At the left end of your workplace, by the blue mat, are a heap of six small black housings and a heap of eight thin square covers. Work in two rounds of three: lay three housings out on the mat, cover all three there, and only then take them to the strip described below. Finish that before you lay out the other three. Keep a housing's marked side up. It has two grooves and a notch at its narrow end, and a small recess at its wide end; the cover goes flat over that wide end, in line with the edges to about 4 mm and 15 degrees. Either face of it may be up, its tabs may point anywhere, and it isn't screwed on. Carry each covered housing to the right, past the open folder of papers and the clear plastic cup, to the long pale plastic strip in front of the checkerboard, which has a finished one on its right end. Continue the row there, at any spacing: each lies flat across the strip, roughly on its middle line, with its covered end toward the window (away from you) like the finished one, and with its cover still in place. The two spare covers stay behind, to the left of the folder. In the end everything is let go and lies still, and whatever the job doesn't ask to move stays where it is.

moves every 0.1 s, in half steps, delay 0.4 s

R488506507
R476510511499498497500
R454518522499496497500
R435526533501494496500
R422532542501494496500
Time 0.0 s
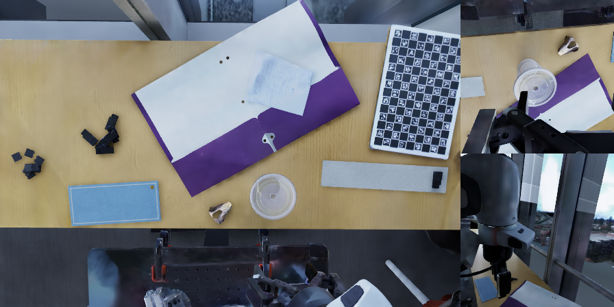C595 R518661189479597513403478505088e499554074

R415538544501494496500
R415538544501496496500
R417538545501496496500
R417538545501496496500
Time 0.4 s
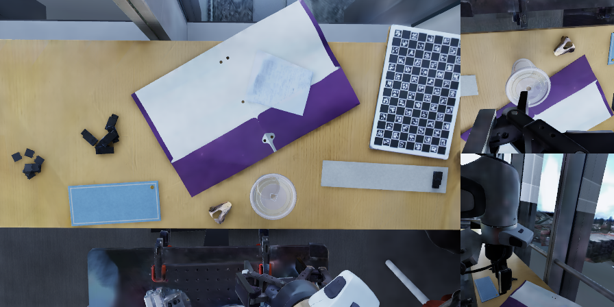C595 R513663192480597511402480501088e499554077

R416536547501496496500
R416534550501496496500
R417530553501494496500
R416530554499494497500
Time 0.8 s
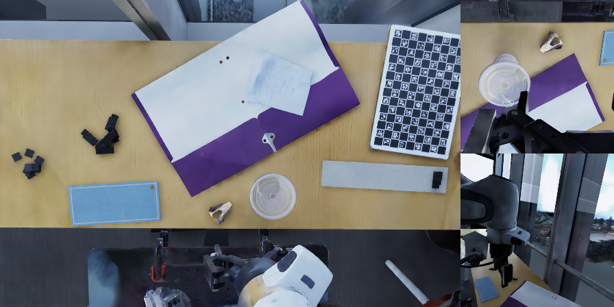C595 R500668197482598510402483497088e498552084

R415530556499494497500
R416532557498496496500
R413532558499496494500
R413532558501496496500
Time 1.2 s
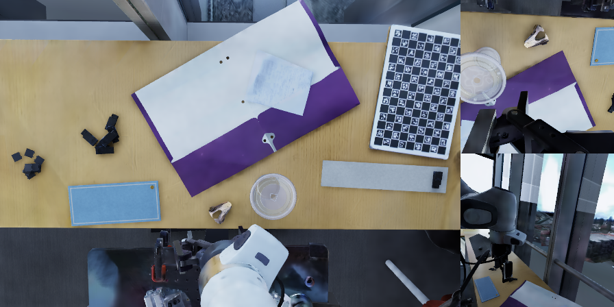C595 R488673202485598509401485493088e496552092

R413534558501494496500
R416534557499494494500
R416534557499494494500
R418534558499494494500
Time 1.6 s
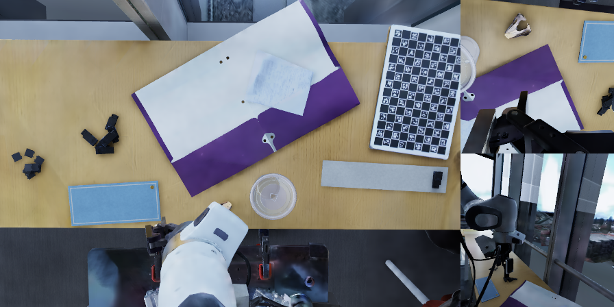C595 R476678208487599508401488490088e493552102

R417534560499494494500
R417536560499494494500
R415536559500494493500
R415536559500494493500
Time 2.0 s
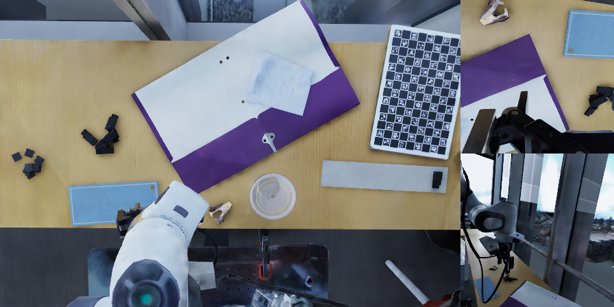C595 R463683214488599506402489486088e489554113

R415536556502494494500
R415536556501492496500
R416536557499492494500
R415536559499492494500
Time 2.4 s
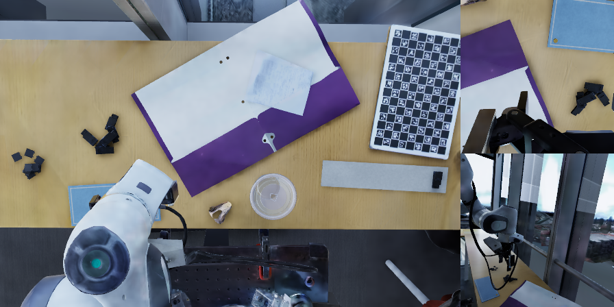C595 R451687220491599504402491482088e485557123

R415536556497494493500
R414538553497494493500
R416536550496494492500
R416536550496494492500
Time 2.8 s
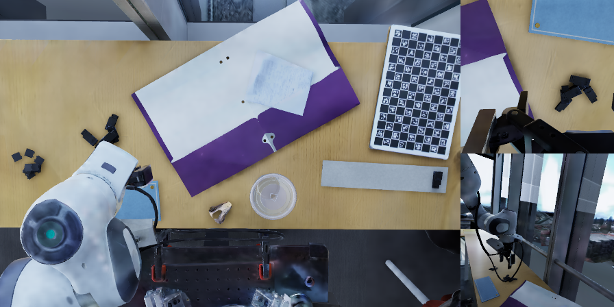C595 R439693226492600504403493478088e479562132

R418536551496494492500
R418538551496492492500
R422538549496492492500
R441528538496496492500
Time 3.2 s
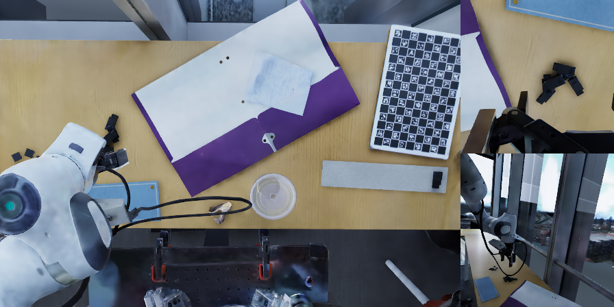C595 R427698233494600504404495474088e473569141

R448526535497496493500
R455522532497498493500
R458518530497498493500
R463516526497498493500
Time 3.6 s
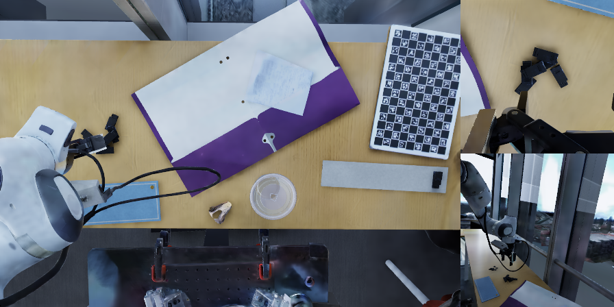C595 R415703238496600502405497470088e467576148

R468514522497498493500
R476512518496498495500
R480512516
R483510515
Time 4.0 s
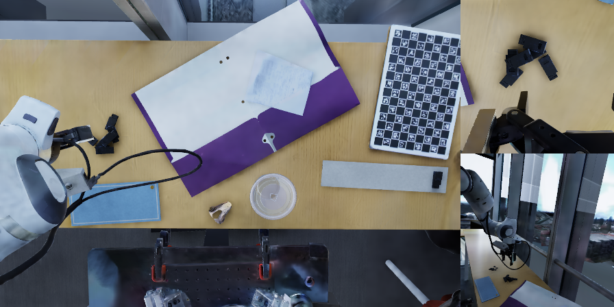C595 R408707242497600501405498468088e463583152

R484510513
R483508511499498494500
R486506507
R488502504
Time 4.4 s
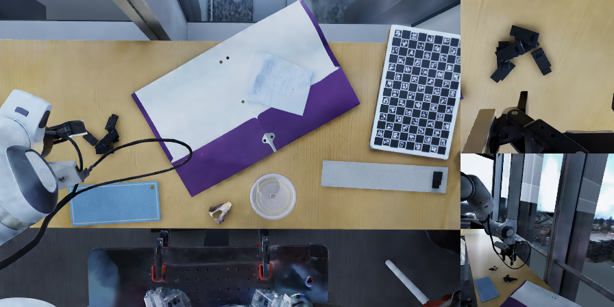C595 R405710244498600500406498467088e460587154

R493500503
R498496503
R501496503
R499496502
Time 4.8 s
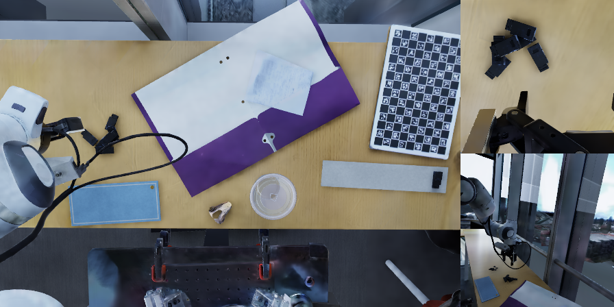C595 R403711245498600500406499466088e459590155

hold
hold
hold
hold
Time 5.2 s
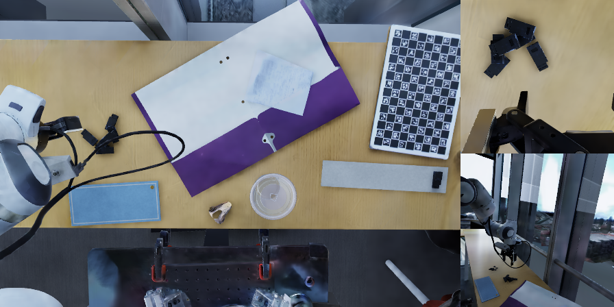C595 R402711246500600500406500466088e459590156

hold
hold
hold
R509506497500490500460
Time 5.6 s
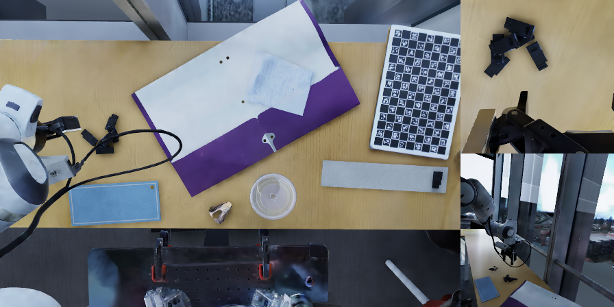C595 R402711246500600500406500466088e458591156

R520514492500480500460
R532524485499466502460
R540530479499456502460
R534524482499464504467
R531520482501466506477
R527516482503466507486
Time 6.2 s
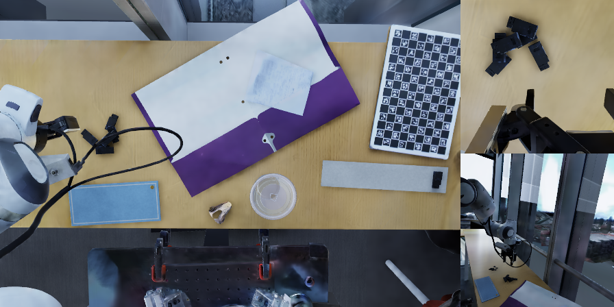C595 R403712246502600500408501462070e458591156

R525514481503466507495
R522508481503472507500
R519504482503476507500
R516502484503478507500
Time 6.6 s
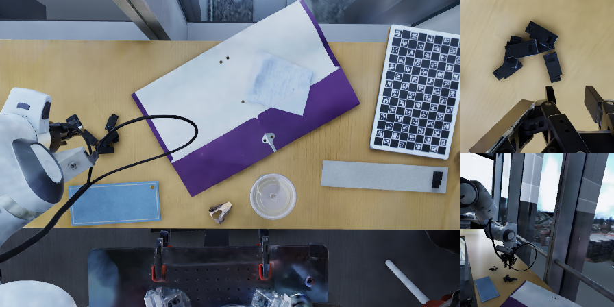C595 R408716244503600498415502447035e460591157

R516502484503478507500
R516502484503476507500
R516504484503476507500
R513500484503480507500
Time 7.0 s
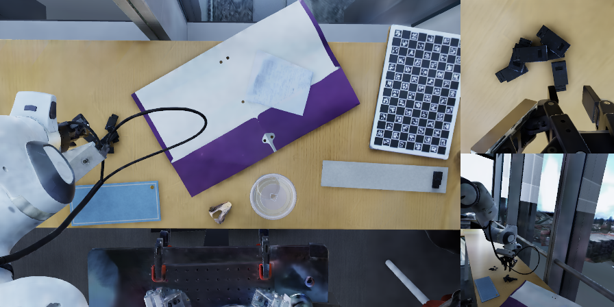C595 R411720243503600498422501437032e462591158

R510496485503486507500
R506494487504492505500
R505492489504494505500
R504490491504494505500
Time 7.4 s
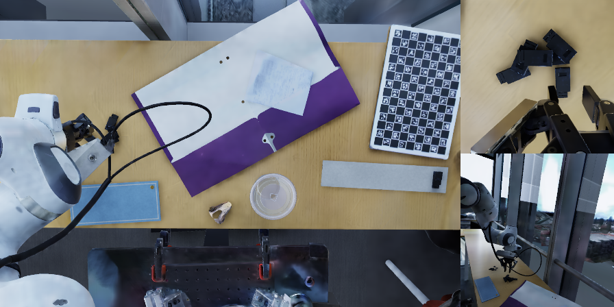C595 R412721242502600498428501430032e463591158

R504490491504494505500
R506490487502496504500
R509494487
R508498488
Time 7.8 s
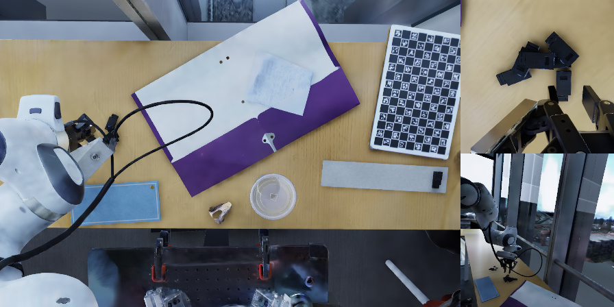C595 R413722242502600499430501428032e464591158

R506500492
R501502496
hold
R496502502
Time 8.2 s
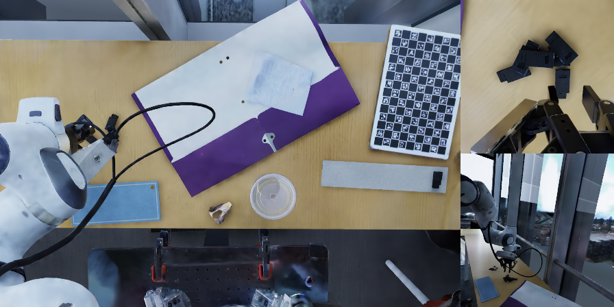C595 R413721241500600500432500427032e465589158

R498502503
R498502503
R498502503
R498502503
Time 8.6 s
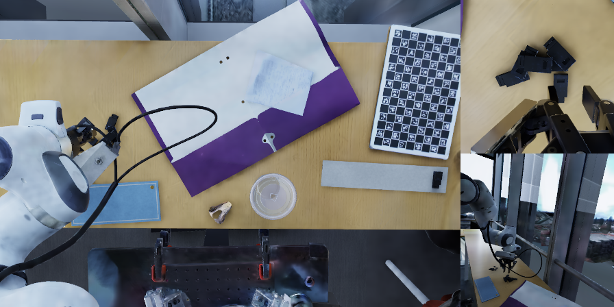C595 R414720240500600500432500427032e465588157

R498502503
R498502503
R498502503
R498502503
R498502503
R498502503
R498502503
R498502503
R498502503
R495510511
R492518516
R492528516
R491534513
R493534510
R494532508
R496528507
R496524507
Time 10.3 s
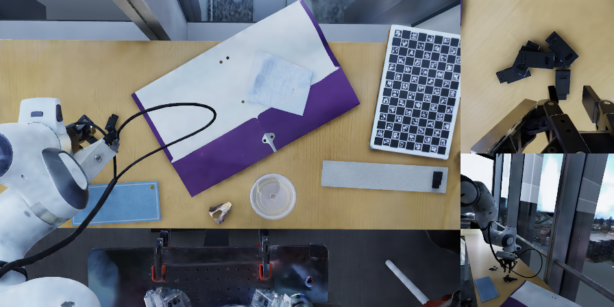C595 R413722242500600500432500427032e465590158

R497520505
R498518506
R499516504
R499516504
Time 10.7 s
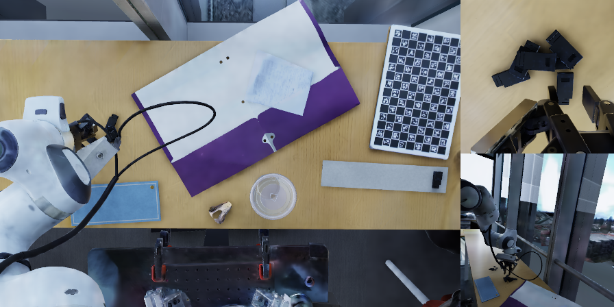C595 R412726242500600499432499427032e464593160

R499516504
R501514503
R501514503
R501512503
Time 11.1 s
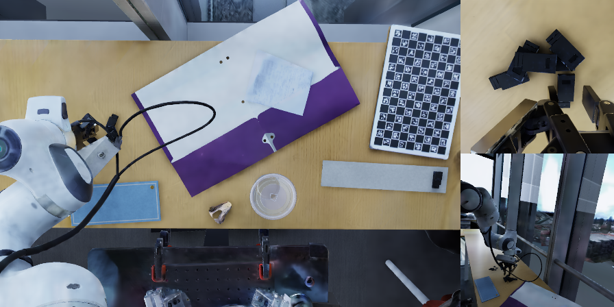C595 R412728242499600499431499427032e464594161

R502512504
R501510506
R501508506
R501508506
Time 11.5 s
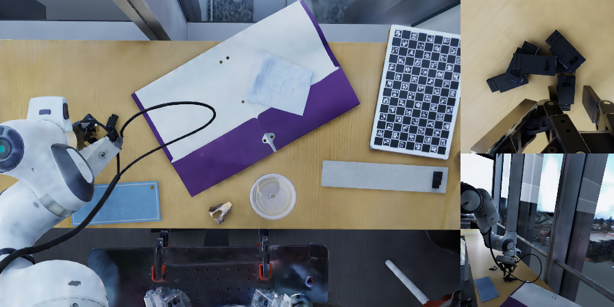C595 R412730242499600499431499427032e463595161

R501506506
R502506504
R502504504
R501504503
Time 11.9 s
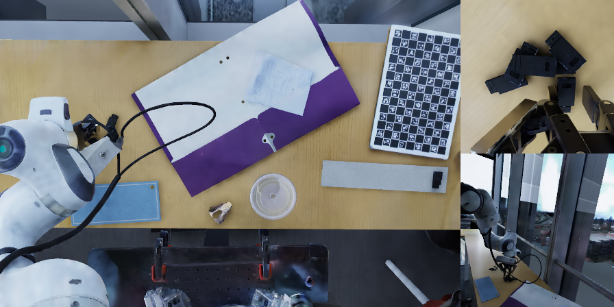C595 R412730242499600499431499427032e463596161

hold
hold
hold
hold
R503500499500500500468
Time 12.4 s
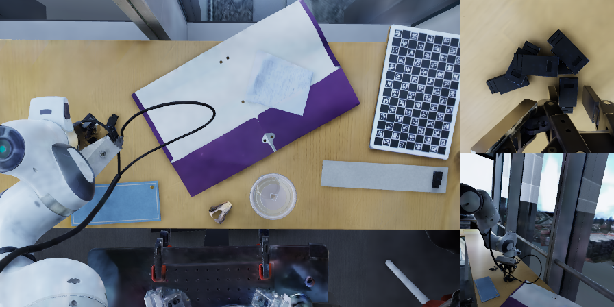C595 R412731242500600500432500427032e463596161

R501500498500500500468
R501500498500500500471
R502502497498500499481
R502502497498500499483
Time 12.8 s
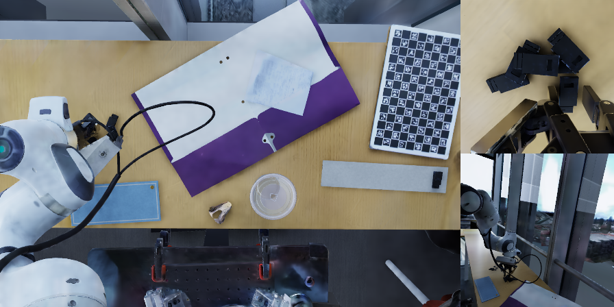C595 R412731243500600500432500427032e462596161

R502502497498500499483
R502502497498500499483
hold
hold
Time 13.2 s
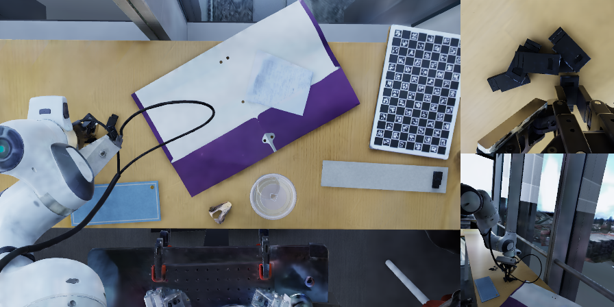C595 R412731243500600500432500427018e462596161

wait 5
R504488493
R505476489
R515460474499508502490
R526444457499516502490
R540436436499532502490
R550432421502542501490
R557436411501550503490
R558444406502554504490
R555454402504554505490
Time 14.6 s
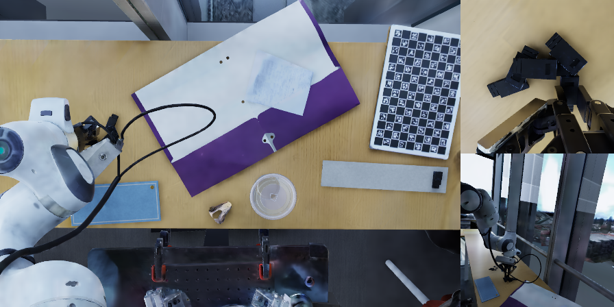C595 R413730241501600499429500430018e463594160

R555460402507556504490
R554468401507556504490
R554472401507556504490
R551478409507552504490
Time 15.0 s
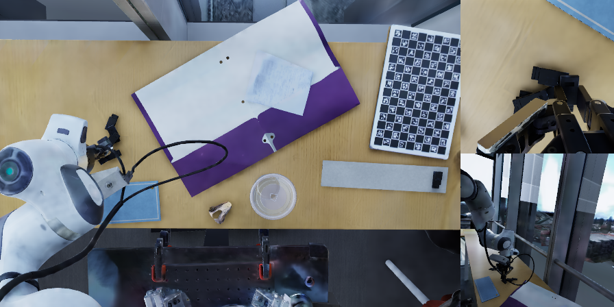C595 R421726231502600497414500449018e465585155

R544480419507548504490
R534480438507536504490
R525484452508524506490
R518486462507516507490
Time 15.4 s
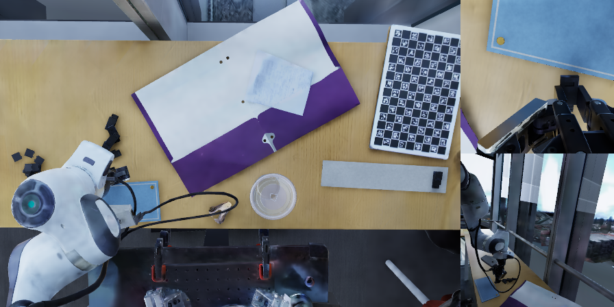C595 R428726218503600497403502474018e466578149

R516486469506512506490
R512488474506508506490
R509486482507506504490
R507486486508504506490
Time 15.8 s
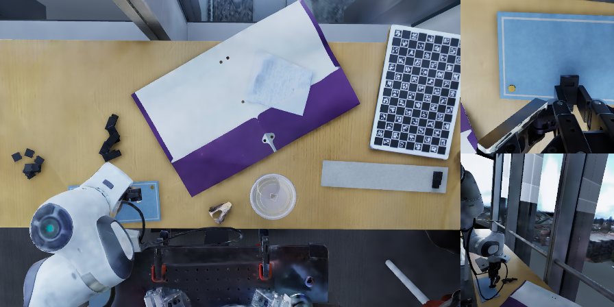C595 R434727210503600497401503490018e467574145

R503488488508504506490
R502490489506504506490
R500490493506504506490
R499490497506504506490
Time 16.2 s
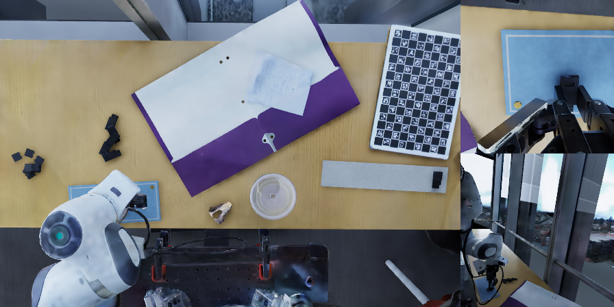C595 R436729207503600497400502493018e467574145

R499492497506502506490
R499494497507502504490
R499494497507502504490
R499494497507502504490
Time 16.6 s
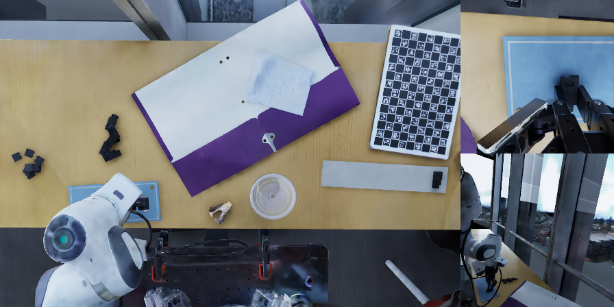C595 R436730205502600497400502493018e467574145

R499494497506502506490
R499494497504502505490
R499494497504502505490
R499494497504502505490
R499494497504502505490
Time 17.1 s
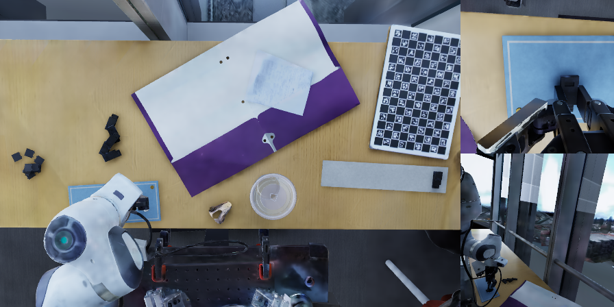C595 R436730205502600497400502493018e467574145

R501492496505502503490
R501492496
R501492496
R501492496
R501492496
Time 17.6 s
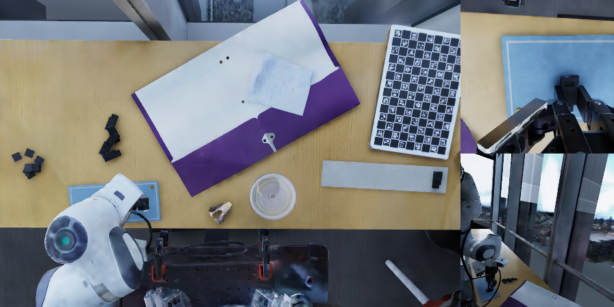C595 R436730206502600498400501494018e467574145

R501492496
R501492496503500502520
R501492496503500502520
R501492496503500502519
R501492496502500504511
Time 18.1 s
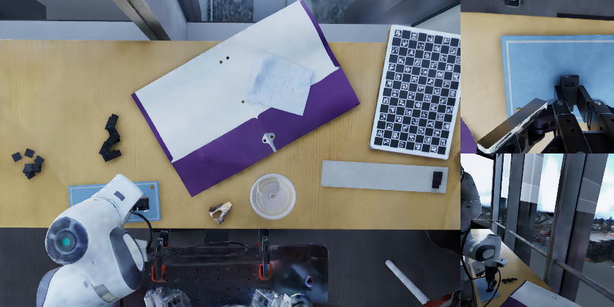C595 R436730206501600498400501494018e467574145

R497478501
R497464505
R491452521502506501500
R488444533502512501500
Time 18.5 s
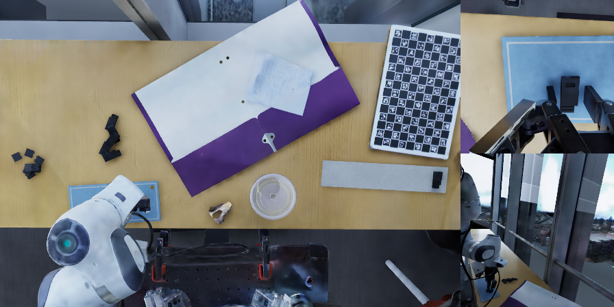C595 R436730205501600499400501495037e466574144

R484446545499528502500
R481454557497540501500
R477464567497548501500
R475474570497550501500
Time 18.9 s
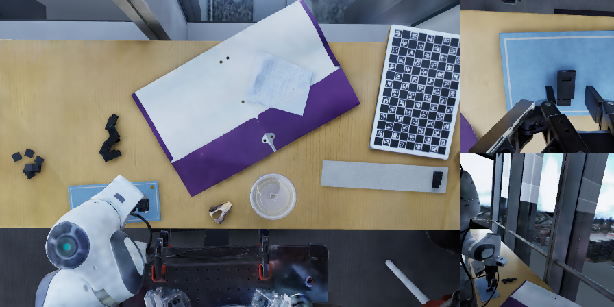C595 R436727207499600501400499496038e467572143

R471482572496552502500
R472492575496552502500
R472500578494554501500
R472508578494552501500
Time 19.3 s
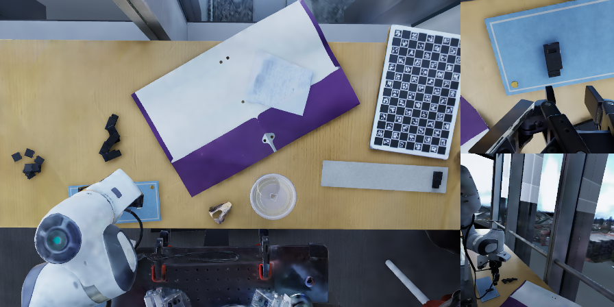C595 R433721214498600503401497515038e467571141

R476512561496538499500
R478514555496534499500
R481512550496532499500
R482510548494532501500
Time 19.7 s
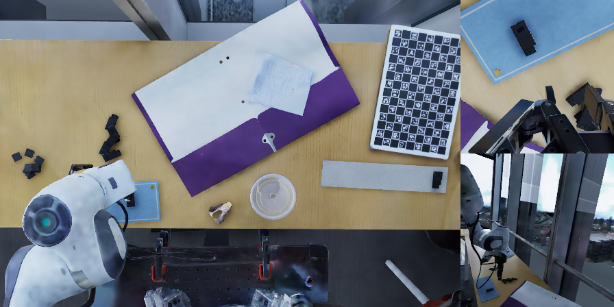C595 R430717223496600505409494540038e465573142

R484510542493526500500
R487512537493522500500
R488514533494520498500
R489516531494518498500
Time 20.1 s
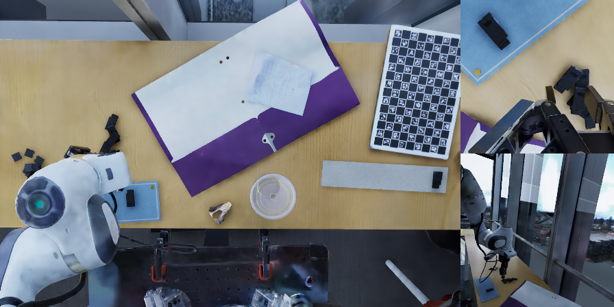C595 R427718230495600506417493556038e463576145

R488518528494518498500
R488518528496518499500
R489516527496516499500
R493514522494512498500
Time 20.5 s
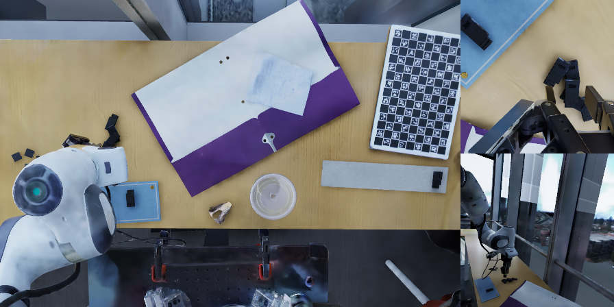C595 R426718234495600506424492564038e461578147

R494512516494508498500
R497510512494504498500
R496508509494504498500
R496508509494502498500
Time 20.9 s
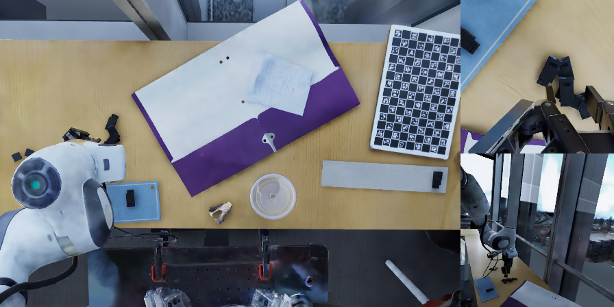C595 R425719237494600507429491570038e460580148

R496506509
R497506508
R499504504
hold
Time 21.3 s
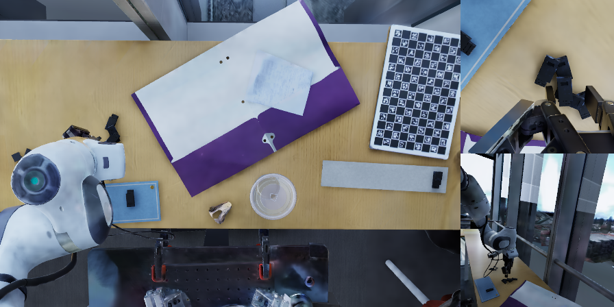C595 R425720238495600507430492571038e460581148

hold
hold
R503498499
R503498499
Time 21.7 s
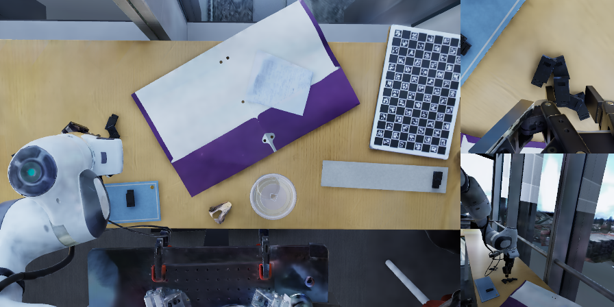C595 R424721239495600505430494572038e459583150

R501498498
R501498498
hold
R499498497
R499498497
R499498497
R499498497
R499498497
R499498497
R499498497
R499498497
R499498497
R507500504504494505500
R513504513508486510500
R518510517513482513500
R519516518514480514500
R515520510512486511500
R509520504510490507500
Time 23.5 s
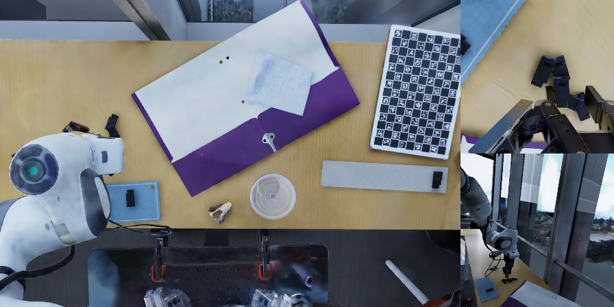C595 R424721239495600504430494572038e459583150

R503520502507494504500
R499522502508496503500
R498524503506498502500
R502526504506498502500
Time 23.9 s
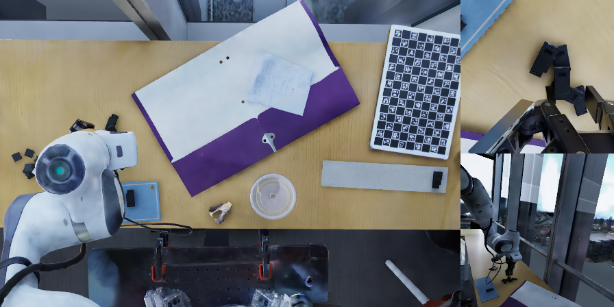C595 R427722242488599508425486565038e464583153

R502526504
R503526507
R503524507
R503524507
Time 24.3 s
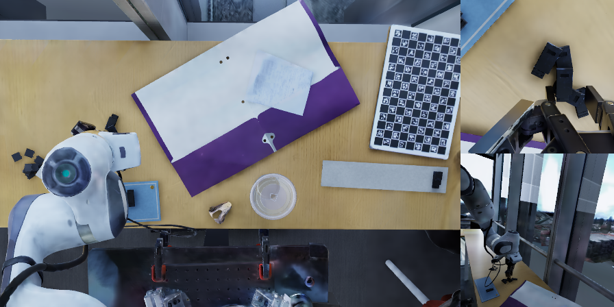C595 R427724241487599508424485563038e465583153

R501522506
R500522507
R500520507
R502518508
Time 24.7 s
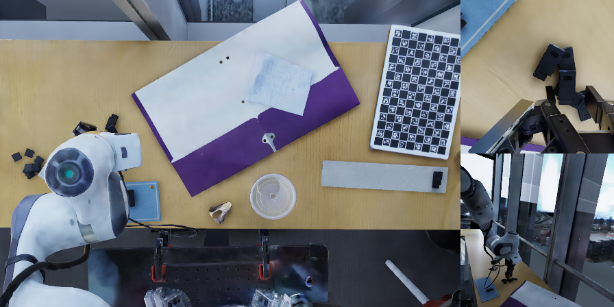C595 R427725241487599508424484563038e465584154

R502516508
R502516508
R501514506
R501510503
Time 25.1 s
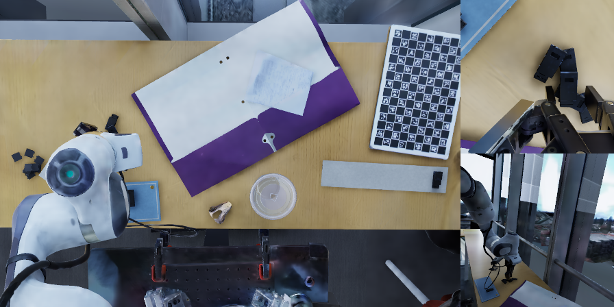C595 R427726241487599508424484563038e464585154

R501504503
hold
hold
hold
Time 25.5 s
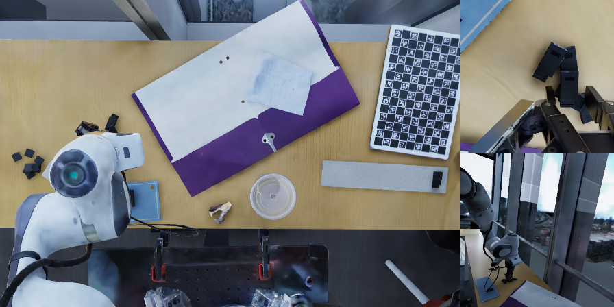C595 R427728242486599510424483563038e464586155

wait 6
R498498499500500500463
R499498497498500499463
R499498497498500499466
R499498497498500499476
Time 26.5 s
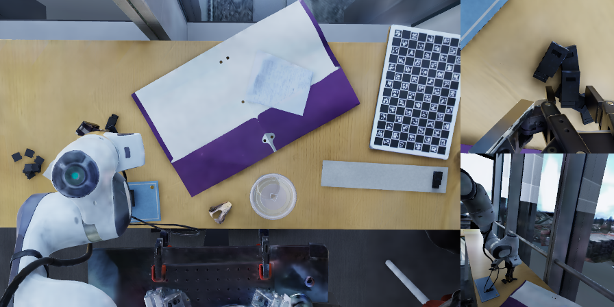C595 R427728242486598511424483562038e464586155

R499498497498500499483
R499498497498500499483
R499500497498500499483
hold
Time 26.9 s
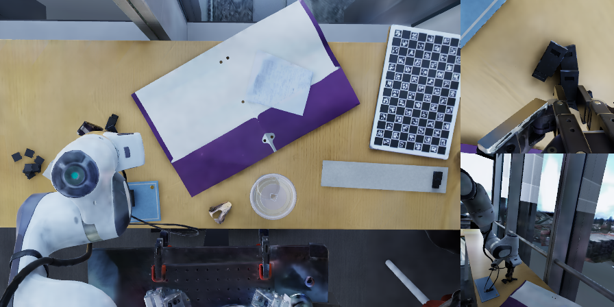C595 R427728242486598511424482562018e464586155

hold
hold
R503500499
R504500501
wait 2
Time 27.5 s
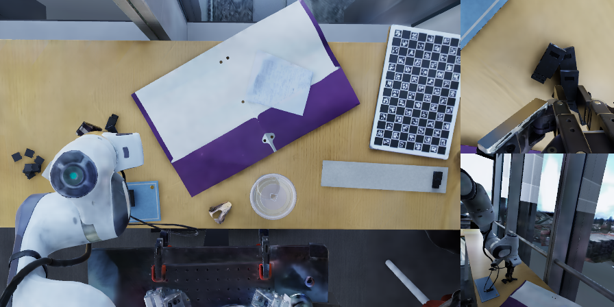C595 R427728242486598511424483562018e464586155

hold
hold
hold
R501486496
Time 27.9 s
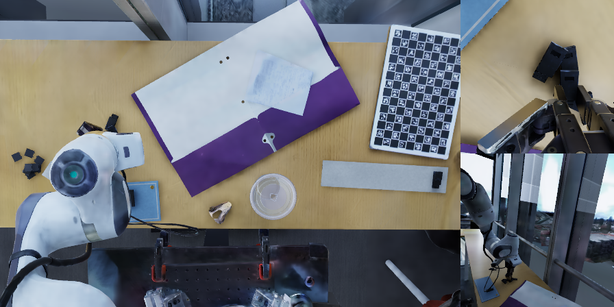C595 R427728242487599510424483562018e464586155

R500474493
R498462474501494498490
R498456456501486496490
R501462433498472492490
R505468417499460487490
R508478412497452486490
R511484408497448486490
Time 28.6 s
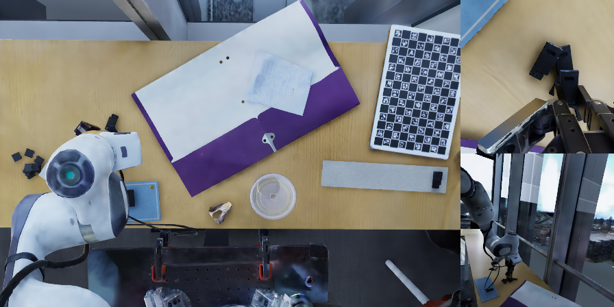C595 R426725242486599510423483562018e464584153

R511492408497444486490
R509494410497444486490
R508498412496444488490
R504502414498444489490
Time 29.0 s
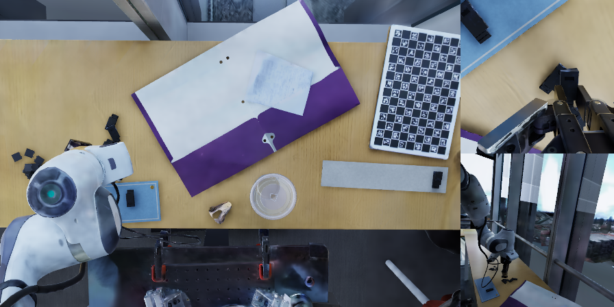C595 R425721232490599507413488548018e464579148

R505506417497444491490
R503510423496448492490
R503508442496460495490
R501510452499472497490
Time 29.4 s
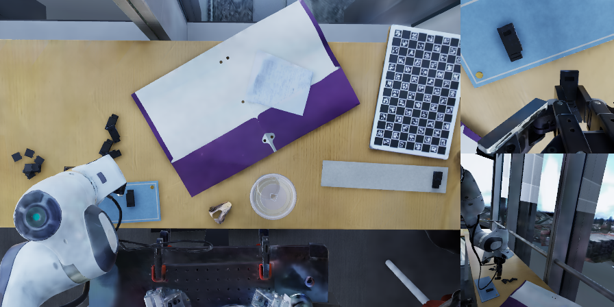C595 R425721220496600503403495524018e464575144

R499510461500482500490
R499510468500486500490
R498510474502490501490
R496512481503492502490
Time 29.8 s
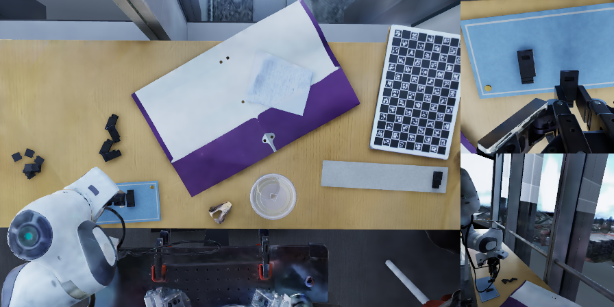C595 R425723212500600500400500504018e463573142

R496512485505492503490
R495514489505492503490
R494516494507494504490
R493516496507494504490
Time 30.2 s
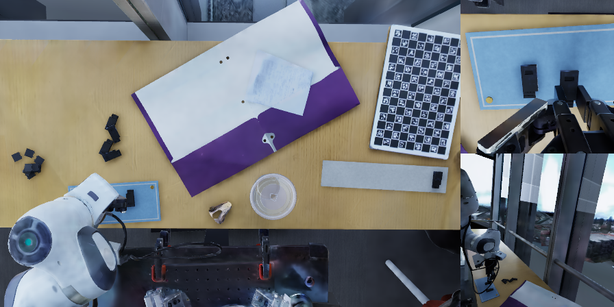C595 R425725207502600498400502499018e463573141

R492518497507494504490
R491518499505494503490
R492518502505494503490
R491518503505494503490
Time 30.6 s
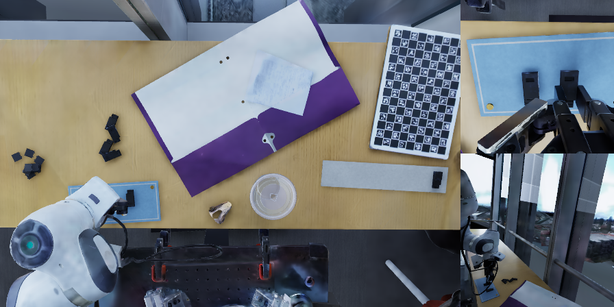C595 R426726205502600497400502498018e462573141

R491516503505494503490
R491516503507494504490
R489514505507494504490
R491514503507494504490
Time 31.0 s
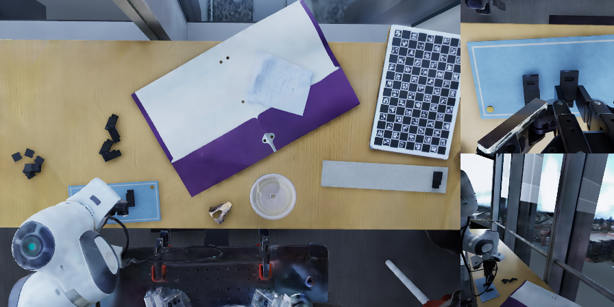C595 R426726204502600497400502498018e462573141

R492514502504494505490
R494510501
R499504502
R502500504
R505496503
R503496502
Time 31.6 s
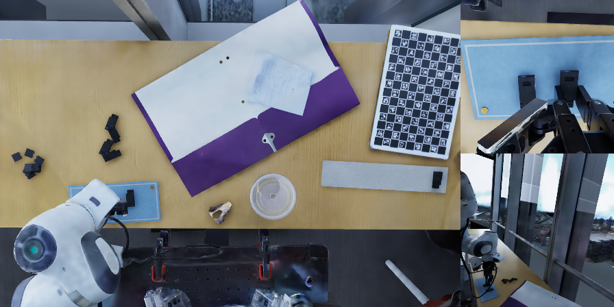C595 R425728204501600499400501497018e462574142

hold
hold
R498496499
hold
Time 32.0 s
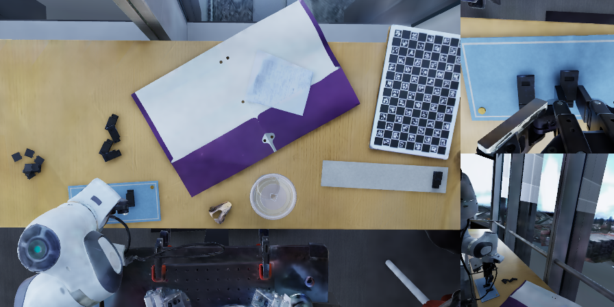C595 R425729205500600500400500495018e462574143

hold
hold
hold
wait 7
R502502497
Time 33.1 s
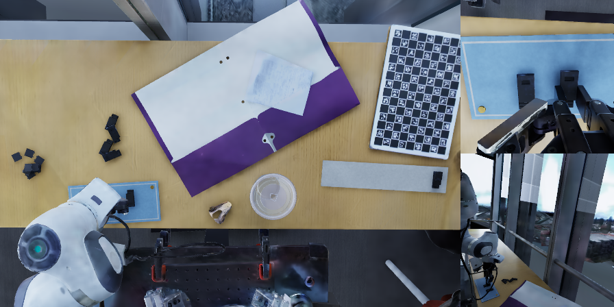C595 R425728205499600500400499495018e462574143

R502504497
R502504497
R501504498
R501504498499502497515
R501504498499502497515
R501504498499502497515
R501504498499502497506
R501488503
R501474506
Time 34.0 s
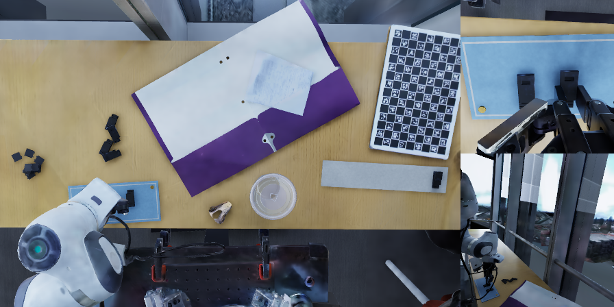C595 R425728205499600500400499495018e462574143

R501460527500498500500
R502448547500496500500
R504450570500490500500
R507456587500484500500
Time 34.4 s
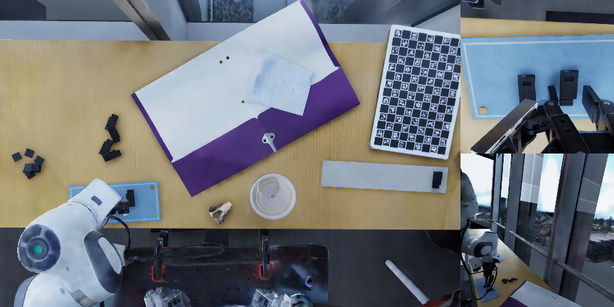C595 R425728205500600500400500496032e462574142

R509470598499482502500
R510480600497480501500
R508492604497480501500
R502504602497480501500
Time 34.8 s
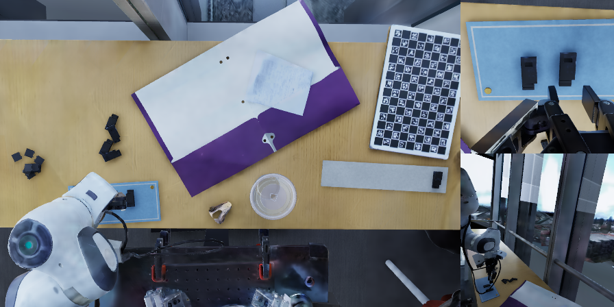C595 R425722210500600500400500494032e464572141

R496514579497484501500
R491518571497484501500
R489520563498486503500
R489516560498486503500
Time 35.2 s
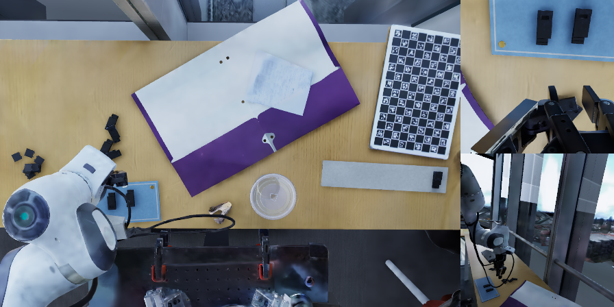C595 R428716223501600501401501487032e466573144

R491514557498488503500
R490514544498490503500
R492516538498492503500
R491518532496492502500
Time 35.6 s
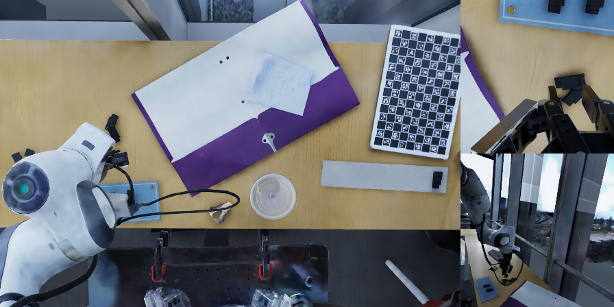C595 R429717232501600501402502481032e466577148

R491520532496492502500
R491520532498490503500
R491520535498490503500
R492520533498492503500
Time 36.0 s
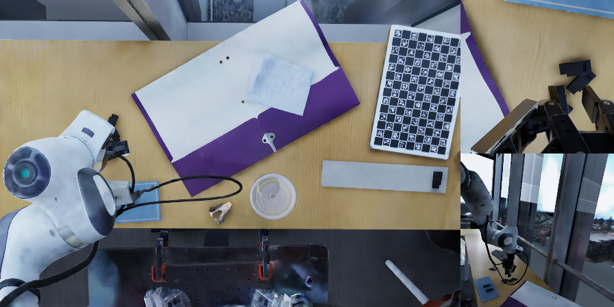C595 R429717236501600501402501478032e466580150

R491518528498494503500
R490516522498494503500
R490514515498494503500
R491512513498494503500
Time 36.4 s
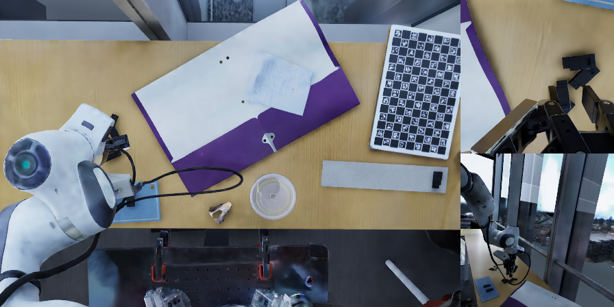C595 R429718239502600501403502476032e466581152

R491512513498496503500
R491510513498496503500
R492510512
R496508509
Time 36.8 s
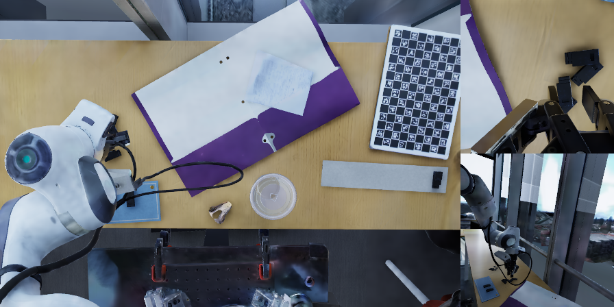C595 R429719241502600501403502475032e466583153

R497506505
hold
hold
R499496497
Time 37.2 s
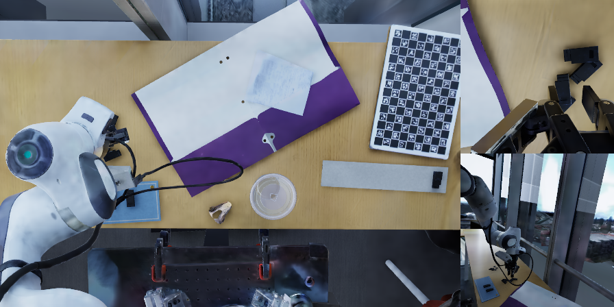C595 R429720242501600500404501473032e466584154

R501496496
R502496497
R502496497
R502496497
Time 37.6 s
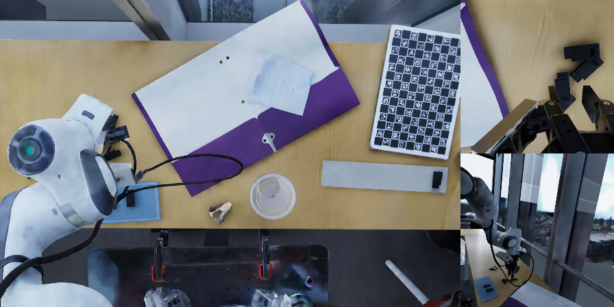C595 R428721243500600500404500473032e466585155

R502496497
R502496497
R502496497
R502498497
R502498497
R502498497
R502498497
R502498497
R502498497
R501498484498498503523
R500498471496494507523
R497498457495490511520
R493496452496488514511
R491494456496490517500
R491494463499490516500
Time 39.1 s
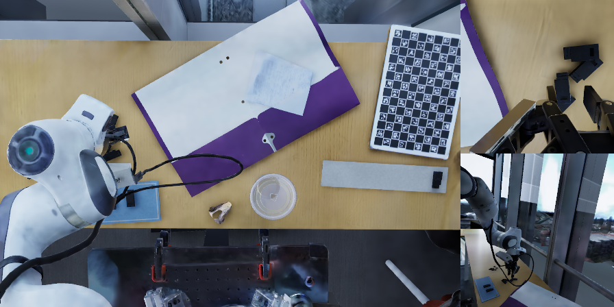C595 R428720242500600499404500473039e467585155

R492496473502492516500
R493500478503494514500
R491504482503494514500
R489506483503494514500
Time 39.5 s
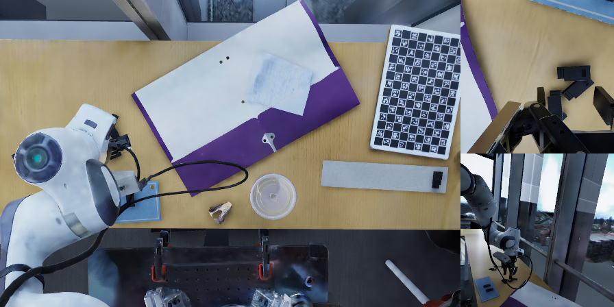C595 R428720235497600495406495468055e469582154

R490506486503494514500
R491504492504496512500
R492500497503498509500
R491498503504500508500
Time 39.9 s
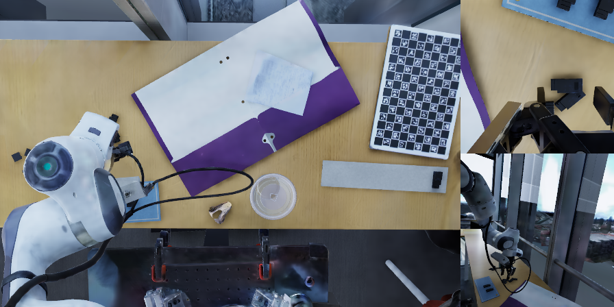C595 R428720231493600493407491464055e471580153

R491498506504500508500
R491498506504502508500
R491500506504502508500
R496500507504502505500
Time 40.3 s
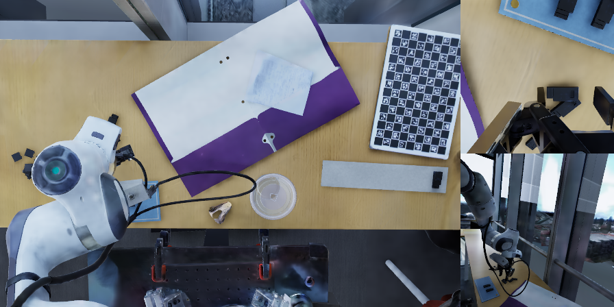C595 R428721229491599492408488462055e472579153

R498500503
hold
hold
hold
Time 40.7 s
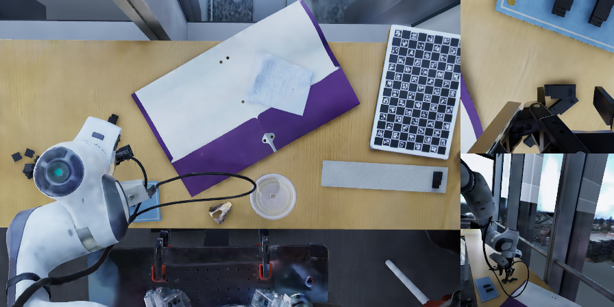C595 R427721229488599494408487462055e473579153

hold
hold
hold
R497508508
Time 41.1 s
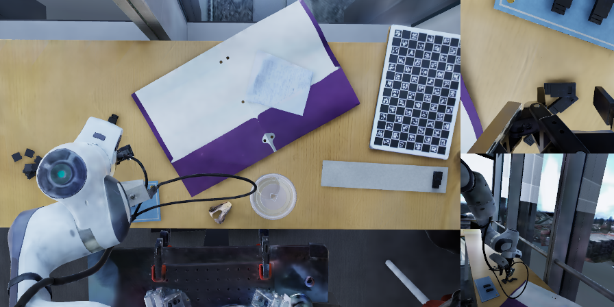C595 R427721229487599494408486462055e473579153

R493516514
R491524518
R489532519
R489538519
R488542521
R488540521
R490538522
R491536521
R491534521
R491532521
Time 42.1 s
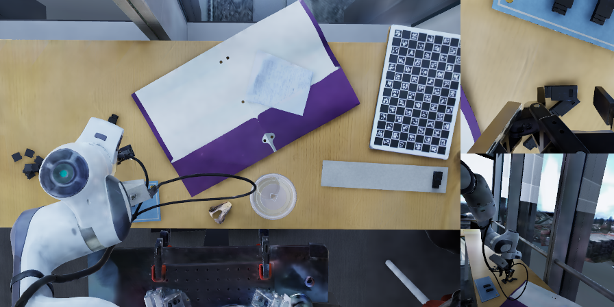C595 R427723229487599494408486462055e473580154

R491530521
R491528521
R492528519
R492526519
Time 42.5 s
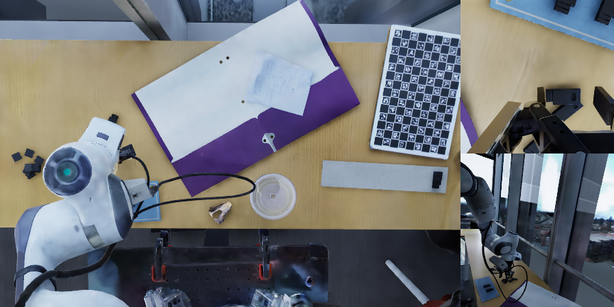C595 R427726229487599494408486463055e472582155

R492526519
R492526519
R492526519
R492524519
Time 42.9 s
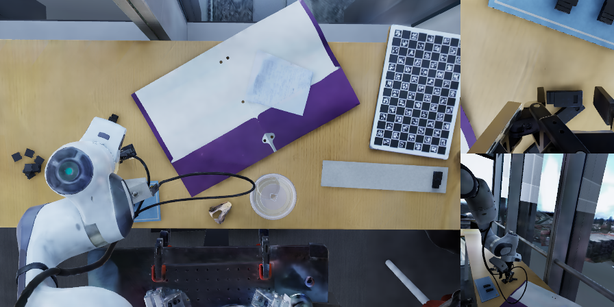C595 R427727229487599494408486463055e472583156

R492522519
R492520519
R492518519
R493518517
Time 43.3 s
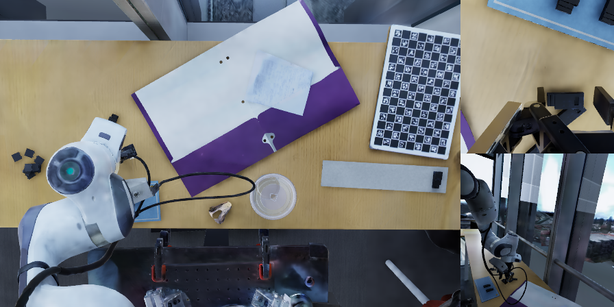C595 R427728229487599494408486463055e472584156

R495514511
R498508506
hold
R504500498
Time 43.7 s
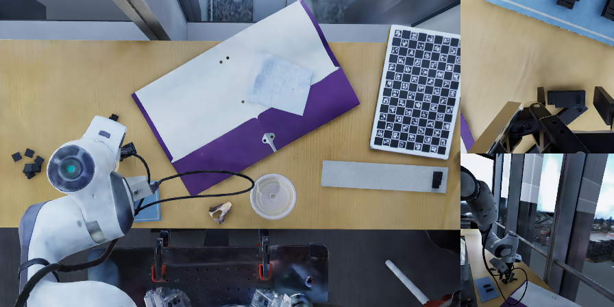C595 R426729230487599494408486463055e472585157

R505500496
R505500496
R505500496
R505498496
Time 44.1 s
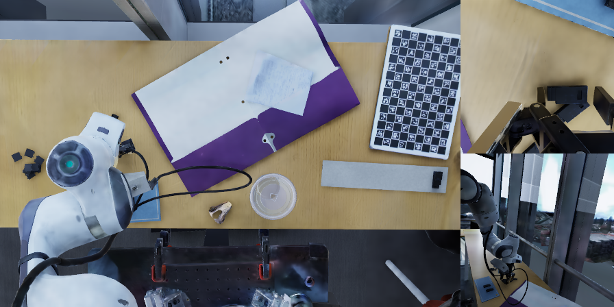C595 R425731232487599495408486462055e471587158

R505494496
R506494494498498499460
R505494496498498499460
R504494493498498499460
R502492489497498501460
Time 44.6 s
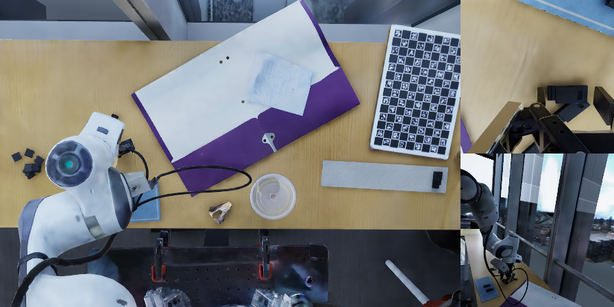C595 R425731232487599495409486462055e471587158

R501492488497498501460
R501492488497498501460
R501492488497500501460
R501492488
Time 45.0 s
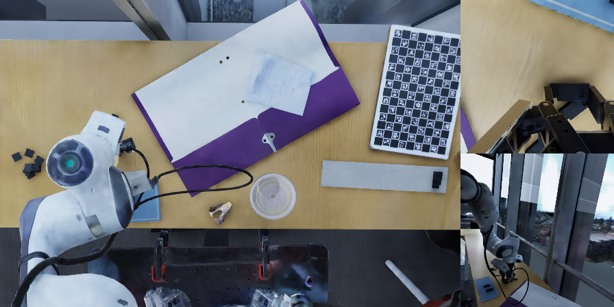C595 R426731233487599496408487462041e471587158

R501492488
R501492488
R501492488
R499494490
R498494492
R500494493
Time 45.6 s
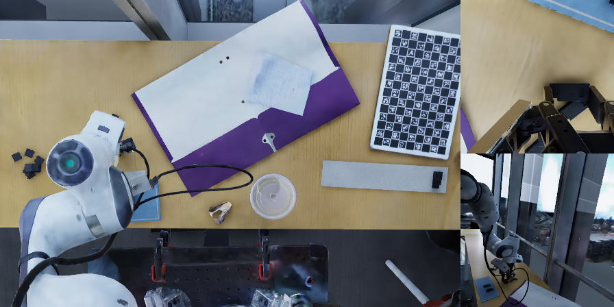C595 R426731233487599496409487462041e471587158

R499494494
R501494496
R499494497
R500494500
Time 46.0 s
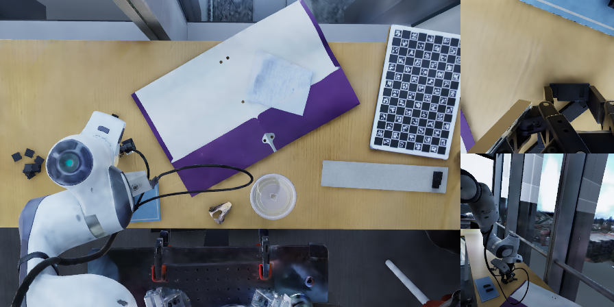C595 R426731232488599494409486462041e471586158

R500496500
hold
hold
hold
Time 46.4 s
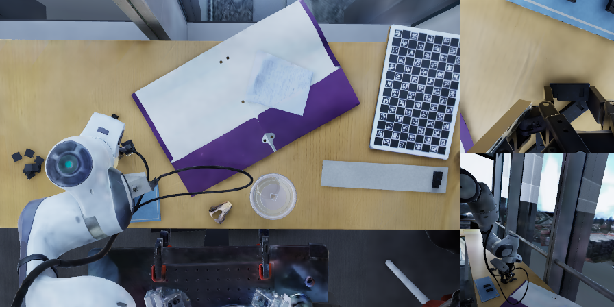C595 R426730231488599494409486462041e471586158

hold
hold
hold
R497488501
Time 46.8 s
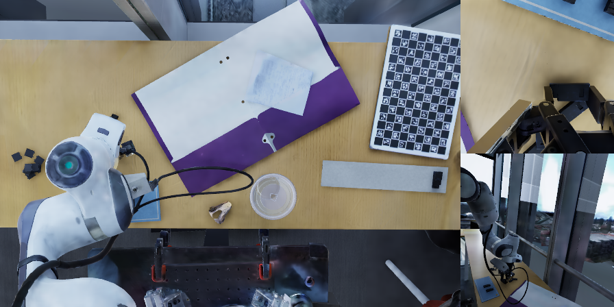C595 R426730231487599494409486462041e471585157

R497474498
R492462487501492498490
R489456476501486498490
R489460466504472498490
R489466462506460494490
R493476460507450493490
R493482460510446492490
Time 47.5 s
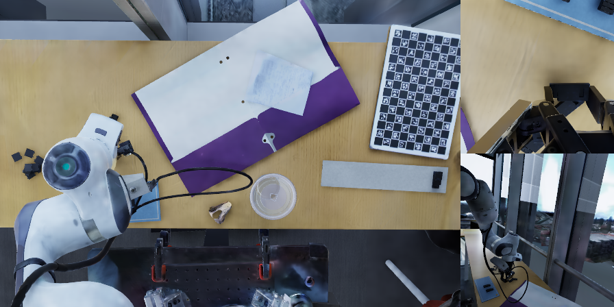C595 R425727231487599495409486461041e472584156

R492486461510444492490
R491488463510444492490
R489490466512444493490
R486490467511444495490
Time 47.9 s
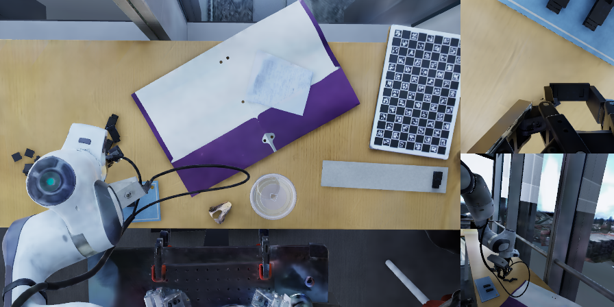C595 R422722226488599495418487444041e472580153

R485492468511444495490
R484494470512442496490
R483498472513442494490
R483500472513442494490
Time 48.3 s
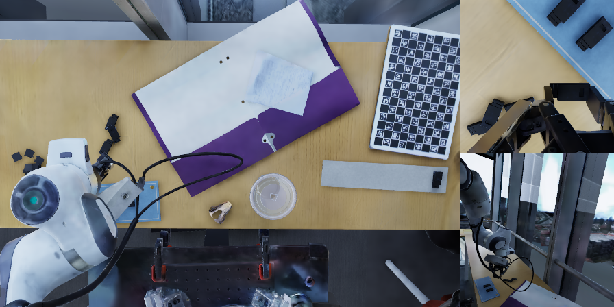C595 R420721219492599494436490424041e472577150

R481502471511444495490
R481502471511444495490
R482504473511444495490
R481506475511444495490
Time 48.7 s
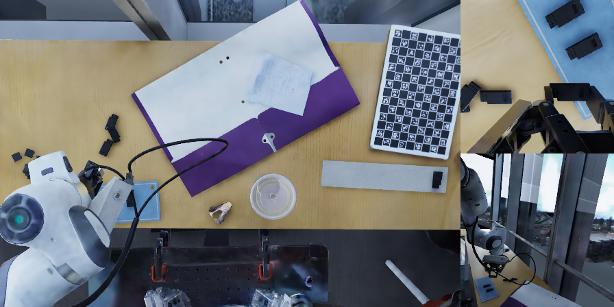C595 R418720213495600495460493408041e472575148

R479512477509454497490
R480514479508468498490
R484512487507480500490
R487516494506488502490
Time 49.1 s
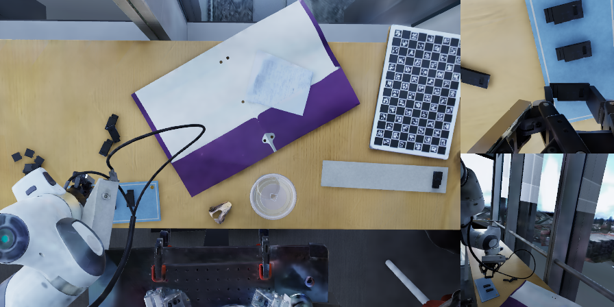C595 R415721207499600496487496401041e471574147

R488516499506492502490
R488518504506494502490
R487520506506496502490
R486524507506496502490
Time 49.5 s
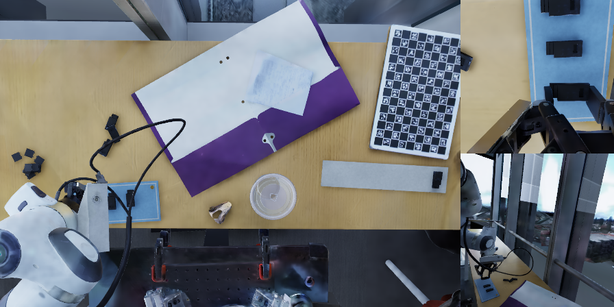C595 R414723203501600497502497400041e469574146

R486526510506496502490
R487526513506498502490
R490524515507498500490
R491524518507498500490
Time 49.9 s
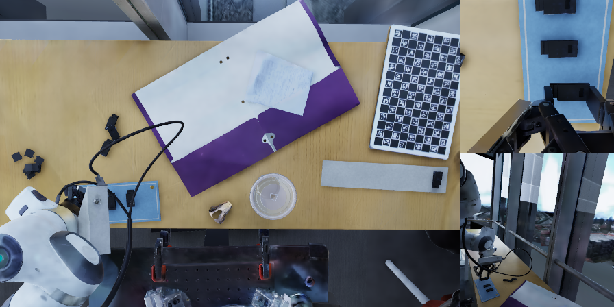C595 R413724201500600497504497400041e469574146

R491520518507500500490
R489518517507500500490
R488516518
R488514518
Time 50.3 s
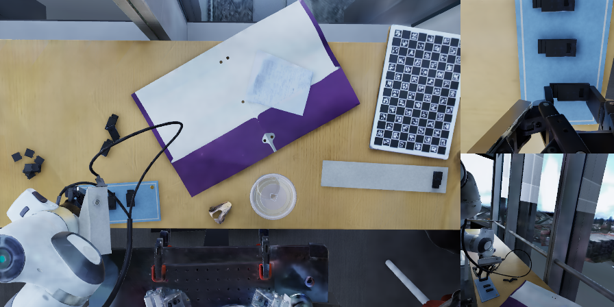C595 R413726200500600497505497400041e469575147

R488514518
R489514519
R490514515
R491510513
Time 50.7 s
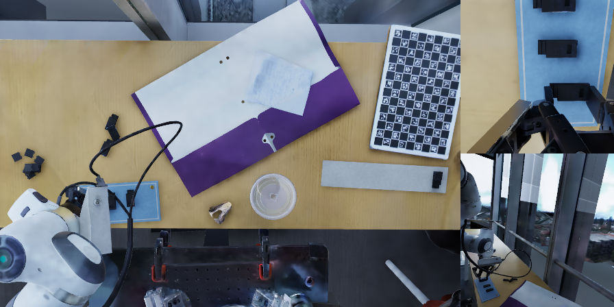C595 R413726200500600497506497400041e468575147

R492506512
R494502508
R498500506
hold
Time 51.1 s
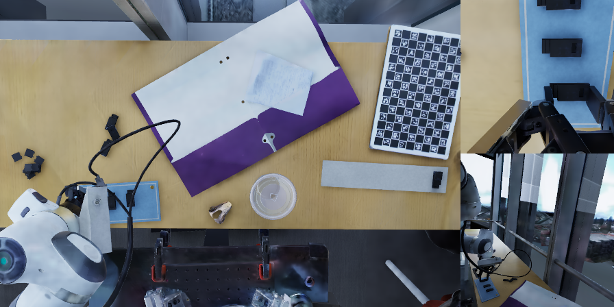C595 R413727201500600500505500400041e467576147

hold
R502498497
R502498497
R502498497
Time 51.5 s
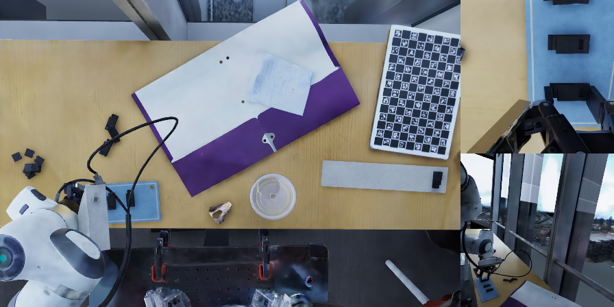C595 R412728203500600501505501400041e466577148

R502498497
R502498497
R502498497
R502498497
R502498497
R502498497
R502498497
R502498497
R502498497
R502500497
R502502497
R502504497
R502504497
R501504498498500499515
R501502498498500499515
R500502500498500499515
R500502500498500499509
R499486502
R496470502
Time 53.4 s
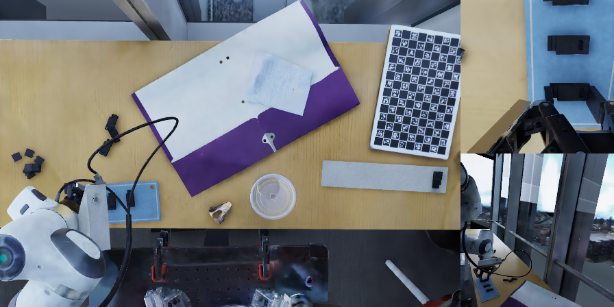C595 R412728202500600500505500400044e466577148

R477458513499498502500
R462448525499494502500
R441456538499490502476
R430468544499484502476
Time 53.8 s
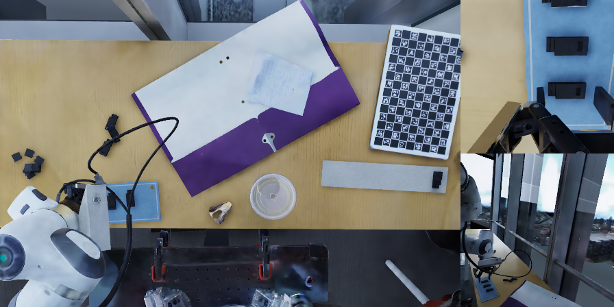C595 R412728202501600500505500400056e466577148

R422482549499480502480
R415496552496478502489
R411506554496478502500
R408512554496478502500
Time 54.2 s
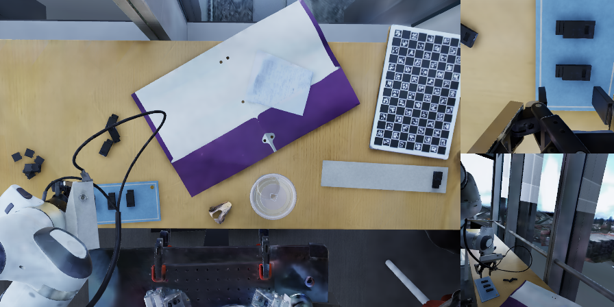C595 R407723205501600501508501400048e466576147

R407512556496478502500
R405510557496476502500
R406506558496476502500
R409504557497476501500
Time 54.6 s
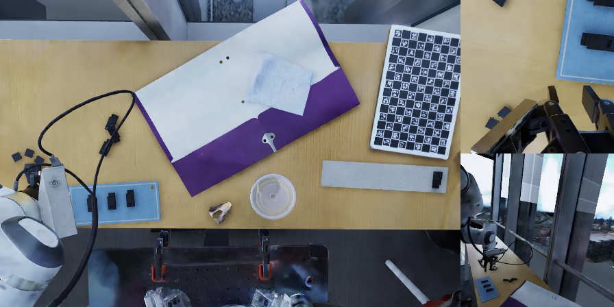C595 R397719211501600501518501402032e463580149

R430506544499482502500
R436506542499484502500
R444506537499486502500
R448504535497486501500
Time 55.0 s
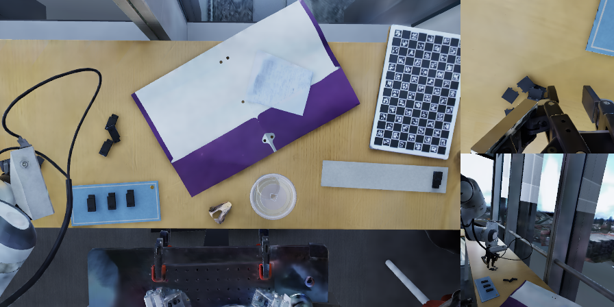C595 R385719218501600501528500404032e459587153

R453504531499486502500
R463506526499490502500
R468510522499490502500
R471512519497492501500
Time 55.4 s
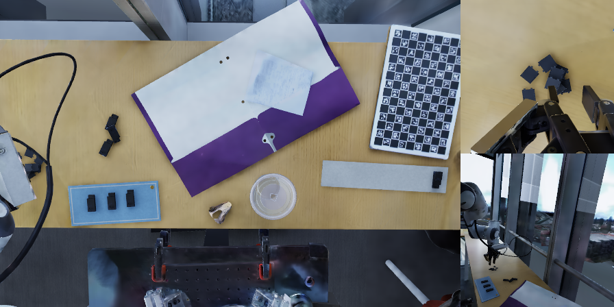C595 R377718223501600501534500406032e455592155

R472510517497490501500
R469510518499490502500
R469510518499490502500
R472510517499492502500
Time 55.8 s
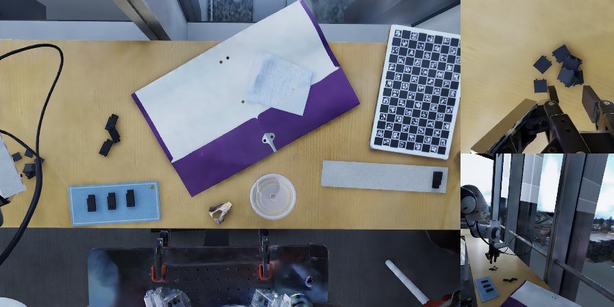C595 R374718225500600501538500407032e453596156

R477510513499494502500
R481510511
R486508507
R488508507
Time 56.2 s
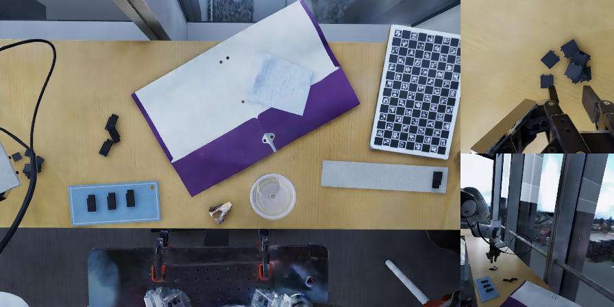C595 R371718227500600500540500409032e452599157

R489506505
R489506505
R491506503
R493504503
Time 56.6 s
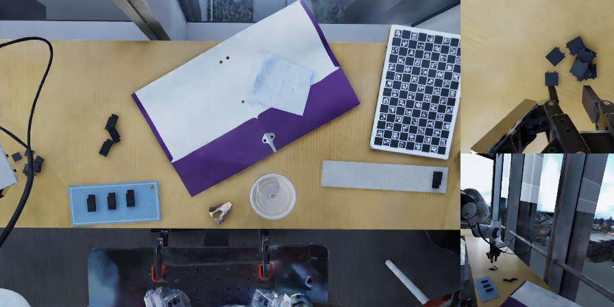C595 R369719228500600500541500409032e451601157

R496502502
hold
hold
hold
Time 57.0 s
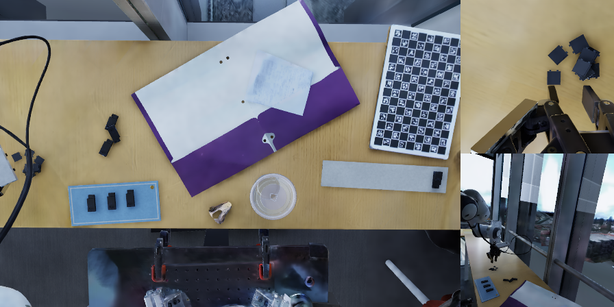C595 R369719228500600500542500409032e451602158

hold
hold
R495510504
R489520509
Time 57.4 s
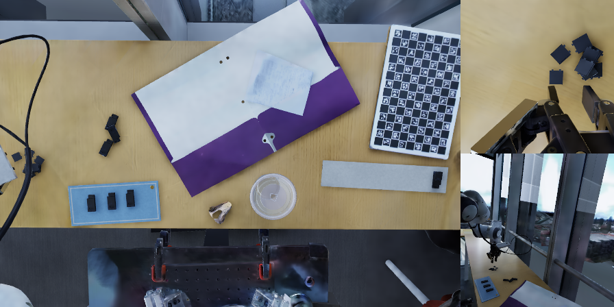C595 R368720229500600500543500410032e450603158

R488530511
R488536511
R491538511
R495534511
R498530511
R498524511
R499522512
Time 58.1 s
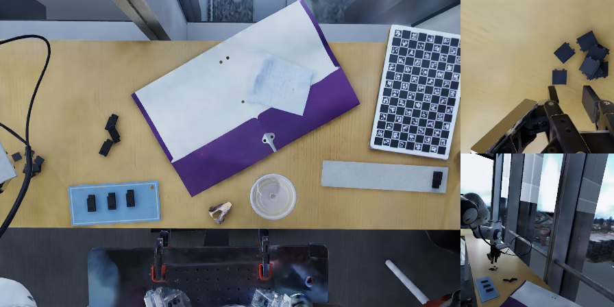C595 R367723229500600499543499409032e449606159

R499520512
R501518510
R501516510
R499514512506500499500
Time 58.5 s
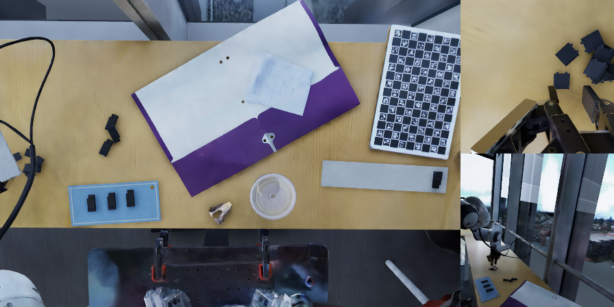C595 R366727229500600498542498409032e448610159

R499514512506500499500
R498512513506500499500
R501512513506500499500
R501512513506500499500
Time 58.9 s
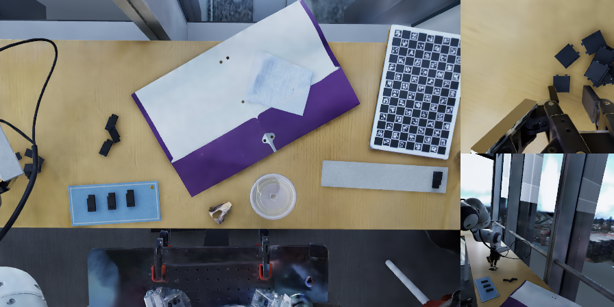C595 R367729229500600497542497409032e448611160

R501510513506500499500
R501508513507500500500
R501506513507500500500
R502506511
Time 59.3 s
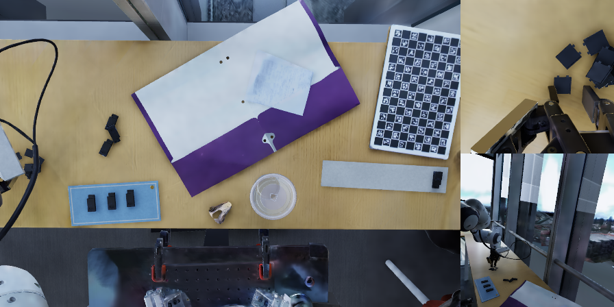C595 R366731229500600497542497409032e448612160

R501506510
R501506510
R501506510
R502506508
R501506506
R502506501
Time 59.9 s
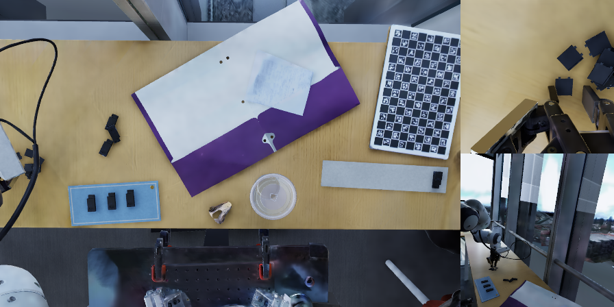C595 R366731229501600498543498410032e447612160

R502506497
R502506497
R503506495
R503502495
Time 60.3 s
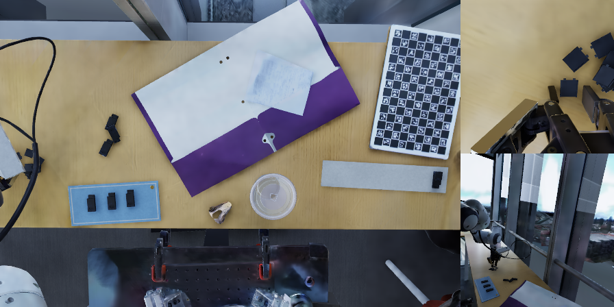C595 R366731230500600500543500410032e447612159

R503498495
R503498495498500499468
R503498495498500499468
R503498495498500499471
R504498493498500499481
R504498493498500499483
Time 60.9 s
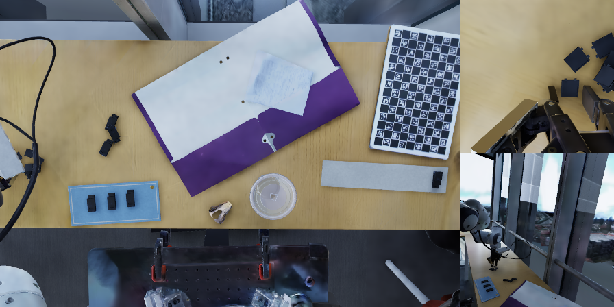C595 R366731231500600500543500410031e447613159

R504498493498500499483
R504498493498500499483
R504498493
R504498493
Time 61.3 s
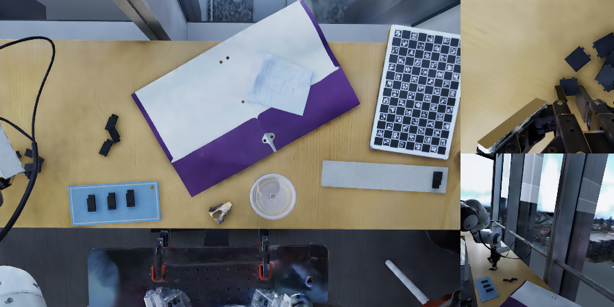C595 R366731231500600501543501410018e447612159

R504498493
R504498493
R504500493
R504500493
R505500496
R504500498
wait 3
R503486499
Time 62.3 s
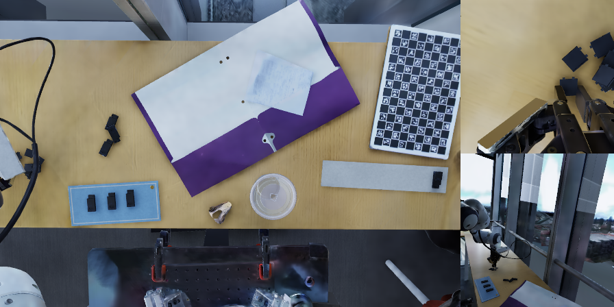C595 R366731230500600500543500410018e447612159

R503470499
R507452497500510500490
R508434498499518502490
R512424496501532503490
R518420491501544503490
R527428484499550502490
R533434479499554502490
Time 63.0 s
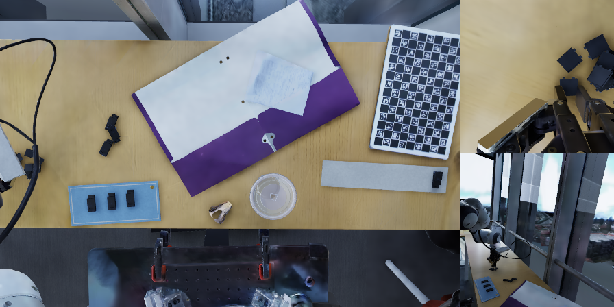C595 R367729229501600500541499409018e448610159

R539444478501556503490
R543450476501556503490
R543458476502556504490
R540462476504556505490
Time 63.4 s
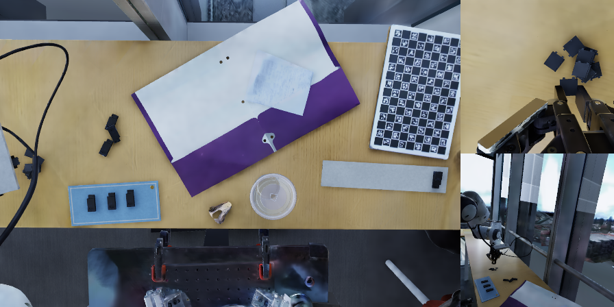C595 R370721228501600500521499402017e450602157

R537468477506556506490
R537470477507556507490
R535472476507556507490
R534474477507556507490
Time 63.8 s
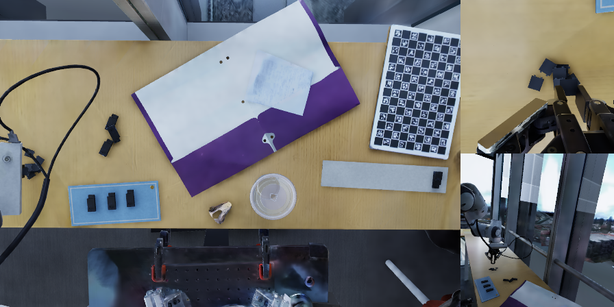C595 R378717224503600497492498400017e453593154

R533476476507556504490
R530476477507556504490
R529478478508554506490
R526480479507554507490
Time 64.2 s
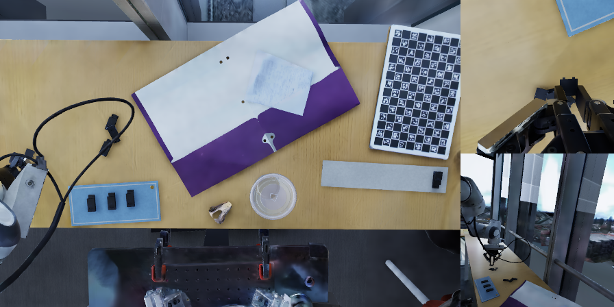C595 R385716220503600497467498406017e455587151

R528484480507554507490
R527486482507556507490
R526488483508556506490
R523488484508554506490
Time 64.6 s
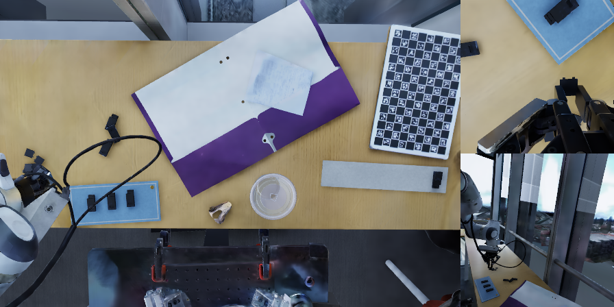C595 R395716214504600497438500421017e457580146

R521490483508554506490
R520492484507554507490
R506488494507538507490
R501490498507534507490
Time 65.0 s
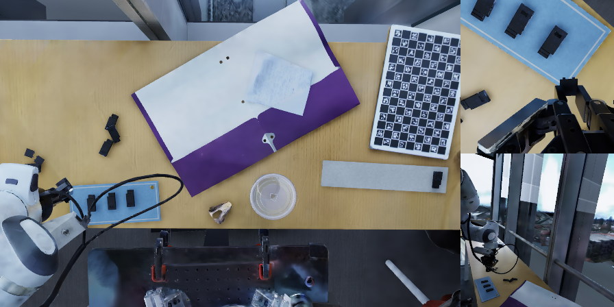C595 R403718210503600497418501442017e459576143

R496490502508532506490
R496492502508532506490
R488488507508522506490
R484490509507520507490
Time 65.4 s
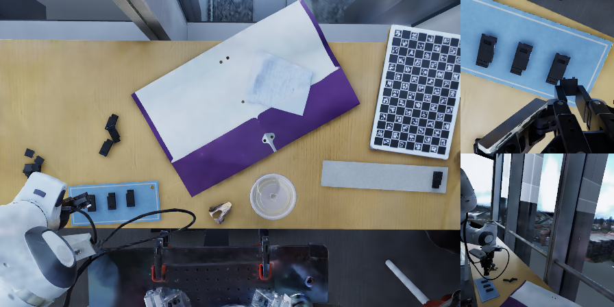C595 R409720205503600496406502465017e460574140

R482490512509518508490
R481492514509518508490
R481494514507518507490
R481494514508518506490
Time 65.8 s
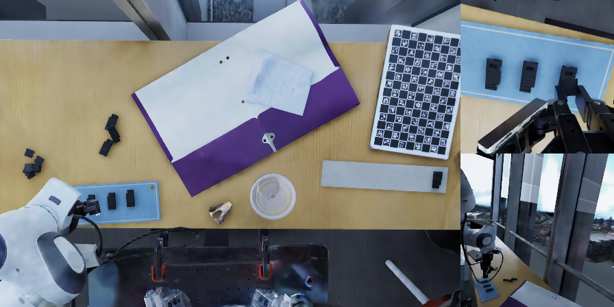C595 R413721203504600496402503479017e460573139

R479492517508516506490
R475490519508510506490
R472486520507504507490
R468486522507502507490
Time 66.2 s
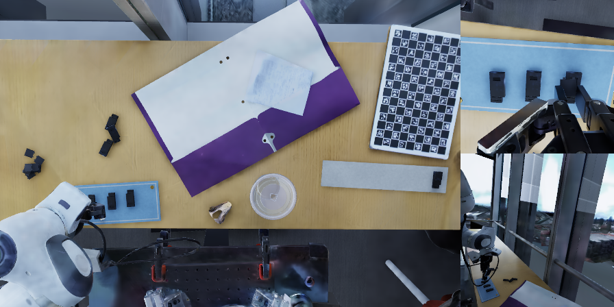C595 R415723202503600496401503489017e460573139

R468484522507500507490
R468484522507500507490
R468484522507500507490
R472486520506498506490
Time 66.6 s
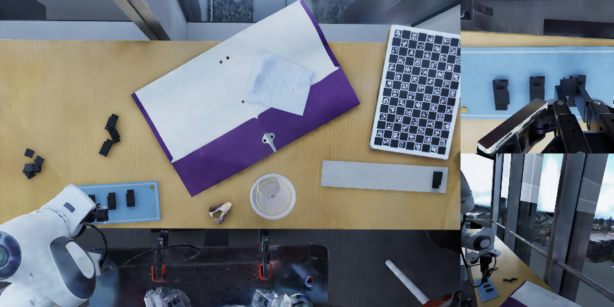C595 R416724201503600497400503495017e459573139

R480488516
R488494514
R496498509
R501502506
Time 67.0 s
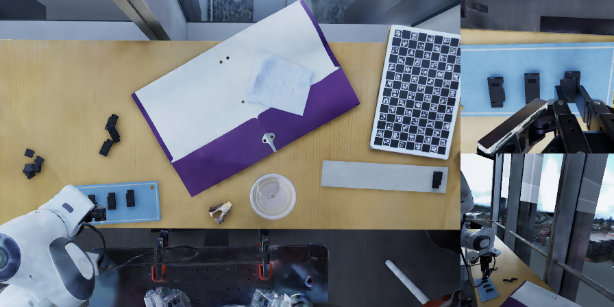C595 R414723202501600499400501496017e459573138

R501504503
R500504500
R500504500
R500506500
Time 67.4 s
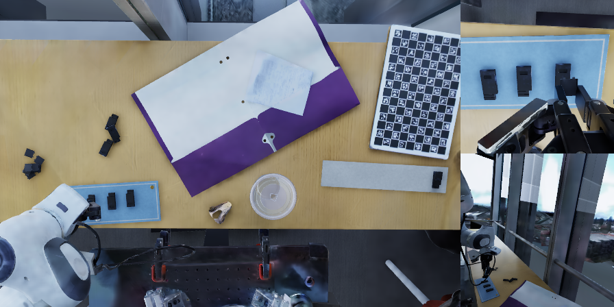C595 R412721204500600500400500495017e459572138

R500506500
R500504500
R500504500
R500504500
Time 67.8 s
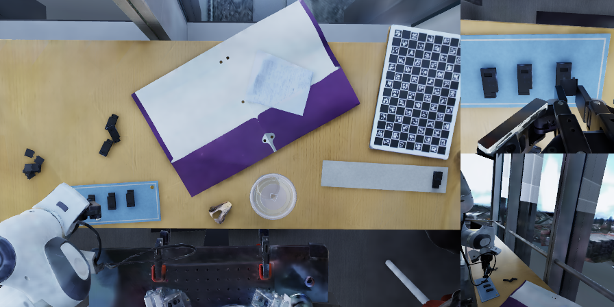C595 R412721204500600500400500494017e459572138

hold
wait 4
R503506492
R504512486
R503518485
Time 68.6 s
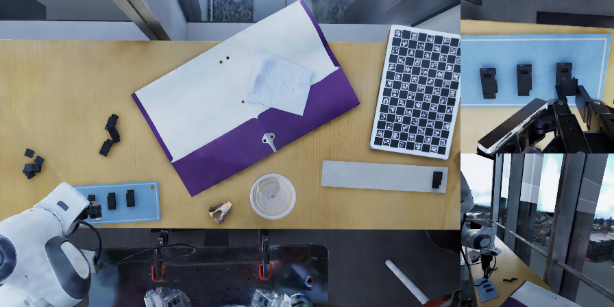C595 R412722204500600500400500494017e459573138

R503522485
R501516488
R498516492
R496514495
R495514497
R494514498
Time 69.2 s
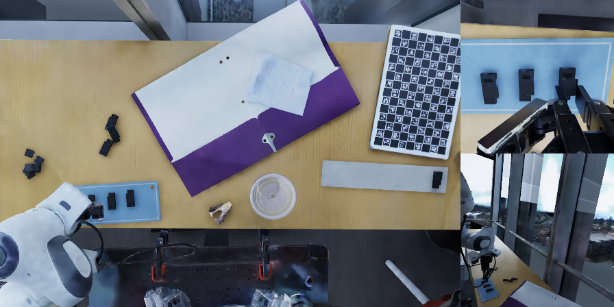C595 R413724203501600499400501494017e458574139

R494512498
R493510500
R491508499
R491508499
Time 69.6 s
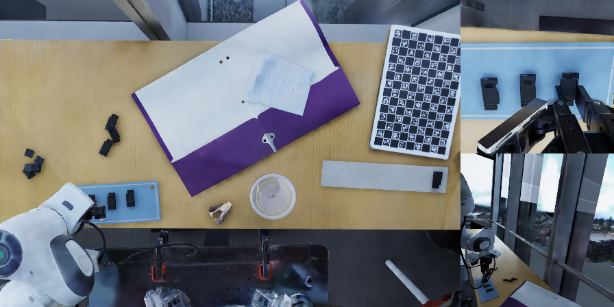C595 R413726202501600498400501494017e457575140

R492506502
R492504502
R492504502
R492502502
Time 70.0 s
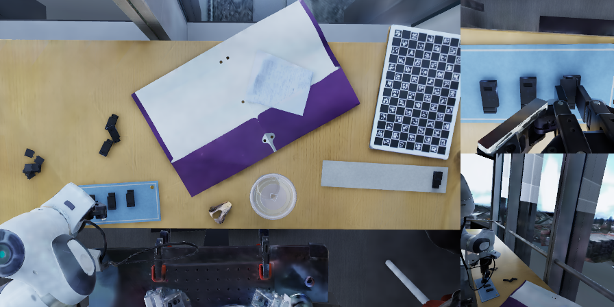C595 R414727202501600498400501494017e457575140

R492502502
R493502500
hold
hold
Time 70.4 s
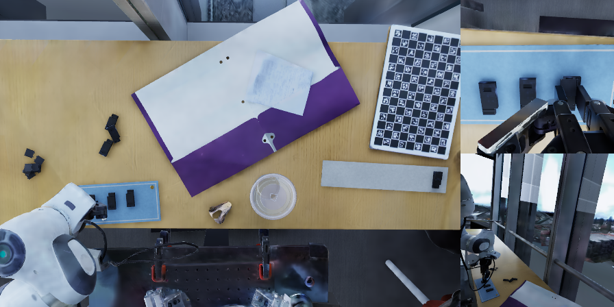C595 R413728202501600498400501494017e457576140

hold
R504498498
R504498498
R505498496
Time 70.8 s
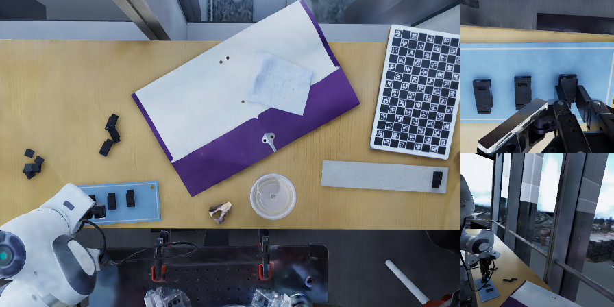C595 R412728202500600500400500494017e456576141

R505498496
R504498498
R504498498
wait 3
R500496500
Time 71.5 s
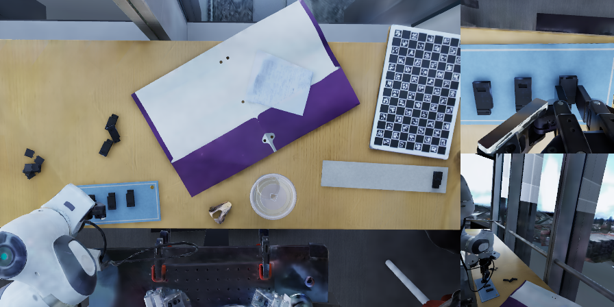C595 R412728202500600500400500494017e456576141

R500496500
R500496500
R500496500
R500496500
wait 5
R501500498499500497515
R501500498499500497515
R501500498499500497515
R501500498499500497507
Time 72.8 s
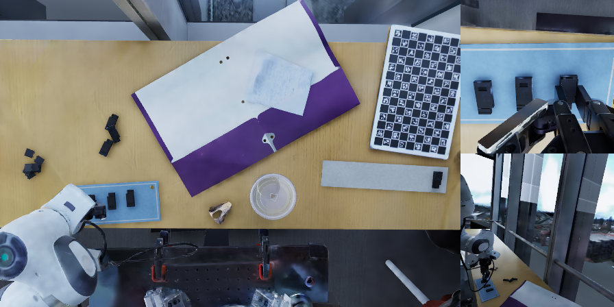C595 R413728202500600500400500494017e457576140

R497486501
R496474502
R482464512499492497500
R470458523499484497500
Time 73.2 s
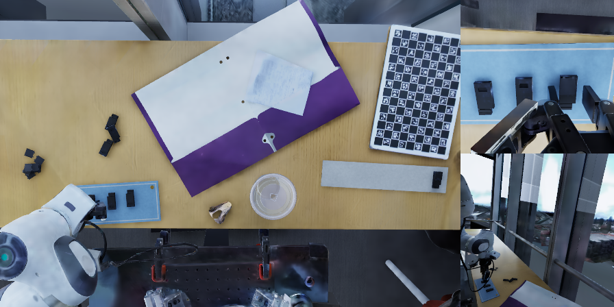C595 R413728202500600500400500495032e457576140

R457468536499468497494
R447480547499456497494
R441494552498448499495
R438506557498444499500
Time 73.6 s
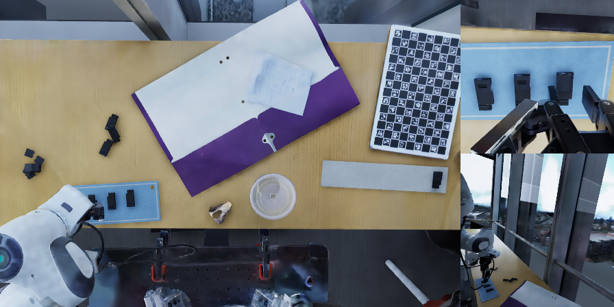C595 R412726202499600500400499495032e457575140

R437516562497444498500
R438524564497444498500
R437526566497442498500
R436524568498442499500
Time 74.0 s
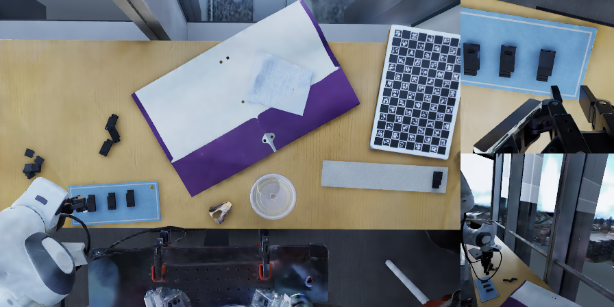C595 R405719207500600501403500475026e457574139

R436522568498442499500
R434520567498442499500
R434518567497444498500
R435516565497444498500
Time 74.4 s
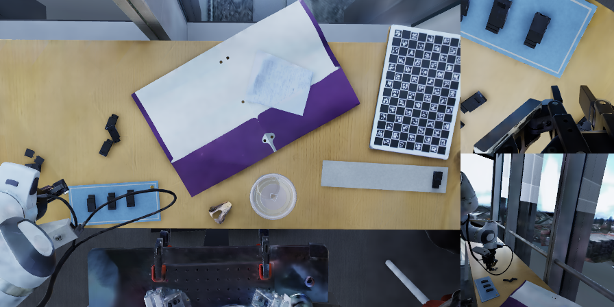C595 R396718213500600501413500450026e455579143

R450518553497458498500
R455520549498462499500
R460520545498466499500
R462520542497466501500
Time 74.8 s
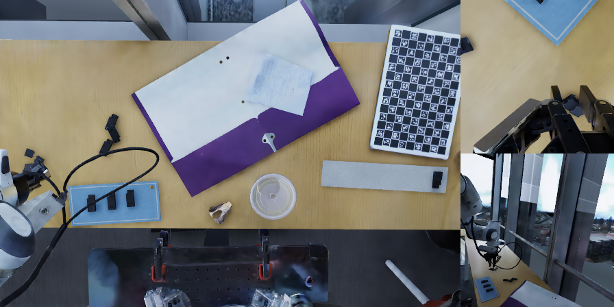C595 R388717220500600501430501429026e453584147

R468520537497472501500
R472522534497474501500
R474524531498478499500
R477524528498478499500
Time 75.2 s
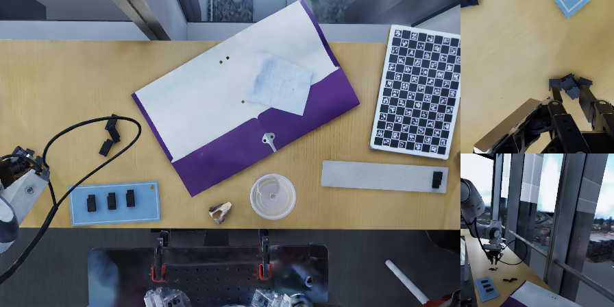C595 R382717225500600501444501417026e452589150

R477526528498478499500
R478526526498478499500
R479526527497480501500
R484524523497486501500
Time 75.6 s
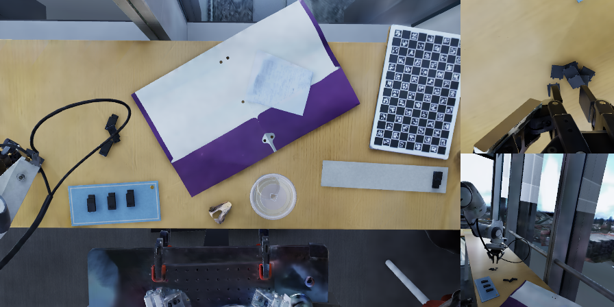C595 R379716228500600501453501412026e451593152

R489524519497490501500
R493522514497492498500
R494522513497494498500
R494520513498494499500
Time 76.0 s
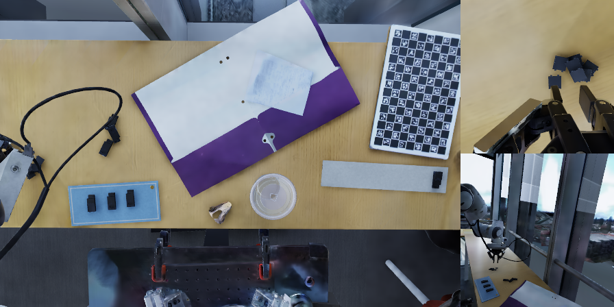C595 R376717230500600501460501408026e450595153

R494520513498494499500
R495520511
R496514509
R497506505
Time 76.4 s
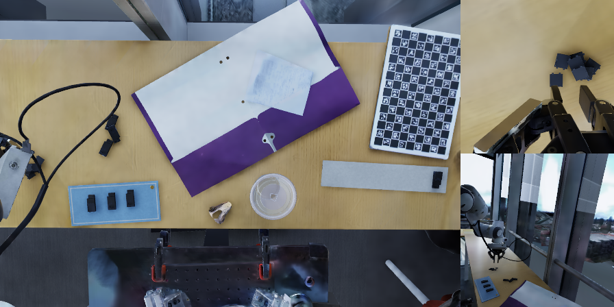C595 R376717231500600500461501408026e449597154

hold
R498496499
R499494497
R502496497
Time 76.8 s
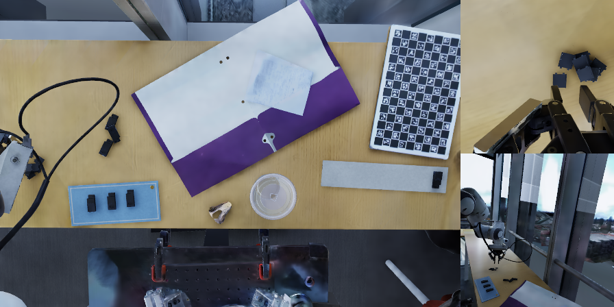C595 R375720232501600500463500407026e449600155

R502498497
R505498496
R505498496
R505498496
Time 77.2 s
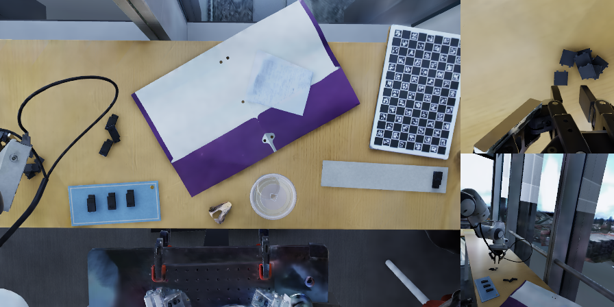C595 R375720233500600500463500407026e449601156

R505498496
R505498496
R505498496
R505498496
R505498496
R504498498
R504496498
R503496499
R503496499
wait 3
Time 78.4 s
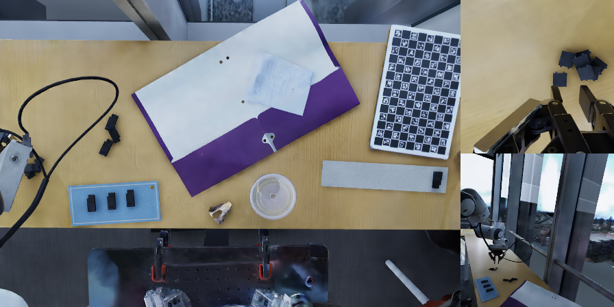C595 R375720232501600499464500407026e449601156

hold
R498502503
R496502502
R496502502
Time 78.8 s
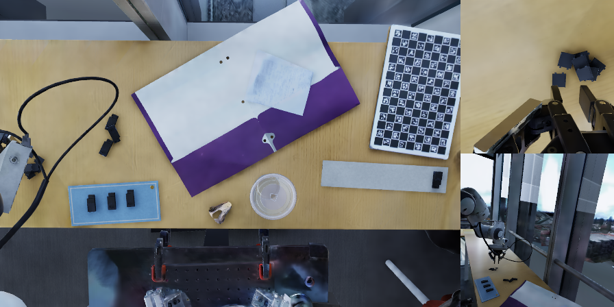C595 R375719232501600499464500407026e449600156

R490510508
R485520512
R484530513
R483538515
R482542517
R479544520
R479540520
R478538519
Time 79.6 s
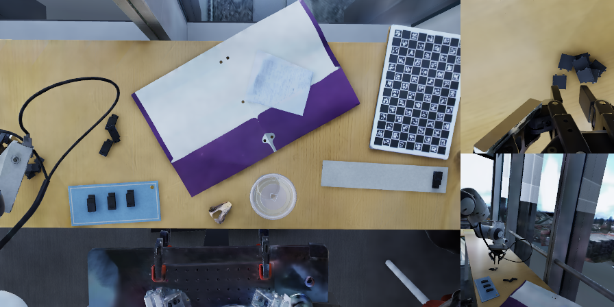C595 R376720232501600499464500407026e449600156

R478534519
R478532519
R481528518
R481526518
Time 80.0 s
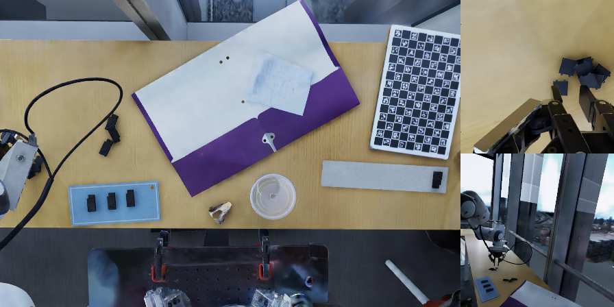C595 R376725232502600498463499407026e448603157

R481526518
R481524518
R481524518
R481524518
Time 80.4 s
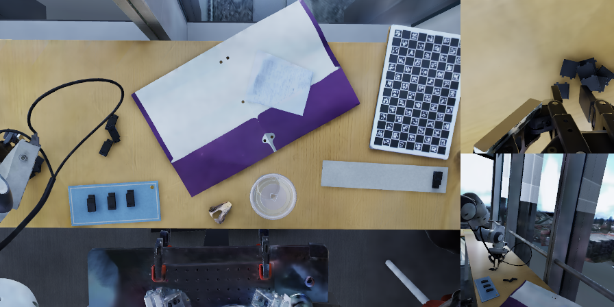C595 R376727232502600498463499407026e448605157

R482524517
R482522517
R482520517
R482518517
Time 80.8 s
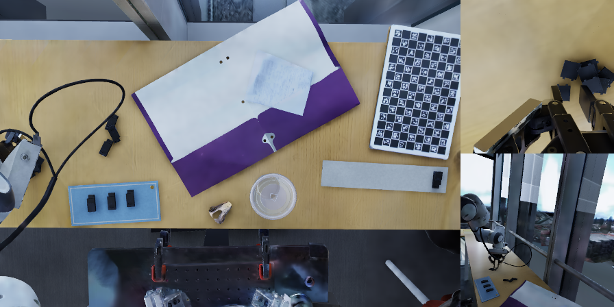C595 R376728232502600498463499407026e448605157

R482516517
R483514515
R487510513
R490506508
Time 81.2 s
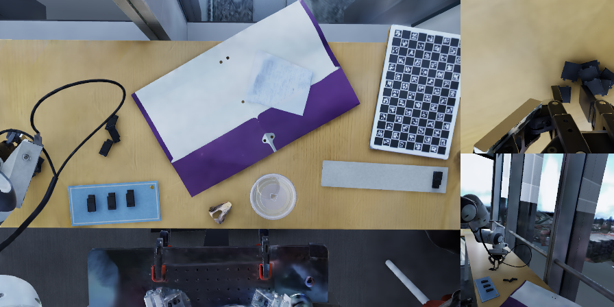C595 R376729232501600498463499407026e447606157

R500500500
R500500500
hold
hold
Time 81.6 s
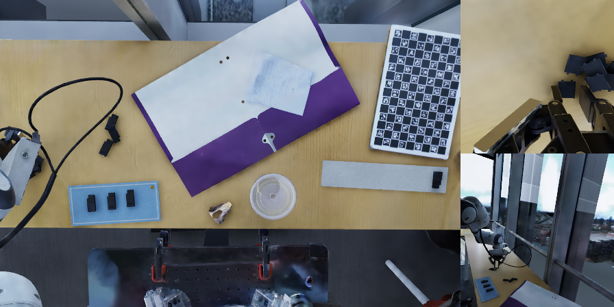C595 R374731233501600500464500407026e446608158

R504500498500500500475
R504500498500500500475
R504500498498500499478
R503500495498500499483
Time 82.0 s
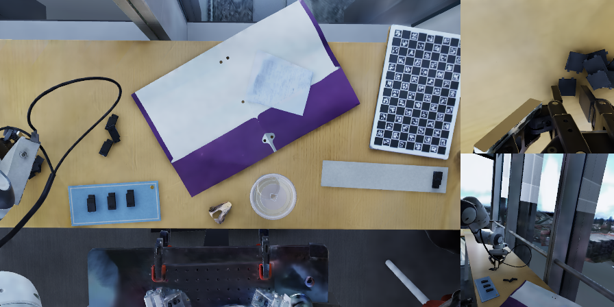C595 R374731234501600500464500407026e446609158

R503500495498500499483
R503500495498500499483
R503500495
R503500495
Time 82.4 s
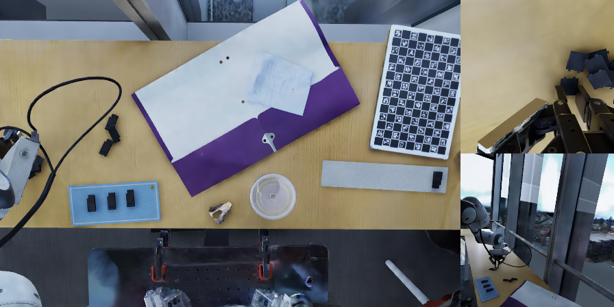C595 R374731234501600500464500407017e446609158

R503500495
R503500495
R503500495
R503500495
R503500495
R503500495
R503500495
R503486495
R505472496
R514448490498510499490
R522424486500518500490
R544416474502532501490
R564416461499544502490
R584432450499552502490
R592448446501554503490
R595462443504556505490
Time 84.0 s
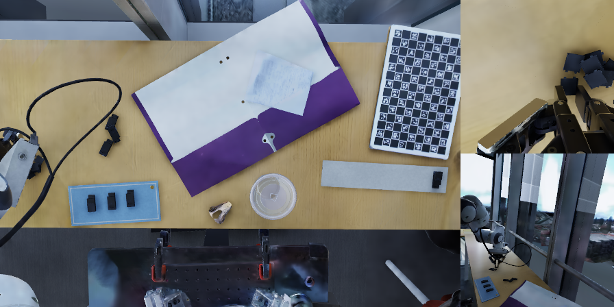C595 R375728233502600500460501409017e447606157

R595472441504556505490
R593476440504556508490
R590476440504556508490
R589476442506558506490
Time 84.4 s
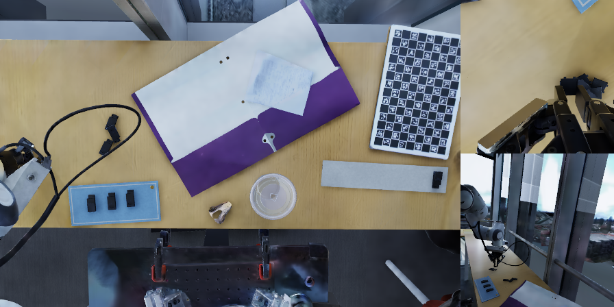C595 R385721228504600498439501421017e451594153

R587476442506558506490
R585476444506556506490
R580476445507554507490
R555474460507540507490
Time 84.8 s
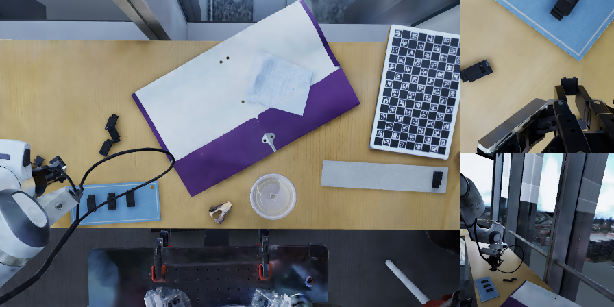C595 R399722220504600497420501440017e455584149

R545476465507536507490
R537476469507534507490
R534478474507532504490
R529480478507528504490
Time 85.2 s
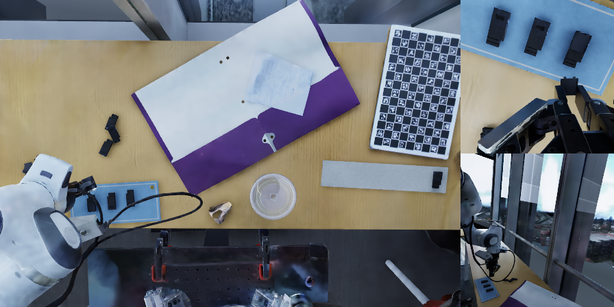C595 R413722213503600497407502464017e459577144

R520482484507524504490
R512482489507520507490
R510484492507516507490
R508484496507516507490
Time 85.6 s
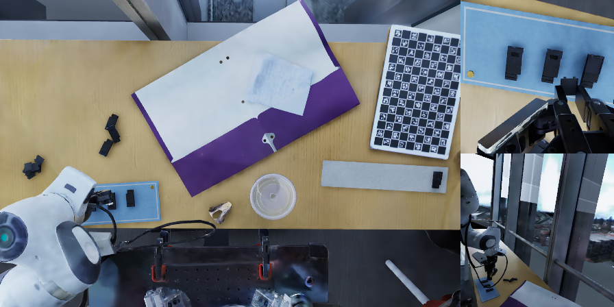C595 R420723208503600497402503479017e461574141

R508484496507516507490
R507484497507514507490
R504484498507512504490
R499482502507510504490
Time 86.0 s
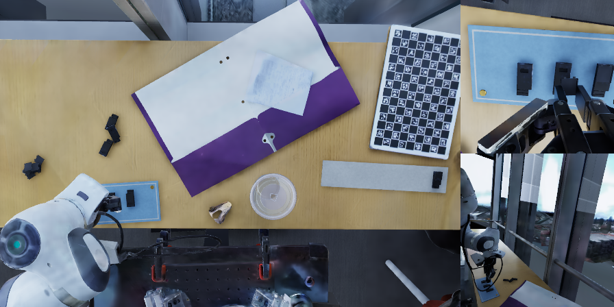C595 R423723205503600497401503487017e462572140

R494480506507506504490
R490478508507504507490
R490478508507504507490
R490478508507504507490
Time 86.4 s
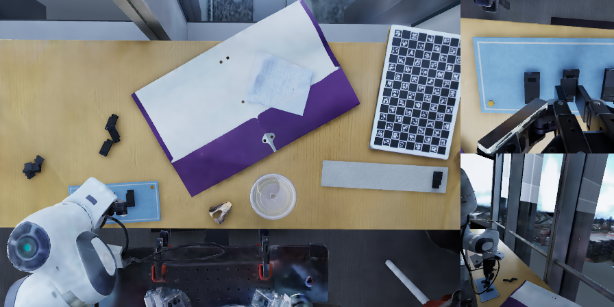C595 R426724204503600497400503493017e463572140

R490478508506504506490
R492480504505502503490
R494486501
R497492501
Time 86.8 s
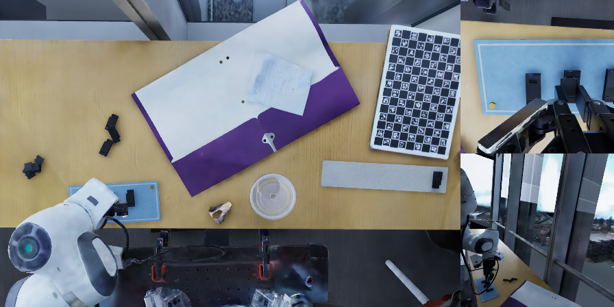C595 R426725204503600497400503494017e463572140

hold
hold
R502504501
R499504502
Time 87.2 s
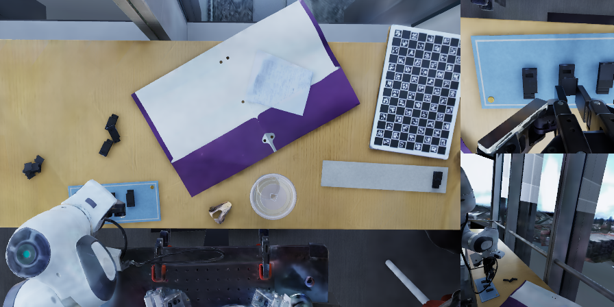C595 R425722205501600499400501495017e463570138

R499504502
R499504502
R499504502
R499504502
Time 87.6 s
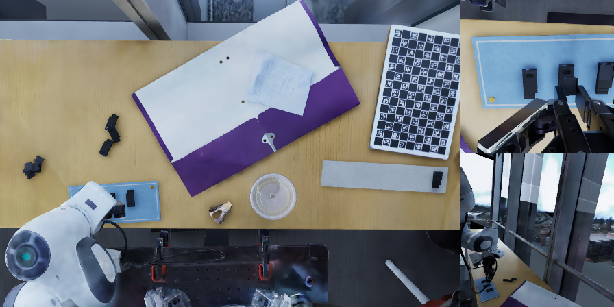C595 R425721204501600499400501496017e463570138

R499504502
R499504502
R499504502
R501504503
R501504503
R501504503
R498502503
R498502503
R498500503
R498500503
R496508499
R495514497501498503490
R495520497
R496524495
R496518495
R494514494
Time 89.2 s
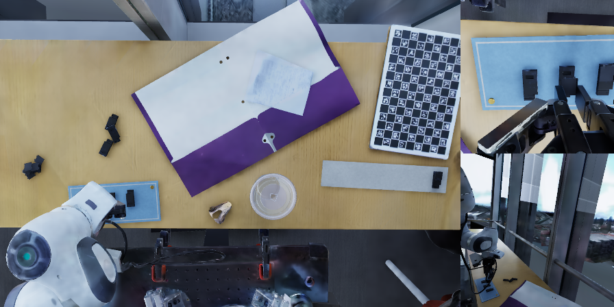C595 R425722204501600500400501496017e463570138

R493512496
R492510497
R492512497
R492510497
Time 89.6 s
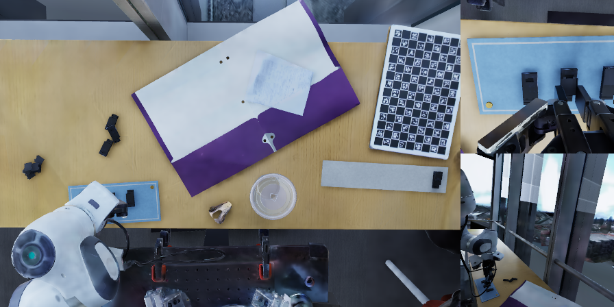C595 R426725204501600500400501495017e462572139

R492510497
R492508497
R491508499
R491504499
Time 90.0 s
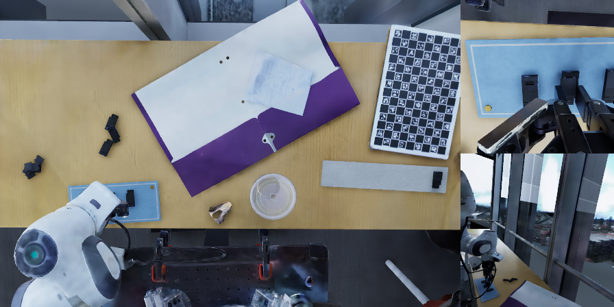C595 R426727204501600500400501495017e461573140

R491502499
R491502499
R492500497
R494500498
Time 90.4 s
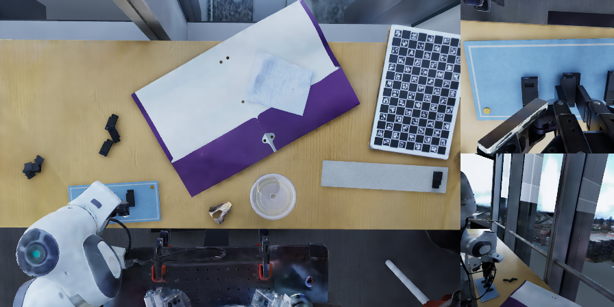C595 R426728204501600500400501495017e461573141

hold
hold
R503500502
R504500501
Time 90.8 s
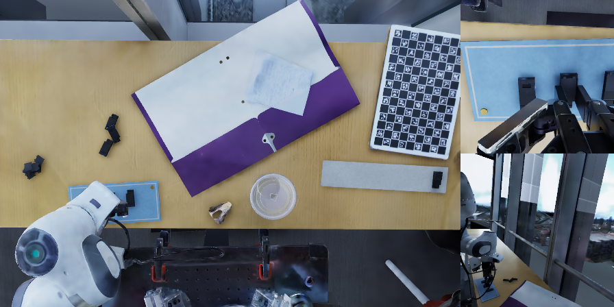C595 R425728204500600500400501495017e461574141

hold
hold
hold
hold
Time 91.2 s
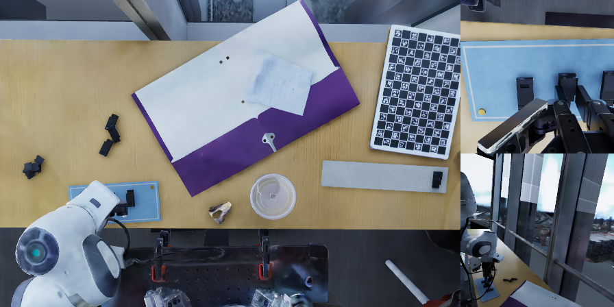C595 R425728204500600500400500495017e461574141

hold
hold
R499500497
R501500496
hold
R501500496
R501500496
R501500496
R501500496
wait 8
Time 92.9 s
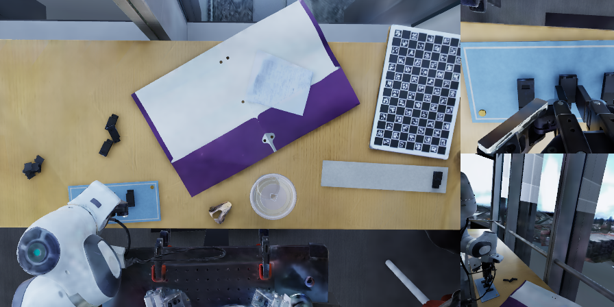C595 R425728203500600499400500495017e461574141

hold
R502498501501500498515
R502498501501500498515
R502498501501500498515
R503498502501500498507
R501484503
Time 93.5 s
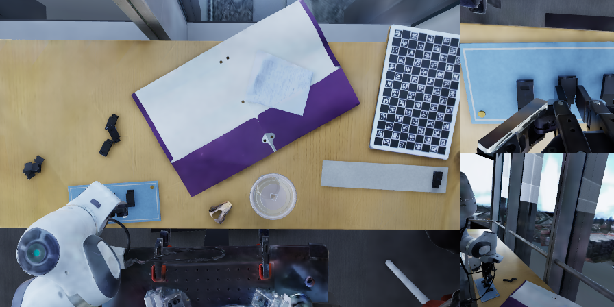C595 R424728203500600499400500494017e461574141

R499470504
R484462509500494500500
R472456513498486499500
R464464514494470498500
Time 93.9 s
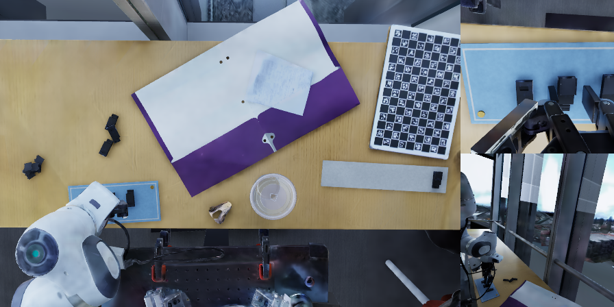C595 R424728203500600500400500494032e461574141

R456472519491456496500
R453482524488446497500
R453492527485442497500
R453500531485442497500
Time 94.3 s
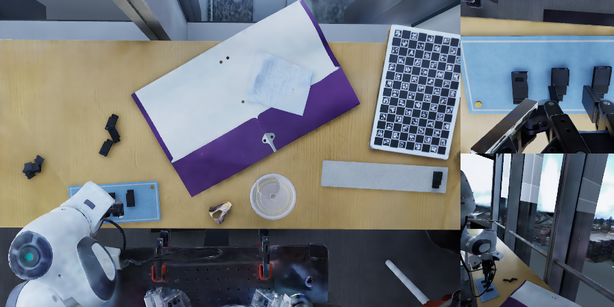C595 R422725204499600501400499492032e461572140

R455508535487442498500
R454514537486442500500
R451514537486442500500
R451514537486440500500
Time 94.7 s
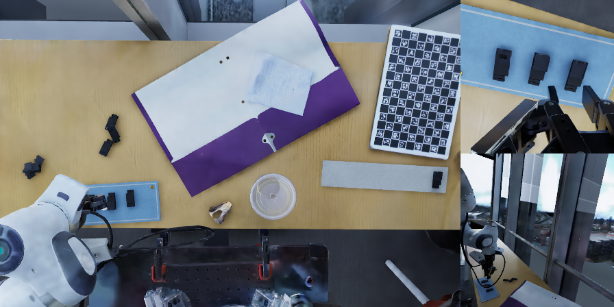C595 R415720206500600497405499469032e461573140

R450510539484440502500
R450510539484442502500
R452508540485442504500
R452508540485442504500
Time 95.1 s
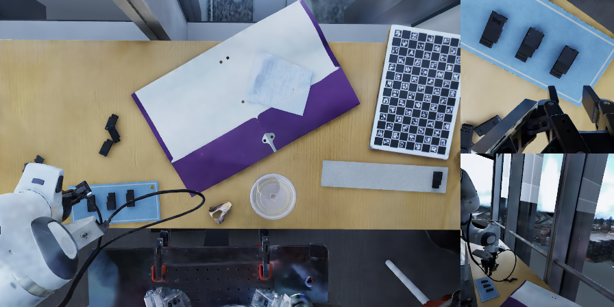C595 R408720209501600493417497444032e460576143

R452508540485442504500
R452506540484442506500
R451504542484442506500
R451504542486444507500
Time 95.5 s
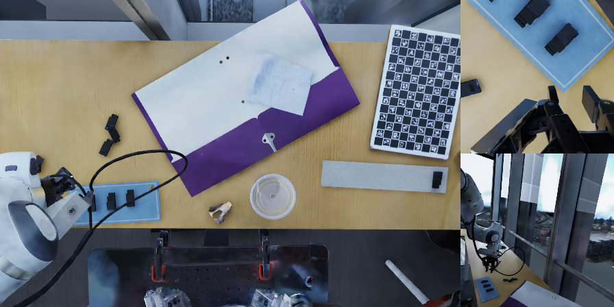C595 R401720212503599488436492423032e458581148

R451504542484444509500
R452504543484444509500
R453504541484444509500
R468506537488460507500
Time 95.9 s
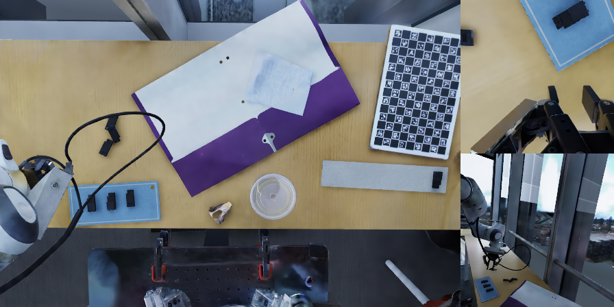C595 R394719215504599483460486409032e457587152

R471506536488464507500
R475504534488466507500
R476502532488466507500
R483502529491474506500
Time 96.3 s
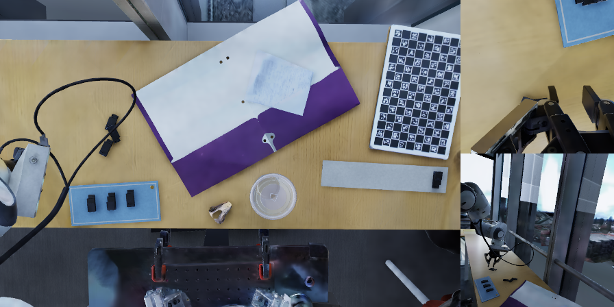C595 R386718218505598479486480403032e455594156

R487506527491478506500
R489508527491478506500
R489508527491476506500
R489508527491476506500
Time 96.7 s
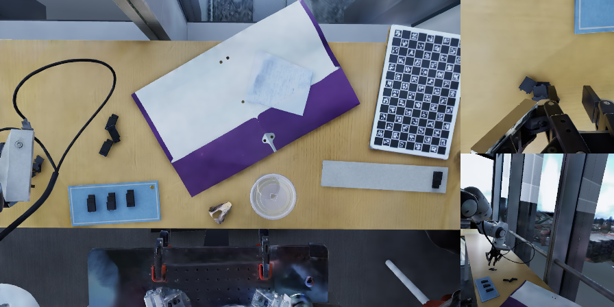C595 R382718220506597477501477403032e453599158

R489508527491476506500
R494508523492484504500
R500508522493490503500
R504506519494494501500
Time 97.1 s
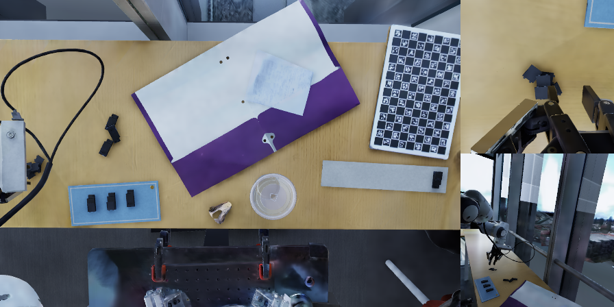C595 R379718221506597475513474404032e452604159

R506504516496496499500
R507504514
R507502514
R506502513
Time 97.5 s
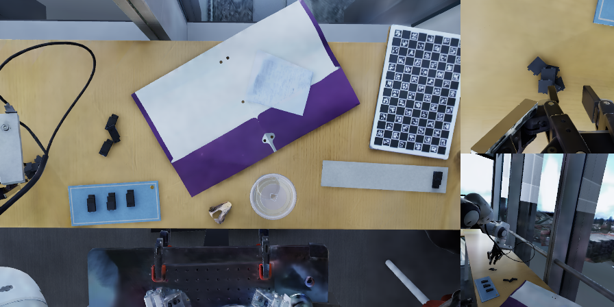C595 R377719222506596473520472406032e451608160

R504502512
R503500507
hold
hold
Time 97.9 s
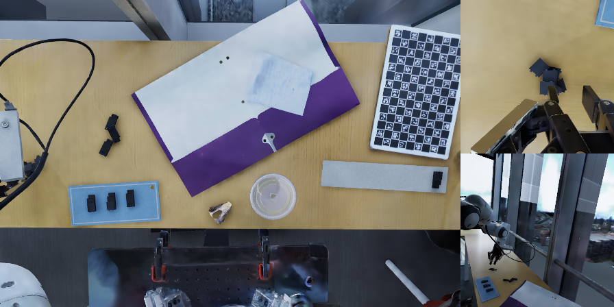C595 R378719223507596472521471407032e450610161

R499498497
R499498497
hold
hold
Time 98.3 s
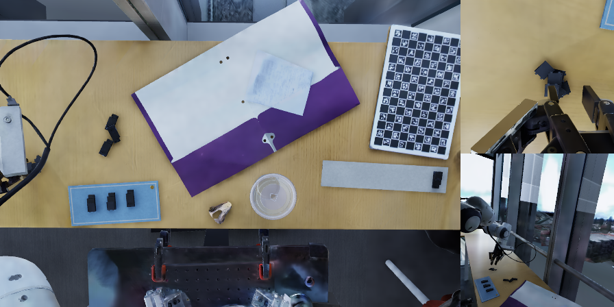C595 R378720225507596471521470407032e451612162

hold
R493506503
R486512507
R483520508503498499500
R479526510
R483530508
R487530508
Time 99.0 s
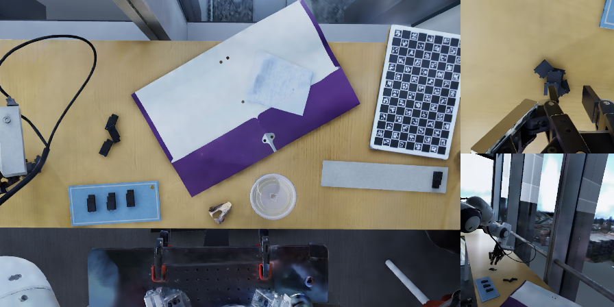C595 R378720225507595471521470407032e451613162

R492528509
R494524508
R497522508
R497520508
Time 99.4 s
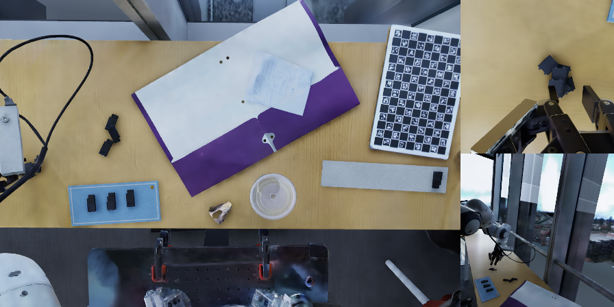C595 R376722225507596471522470407032e449616162

R497518508
R496516507
R494516508
R494516508
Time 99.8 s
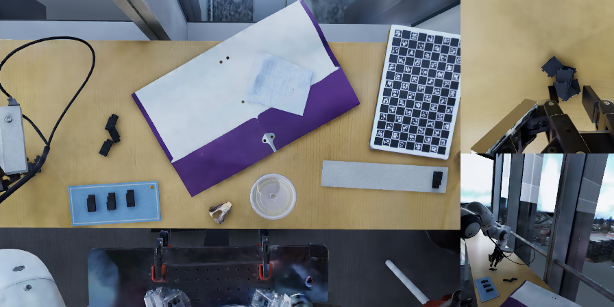C595 R376726225507595471522470407032e448619162

R494514508
R496514509
R496514509
R495514511
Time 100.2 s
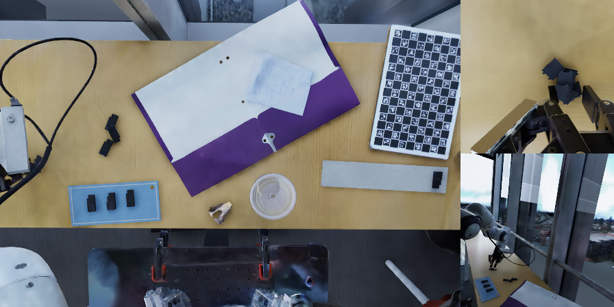C595 R376727225507595470522469407032e448620162

R495512511
R494510513
R494508513
R494508513
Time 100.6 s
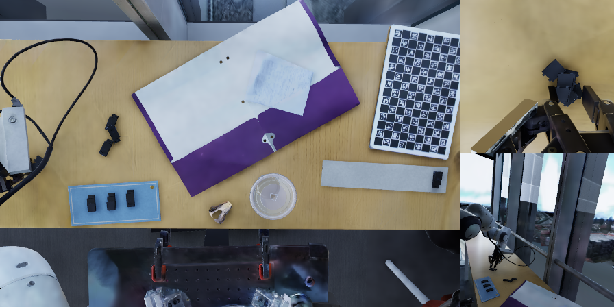C595 R376728224507595470522469407032e448620162

R495508511
R493508510
R494508506
R495504504
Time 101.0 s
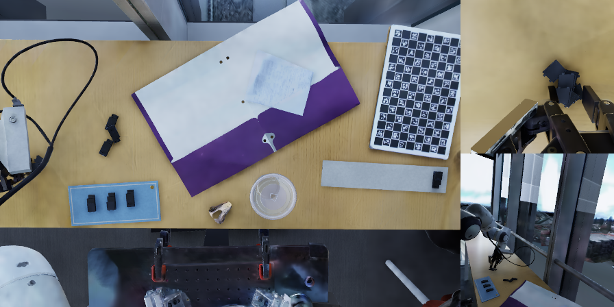C595 R376728224507595470522469407032e448621162

hold
hold
hold
hold
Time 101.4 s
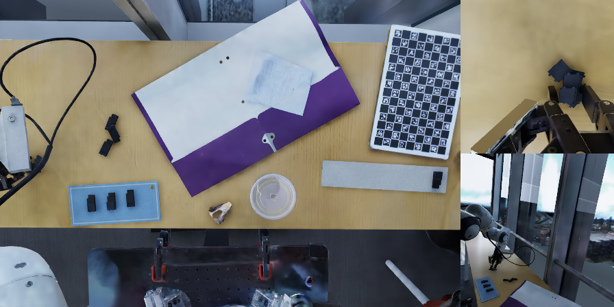C595 R376729225508596472522471407032e447621162

R499500497497500501468
R499500497497500501468
R499500497497500501471
R499498497497502501481
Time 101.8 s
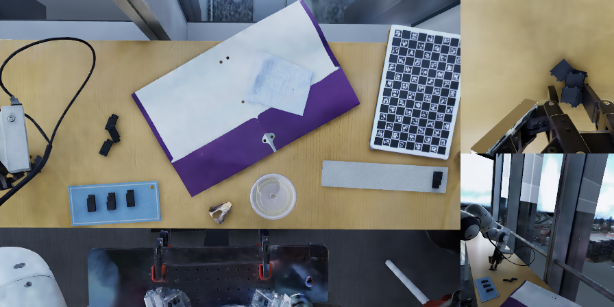C595 R376729226508596473522472407032e447622162

R501498496497502501484
R501498496497500501484
R502498497498500499484
R502498497
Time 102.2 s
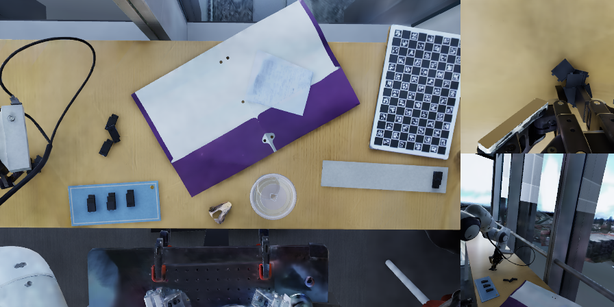C595 R375730226507596473523472407017e447622162

R502498497
R502498497
hold
hold
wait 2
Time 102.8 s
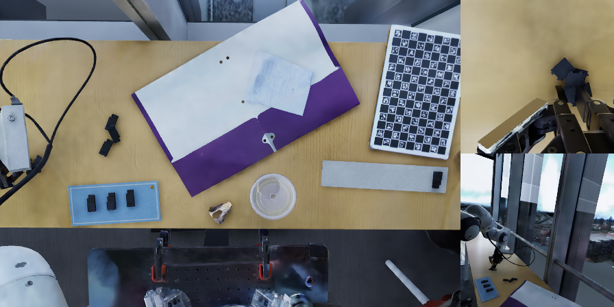C595 R375730226507596472522471407017e447622162

hold
hold
hold
hold
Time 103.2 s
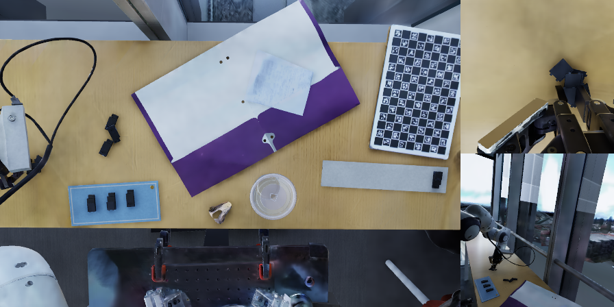C595 R375729226507596472522471407017e447622162

R503486499
R504472498
R521456490501492503490
R538442482501484506490
R562442472503470509490
R579448464506460513490
R595460455509452516490
R605470447510448514490
R609476441511444512490
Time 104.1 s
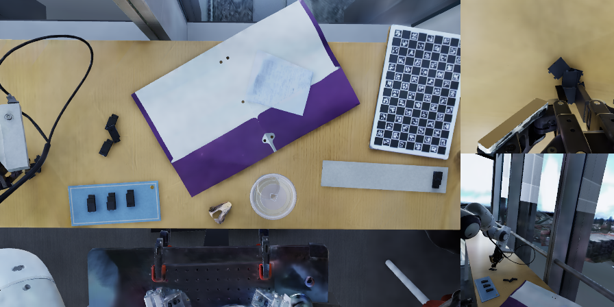C595 R376726226507596472527472408017e449618162

R609478438513444513490
R606480438513442513490
R604480437514442512490
R603482439514442512490
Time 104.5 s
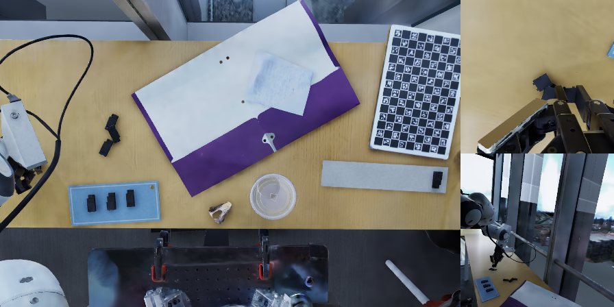C595 R386722224505597475548476416017e457604162

R600482440516444513490
R599482441516444513490
R599482441517442511490
R599484441515442510490
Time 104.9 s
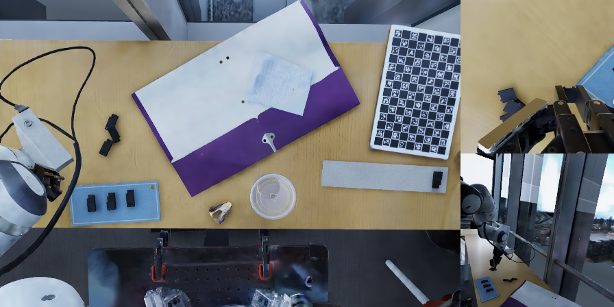C595 R398721219504598480571483431017e466592160

R598484440516442508490
R595484441516442508490
R591486443516444508490
R568484452513458506490
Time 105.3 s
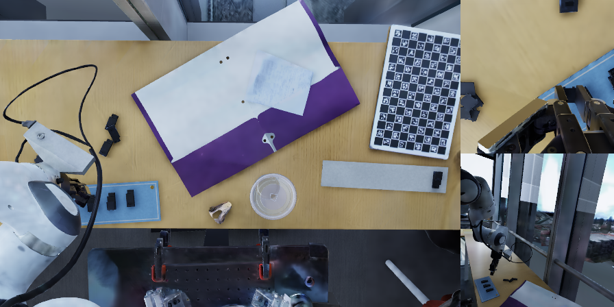C595 R410721215503599486587490452017e474583157

R562484455513462506490
R552486458513464506490
R549486458513466506490
R544488462511470505490
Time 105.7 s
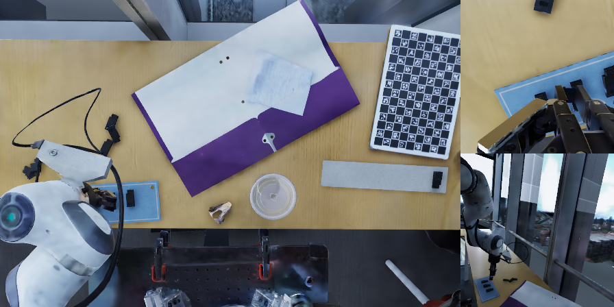C595 R422721210502600491597496477017e481577153

R538488465509474504490
R531490468509478504490
R527490470509480504490
R524492471509480504490
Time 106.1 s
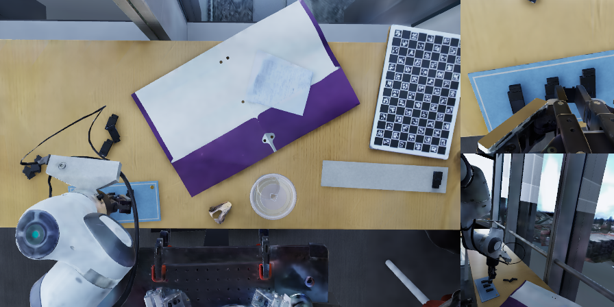C595 R429722207502600494600498491017e484574150

R525492473508480503490
R525492473508482503490
R523492477508484503490
R517490478508488503490
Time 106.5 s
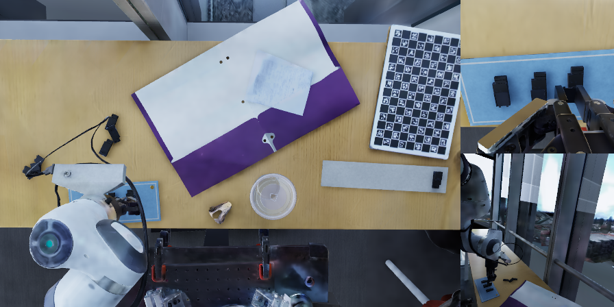C595 R433722205501600496600499501017e486573149

R513488480508492503490
R511486481508494503490
R511486481508494503490
R512486482506494502490
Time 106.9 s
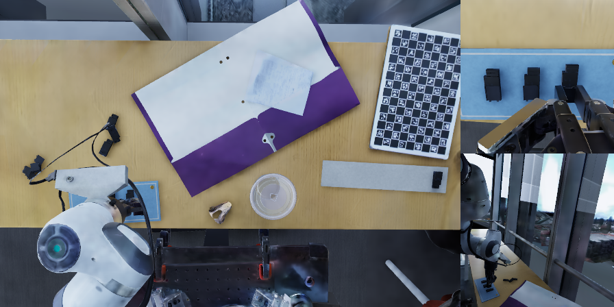C595 R435723204501600497600499508017e487572149

R513488480
R511492483
R504496486
R501500491
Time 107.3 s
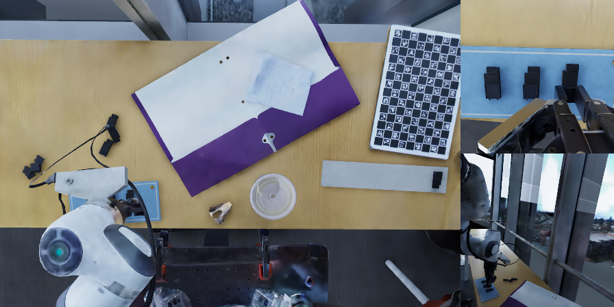C595 R435723204500600498600500509017e488572148

R496502495
R494504501
R493504503
R495504504
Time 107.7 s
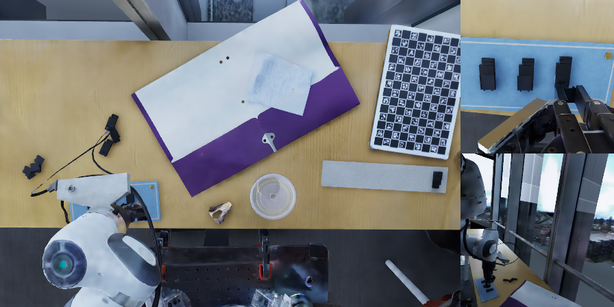C595 R437721202501600501599499511017e488569145

R495504504
R497504505
R498504503
R498504503
R496504502
R496504502
R496504502
R498504503
R499504502
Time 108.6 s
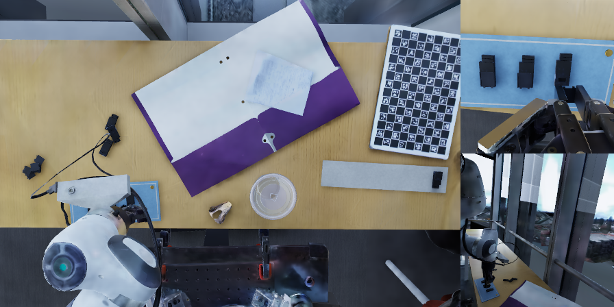C595 R437721201500600501599500511017e488569145

hold
hold
hold
hold
hold
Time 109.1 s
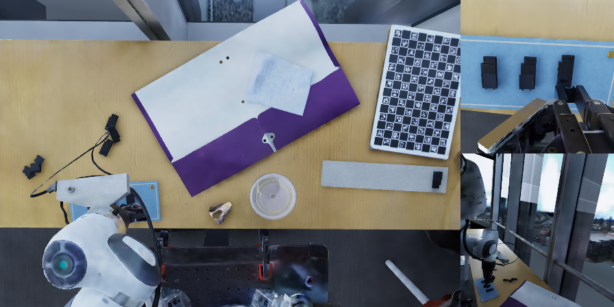C595 R437722201500600500599500511017e488570146

R500504507
R499512512
R498518513
R501524510
R502520508
R501520506
R498518503
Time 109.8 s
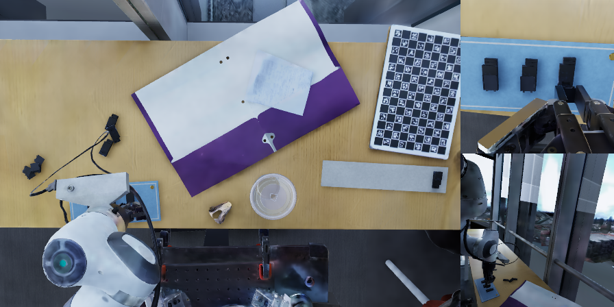C595 R436722202500600500599500512017e488570147

R499516502
R497516501
R496514502
R494512501
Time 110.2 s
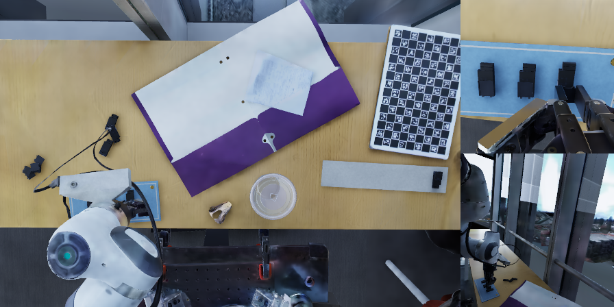C595 R437725203500600499599500512017e489572149

R493510503504504501490
R493510503504506501490
R493508503504506501490
R493506503
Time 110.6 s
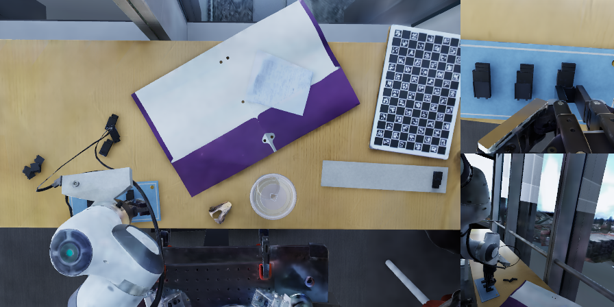C595 R437727203500600499599500513017e488573150

R493504503
R493502503
R493502503
R494502501
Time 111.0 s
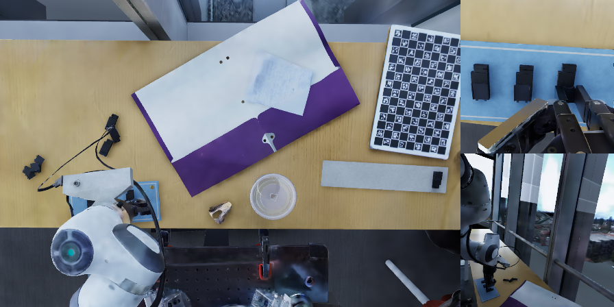C595 R437728203500600499599500513017e488574151

hold
hold
hold
hold
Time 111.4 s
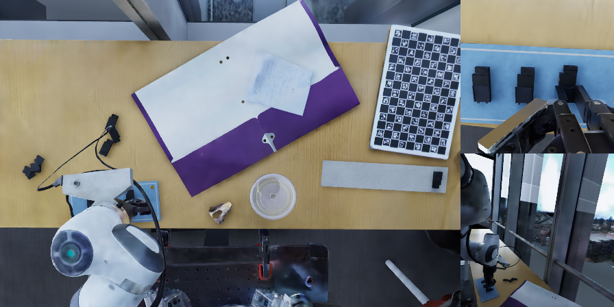C595 R437728203500600500599500512017e487574151

hold
R503500499500500500518
R503498499500500500518
R501500498500500500517
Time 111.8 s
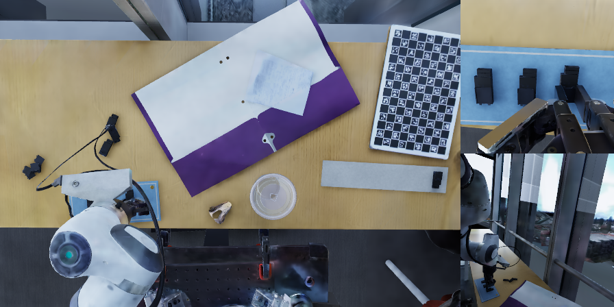C595 R436728203500600501599500511017e486574151

R501500498499498502509
hold
hold
R500500500499502502500
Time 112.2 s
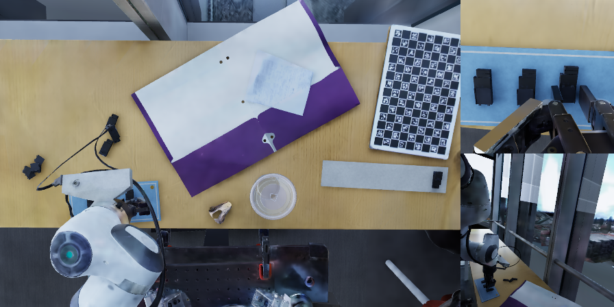C595 R436728203500600501599500510030e486574151

R501502503499506502500
R501504503499508502500
R501506503499510502500
R501508503497510501500
R499510502498508499500
R499508502
R498508503
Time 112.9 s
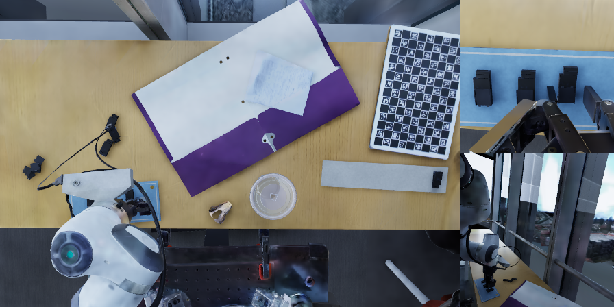C595 R436728204500600501600500510034e487574151

R497506505
R494504506
R494504506
R494502506
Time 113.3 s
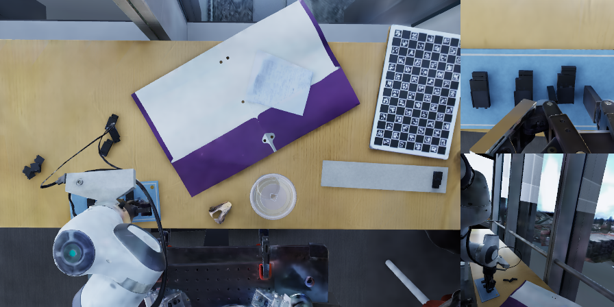C595 R437729203500600500600500507034e487575151

R494502506
R497502505
hold
hold
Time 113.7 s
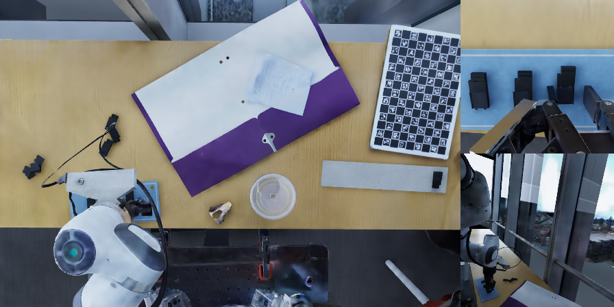C595 R437730203500600500600500507034e487575152

hold
hold
hold
hold
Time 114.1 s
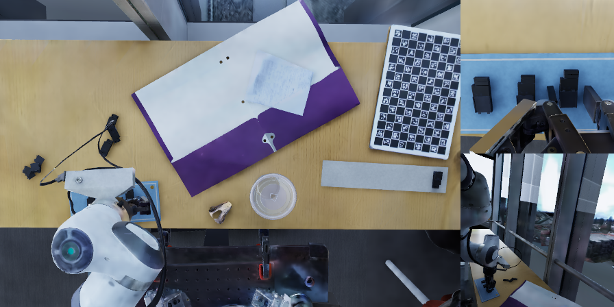C595 R436730204500600500600500506034e486575152

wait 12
R501498498500498500466
R499498497500498500466
R499498497500498500470
R499498497500498500479
R499498497500498500483
R499498497500498500483
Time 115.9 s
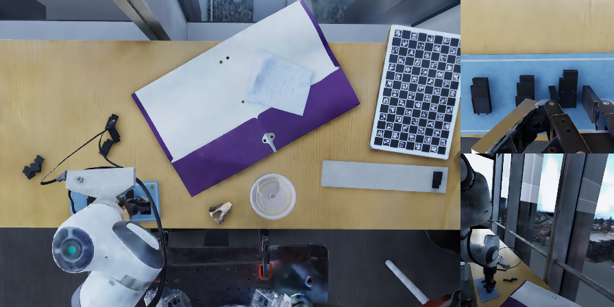C595 R436730204500600500600500505031e486575152

R501498498500500500483
hold
hold
hold
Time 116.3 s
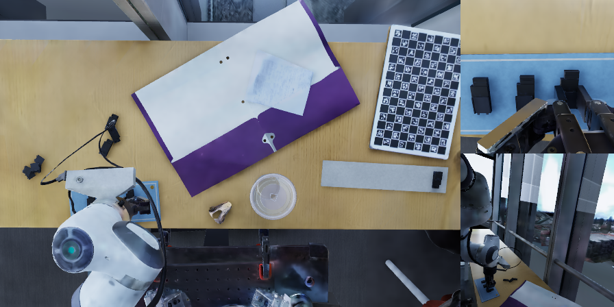C595 R436730204500600500600500506018e486575152

R506486499
R510472499
R525450502500508500490
R542434502502516501490
R561424502502528501490
R575422499503536499490
R584426496501542498490
R587430496501544498490
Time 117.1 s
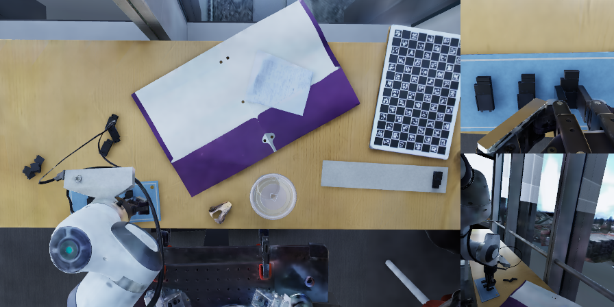C595 R437727204500600500600500504018e487574150

R589434497501546498490
R589438497501548498490
R590442498501548498490
R590444498503550499490
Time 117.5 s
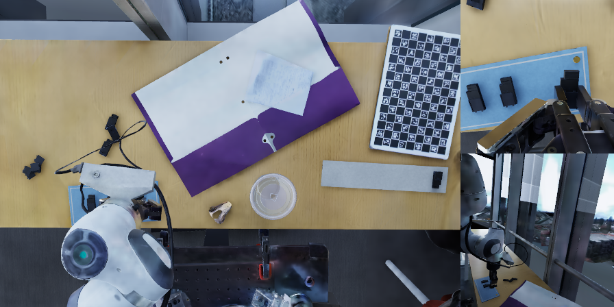C595 R446717206499600500599501486018e491567142

R591448501504550498490
R593450502504550498490
R593452502502552497490
R594454503502552497490
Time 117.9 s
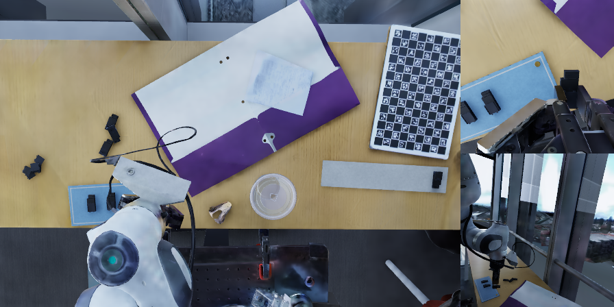C595 R459709207499600499593501463018e493561133

R598458505502552497490
R599462506502552497490
R599464506502552497490
R599466506501552498490
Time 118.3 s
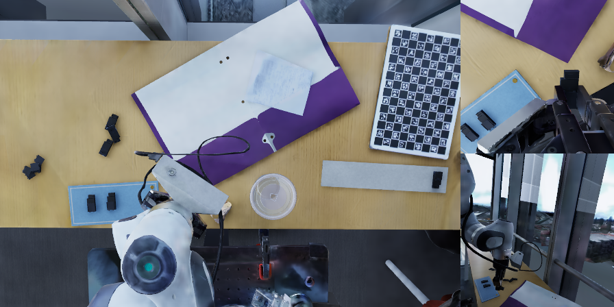C595 R471703207499600499582501442018e493557125

R599468506501554498490
R600470509503554499490
R600472512503554499490
R599474513501552498490
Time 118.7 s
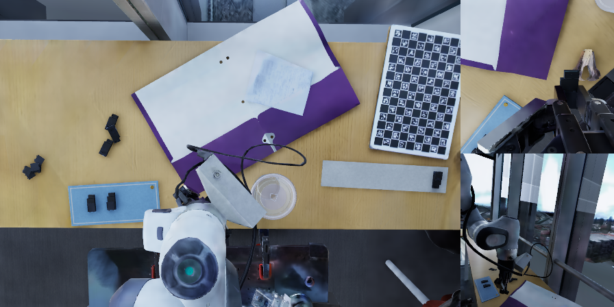C595 R485698208499600499565500424018e494556120

R600476516501552498490
R600478519501552498490
R602480520501554498490
R602484520501554498490
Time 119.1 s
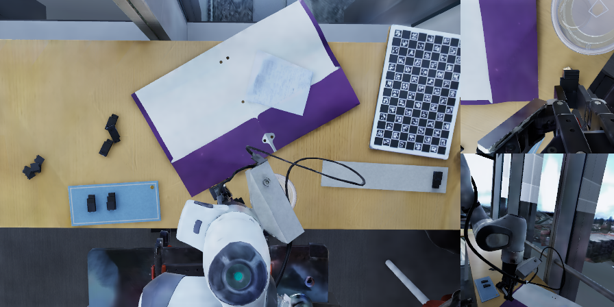C595 R500694208499600500544500410018e495555117

R604488521501552498490
R604492521500552500490
R605498522498552499490
R607504523498552499490
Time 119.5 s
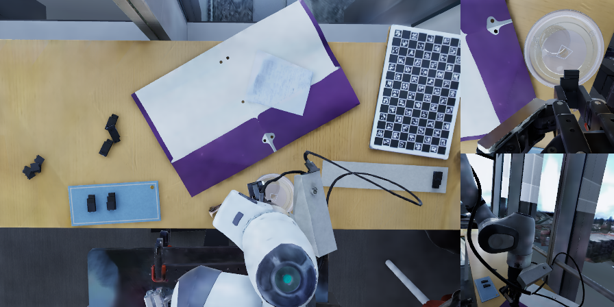C595 R514692209499600500521500402018e497555116

R609510524498552499490
R610514526498552499490
R613518525498552499490
R615520526497552498490
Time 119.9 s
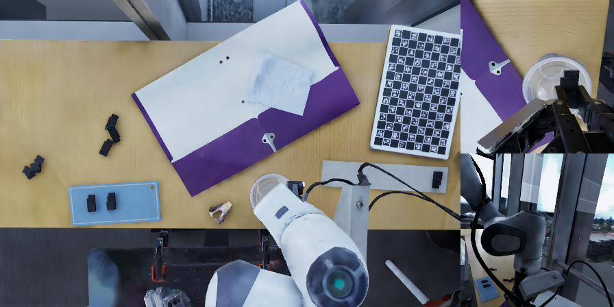C595 R527689210499600501496501400018e500555117

R616524524497552498490
R616526524497552498490
R617528523497550498490
R617530523497550498490
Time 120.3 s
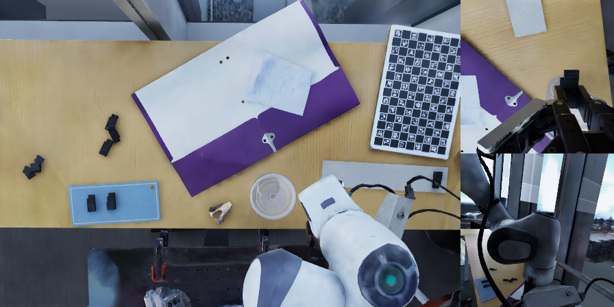C595 R541689211499600502471501404018e505557120

R615534522497552498490
R615536522497552498490
R615540522497552498490
R614544521497552498490
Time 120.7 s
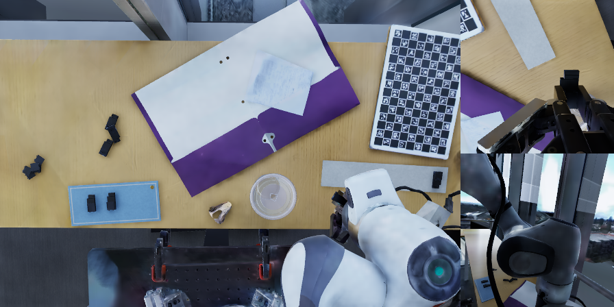C595 R555691213499600502449501414018e511559125

R614548521497552498490
R611550521497552501490
R611554521497554501490
R611556521498554499490
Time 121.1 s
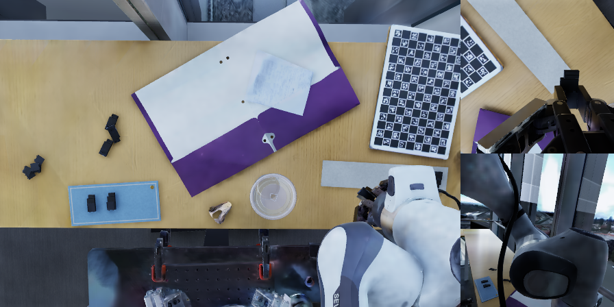C595 R569694214499600501430500429018e516564130

R609560520498554499490
R608564519498552499490
R606568518497552501490
R603570516496550499490
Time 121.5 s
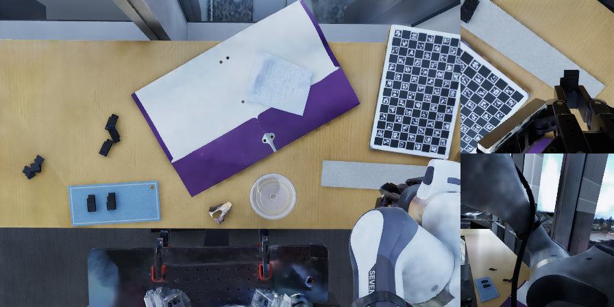C595 R583699215499600501414500448018e523569135

R582556514497538498490
R573554513497534498490
R564550512497532498490
R561548509497532498490
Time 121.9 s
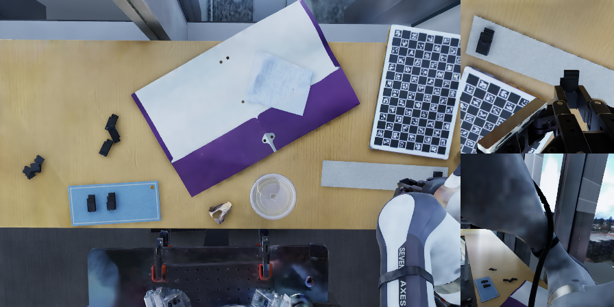C595 R595706217499600501404499471018e529577141

R556544506497528498490
R550542504497524498490
R544540503497520498490
R540536501498518499490
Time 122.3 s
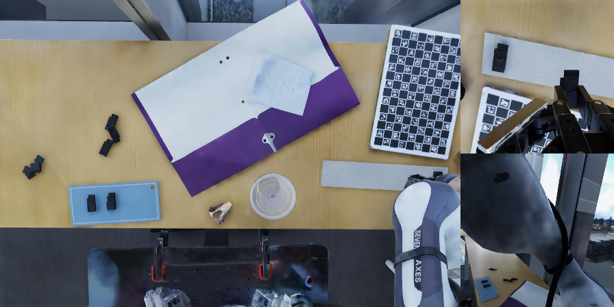C595 R603712218499600501401499487018e533584145

R539534499498516499490
R537532498497516498490
R537532498497516498490
R534530499497514498490
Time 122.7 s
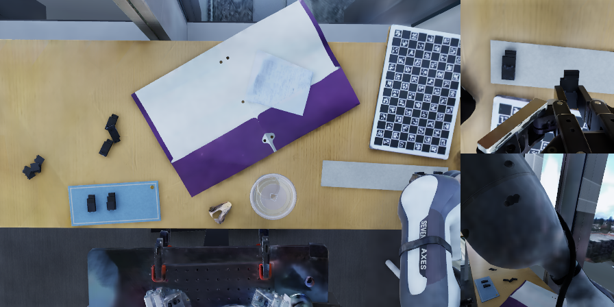C595 R607716219499600501400499496018e535588147

R530526498497512498490
R527522496497508498490
R525520495498508496490
R523518494498506496490
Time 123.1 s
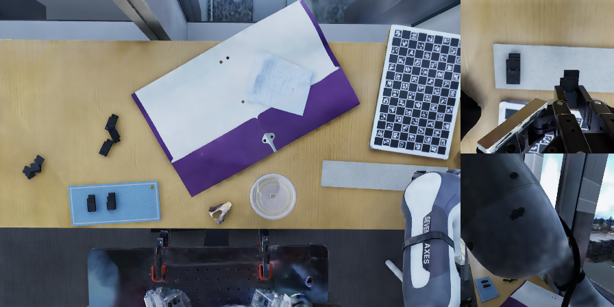C595 R609718220499600501400498501018e536590148

R523516494498506496490
R519516496
R516512498
R509508501
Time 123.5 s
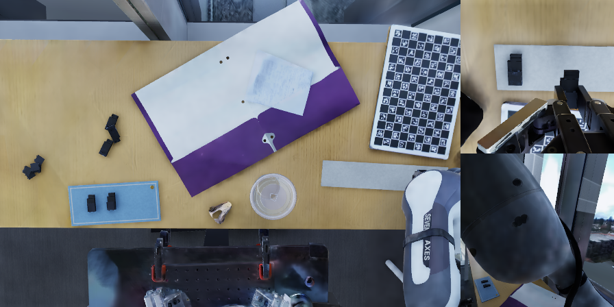C595 R609719220499600501400499503018e537592149

R506502502
hold
R500496500
hold
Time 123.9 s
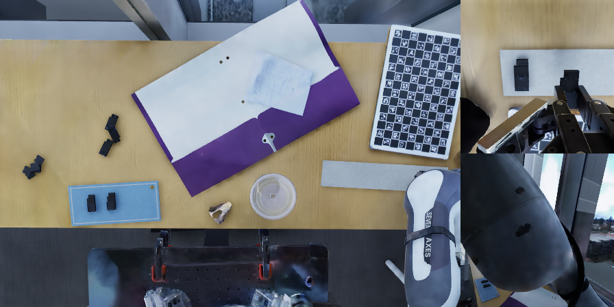C595 R612721219499600500400499506018e538593150

hold
hold
hold
hold
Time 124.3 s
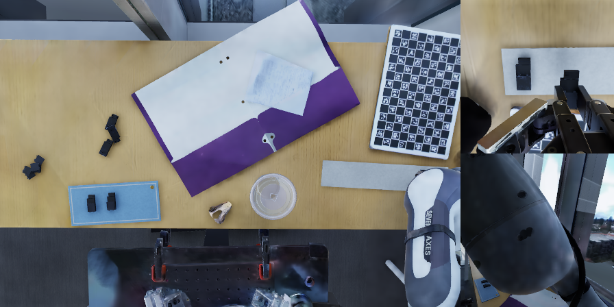C595 R612722219500600500400500506018e538594150

hold
hold
hold
hold
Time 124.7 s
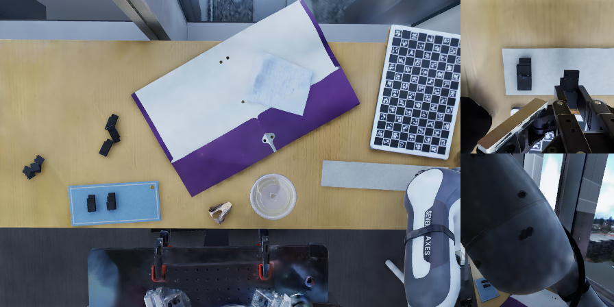C595 R612722219500600500400500506018e538594150

hold
R497498498
R497498498
R497498498
R497498498
R504506493
R513516492
R516524491
R520530492499502502490
R518534495
R518538498
R517532504
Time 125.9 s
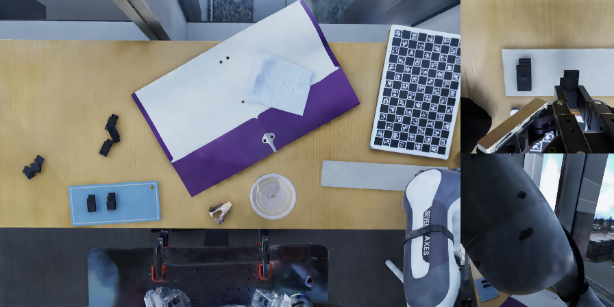C595 R612722219500600500400500506018e538594150

R517530507
R518528509
R518526509
R518526509
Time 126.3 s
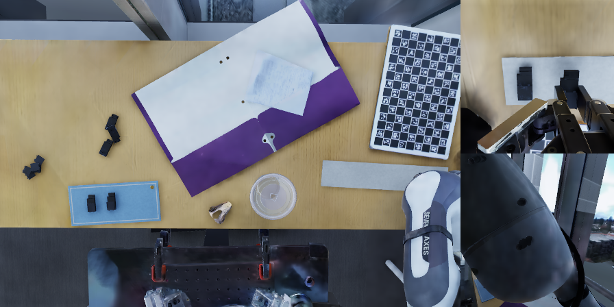C595 R613725217500600499400500507018e539595150

R518524509
R519524511
R518522512
R518522512
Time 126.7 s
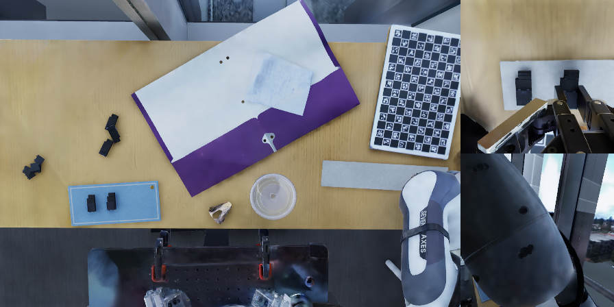C595 R613727217500600499400500507018e539596150

R518520512
R518518512
R518518512
R518516512
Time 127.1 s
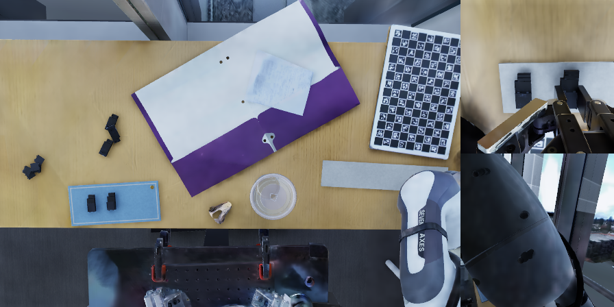C595 R612728216500600499400500507018e539597151

R518514512
R514510512
R508504510
R500498507
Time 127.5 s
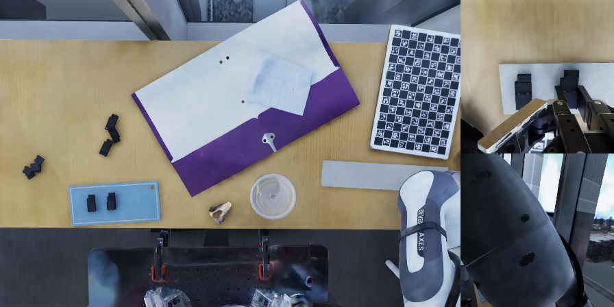C595 R613729216500600499400500507018e540598151

R495498504
R492498502
R491498499
R492498497
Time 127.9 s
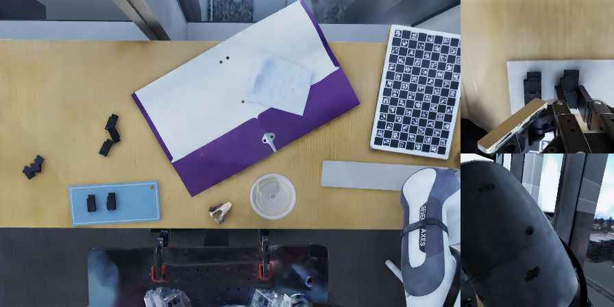C595 R616731218501600499400501507018e541600151

R493498496
R493498496
R495498497
R496498495
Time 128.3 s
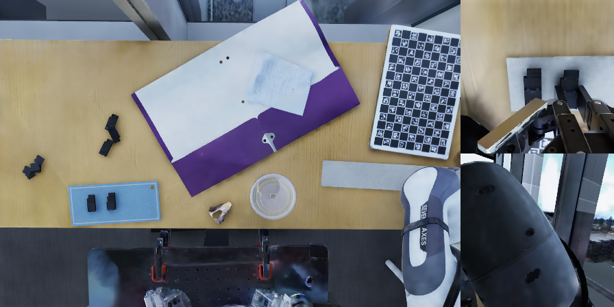C595 R616731218501600500400501507018e541601152

R498498496
R498498496
R498498496
hold
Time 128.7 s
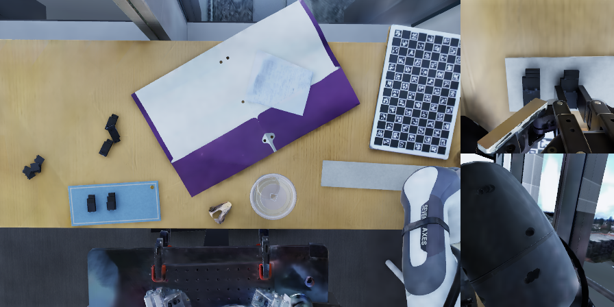C595 R615731218500600500400500507018e541601152

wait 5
R498500499
R498502499
hold
hold
R498502499500500500516
R498502499500500500516
R498502499500500500516
R500500500501500498508
R496484499
R490470501
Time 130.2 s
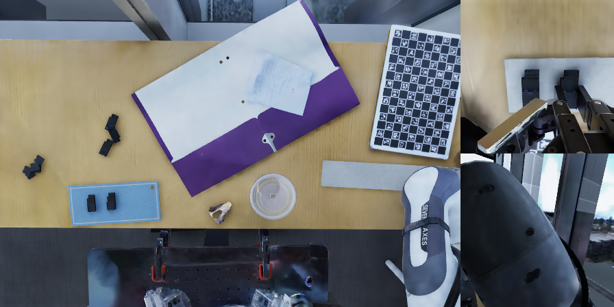C595 R615731218499600499400499507022e541601151

R472450498501492498500
R456434497501484498500
R437426494501472498500
R426424489499464497500
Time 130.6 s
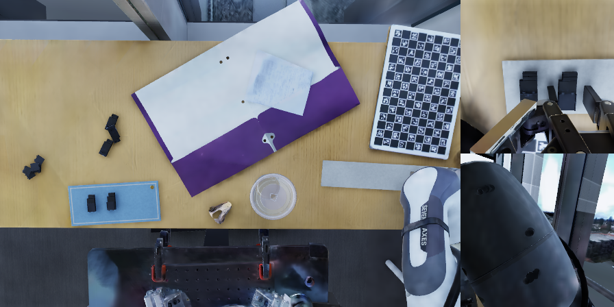C595 R614731218499600499400499507034e541600151

R419426484499458494500
R416430482499454494500
R416436482500454493500
R418440482500454493500
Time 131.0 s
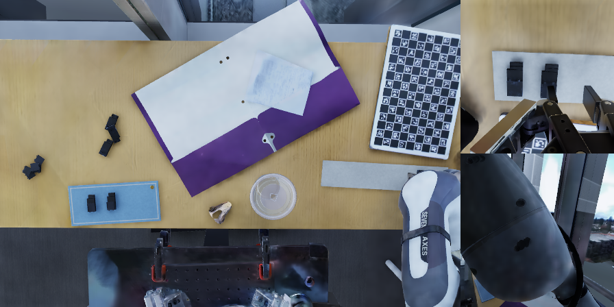C595 R608724218497600501400498498034e538593149

R420444483501454491500
R420446483503452492500
R421448486503452492500
R421448486504454491500
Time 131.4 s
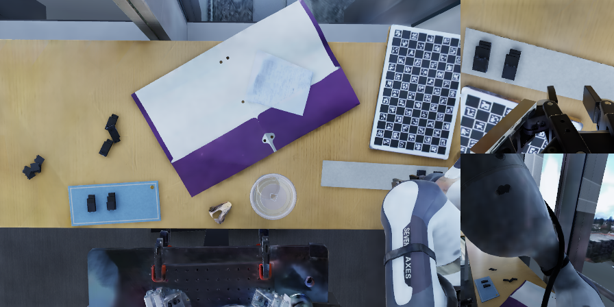C595 R595715217496600499403496476034e532582145

R421450488504454491500
R421452488506454492500
R420454490506454492500
R423456489506454492500
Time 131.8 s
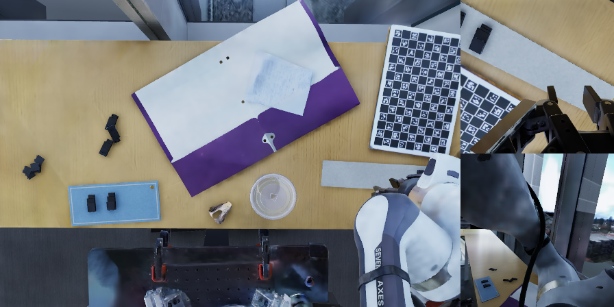C595 R582708215496600498412496453034e525574139

R422460491506454492500
R421460493506454492500
R421462493506454492500
R421464496506454492500
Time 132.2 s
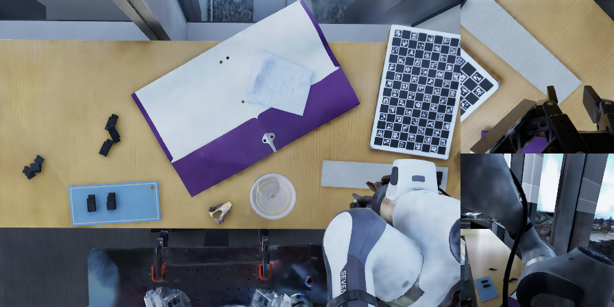C595 R568702214496600498425496434034e519567134

R421466496507454493500
R422466498507454493500
R422468498507456493500
R421470500507456493500
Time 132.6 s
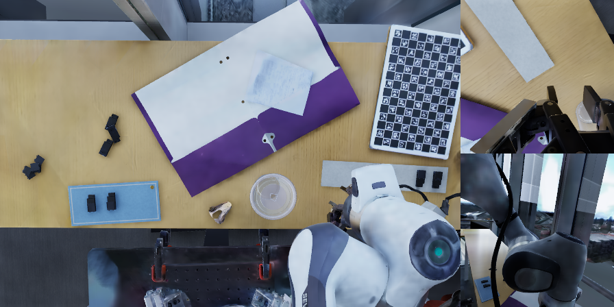C595 R553698212496600497443496418034e513562129

R420472502507456493500
R420474502509454494500
R418476503509454494500
R418476503511454495500
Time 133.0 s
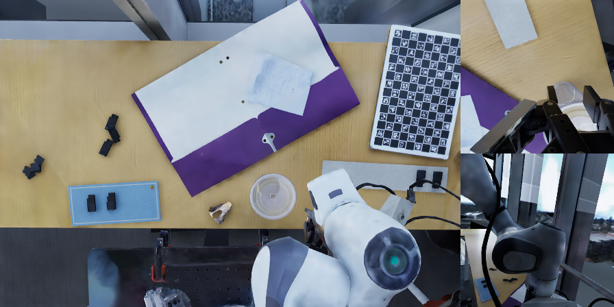C595 R539695210497600497464496407034e507558124

R416478507511456495500
R415480508509456497500
R412482509509456497500
R411484511510456499500
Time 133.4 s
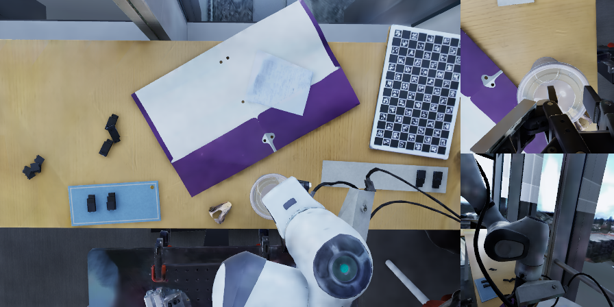C595 R525693208498600496488496401034e501556119

R410486512510456499500
R410488512510458499500
R409490514510458499500
R407492513512458501500
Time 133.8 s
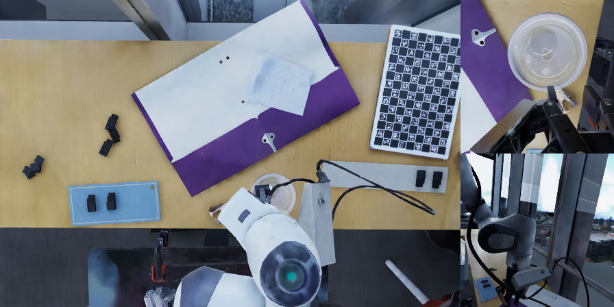C595 R511692206499600496512496401034e497554116

R406494514511456502500
R405496513511456502500
R405500516509456501500
R403502515511458502500
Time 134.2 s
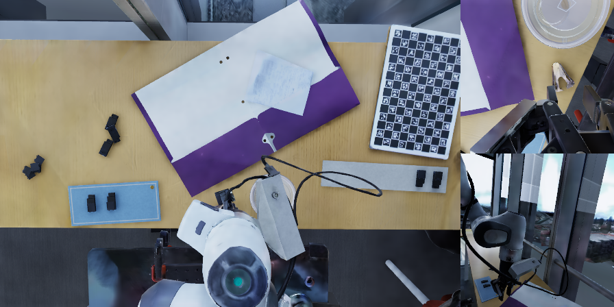C595 R497693204500600496535496406034e493554114

R402506517511456502500
R404510518508456503500
R403516519508456503500
R402522524508456503500
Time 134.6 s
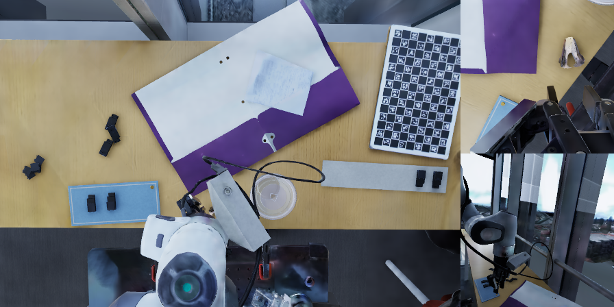C595 R483694202501600496556496417034e490554113

R401528526508456503500
R400532527507456504500
R399536529507454504500
R397536532507454504500
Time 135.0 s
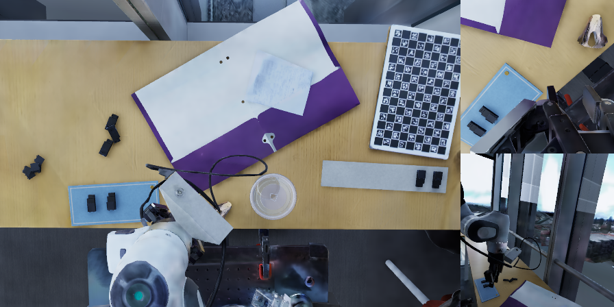C595 R469695200501600497573497432034e488554114

R396540534506454506500
R393544534504456505500
R393548534504456505500
R395550536504458505500
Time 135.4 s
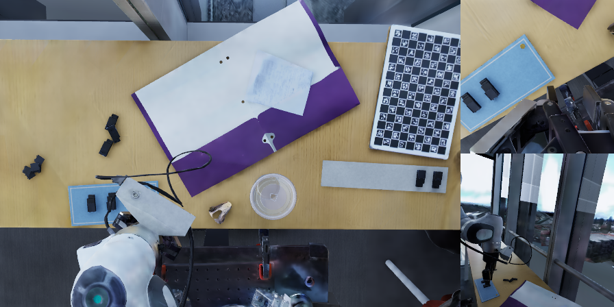C595 R456700197502600498587497451034e487555119

R416540536504470508500
R425540537504474508500
R436538539504476508500
R438536538506476506500
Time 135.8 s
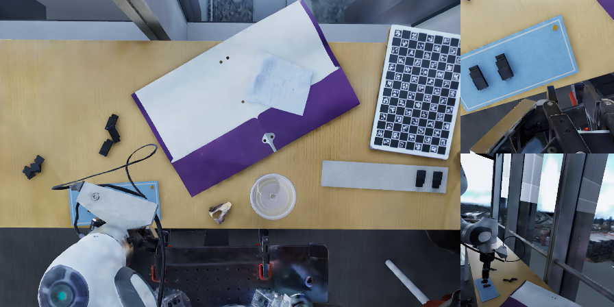C595 R444706196503600498596497473034e485558126

R442532536506480506500
R450530536504482505500
R457528536504486505500
R463524538506488506500
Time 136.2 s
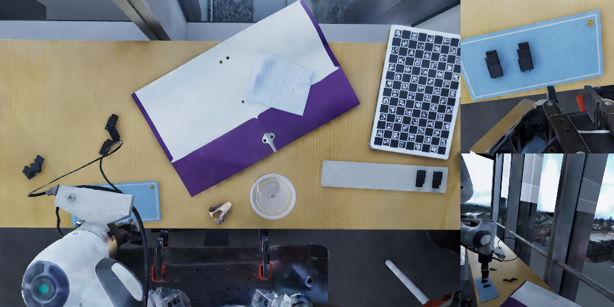C595 R436711196502600498599498488034e484562133

R466524537507490504500
R467524538507490504500
R467522536507492504500
R467520536507492504500
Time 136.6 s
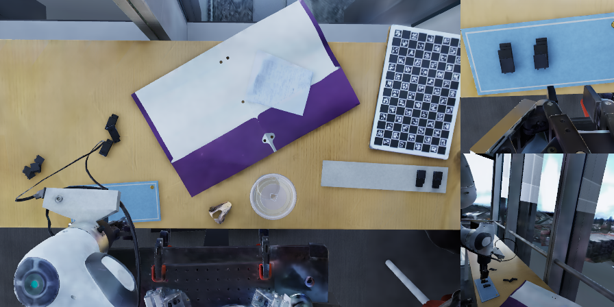C595 R431715195502600498600498498034e483564138

R471516536505496503500
R476512537505498503500
R480510537505500503500
R483508537505500503500
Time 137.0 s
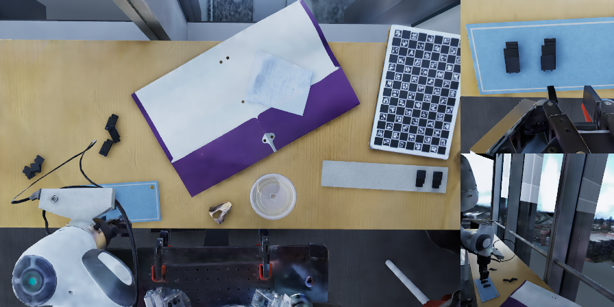C595 R429717196502600498600498503034e482566140

R484508535505500503500
R484508528505500503500
R488508518
R492506509
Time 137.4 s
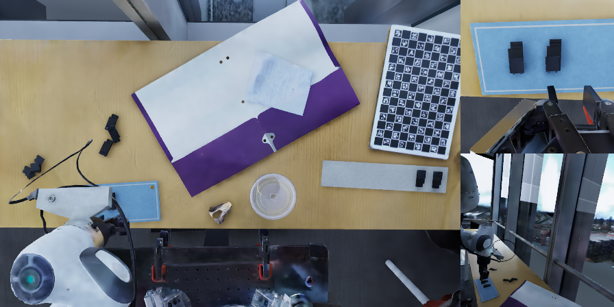C595 R428718196502600498600499504034e482567141

R496502502
hold
R501496498
R501496498
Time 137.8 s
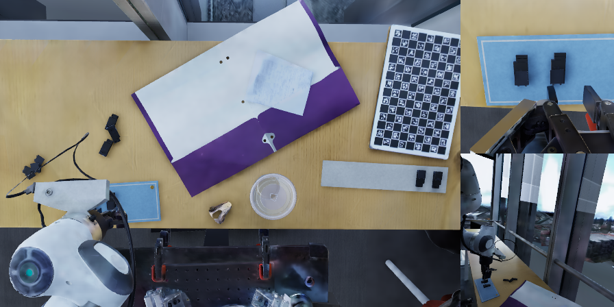C595 R426719200500600500600500505034e481568143

R502496497
R502496497
R502496497
R502496497
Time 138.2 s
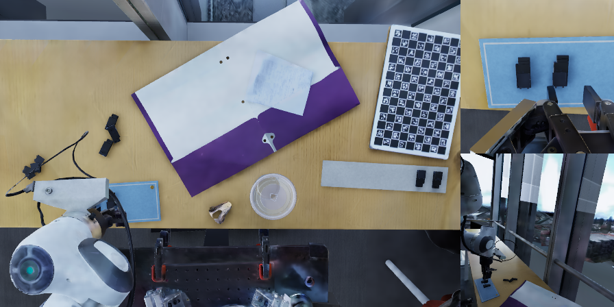C595 R426719200500600500600500505034e481569144

R502496497
R502496497
R502496497
R502496497
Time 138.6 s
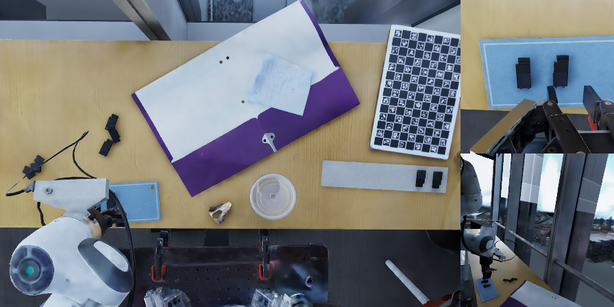C595 R426719200500600500600500504034e481569144

R504496498
R504496498
R502496497
R502498497
R502500497
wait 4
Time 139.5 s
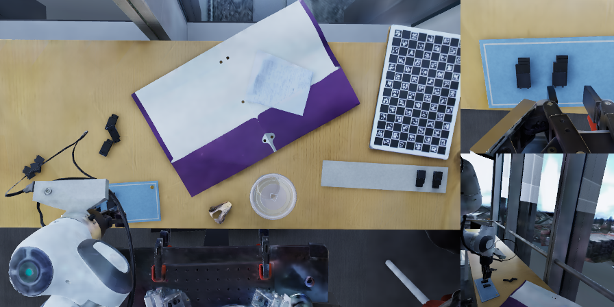C595 R426719200500600501600500504034e481569143

hold
R496508507
R491516513
R490524515
R489534517
R487540516
R486544517
R486544517
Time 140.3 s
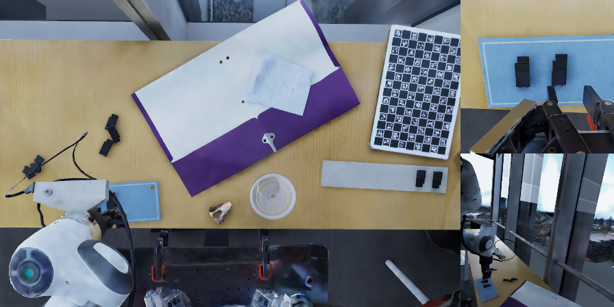C595 R426719200500600500600500504034e481569143

R486540517
R489538517
R489534517
R489532517
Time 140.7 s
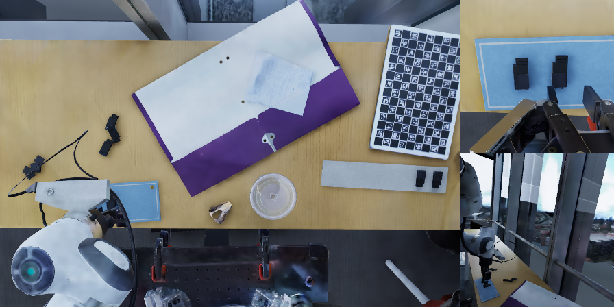C595 R426721200501600501600499504034e480570145

R490532515
R490530515
R490530515
R490528515
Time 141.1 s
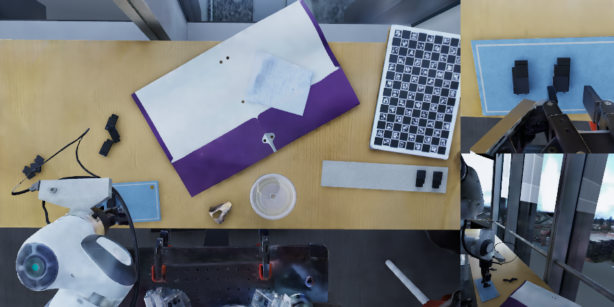C595 R426724200501600500600499504034e479572147

R490528515
R490526515
R490526515
R490524515
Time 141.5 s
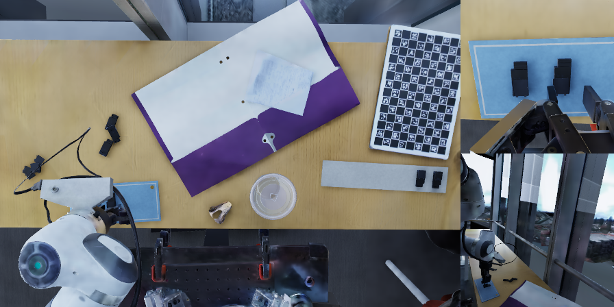C595 R426726200501600500600499504034e479573148

R490522515
R490522515
R490520515
R491518513
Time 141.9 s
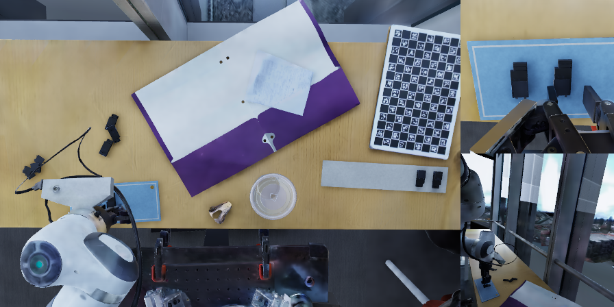C595 R426727200501600500600499504034e478573148

R493514507
R495508504
hold
hold
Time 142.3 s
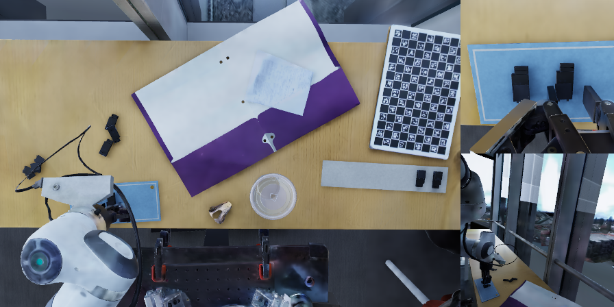C595 R426728201500600501600499504034e478574149

R503496499
R503496499
R503496499
R503496499
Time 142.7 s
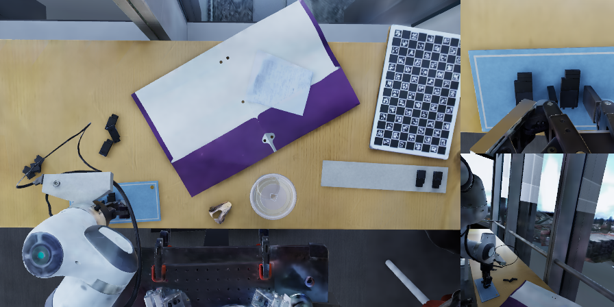C595 R425730202500600500600500504034e477576151

R503496499
R503496499
R503496499
R503496499
R503496499
R501496498
R501496498
R502496497
R502496497
R503498495
R503500495
R503500495
R503500495
R502500497
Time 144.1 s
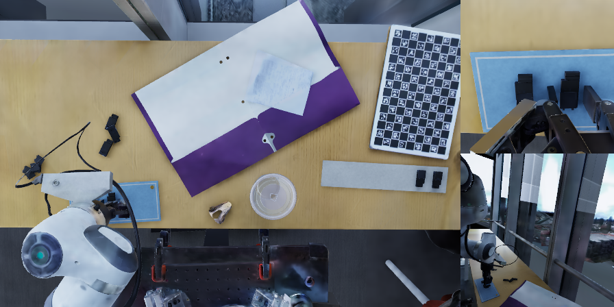C595 R425730202500600501600500504034e477576151

hold
hold
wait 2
R500500500499500502466
R500500500499500502466
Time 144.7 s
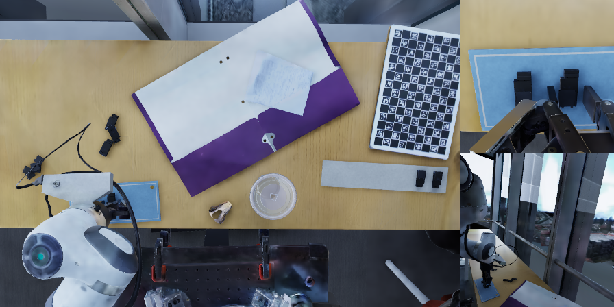C595 R425730202500600500600500504034e477576151

R500500500499500502470
R500500500499500502480
R500500500499500502483
R500500500499500502483
R500500500499500502483
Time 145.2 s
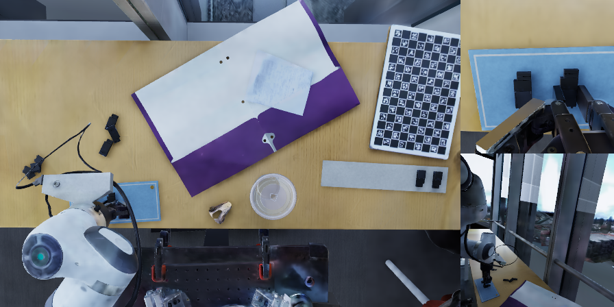C595 R425730202500600500600500504019e477576151

hold
R497500498
R495500497
R495500497
hold
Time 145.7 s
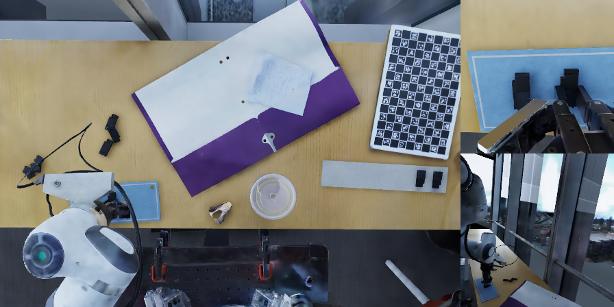C595 R425730202500600500600500504018e478576151

hold
hold
hold
R503488502
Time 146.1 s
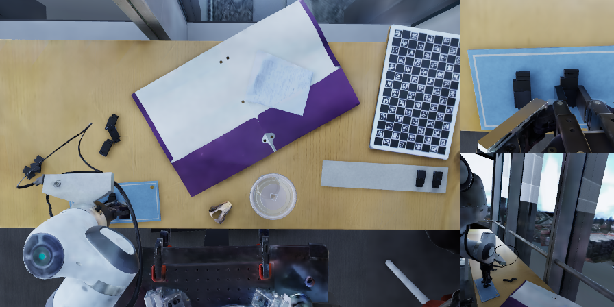C595 R425729202500600500600500504018e478576151

R508474503
R524454504500508500490
R541436503501516498490
R561428502501528496490
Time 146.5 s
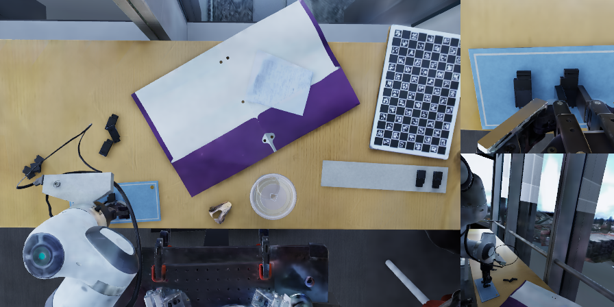C595 R425729202500600500600500504018e478576151

R575424499499536494490
R583426495497542493490
R585428494497544493490
R588434494497546493490
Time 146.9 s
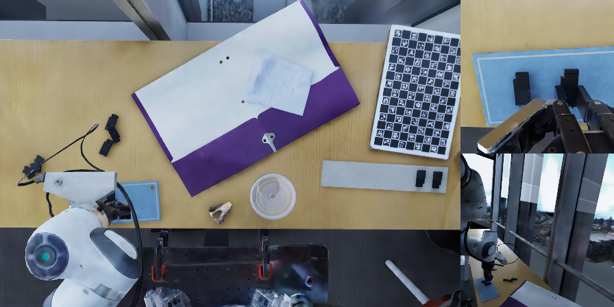C595 R427724203497600500600503499018e481573148

R588436494497548493490
R587440493497550493490
R587444493499550494490
R585446494499550494490
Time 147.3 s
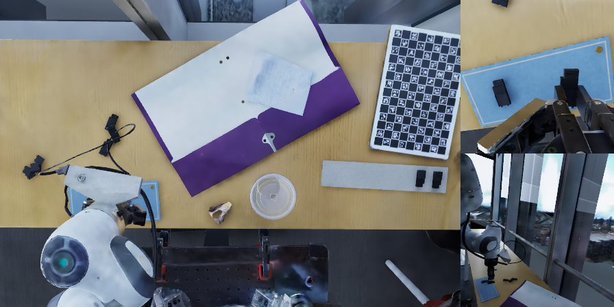C595 R438715205497600500598503479018e485566140

R587448496499550494490
R590450498496552495490
R592452499496552495490
R594456500496552495490
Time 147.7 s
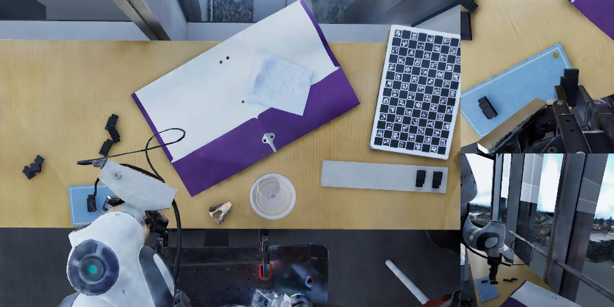C595 R451707206497600501590503457018e488560131

R591458501498552496490
R591460501498550496490
R589462499497550498490
R590464502497550498490
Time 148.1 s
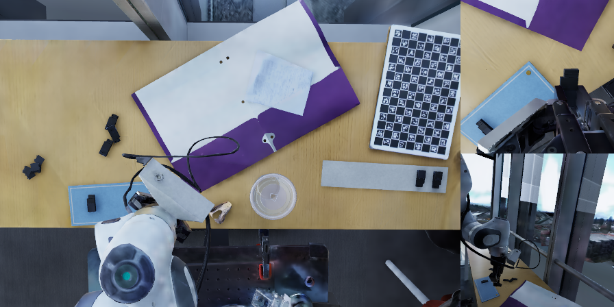C595 R464702207498600501577502436018e490557124

R590466502497552498490
R590470502497552498490
R589472504497552498490
R589474504496550499490
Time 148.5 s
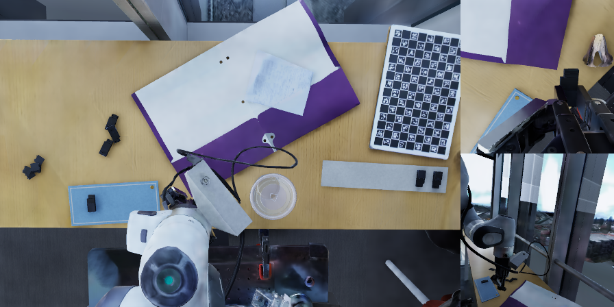C595 R477698207498600501562502422018e491555119

R588476506496550499490
R588476508496552499490
R588478513496552499490
R590480517496552499490
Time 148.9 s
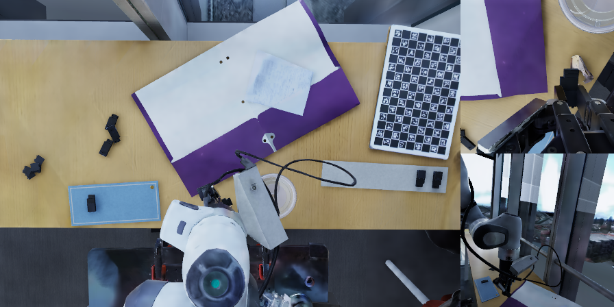C595 R493694208499600502538502408018e493554116

R592482518496550499490
R593486519493550500490
R592492521493550500490
R593498523493550500490
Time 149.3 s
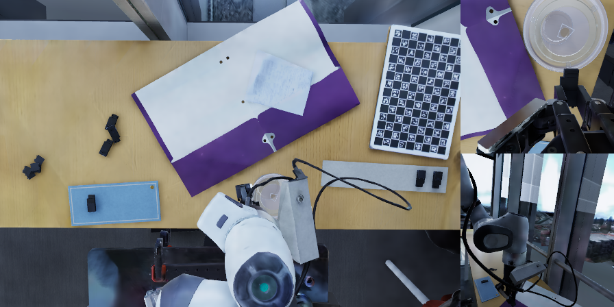C595 R507692208499600502514502401018e496554115

R594504524493550500490
R597510524493550500490
R599514525493550500490
R599518525493550500490
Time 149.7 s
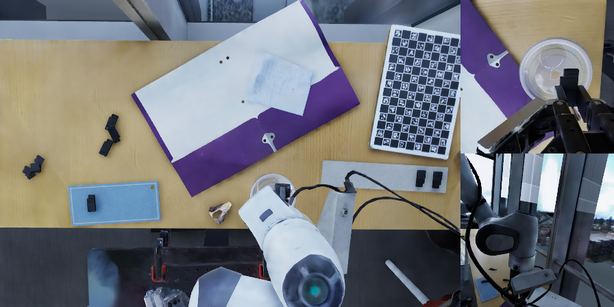C595 R521690209500600503490503401018e498554115

R600520526493550500490
R600522526493552500490
R600524526493552500490
R599528525492550502490
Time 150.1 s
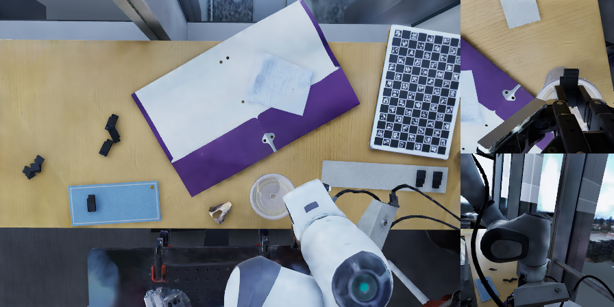C595 R535691210500600503466503406018e502556118

R599530525492550502490
R598534527492550502490
R598536527493552503490
R596540526493552503490
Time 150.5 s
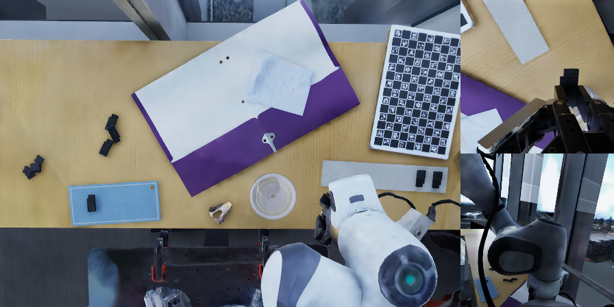C595 R549693211500600503444503417018e507558123

R596544526493550503490
R594548524492550502490
R593552526492550502490
R593556526492550502490
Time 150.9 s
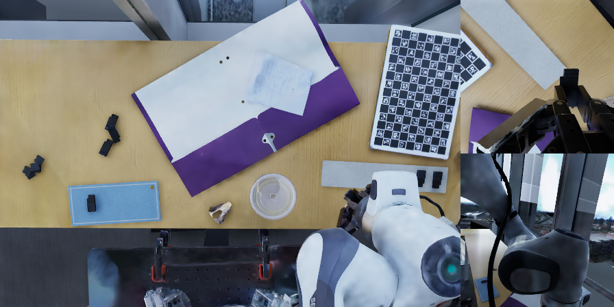C595 R561696212500600503428502431018e512561128

R592558525493550500490
R590562524494550501490
R587566524494550501490
R586570526494550501490
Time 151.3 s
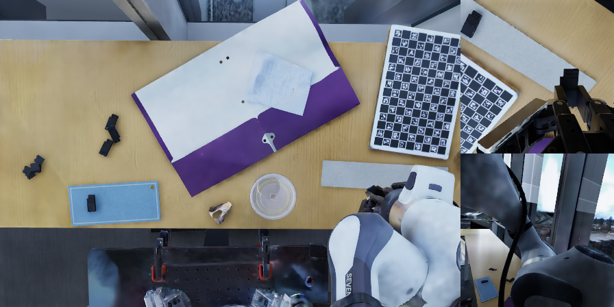C595 R576702214500600503412501453018e518567135

R584574525493550500490
R577576525493548500490
R565572524493542500490
R550560522494532501490
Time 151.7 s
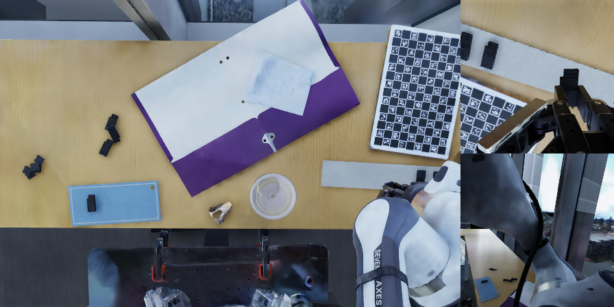C595 R588709215500600503403501476018e524575142

R542552521494522501490
R534544518494516501490
R528536516493510500490
R522534514493508500490
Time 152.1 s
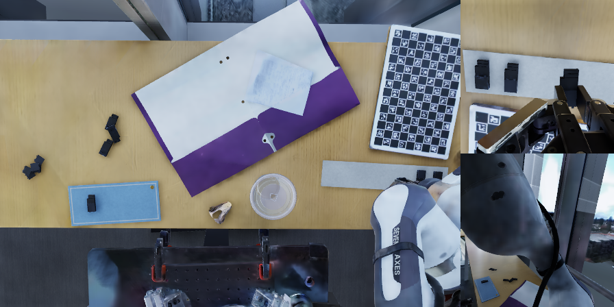C595 R598718216500600503400500498018e529583147

R517532514493506500490
R514528512494504501490
R515528510494504501490
R513526509494502501490
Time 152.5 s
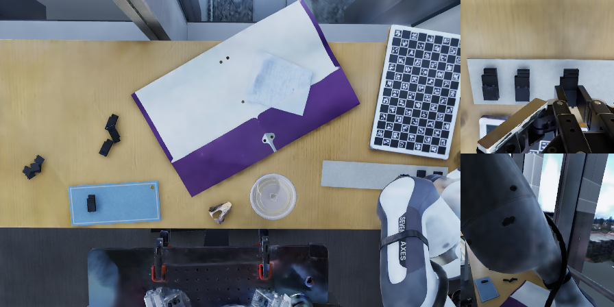C595 R602724217500600503400500504018e532588150

R512526511494502501490
R509524511
R507522512
R505520511
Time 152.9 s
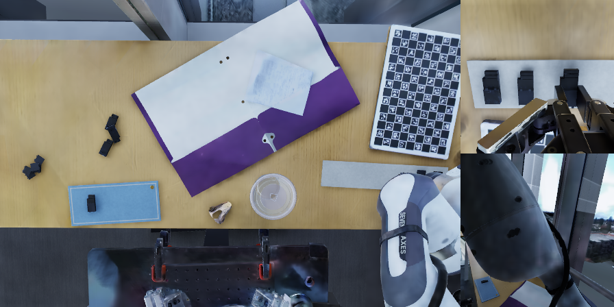C595 R603726217500600502400500506018e533591151

R505518511
R505514511
R505512511
R503512509
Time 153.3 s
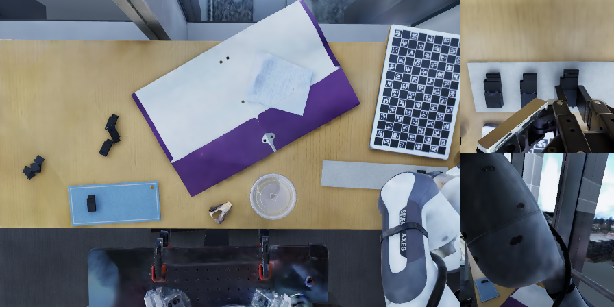C595 R604728217500600502400500506018e534592152

R503512509
R503512507
R501510506
R501506503
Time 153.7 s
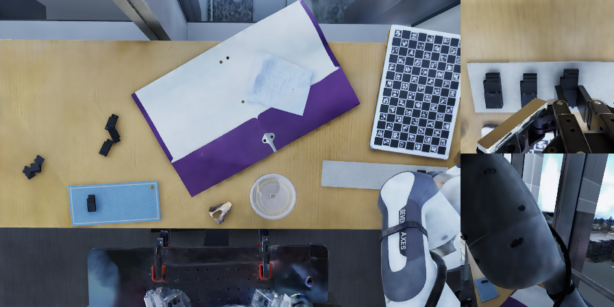C595 R604729217500600502400500506018e534593152

hold
hold
hold
R501500496
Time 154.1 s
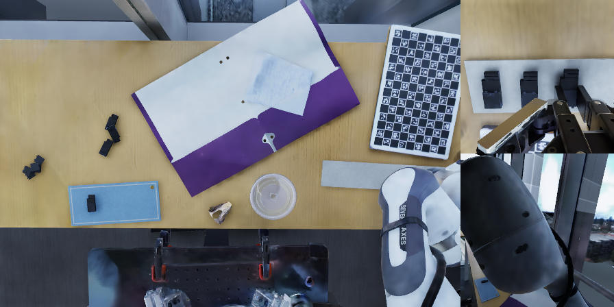C595 R604730218499600501400499506018e535595153

R501500496
R501500496
R501500496
R501500496
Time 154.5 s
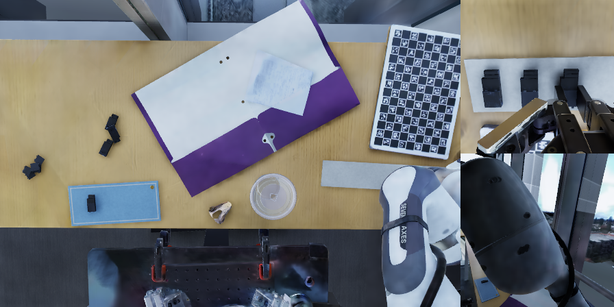C595 R604730219499600501400499507018e535595153

hold
hold
hold
hold
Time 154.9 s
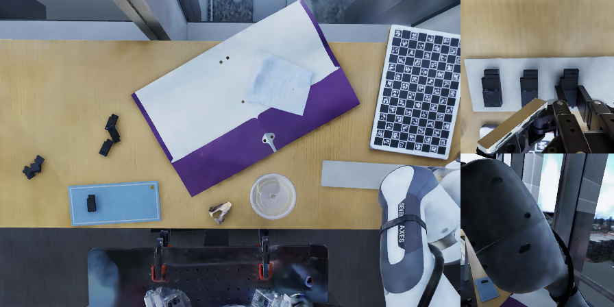C595 R604730219499600500400499506018e534595153

hold
hold
R498502499
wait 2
R498502499500500500516
R498502499500500500516
R498502499500500500516
R500500500500500500508
R496482502
R493466503
R477446502501494498500
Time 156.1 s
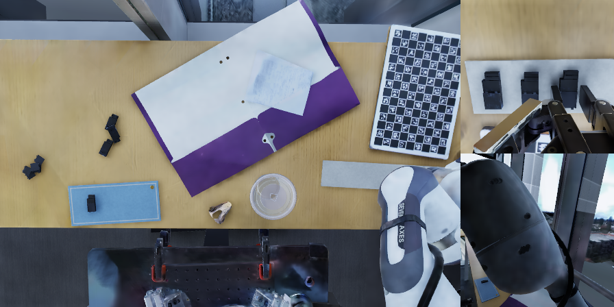C595 R604730218499600500400499507026e534595153

R461426498501486498500
R440416493500474500500
R424410488502464501500
R414414481501458503500
R406418478501454503500
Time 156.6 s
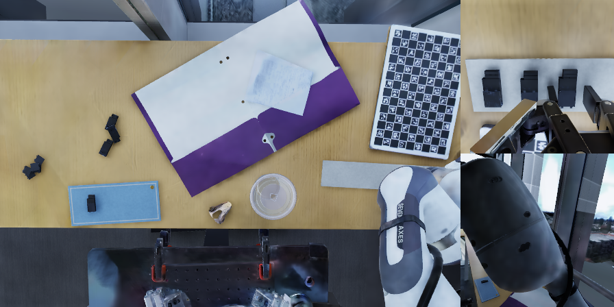C595 R604729219500600499400500505034e534594153

R402424478502452504500
R399428478502452504500
R401430479503452502500
R401434479503452502500
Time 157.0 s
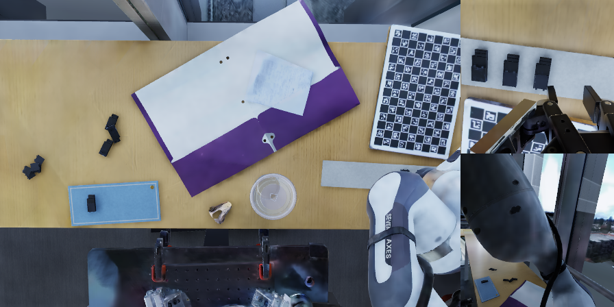C595 R596719219501600499401501490034e528585150

R401436482504452501500
R403438483504450501500
R403442483504450501500
R405444484506452502500
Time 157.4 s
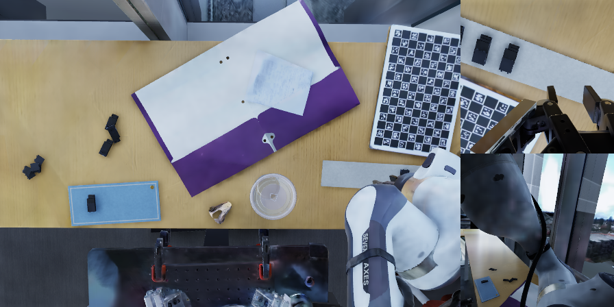C595 R583712217500600498405499468034e522576144

R405446484507452500500
R405448484507452500500
R405450484507450500500
R405452487507450500500
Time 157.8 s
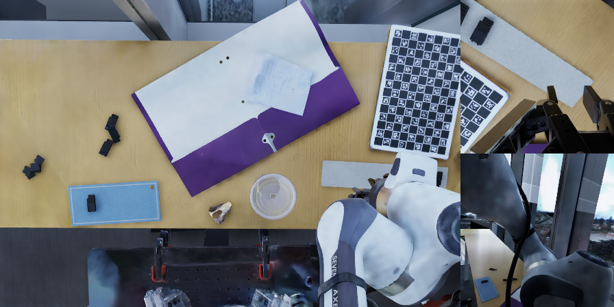C595 R569705215500600497415498447034e517569138

R407454488508452498500
R407456488507452497500
R407458488507452497500
R407460488508452498500
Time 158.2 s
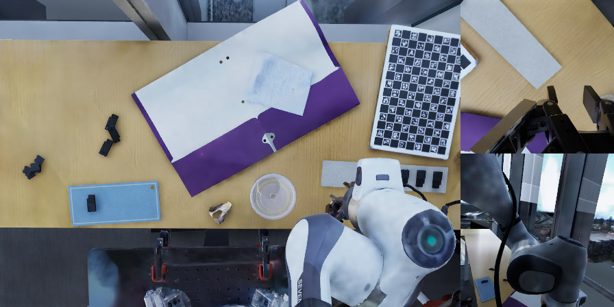C595 R555700214499600497430497429034e511563132

R407462488507452500500
R408464489507450500500
R408466489507450500500
R408468489507452500500
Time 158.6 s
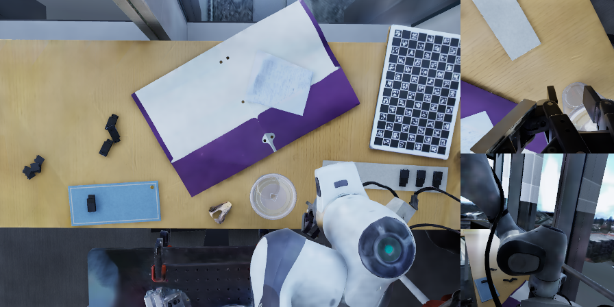C595 R541697212499600497448497415034e506560127

R406470490507452500500
R406470490507452500500
R407472491507452500500
R407474491507452500500
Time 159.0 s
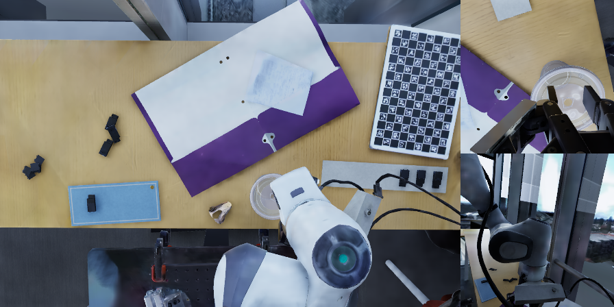C595 R526694211499600497469497405034e501557122

R407478491507452500500
R406480493509452501500
R406482493509452501500
R407484496509452501500
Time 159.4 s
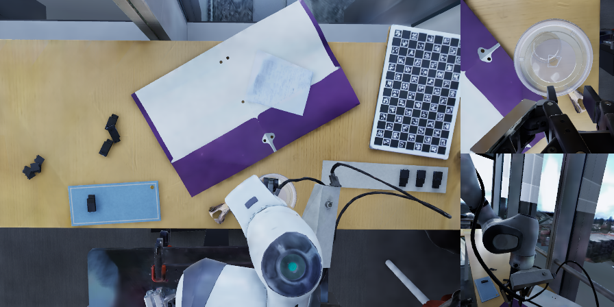C595 R512693209500600497491497400034e497555118

R407486496508452503500
R406488497508452503500
R406490497508454503500
R406492497508454503500
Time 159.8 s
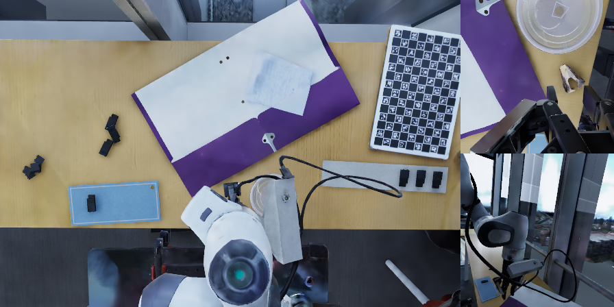C595 R498692207501600497515497401034e494554116

R403496498507454504500
R405498499507452504500
R403502501507452504500
R403508501507454504500
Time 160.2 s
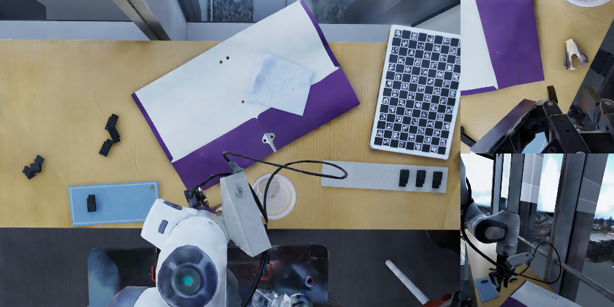C595 R484693205501600497537497407034e491554115

R404514503507454504500
R403520505505452503500
R405522506505452503500
R402524509504452505500
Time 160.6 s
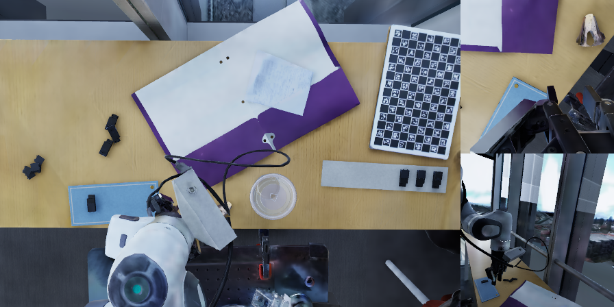C595 R471693203502600497555497417034e489554114

R402526514504452505500
R400528517504452505500
R398530519503452507500
R397534518503452507500
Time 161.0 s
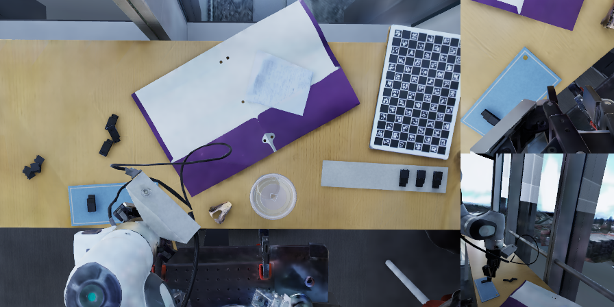C595 R456696200502600498574497433034e486555117

R397538518503452507500
R397540518501452506500
R397544518501452506500
R400546520501454506500
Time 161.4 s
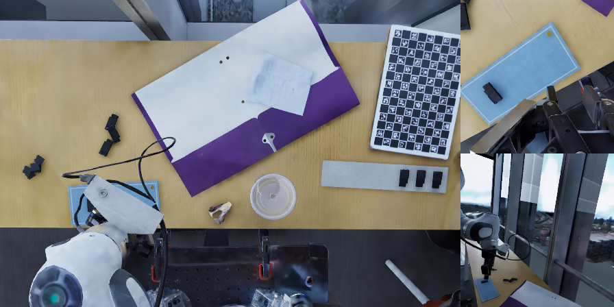C595 R444701199502600499588498452034e484557123

R421534522502466508500
R431532521502470508500
R440528522503472507500
R442526522503474507500
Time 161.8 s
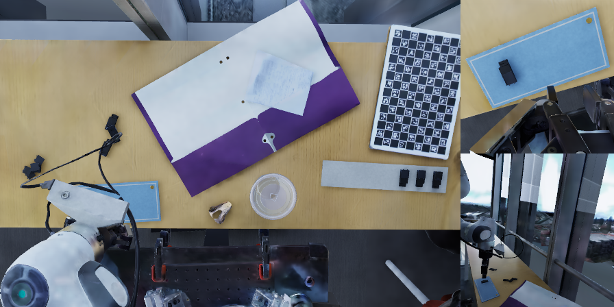C595 R431707197503600499596497473034e481561130

R445522518501476506500
R451520520501480506500
R457518522501482506500
R462516521503484507500
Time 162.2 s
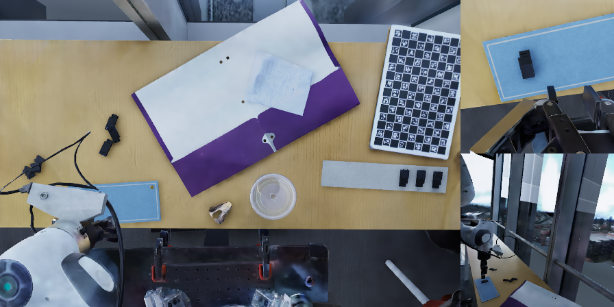C595 R424712197502600499599498488034e478565137

R467514521503486507500
R467512521503486507500
R469512521503488507500
R471510522504488505500
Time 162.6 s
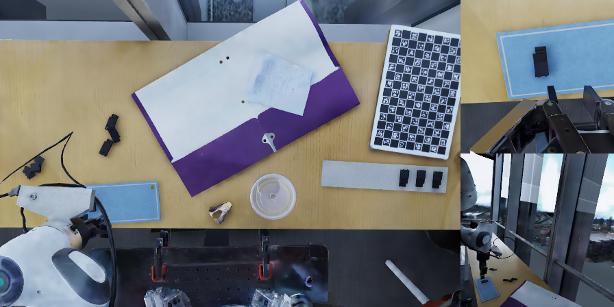C595 R419716197502600499600498497034e476567140

R474506521504492505500
R478502522504494505500
R480498523503496507500
R482496524503496507500
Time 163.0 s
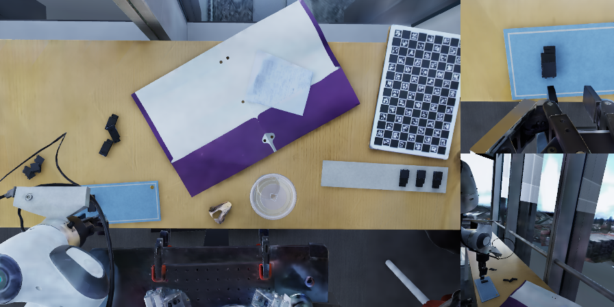C595 R417718197502600499600498502034e475569142

R483496522504496505500
R486498517
R491500511
R494502506
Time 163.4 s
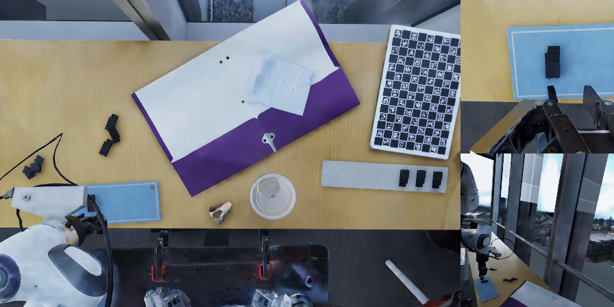C595 R416719197502600499600498503034e475570143

R497500501
hold
hold
hold
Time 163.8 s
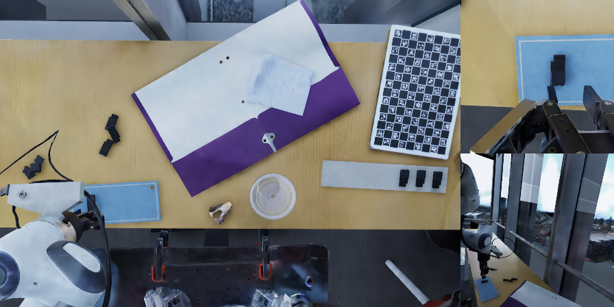C595 R414719199500600501600500505034e474570144

R495506504
R492514509
R491524511497500501500
R489530509
R493532507
R494532506
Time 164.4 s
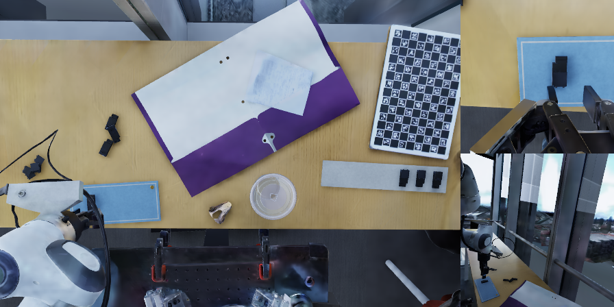C595 R414719200500600501600500505034e474571145

R497528505
R498524503
R499518504
R499516504
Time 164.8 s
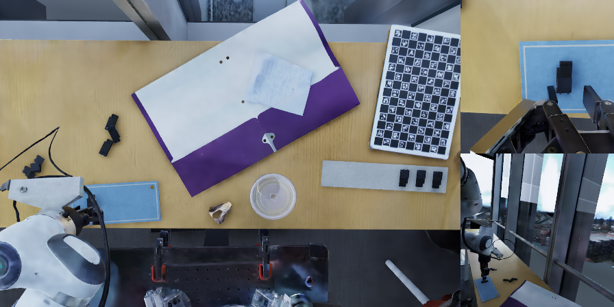C595 R413723200500600499600500505034e473574147

R501514503
R501512503
R499512502
R499510502
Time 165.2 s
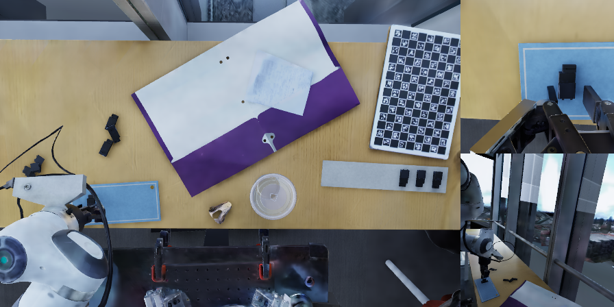C595 R412726201499600499600501505034e472576149

R499510502
R499510502
R501508503
R501508503
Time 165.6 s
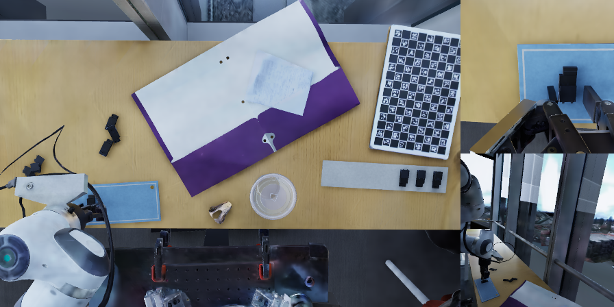C595 R413728201499600499600501506034e471577150

R501504503
hold
hold
hold
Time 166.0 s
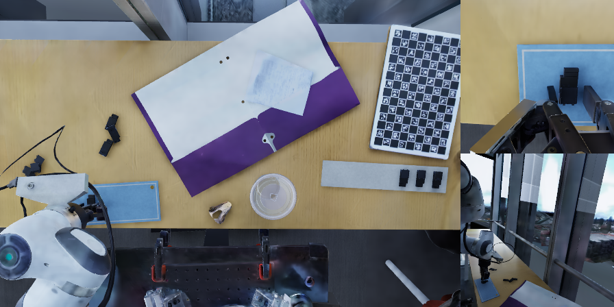C595 R413729201499600499600501506034e471578151

hold
hold
hold
R498500499500500500466
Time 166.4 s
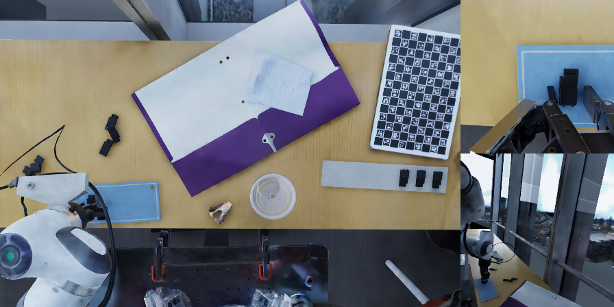C595 R413729201499600499600501506034e471578151

R498500499500500500466
R498500499500500500470
R498500499500500500480
R500500500500500500483
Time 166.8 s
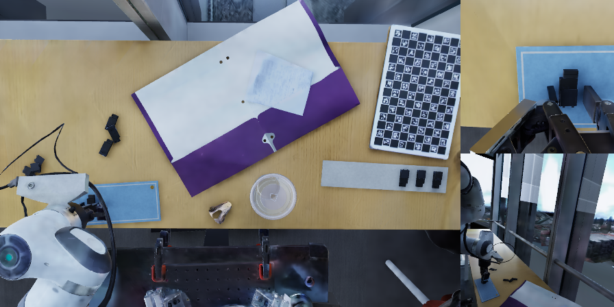C595 R413729201500600499600500505032e471578151

R500500500500500500483
R500500500500500500483
hold
R503488502
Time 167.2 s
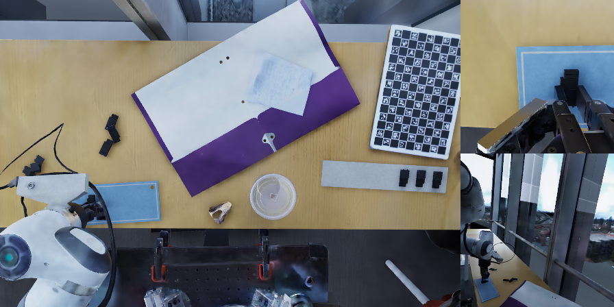C595 R413729201500600500600500505018e471578151

R509474504
R526454512500508500490
R544436520500516500490
R565424524498528499490
R582420518497538498490
R593422509495544497490
R597426502495546497490
R598432498495548497490
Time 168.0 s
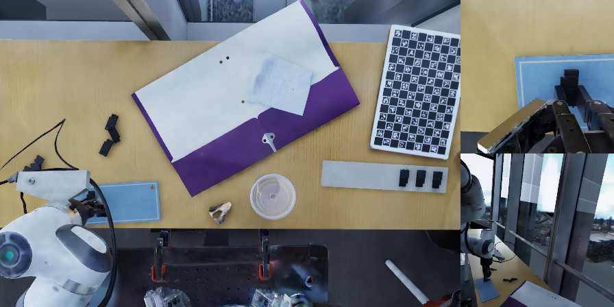C595 R414726205499600501600501501018e473576150

R599434496494548498490
R602438496494548498490
R604442495494548498490
R604444495493548496490
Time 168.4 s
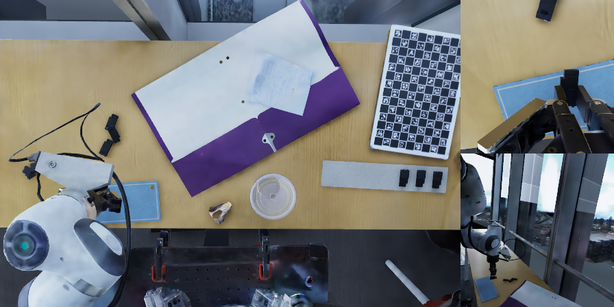C595 R425717212498600502598502480018e478571146

R604448492493548496490
R602450491494548498490
R602450491494548498490
R603452489494548498490
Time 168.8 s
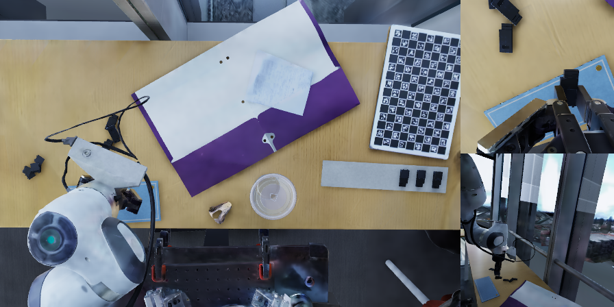C595 R438711217498600502590503457018e483567141

R602454488494548498490
R600456487496550499490
R598458486494550501490
R599460484494548501490
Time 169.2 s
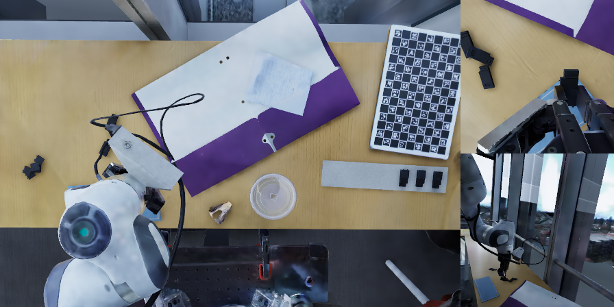C595 R452705221499600502577502436018e486564137

R598462483494548501490
R598464483494548501490
R596466482493548503490
R593468483493548503490
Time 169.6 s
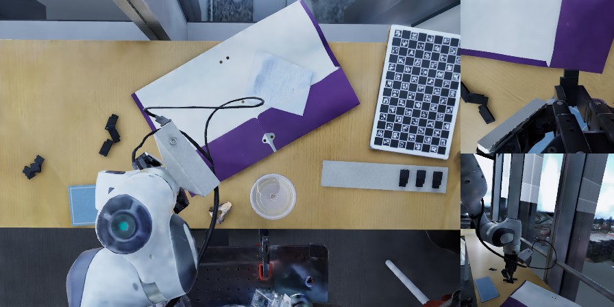C595 R466701224500600502559502419018e489562134

R592468484493550503490
R591470486493550503490
R590470488495548504490
R590472491495548504490
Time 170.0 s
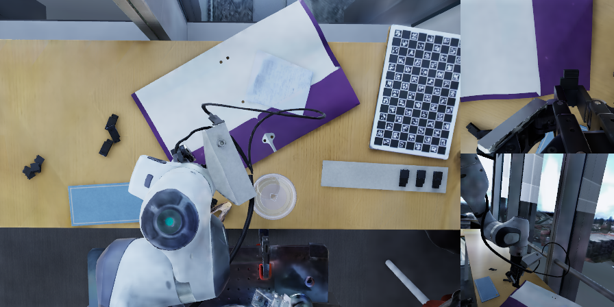C595 R481698226501600502538502408018e492561132

R590474491495548504490
R589478489494548506490
R589480489494548506490
R588484491494548506490
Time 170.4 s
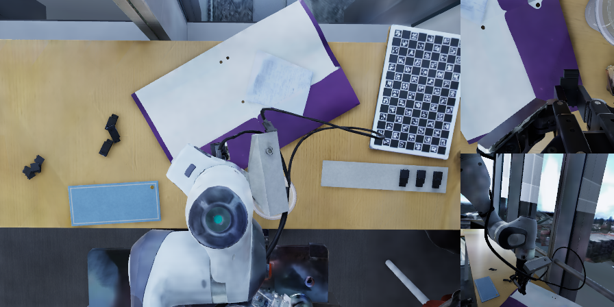C595 R496696227502600502514502401018e495560131

R588488491494548506490
R587494493496550507490
R585500494496550507490
R585504494496548507490
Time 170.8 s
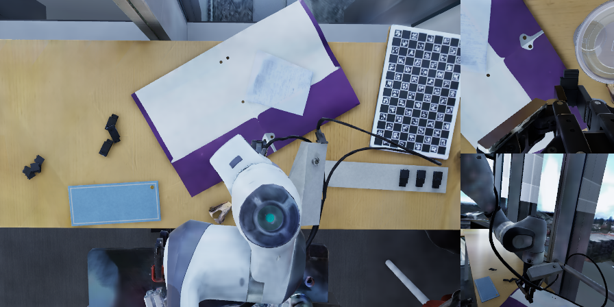C595 R512693228502600502490502401018e498560130

R585508494496548507490
R585510494494548508490
R587514493494548508490
R587516493494548508490
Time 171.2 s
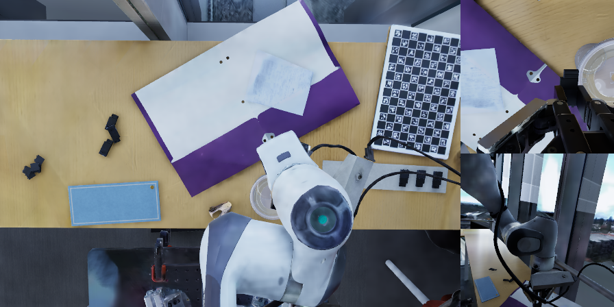C595 R527692228503600502466503406018e501561131

R587518493496548507490
R584522493496548507490
R582524492496548507490
R580528491496548509490
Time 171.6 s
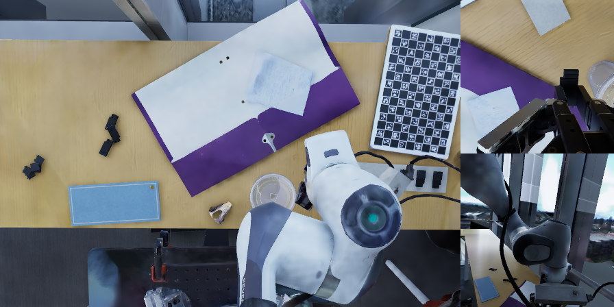C595 R541694227503600502444503417018e505563134

R582532489496548509490
R582536489497550508490
R580538488497550508490
R577544489497548508490
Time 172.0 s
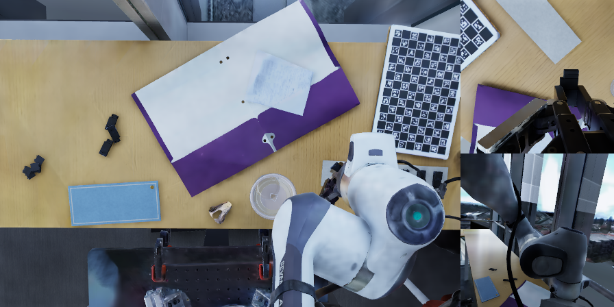C595 R556697227504600501426504433018e508566138

R574548489499548509490
R574552489499548509490
R573556488500548507490
R570562489500548507490
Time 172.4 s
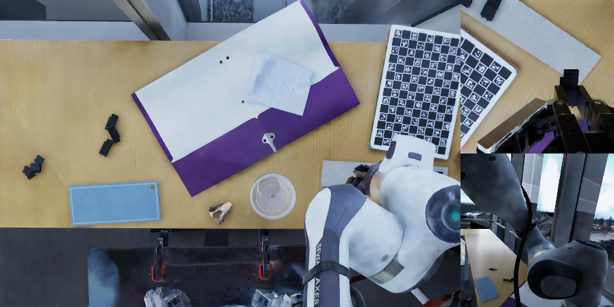C595 R569702225503600501412503453018e513570142

R567568489501548506490
R559570491501546506490
R549568494502542504490
R534554499502532504490
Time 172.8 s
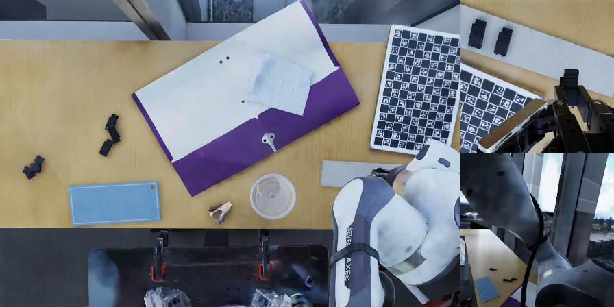C595 R581709222502600499403502476018e518576147

R526546501502522504490
R519538503502516504490
R515530503504510505490
R512528501504508505490
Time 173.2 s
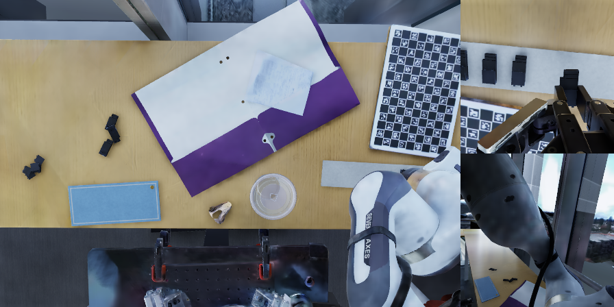C595 R589718219502600498400501496018e522583151

R509524501504506505490
R506522502504504505490
R503520502504504505490
R501520503504502505490
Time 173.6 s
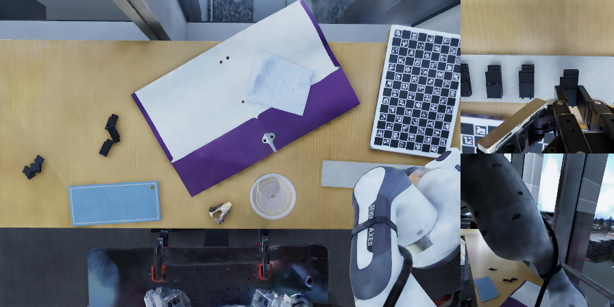C595 R593725219502600498400502505018e524588154

R499518504504502505490
R498516503504502505490
R498514503506502506490
R497512505506502506490
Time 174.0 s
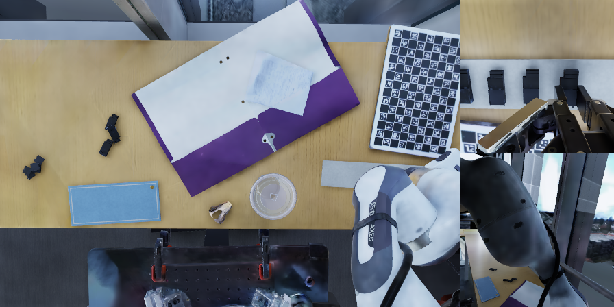C595 R594727218502600498400502506018e525590155

R497508505506502506490
R495506504506502506490
R495504504506502506490
R495504504506502506490
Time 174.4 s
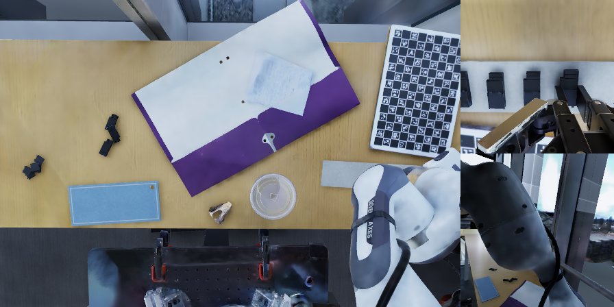C595 R595729218502600497400503506018e526591156

R496502502504500505490
hold
R497502501
R496502499
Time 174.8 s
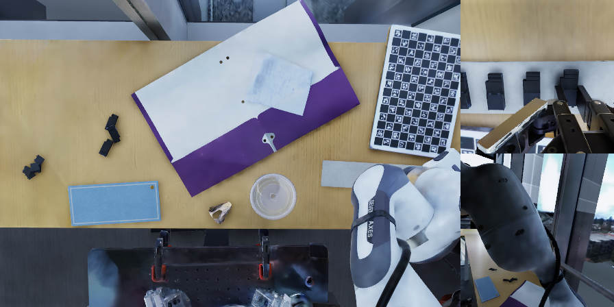C595 R594730218502600498400502507018e526591156

R496502499
R496502499
R496502499
R496502499
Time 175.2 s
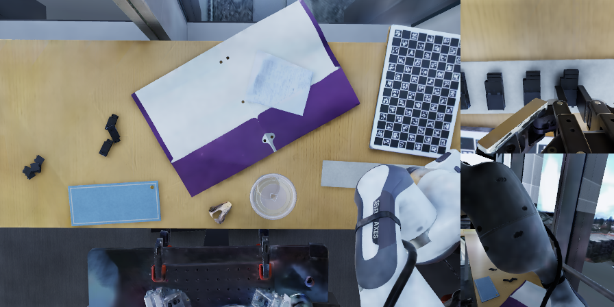C595 R595730219500600500400500507018e527592156

R496502499
R496502499
R496504499
R496504499
R496504499
R496504499499500502519
R496504499499500502519
R496504499499500502519
R502500497500500500511
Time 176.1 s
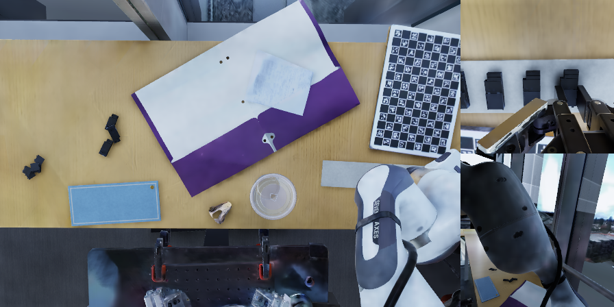C595 R595730219500600500400500507018e527592156

R502482497
R499466497
R484444502498502499500
R468424508
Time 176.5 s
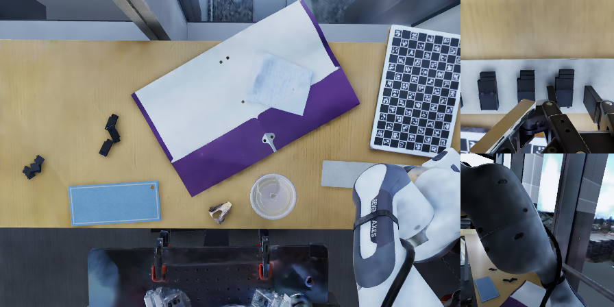C595 R593731219499600500400499506035e527592156

R448410509498506499500
R432404505496508499500
R419408499496510499500
R413412493494510498500
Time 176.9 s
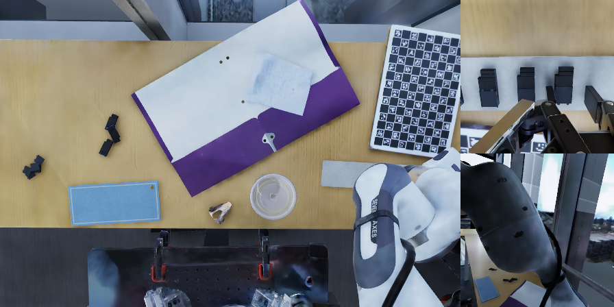C595 R593729220499600501400499506037e526591156

R414418488494510498500
R415422484494510498500
R413428483494510498500
R413430483495510497500
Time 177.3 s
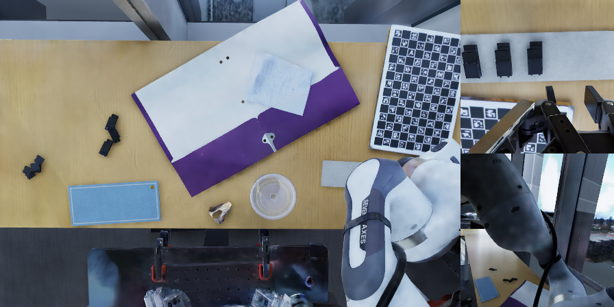C595 R584719226499600502400499508037e521585154

R411434482495510497500
R410436483495510497500
R408438482495510497500
R410440483495510497500
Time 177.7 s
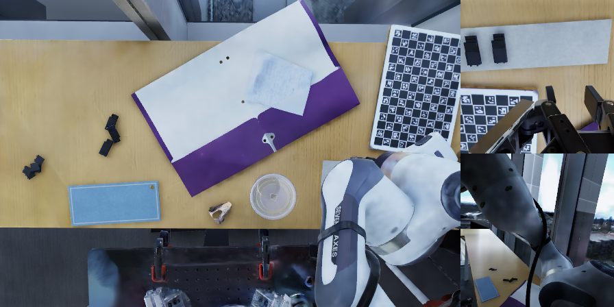C595 R572711229498600502401498511037e514578151

R411444482495510497500
R411446482495510497500
R411450482497510498500
R411452482497510498500
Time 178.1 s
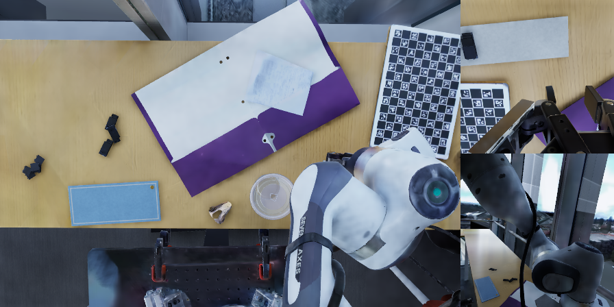C595 R558704232499600502401499514037e507573147

R410456481497510498500
R410458481495510497500
R410460481495510497500
R408462482495510497500
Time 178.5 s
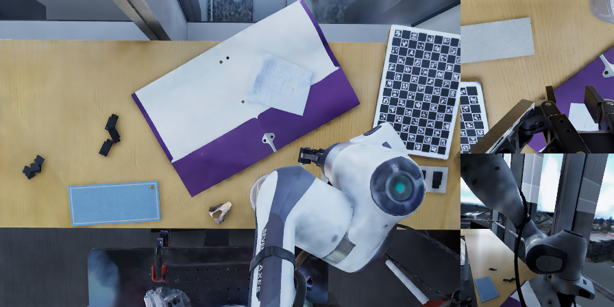C595 R544699234499600501402498517037e502569144

R408466482497510498500
R408468482498510496500
R408472482498510496500
R408472482498510496500
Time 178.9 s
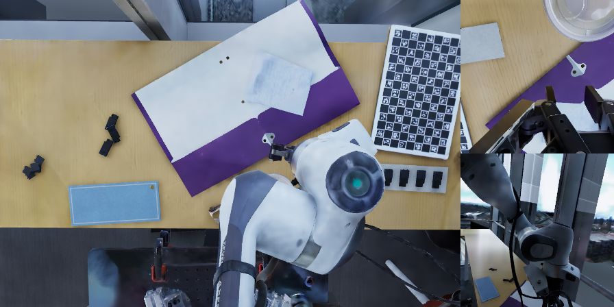C595 R530695236498600501402498521037e497566141

R408476482498510496500
R410478483498510496500
R410480483498510496500
R411482482498510496500
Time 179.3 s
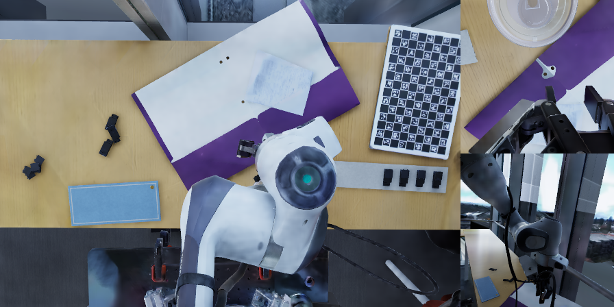C595 R515693237499600501403498524037e493564139

R413486483498510496500
R413488483498510496500
R416492482498510496500
R416496485498510496500
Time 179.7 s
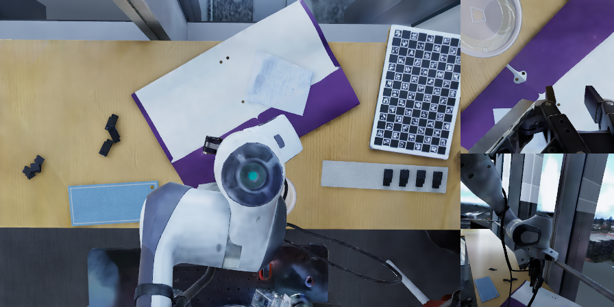C595 R500692238498600501404498527037e490564138

R418500486498510496500
R418506489499510494500
R419512492497512493500
R418516496499510494500
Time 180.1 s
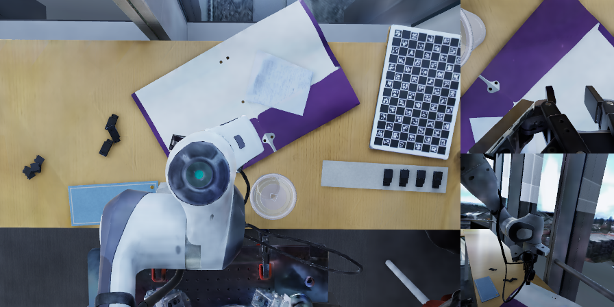C595 R485693238498600500405498530037e486564137

R418522501500510493500
R419524506500510493500
R418528511502510494500
R419532513502510494500
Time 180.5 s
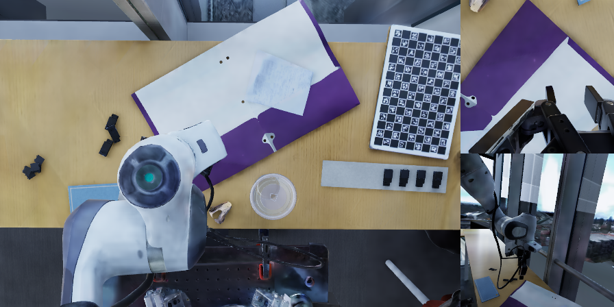C595 R470694236497600499406497534037e482564137

R421536514504510493500
R421538514504510493500
R422542513503510495500
R422544513503510495500
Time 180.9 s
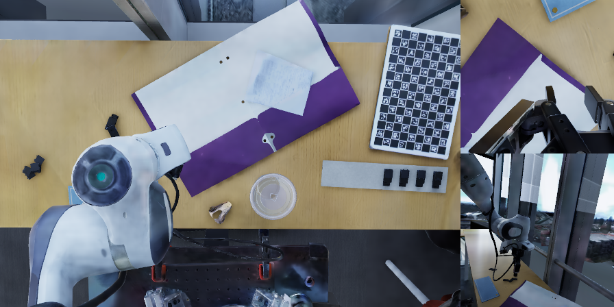C595 R456698235497600498407498537037e477566139

R425548512505510496500
R427550512505512496500
R448538513505510496500
R455534513505508496500
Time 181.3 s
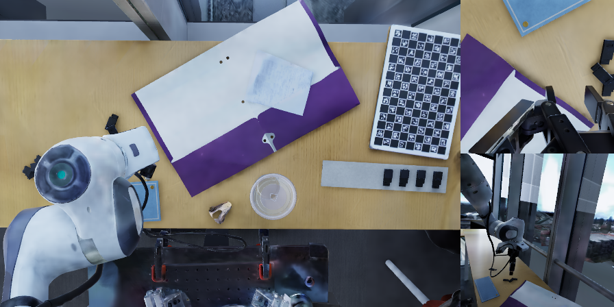C595 R443704234498600498408499539037e472570143

R461530512504508498500
R463528512504508498500
R467524509504508498500
R472522510504508498500
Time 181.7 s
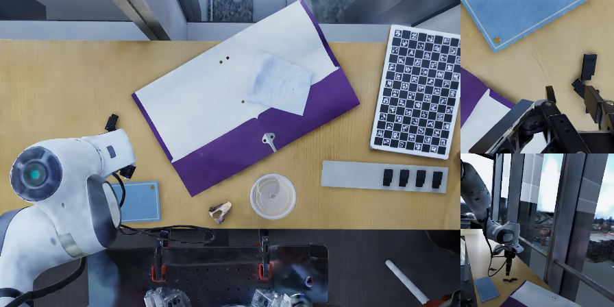C595 R433711234499600498409500542037e466575146

R476520511504506498500
R481516511504506498500
R483514511503506499500
R484514509503506499500
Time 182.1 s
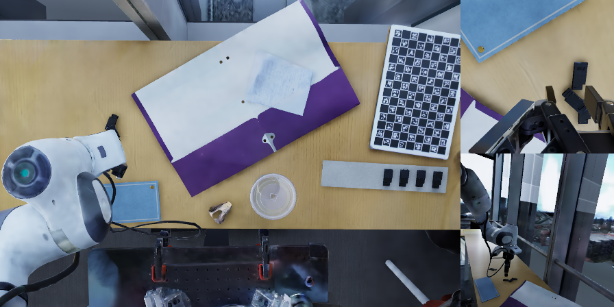C595 R428715234499600498410500543037e464578148

R484514509503506499500
R484512509504506498500
R487506508506506499500
R489502509506506499500
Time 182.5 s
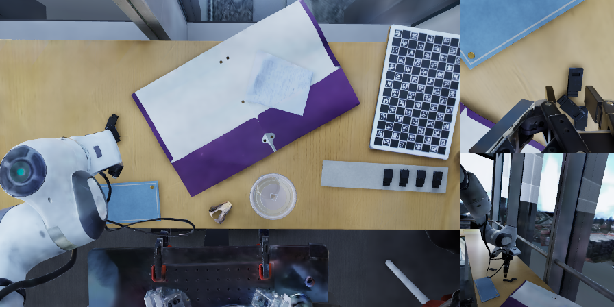C595 R426718233500600498410501544037e462580149

R494498508503504499500
R496496509
R497496508
R497496508
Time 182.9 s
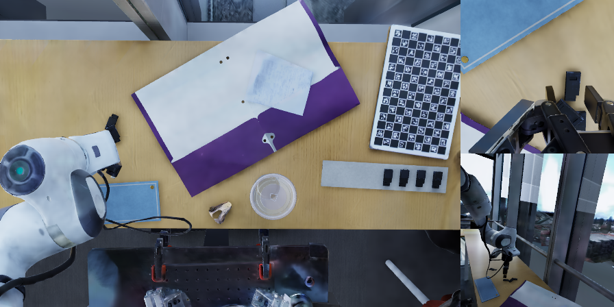C595 R424720233500600498411501545037e461582150

R498498506
R499500504
hold
hold
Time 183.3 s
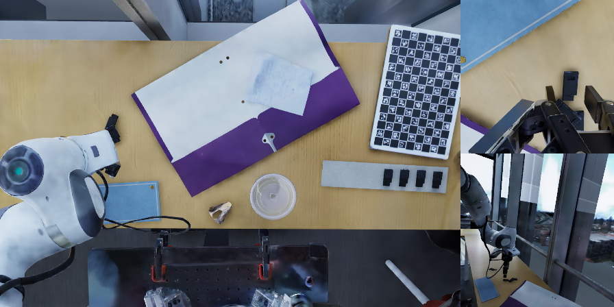C595 R424720234499600498411500545037e460582150

hold
hold
hold
hold
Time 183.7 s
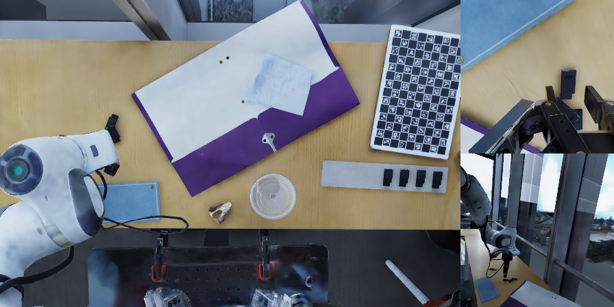C595 R423720234499600499411500546037e460582150

hold
hold
hold
R497506508501500498500
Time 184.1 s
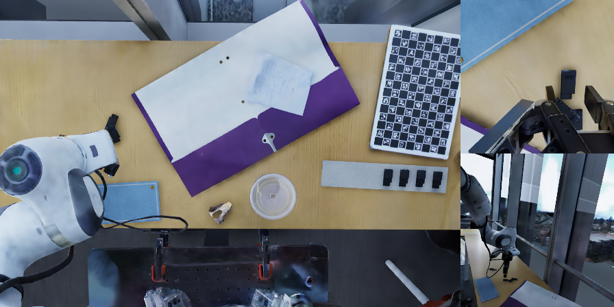C595 R423720234500600499411500547037e460582150

R494514513
R493524514
R494530513
R497532512
R498530511
R497526508
R498522506
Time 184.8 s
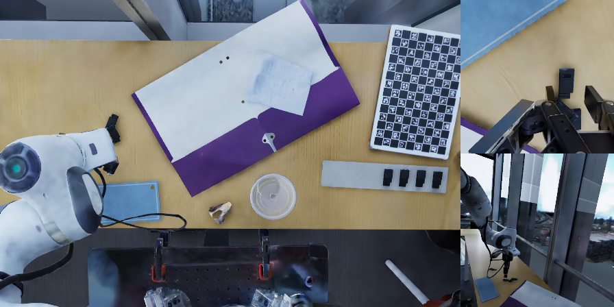C595 R423722235500600499412500547037e459584151

R498518503
R498516503
R498514503
R498512503
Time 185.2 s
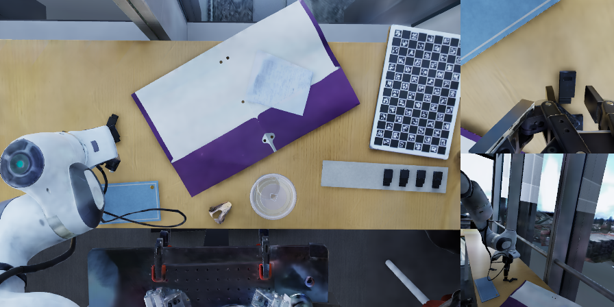C595 R423726236501600499411501546037e458587152

R498512503
R496510502
R497510501
R497508501
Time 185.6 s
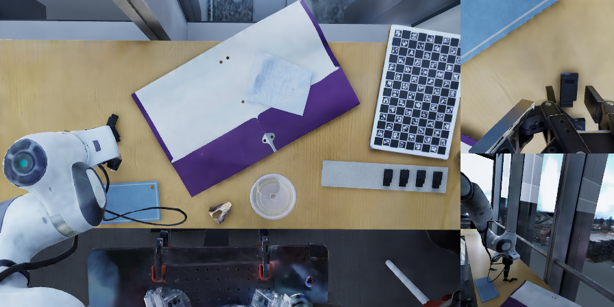C595 R423728236501600499411501546037e457588153

R497508501
R497508501
R496506502
R496504502
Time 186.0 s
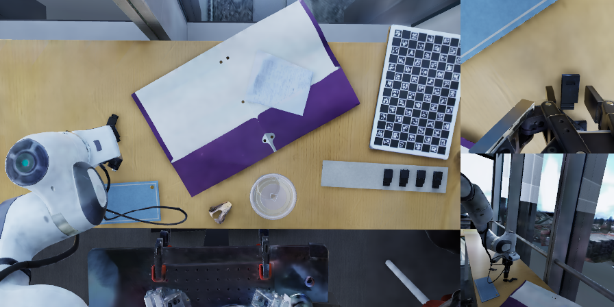C595 R423730236501600499411502546037e457589154

R496502502
R496502502
hold
hold
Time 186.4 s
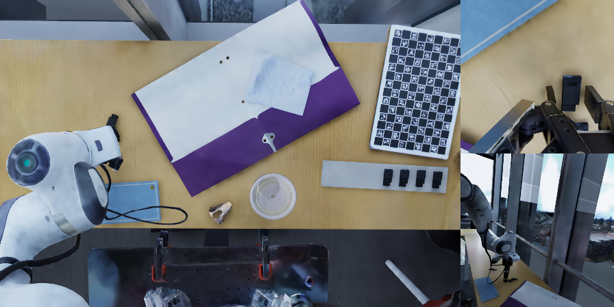C595 R423730236501600499411502546037e457589154

hold
hold
hold
hold
R498498499501500503463
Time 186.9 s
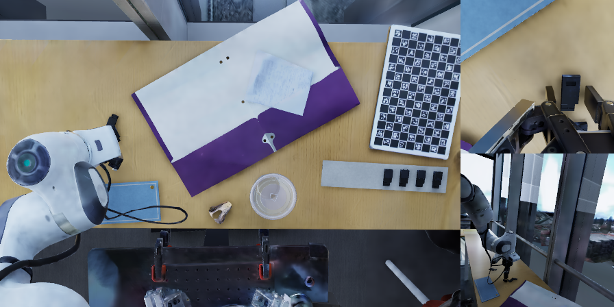C595 R423731237501600500411501546037e457590154

R498498499501500503463
R501498498500500500467
R502500497500500500476
R502500497500500500483
R502500497500500500483
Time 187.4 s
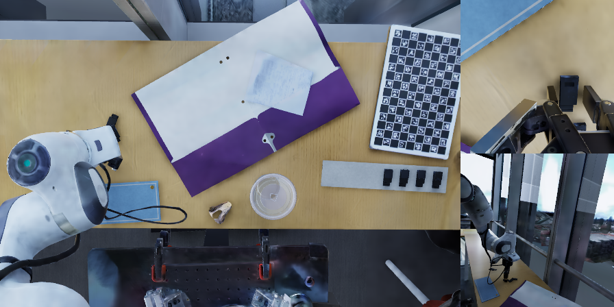C595 R422731237500600500412500547029e457590154

R502500497500500500483
R502500497
R502500497
R502500497
R502500497
R502500497
R502498497
R502498497
R502498497
R502498497
R502498497
R502498497
R502498497
R502498497
R502500497
hold
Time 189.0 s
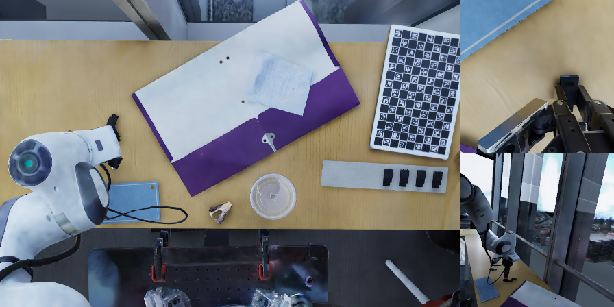C595 R422731237500600500412500547018e457590154

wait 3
R501486498
R501470496
R508450484500492500490
R513432473500486500490
R526432450500472500490
R537438433498462499490
R544454419499456497490
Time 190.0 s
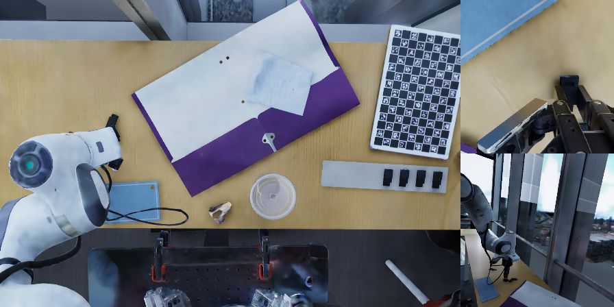C595 R423730236500600500412500547018e458588153

R549468415501452498490
R549482415503452499490
R551490416504450501490
R545498425504452501490
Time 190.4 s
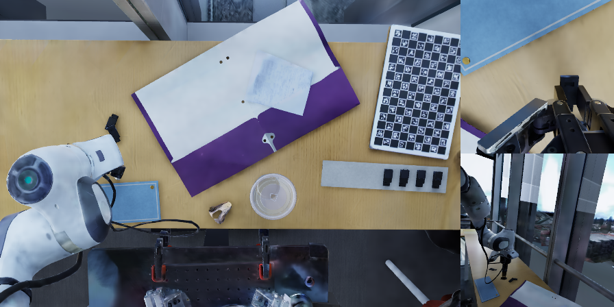C595 R426723229500600499407500536018e461581149

R540500436504458501490
R529498457504468501490
R522500471504476501490
R517502482504482501490
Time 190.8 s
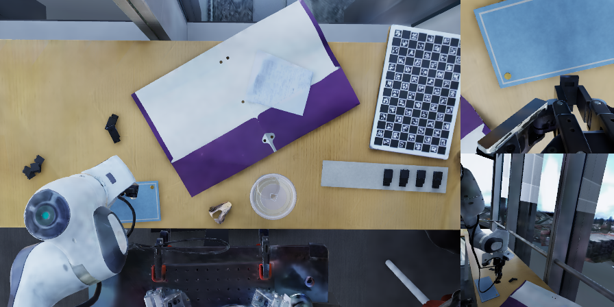C595 R433722216500600498401501514018e466574144

R511502491504486501490
R508504498504490501490
R505504503504494501490
R502502508504494501490
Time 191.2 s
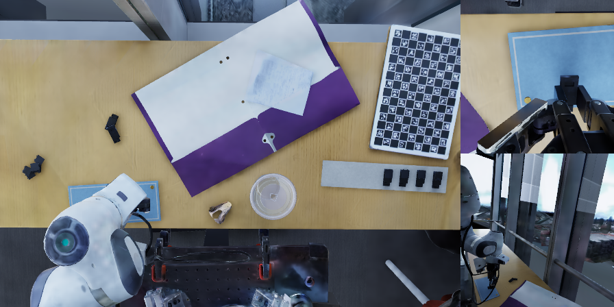C595 R438725206500600498400500500018e468571141

R499504512504494501490
R497508515504496501490
R498508518
R497510519
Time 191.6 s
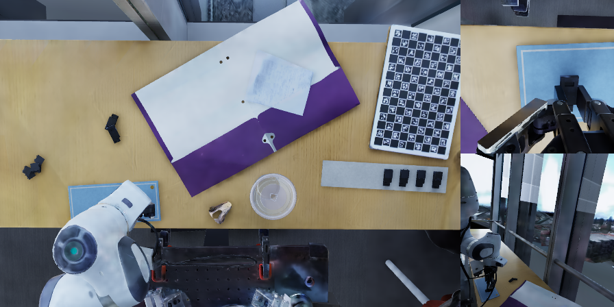C595 R440727203500600498400500497018e469570141

R496510521
R494512523
R494510523
R494510523
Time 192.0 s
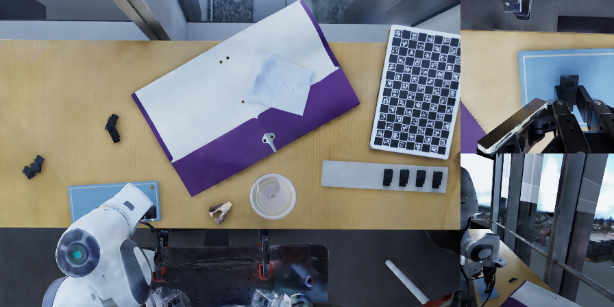C595 R441727202500600498400500497018e469570141

R494508523
R493506524
R493506524
R493506524
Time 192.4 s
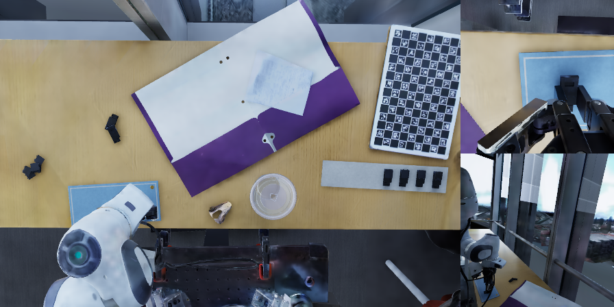C595 R441728201500600499400500497018e469571141

R494506523
R494506520
R494504516
R496502509
R498502503
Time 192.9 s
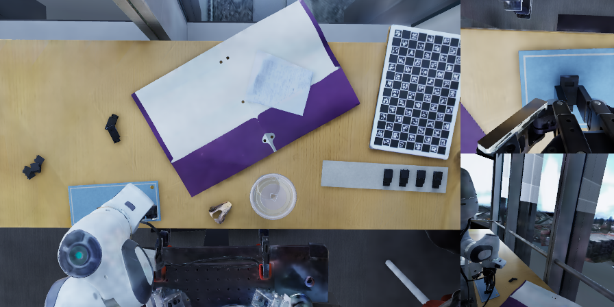C595 R441728202500600500400500496018e468571142

hold
hold
R502498497
R502496497
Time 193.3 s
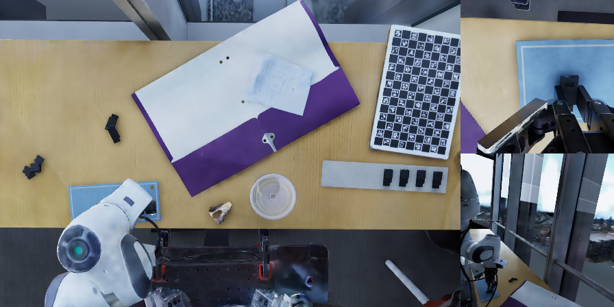C595 R440729205500600500400500495018e468572143

R502496497
R502496497
R502496497
R502496497
R502496497
R502496497
R502496497
R502496497
R502496497
R502496497
R502496497498500499514
R502496497498500499514
R502496497498500499514
R501498498500500500506
R499486502
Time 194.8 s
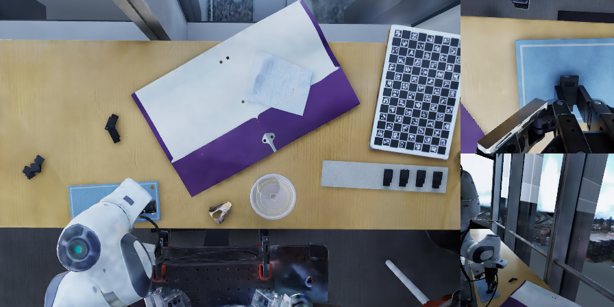C595 R440729205500600500400500495018e468572143

R499474504
R493460524500496500500
R488452543500492500500
R482454567500486500500
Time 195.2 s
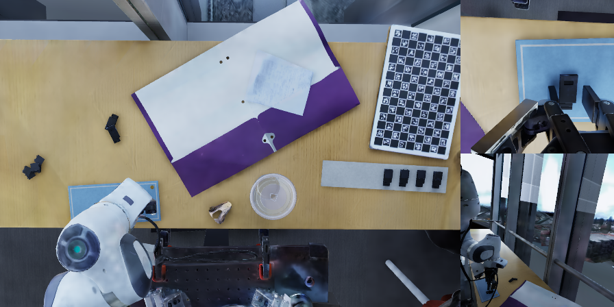C595 R440729205500600500400500495032e468572143

R477462585500480500500
R473478595500476500500
R468490599498474499500
R466504602497474501500
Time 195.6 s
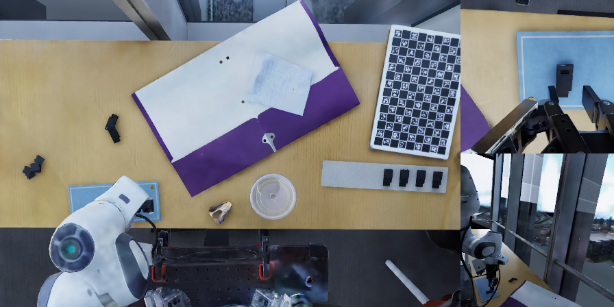C595 R439725206500600500400500494032e469570141

R461516602497476501500
R467526582497482501500
R468530573497484501500
R470532567497484501500
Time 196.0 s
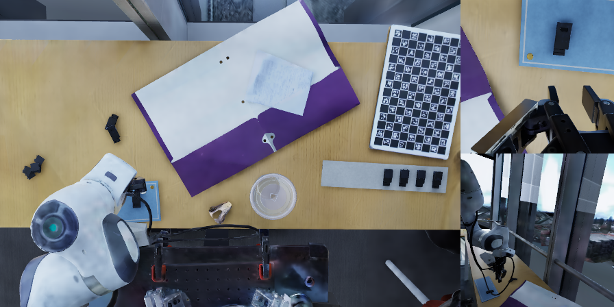C595 R437716219500600501402501483032e471570142

R471530562499484502500
R471528558500486500500
R477528542500490500500
R478530536497492501500
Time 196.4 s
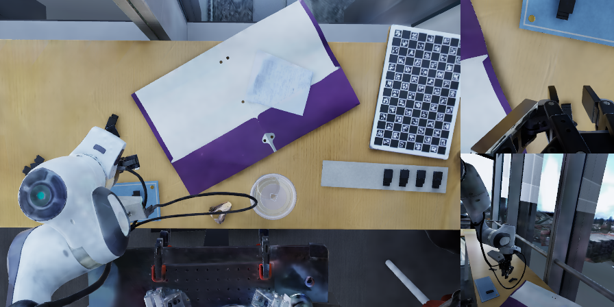C595 R434715229500600500403501474032e470574146

R479530532497492501500
R479530534499492502500
R479532534499492502500
R481534533499492502500
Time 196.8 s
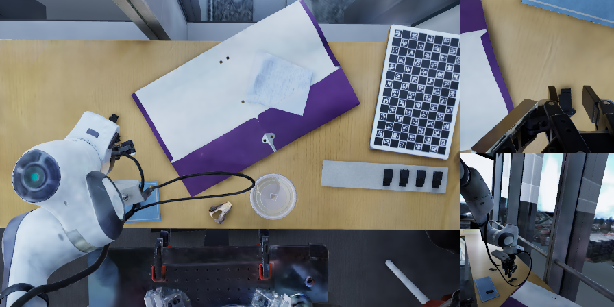C595 R433715235501600501405501469032e469577150

R479534532499492502500
R481532526499492502500
R481530521497494501500
R484528516
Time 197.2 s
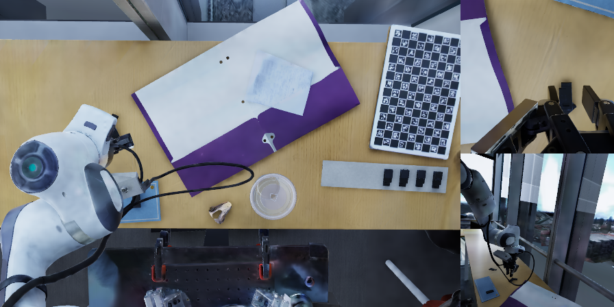C595 R432716238501600501406501467032e469579151

R484526513
R485524512
R485524512
R488522511
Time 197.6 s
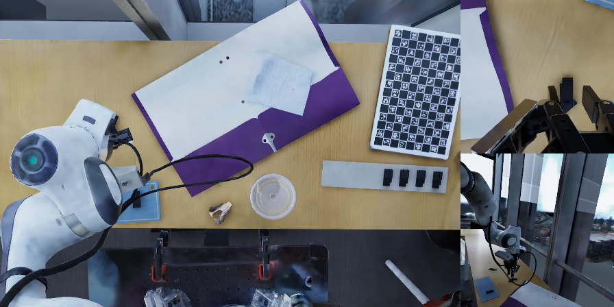C595 R431717240501600500406501465032e469581153

R492518509
R496510507
hold
R500496500
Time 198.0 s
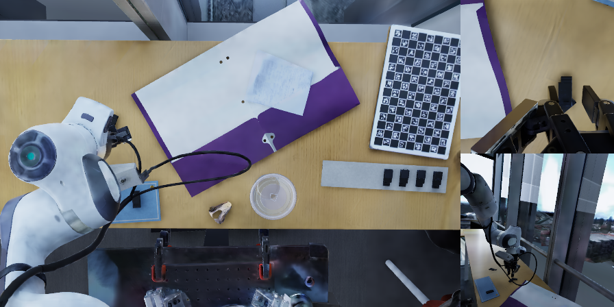C595 R430718241501600500407500464032e468583154

R499494497
R501494496
R502494494
R502494494
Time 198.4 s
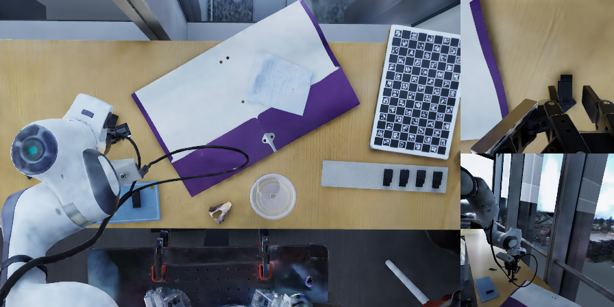C595 R429721242500600499407500463032e468585156

R502496494
R502494494
R502494494
R502496494
R502496494
R502498494
R502498494
R502500494
R502500497
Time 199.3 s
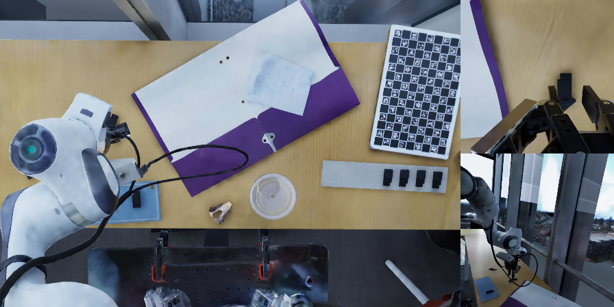C595 R429720243500600499407500463032e468585156

hold
hold
hold
hold
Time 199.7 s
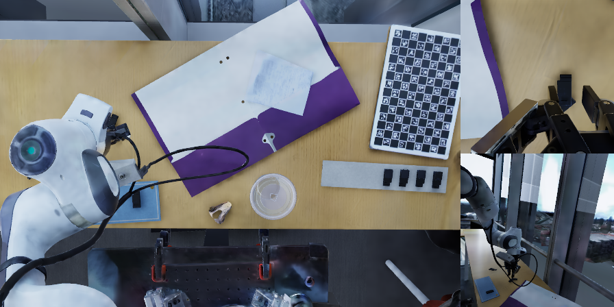C595 R429720242500600499407500463032e468584155

R496508509
R492516516
R492526519
R491534521
R490540522
R489542524
R488542526
R488540528
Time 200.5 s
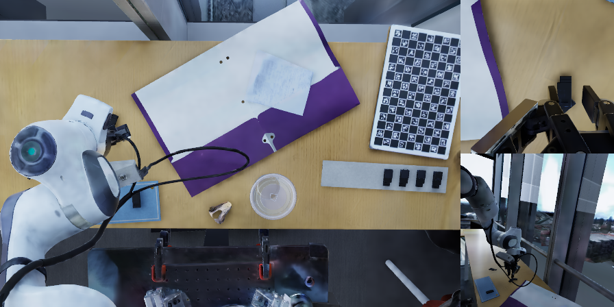C595 R430720241501600499407500463032e468584155

R488538528
R488536528506498502500
R488534528506498502500
R489532527506498502500
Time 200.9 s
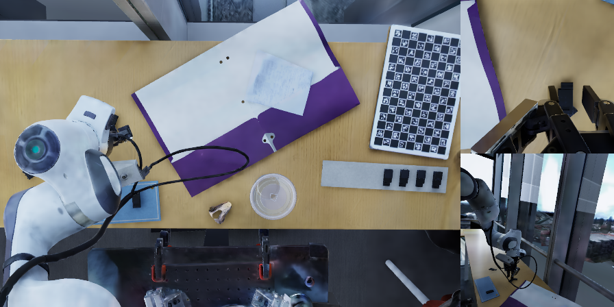C595 R430723241501600497407500463032e467586157

R489530527
R489528527
R489526527
R489526527
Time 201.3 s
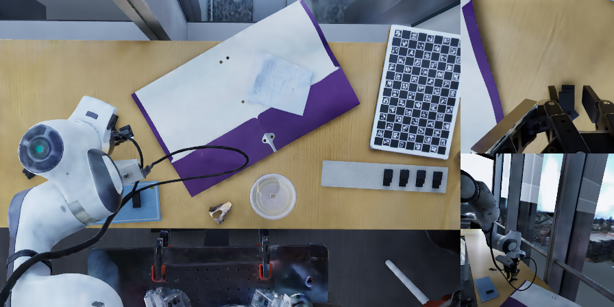C595 R430726241501600498407500463032e467587157

R489526527
R489526527
R489524527
R489522527
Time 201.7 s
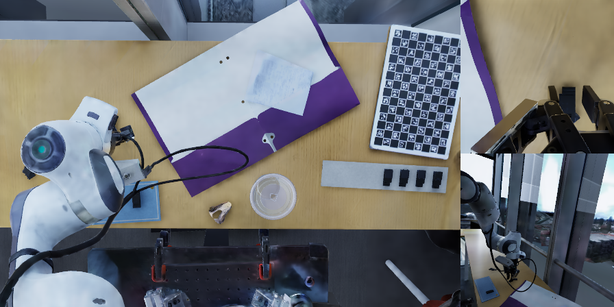C595 R430727241501600498407500463032e467588158

R489522527
R489520527
R492520523
R496514517
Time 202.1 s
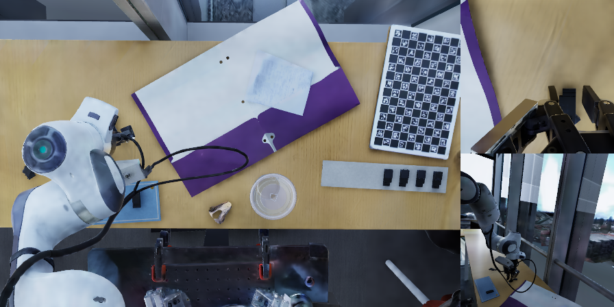C595 R430728241501600498407500463032e467589158

R498508511
R499502504
R502496501
R504496498
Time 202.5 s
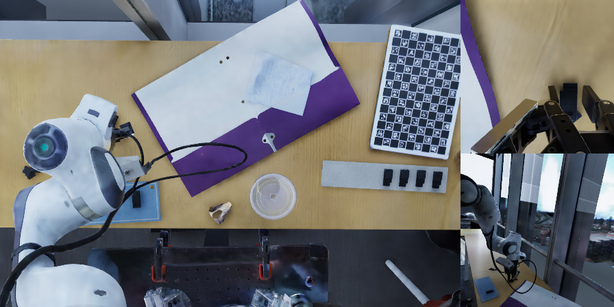C595 R429730243500600499407500463032e466591159

R504496498
R504496498
R502496497
R502496497
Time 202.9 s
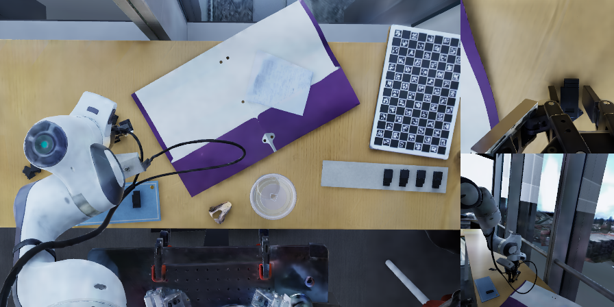C595 R428731244500600500407500462032e466592160

R502496497
R502496497
R502496497
R501496496
R501496496
R501496496
R501496496
R501496496
R501498496
R501498496
R502500494
R502500494
R503500495498502499468
R502498497498502499468
R502498497500502500472
R502498497500502500481
R501500498500502500482
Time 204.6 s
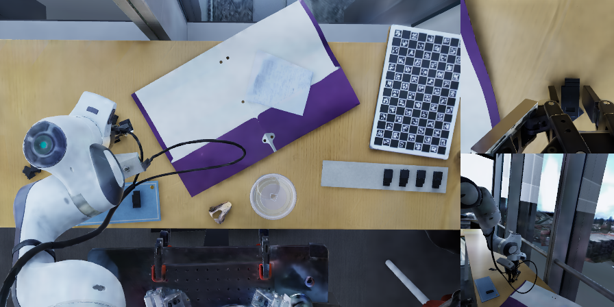C595 R428731244500600500408500462032e465592160

R500500500500502500482
hold
hold
R498488499
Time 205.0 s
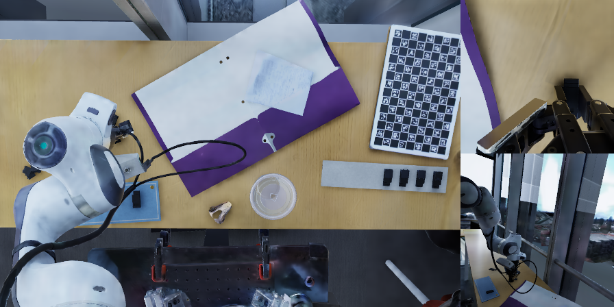C595 R428731244500600500408500462019e466592160

R499474497
R499456483500502500490
R498440467498506499490
R497442443497512501490
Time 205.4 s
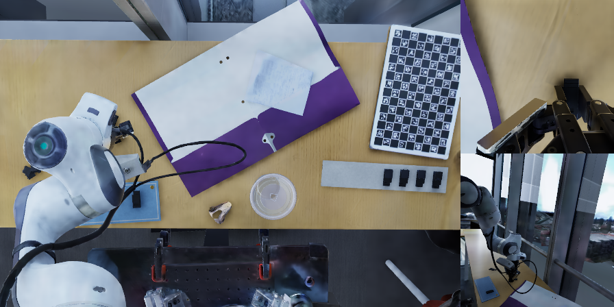C595 R429731244500600500407500463019e466591159

R496450423497518501490
R497466407499522502490
R497478400499524502490
R496488401502524501490
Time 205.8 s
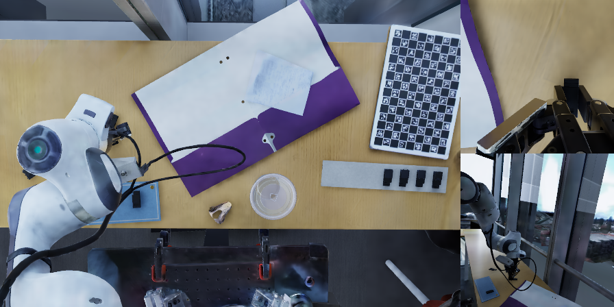C595 R428725242500600501407501464019e466588157

R494494405503524502490
R493500406505524503490
R492504411504524505490
R495502439504518505490
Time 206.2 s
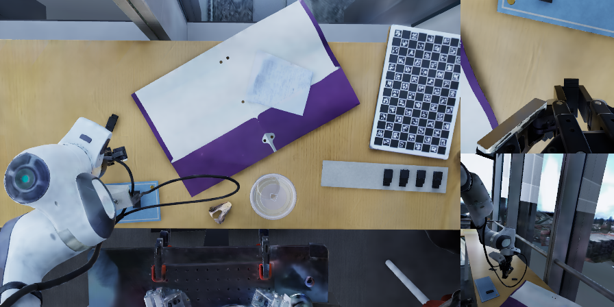C595 R428720230502600498403501474019e466579150

R496506449504516505490
R494508458506516506490
R493508467506514506490
R491512470505508503490
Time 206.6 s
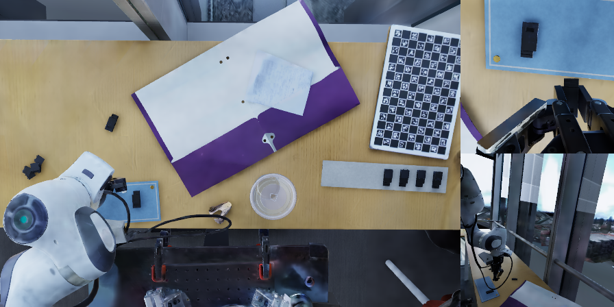C595 R427721215502600498401502486019e465574144

R488512478505506503490
R487510487505504503490
R488512492504502505490
R489512498504500505490
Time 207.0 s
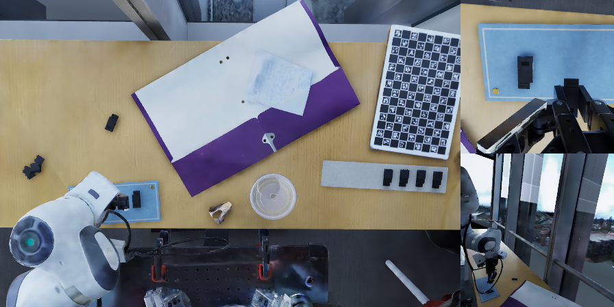C595 R427723207502600498400502493019e465572141

R489512502504500505490
R488514504504500505490
R487516506504500505490
R484518509504500505490
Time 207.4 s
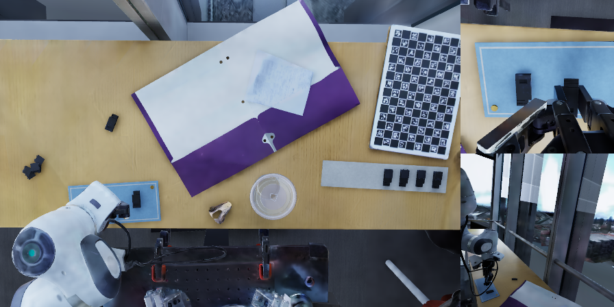C595 R427725203502600498400502495019e464571140

R483518511504500505490
R482520512504500505490
R482520512504500505490
R482520512504500505490
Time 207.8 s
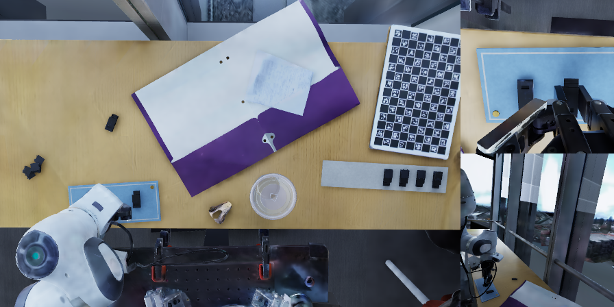C595 R428726201502600498400502494019e464571140

R483518515504500505490
R483516515504502505490
R483514515504502505490
R483514515504500505490
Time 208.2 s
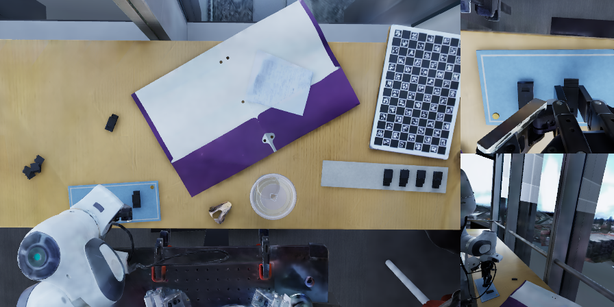C595 R428727201502600498400502494019e463572140

R485514512
R487510508
R490506508
R492502509
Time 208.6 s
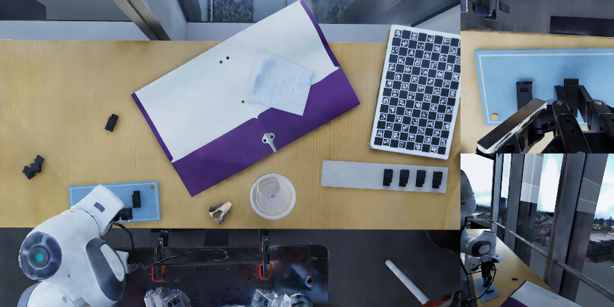C595 R428727201501600499400501495019e463572140

R496498507
R498498503
hold
hold
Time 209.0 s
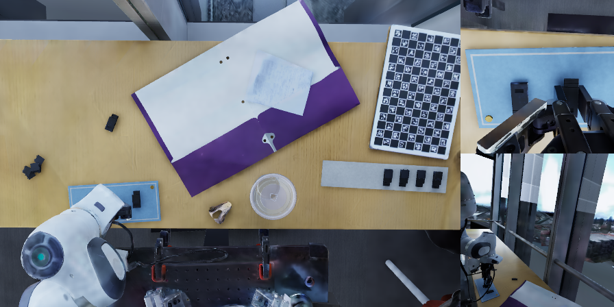C595 R426729202500600500400500495019e462573141

hold
hold
hold
hold
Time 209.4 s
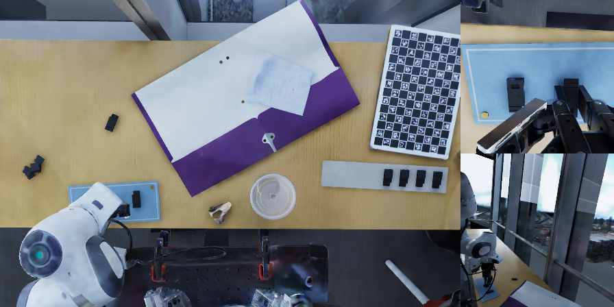C595 R425729203500600500400500495019e462574142

hold
hold
hold
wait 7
R500500500
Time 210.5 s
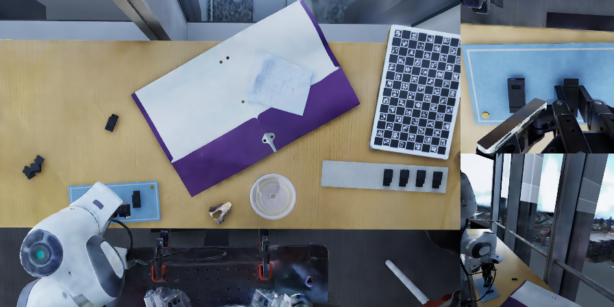C595 R426729203500600500400500495019e462574142

R500502500
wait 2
R500502500500500500519
R500502500500500500519
R500502500500500500519
R500502500500500500510
R501488506
R501472510
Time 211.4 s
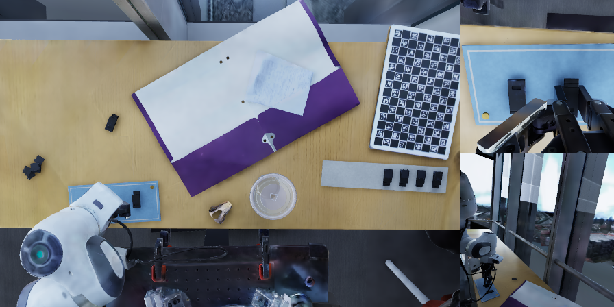C595 R426729203500600500400500495023e462574142

R501458532500506500500
R502446552500510500500
R502446573500518500500
R504450587501524498500
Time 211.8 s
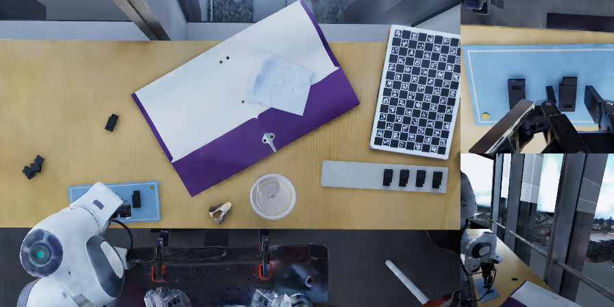C595 R426729203500600500400500494037e462574142

R504462594501528498500
R504474599501532498500
R500486601501532498500
R501498604501534498500
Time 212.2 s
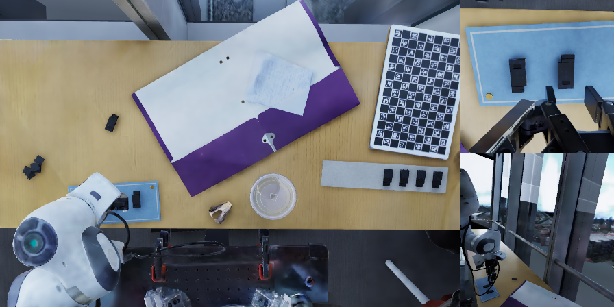C595 R426723209500600499400500499037e464573142

R498504607501534498500
R498508604499532497500
R497508580501524496500
R496510574501522496500
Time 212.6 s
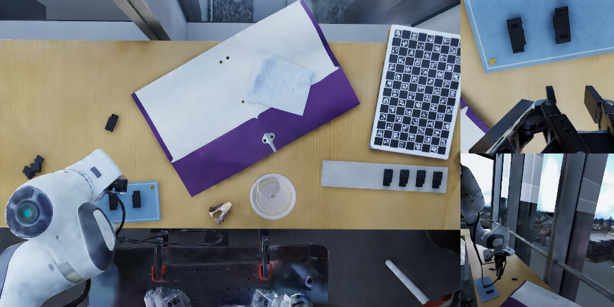C595 R427718223499600500401499512037e465574144

R496510564502522497500
R495508562502520497500
R498506557501518498500
R498504542499514497500
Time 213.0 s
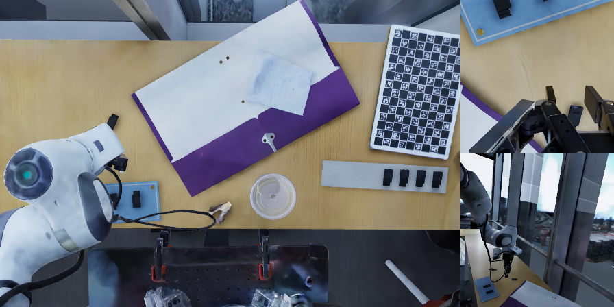C595 R427717235499600499403499525037e463580149

R500506536499512497500
R499508533501512496500
R499510533502512497500
R501510532502512497500
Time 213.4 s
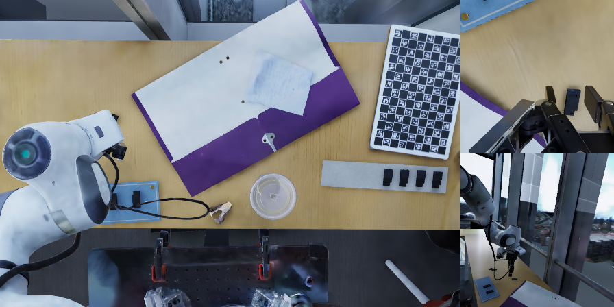C595 R427718242499600500405499532037e462584152

R501512532502512497500
R501510532502512497500
R499508526501510496500
R500506522501508496500
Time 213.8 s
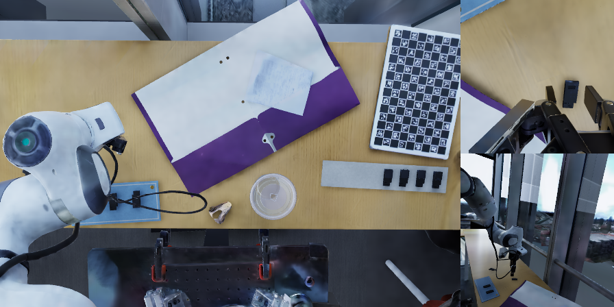C595 R427719245499600499406499535037e462586154

R499504516502508497500
R501502513502506497500
R502502511502506497500
R502500511502506497500
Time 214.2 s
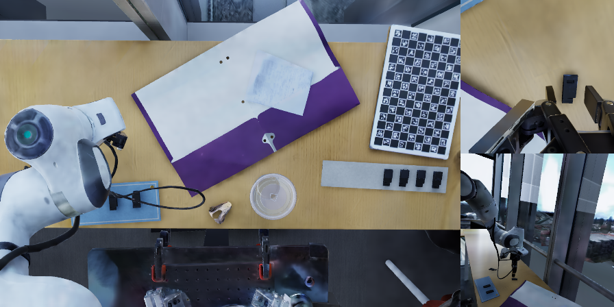C595 R427720248499600499407499538037e462588155

R501502510
R498502506
hold
hold
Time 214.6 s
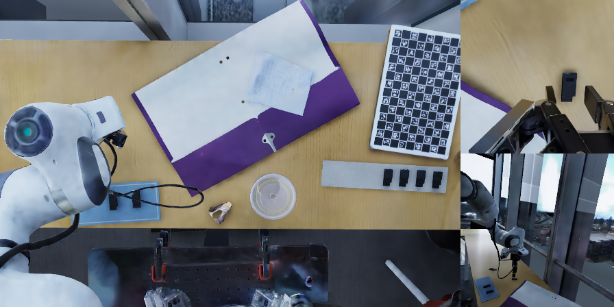C595 R427720249499600500408499539037e461589156

hold
hold
R503498499
R503498499
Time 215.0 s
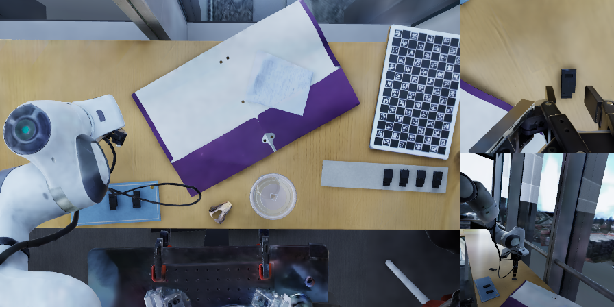C595 R427720250500600500409500541037e461590156

hold
hold
hold
R498506506
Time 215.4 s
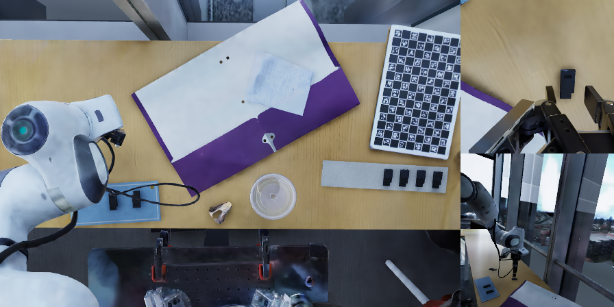C595 R427720250500600500409500541037e460590156

R494514513
R494524516
R494532516
R497534512
R496532509
R496528509
R496524509
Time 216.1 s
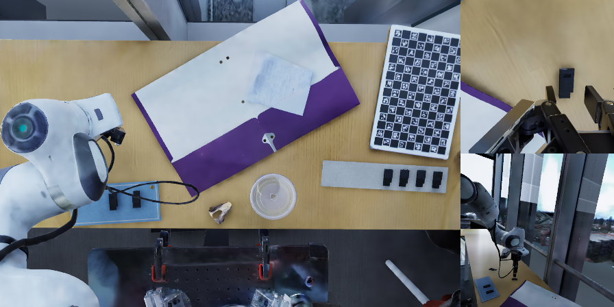C595 R427721250501600500409501540037e460591157

R496520509
R497520508
R497518508
R496518509
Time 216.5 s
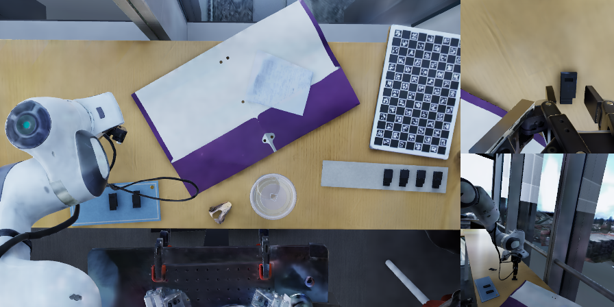C595 R427725251502600499408502540037e459594158

R496516509
R495516511
R495514511
R495514511504500505500
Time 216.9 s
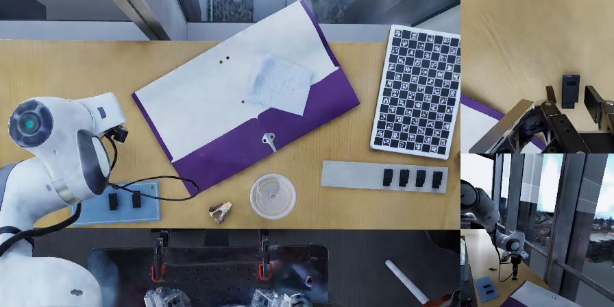C595 R427728250502600499408503540037e458596159

R495512511504500505500
R495512511504500505500
R495510511504500505500
R495510511504500505500
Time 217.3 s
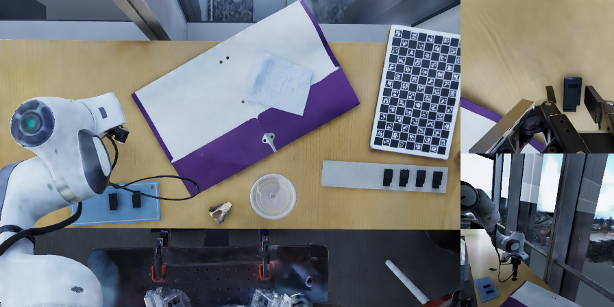C595 R427729250503600498408503540037e458596159

R494508513504500505500
R494508513504500505500
R495506511504500505500
R494506506
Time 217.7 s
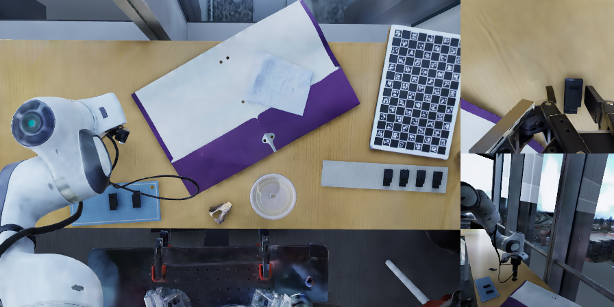C595 R427730250503600498408503540037e458597159

R494502501
R496500499
hold
hold
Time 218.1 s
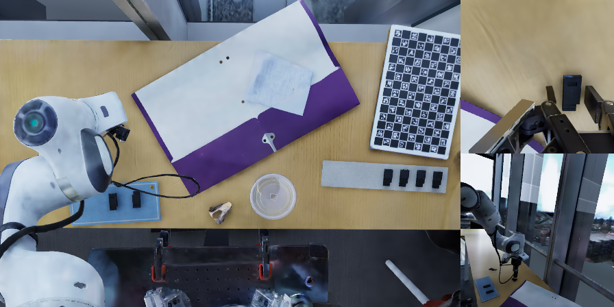C595 R427731251502600500409502540037e458598160

hold
hold
R501498498500500500464
R501498498500500500464
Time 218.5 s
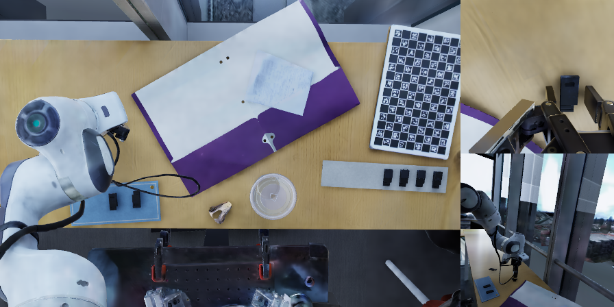C595 R426731252500600500409500540037e459598160

R501498498500500500467
R501498498500500500476
R501498498500500500483
R501498498500500500483
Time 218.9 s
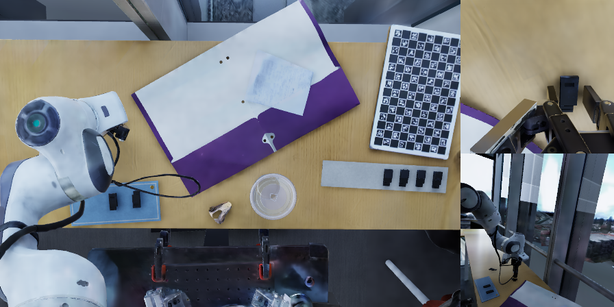C595 R426731252500600500408500540029e459598160

R501498498500500500483
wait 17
R500488493
R499474490
R493460471500496500490
R486450452500492500490
R480452429498484499490
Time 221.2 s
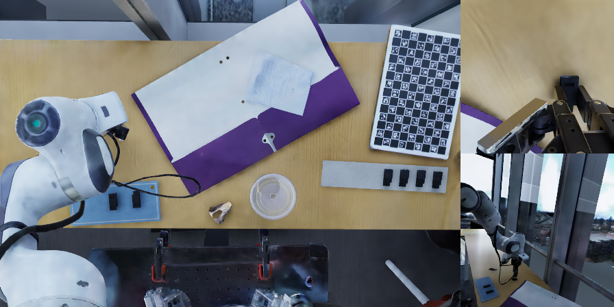C595 R426731252500600500408500540018e459597160

R477456412501478498490
R477466405501474498490
R480474400502472497490
R484480401502472497490
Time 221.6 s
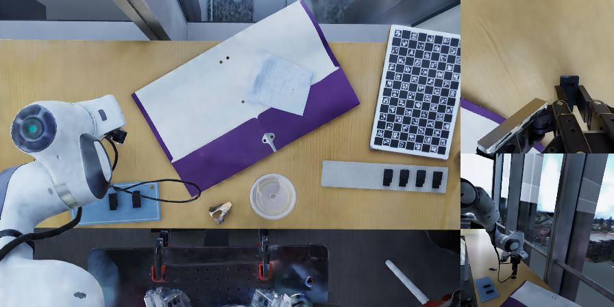C595 R425726249499600500408499538018e459593158

R485482403503472495490
R486484406503470495490
R484486408502470497490
R483490410502470497490
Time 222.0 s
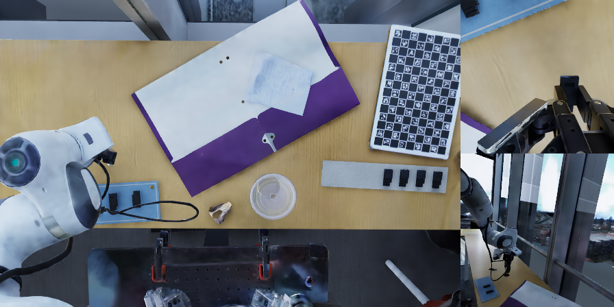C595 R420721235498600499404499527018e459584151

R484496412504472498490
R491496441504480498490
R491502448504482498490
R491506456504482498490
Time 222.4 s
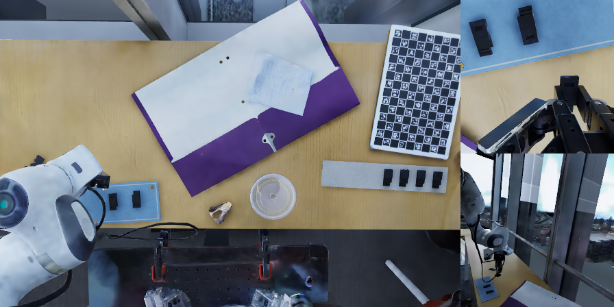C595 R417720221499600498401499513018e460578145

R491508467504484498490
R490514472504488498490
R491518482504492498490
R492516490504494498490
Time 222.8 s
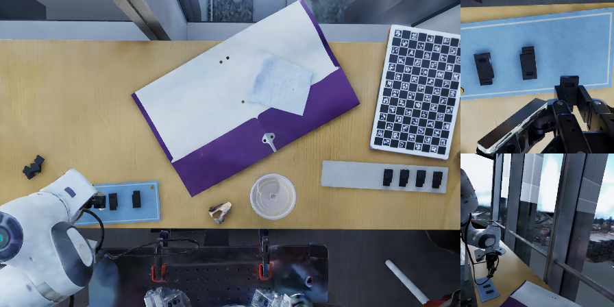C595 R415721209499600498400499502018e460574140

R493518496504496498490
R492518502
R491520506
R492522509
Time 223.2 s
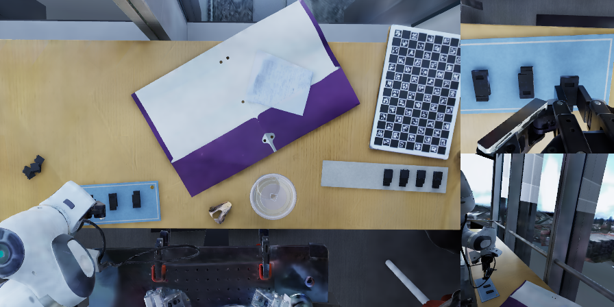C595 R414723203499600498400499497018e459573139

R491526511
R491526513
R490526515
R490524515
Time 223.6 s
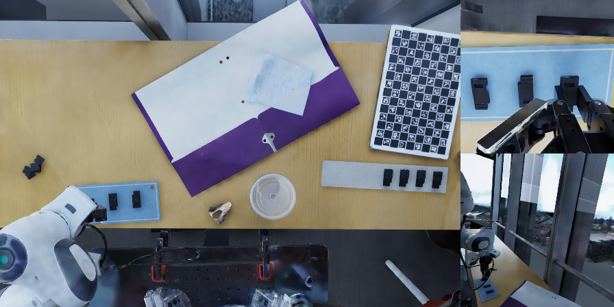C595 R414724201499600498400499496018e459573139

R489522517
R489518517
R487516516
R487514516
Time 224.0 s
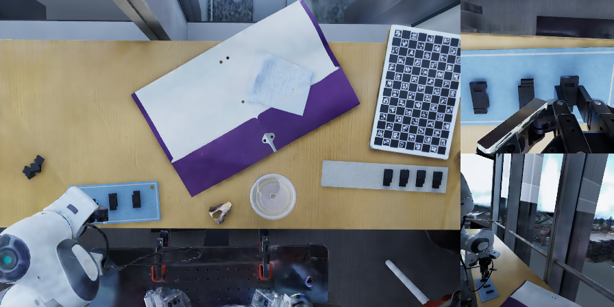C595 R414726201499600499400499496018e458574139

R486514517
R489514517
R489514517
R492510516
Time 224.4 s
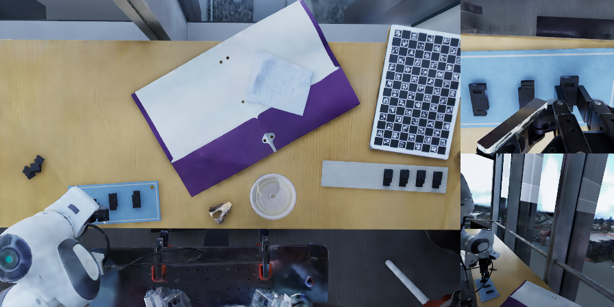C595 R414727200499600499400499496018e458574140

R494508513
R496502509
R501500506
R503498502
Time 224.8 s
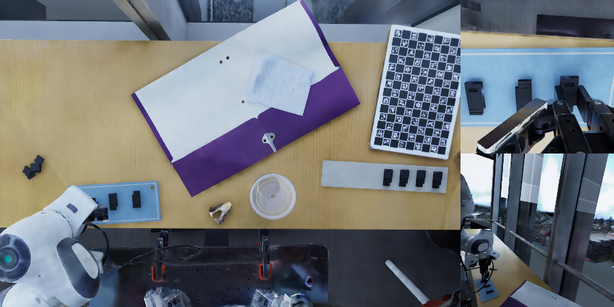C595 R413728201499600499400499494018e457575140

R504496501
R504496498
R502496497
R502496497
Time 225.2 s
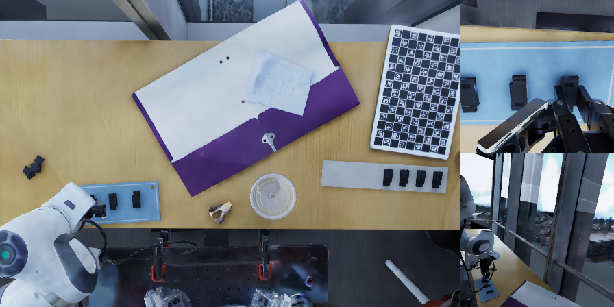C595 R412729203500600500400500495018e456577141

R502496497
R502496497
R502496497
R502496497
R502496497
R502496497
R502496497
R502496497
R502496497
R502496497
R502498497
R502500497
R502502497
R502502497
R502502497500500500515
R502502497500500500515
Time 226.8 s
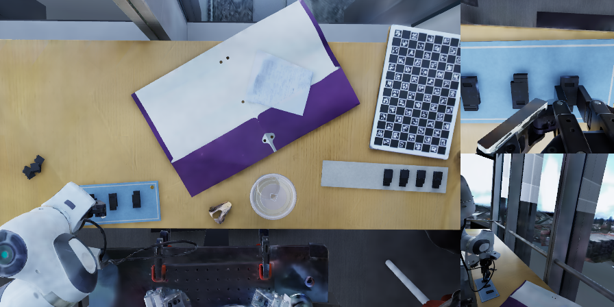C595 R412729203500600500400500495018e456577141

R501502498500500500515
R501502498500500500507
R497488501
R494474501
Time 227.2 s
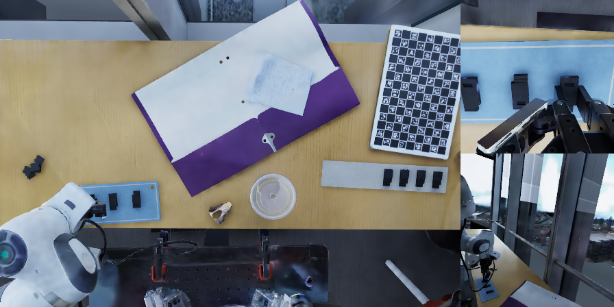C595 R413729203500600500400500495022e456577141

R477462509499504497500
R464452514499508497500
R445456526499516494500
R429462534498522492500
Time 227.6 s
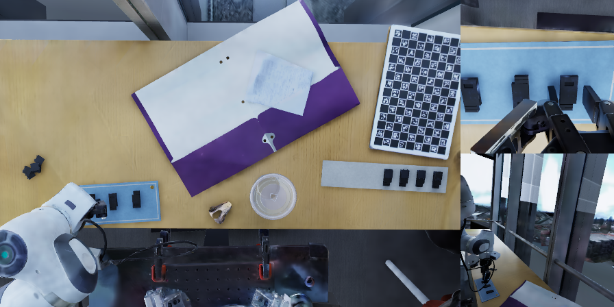C595 R413729203500600500400500495033e456576141

R419476542497526491500
R415488549496528488500
R412502552496530488500
R410514555497530486500
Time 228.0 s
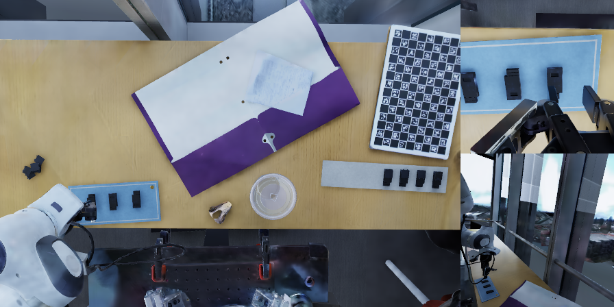C595 R408722203502600499400502500033e456574138

R409524557497532486500
R409528557499530487500
R427530548498522492500
R435530543498518492500
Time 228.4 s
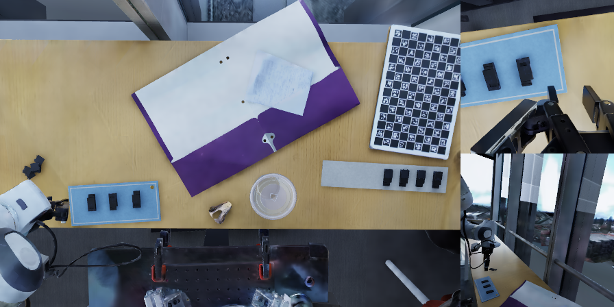C595 R398715207507600497401507514033e452577137

R441530538497518493500
R444526537497516493500
R446526531498514496500
R457528524498510499500
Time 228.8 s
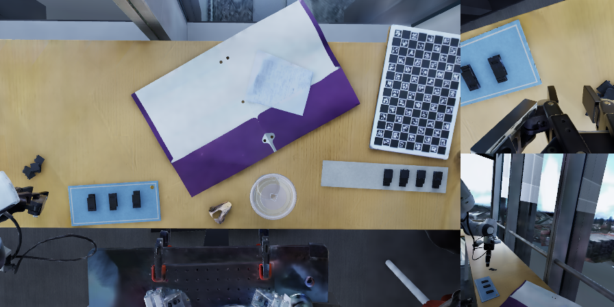C595 R388715212512599495405513528033e445584139

R461532519498510499500
R465532517497508498500
R466532516497508498500
R463532516497508498500
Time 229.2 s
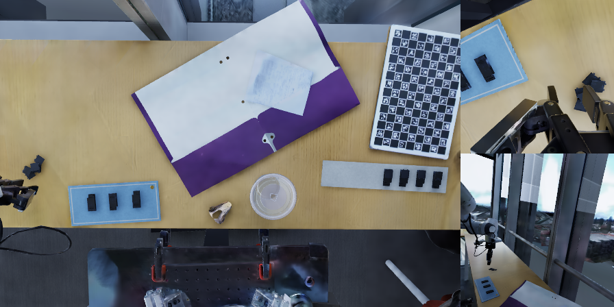C595 R382715216516599494408517535033e441590141

R464534514497510501500
R467534514497508501500
R472532510497506501500
R477530509
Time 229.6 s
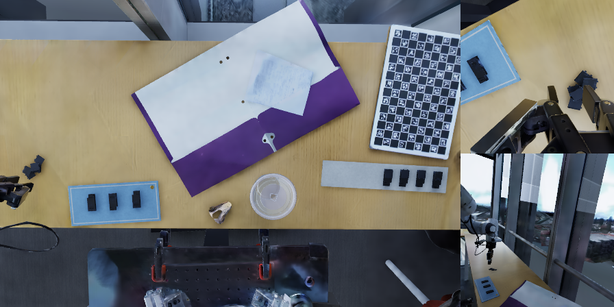C595 R380715217518598494410519538033e439594142

R479528506
R482526505
R483524503
R483524503
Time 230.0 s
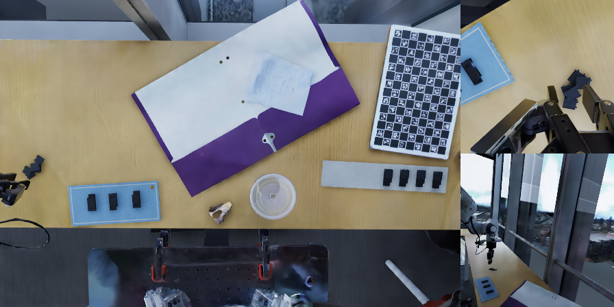C595 R377716218519598494411520541033e437597143

R486522503
R489516502
R493508503
hold
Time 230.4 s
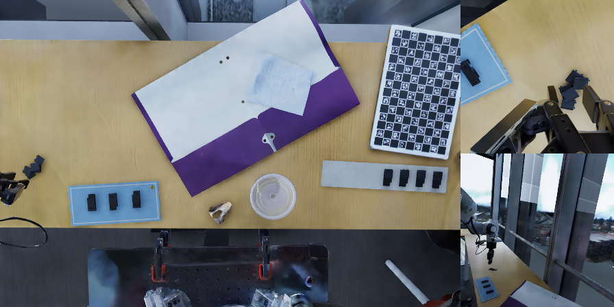C595 R377717219519598493411520542033e436599144

R499496502
R503494499
R504496498
R504498498
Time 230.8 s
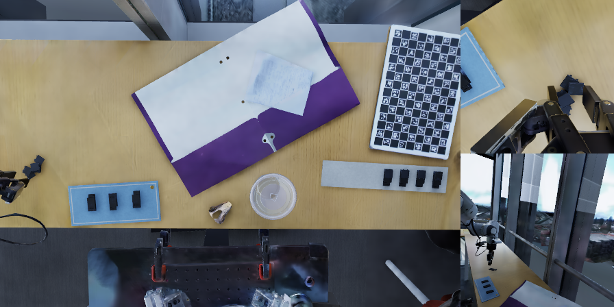C595 R375720219518598492412520543033e435602145

R502498497
R502498497
R502498497
R502498497
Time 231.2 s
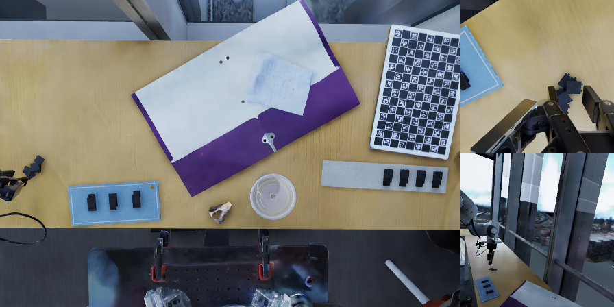C595 R375720220518598492411519542033e435603145

R502498497
R502498497
R502498497
R502498497
R502498497
R502498497
R502498497
R497506501501500506500
R491516506503500509500
R489524509504500512500
R488530514507500514500
R489530512507500514500
R492530512507500512500
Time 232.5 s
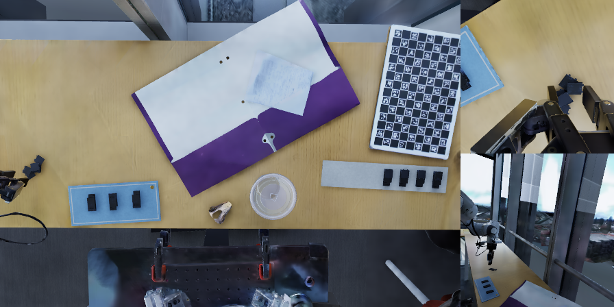C595 R375720219518598492411519542033e435602145

R493528507505500511500
R493524507504500508500
R491522506503500507500
R490522508503500507500
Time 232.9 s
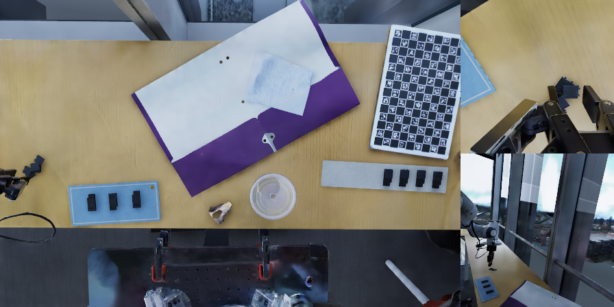C595 R374724220514599494411515542033e435602145

R487522508503500507500
R487524508503500507500
R486524510503500507500
R486526510503500507500
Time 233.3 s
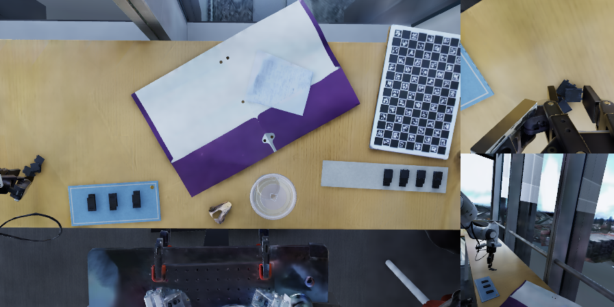C595 R375726219513599494411514542033e435602145

R485526512503500507500
R485526512503500507500
R485524512503500507500
R485524512503500507500
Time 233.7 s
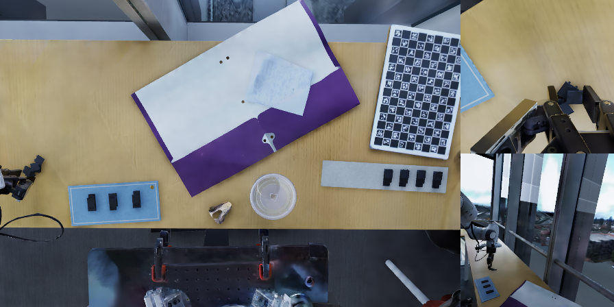C595 R375727219513599494411514543033e435602145

R485522512503500507500
R485520512503500507500
R484520513503500507500
R484518513503500507500
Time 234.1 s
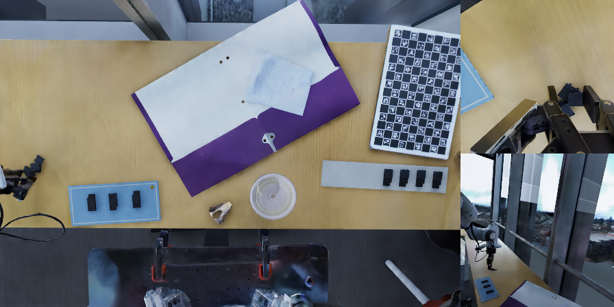C595 R375728219513599494411514543033e435603145

R488518511503500507500
R492512509
R493506507
R500500500
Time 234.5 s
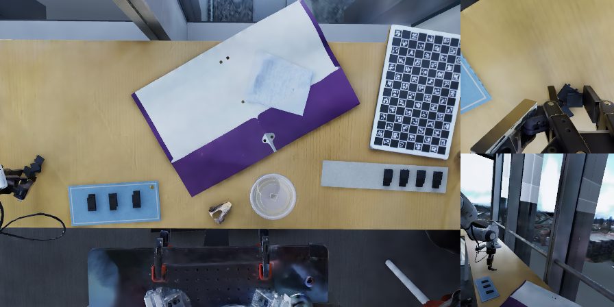C595 R375729219512599495410513543033e435603145

hold
hold
hold
hold
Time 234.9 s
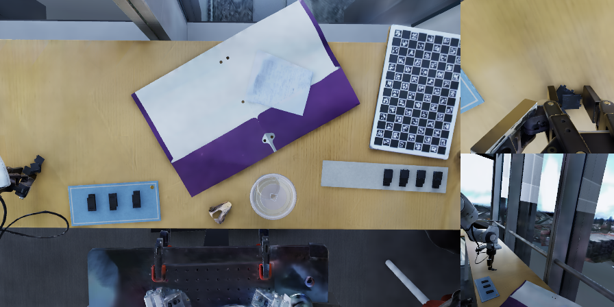C595 R374730220510599495410511543033e436604146

R502500497498500499468
R502500497498500499468
R504500498498500499471
R504500498498500499481
R504500498498500499481
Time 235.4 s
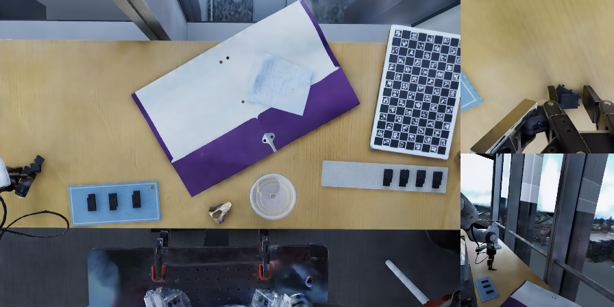C595 R374730220509599496410510543031e436604146

R504500498498500499481
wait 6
R505486496
R507472497
R514458493498494499490
R519446489498488499490
R527442484499474502490
R532442481499460502490
R537450477498452503490
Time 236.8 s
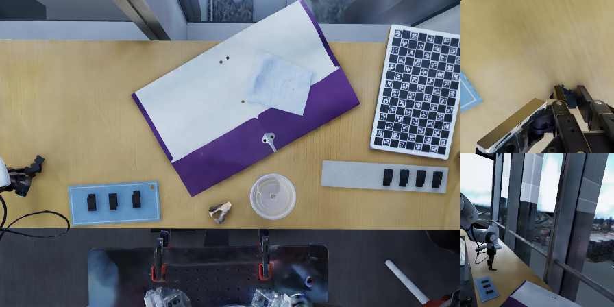C595 R374730220509599495410510542019e436604146

R539456478499446504490
R539464481501444506490
R541468482501444506490
R541472482503444507490
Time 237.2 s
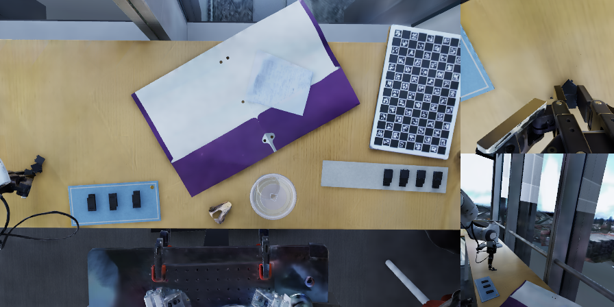C595 R377725219509599494405510530019e438599145

R540472483504444505490
R540474483506444506490
R540474483506444506490
R540474483504444508490
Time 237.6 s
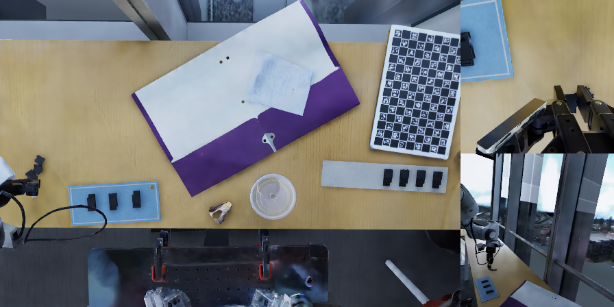C595 R382723216508599493400508502019e442592145

R542476484503444507490
R540476486504444505490
R539476488506444506490
R539478488506444506490
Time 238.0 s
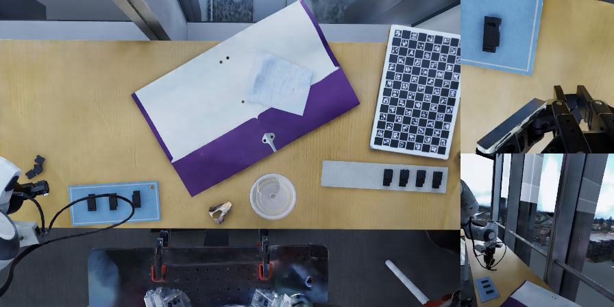C595 R387722213507600494404505474019e447587144

R539478488506442506490
R539478488506442506490
R539478488507444507490
R538480489507444507490
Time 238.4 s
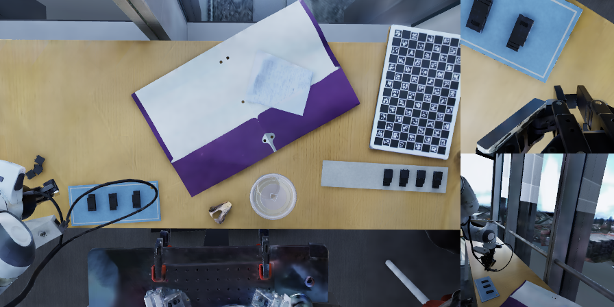C595 R393722210506600494415502448019e451583144

R538480489507444507490
R538480489507444507490
R538480489507444507490
R538480489507444507490
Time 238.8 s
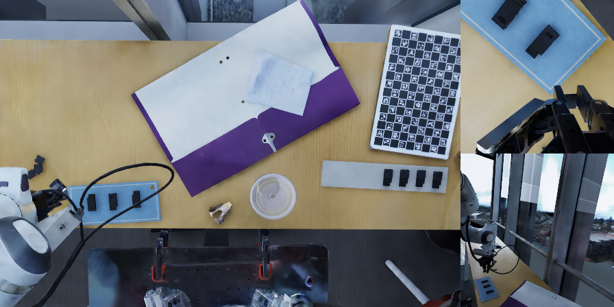C595 R398721207505600494430500428019e455580144

R537482491508444506490
R526482498508460506490
R523482498508464506490
R519482501508466506490
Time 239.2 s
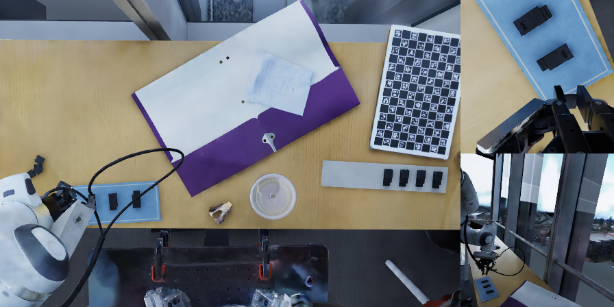C595 R405722204504600495457497410019e461576144

R518484502508466506490
R514484504508476503490
R513486506508476503490
R510488507509476504490
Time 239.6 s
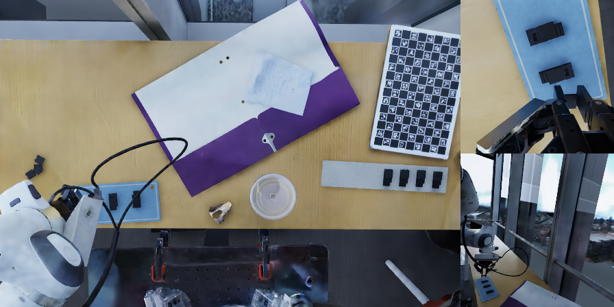C595 R409722201503600495478496403019e464574144

R509490508508472506490
R510492507508472506490
R508490510509480504490
R503486514508488503490
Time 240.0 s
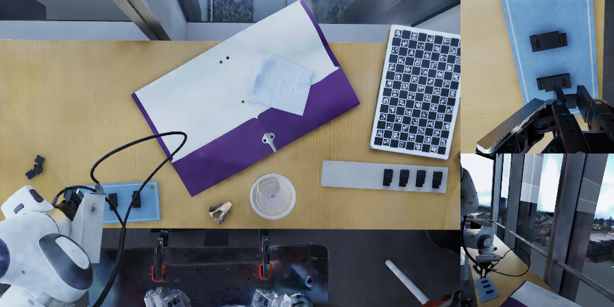C595 R412722200503600496491496400019e466573144

R498484513508494503490
R494482516508498503490
R496482517508498503490
R496482517508498503490
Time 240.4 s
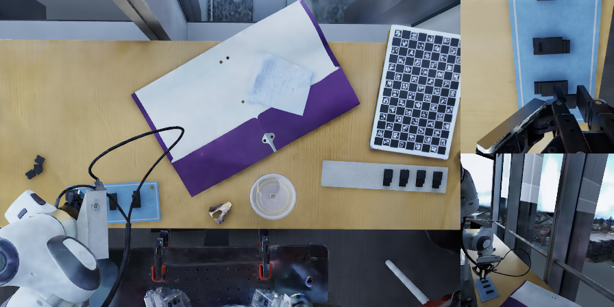C595 R414724199502600496503496400019e467573144

R498484513508500503490
R500488507
R501494503
hold
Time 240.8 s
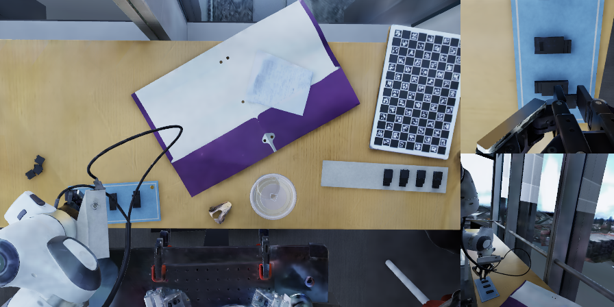C595 R413723199502600497505497400019e468573144

hold
hold
hold
hold
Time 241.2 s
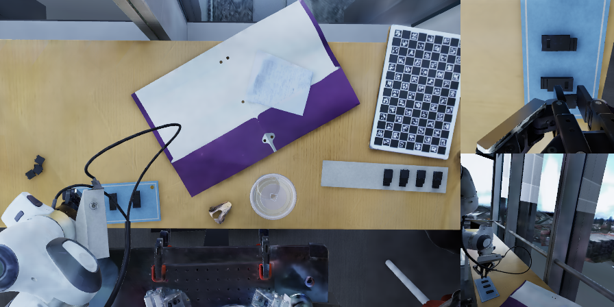C595 R413721201500600500506500400019e468572143

hold
R506510502
R511518502
R511524502
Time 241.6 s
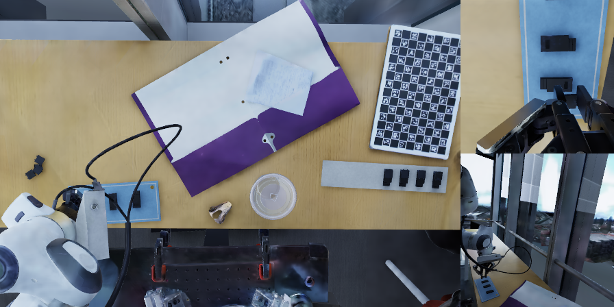C595 R413721200500600500505500400019e468572143

R509528504
R505526503
R501528503
R498528503
R498526503
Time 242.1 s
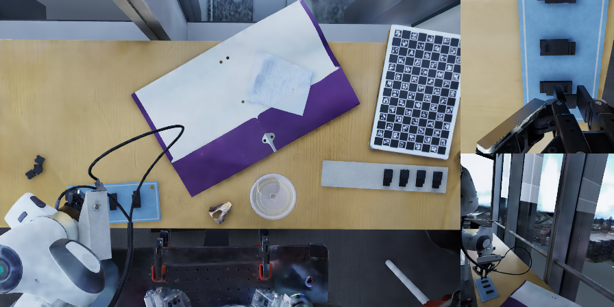C595 R415722200501600500505500400019e468572143

R497526505
R497524505
R496524507
R496522507
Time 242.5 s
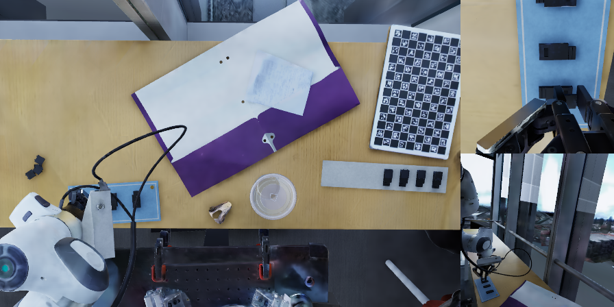C595 R415724200500600500505500400019e468573144

R496520507
R494518508
R494516508
R494516508
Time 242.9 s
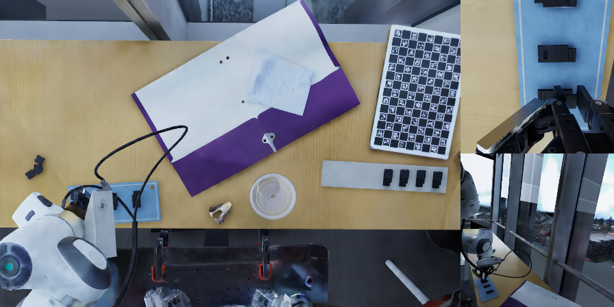C595 R416726200500600500505500400019e468574145

R494514508
R493514507
R493510507
R493506507
R495502504
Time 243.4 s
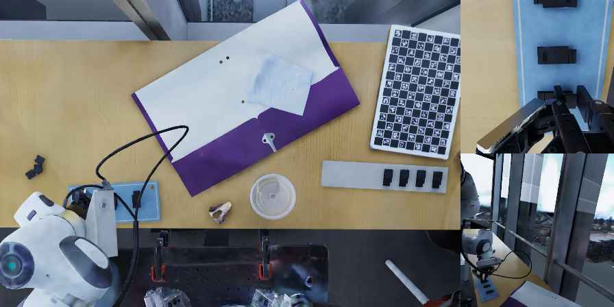C595 R416727200500600500505500400019e468574145

hold
hold
hold
hold
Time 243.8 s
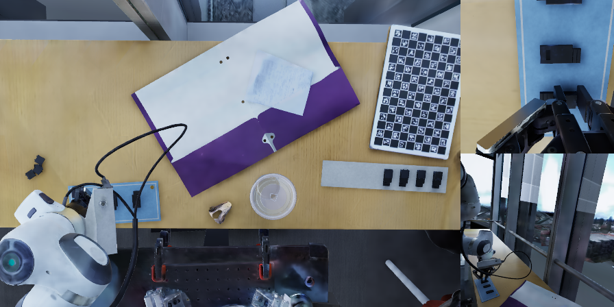C595 R415728200500600500505500400019e467575146

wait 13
R503498499498500499518
R503498499498500499518
R503498499498500499518
R500498500500500500509
R496486502
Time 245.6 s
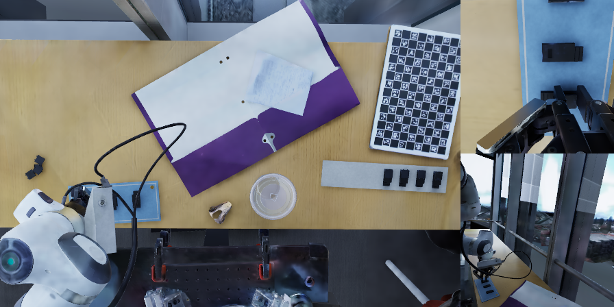C595 R415728201500600500505500400019e466576147

R495474504
R478460512500496500500
R461450519499492502500
R439452527499482502500
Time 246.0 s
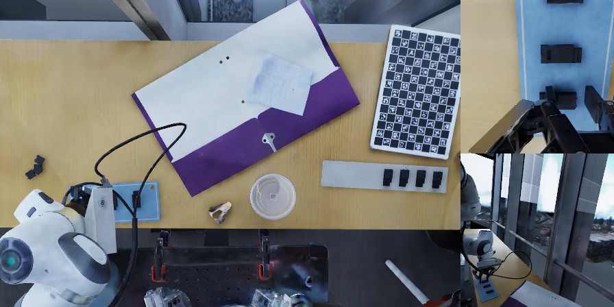C595 R415729200501600500505500400037e466576146

R426460532499474502500
R421472536496470502500
R417484538496466502500
R412496542496464502500
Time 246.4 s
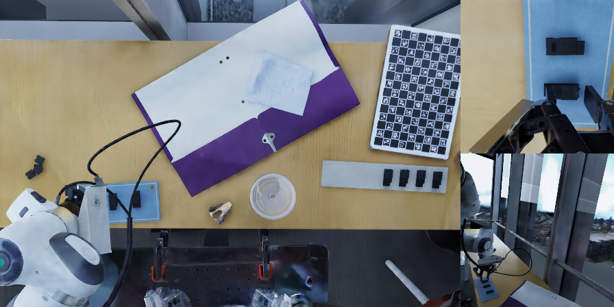C595 R412724202501600501506500400036e466575145

R409506543496464502500
R405512545496464502500
R408516544496464502500
R428516536498472503500
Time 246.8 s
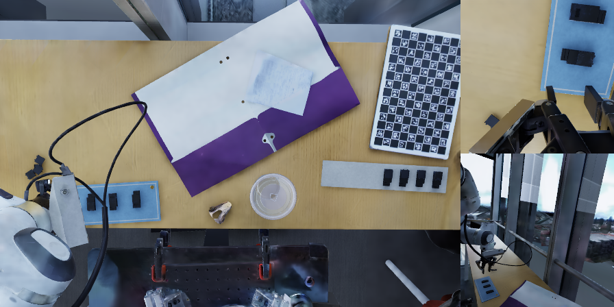C595 R403718207502600501520501402036e465575145

R436518534499476502500
R443518532499478502500
R447516529497478501500
R449514526497480501500
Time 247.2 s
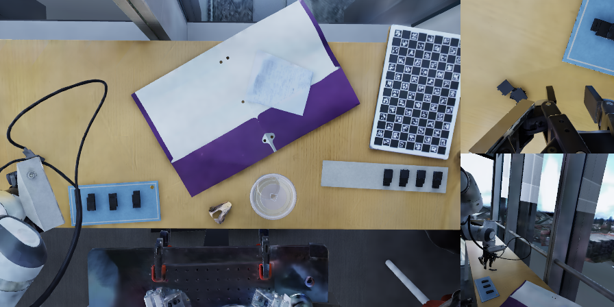C595 R393716211501600500534500406036e462579148

R461514519499484502500
R465516517498486503500
R469518513498488503500
R471520514499488502500
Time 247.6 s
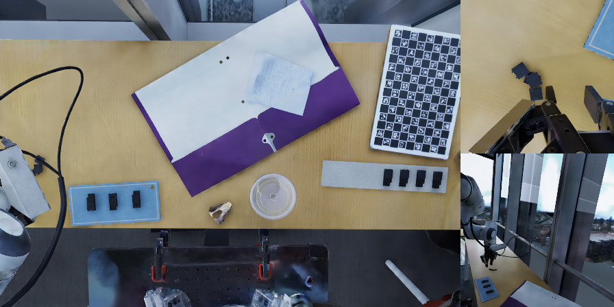C595 R385717215501600500544500410036e459584151

R471520514499486502500
R468520515497486501500
R469520513497488501500
R473518511499490502500
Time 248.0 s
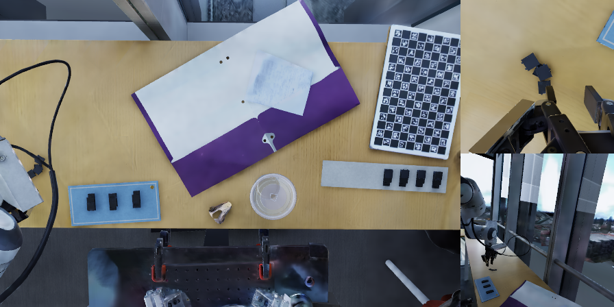C595 R382717217501600500548500412036e457587153

R478516507498492503500
R484514506498494503500
R487512506499494502500
R487510506499494502500
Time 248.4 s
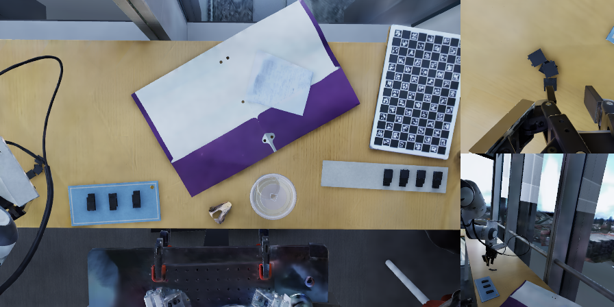C595 R379718218502600500551500414036e456589154

R487510506499494502500
R488510504
R492508502
R496506502
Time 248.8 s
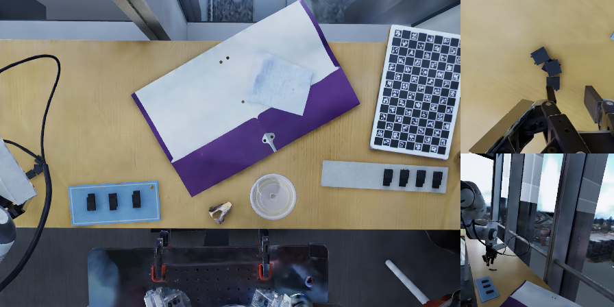C595 R379719218501600500552500415036e456591154

hold
hold
R501496498
R501496498
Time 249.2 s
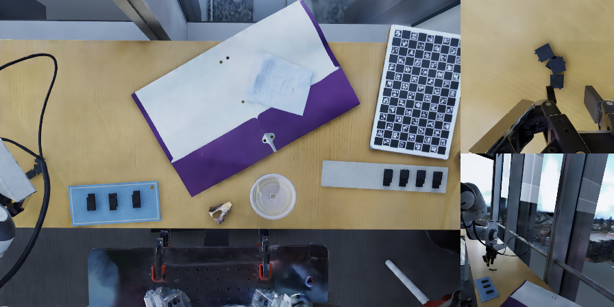C595 R377720219501600500554500416036e455592155

R503498499
R504498498
R503498499
R503498499
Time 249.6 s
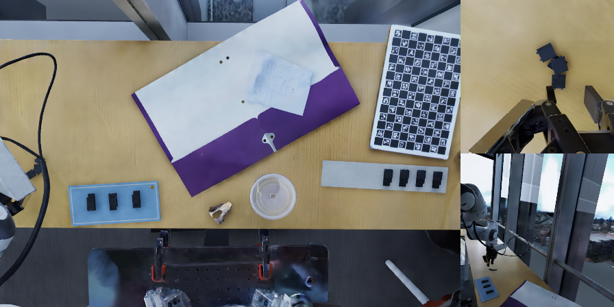C595 R377721219501600500554500416036e455593155

R503498499
R503498499
R503498499
R503498499
R503498499
R503498499
R503498499
R504498498
R498506503
R494514508
R493522510
R489530512
R489536512
R488538514
R488538514
R488536514
R488534514
R488532514
R488530514
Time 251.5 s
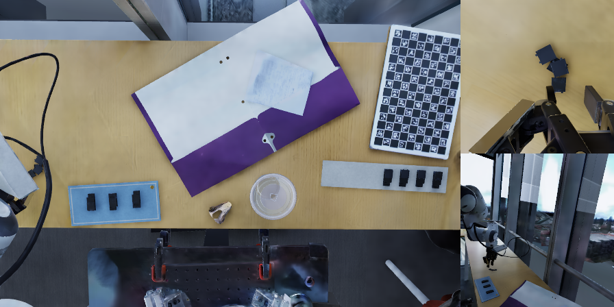C595 R377723219501600499554499416036e455595156

R487528513
R486528514
R486526514
R486526514
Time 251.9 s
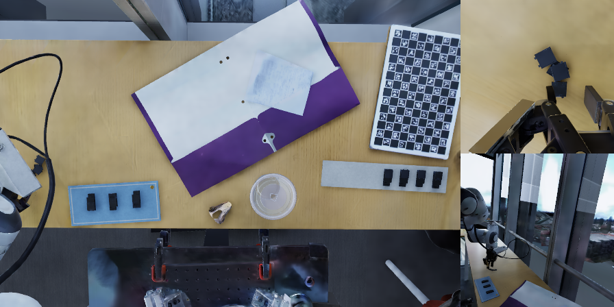C595 R377726219502600498554498416036e454596157

R484526513
R484524513505502503500
R483524515504502505500
R483524515505502503500
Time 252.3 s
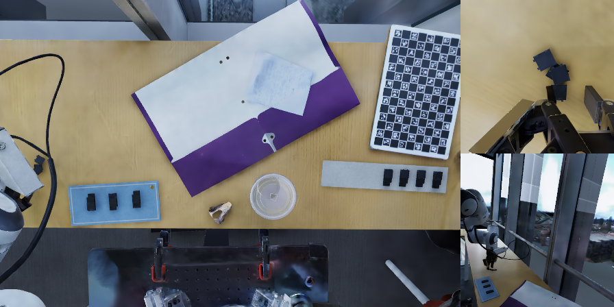C595 R378728219502600498554497416036e454598157

R483524515505502503500
R483522515505502503500
R481520514505502503500
R481518514505502503500
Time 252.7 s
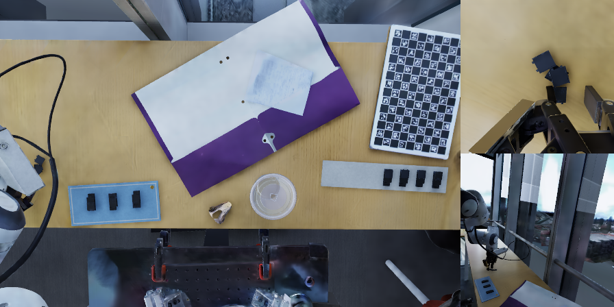C595 R378729219502600497554497416036e454598158

R482516512507502504500
R482516512505502503500
R486516510
R488512507
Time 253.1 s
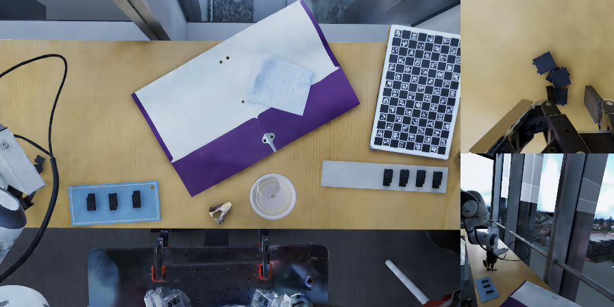C595 R378730219502600497554496416036e454599158

R492506504
R497506501
R501506498
R504506498
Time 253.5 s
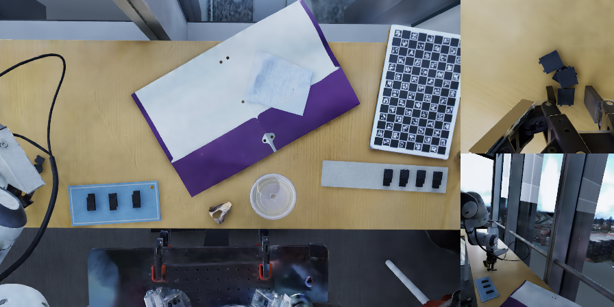C595 R376731220501600499554499416036e453600158

R504506498
R504504498499500502464
R502502497499500502464
R503504495499500502467
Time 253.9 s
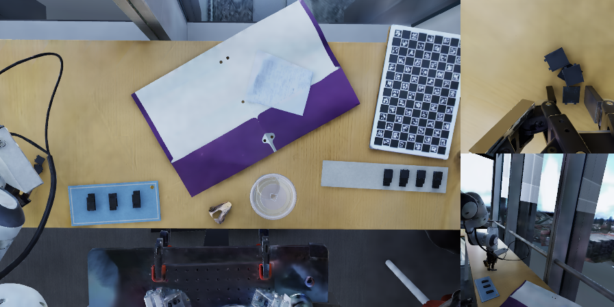C595 R375731221501600500554499416036e452601158

R506504492497500501477
R507506490498500499482
R507506490498500499482
R507506490498500499482
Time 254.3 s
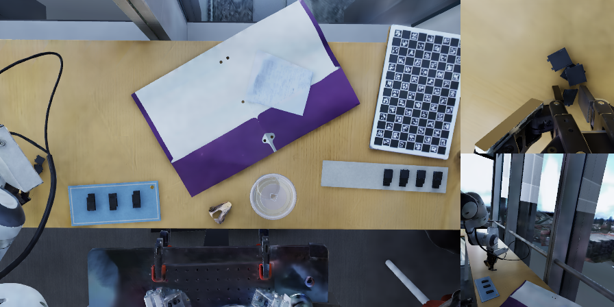C595 R375731222500600501553501415021e452601158

R507506490
R507506490
R507506490
R507506490
R507506490
R509490489
R512476489
R522460486498508499490
R533442483498516499490
R548432479498532499490
R558424474498542499490
R569424469498550499490
R574430465498554499490
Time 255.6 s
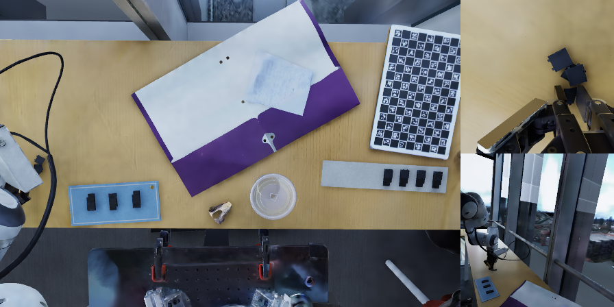C595 R375731222500600501552501414018e452600158

R579438461497554501490
R580444459497554501490
R581450458500554500490
R581452458500556500490
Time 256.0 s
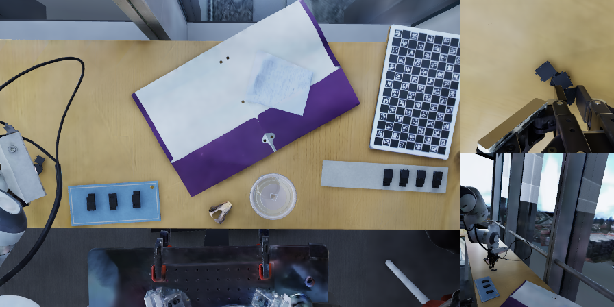C595 R380725221500600500532500405018e454594155

R579454457500556500490
R578456456500556500490
R578458456500554500490
R576462455500554500490
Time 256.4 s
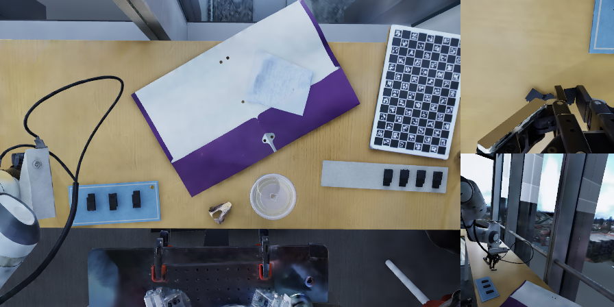C595 R389721219501600500504500400018e458587152

R576464455500554500490
R574466453500556500490
R573468455500556500490
R572470454500554500490
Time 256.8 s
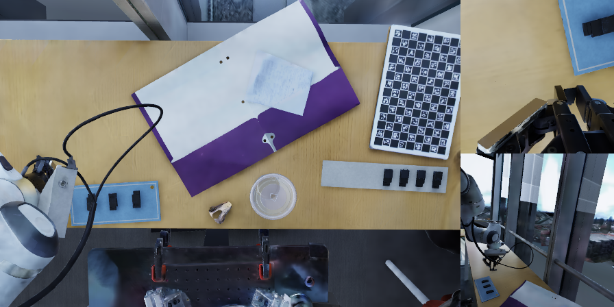C595 R399719217501600500475500403018e461581148

R570472453500554500490
R570474453500554500490
R567476453500554500490
R567478453500554500490
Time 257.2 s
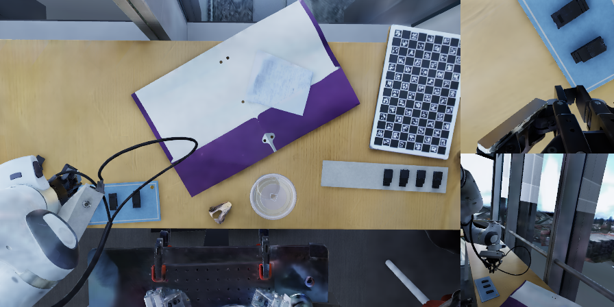C595 R409718214501600499449500414018e463576145

R566480455500556500490
R566482455502556501490
R564484454502554501490
R563486453499554502490
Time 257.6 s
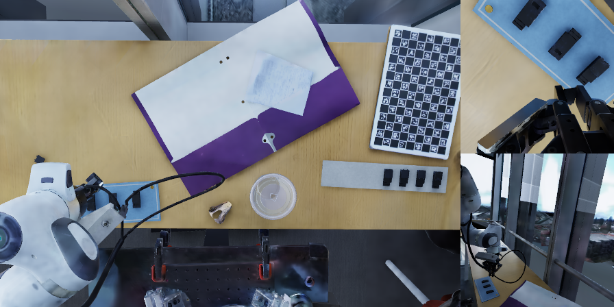C595 R417719212501600499429500430018e465573143

R545482458499538502490
R538484461499534502490
R534486463501532503490
R532488463499532502490
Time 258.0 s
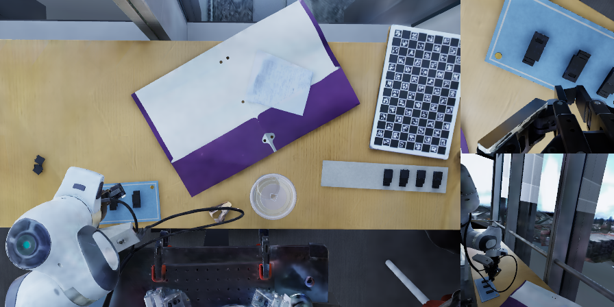C595 R428720209501600500410501456017e467570140

R525486466499524502490
R519486467499520502490
R516486469499518502490
R516488469499518502490
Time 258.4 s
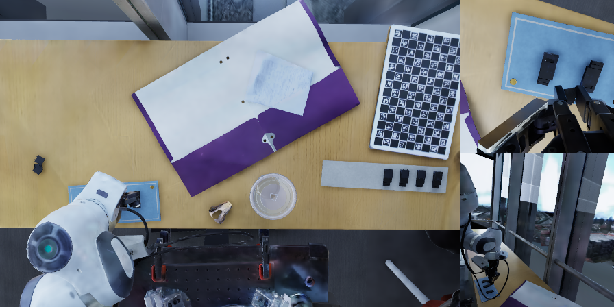C595 R434721207501600500403501475017e468569139

R514490471499518502490
R514492471499518502490
R514492471499516502490
R509490472500510500490
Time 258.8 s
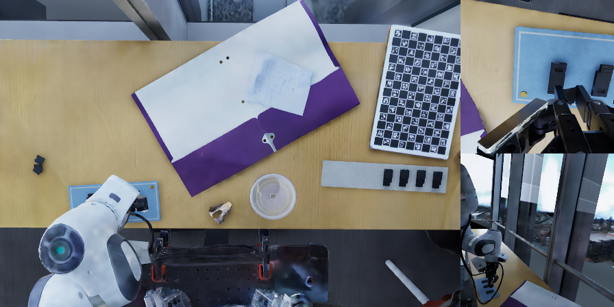C595 R437723206501600500401501486017e468569139

R505488474
R499486476
R498484477
R500484478
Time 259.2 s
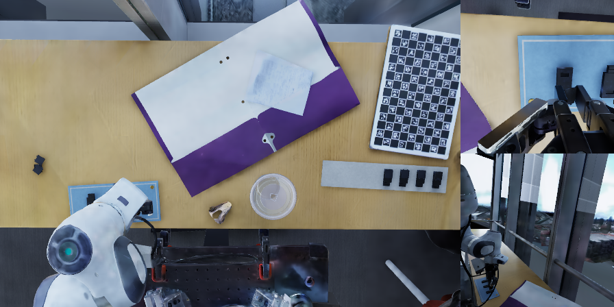C595 R440724205501600500400501495017e468569139

R501484481
R502484487
R501488491
R501494496
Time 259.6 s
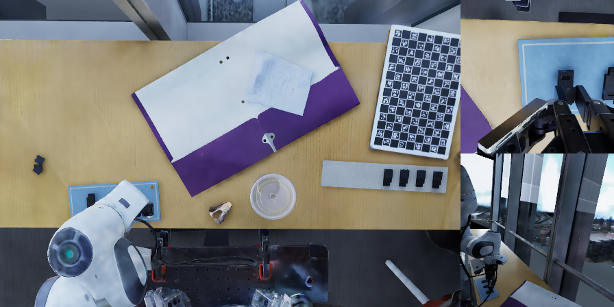C595 R440724204501600500400501496017e468569139

hold
hold
R499504502
R499504502
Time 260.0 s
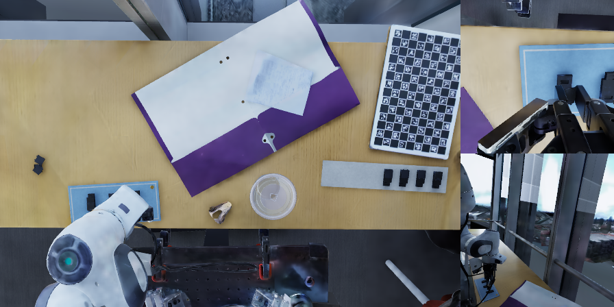C595 R440722202501600500400501496017e469567137

R499504502
R499504502
R499504502
R499504502
R499504502
R499504502
R499504502
R499504502
R499504502
hold
R498502503
R498500503
R498500503
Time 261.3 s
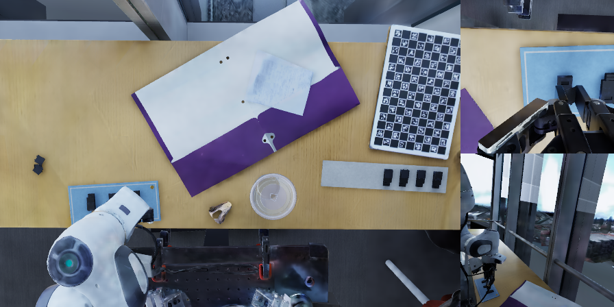C595 R440722202501600500400501496016e469567136

hold
hold
hold
hold
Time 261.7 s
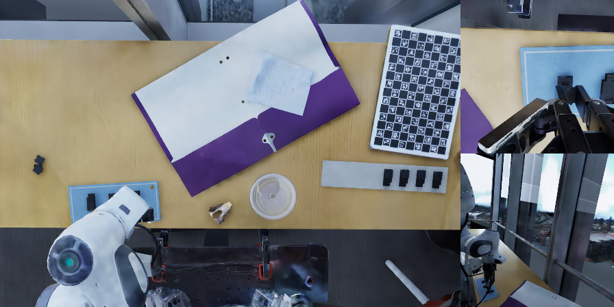C595 R440722202501600500400501496016e469567137

R499506494
R499512490
R499518490
R500522493
R501516496
R499514502
R497514505
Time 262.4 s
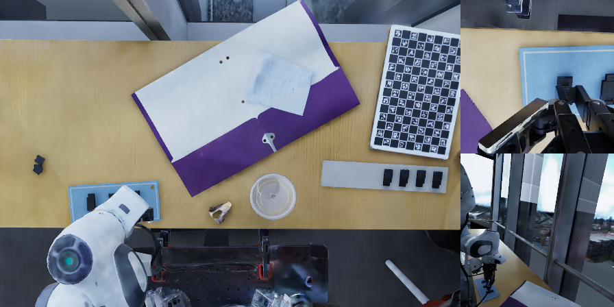C595 R440723202501600499400501496016e468568137

R496512507505500503490
R496514507505500503490
R496512507505500503490
R497512508505500503490
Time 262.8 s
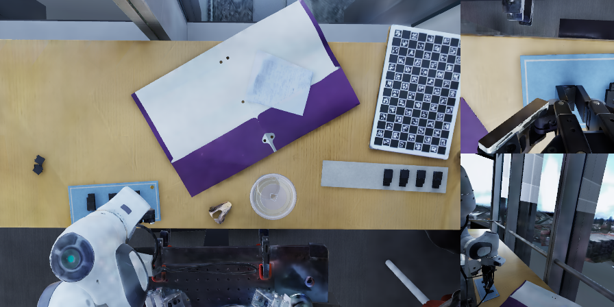C595 R441725200502600497400502496016e467569138

R497510508505500503490
R499508509505500503490
R499506509505500503490
R498504511507500504490
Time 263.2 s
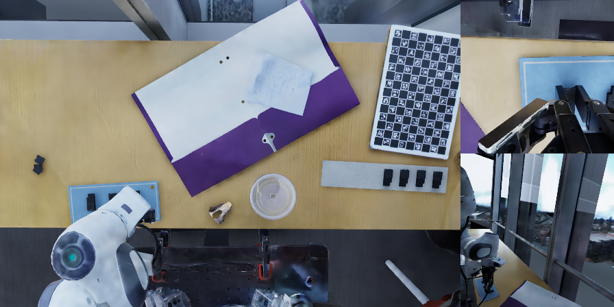C595 R440727200502600497400502496016e467570139

R498504511507500504490
R499502509505500503490
R499502504
R502502501
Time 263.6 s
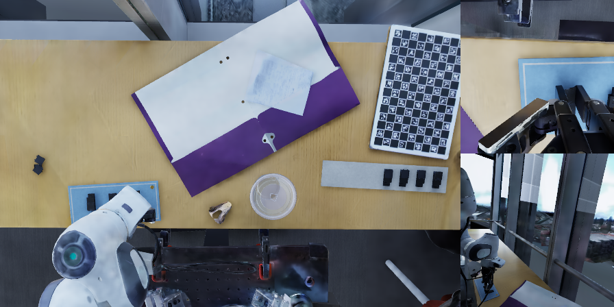C595 R440728200502600497400502496016e466570140

hold
hold
R502500497
R502498497
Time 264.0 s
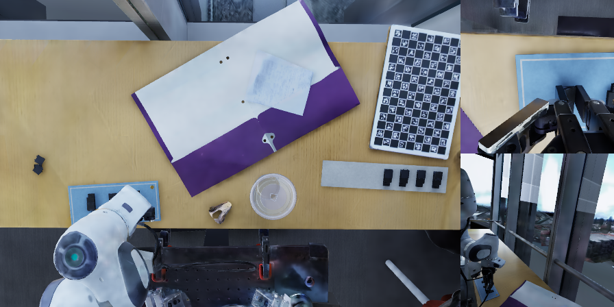C595 R440728201501600499400501496016e466571140

R502498497
R502498497
R502498497
hold
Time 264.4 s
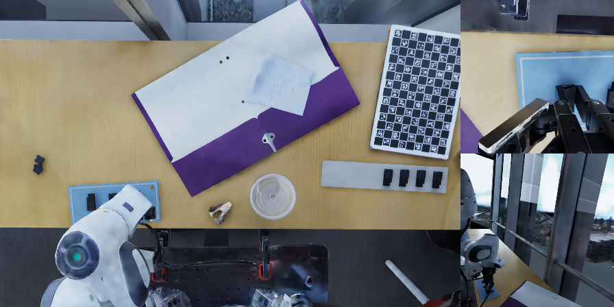C595 R440728201500600499400500496016e467571141

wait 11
R499496502
R499496502
R501498503
hold
R501500503
R501500503500500500515
R501500503500500500515
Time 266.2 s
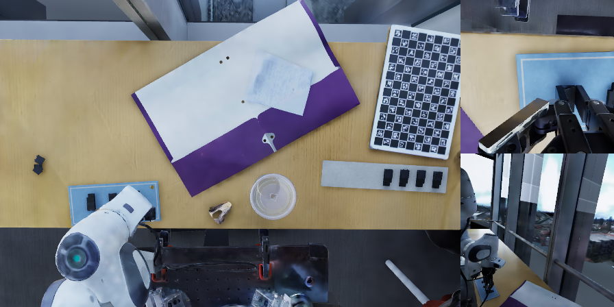C595 R440728201500600500400500496015e467570140

R502500501500500500515
R502502501500500500507
R497488501
R496476499
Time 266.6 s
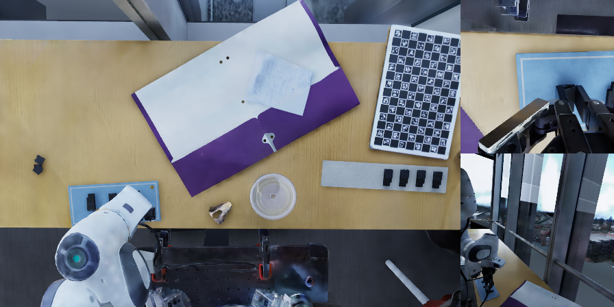C595 R440728201500600500400500496019e467570140

R474466509500504500500
R456460516498510499500
R433470525497518498508
R415480534497524498508
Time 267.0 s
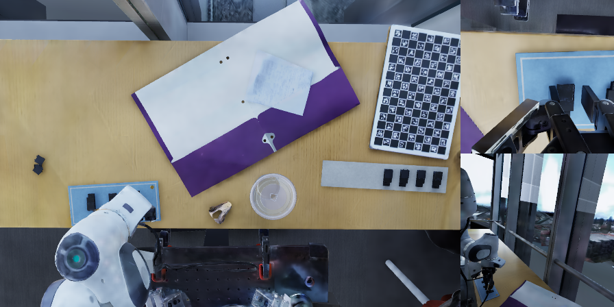C595 R440727201500600500400500496030e467570140

R406492541495528497505
R405504545495530497500
R407516549496530495500
R408524552496532495500
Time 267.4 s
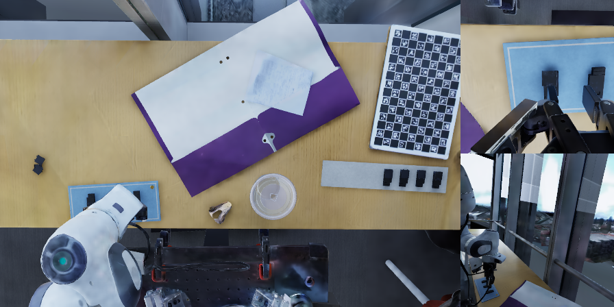C595 R434722204499600501400499500036e467569138

R405526552495532497500
R402524553495534497500
R402522553495534497500
R402520553493532496500
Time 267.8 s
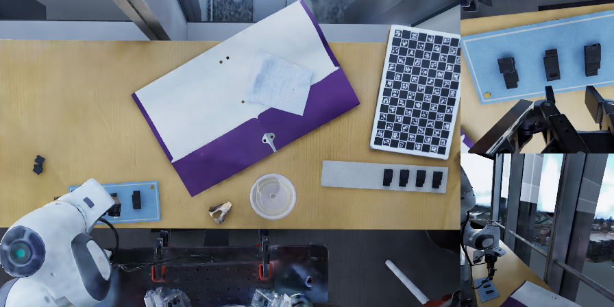C595 R421718209498600502401498511038e463570138

R401518552493532496500
R402518550495532497500
R424520538496524495500
R433522532496522495500
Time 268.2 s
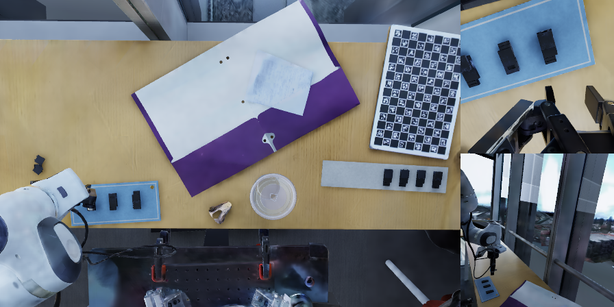C595 R409718216498600502403498525038e456576140

R441522528495520497500
R442520526495520497500
R447518522495518497500
R458520516495514497500
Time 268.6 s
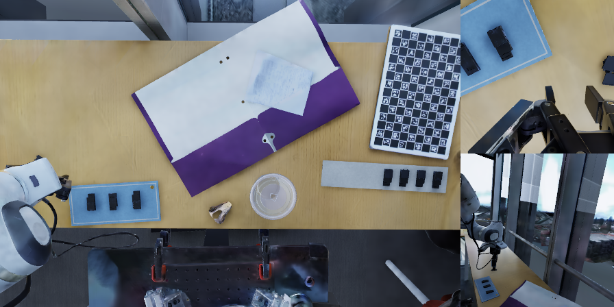C595 R397717222499600501407498536038e451581142

R462524511495512497500
R466526508495512497500
R467526507496512495500
R467524507496512495500
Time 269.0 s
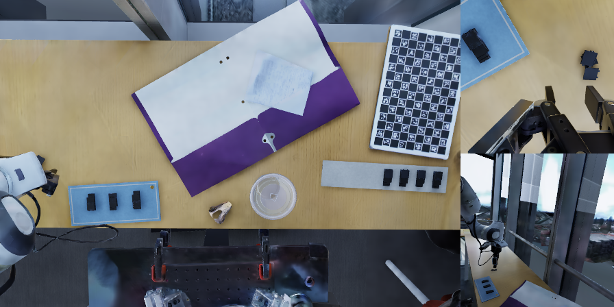C595 R391716226499600501410498543038e448585144

R465524506496512495500
R465524506495512497500
R469524503497510498500
R476524501497508498500
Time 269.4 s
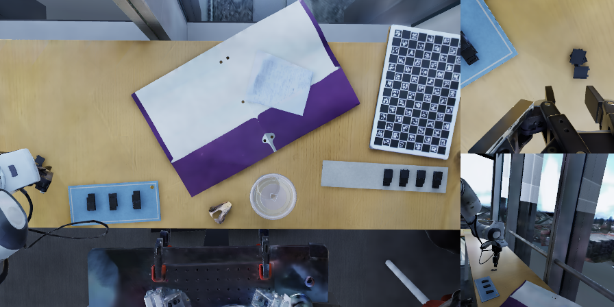C595 R389717227499600501411498545038e447587145

R482524498495506497500
R483522496495506497500
R483520496495506497500
R485518497
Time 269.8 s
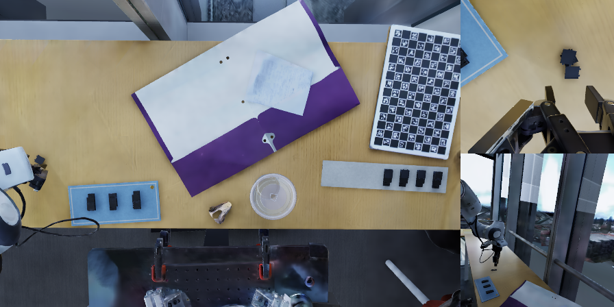C595 R386717229499600501412498548038e445590145

R488514499
R494508501
hold
R503496502
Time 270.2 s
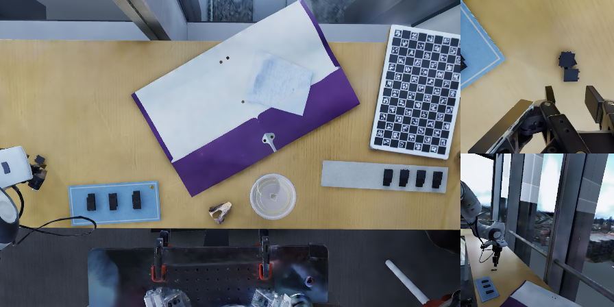C595 R385719228500600500413500550038e444591146

R504494501
R502494497
R502496497
R502496494
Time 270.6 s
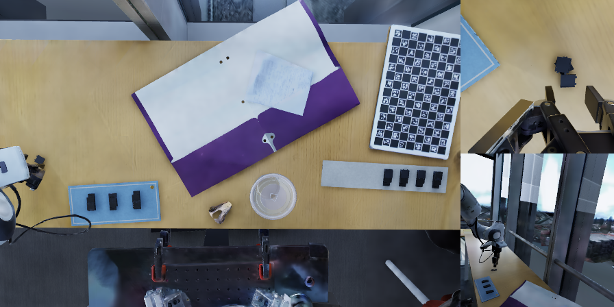C595 R383721228500600499414501551038e442594146

R502496494
R502496494
R501496496
R502496494
R502496494
R502496494
R503498495
R503498495
R503500495
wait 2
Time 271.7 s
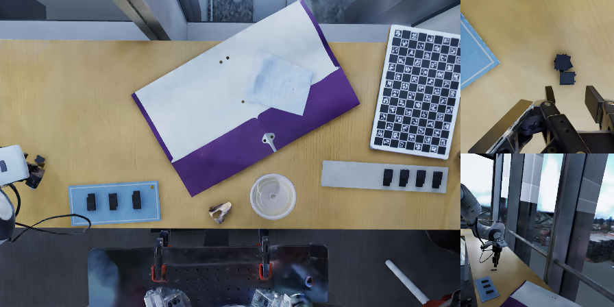C595 R383720229500600500414501551038e442594146

hold
hold
hold
hold
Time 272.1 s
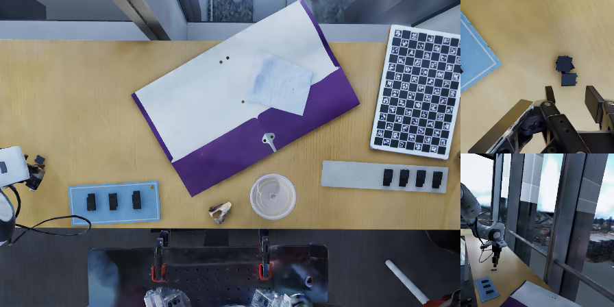C595 R383720228501600499414501551038e442593146

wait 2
R493508507
R487516513
R486524514
R486532517
R487540520
R486542522
R484542523
R484540523
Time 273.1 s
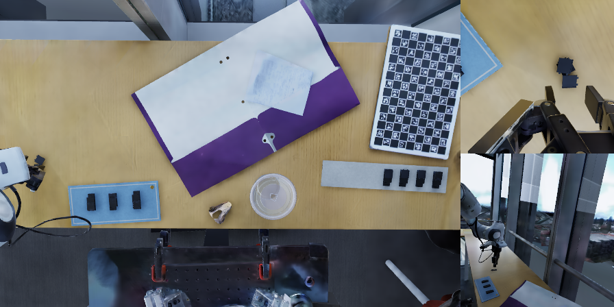C595 R383720228500600498414501551038e443593146

R482536524
R483534522
R483532522
R483532522
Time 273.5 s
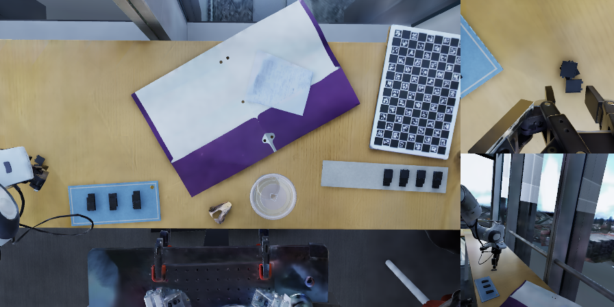C595 R384724227501600497414502551038e442595147

R484530523
R484530523
R484528523
R483528522
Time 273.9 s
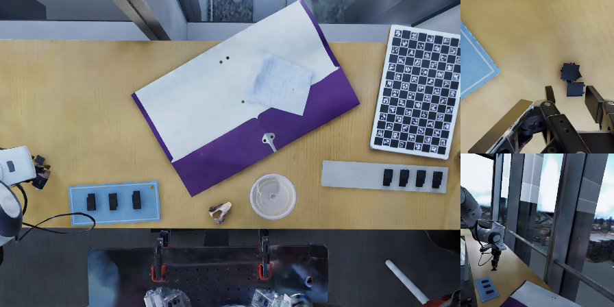C595 R384726227501600497414502551038e441597147

R484526521
R484526521
R484524521
R484524521
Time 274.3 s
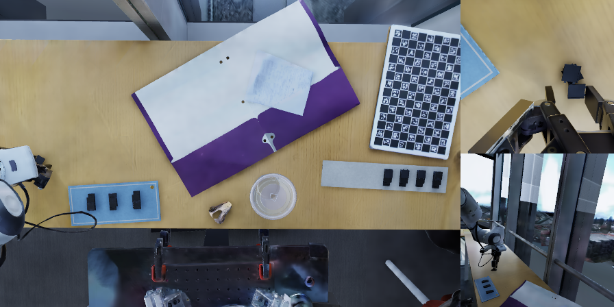C595 R384728227501600498414502551038e441598148

R484522521
R484522521
R484520521
R484520521
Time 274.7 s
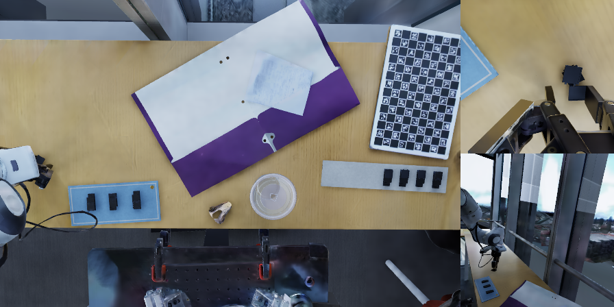C595 R384729227501600498414502551038e441598148

R484518521
R484518521
R485518519
R490514515
R493508510
R500500500
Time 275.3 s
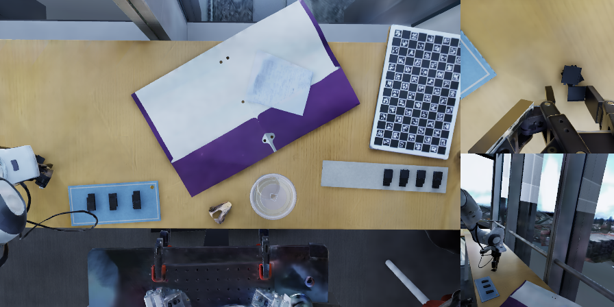C595 R383730228501600498414502551038e441599148

R500500500
hold
hold
R502500497500500500462
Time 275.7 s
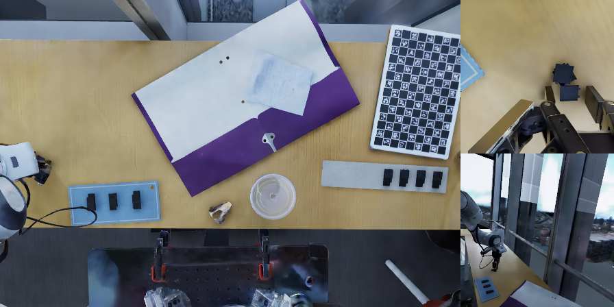C595 R382731230500600499414501551038e440601149

R502498497500500500462
R503500495498500499466
R504500493498500499475
R504502493498500499481
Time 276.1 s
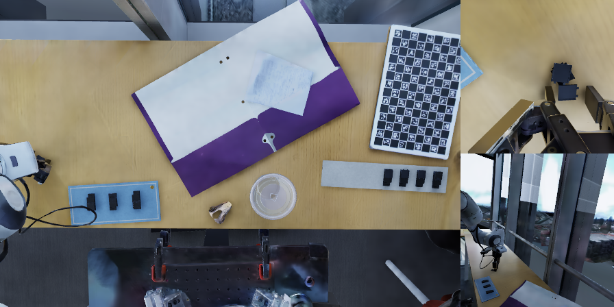C595 R382731230500600499414500551037e440602149

R504502493498500499481
R504502493498500499481
R504502493
R504502493
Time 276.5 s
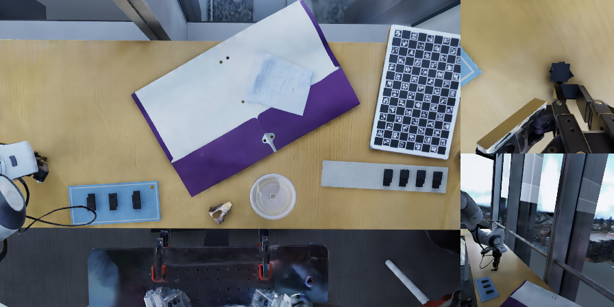C595 R381731230500600500414500551019e440602149

R504502493
R504502493
R504502493
R504502493
R506488492
R508474491
R515460488498494499490
R521448483498488499490
R528440480498474499490
R534436477500462500490
R540440476500452500490
R545446475501448498490
R547452476503446499490
R545458475503444499490
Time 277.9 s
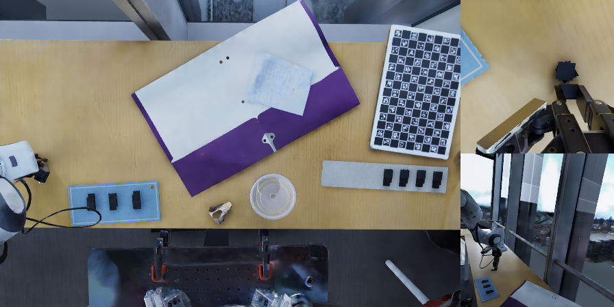C595 R383729229500600499410500544019e441599148

R544462477504444501490
R543464478506444502490
R545466479506444502490
R545466479506444502490
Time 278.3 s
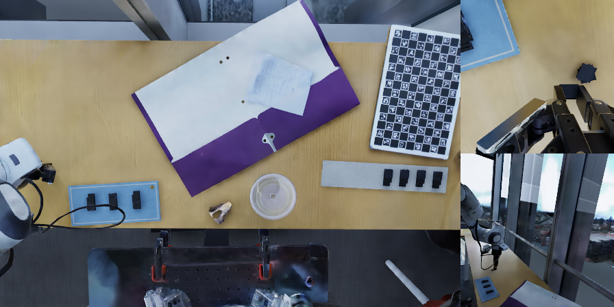C595 R388725226500600497402501520019e445593148

R545466479506444502490
R545466479506444502490
R545466479506444502490
R544468481506444502490
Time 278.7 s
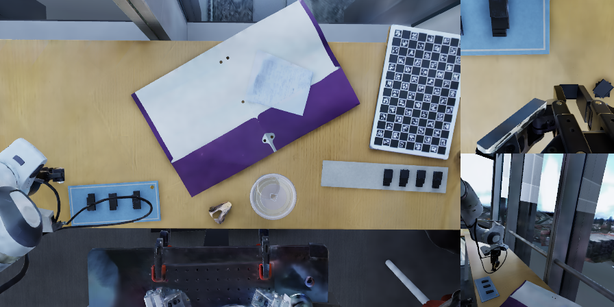C595 R393724222501600497400500492019e449588147

R545470482506444502490
R544470484508444503490
R544470484508444503490
R544472484508444503490
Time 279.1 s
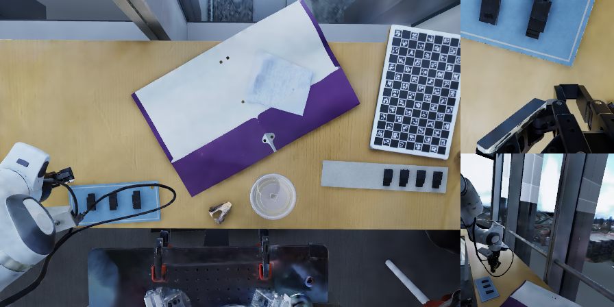C595 R399723219501600496407499464019e454584147

R544472484506444502490
R544472484506444502490
R543472486508444503490
R543474486508444503490
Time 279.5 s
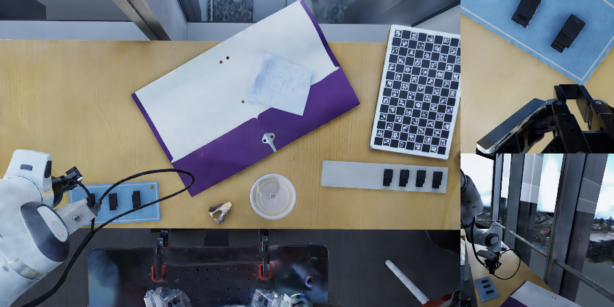C595 R404722215501600496421498439019e458580147

R543474486508446503490
R543476486509446501490
R543476486509444501490
R543476486508444503490
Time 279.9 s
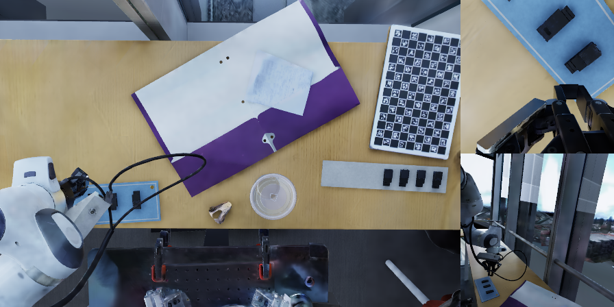C595 R410722212501600496441497419019e462578146

R532476492508460503490
R529476496508464503490
R526476498509466501490
R526478498509466501490
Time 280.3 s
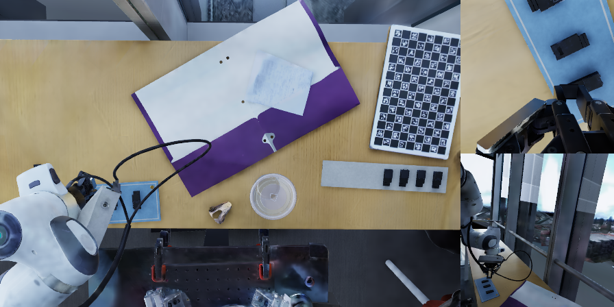C595 R415723209501600496462497408019e466575146

R521478502509476501490
R518480502508476503490
R517482504508476503490
R518486505508474503490
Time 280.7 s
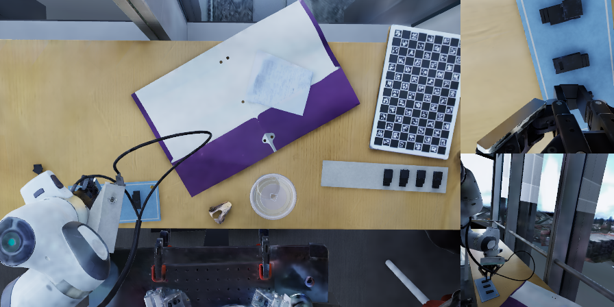C595 R419723206501600496484496401019e469574145

R520486506509472501490
R514484507509480501490
R511482509507488500490
R505478511507494500490
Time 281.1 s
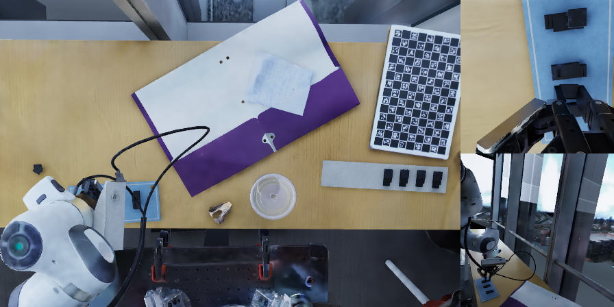C595 R421724205501600496496496400019e471573145

R504478512509496501490
R504478512509496501490
R506478513509498501490
R505480511506500502490
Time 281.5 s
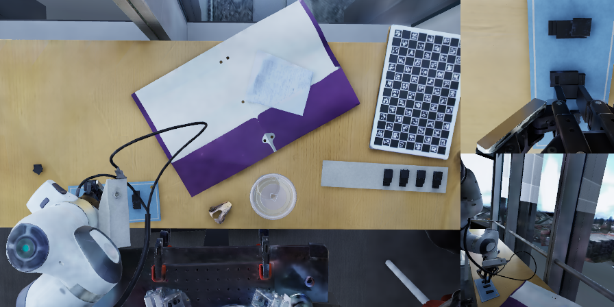C595 R423725204501600496505496400019e471573146

R506484506
R505492503
hold
hold
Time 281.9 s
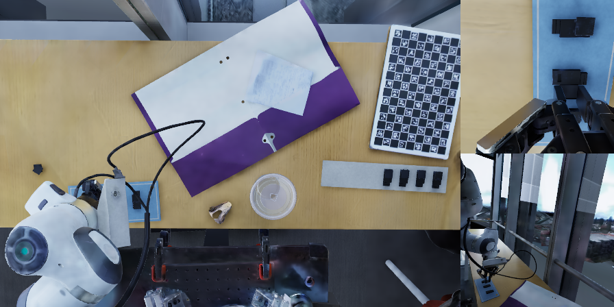C595 R423723205501600498507498400019e472572145

R497504501
R497504501
R496502502
R496502502
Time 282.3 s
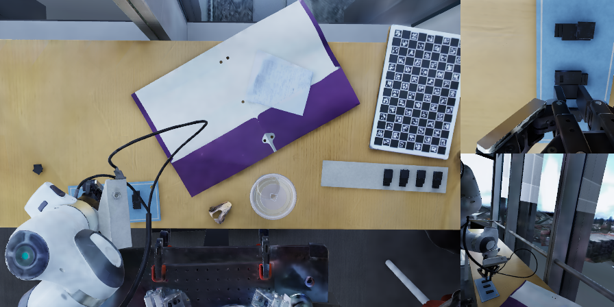C595 R424721205500600500507500400019e473571144

R496502502
R496502502
R496502502
R496502502
R498502503
R498504503
R498504503
R498504503
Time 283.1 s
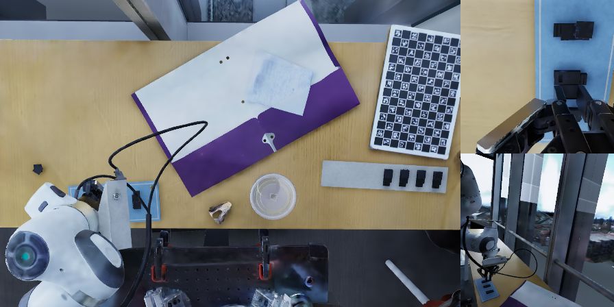C595 R424721205500600500506500400019e473571144

R498502503
R498504503
R499504502
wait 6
R503506502
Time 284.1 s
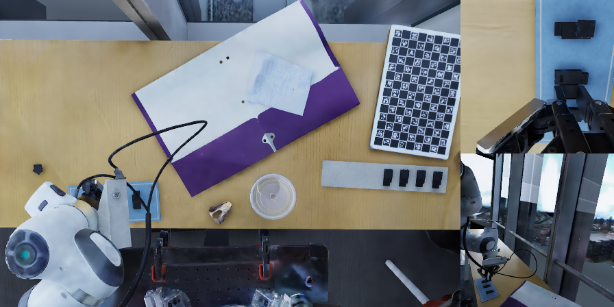C595 R424722205500600500506500400019e473571144

R507514504
R508520506
R508524506
R506520506
R506518506
R503516507
R503514507
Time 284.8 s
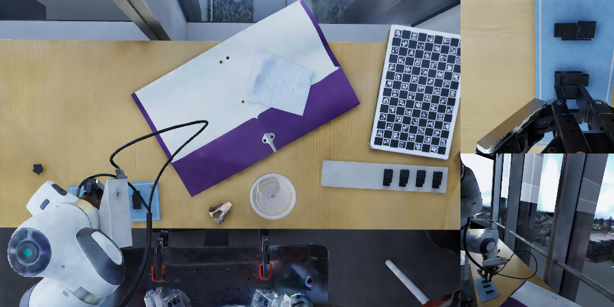C595 R424723205500600499506499400019e472572145

R503514507
R504514505
R504512505
R504510505
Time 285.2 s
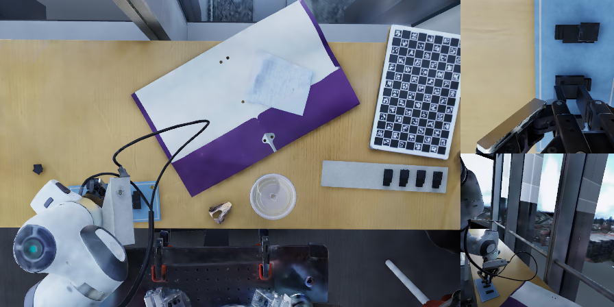C595 R424726205500600499506499400019e472574147

R503508507
R503506507
R501504506
R502504504
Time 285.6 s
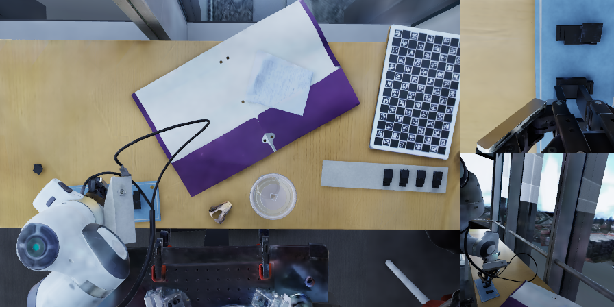C595 R424728205500600499506499400019e472575148

R502502504
R502502504
hold
hold
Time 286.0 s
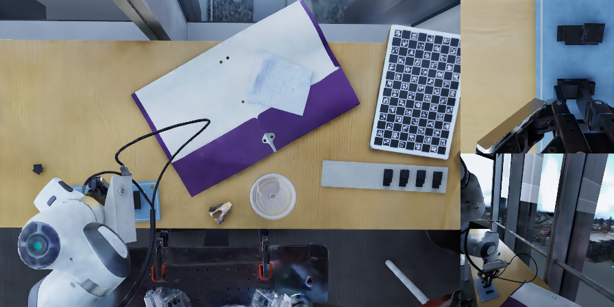C595 R424728206500600499506499400019e472575148

hold
hold
hold
hold
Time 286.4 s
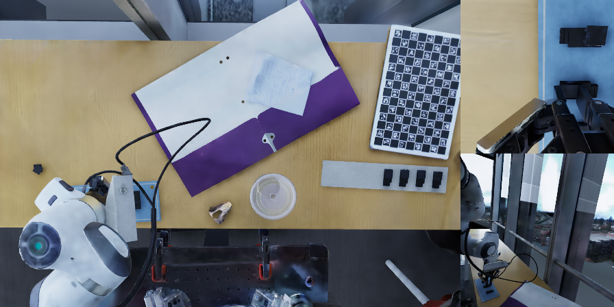C595 R425729206500600500506500400019e471575148

hold
R501500498500500500515
R501500498500500500515
R501500498500500500515
R501500498500500500507
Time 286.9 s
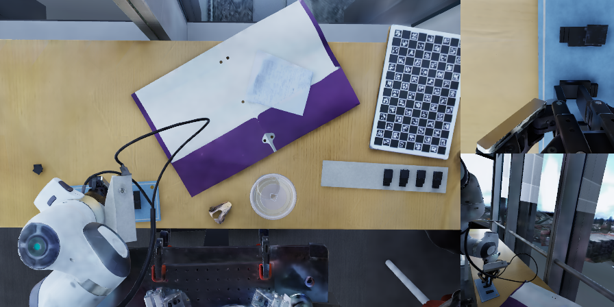C595 R425729206500600500506500400019e471575148

R501488498
R501478498
R501474498500508500500
R502470497498516499500
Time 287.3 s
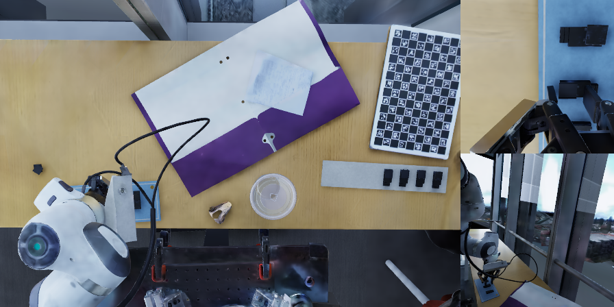C595 R425729206500600500506500400034e471575148

R502468494498530499500
R504470491498542499500
R506472487497550498500
R507472486497552498500
R508474481497552498500
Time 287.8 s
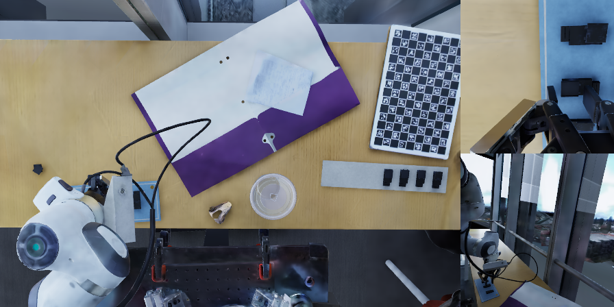C595 R424727207500600501502501400034e471575148

R509474479497554498500
R513474477494554498500
R514474476494554498500
R516474472494554498500
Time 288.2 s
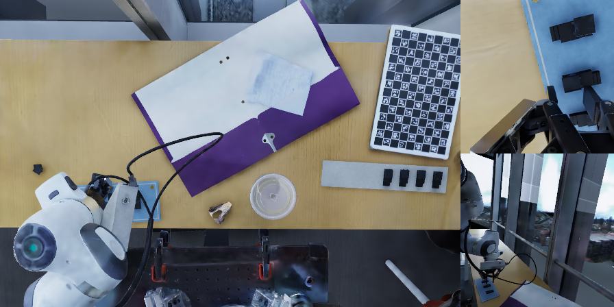C595 R424726208499600502478501402034e470574146

R517472471495554497500
R516472469494554498500
R515472467494554498500
R515474467494554498500
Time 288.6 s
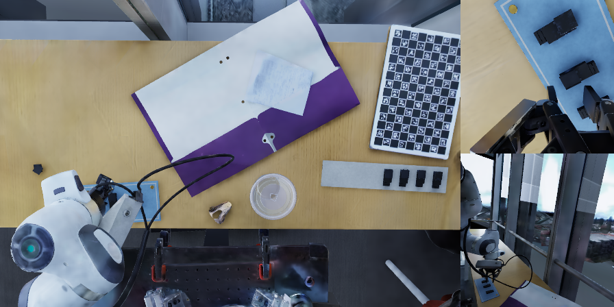C595 R424725209499600502453501412034e468573145

R517474468494554498500
R515474467494554498500
R514474468494554498500
R514474468494554498500
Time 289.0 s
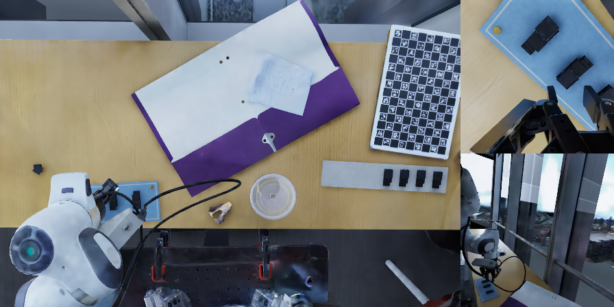C595 R424723208499600502431501428034e467572143

R515474467491554499500
R515476467491554499500
R515478467493554500500
R512482467493554500500
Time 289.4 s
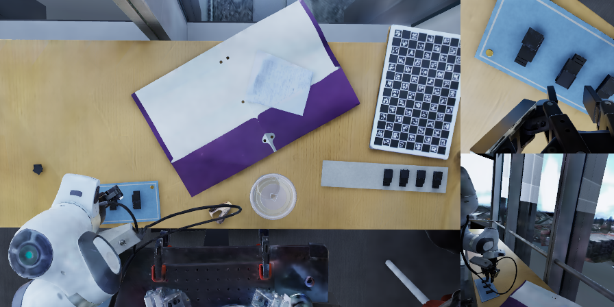C595 R425722208500600503414501449034e466571141

R511488466493554500500
R509488468493538500500
R508488469493524500500
R510488471493512500500
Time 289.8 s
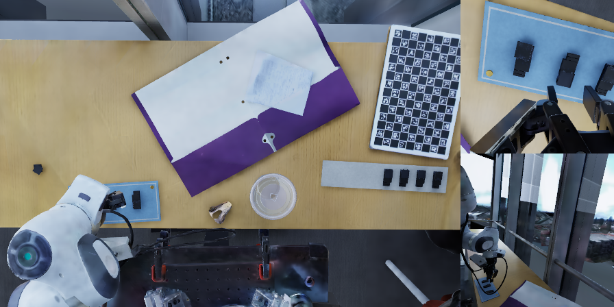C595 R425721207500600503404501471034e465570139

R509488472493506500500
R509488472493504500500
R509488472493504500500
R508486474493502500500
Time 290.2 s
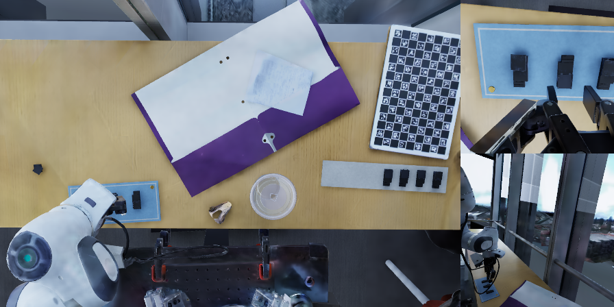C595 R426721207500600503400501492034e463570138

R505488482
R504490491
R502496497
hold
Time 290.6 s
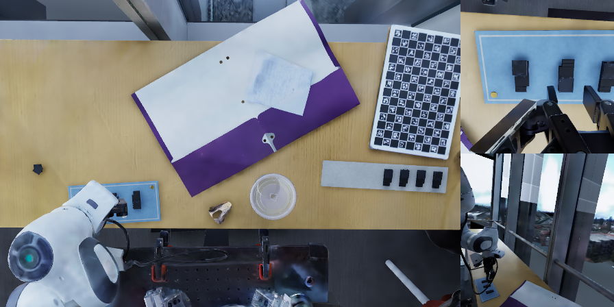C595 R426721205500600501400500494034e464570137

R501504503
R501506503
R499504504
R499504504
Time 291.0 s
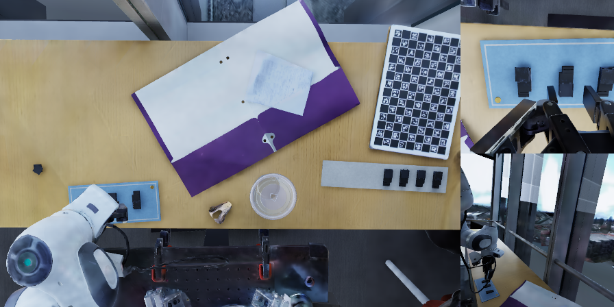C595 R427719203500600499400500495034e465568135

R499504504
R499504504
R499504504
R498504503
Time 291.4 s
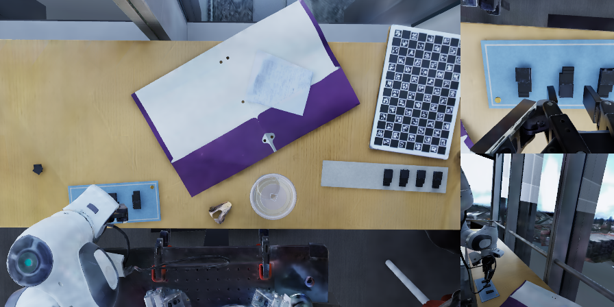C595 R427719203500600499400500494034e465568135

R498504503
R498504503
R498504503
R498504503
R498504503
R497502505
R497500505
R497500505
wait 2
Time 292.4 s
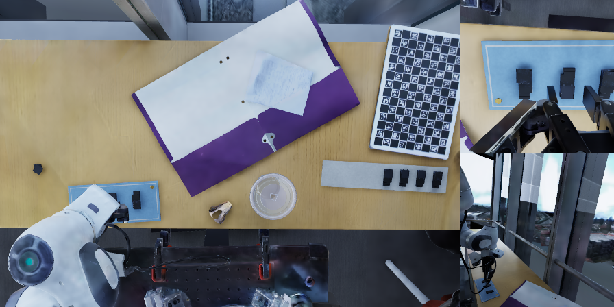C595 R427719203501600499400500494034e465568136

hold
hold
R496508507
R491516513
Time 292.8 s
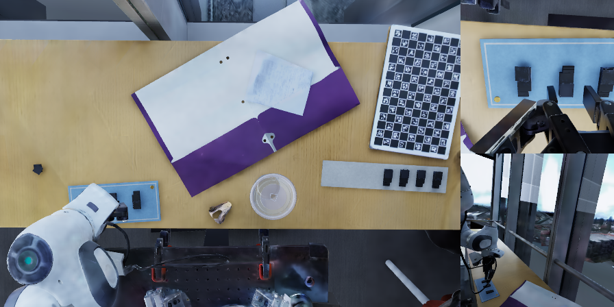C595 R427719203500600499400500494034e464569136

R490524515
R490530515
R492530512
R493530510502498501500
R493526507
R494524506
R495520504
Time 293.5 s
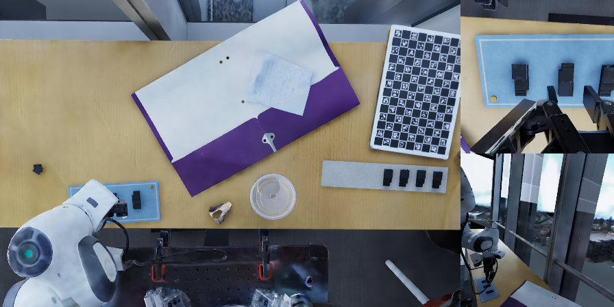C595 R426722205501600499400501494034e463571138

R493516503
R494514501
R494512501
R494512501
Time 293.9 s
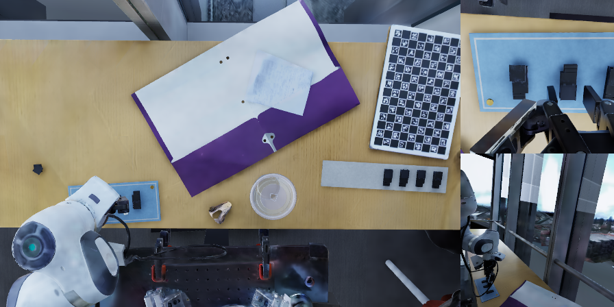C595 R426726205502600499400502494034e461573140

R494510501
R494510501
R493508503
R493508503
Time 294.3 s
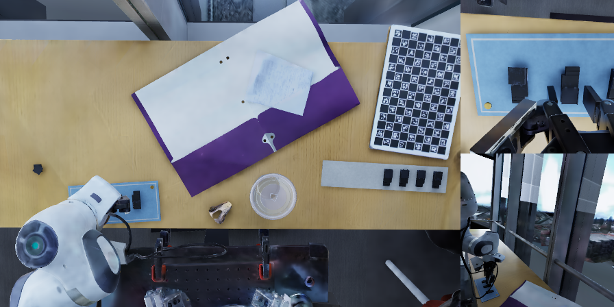C595 R426728205502600499400502494034e460574141

R493506503
R494506501
R494504501
R494502501
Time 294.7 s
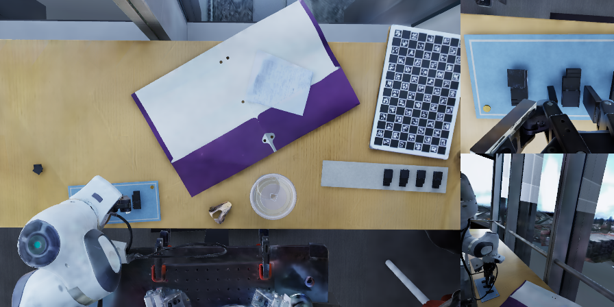C595 R426729205502600499400502494034e460575142

R494500501
R494500501
R497500501
R498500499
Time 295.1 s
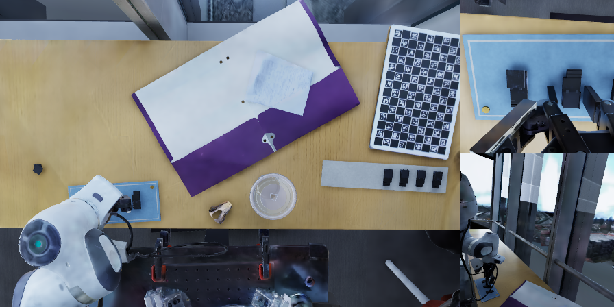C595 R426730205502600499400502494034e460575142

hold
hold
hold
R502500497500500500466
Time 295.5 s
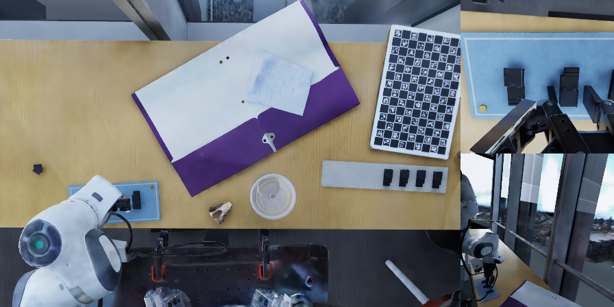C595 R426730206501600499400501493034e460575143

R502500497500500500466
R502500497500500500470
R502500497500500500479
R502500497500500500483
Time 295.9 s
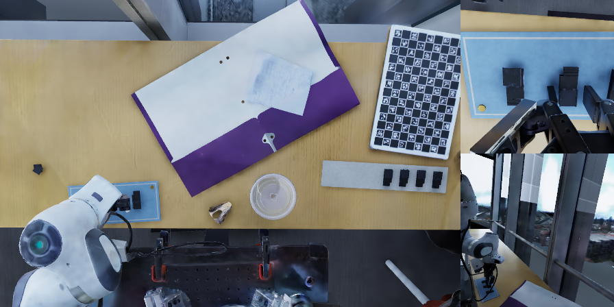C595 R425730206500600500400500493032e460576143

R502500497500500500483
R502500497500500500483
hold
hold
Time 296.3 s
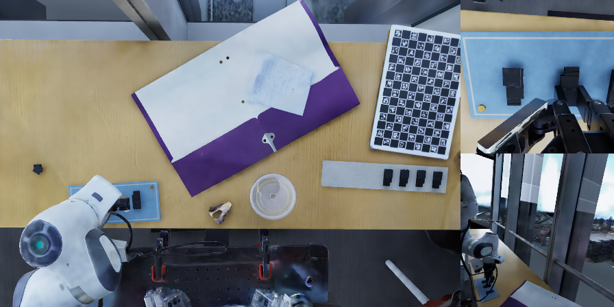C595 R425730206500600500400500493018e460575143

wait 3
R507486497
R508472498
R526452501
R540432501
R559418501500502500490
R573410498
R584412496
R587416493495502497490
R589422492
R590426491
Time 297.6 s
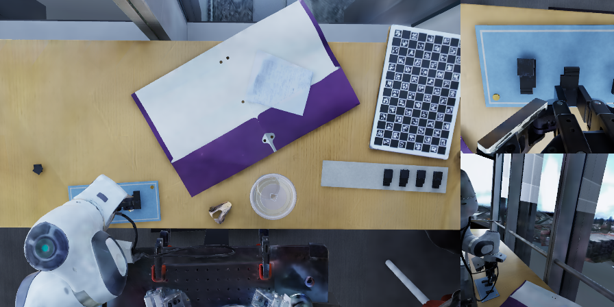C595 R429726207499600501400499493018e463573141

R592432492497502498490
R592434492
R594436493
R594438493
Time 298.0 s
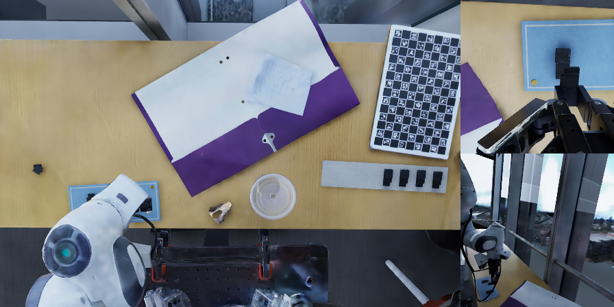C595 R440716209499600501400499495018e471566136

R593440494498500496490
R594442496
R595446494
R595448494495500497490
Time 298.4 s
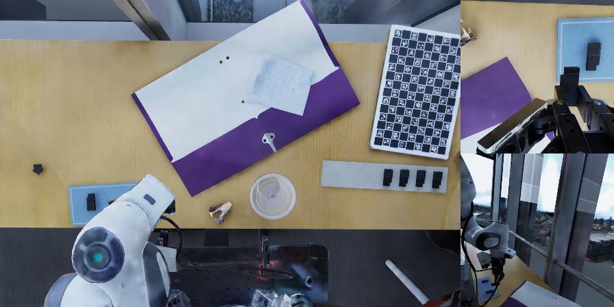C595 R455708210499600501400499497018e478561130

R597450495
R596450497
R598454498497500498490
R596456497
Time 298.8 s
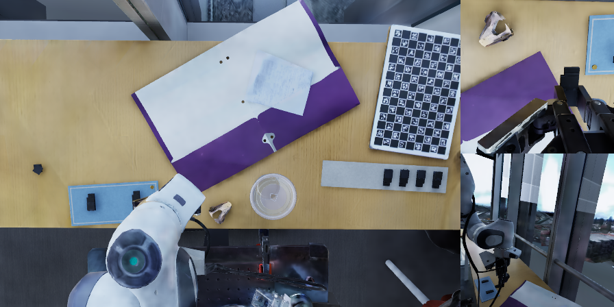C595 R468702212499600502400499497018e484558126

R596458497498502496490
R596460497
R596462497
R598464498
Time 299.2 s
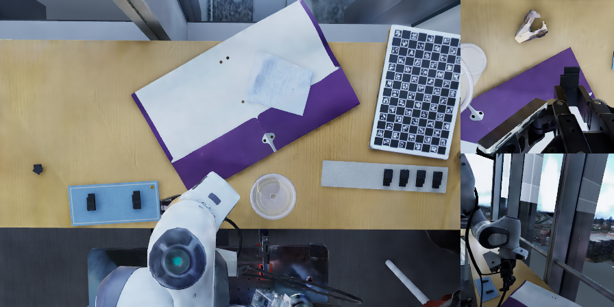C595 R482698213499600501400499498018e488557123

R600466502
R600466504495500497490
R600468509494502498490
R599470511
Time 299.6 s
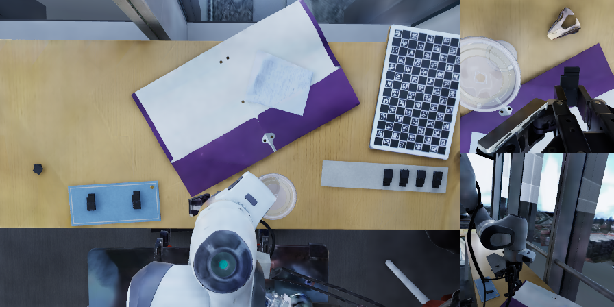C595 R496695213499600502400499500018e492556121

R599476513
R598482515
R597490517
R598496519494502498490
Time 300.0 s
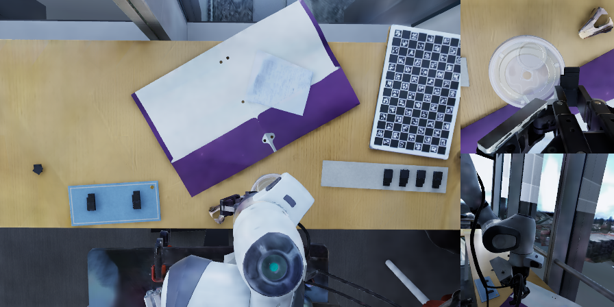C595 R511693214499600502400499501018e495556120

R599502521494502498490
R599504521494502498490
R601508522494502498490
R600510523493502500490
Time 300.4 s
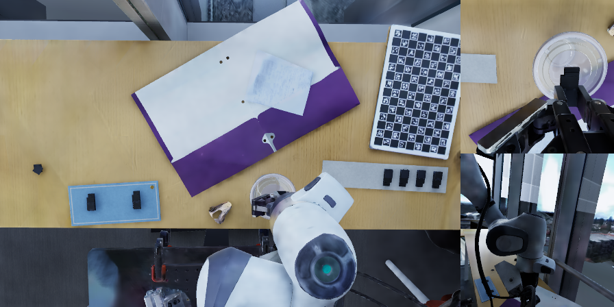C595 R525691214500600503400500501018e497556121

R600514523493502500490
R600518523493502500490
R597524524493502500490
R595528523494502501490
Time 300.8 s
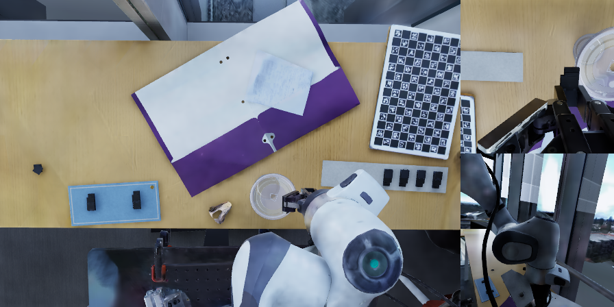C595 R539692215500600503400500502018e499558126

R593534523
R592538525
R586546526496502499490
R582552528
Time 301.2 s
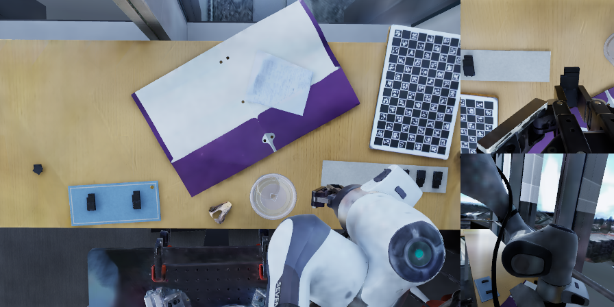C595 R551695216500600502400500503018e502561132

R577558529
R573564532
R570570532
R564574533498500499490
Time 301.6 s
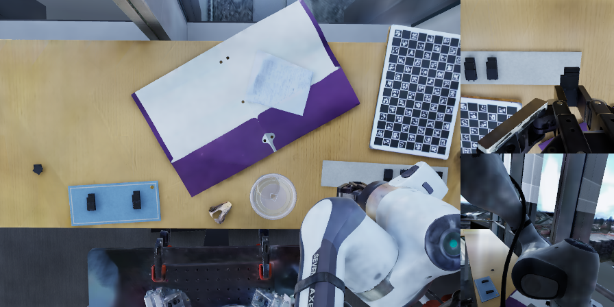C595 R566702217500600502400500505018e507567141

R548556532
R538552533
R531546533
R525538531
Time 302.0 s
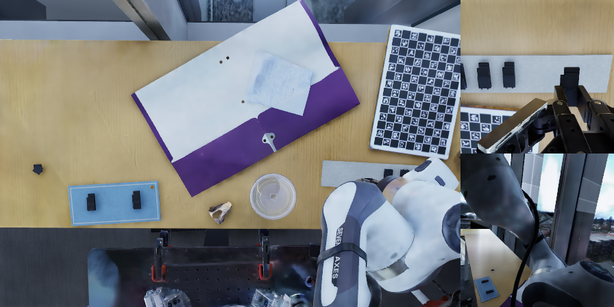C595 R575712217499600500400499506018e512575148

R523536527
R521532526
R518524524
R515520524
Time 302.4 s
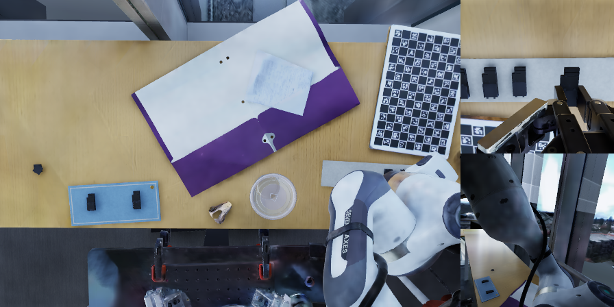C595 R580721218499600499400499506018e515581153

R513516523
R512512525
R511512524
R511512524
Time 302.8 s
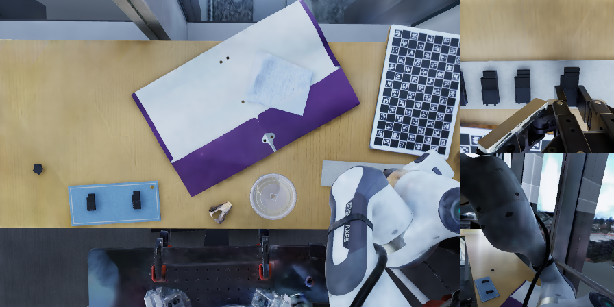C595 R582726218499600499400499506018e517585156

R510510521
R510508521
R510506521
R509504523
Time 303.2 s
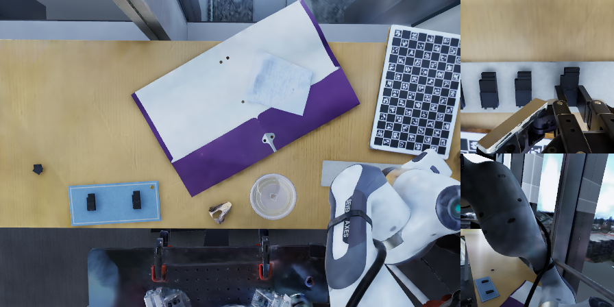C595 R582728219499600499400499506018e518587157

R509502523
R509500523
R510498521
R508498520
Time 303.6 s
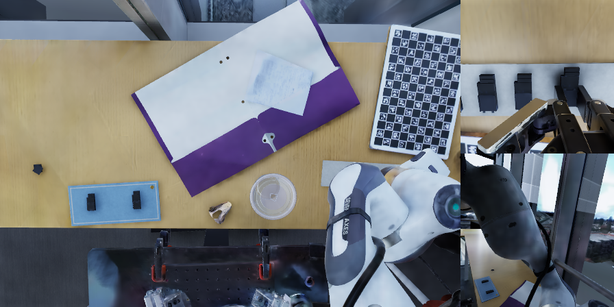C595 R582730219499600499400500506018e519588157

R508498517
R504500512
R501500506
hold
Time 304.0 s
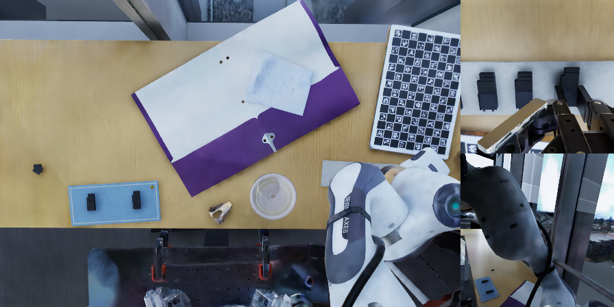C595 R583730220500600499400500506018e519589158

hold
hold
hold
hold
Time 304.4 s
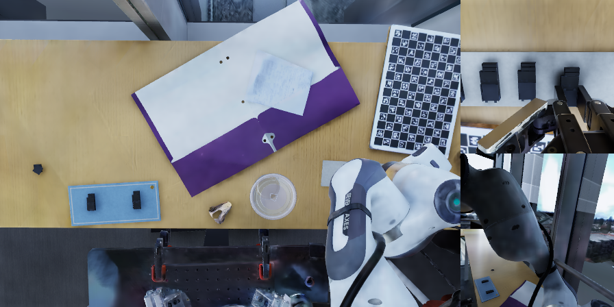C595 R584730222500600500400500505018e519590158

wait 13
R501496498500502500516
R501496498500502500516
R501498498500502500516
R500498500500502500508
R498486499
R496472499
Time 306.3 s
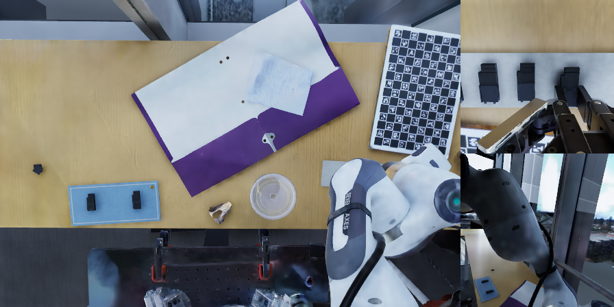C595 R583731222500600500400500505022e519590158

R487450501500492500500
R478434500498484499500
R463422497498468499500
R450418493498456496500
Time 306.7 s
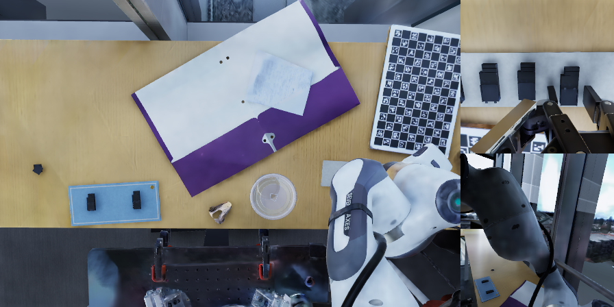C595 R583730222500600500400500506034e519589158

R436422488498448496500
R428428486498444496500
R422434484498442499500
R419440484498440499500
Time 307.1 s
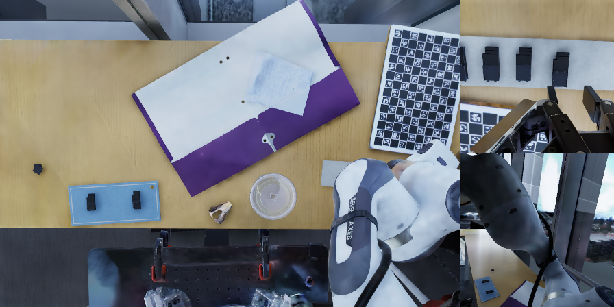C595 R581721224499600501400499499034e517584155

R417444483498440499500
R415448484498440499500
R412450484499440497500
R410454483499440497500
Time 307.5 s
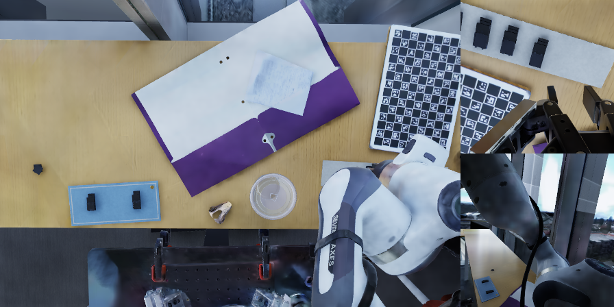C595 R572710225500600500404500473034e513576149

R408458482501440498500
R408460482501440498500
R410464481501440498500
R410466481499442497500
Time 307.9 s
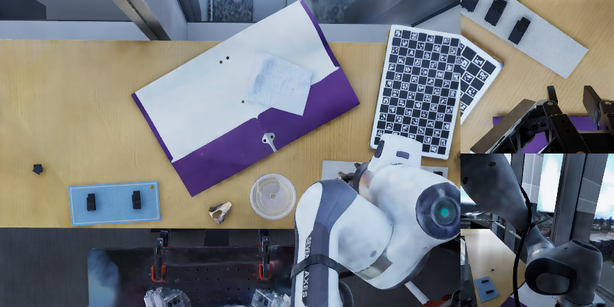C595 R560702225500600500415499447034e508569142

R407470481499442497500
R407472481499442497500
R407476481501440498500
R410478481501440498500
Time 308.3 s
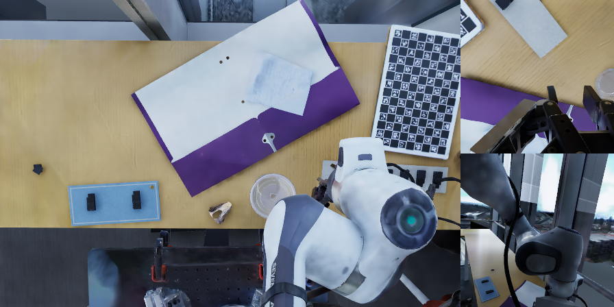C595 R547696224499600500433500426034e505564136

R410482481501440498500
R410484481501440498500
R408488479501442498500
R408490479501442498500
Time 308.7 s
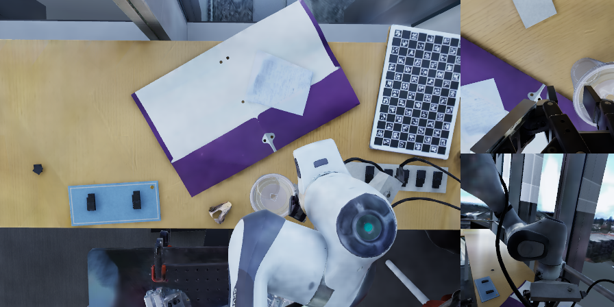C595 R533692223499600500456499410034e501560130

R409494478502442497500
R411496479502440497500
R411500479502440497500
R411502482504440498500
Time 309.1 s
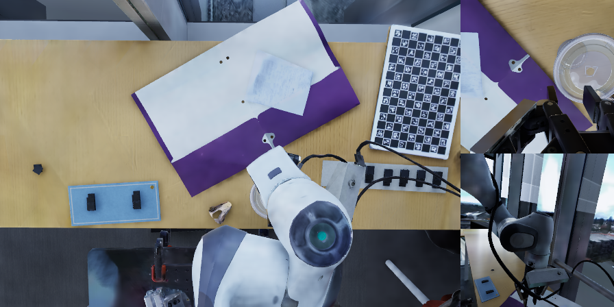C595 R519690221499600499483499401034e498558125

R411506482504442498500
R412510484506442499500
R412514484506442499500
R413516486506440499500
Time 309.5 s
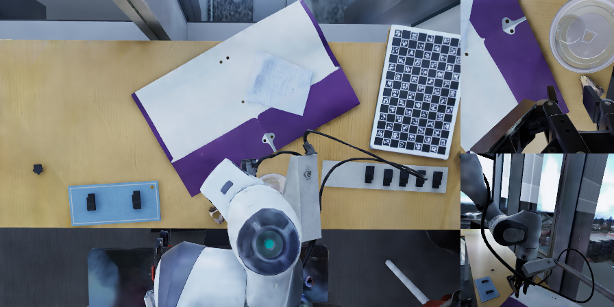C595 R505689218499600498511498401034e495556122

R414520488508440498500
R414524488508440498500
R414528488507442500500
R415532487507442500500
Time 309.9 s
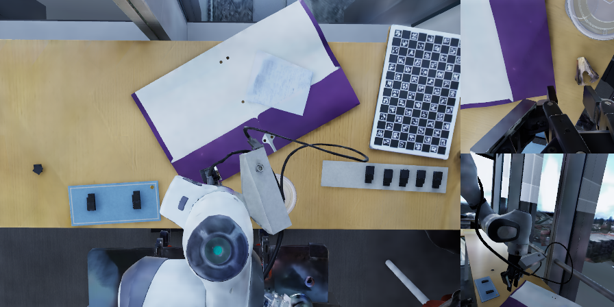C595 R491690215499600497538497408034e493556120

R416536489507442500500
R417542491507440500500
R417550491506440502500
R416556492506440502500
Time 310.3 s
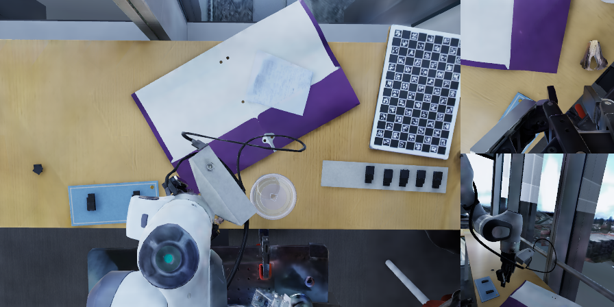C595 R477693211500600497562497422034e490556120

R419562492506442502500
R419566492506442502500
R420570490506442502500
R423570492505444503500
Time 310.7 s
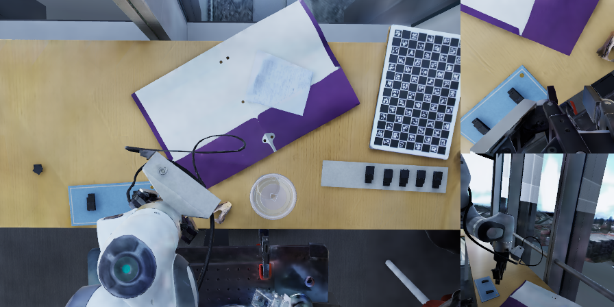C595 R465697207501600497582498442034e487556121

R442556497505458503500
R450552500505462503500
R455548503505464503500
R456546504505466503500
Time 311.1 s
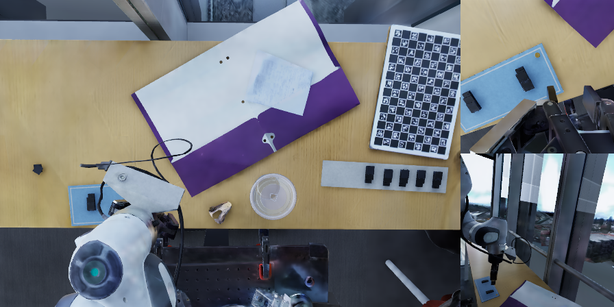C595 R456703205501600498593498464034e485558126

R456544504505470503500
R461540508505474503500
R465538510504476505500
R468534512504480505500
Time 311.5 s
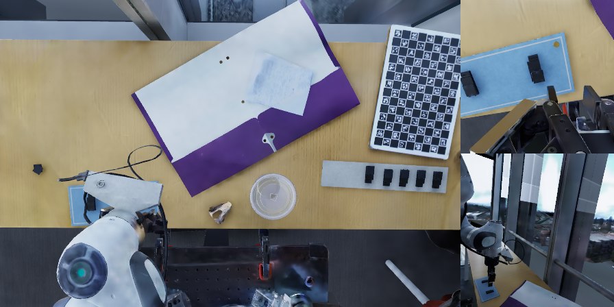C595 R448710202502600498599498484034e483561131

R469532513504482505500
R469532513505482503500
R469532513505482503500
R471530512505484503500e500522536
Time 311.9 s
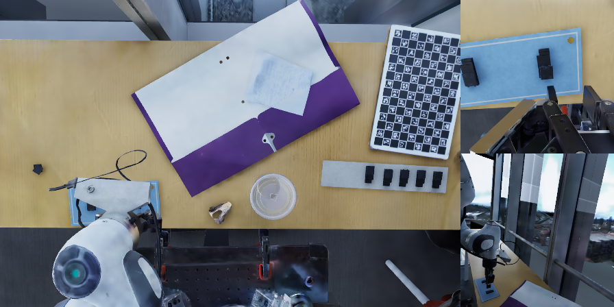C595 R445714200502600498600498495034e481562134

R474524514504488505500e502520533
R477520516504494505500
R482516517504496505500
R482514517504498505500
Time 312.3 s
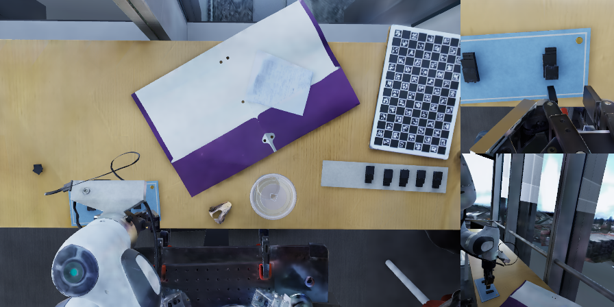C595 R444717199502600499600498502034e481563136

R482514517504498505500
R484514513
R490512508
R495508504
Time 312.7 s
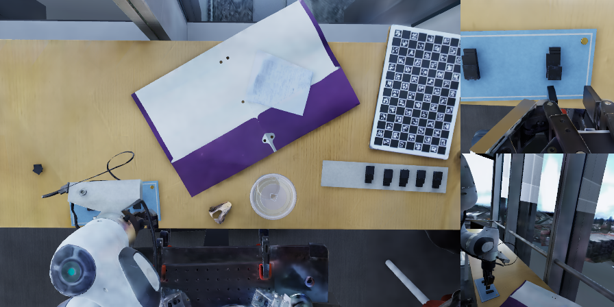C595 R443717199502600499600498505034e481564137

hold
hold
R500496500
R501496498
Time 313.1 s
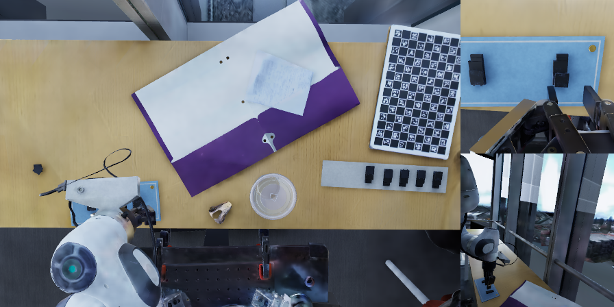C595 R441719201500600500600500506034e481566139

R501496498
R502496497
R502496497
R502496497
R502496497
R502496497
R502496497
R502496497
R502496497
R502496497
R502496497
R502498497
R503500495
R503500495
R502500497
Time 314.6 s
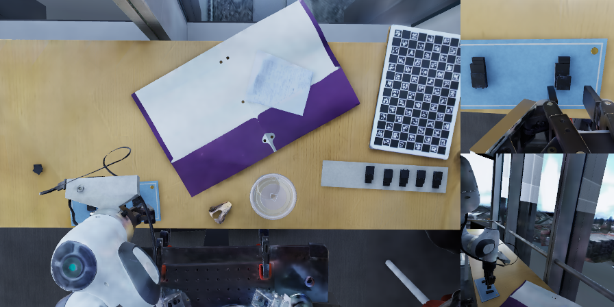C595 R441719202500600501600500506034e481566140

hold
hold
hold
R498508506
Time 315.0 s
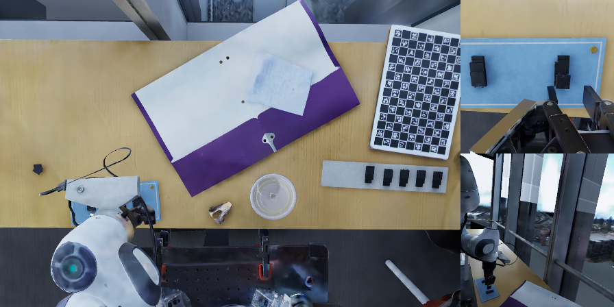C595 R441719201500600500600500506034e481566139

R494518513498498499500
R494526513
R494534516
R493540517498498499500
R492544519
R491544521
R489542519e497532544
R488540521e498532539
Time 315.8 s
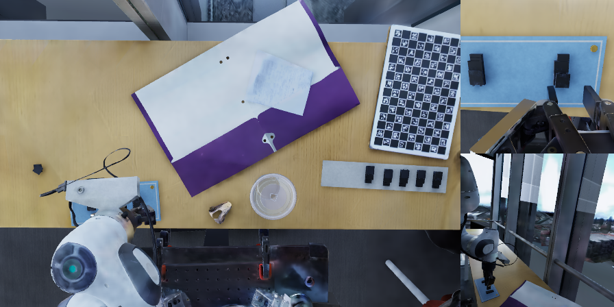C595 R441720201501600500600499507034e481566140

R488536521
R488534521
R491532521
R491532521
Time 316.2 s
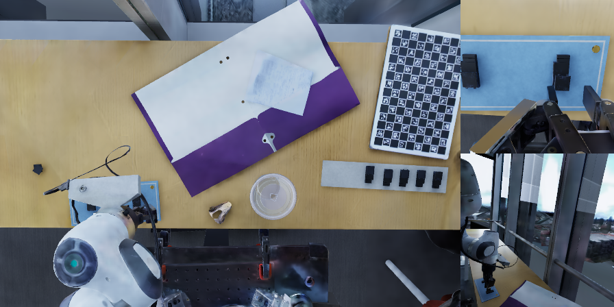C595 R442723201502600499600498508034e480568142

R493530522
R493530522
R494530520
R494528520
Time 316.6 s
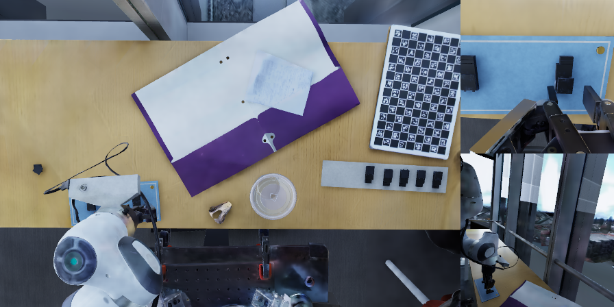C595 R441725200502600499600498508034e480569144

R494528520
R494526520
R493524522
R491522521
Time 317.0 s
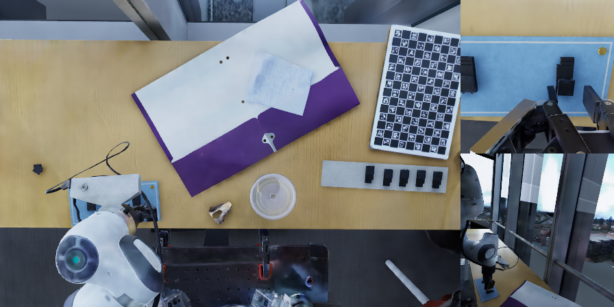C595 R441727200502600499600498508034e480570145

R491522521
R493520517
R495516511
R496510507
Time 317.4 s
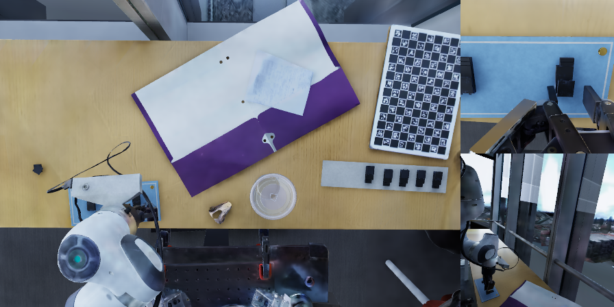C595 R441727200502600499600498508034e480570145

R496502502
R498496499
R499496497
R502496497
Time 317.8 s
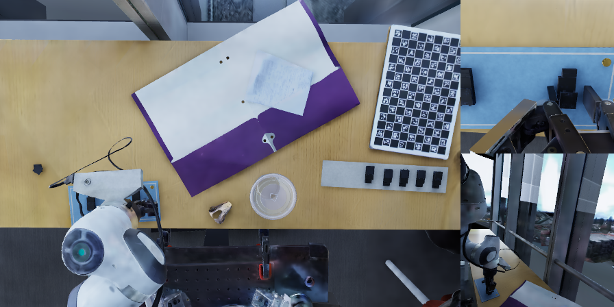C595 R441730203501600500600500507034e480573148

R502496497
R504496498
R502496497
R502496497
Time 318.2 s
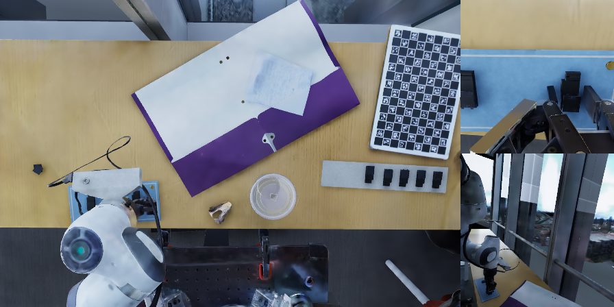C595 R440730203500600500600500508034e479573149

R502496497
R502496497
R502496497
R502496497
R502496497
R502496497
R502496497
R502496497
R502496497
R502498497
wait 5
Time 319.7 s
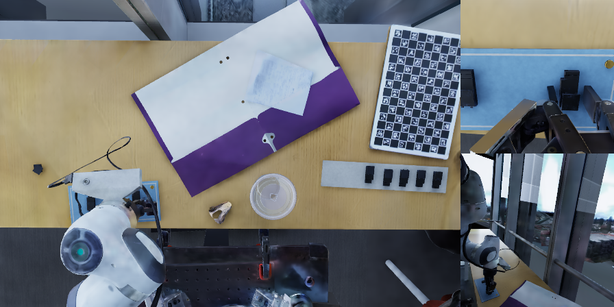C595 R440730203501600500600499507034e479573148

R500500500499498502466
R500498500499498502466
R500498500499498502470
R500498500499498502480
R500500500499498502483
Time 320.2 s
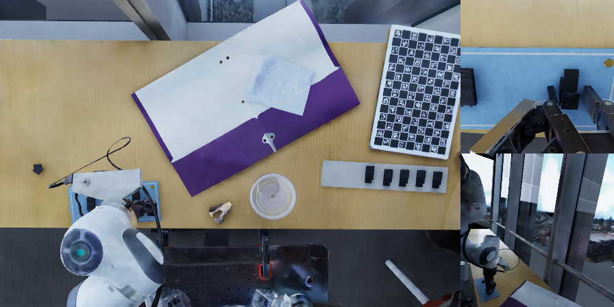C595 R440730203501600500600499507032e479573148

R500500500499498502483
R498500499499498502483
hold
hold
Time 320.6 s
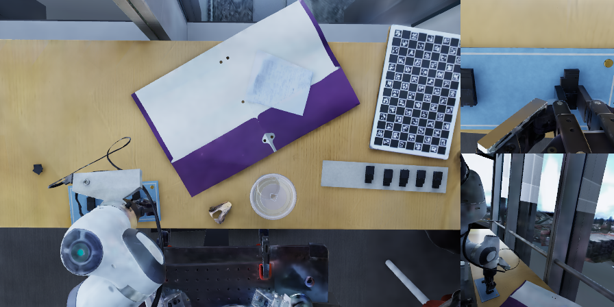C595 R440730203501600500600499507018e480573148

hold
hold
hold
hold
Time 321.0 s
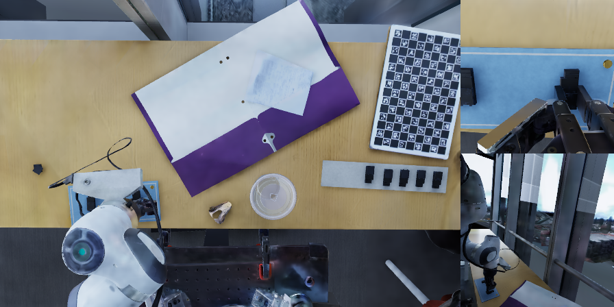C595 R440730203500600500600500508018e480573148

hold
R503486502
R508472503
R522452503501510498490
R538434504501520498490
R554424502499534497490
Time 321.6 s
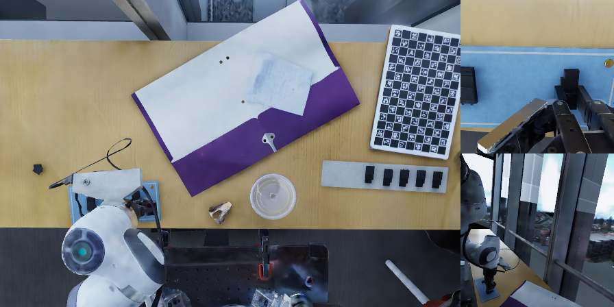C595 R440730203500600500600500508018e480573148

R564422502499544497490
R571424502499552497490
R572430500501556496490
R572434500501558496490
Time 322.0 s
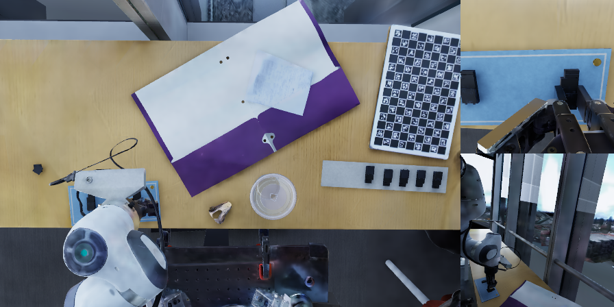C595 R442725204499600500600501502018e482570145

R574438501499558497490
R577442503499560497490
R580444506501560498490
R582448507502560497490
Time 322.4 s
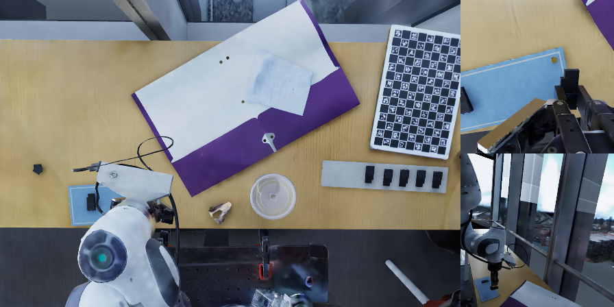C595 R453715206499600500598501478018e486563136

R582450507501560496490
R582452507499560497490
R582452507499560497490
R583454509501560498490
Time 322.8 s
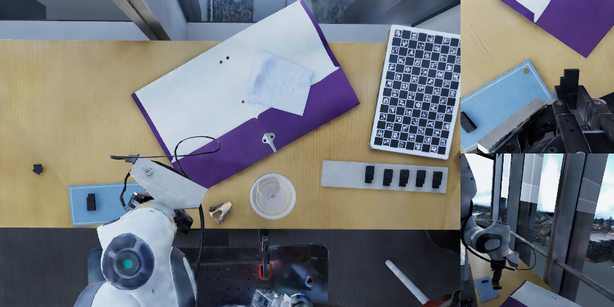C595 R464707207499600500587501452018e489559129

R584458511501560498490
R584460511501560498490
R585462509499560497490
R584466511499562497490
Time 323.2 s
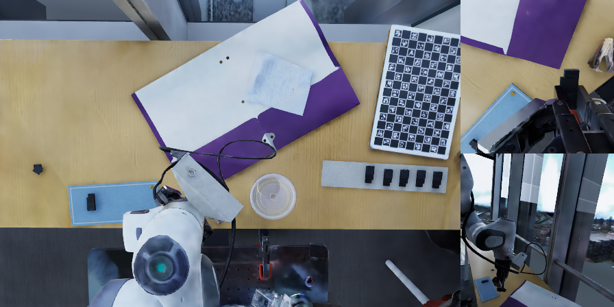C595 R476701208499600500570500429018e491557123

R585466513500562500490
R586468519500560500490
R588470520500560500490
R590472524498560499490
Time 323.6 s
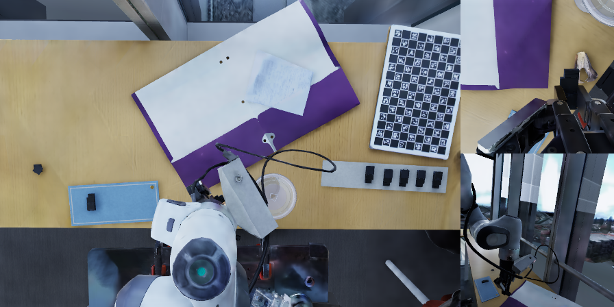C595 R489696209500600500547500412018e493555119

R589476526498562499490
R589480526498562499490
R589484528498560499490
R591490529498560499490
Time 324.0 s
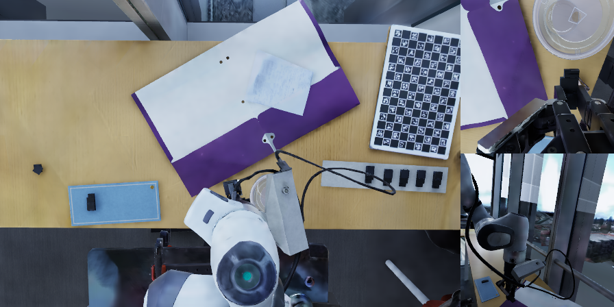C595 R502693210499600500520500402018e495555117

R593496530498560499490
R594504532498562499490
R596510533498562499490
R596516533496562499490
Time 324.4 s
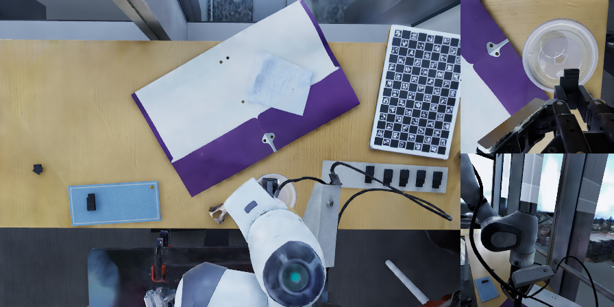C595 R515690211500600501490501400018e497555117

R595520534496560499490
R597526535496560499490
R597532535497560498490
R597538535497560498490
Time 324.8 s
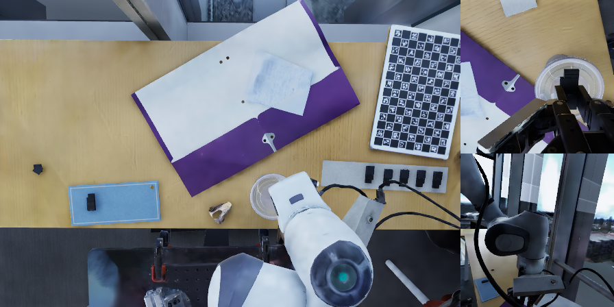C595 R529689212500600501462501408018e500556119

R595542534497560498490
R595548534497560498490
R594554536497560498490
R592560535498560496490
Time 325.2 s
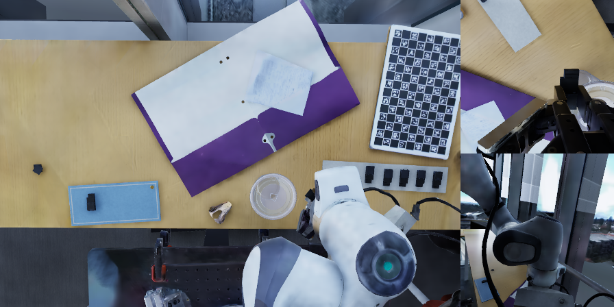C595 R541692214499600501437500422018e504558124

R589566535498560496490
R587574536499560494490
R584580537499560494490
R578586535500560493490
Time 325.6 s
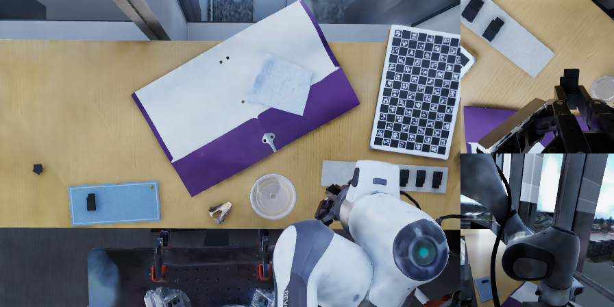C595 R553697215498600500418499443018e508562131

R573592534500560493490
R564592533500558493490
R557586531500552493490
R546568528500540493490
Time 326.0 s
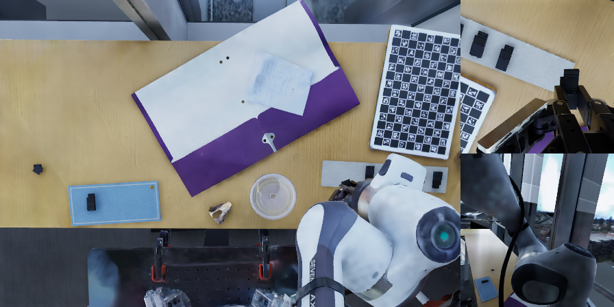C595 R562706216497600499405497470018e512568139

R540558527500526493490
R534548525500516493490
R532540524500512493490
R530538520500508493490
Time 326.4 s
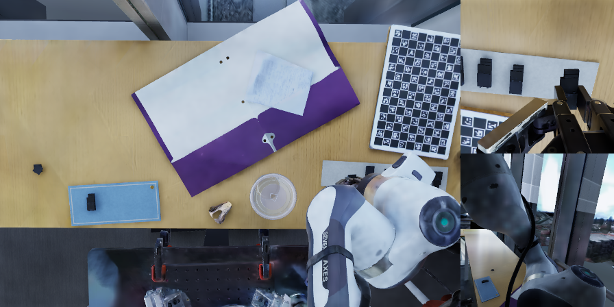C595 R568717218497600499400497496018e515575147

R528536519500506493490
R526532519501506491490
R526530519503504492490
R523530520502504494490
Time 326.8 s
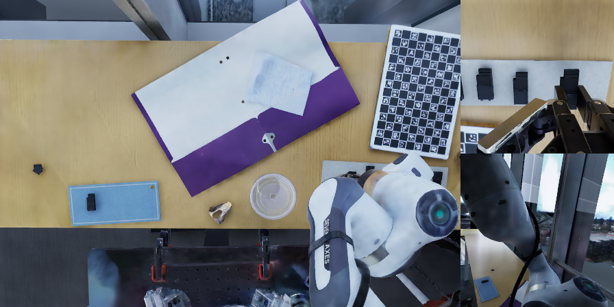C595 R570723218497600499400497504018e517579151

R521528519502504494490
R520526521502502494490
R520524521502502494490
R518522519502502494490
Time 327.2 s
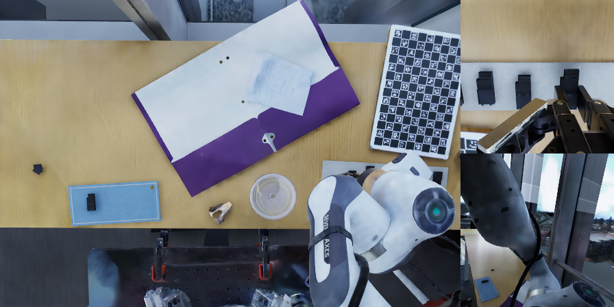C595 R570726218498600499400498505018e518581152

R518518519502502494490
R518516519502502494490
R518514519502502494490
R518514519502502494490
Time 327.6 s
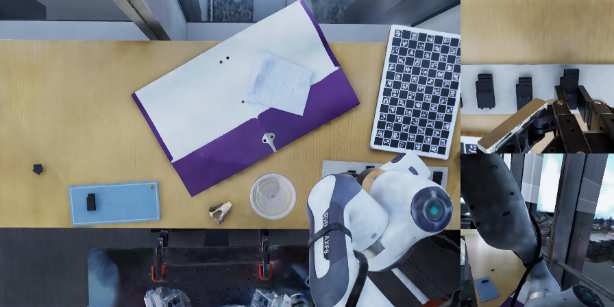C595 R571727218498600499400498505018e518582153

R513514516
R509512511
R506508506
hold
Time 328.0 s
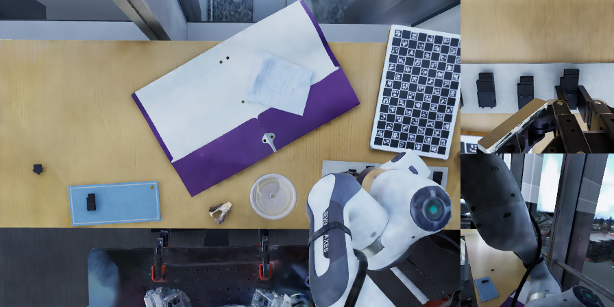C595 R572728219498600499400499505018e518583153

hold
R499494497
R498494496
R498496496
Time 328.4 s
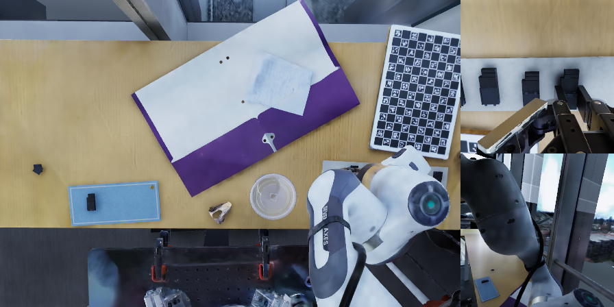C595 R573730221500600500400500506018e519585155

R498496496
R498496496
R498496496
R498496496
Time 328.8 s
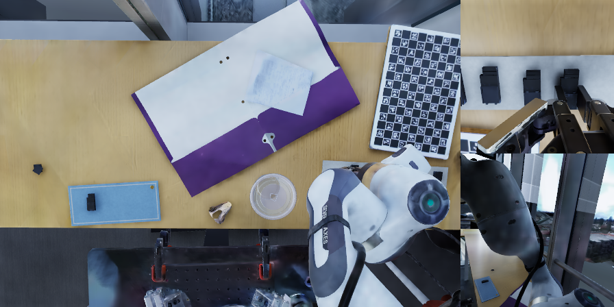C595 R573730221500600500400500506018e519585155

R498496496
R498496496
R498496496
R498496496
R498496496
R499496494
R499496494
R499498494
R499498494
R498500496
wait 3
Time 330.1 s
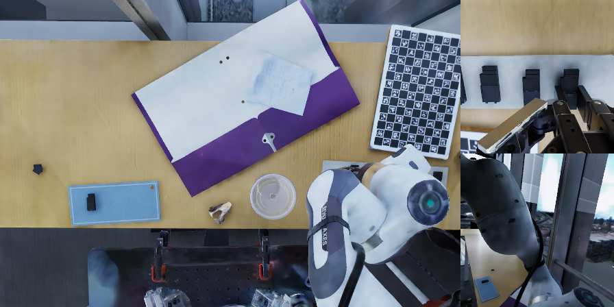C595 R573730221501600500400501506018e518585155

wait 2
R502502501
R502504501
R502506501
R502506501
R502506501500500500516
R502506501500500500516
R502506501500500500516
R502506501500500500508
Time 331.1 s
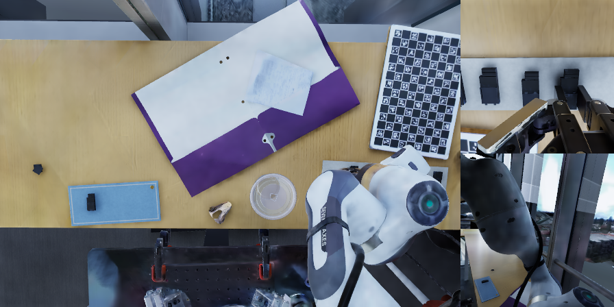C595 R573730221501600500400501506018e518585155

R502490501
R500474500
R497448501500494500500
R491424499499486502500
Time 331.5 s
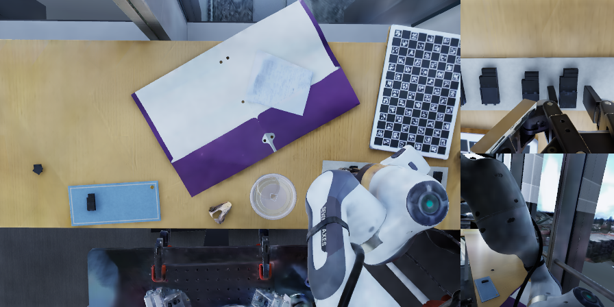C595 R573730221501600500400501506034e518585155

R476406496499472502500
R465396491498460503500
R451398484499452504500
R442402478499450504500
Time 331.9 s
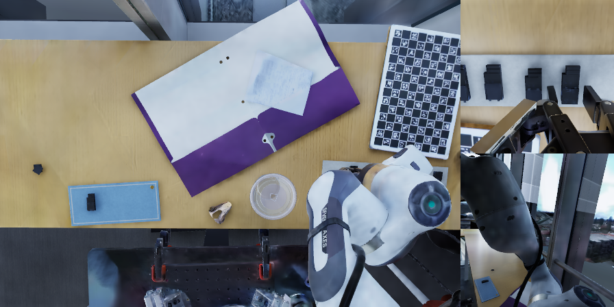C595 R574727221501600500400501505034e518583154

R432412476499448504500
R422420477498446503500
R412428477498446503500
R406434478499446504500
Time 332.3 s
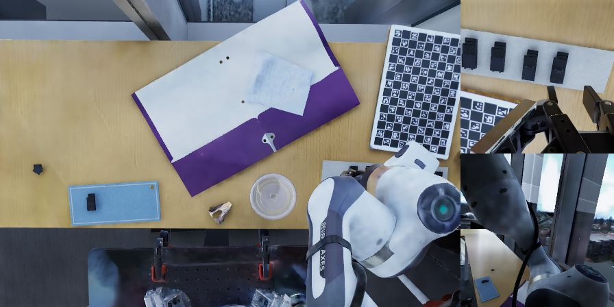C595 R570714222502600500401502488034e515576148

R405442477499446504500
R406446476501446503500
R406450476499446502500
R403454476499446502500
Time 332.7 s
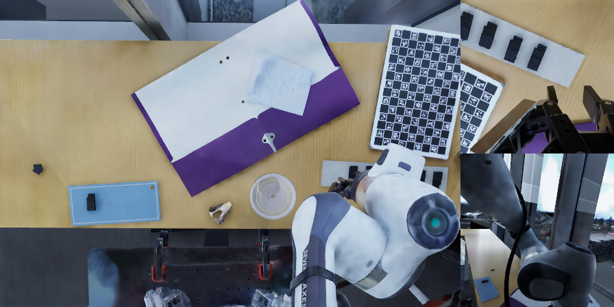C595 R561704220502600500407501463034e510568140

R403458476501446503500
R405460477501446503500
R405464477501446503500
R406466478499446502500
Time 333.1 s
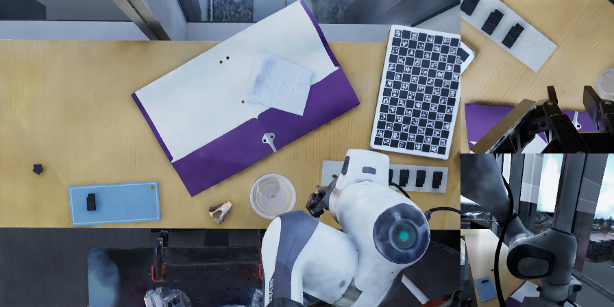C595 R547697219501600500419501441034e506562132

R405468477499446502500
R405470480500446500500
R405472480500446500500
R405474480500446500500
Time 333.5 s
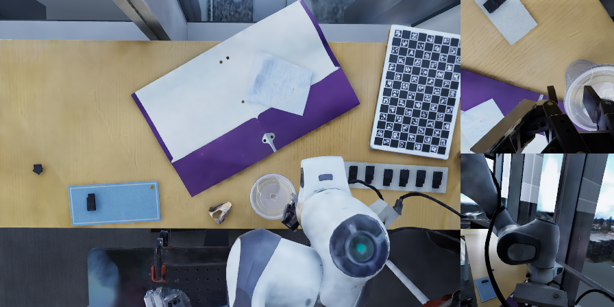C595 R533693217501600500437500422034e502558126

R407478481499448502500
R410480481501448503500
R410482481502446501500
R408484482502446501500
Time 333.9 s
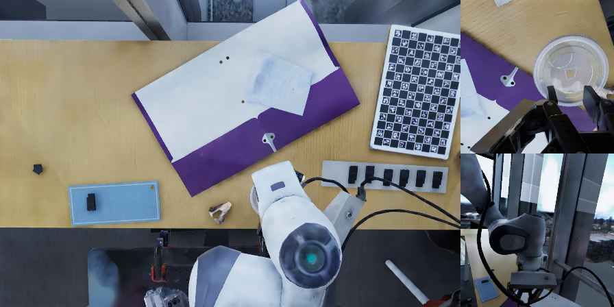C595 R518691214501600500459500409034e498556121

R407486484502446501500
R407486488502448501500
R407490488502448501500
R408492489502448501500
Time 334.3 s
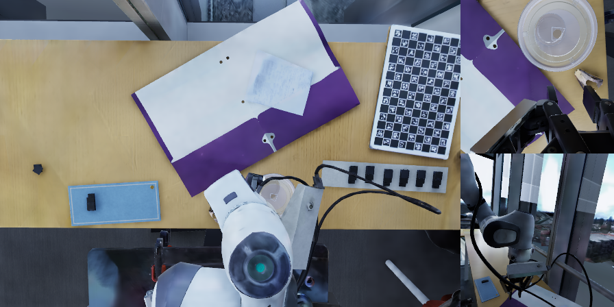C595 R504690212501600499484499401034e495555117

R408496489502446501500
R409498492503446502500
R408500494503446502500
R407502496503448502500
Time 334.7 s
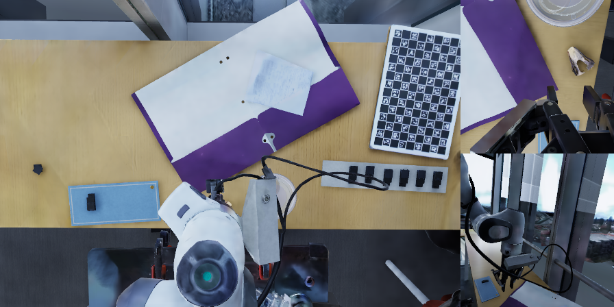C595 R489690209501600499509499400034e492554115

R406506497503448502500
R406512500505448503500
R405518502505446503500
R406524504503446502500
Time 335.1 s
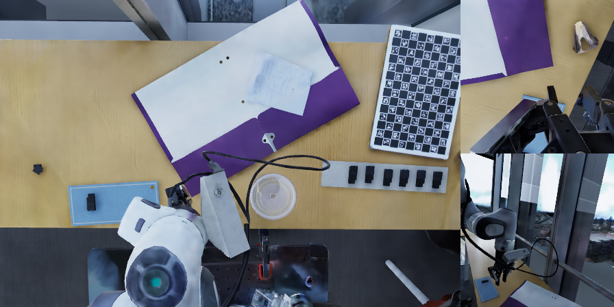C595 R475691206501600498535498406034e490554115

R406530504502446504500
R403532508502446504500
R403534512502446504500
R401534516502448504500
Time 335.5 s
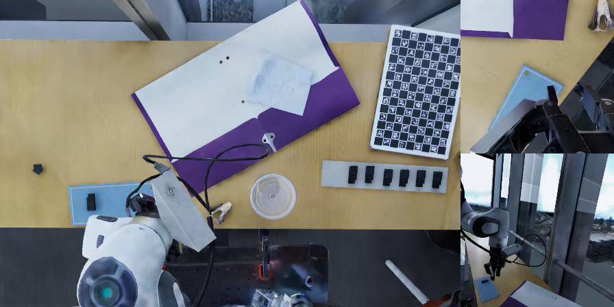C595 R461692204502600499557498418034e487554115

R400538517502448504500
R398542516501448506500
R398546516501448506500
R400550517499448504500
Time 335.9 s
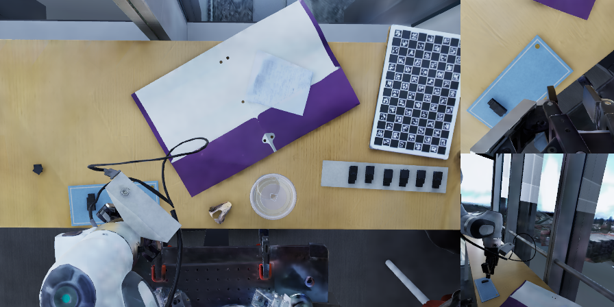C595 R449697200502600499576498436034e484556119

R400554517499446504500
R401556518499448504500
R423544521500462507500
R431542521500466507500
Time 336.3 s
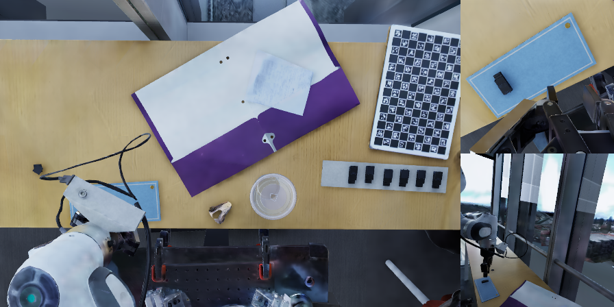C595 R436702199502600500590498457034e481558125

R440538522500470507500
R442536522501470506500
R446532519501474506500
R451530520501478506500
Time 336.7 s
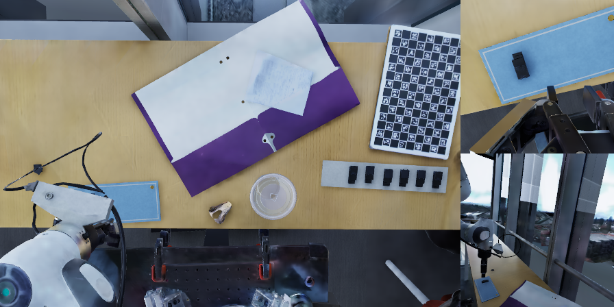C595 R426709197503600500598497478034e477562132

R456526519501482506500
R462524521501484506500
R465522520501484506500
R467520521501486506500
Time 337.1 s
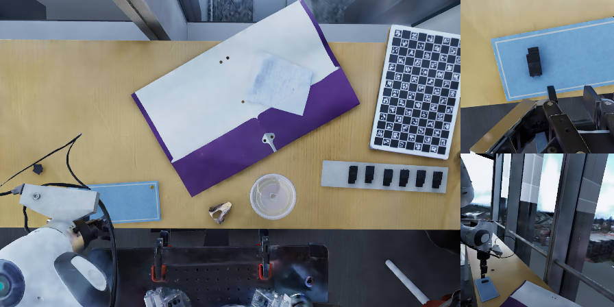C595 R421714197503600500600497491034e475565137

R467520521499486504500
R469518521499488504500
R471514522501490506500
R475510519501494506500
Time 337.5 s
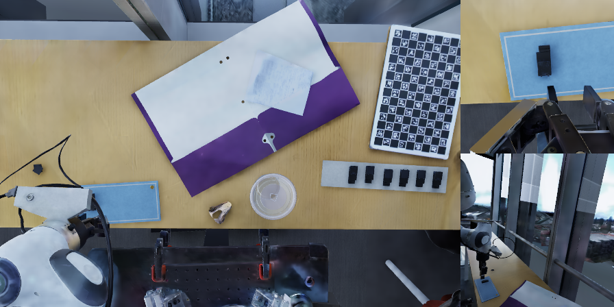C595 R418717197503600500600497498034e473568139

R477506521501494506500
R479504520501496506500
R479504520501496506500
R479504520501496506500
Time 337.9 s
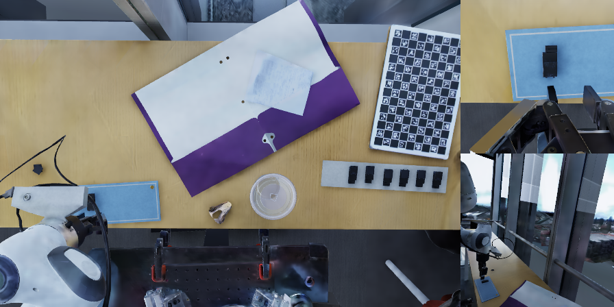C595 R417718197502600499600498502034e472569141

R482504517
R488504511
R492504504
hold
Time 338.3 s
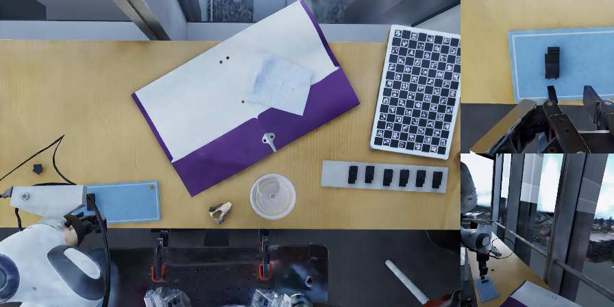C595 R416719198502600500600498503034e472569142

hold
hold
R501496498
R501496498
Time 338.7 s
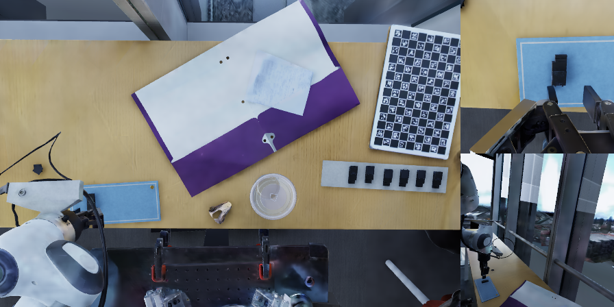C595 R414719200500600500600500504034e472571143

R501496498
R503496499
R503496499
R504496498
R504498498
R502498497
R502498497
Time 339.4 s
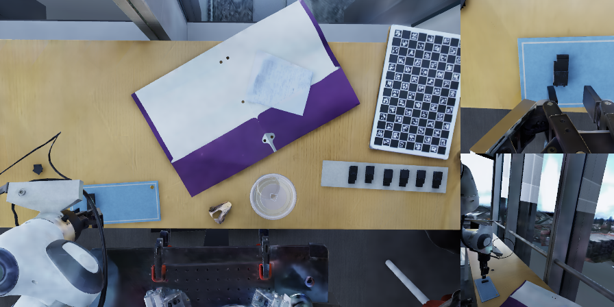C595 R413720200500600500600500504034e472571143

R502498497
R504498498
R504498498
R504498498
R498506503
R493514510
R492522512
R491530513501498498500
R491538513
R490542515
R491542518
R491540518
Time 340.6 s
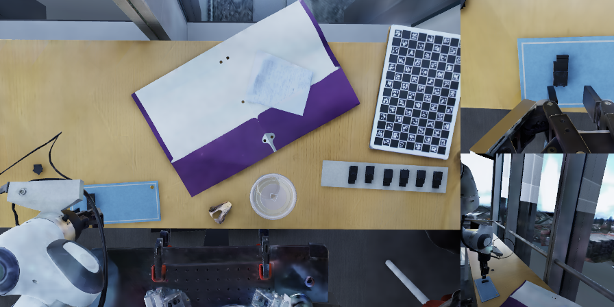C595 R413719200500600500600500504034e472571143

R491538518
R492534516
R492532516
R493530514
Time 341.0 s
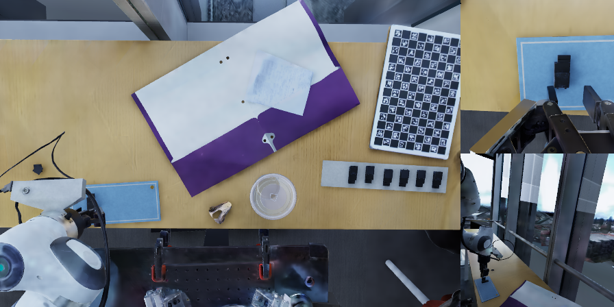C595 R413723199499600499600501504034e471573145

R493530514
R494528516
R493528514
R493526514
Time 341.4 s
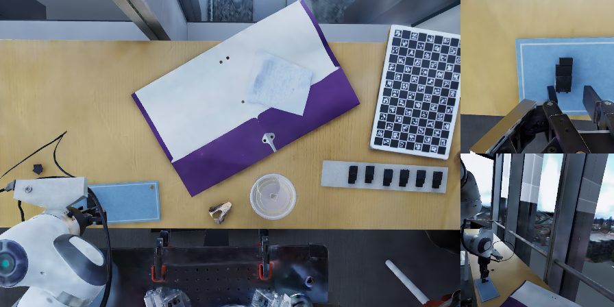C595 R413725199499600499600501505034e470574147

R493526514
R493526514
R493524514
R493522514
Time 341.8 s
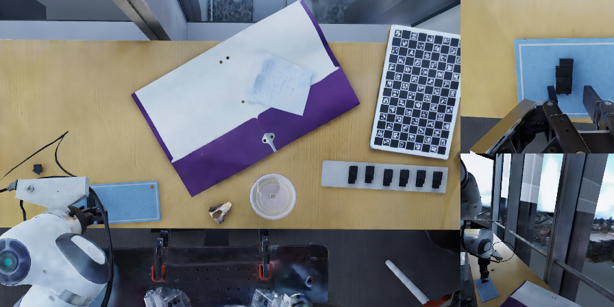C595 R414726199499600499600501505034e470575148

R493520514
R493518514
R492518512
R494514508
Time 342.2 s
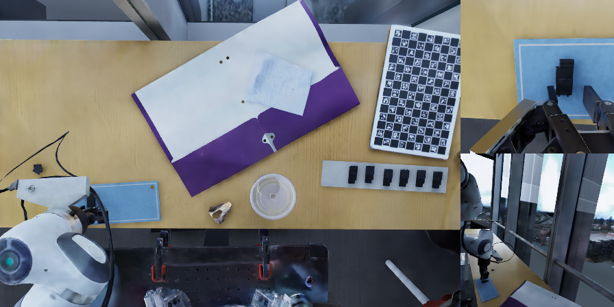C595 R414727199499600499600501505034e470576148

R497508505
hold
hold
R503496499
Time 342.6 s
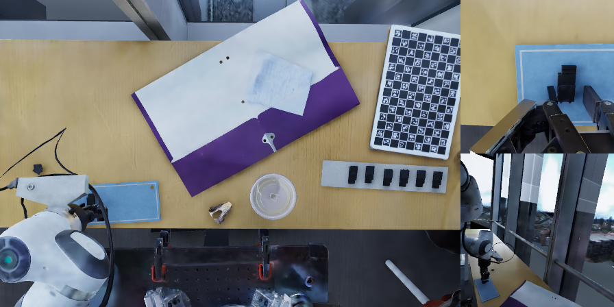C595 R413729201500600500600500505034e468577149

R503496499
R502496497
R502496497
R502496497
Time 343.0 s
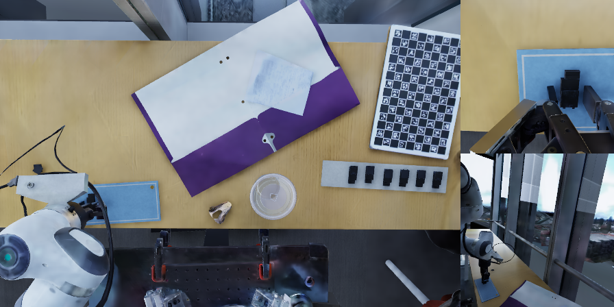C595 R412730201500600500600500505034e468578150

R502496497
R502496497
R502496497
R502496497
R502496497
R502496497
R502496497
R502496497
R502496497
R502496497
R502498497
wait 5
R500500500499500502466
R500500500499500502466
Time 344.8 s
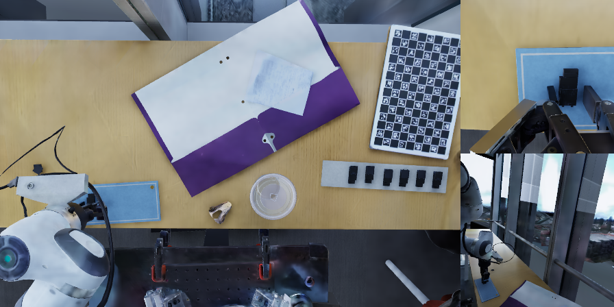C595 R413730201501600501600499505034e468578149

R500500500499500502470
R500500500499500502480
R500500500500498500483
R500500500500498500483
R498500499500498500483
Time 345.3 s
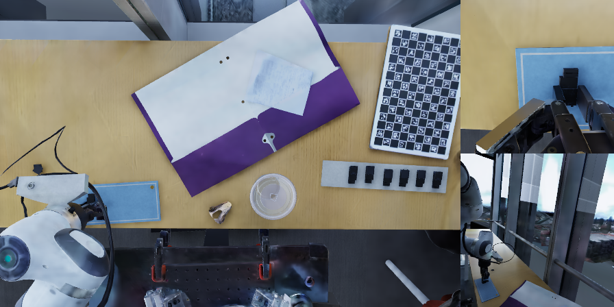C595 R413730201500600500600500505019e468578149

R499500502
R503488502
R507474504
R522454510498508499490
R537438513498516499490
R557430516497530498490
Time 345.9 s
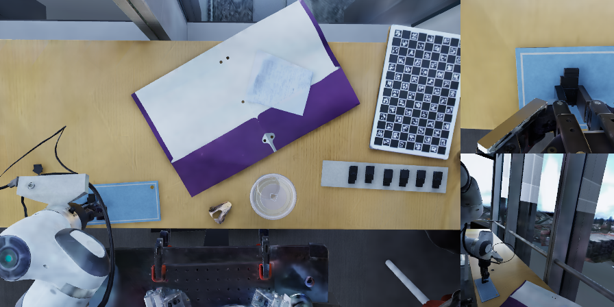C595 R413730201500600500600500505018e469577149

R569426515497540498490
R578430513497548498490
R579434512498552496490
R578438509498554496490
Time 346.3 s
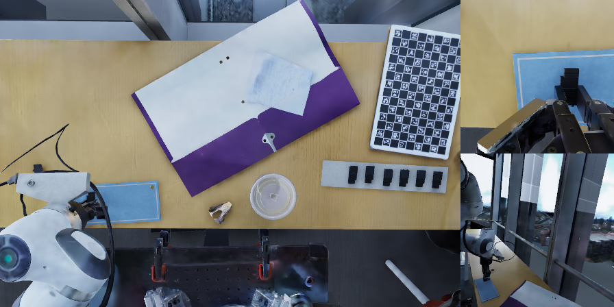C595 R415724204499600501600501500018e471574147

R578442509497556498490
R583444509497556498490
R586446512497556498490
R588448513499556497490
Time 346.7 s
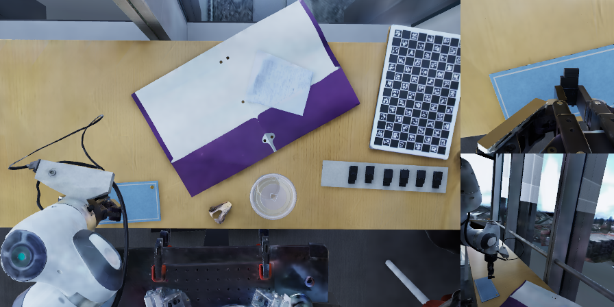C595 R426715208499600501598501479018e477568141

R586450512499556497490
R584452511498556499490
R584454511497558498490
R586456512497558498490
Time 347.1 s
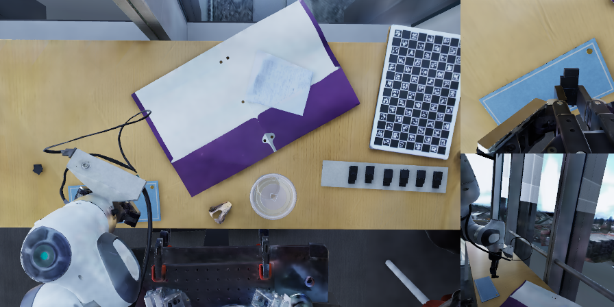C595 R438707211499600501589501454018e481563135

R586458512498556499490
R584460511497556501490
R584460511497556501490
R584462511497556501490
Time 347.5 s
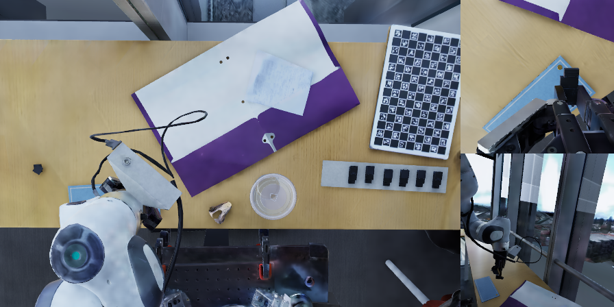C595 R451701214500600501573501432018e484560130

R584462511497556501490
R584466511497556501490
R584468511497558501490
R586470512497558501490
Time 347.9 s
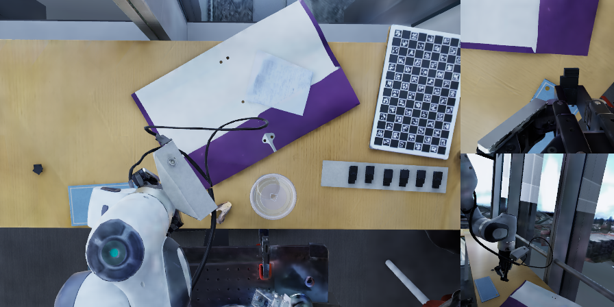C595 R465696216500600501553501415018e488558126

R586472512497556501490
R586472512497556501490
R587474514497556501490
R587476517499556502490
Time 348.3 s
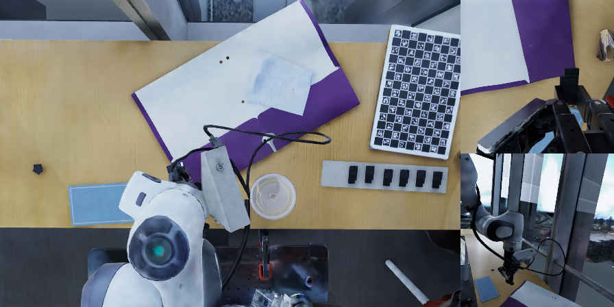C595 R479692218501600501528501404018e490557123

R586478519499556502490
R588480520497556501490
R588484520496556502490
R589488521496556502490
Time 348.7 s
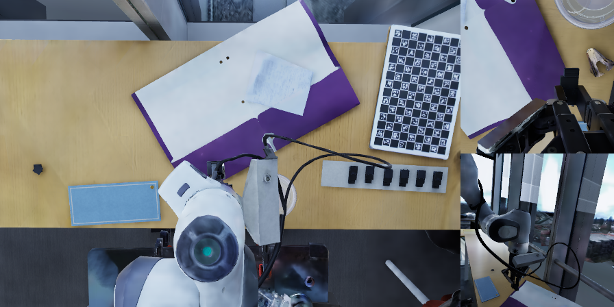C595 R493689219501600501502501400018e493556121

R590492524496556502490
R590500524496558502490
R592508525496558502490
R592516525496556502490
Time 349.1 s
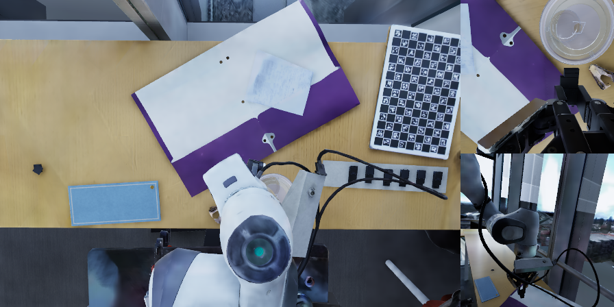C595 R507687220501600501475501403018e496556121

R592522525496556502490
R592528525497556501490
R593532526497556501490
R592538528497556501490
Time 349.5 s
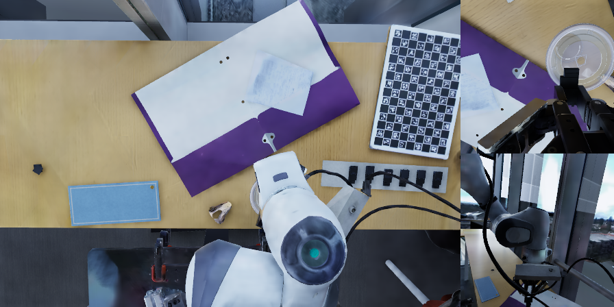C595 R521686220501600502450502413018e498556122

R592544528497556501490
R591554529498556499490
R588562530498556499490
R584572529499556497490
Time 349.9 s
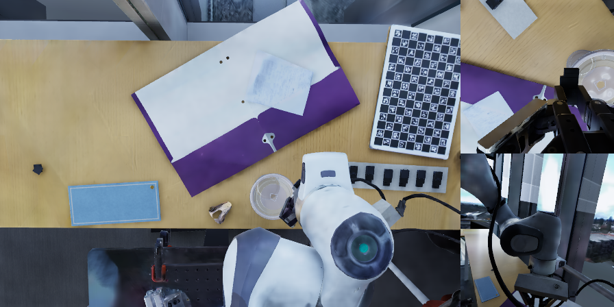C595 R534689219500600501429501430018e501558126

R579578529499556497490
R572586529499554497490
R568590528499554497490
R560596528501554496490
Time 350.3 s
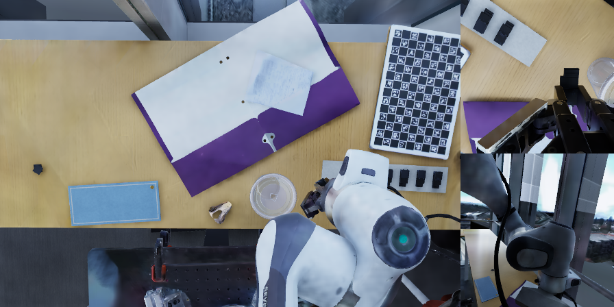C595 R546695219499600500413499451018e505562132

R554596527501554496490
R540574527501540496490
R533568527501534496490
R530560527501532496490
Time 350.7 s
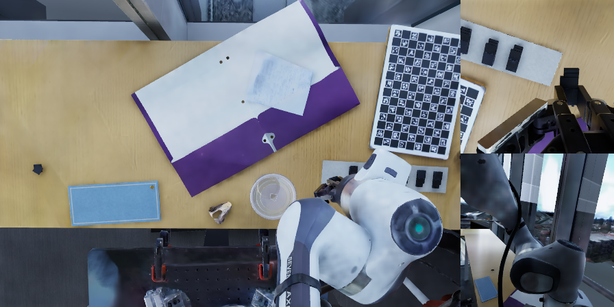C595 R555706219499600499403498476018e508567140

R526552527501526496490
R525550524501518496490
R522546524501512496490
R521540523501508496490
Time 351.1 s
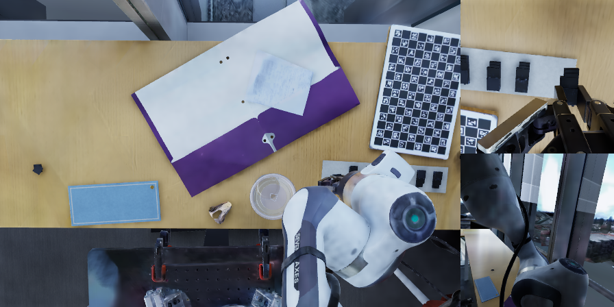C595 R559717219499600499400499496018e510573147

R518536524502506497490
R518532524
R516528523
R513528523
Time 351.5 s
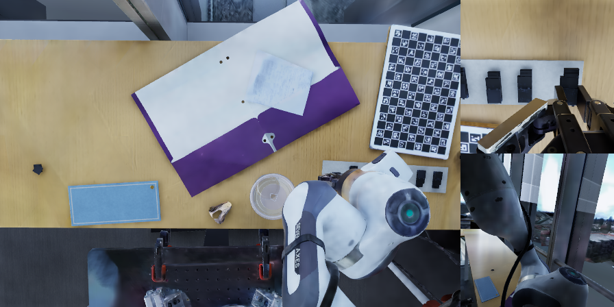C595 R560722219499600499400499504018e511577150

R512528525
R509526526
R509526526
R511524524
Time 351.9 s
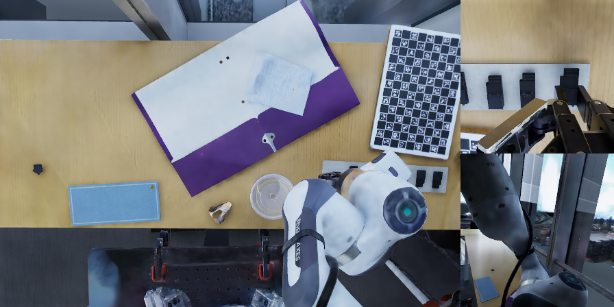C595 R561725219500600499400500505018e512578152

R511522524
R511518524
R511516524
R509516523
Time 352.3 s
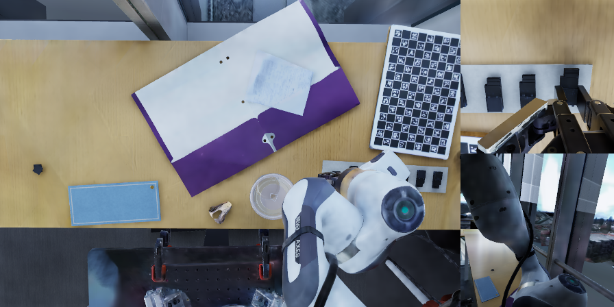C595 R561727219500600499400500506018e512579153

R509516523
R508514520
R506512513
R504508508
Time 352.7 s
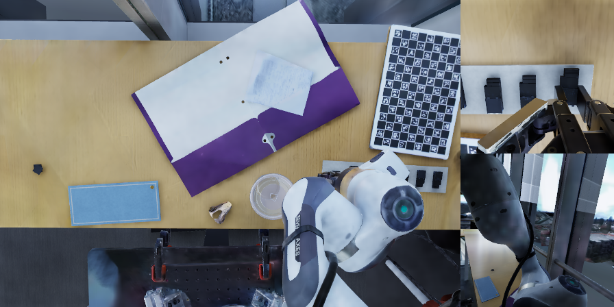C595 R562727219500600499400500506018e512580153

hold
hold
R498494499
R497494498
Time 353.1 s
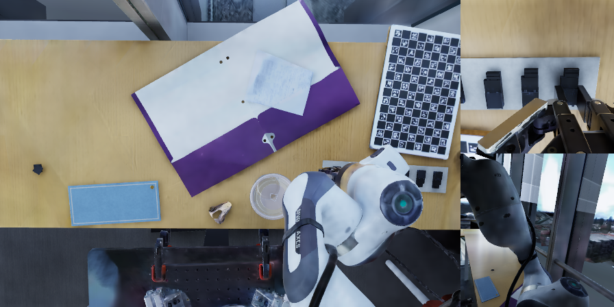C595 R563729221500600500400500506018e513582155

R497494498
R498494496
R498494496
R498494496
R498494496
R498494496
R498496496
R498496496
R496498495
R496498495
R497500493
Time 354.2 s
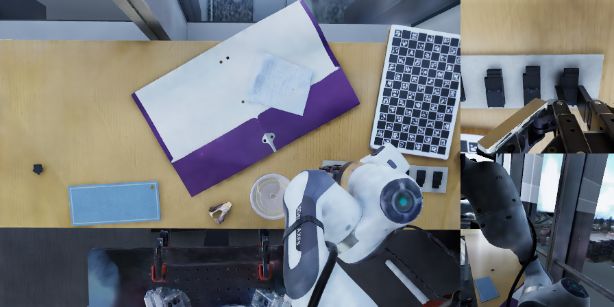C595 R563730222501600500400501506018e513583156

R496500495
R498500496
hold
hold
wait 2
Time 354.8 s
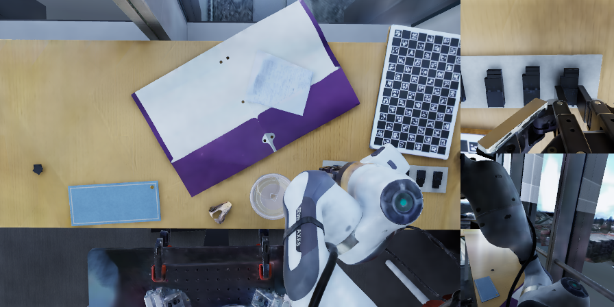C595 R563729222501600500400501506018e513583155

R500502500
R500504500
R500506500
R500506500
R500504500500500500515
R500504500500500500515
R501504503500500500515
R501504503500500500507
R501490503
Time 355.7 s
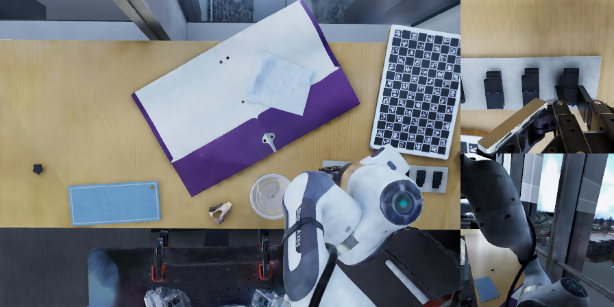C595 R563729221500600500400500506018e513582155

R502474501
R503452502
R503434499
R506418494
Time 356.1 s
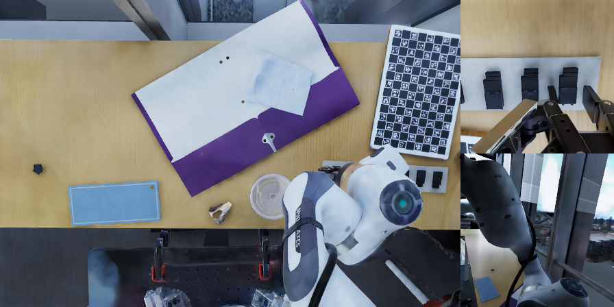C595 R562730221500600500400500506033e513582155

R508408488
R513406484494498498529
R514406483494498498529
R517418482494500498526
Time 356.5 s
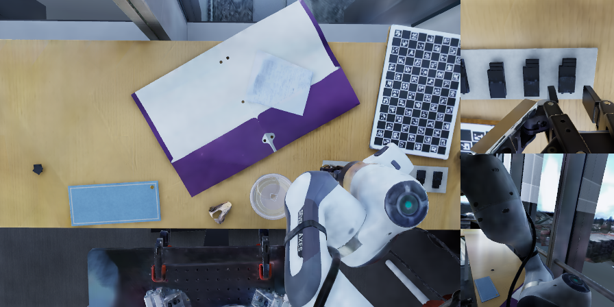C595 R563725223500600502400500506033e512580153

R521430483494500498516
R516454484494500498508
R509476487494500498500
R502490489494500498500
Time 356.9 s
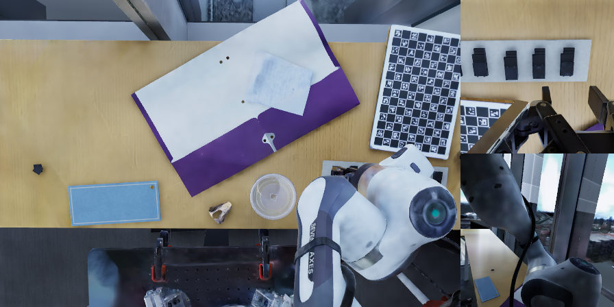C595 R565712223499600502400499506049e511574147

R502498489493500496500
R501498491493498496500
R503498492495500497500
R502498494
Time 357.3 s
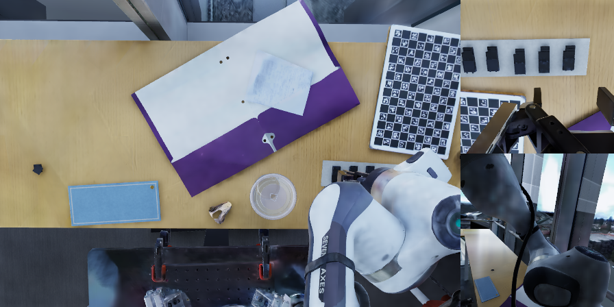C595 R567705223499600502400499506062e511571144

R502498497
R502498497
hold
hold
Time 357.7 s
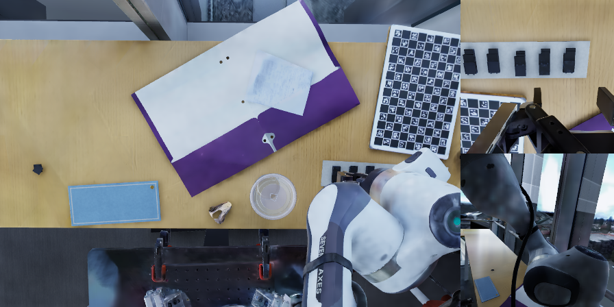C595 R567705222500600501400500506062e510571144

hold
hold
hold
hold
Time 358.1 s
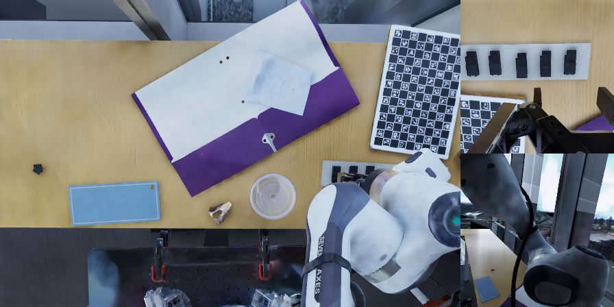C595 R568704221500600500400500506062e510570144

hold
hold
hold
hold
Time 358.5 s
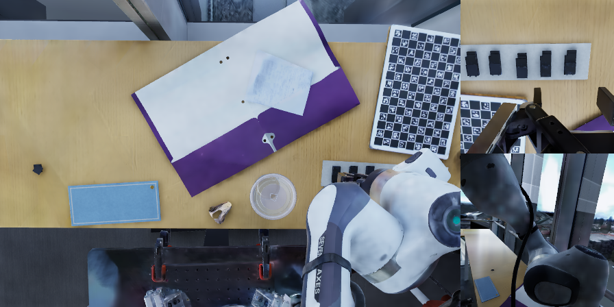C595 R568704221500600500400500506062e510570144

hold
hold
hold
hold
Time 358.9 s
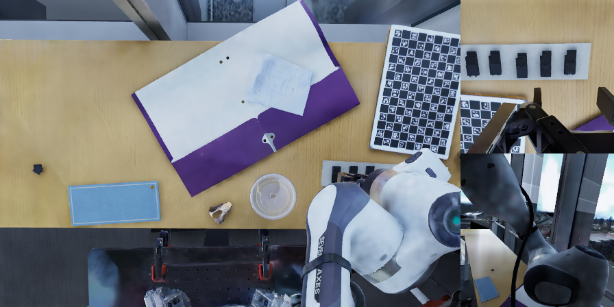C595 R568704221500600500400500506062e510570144

done
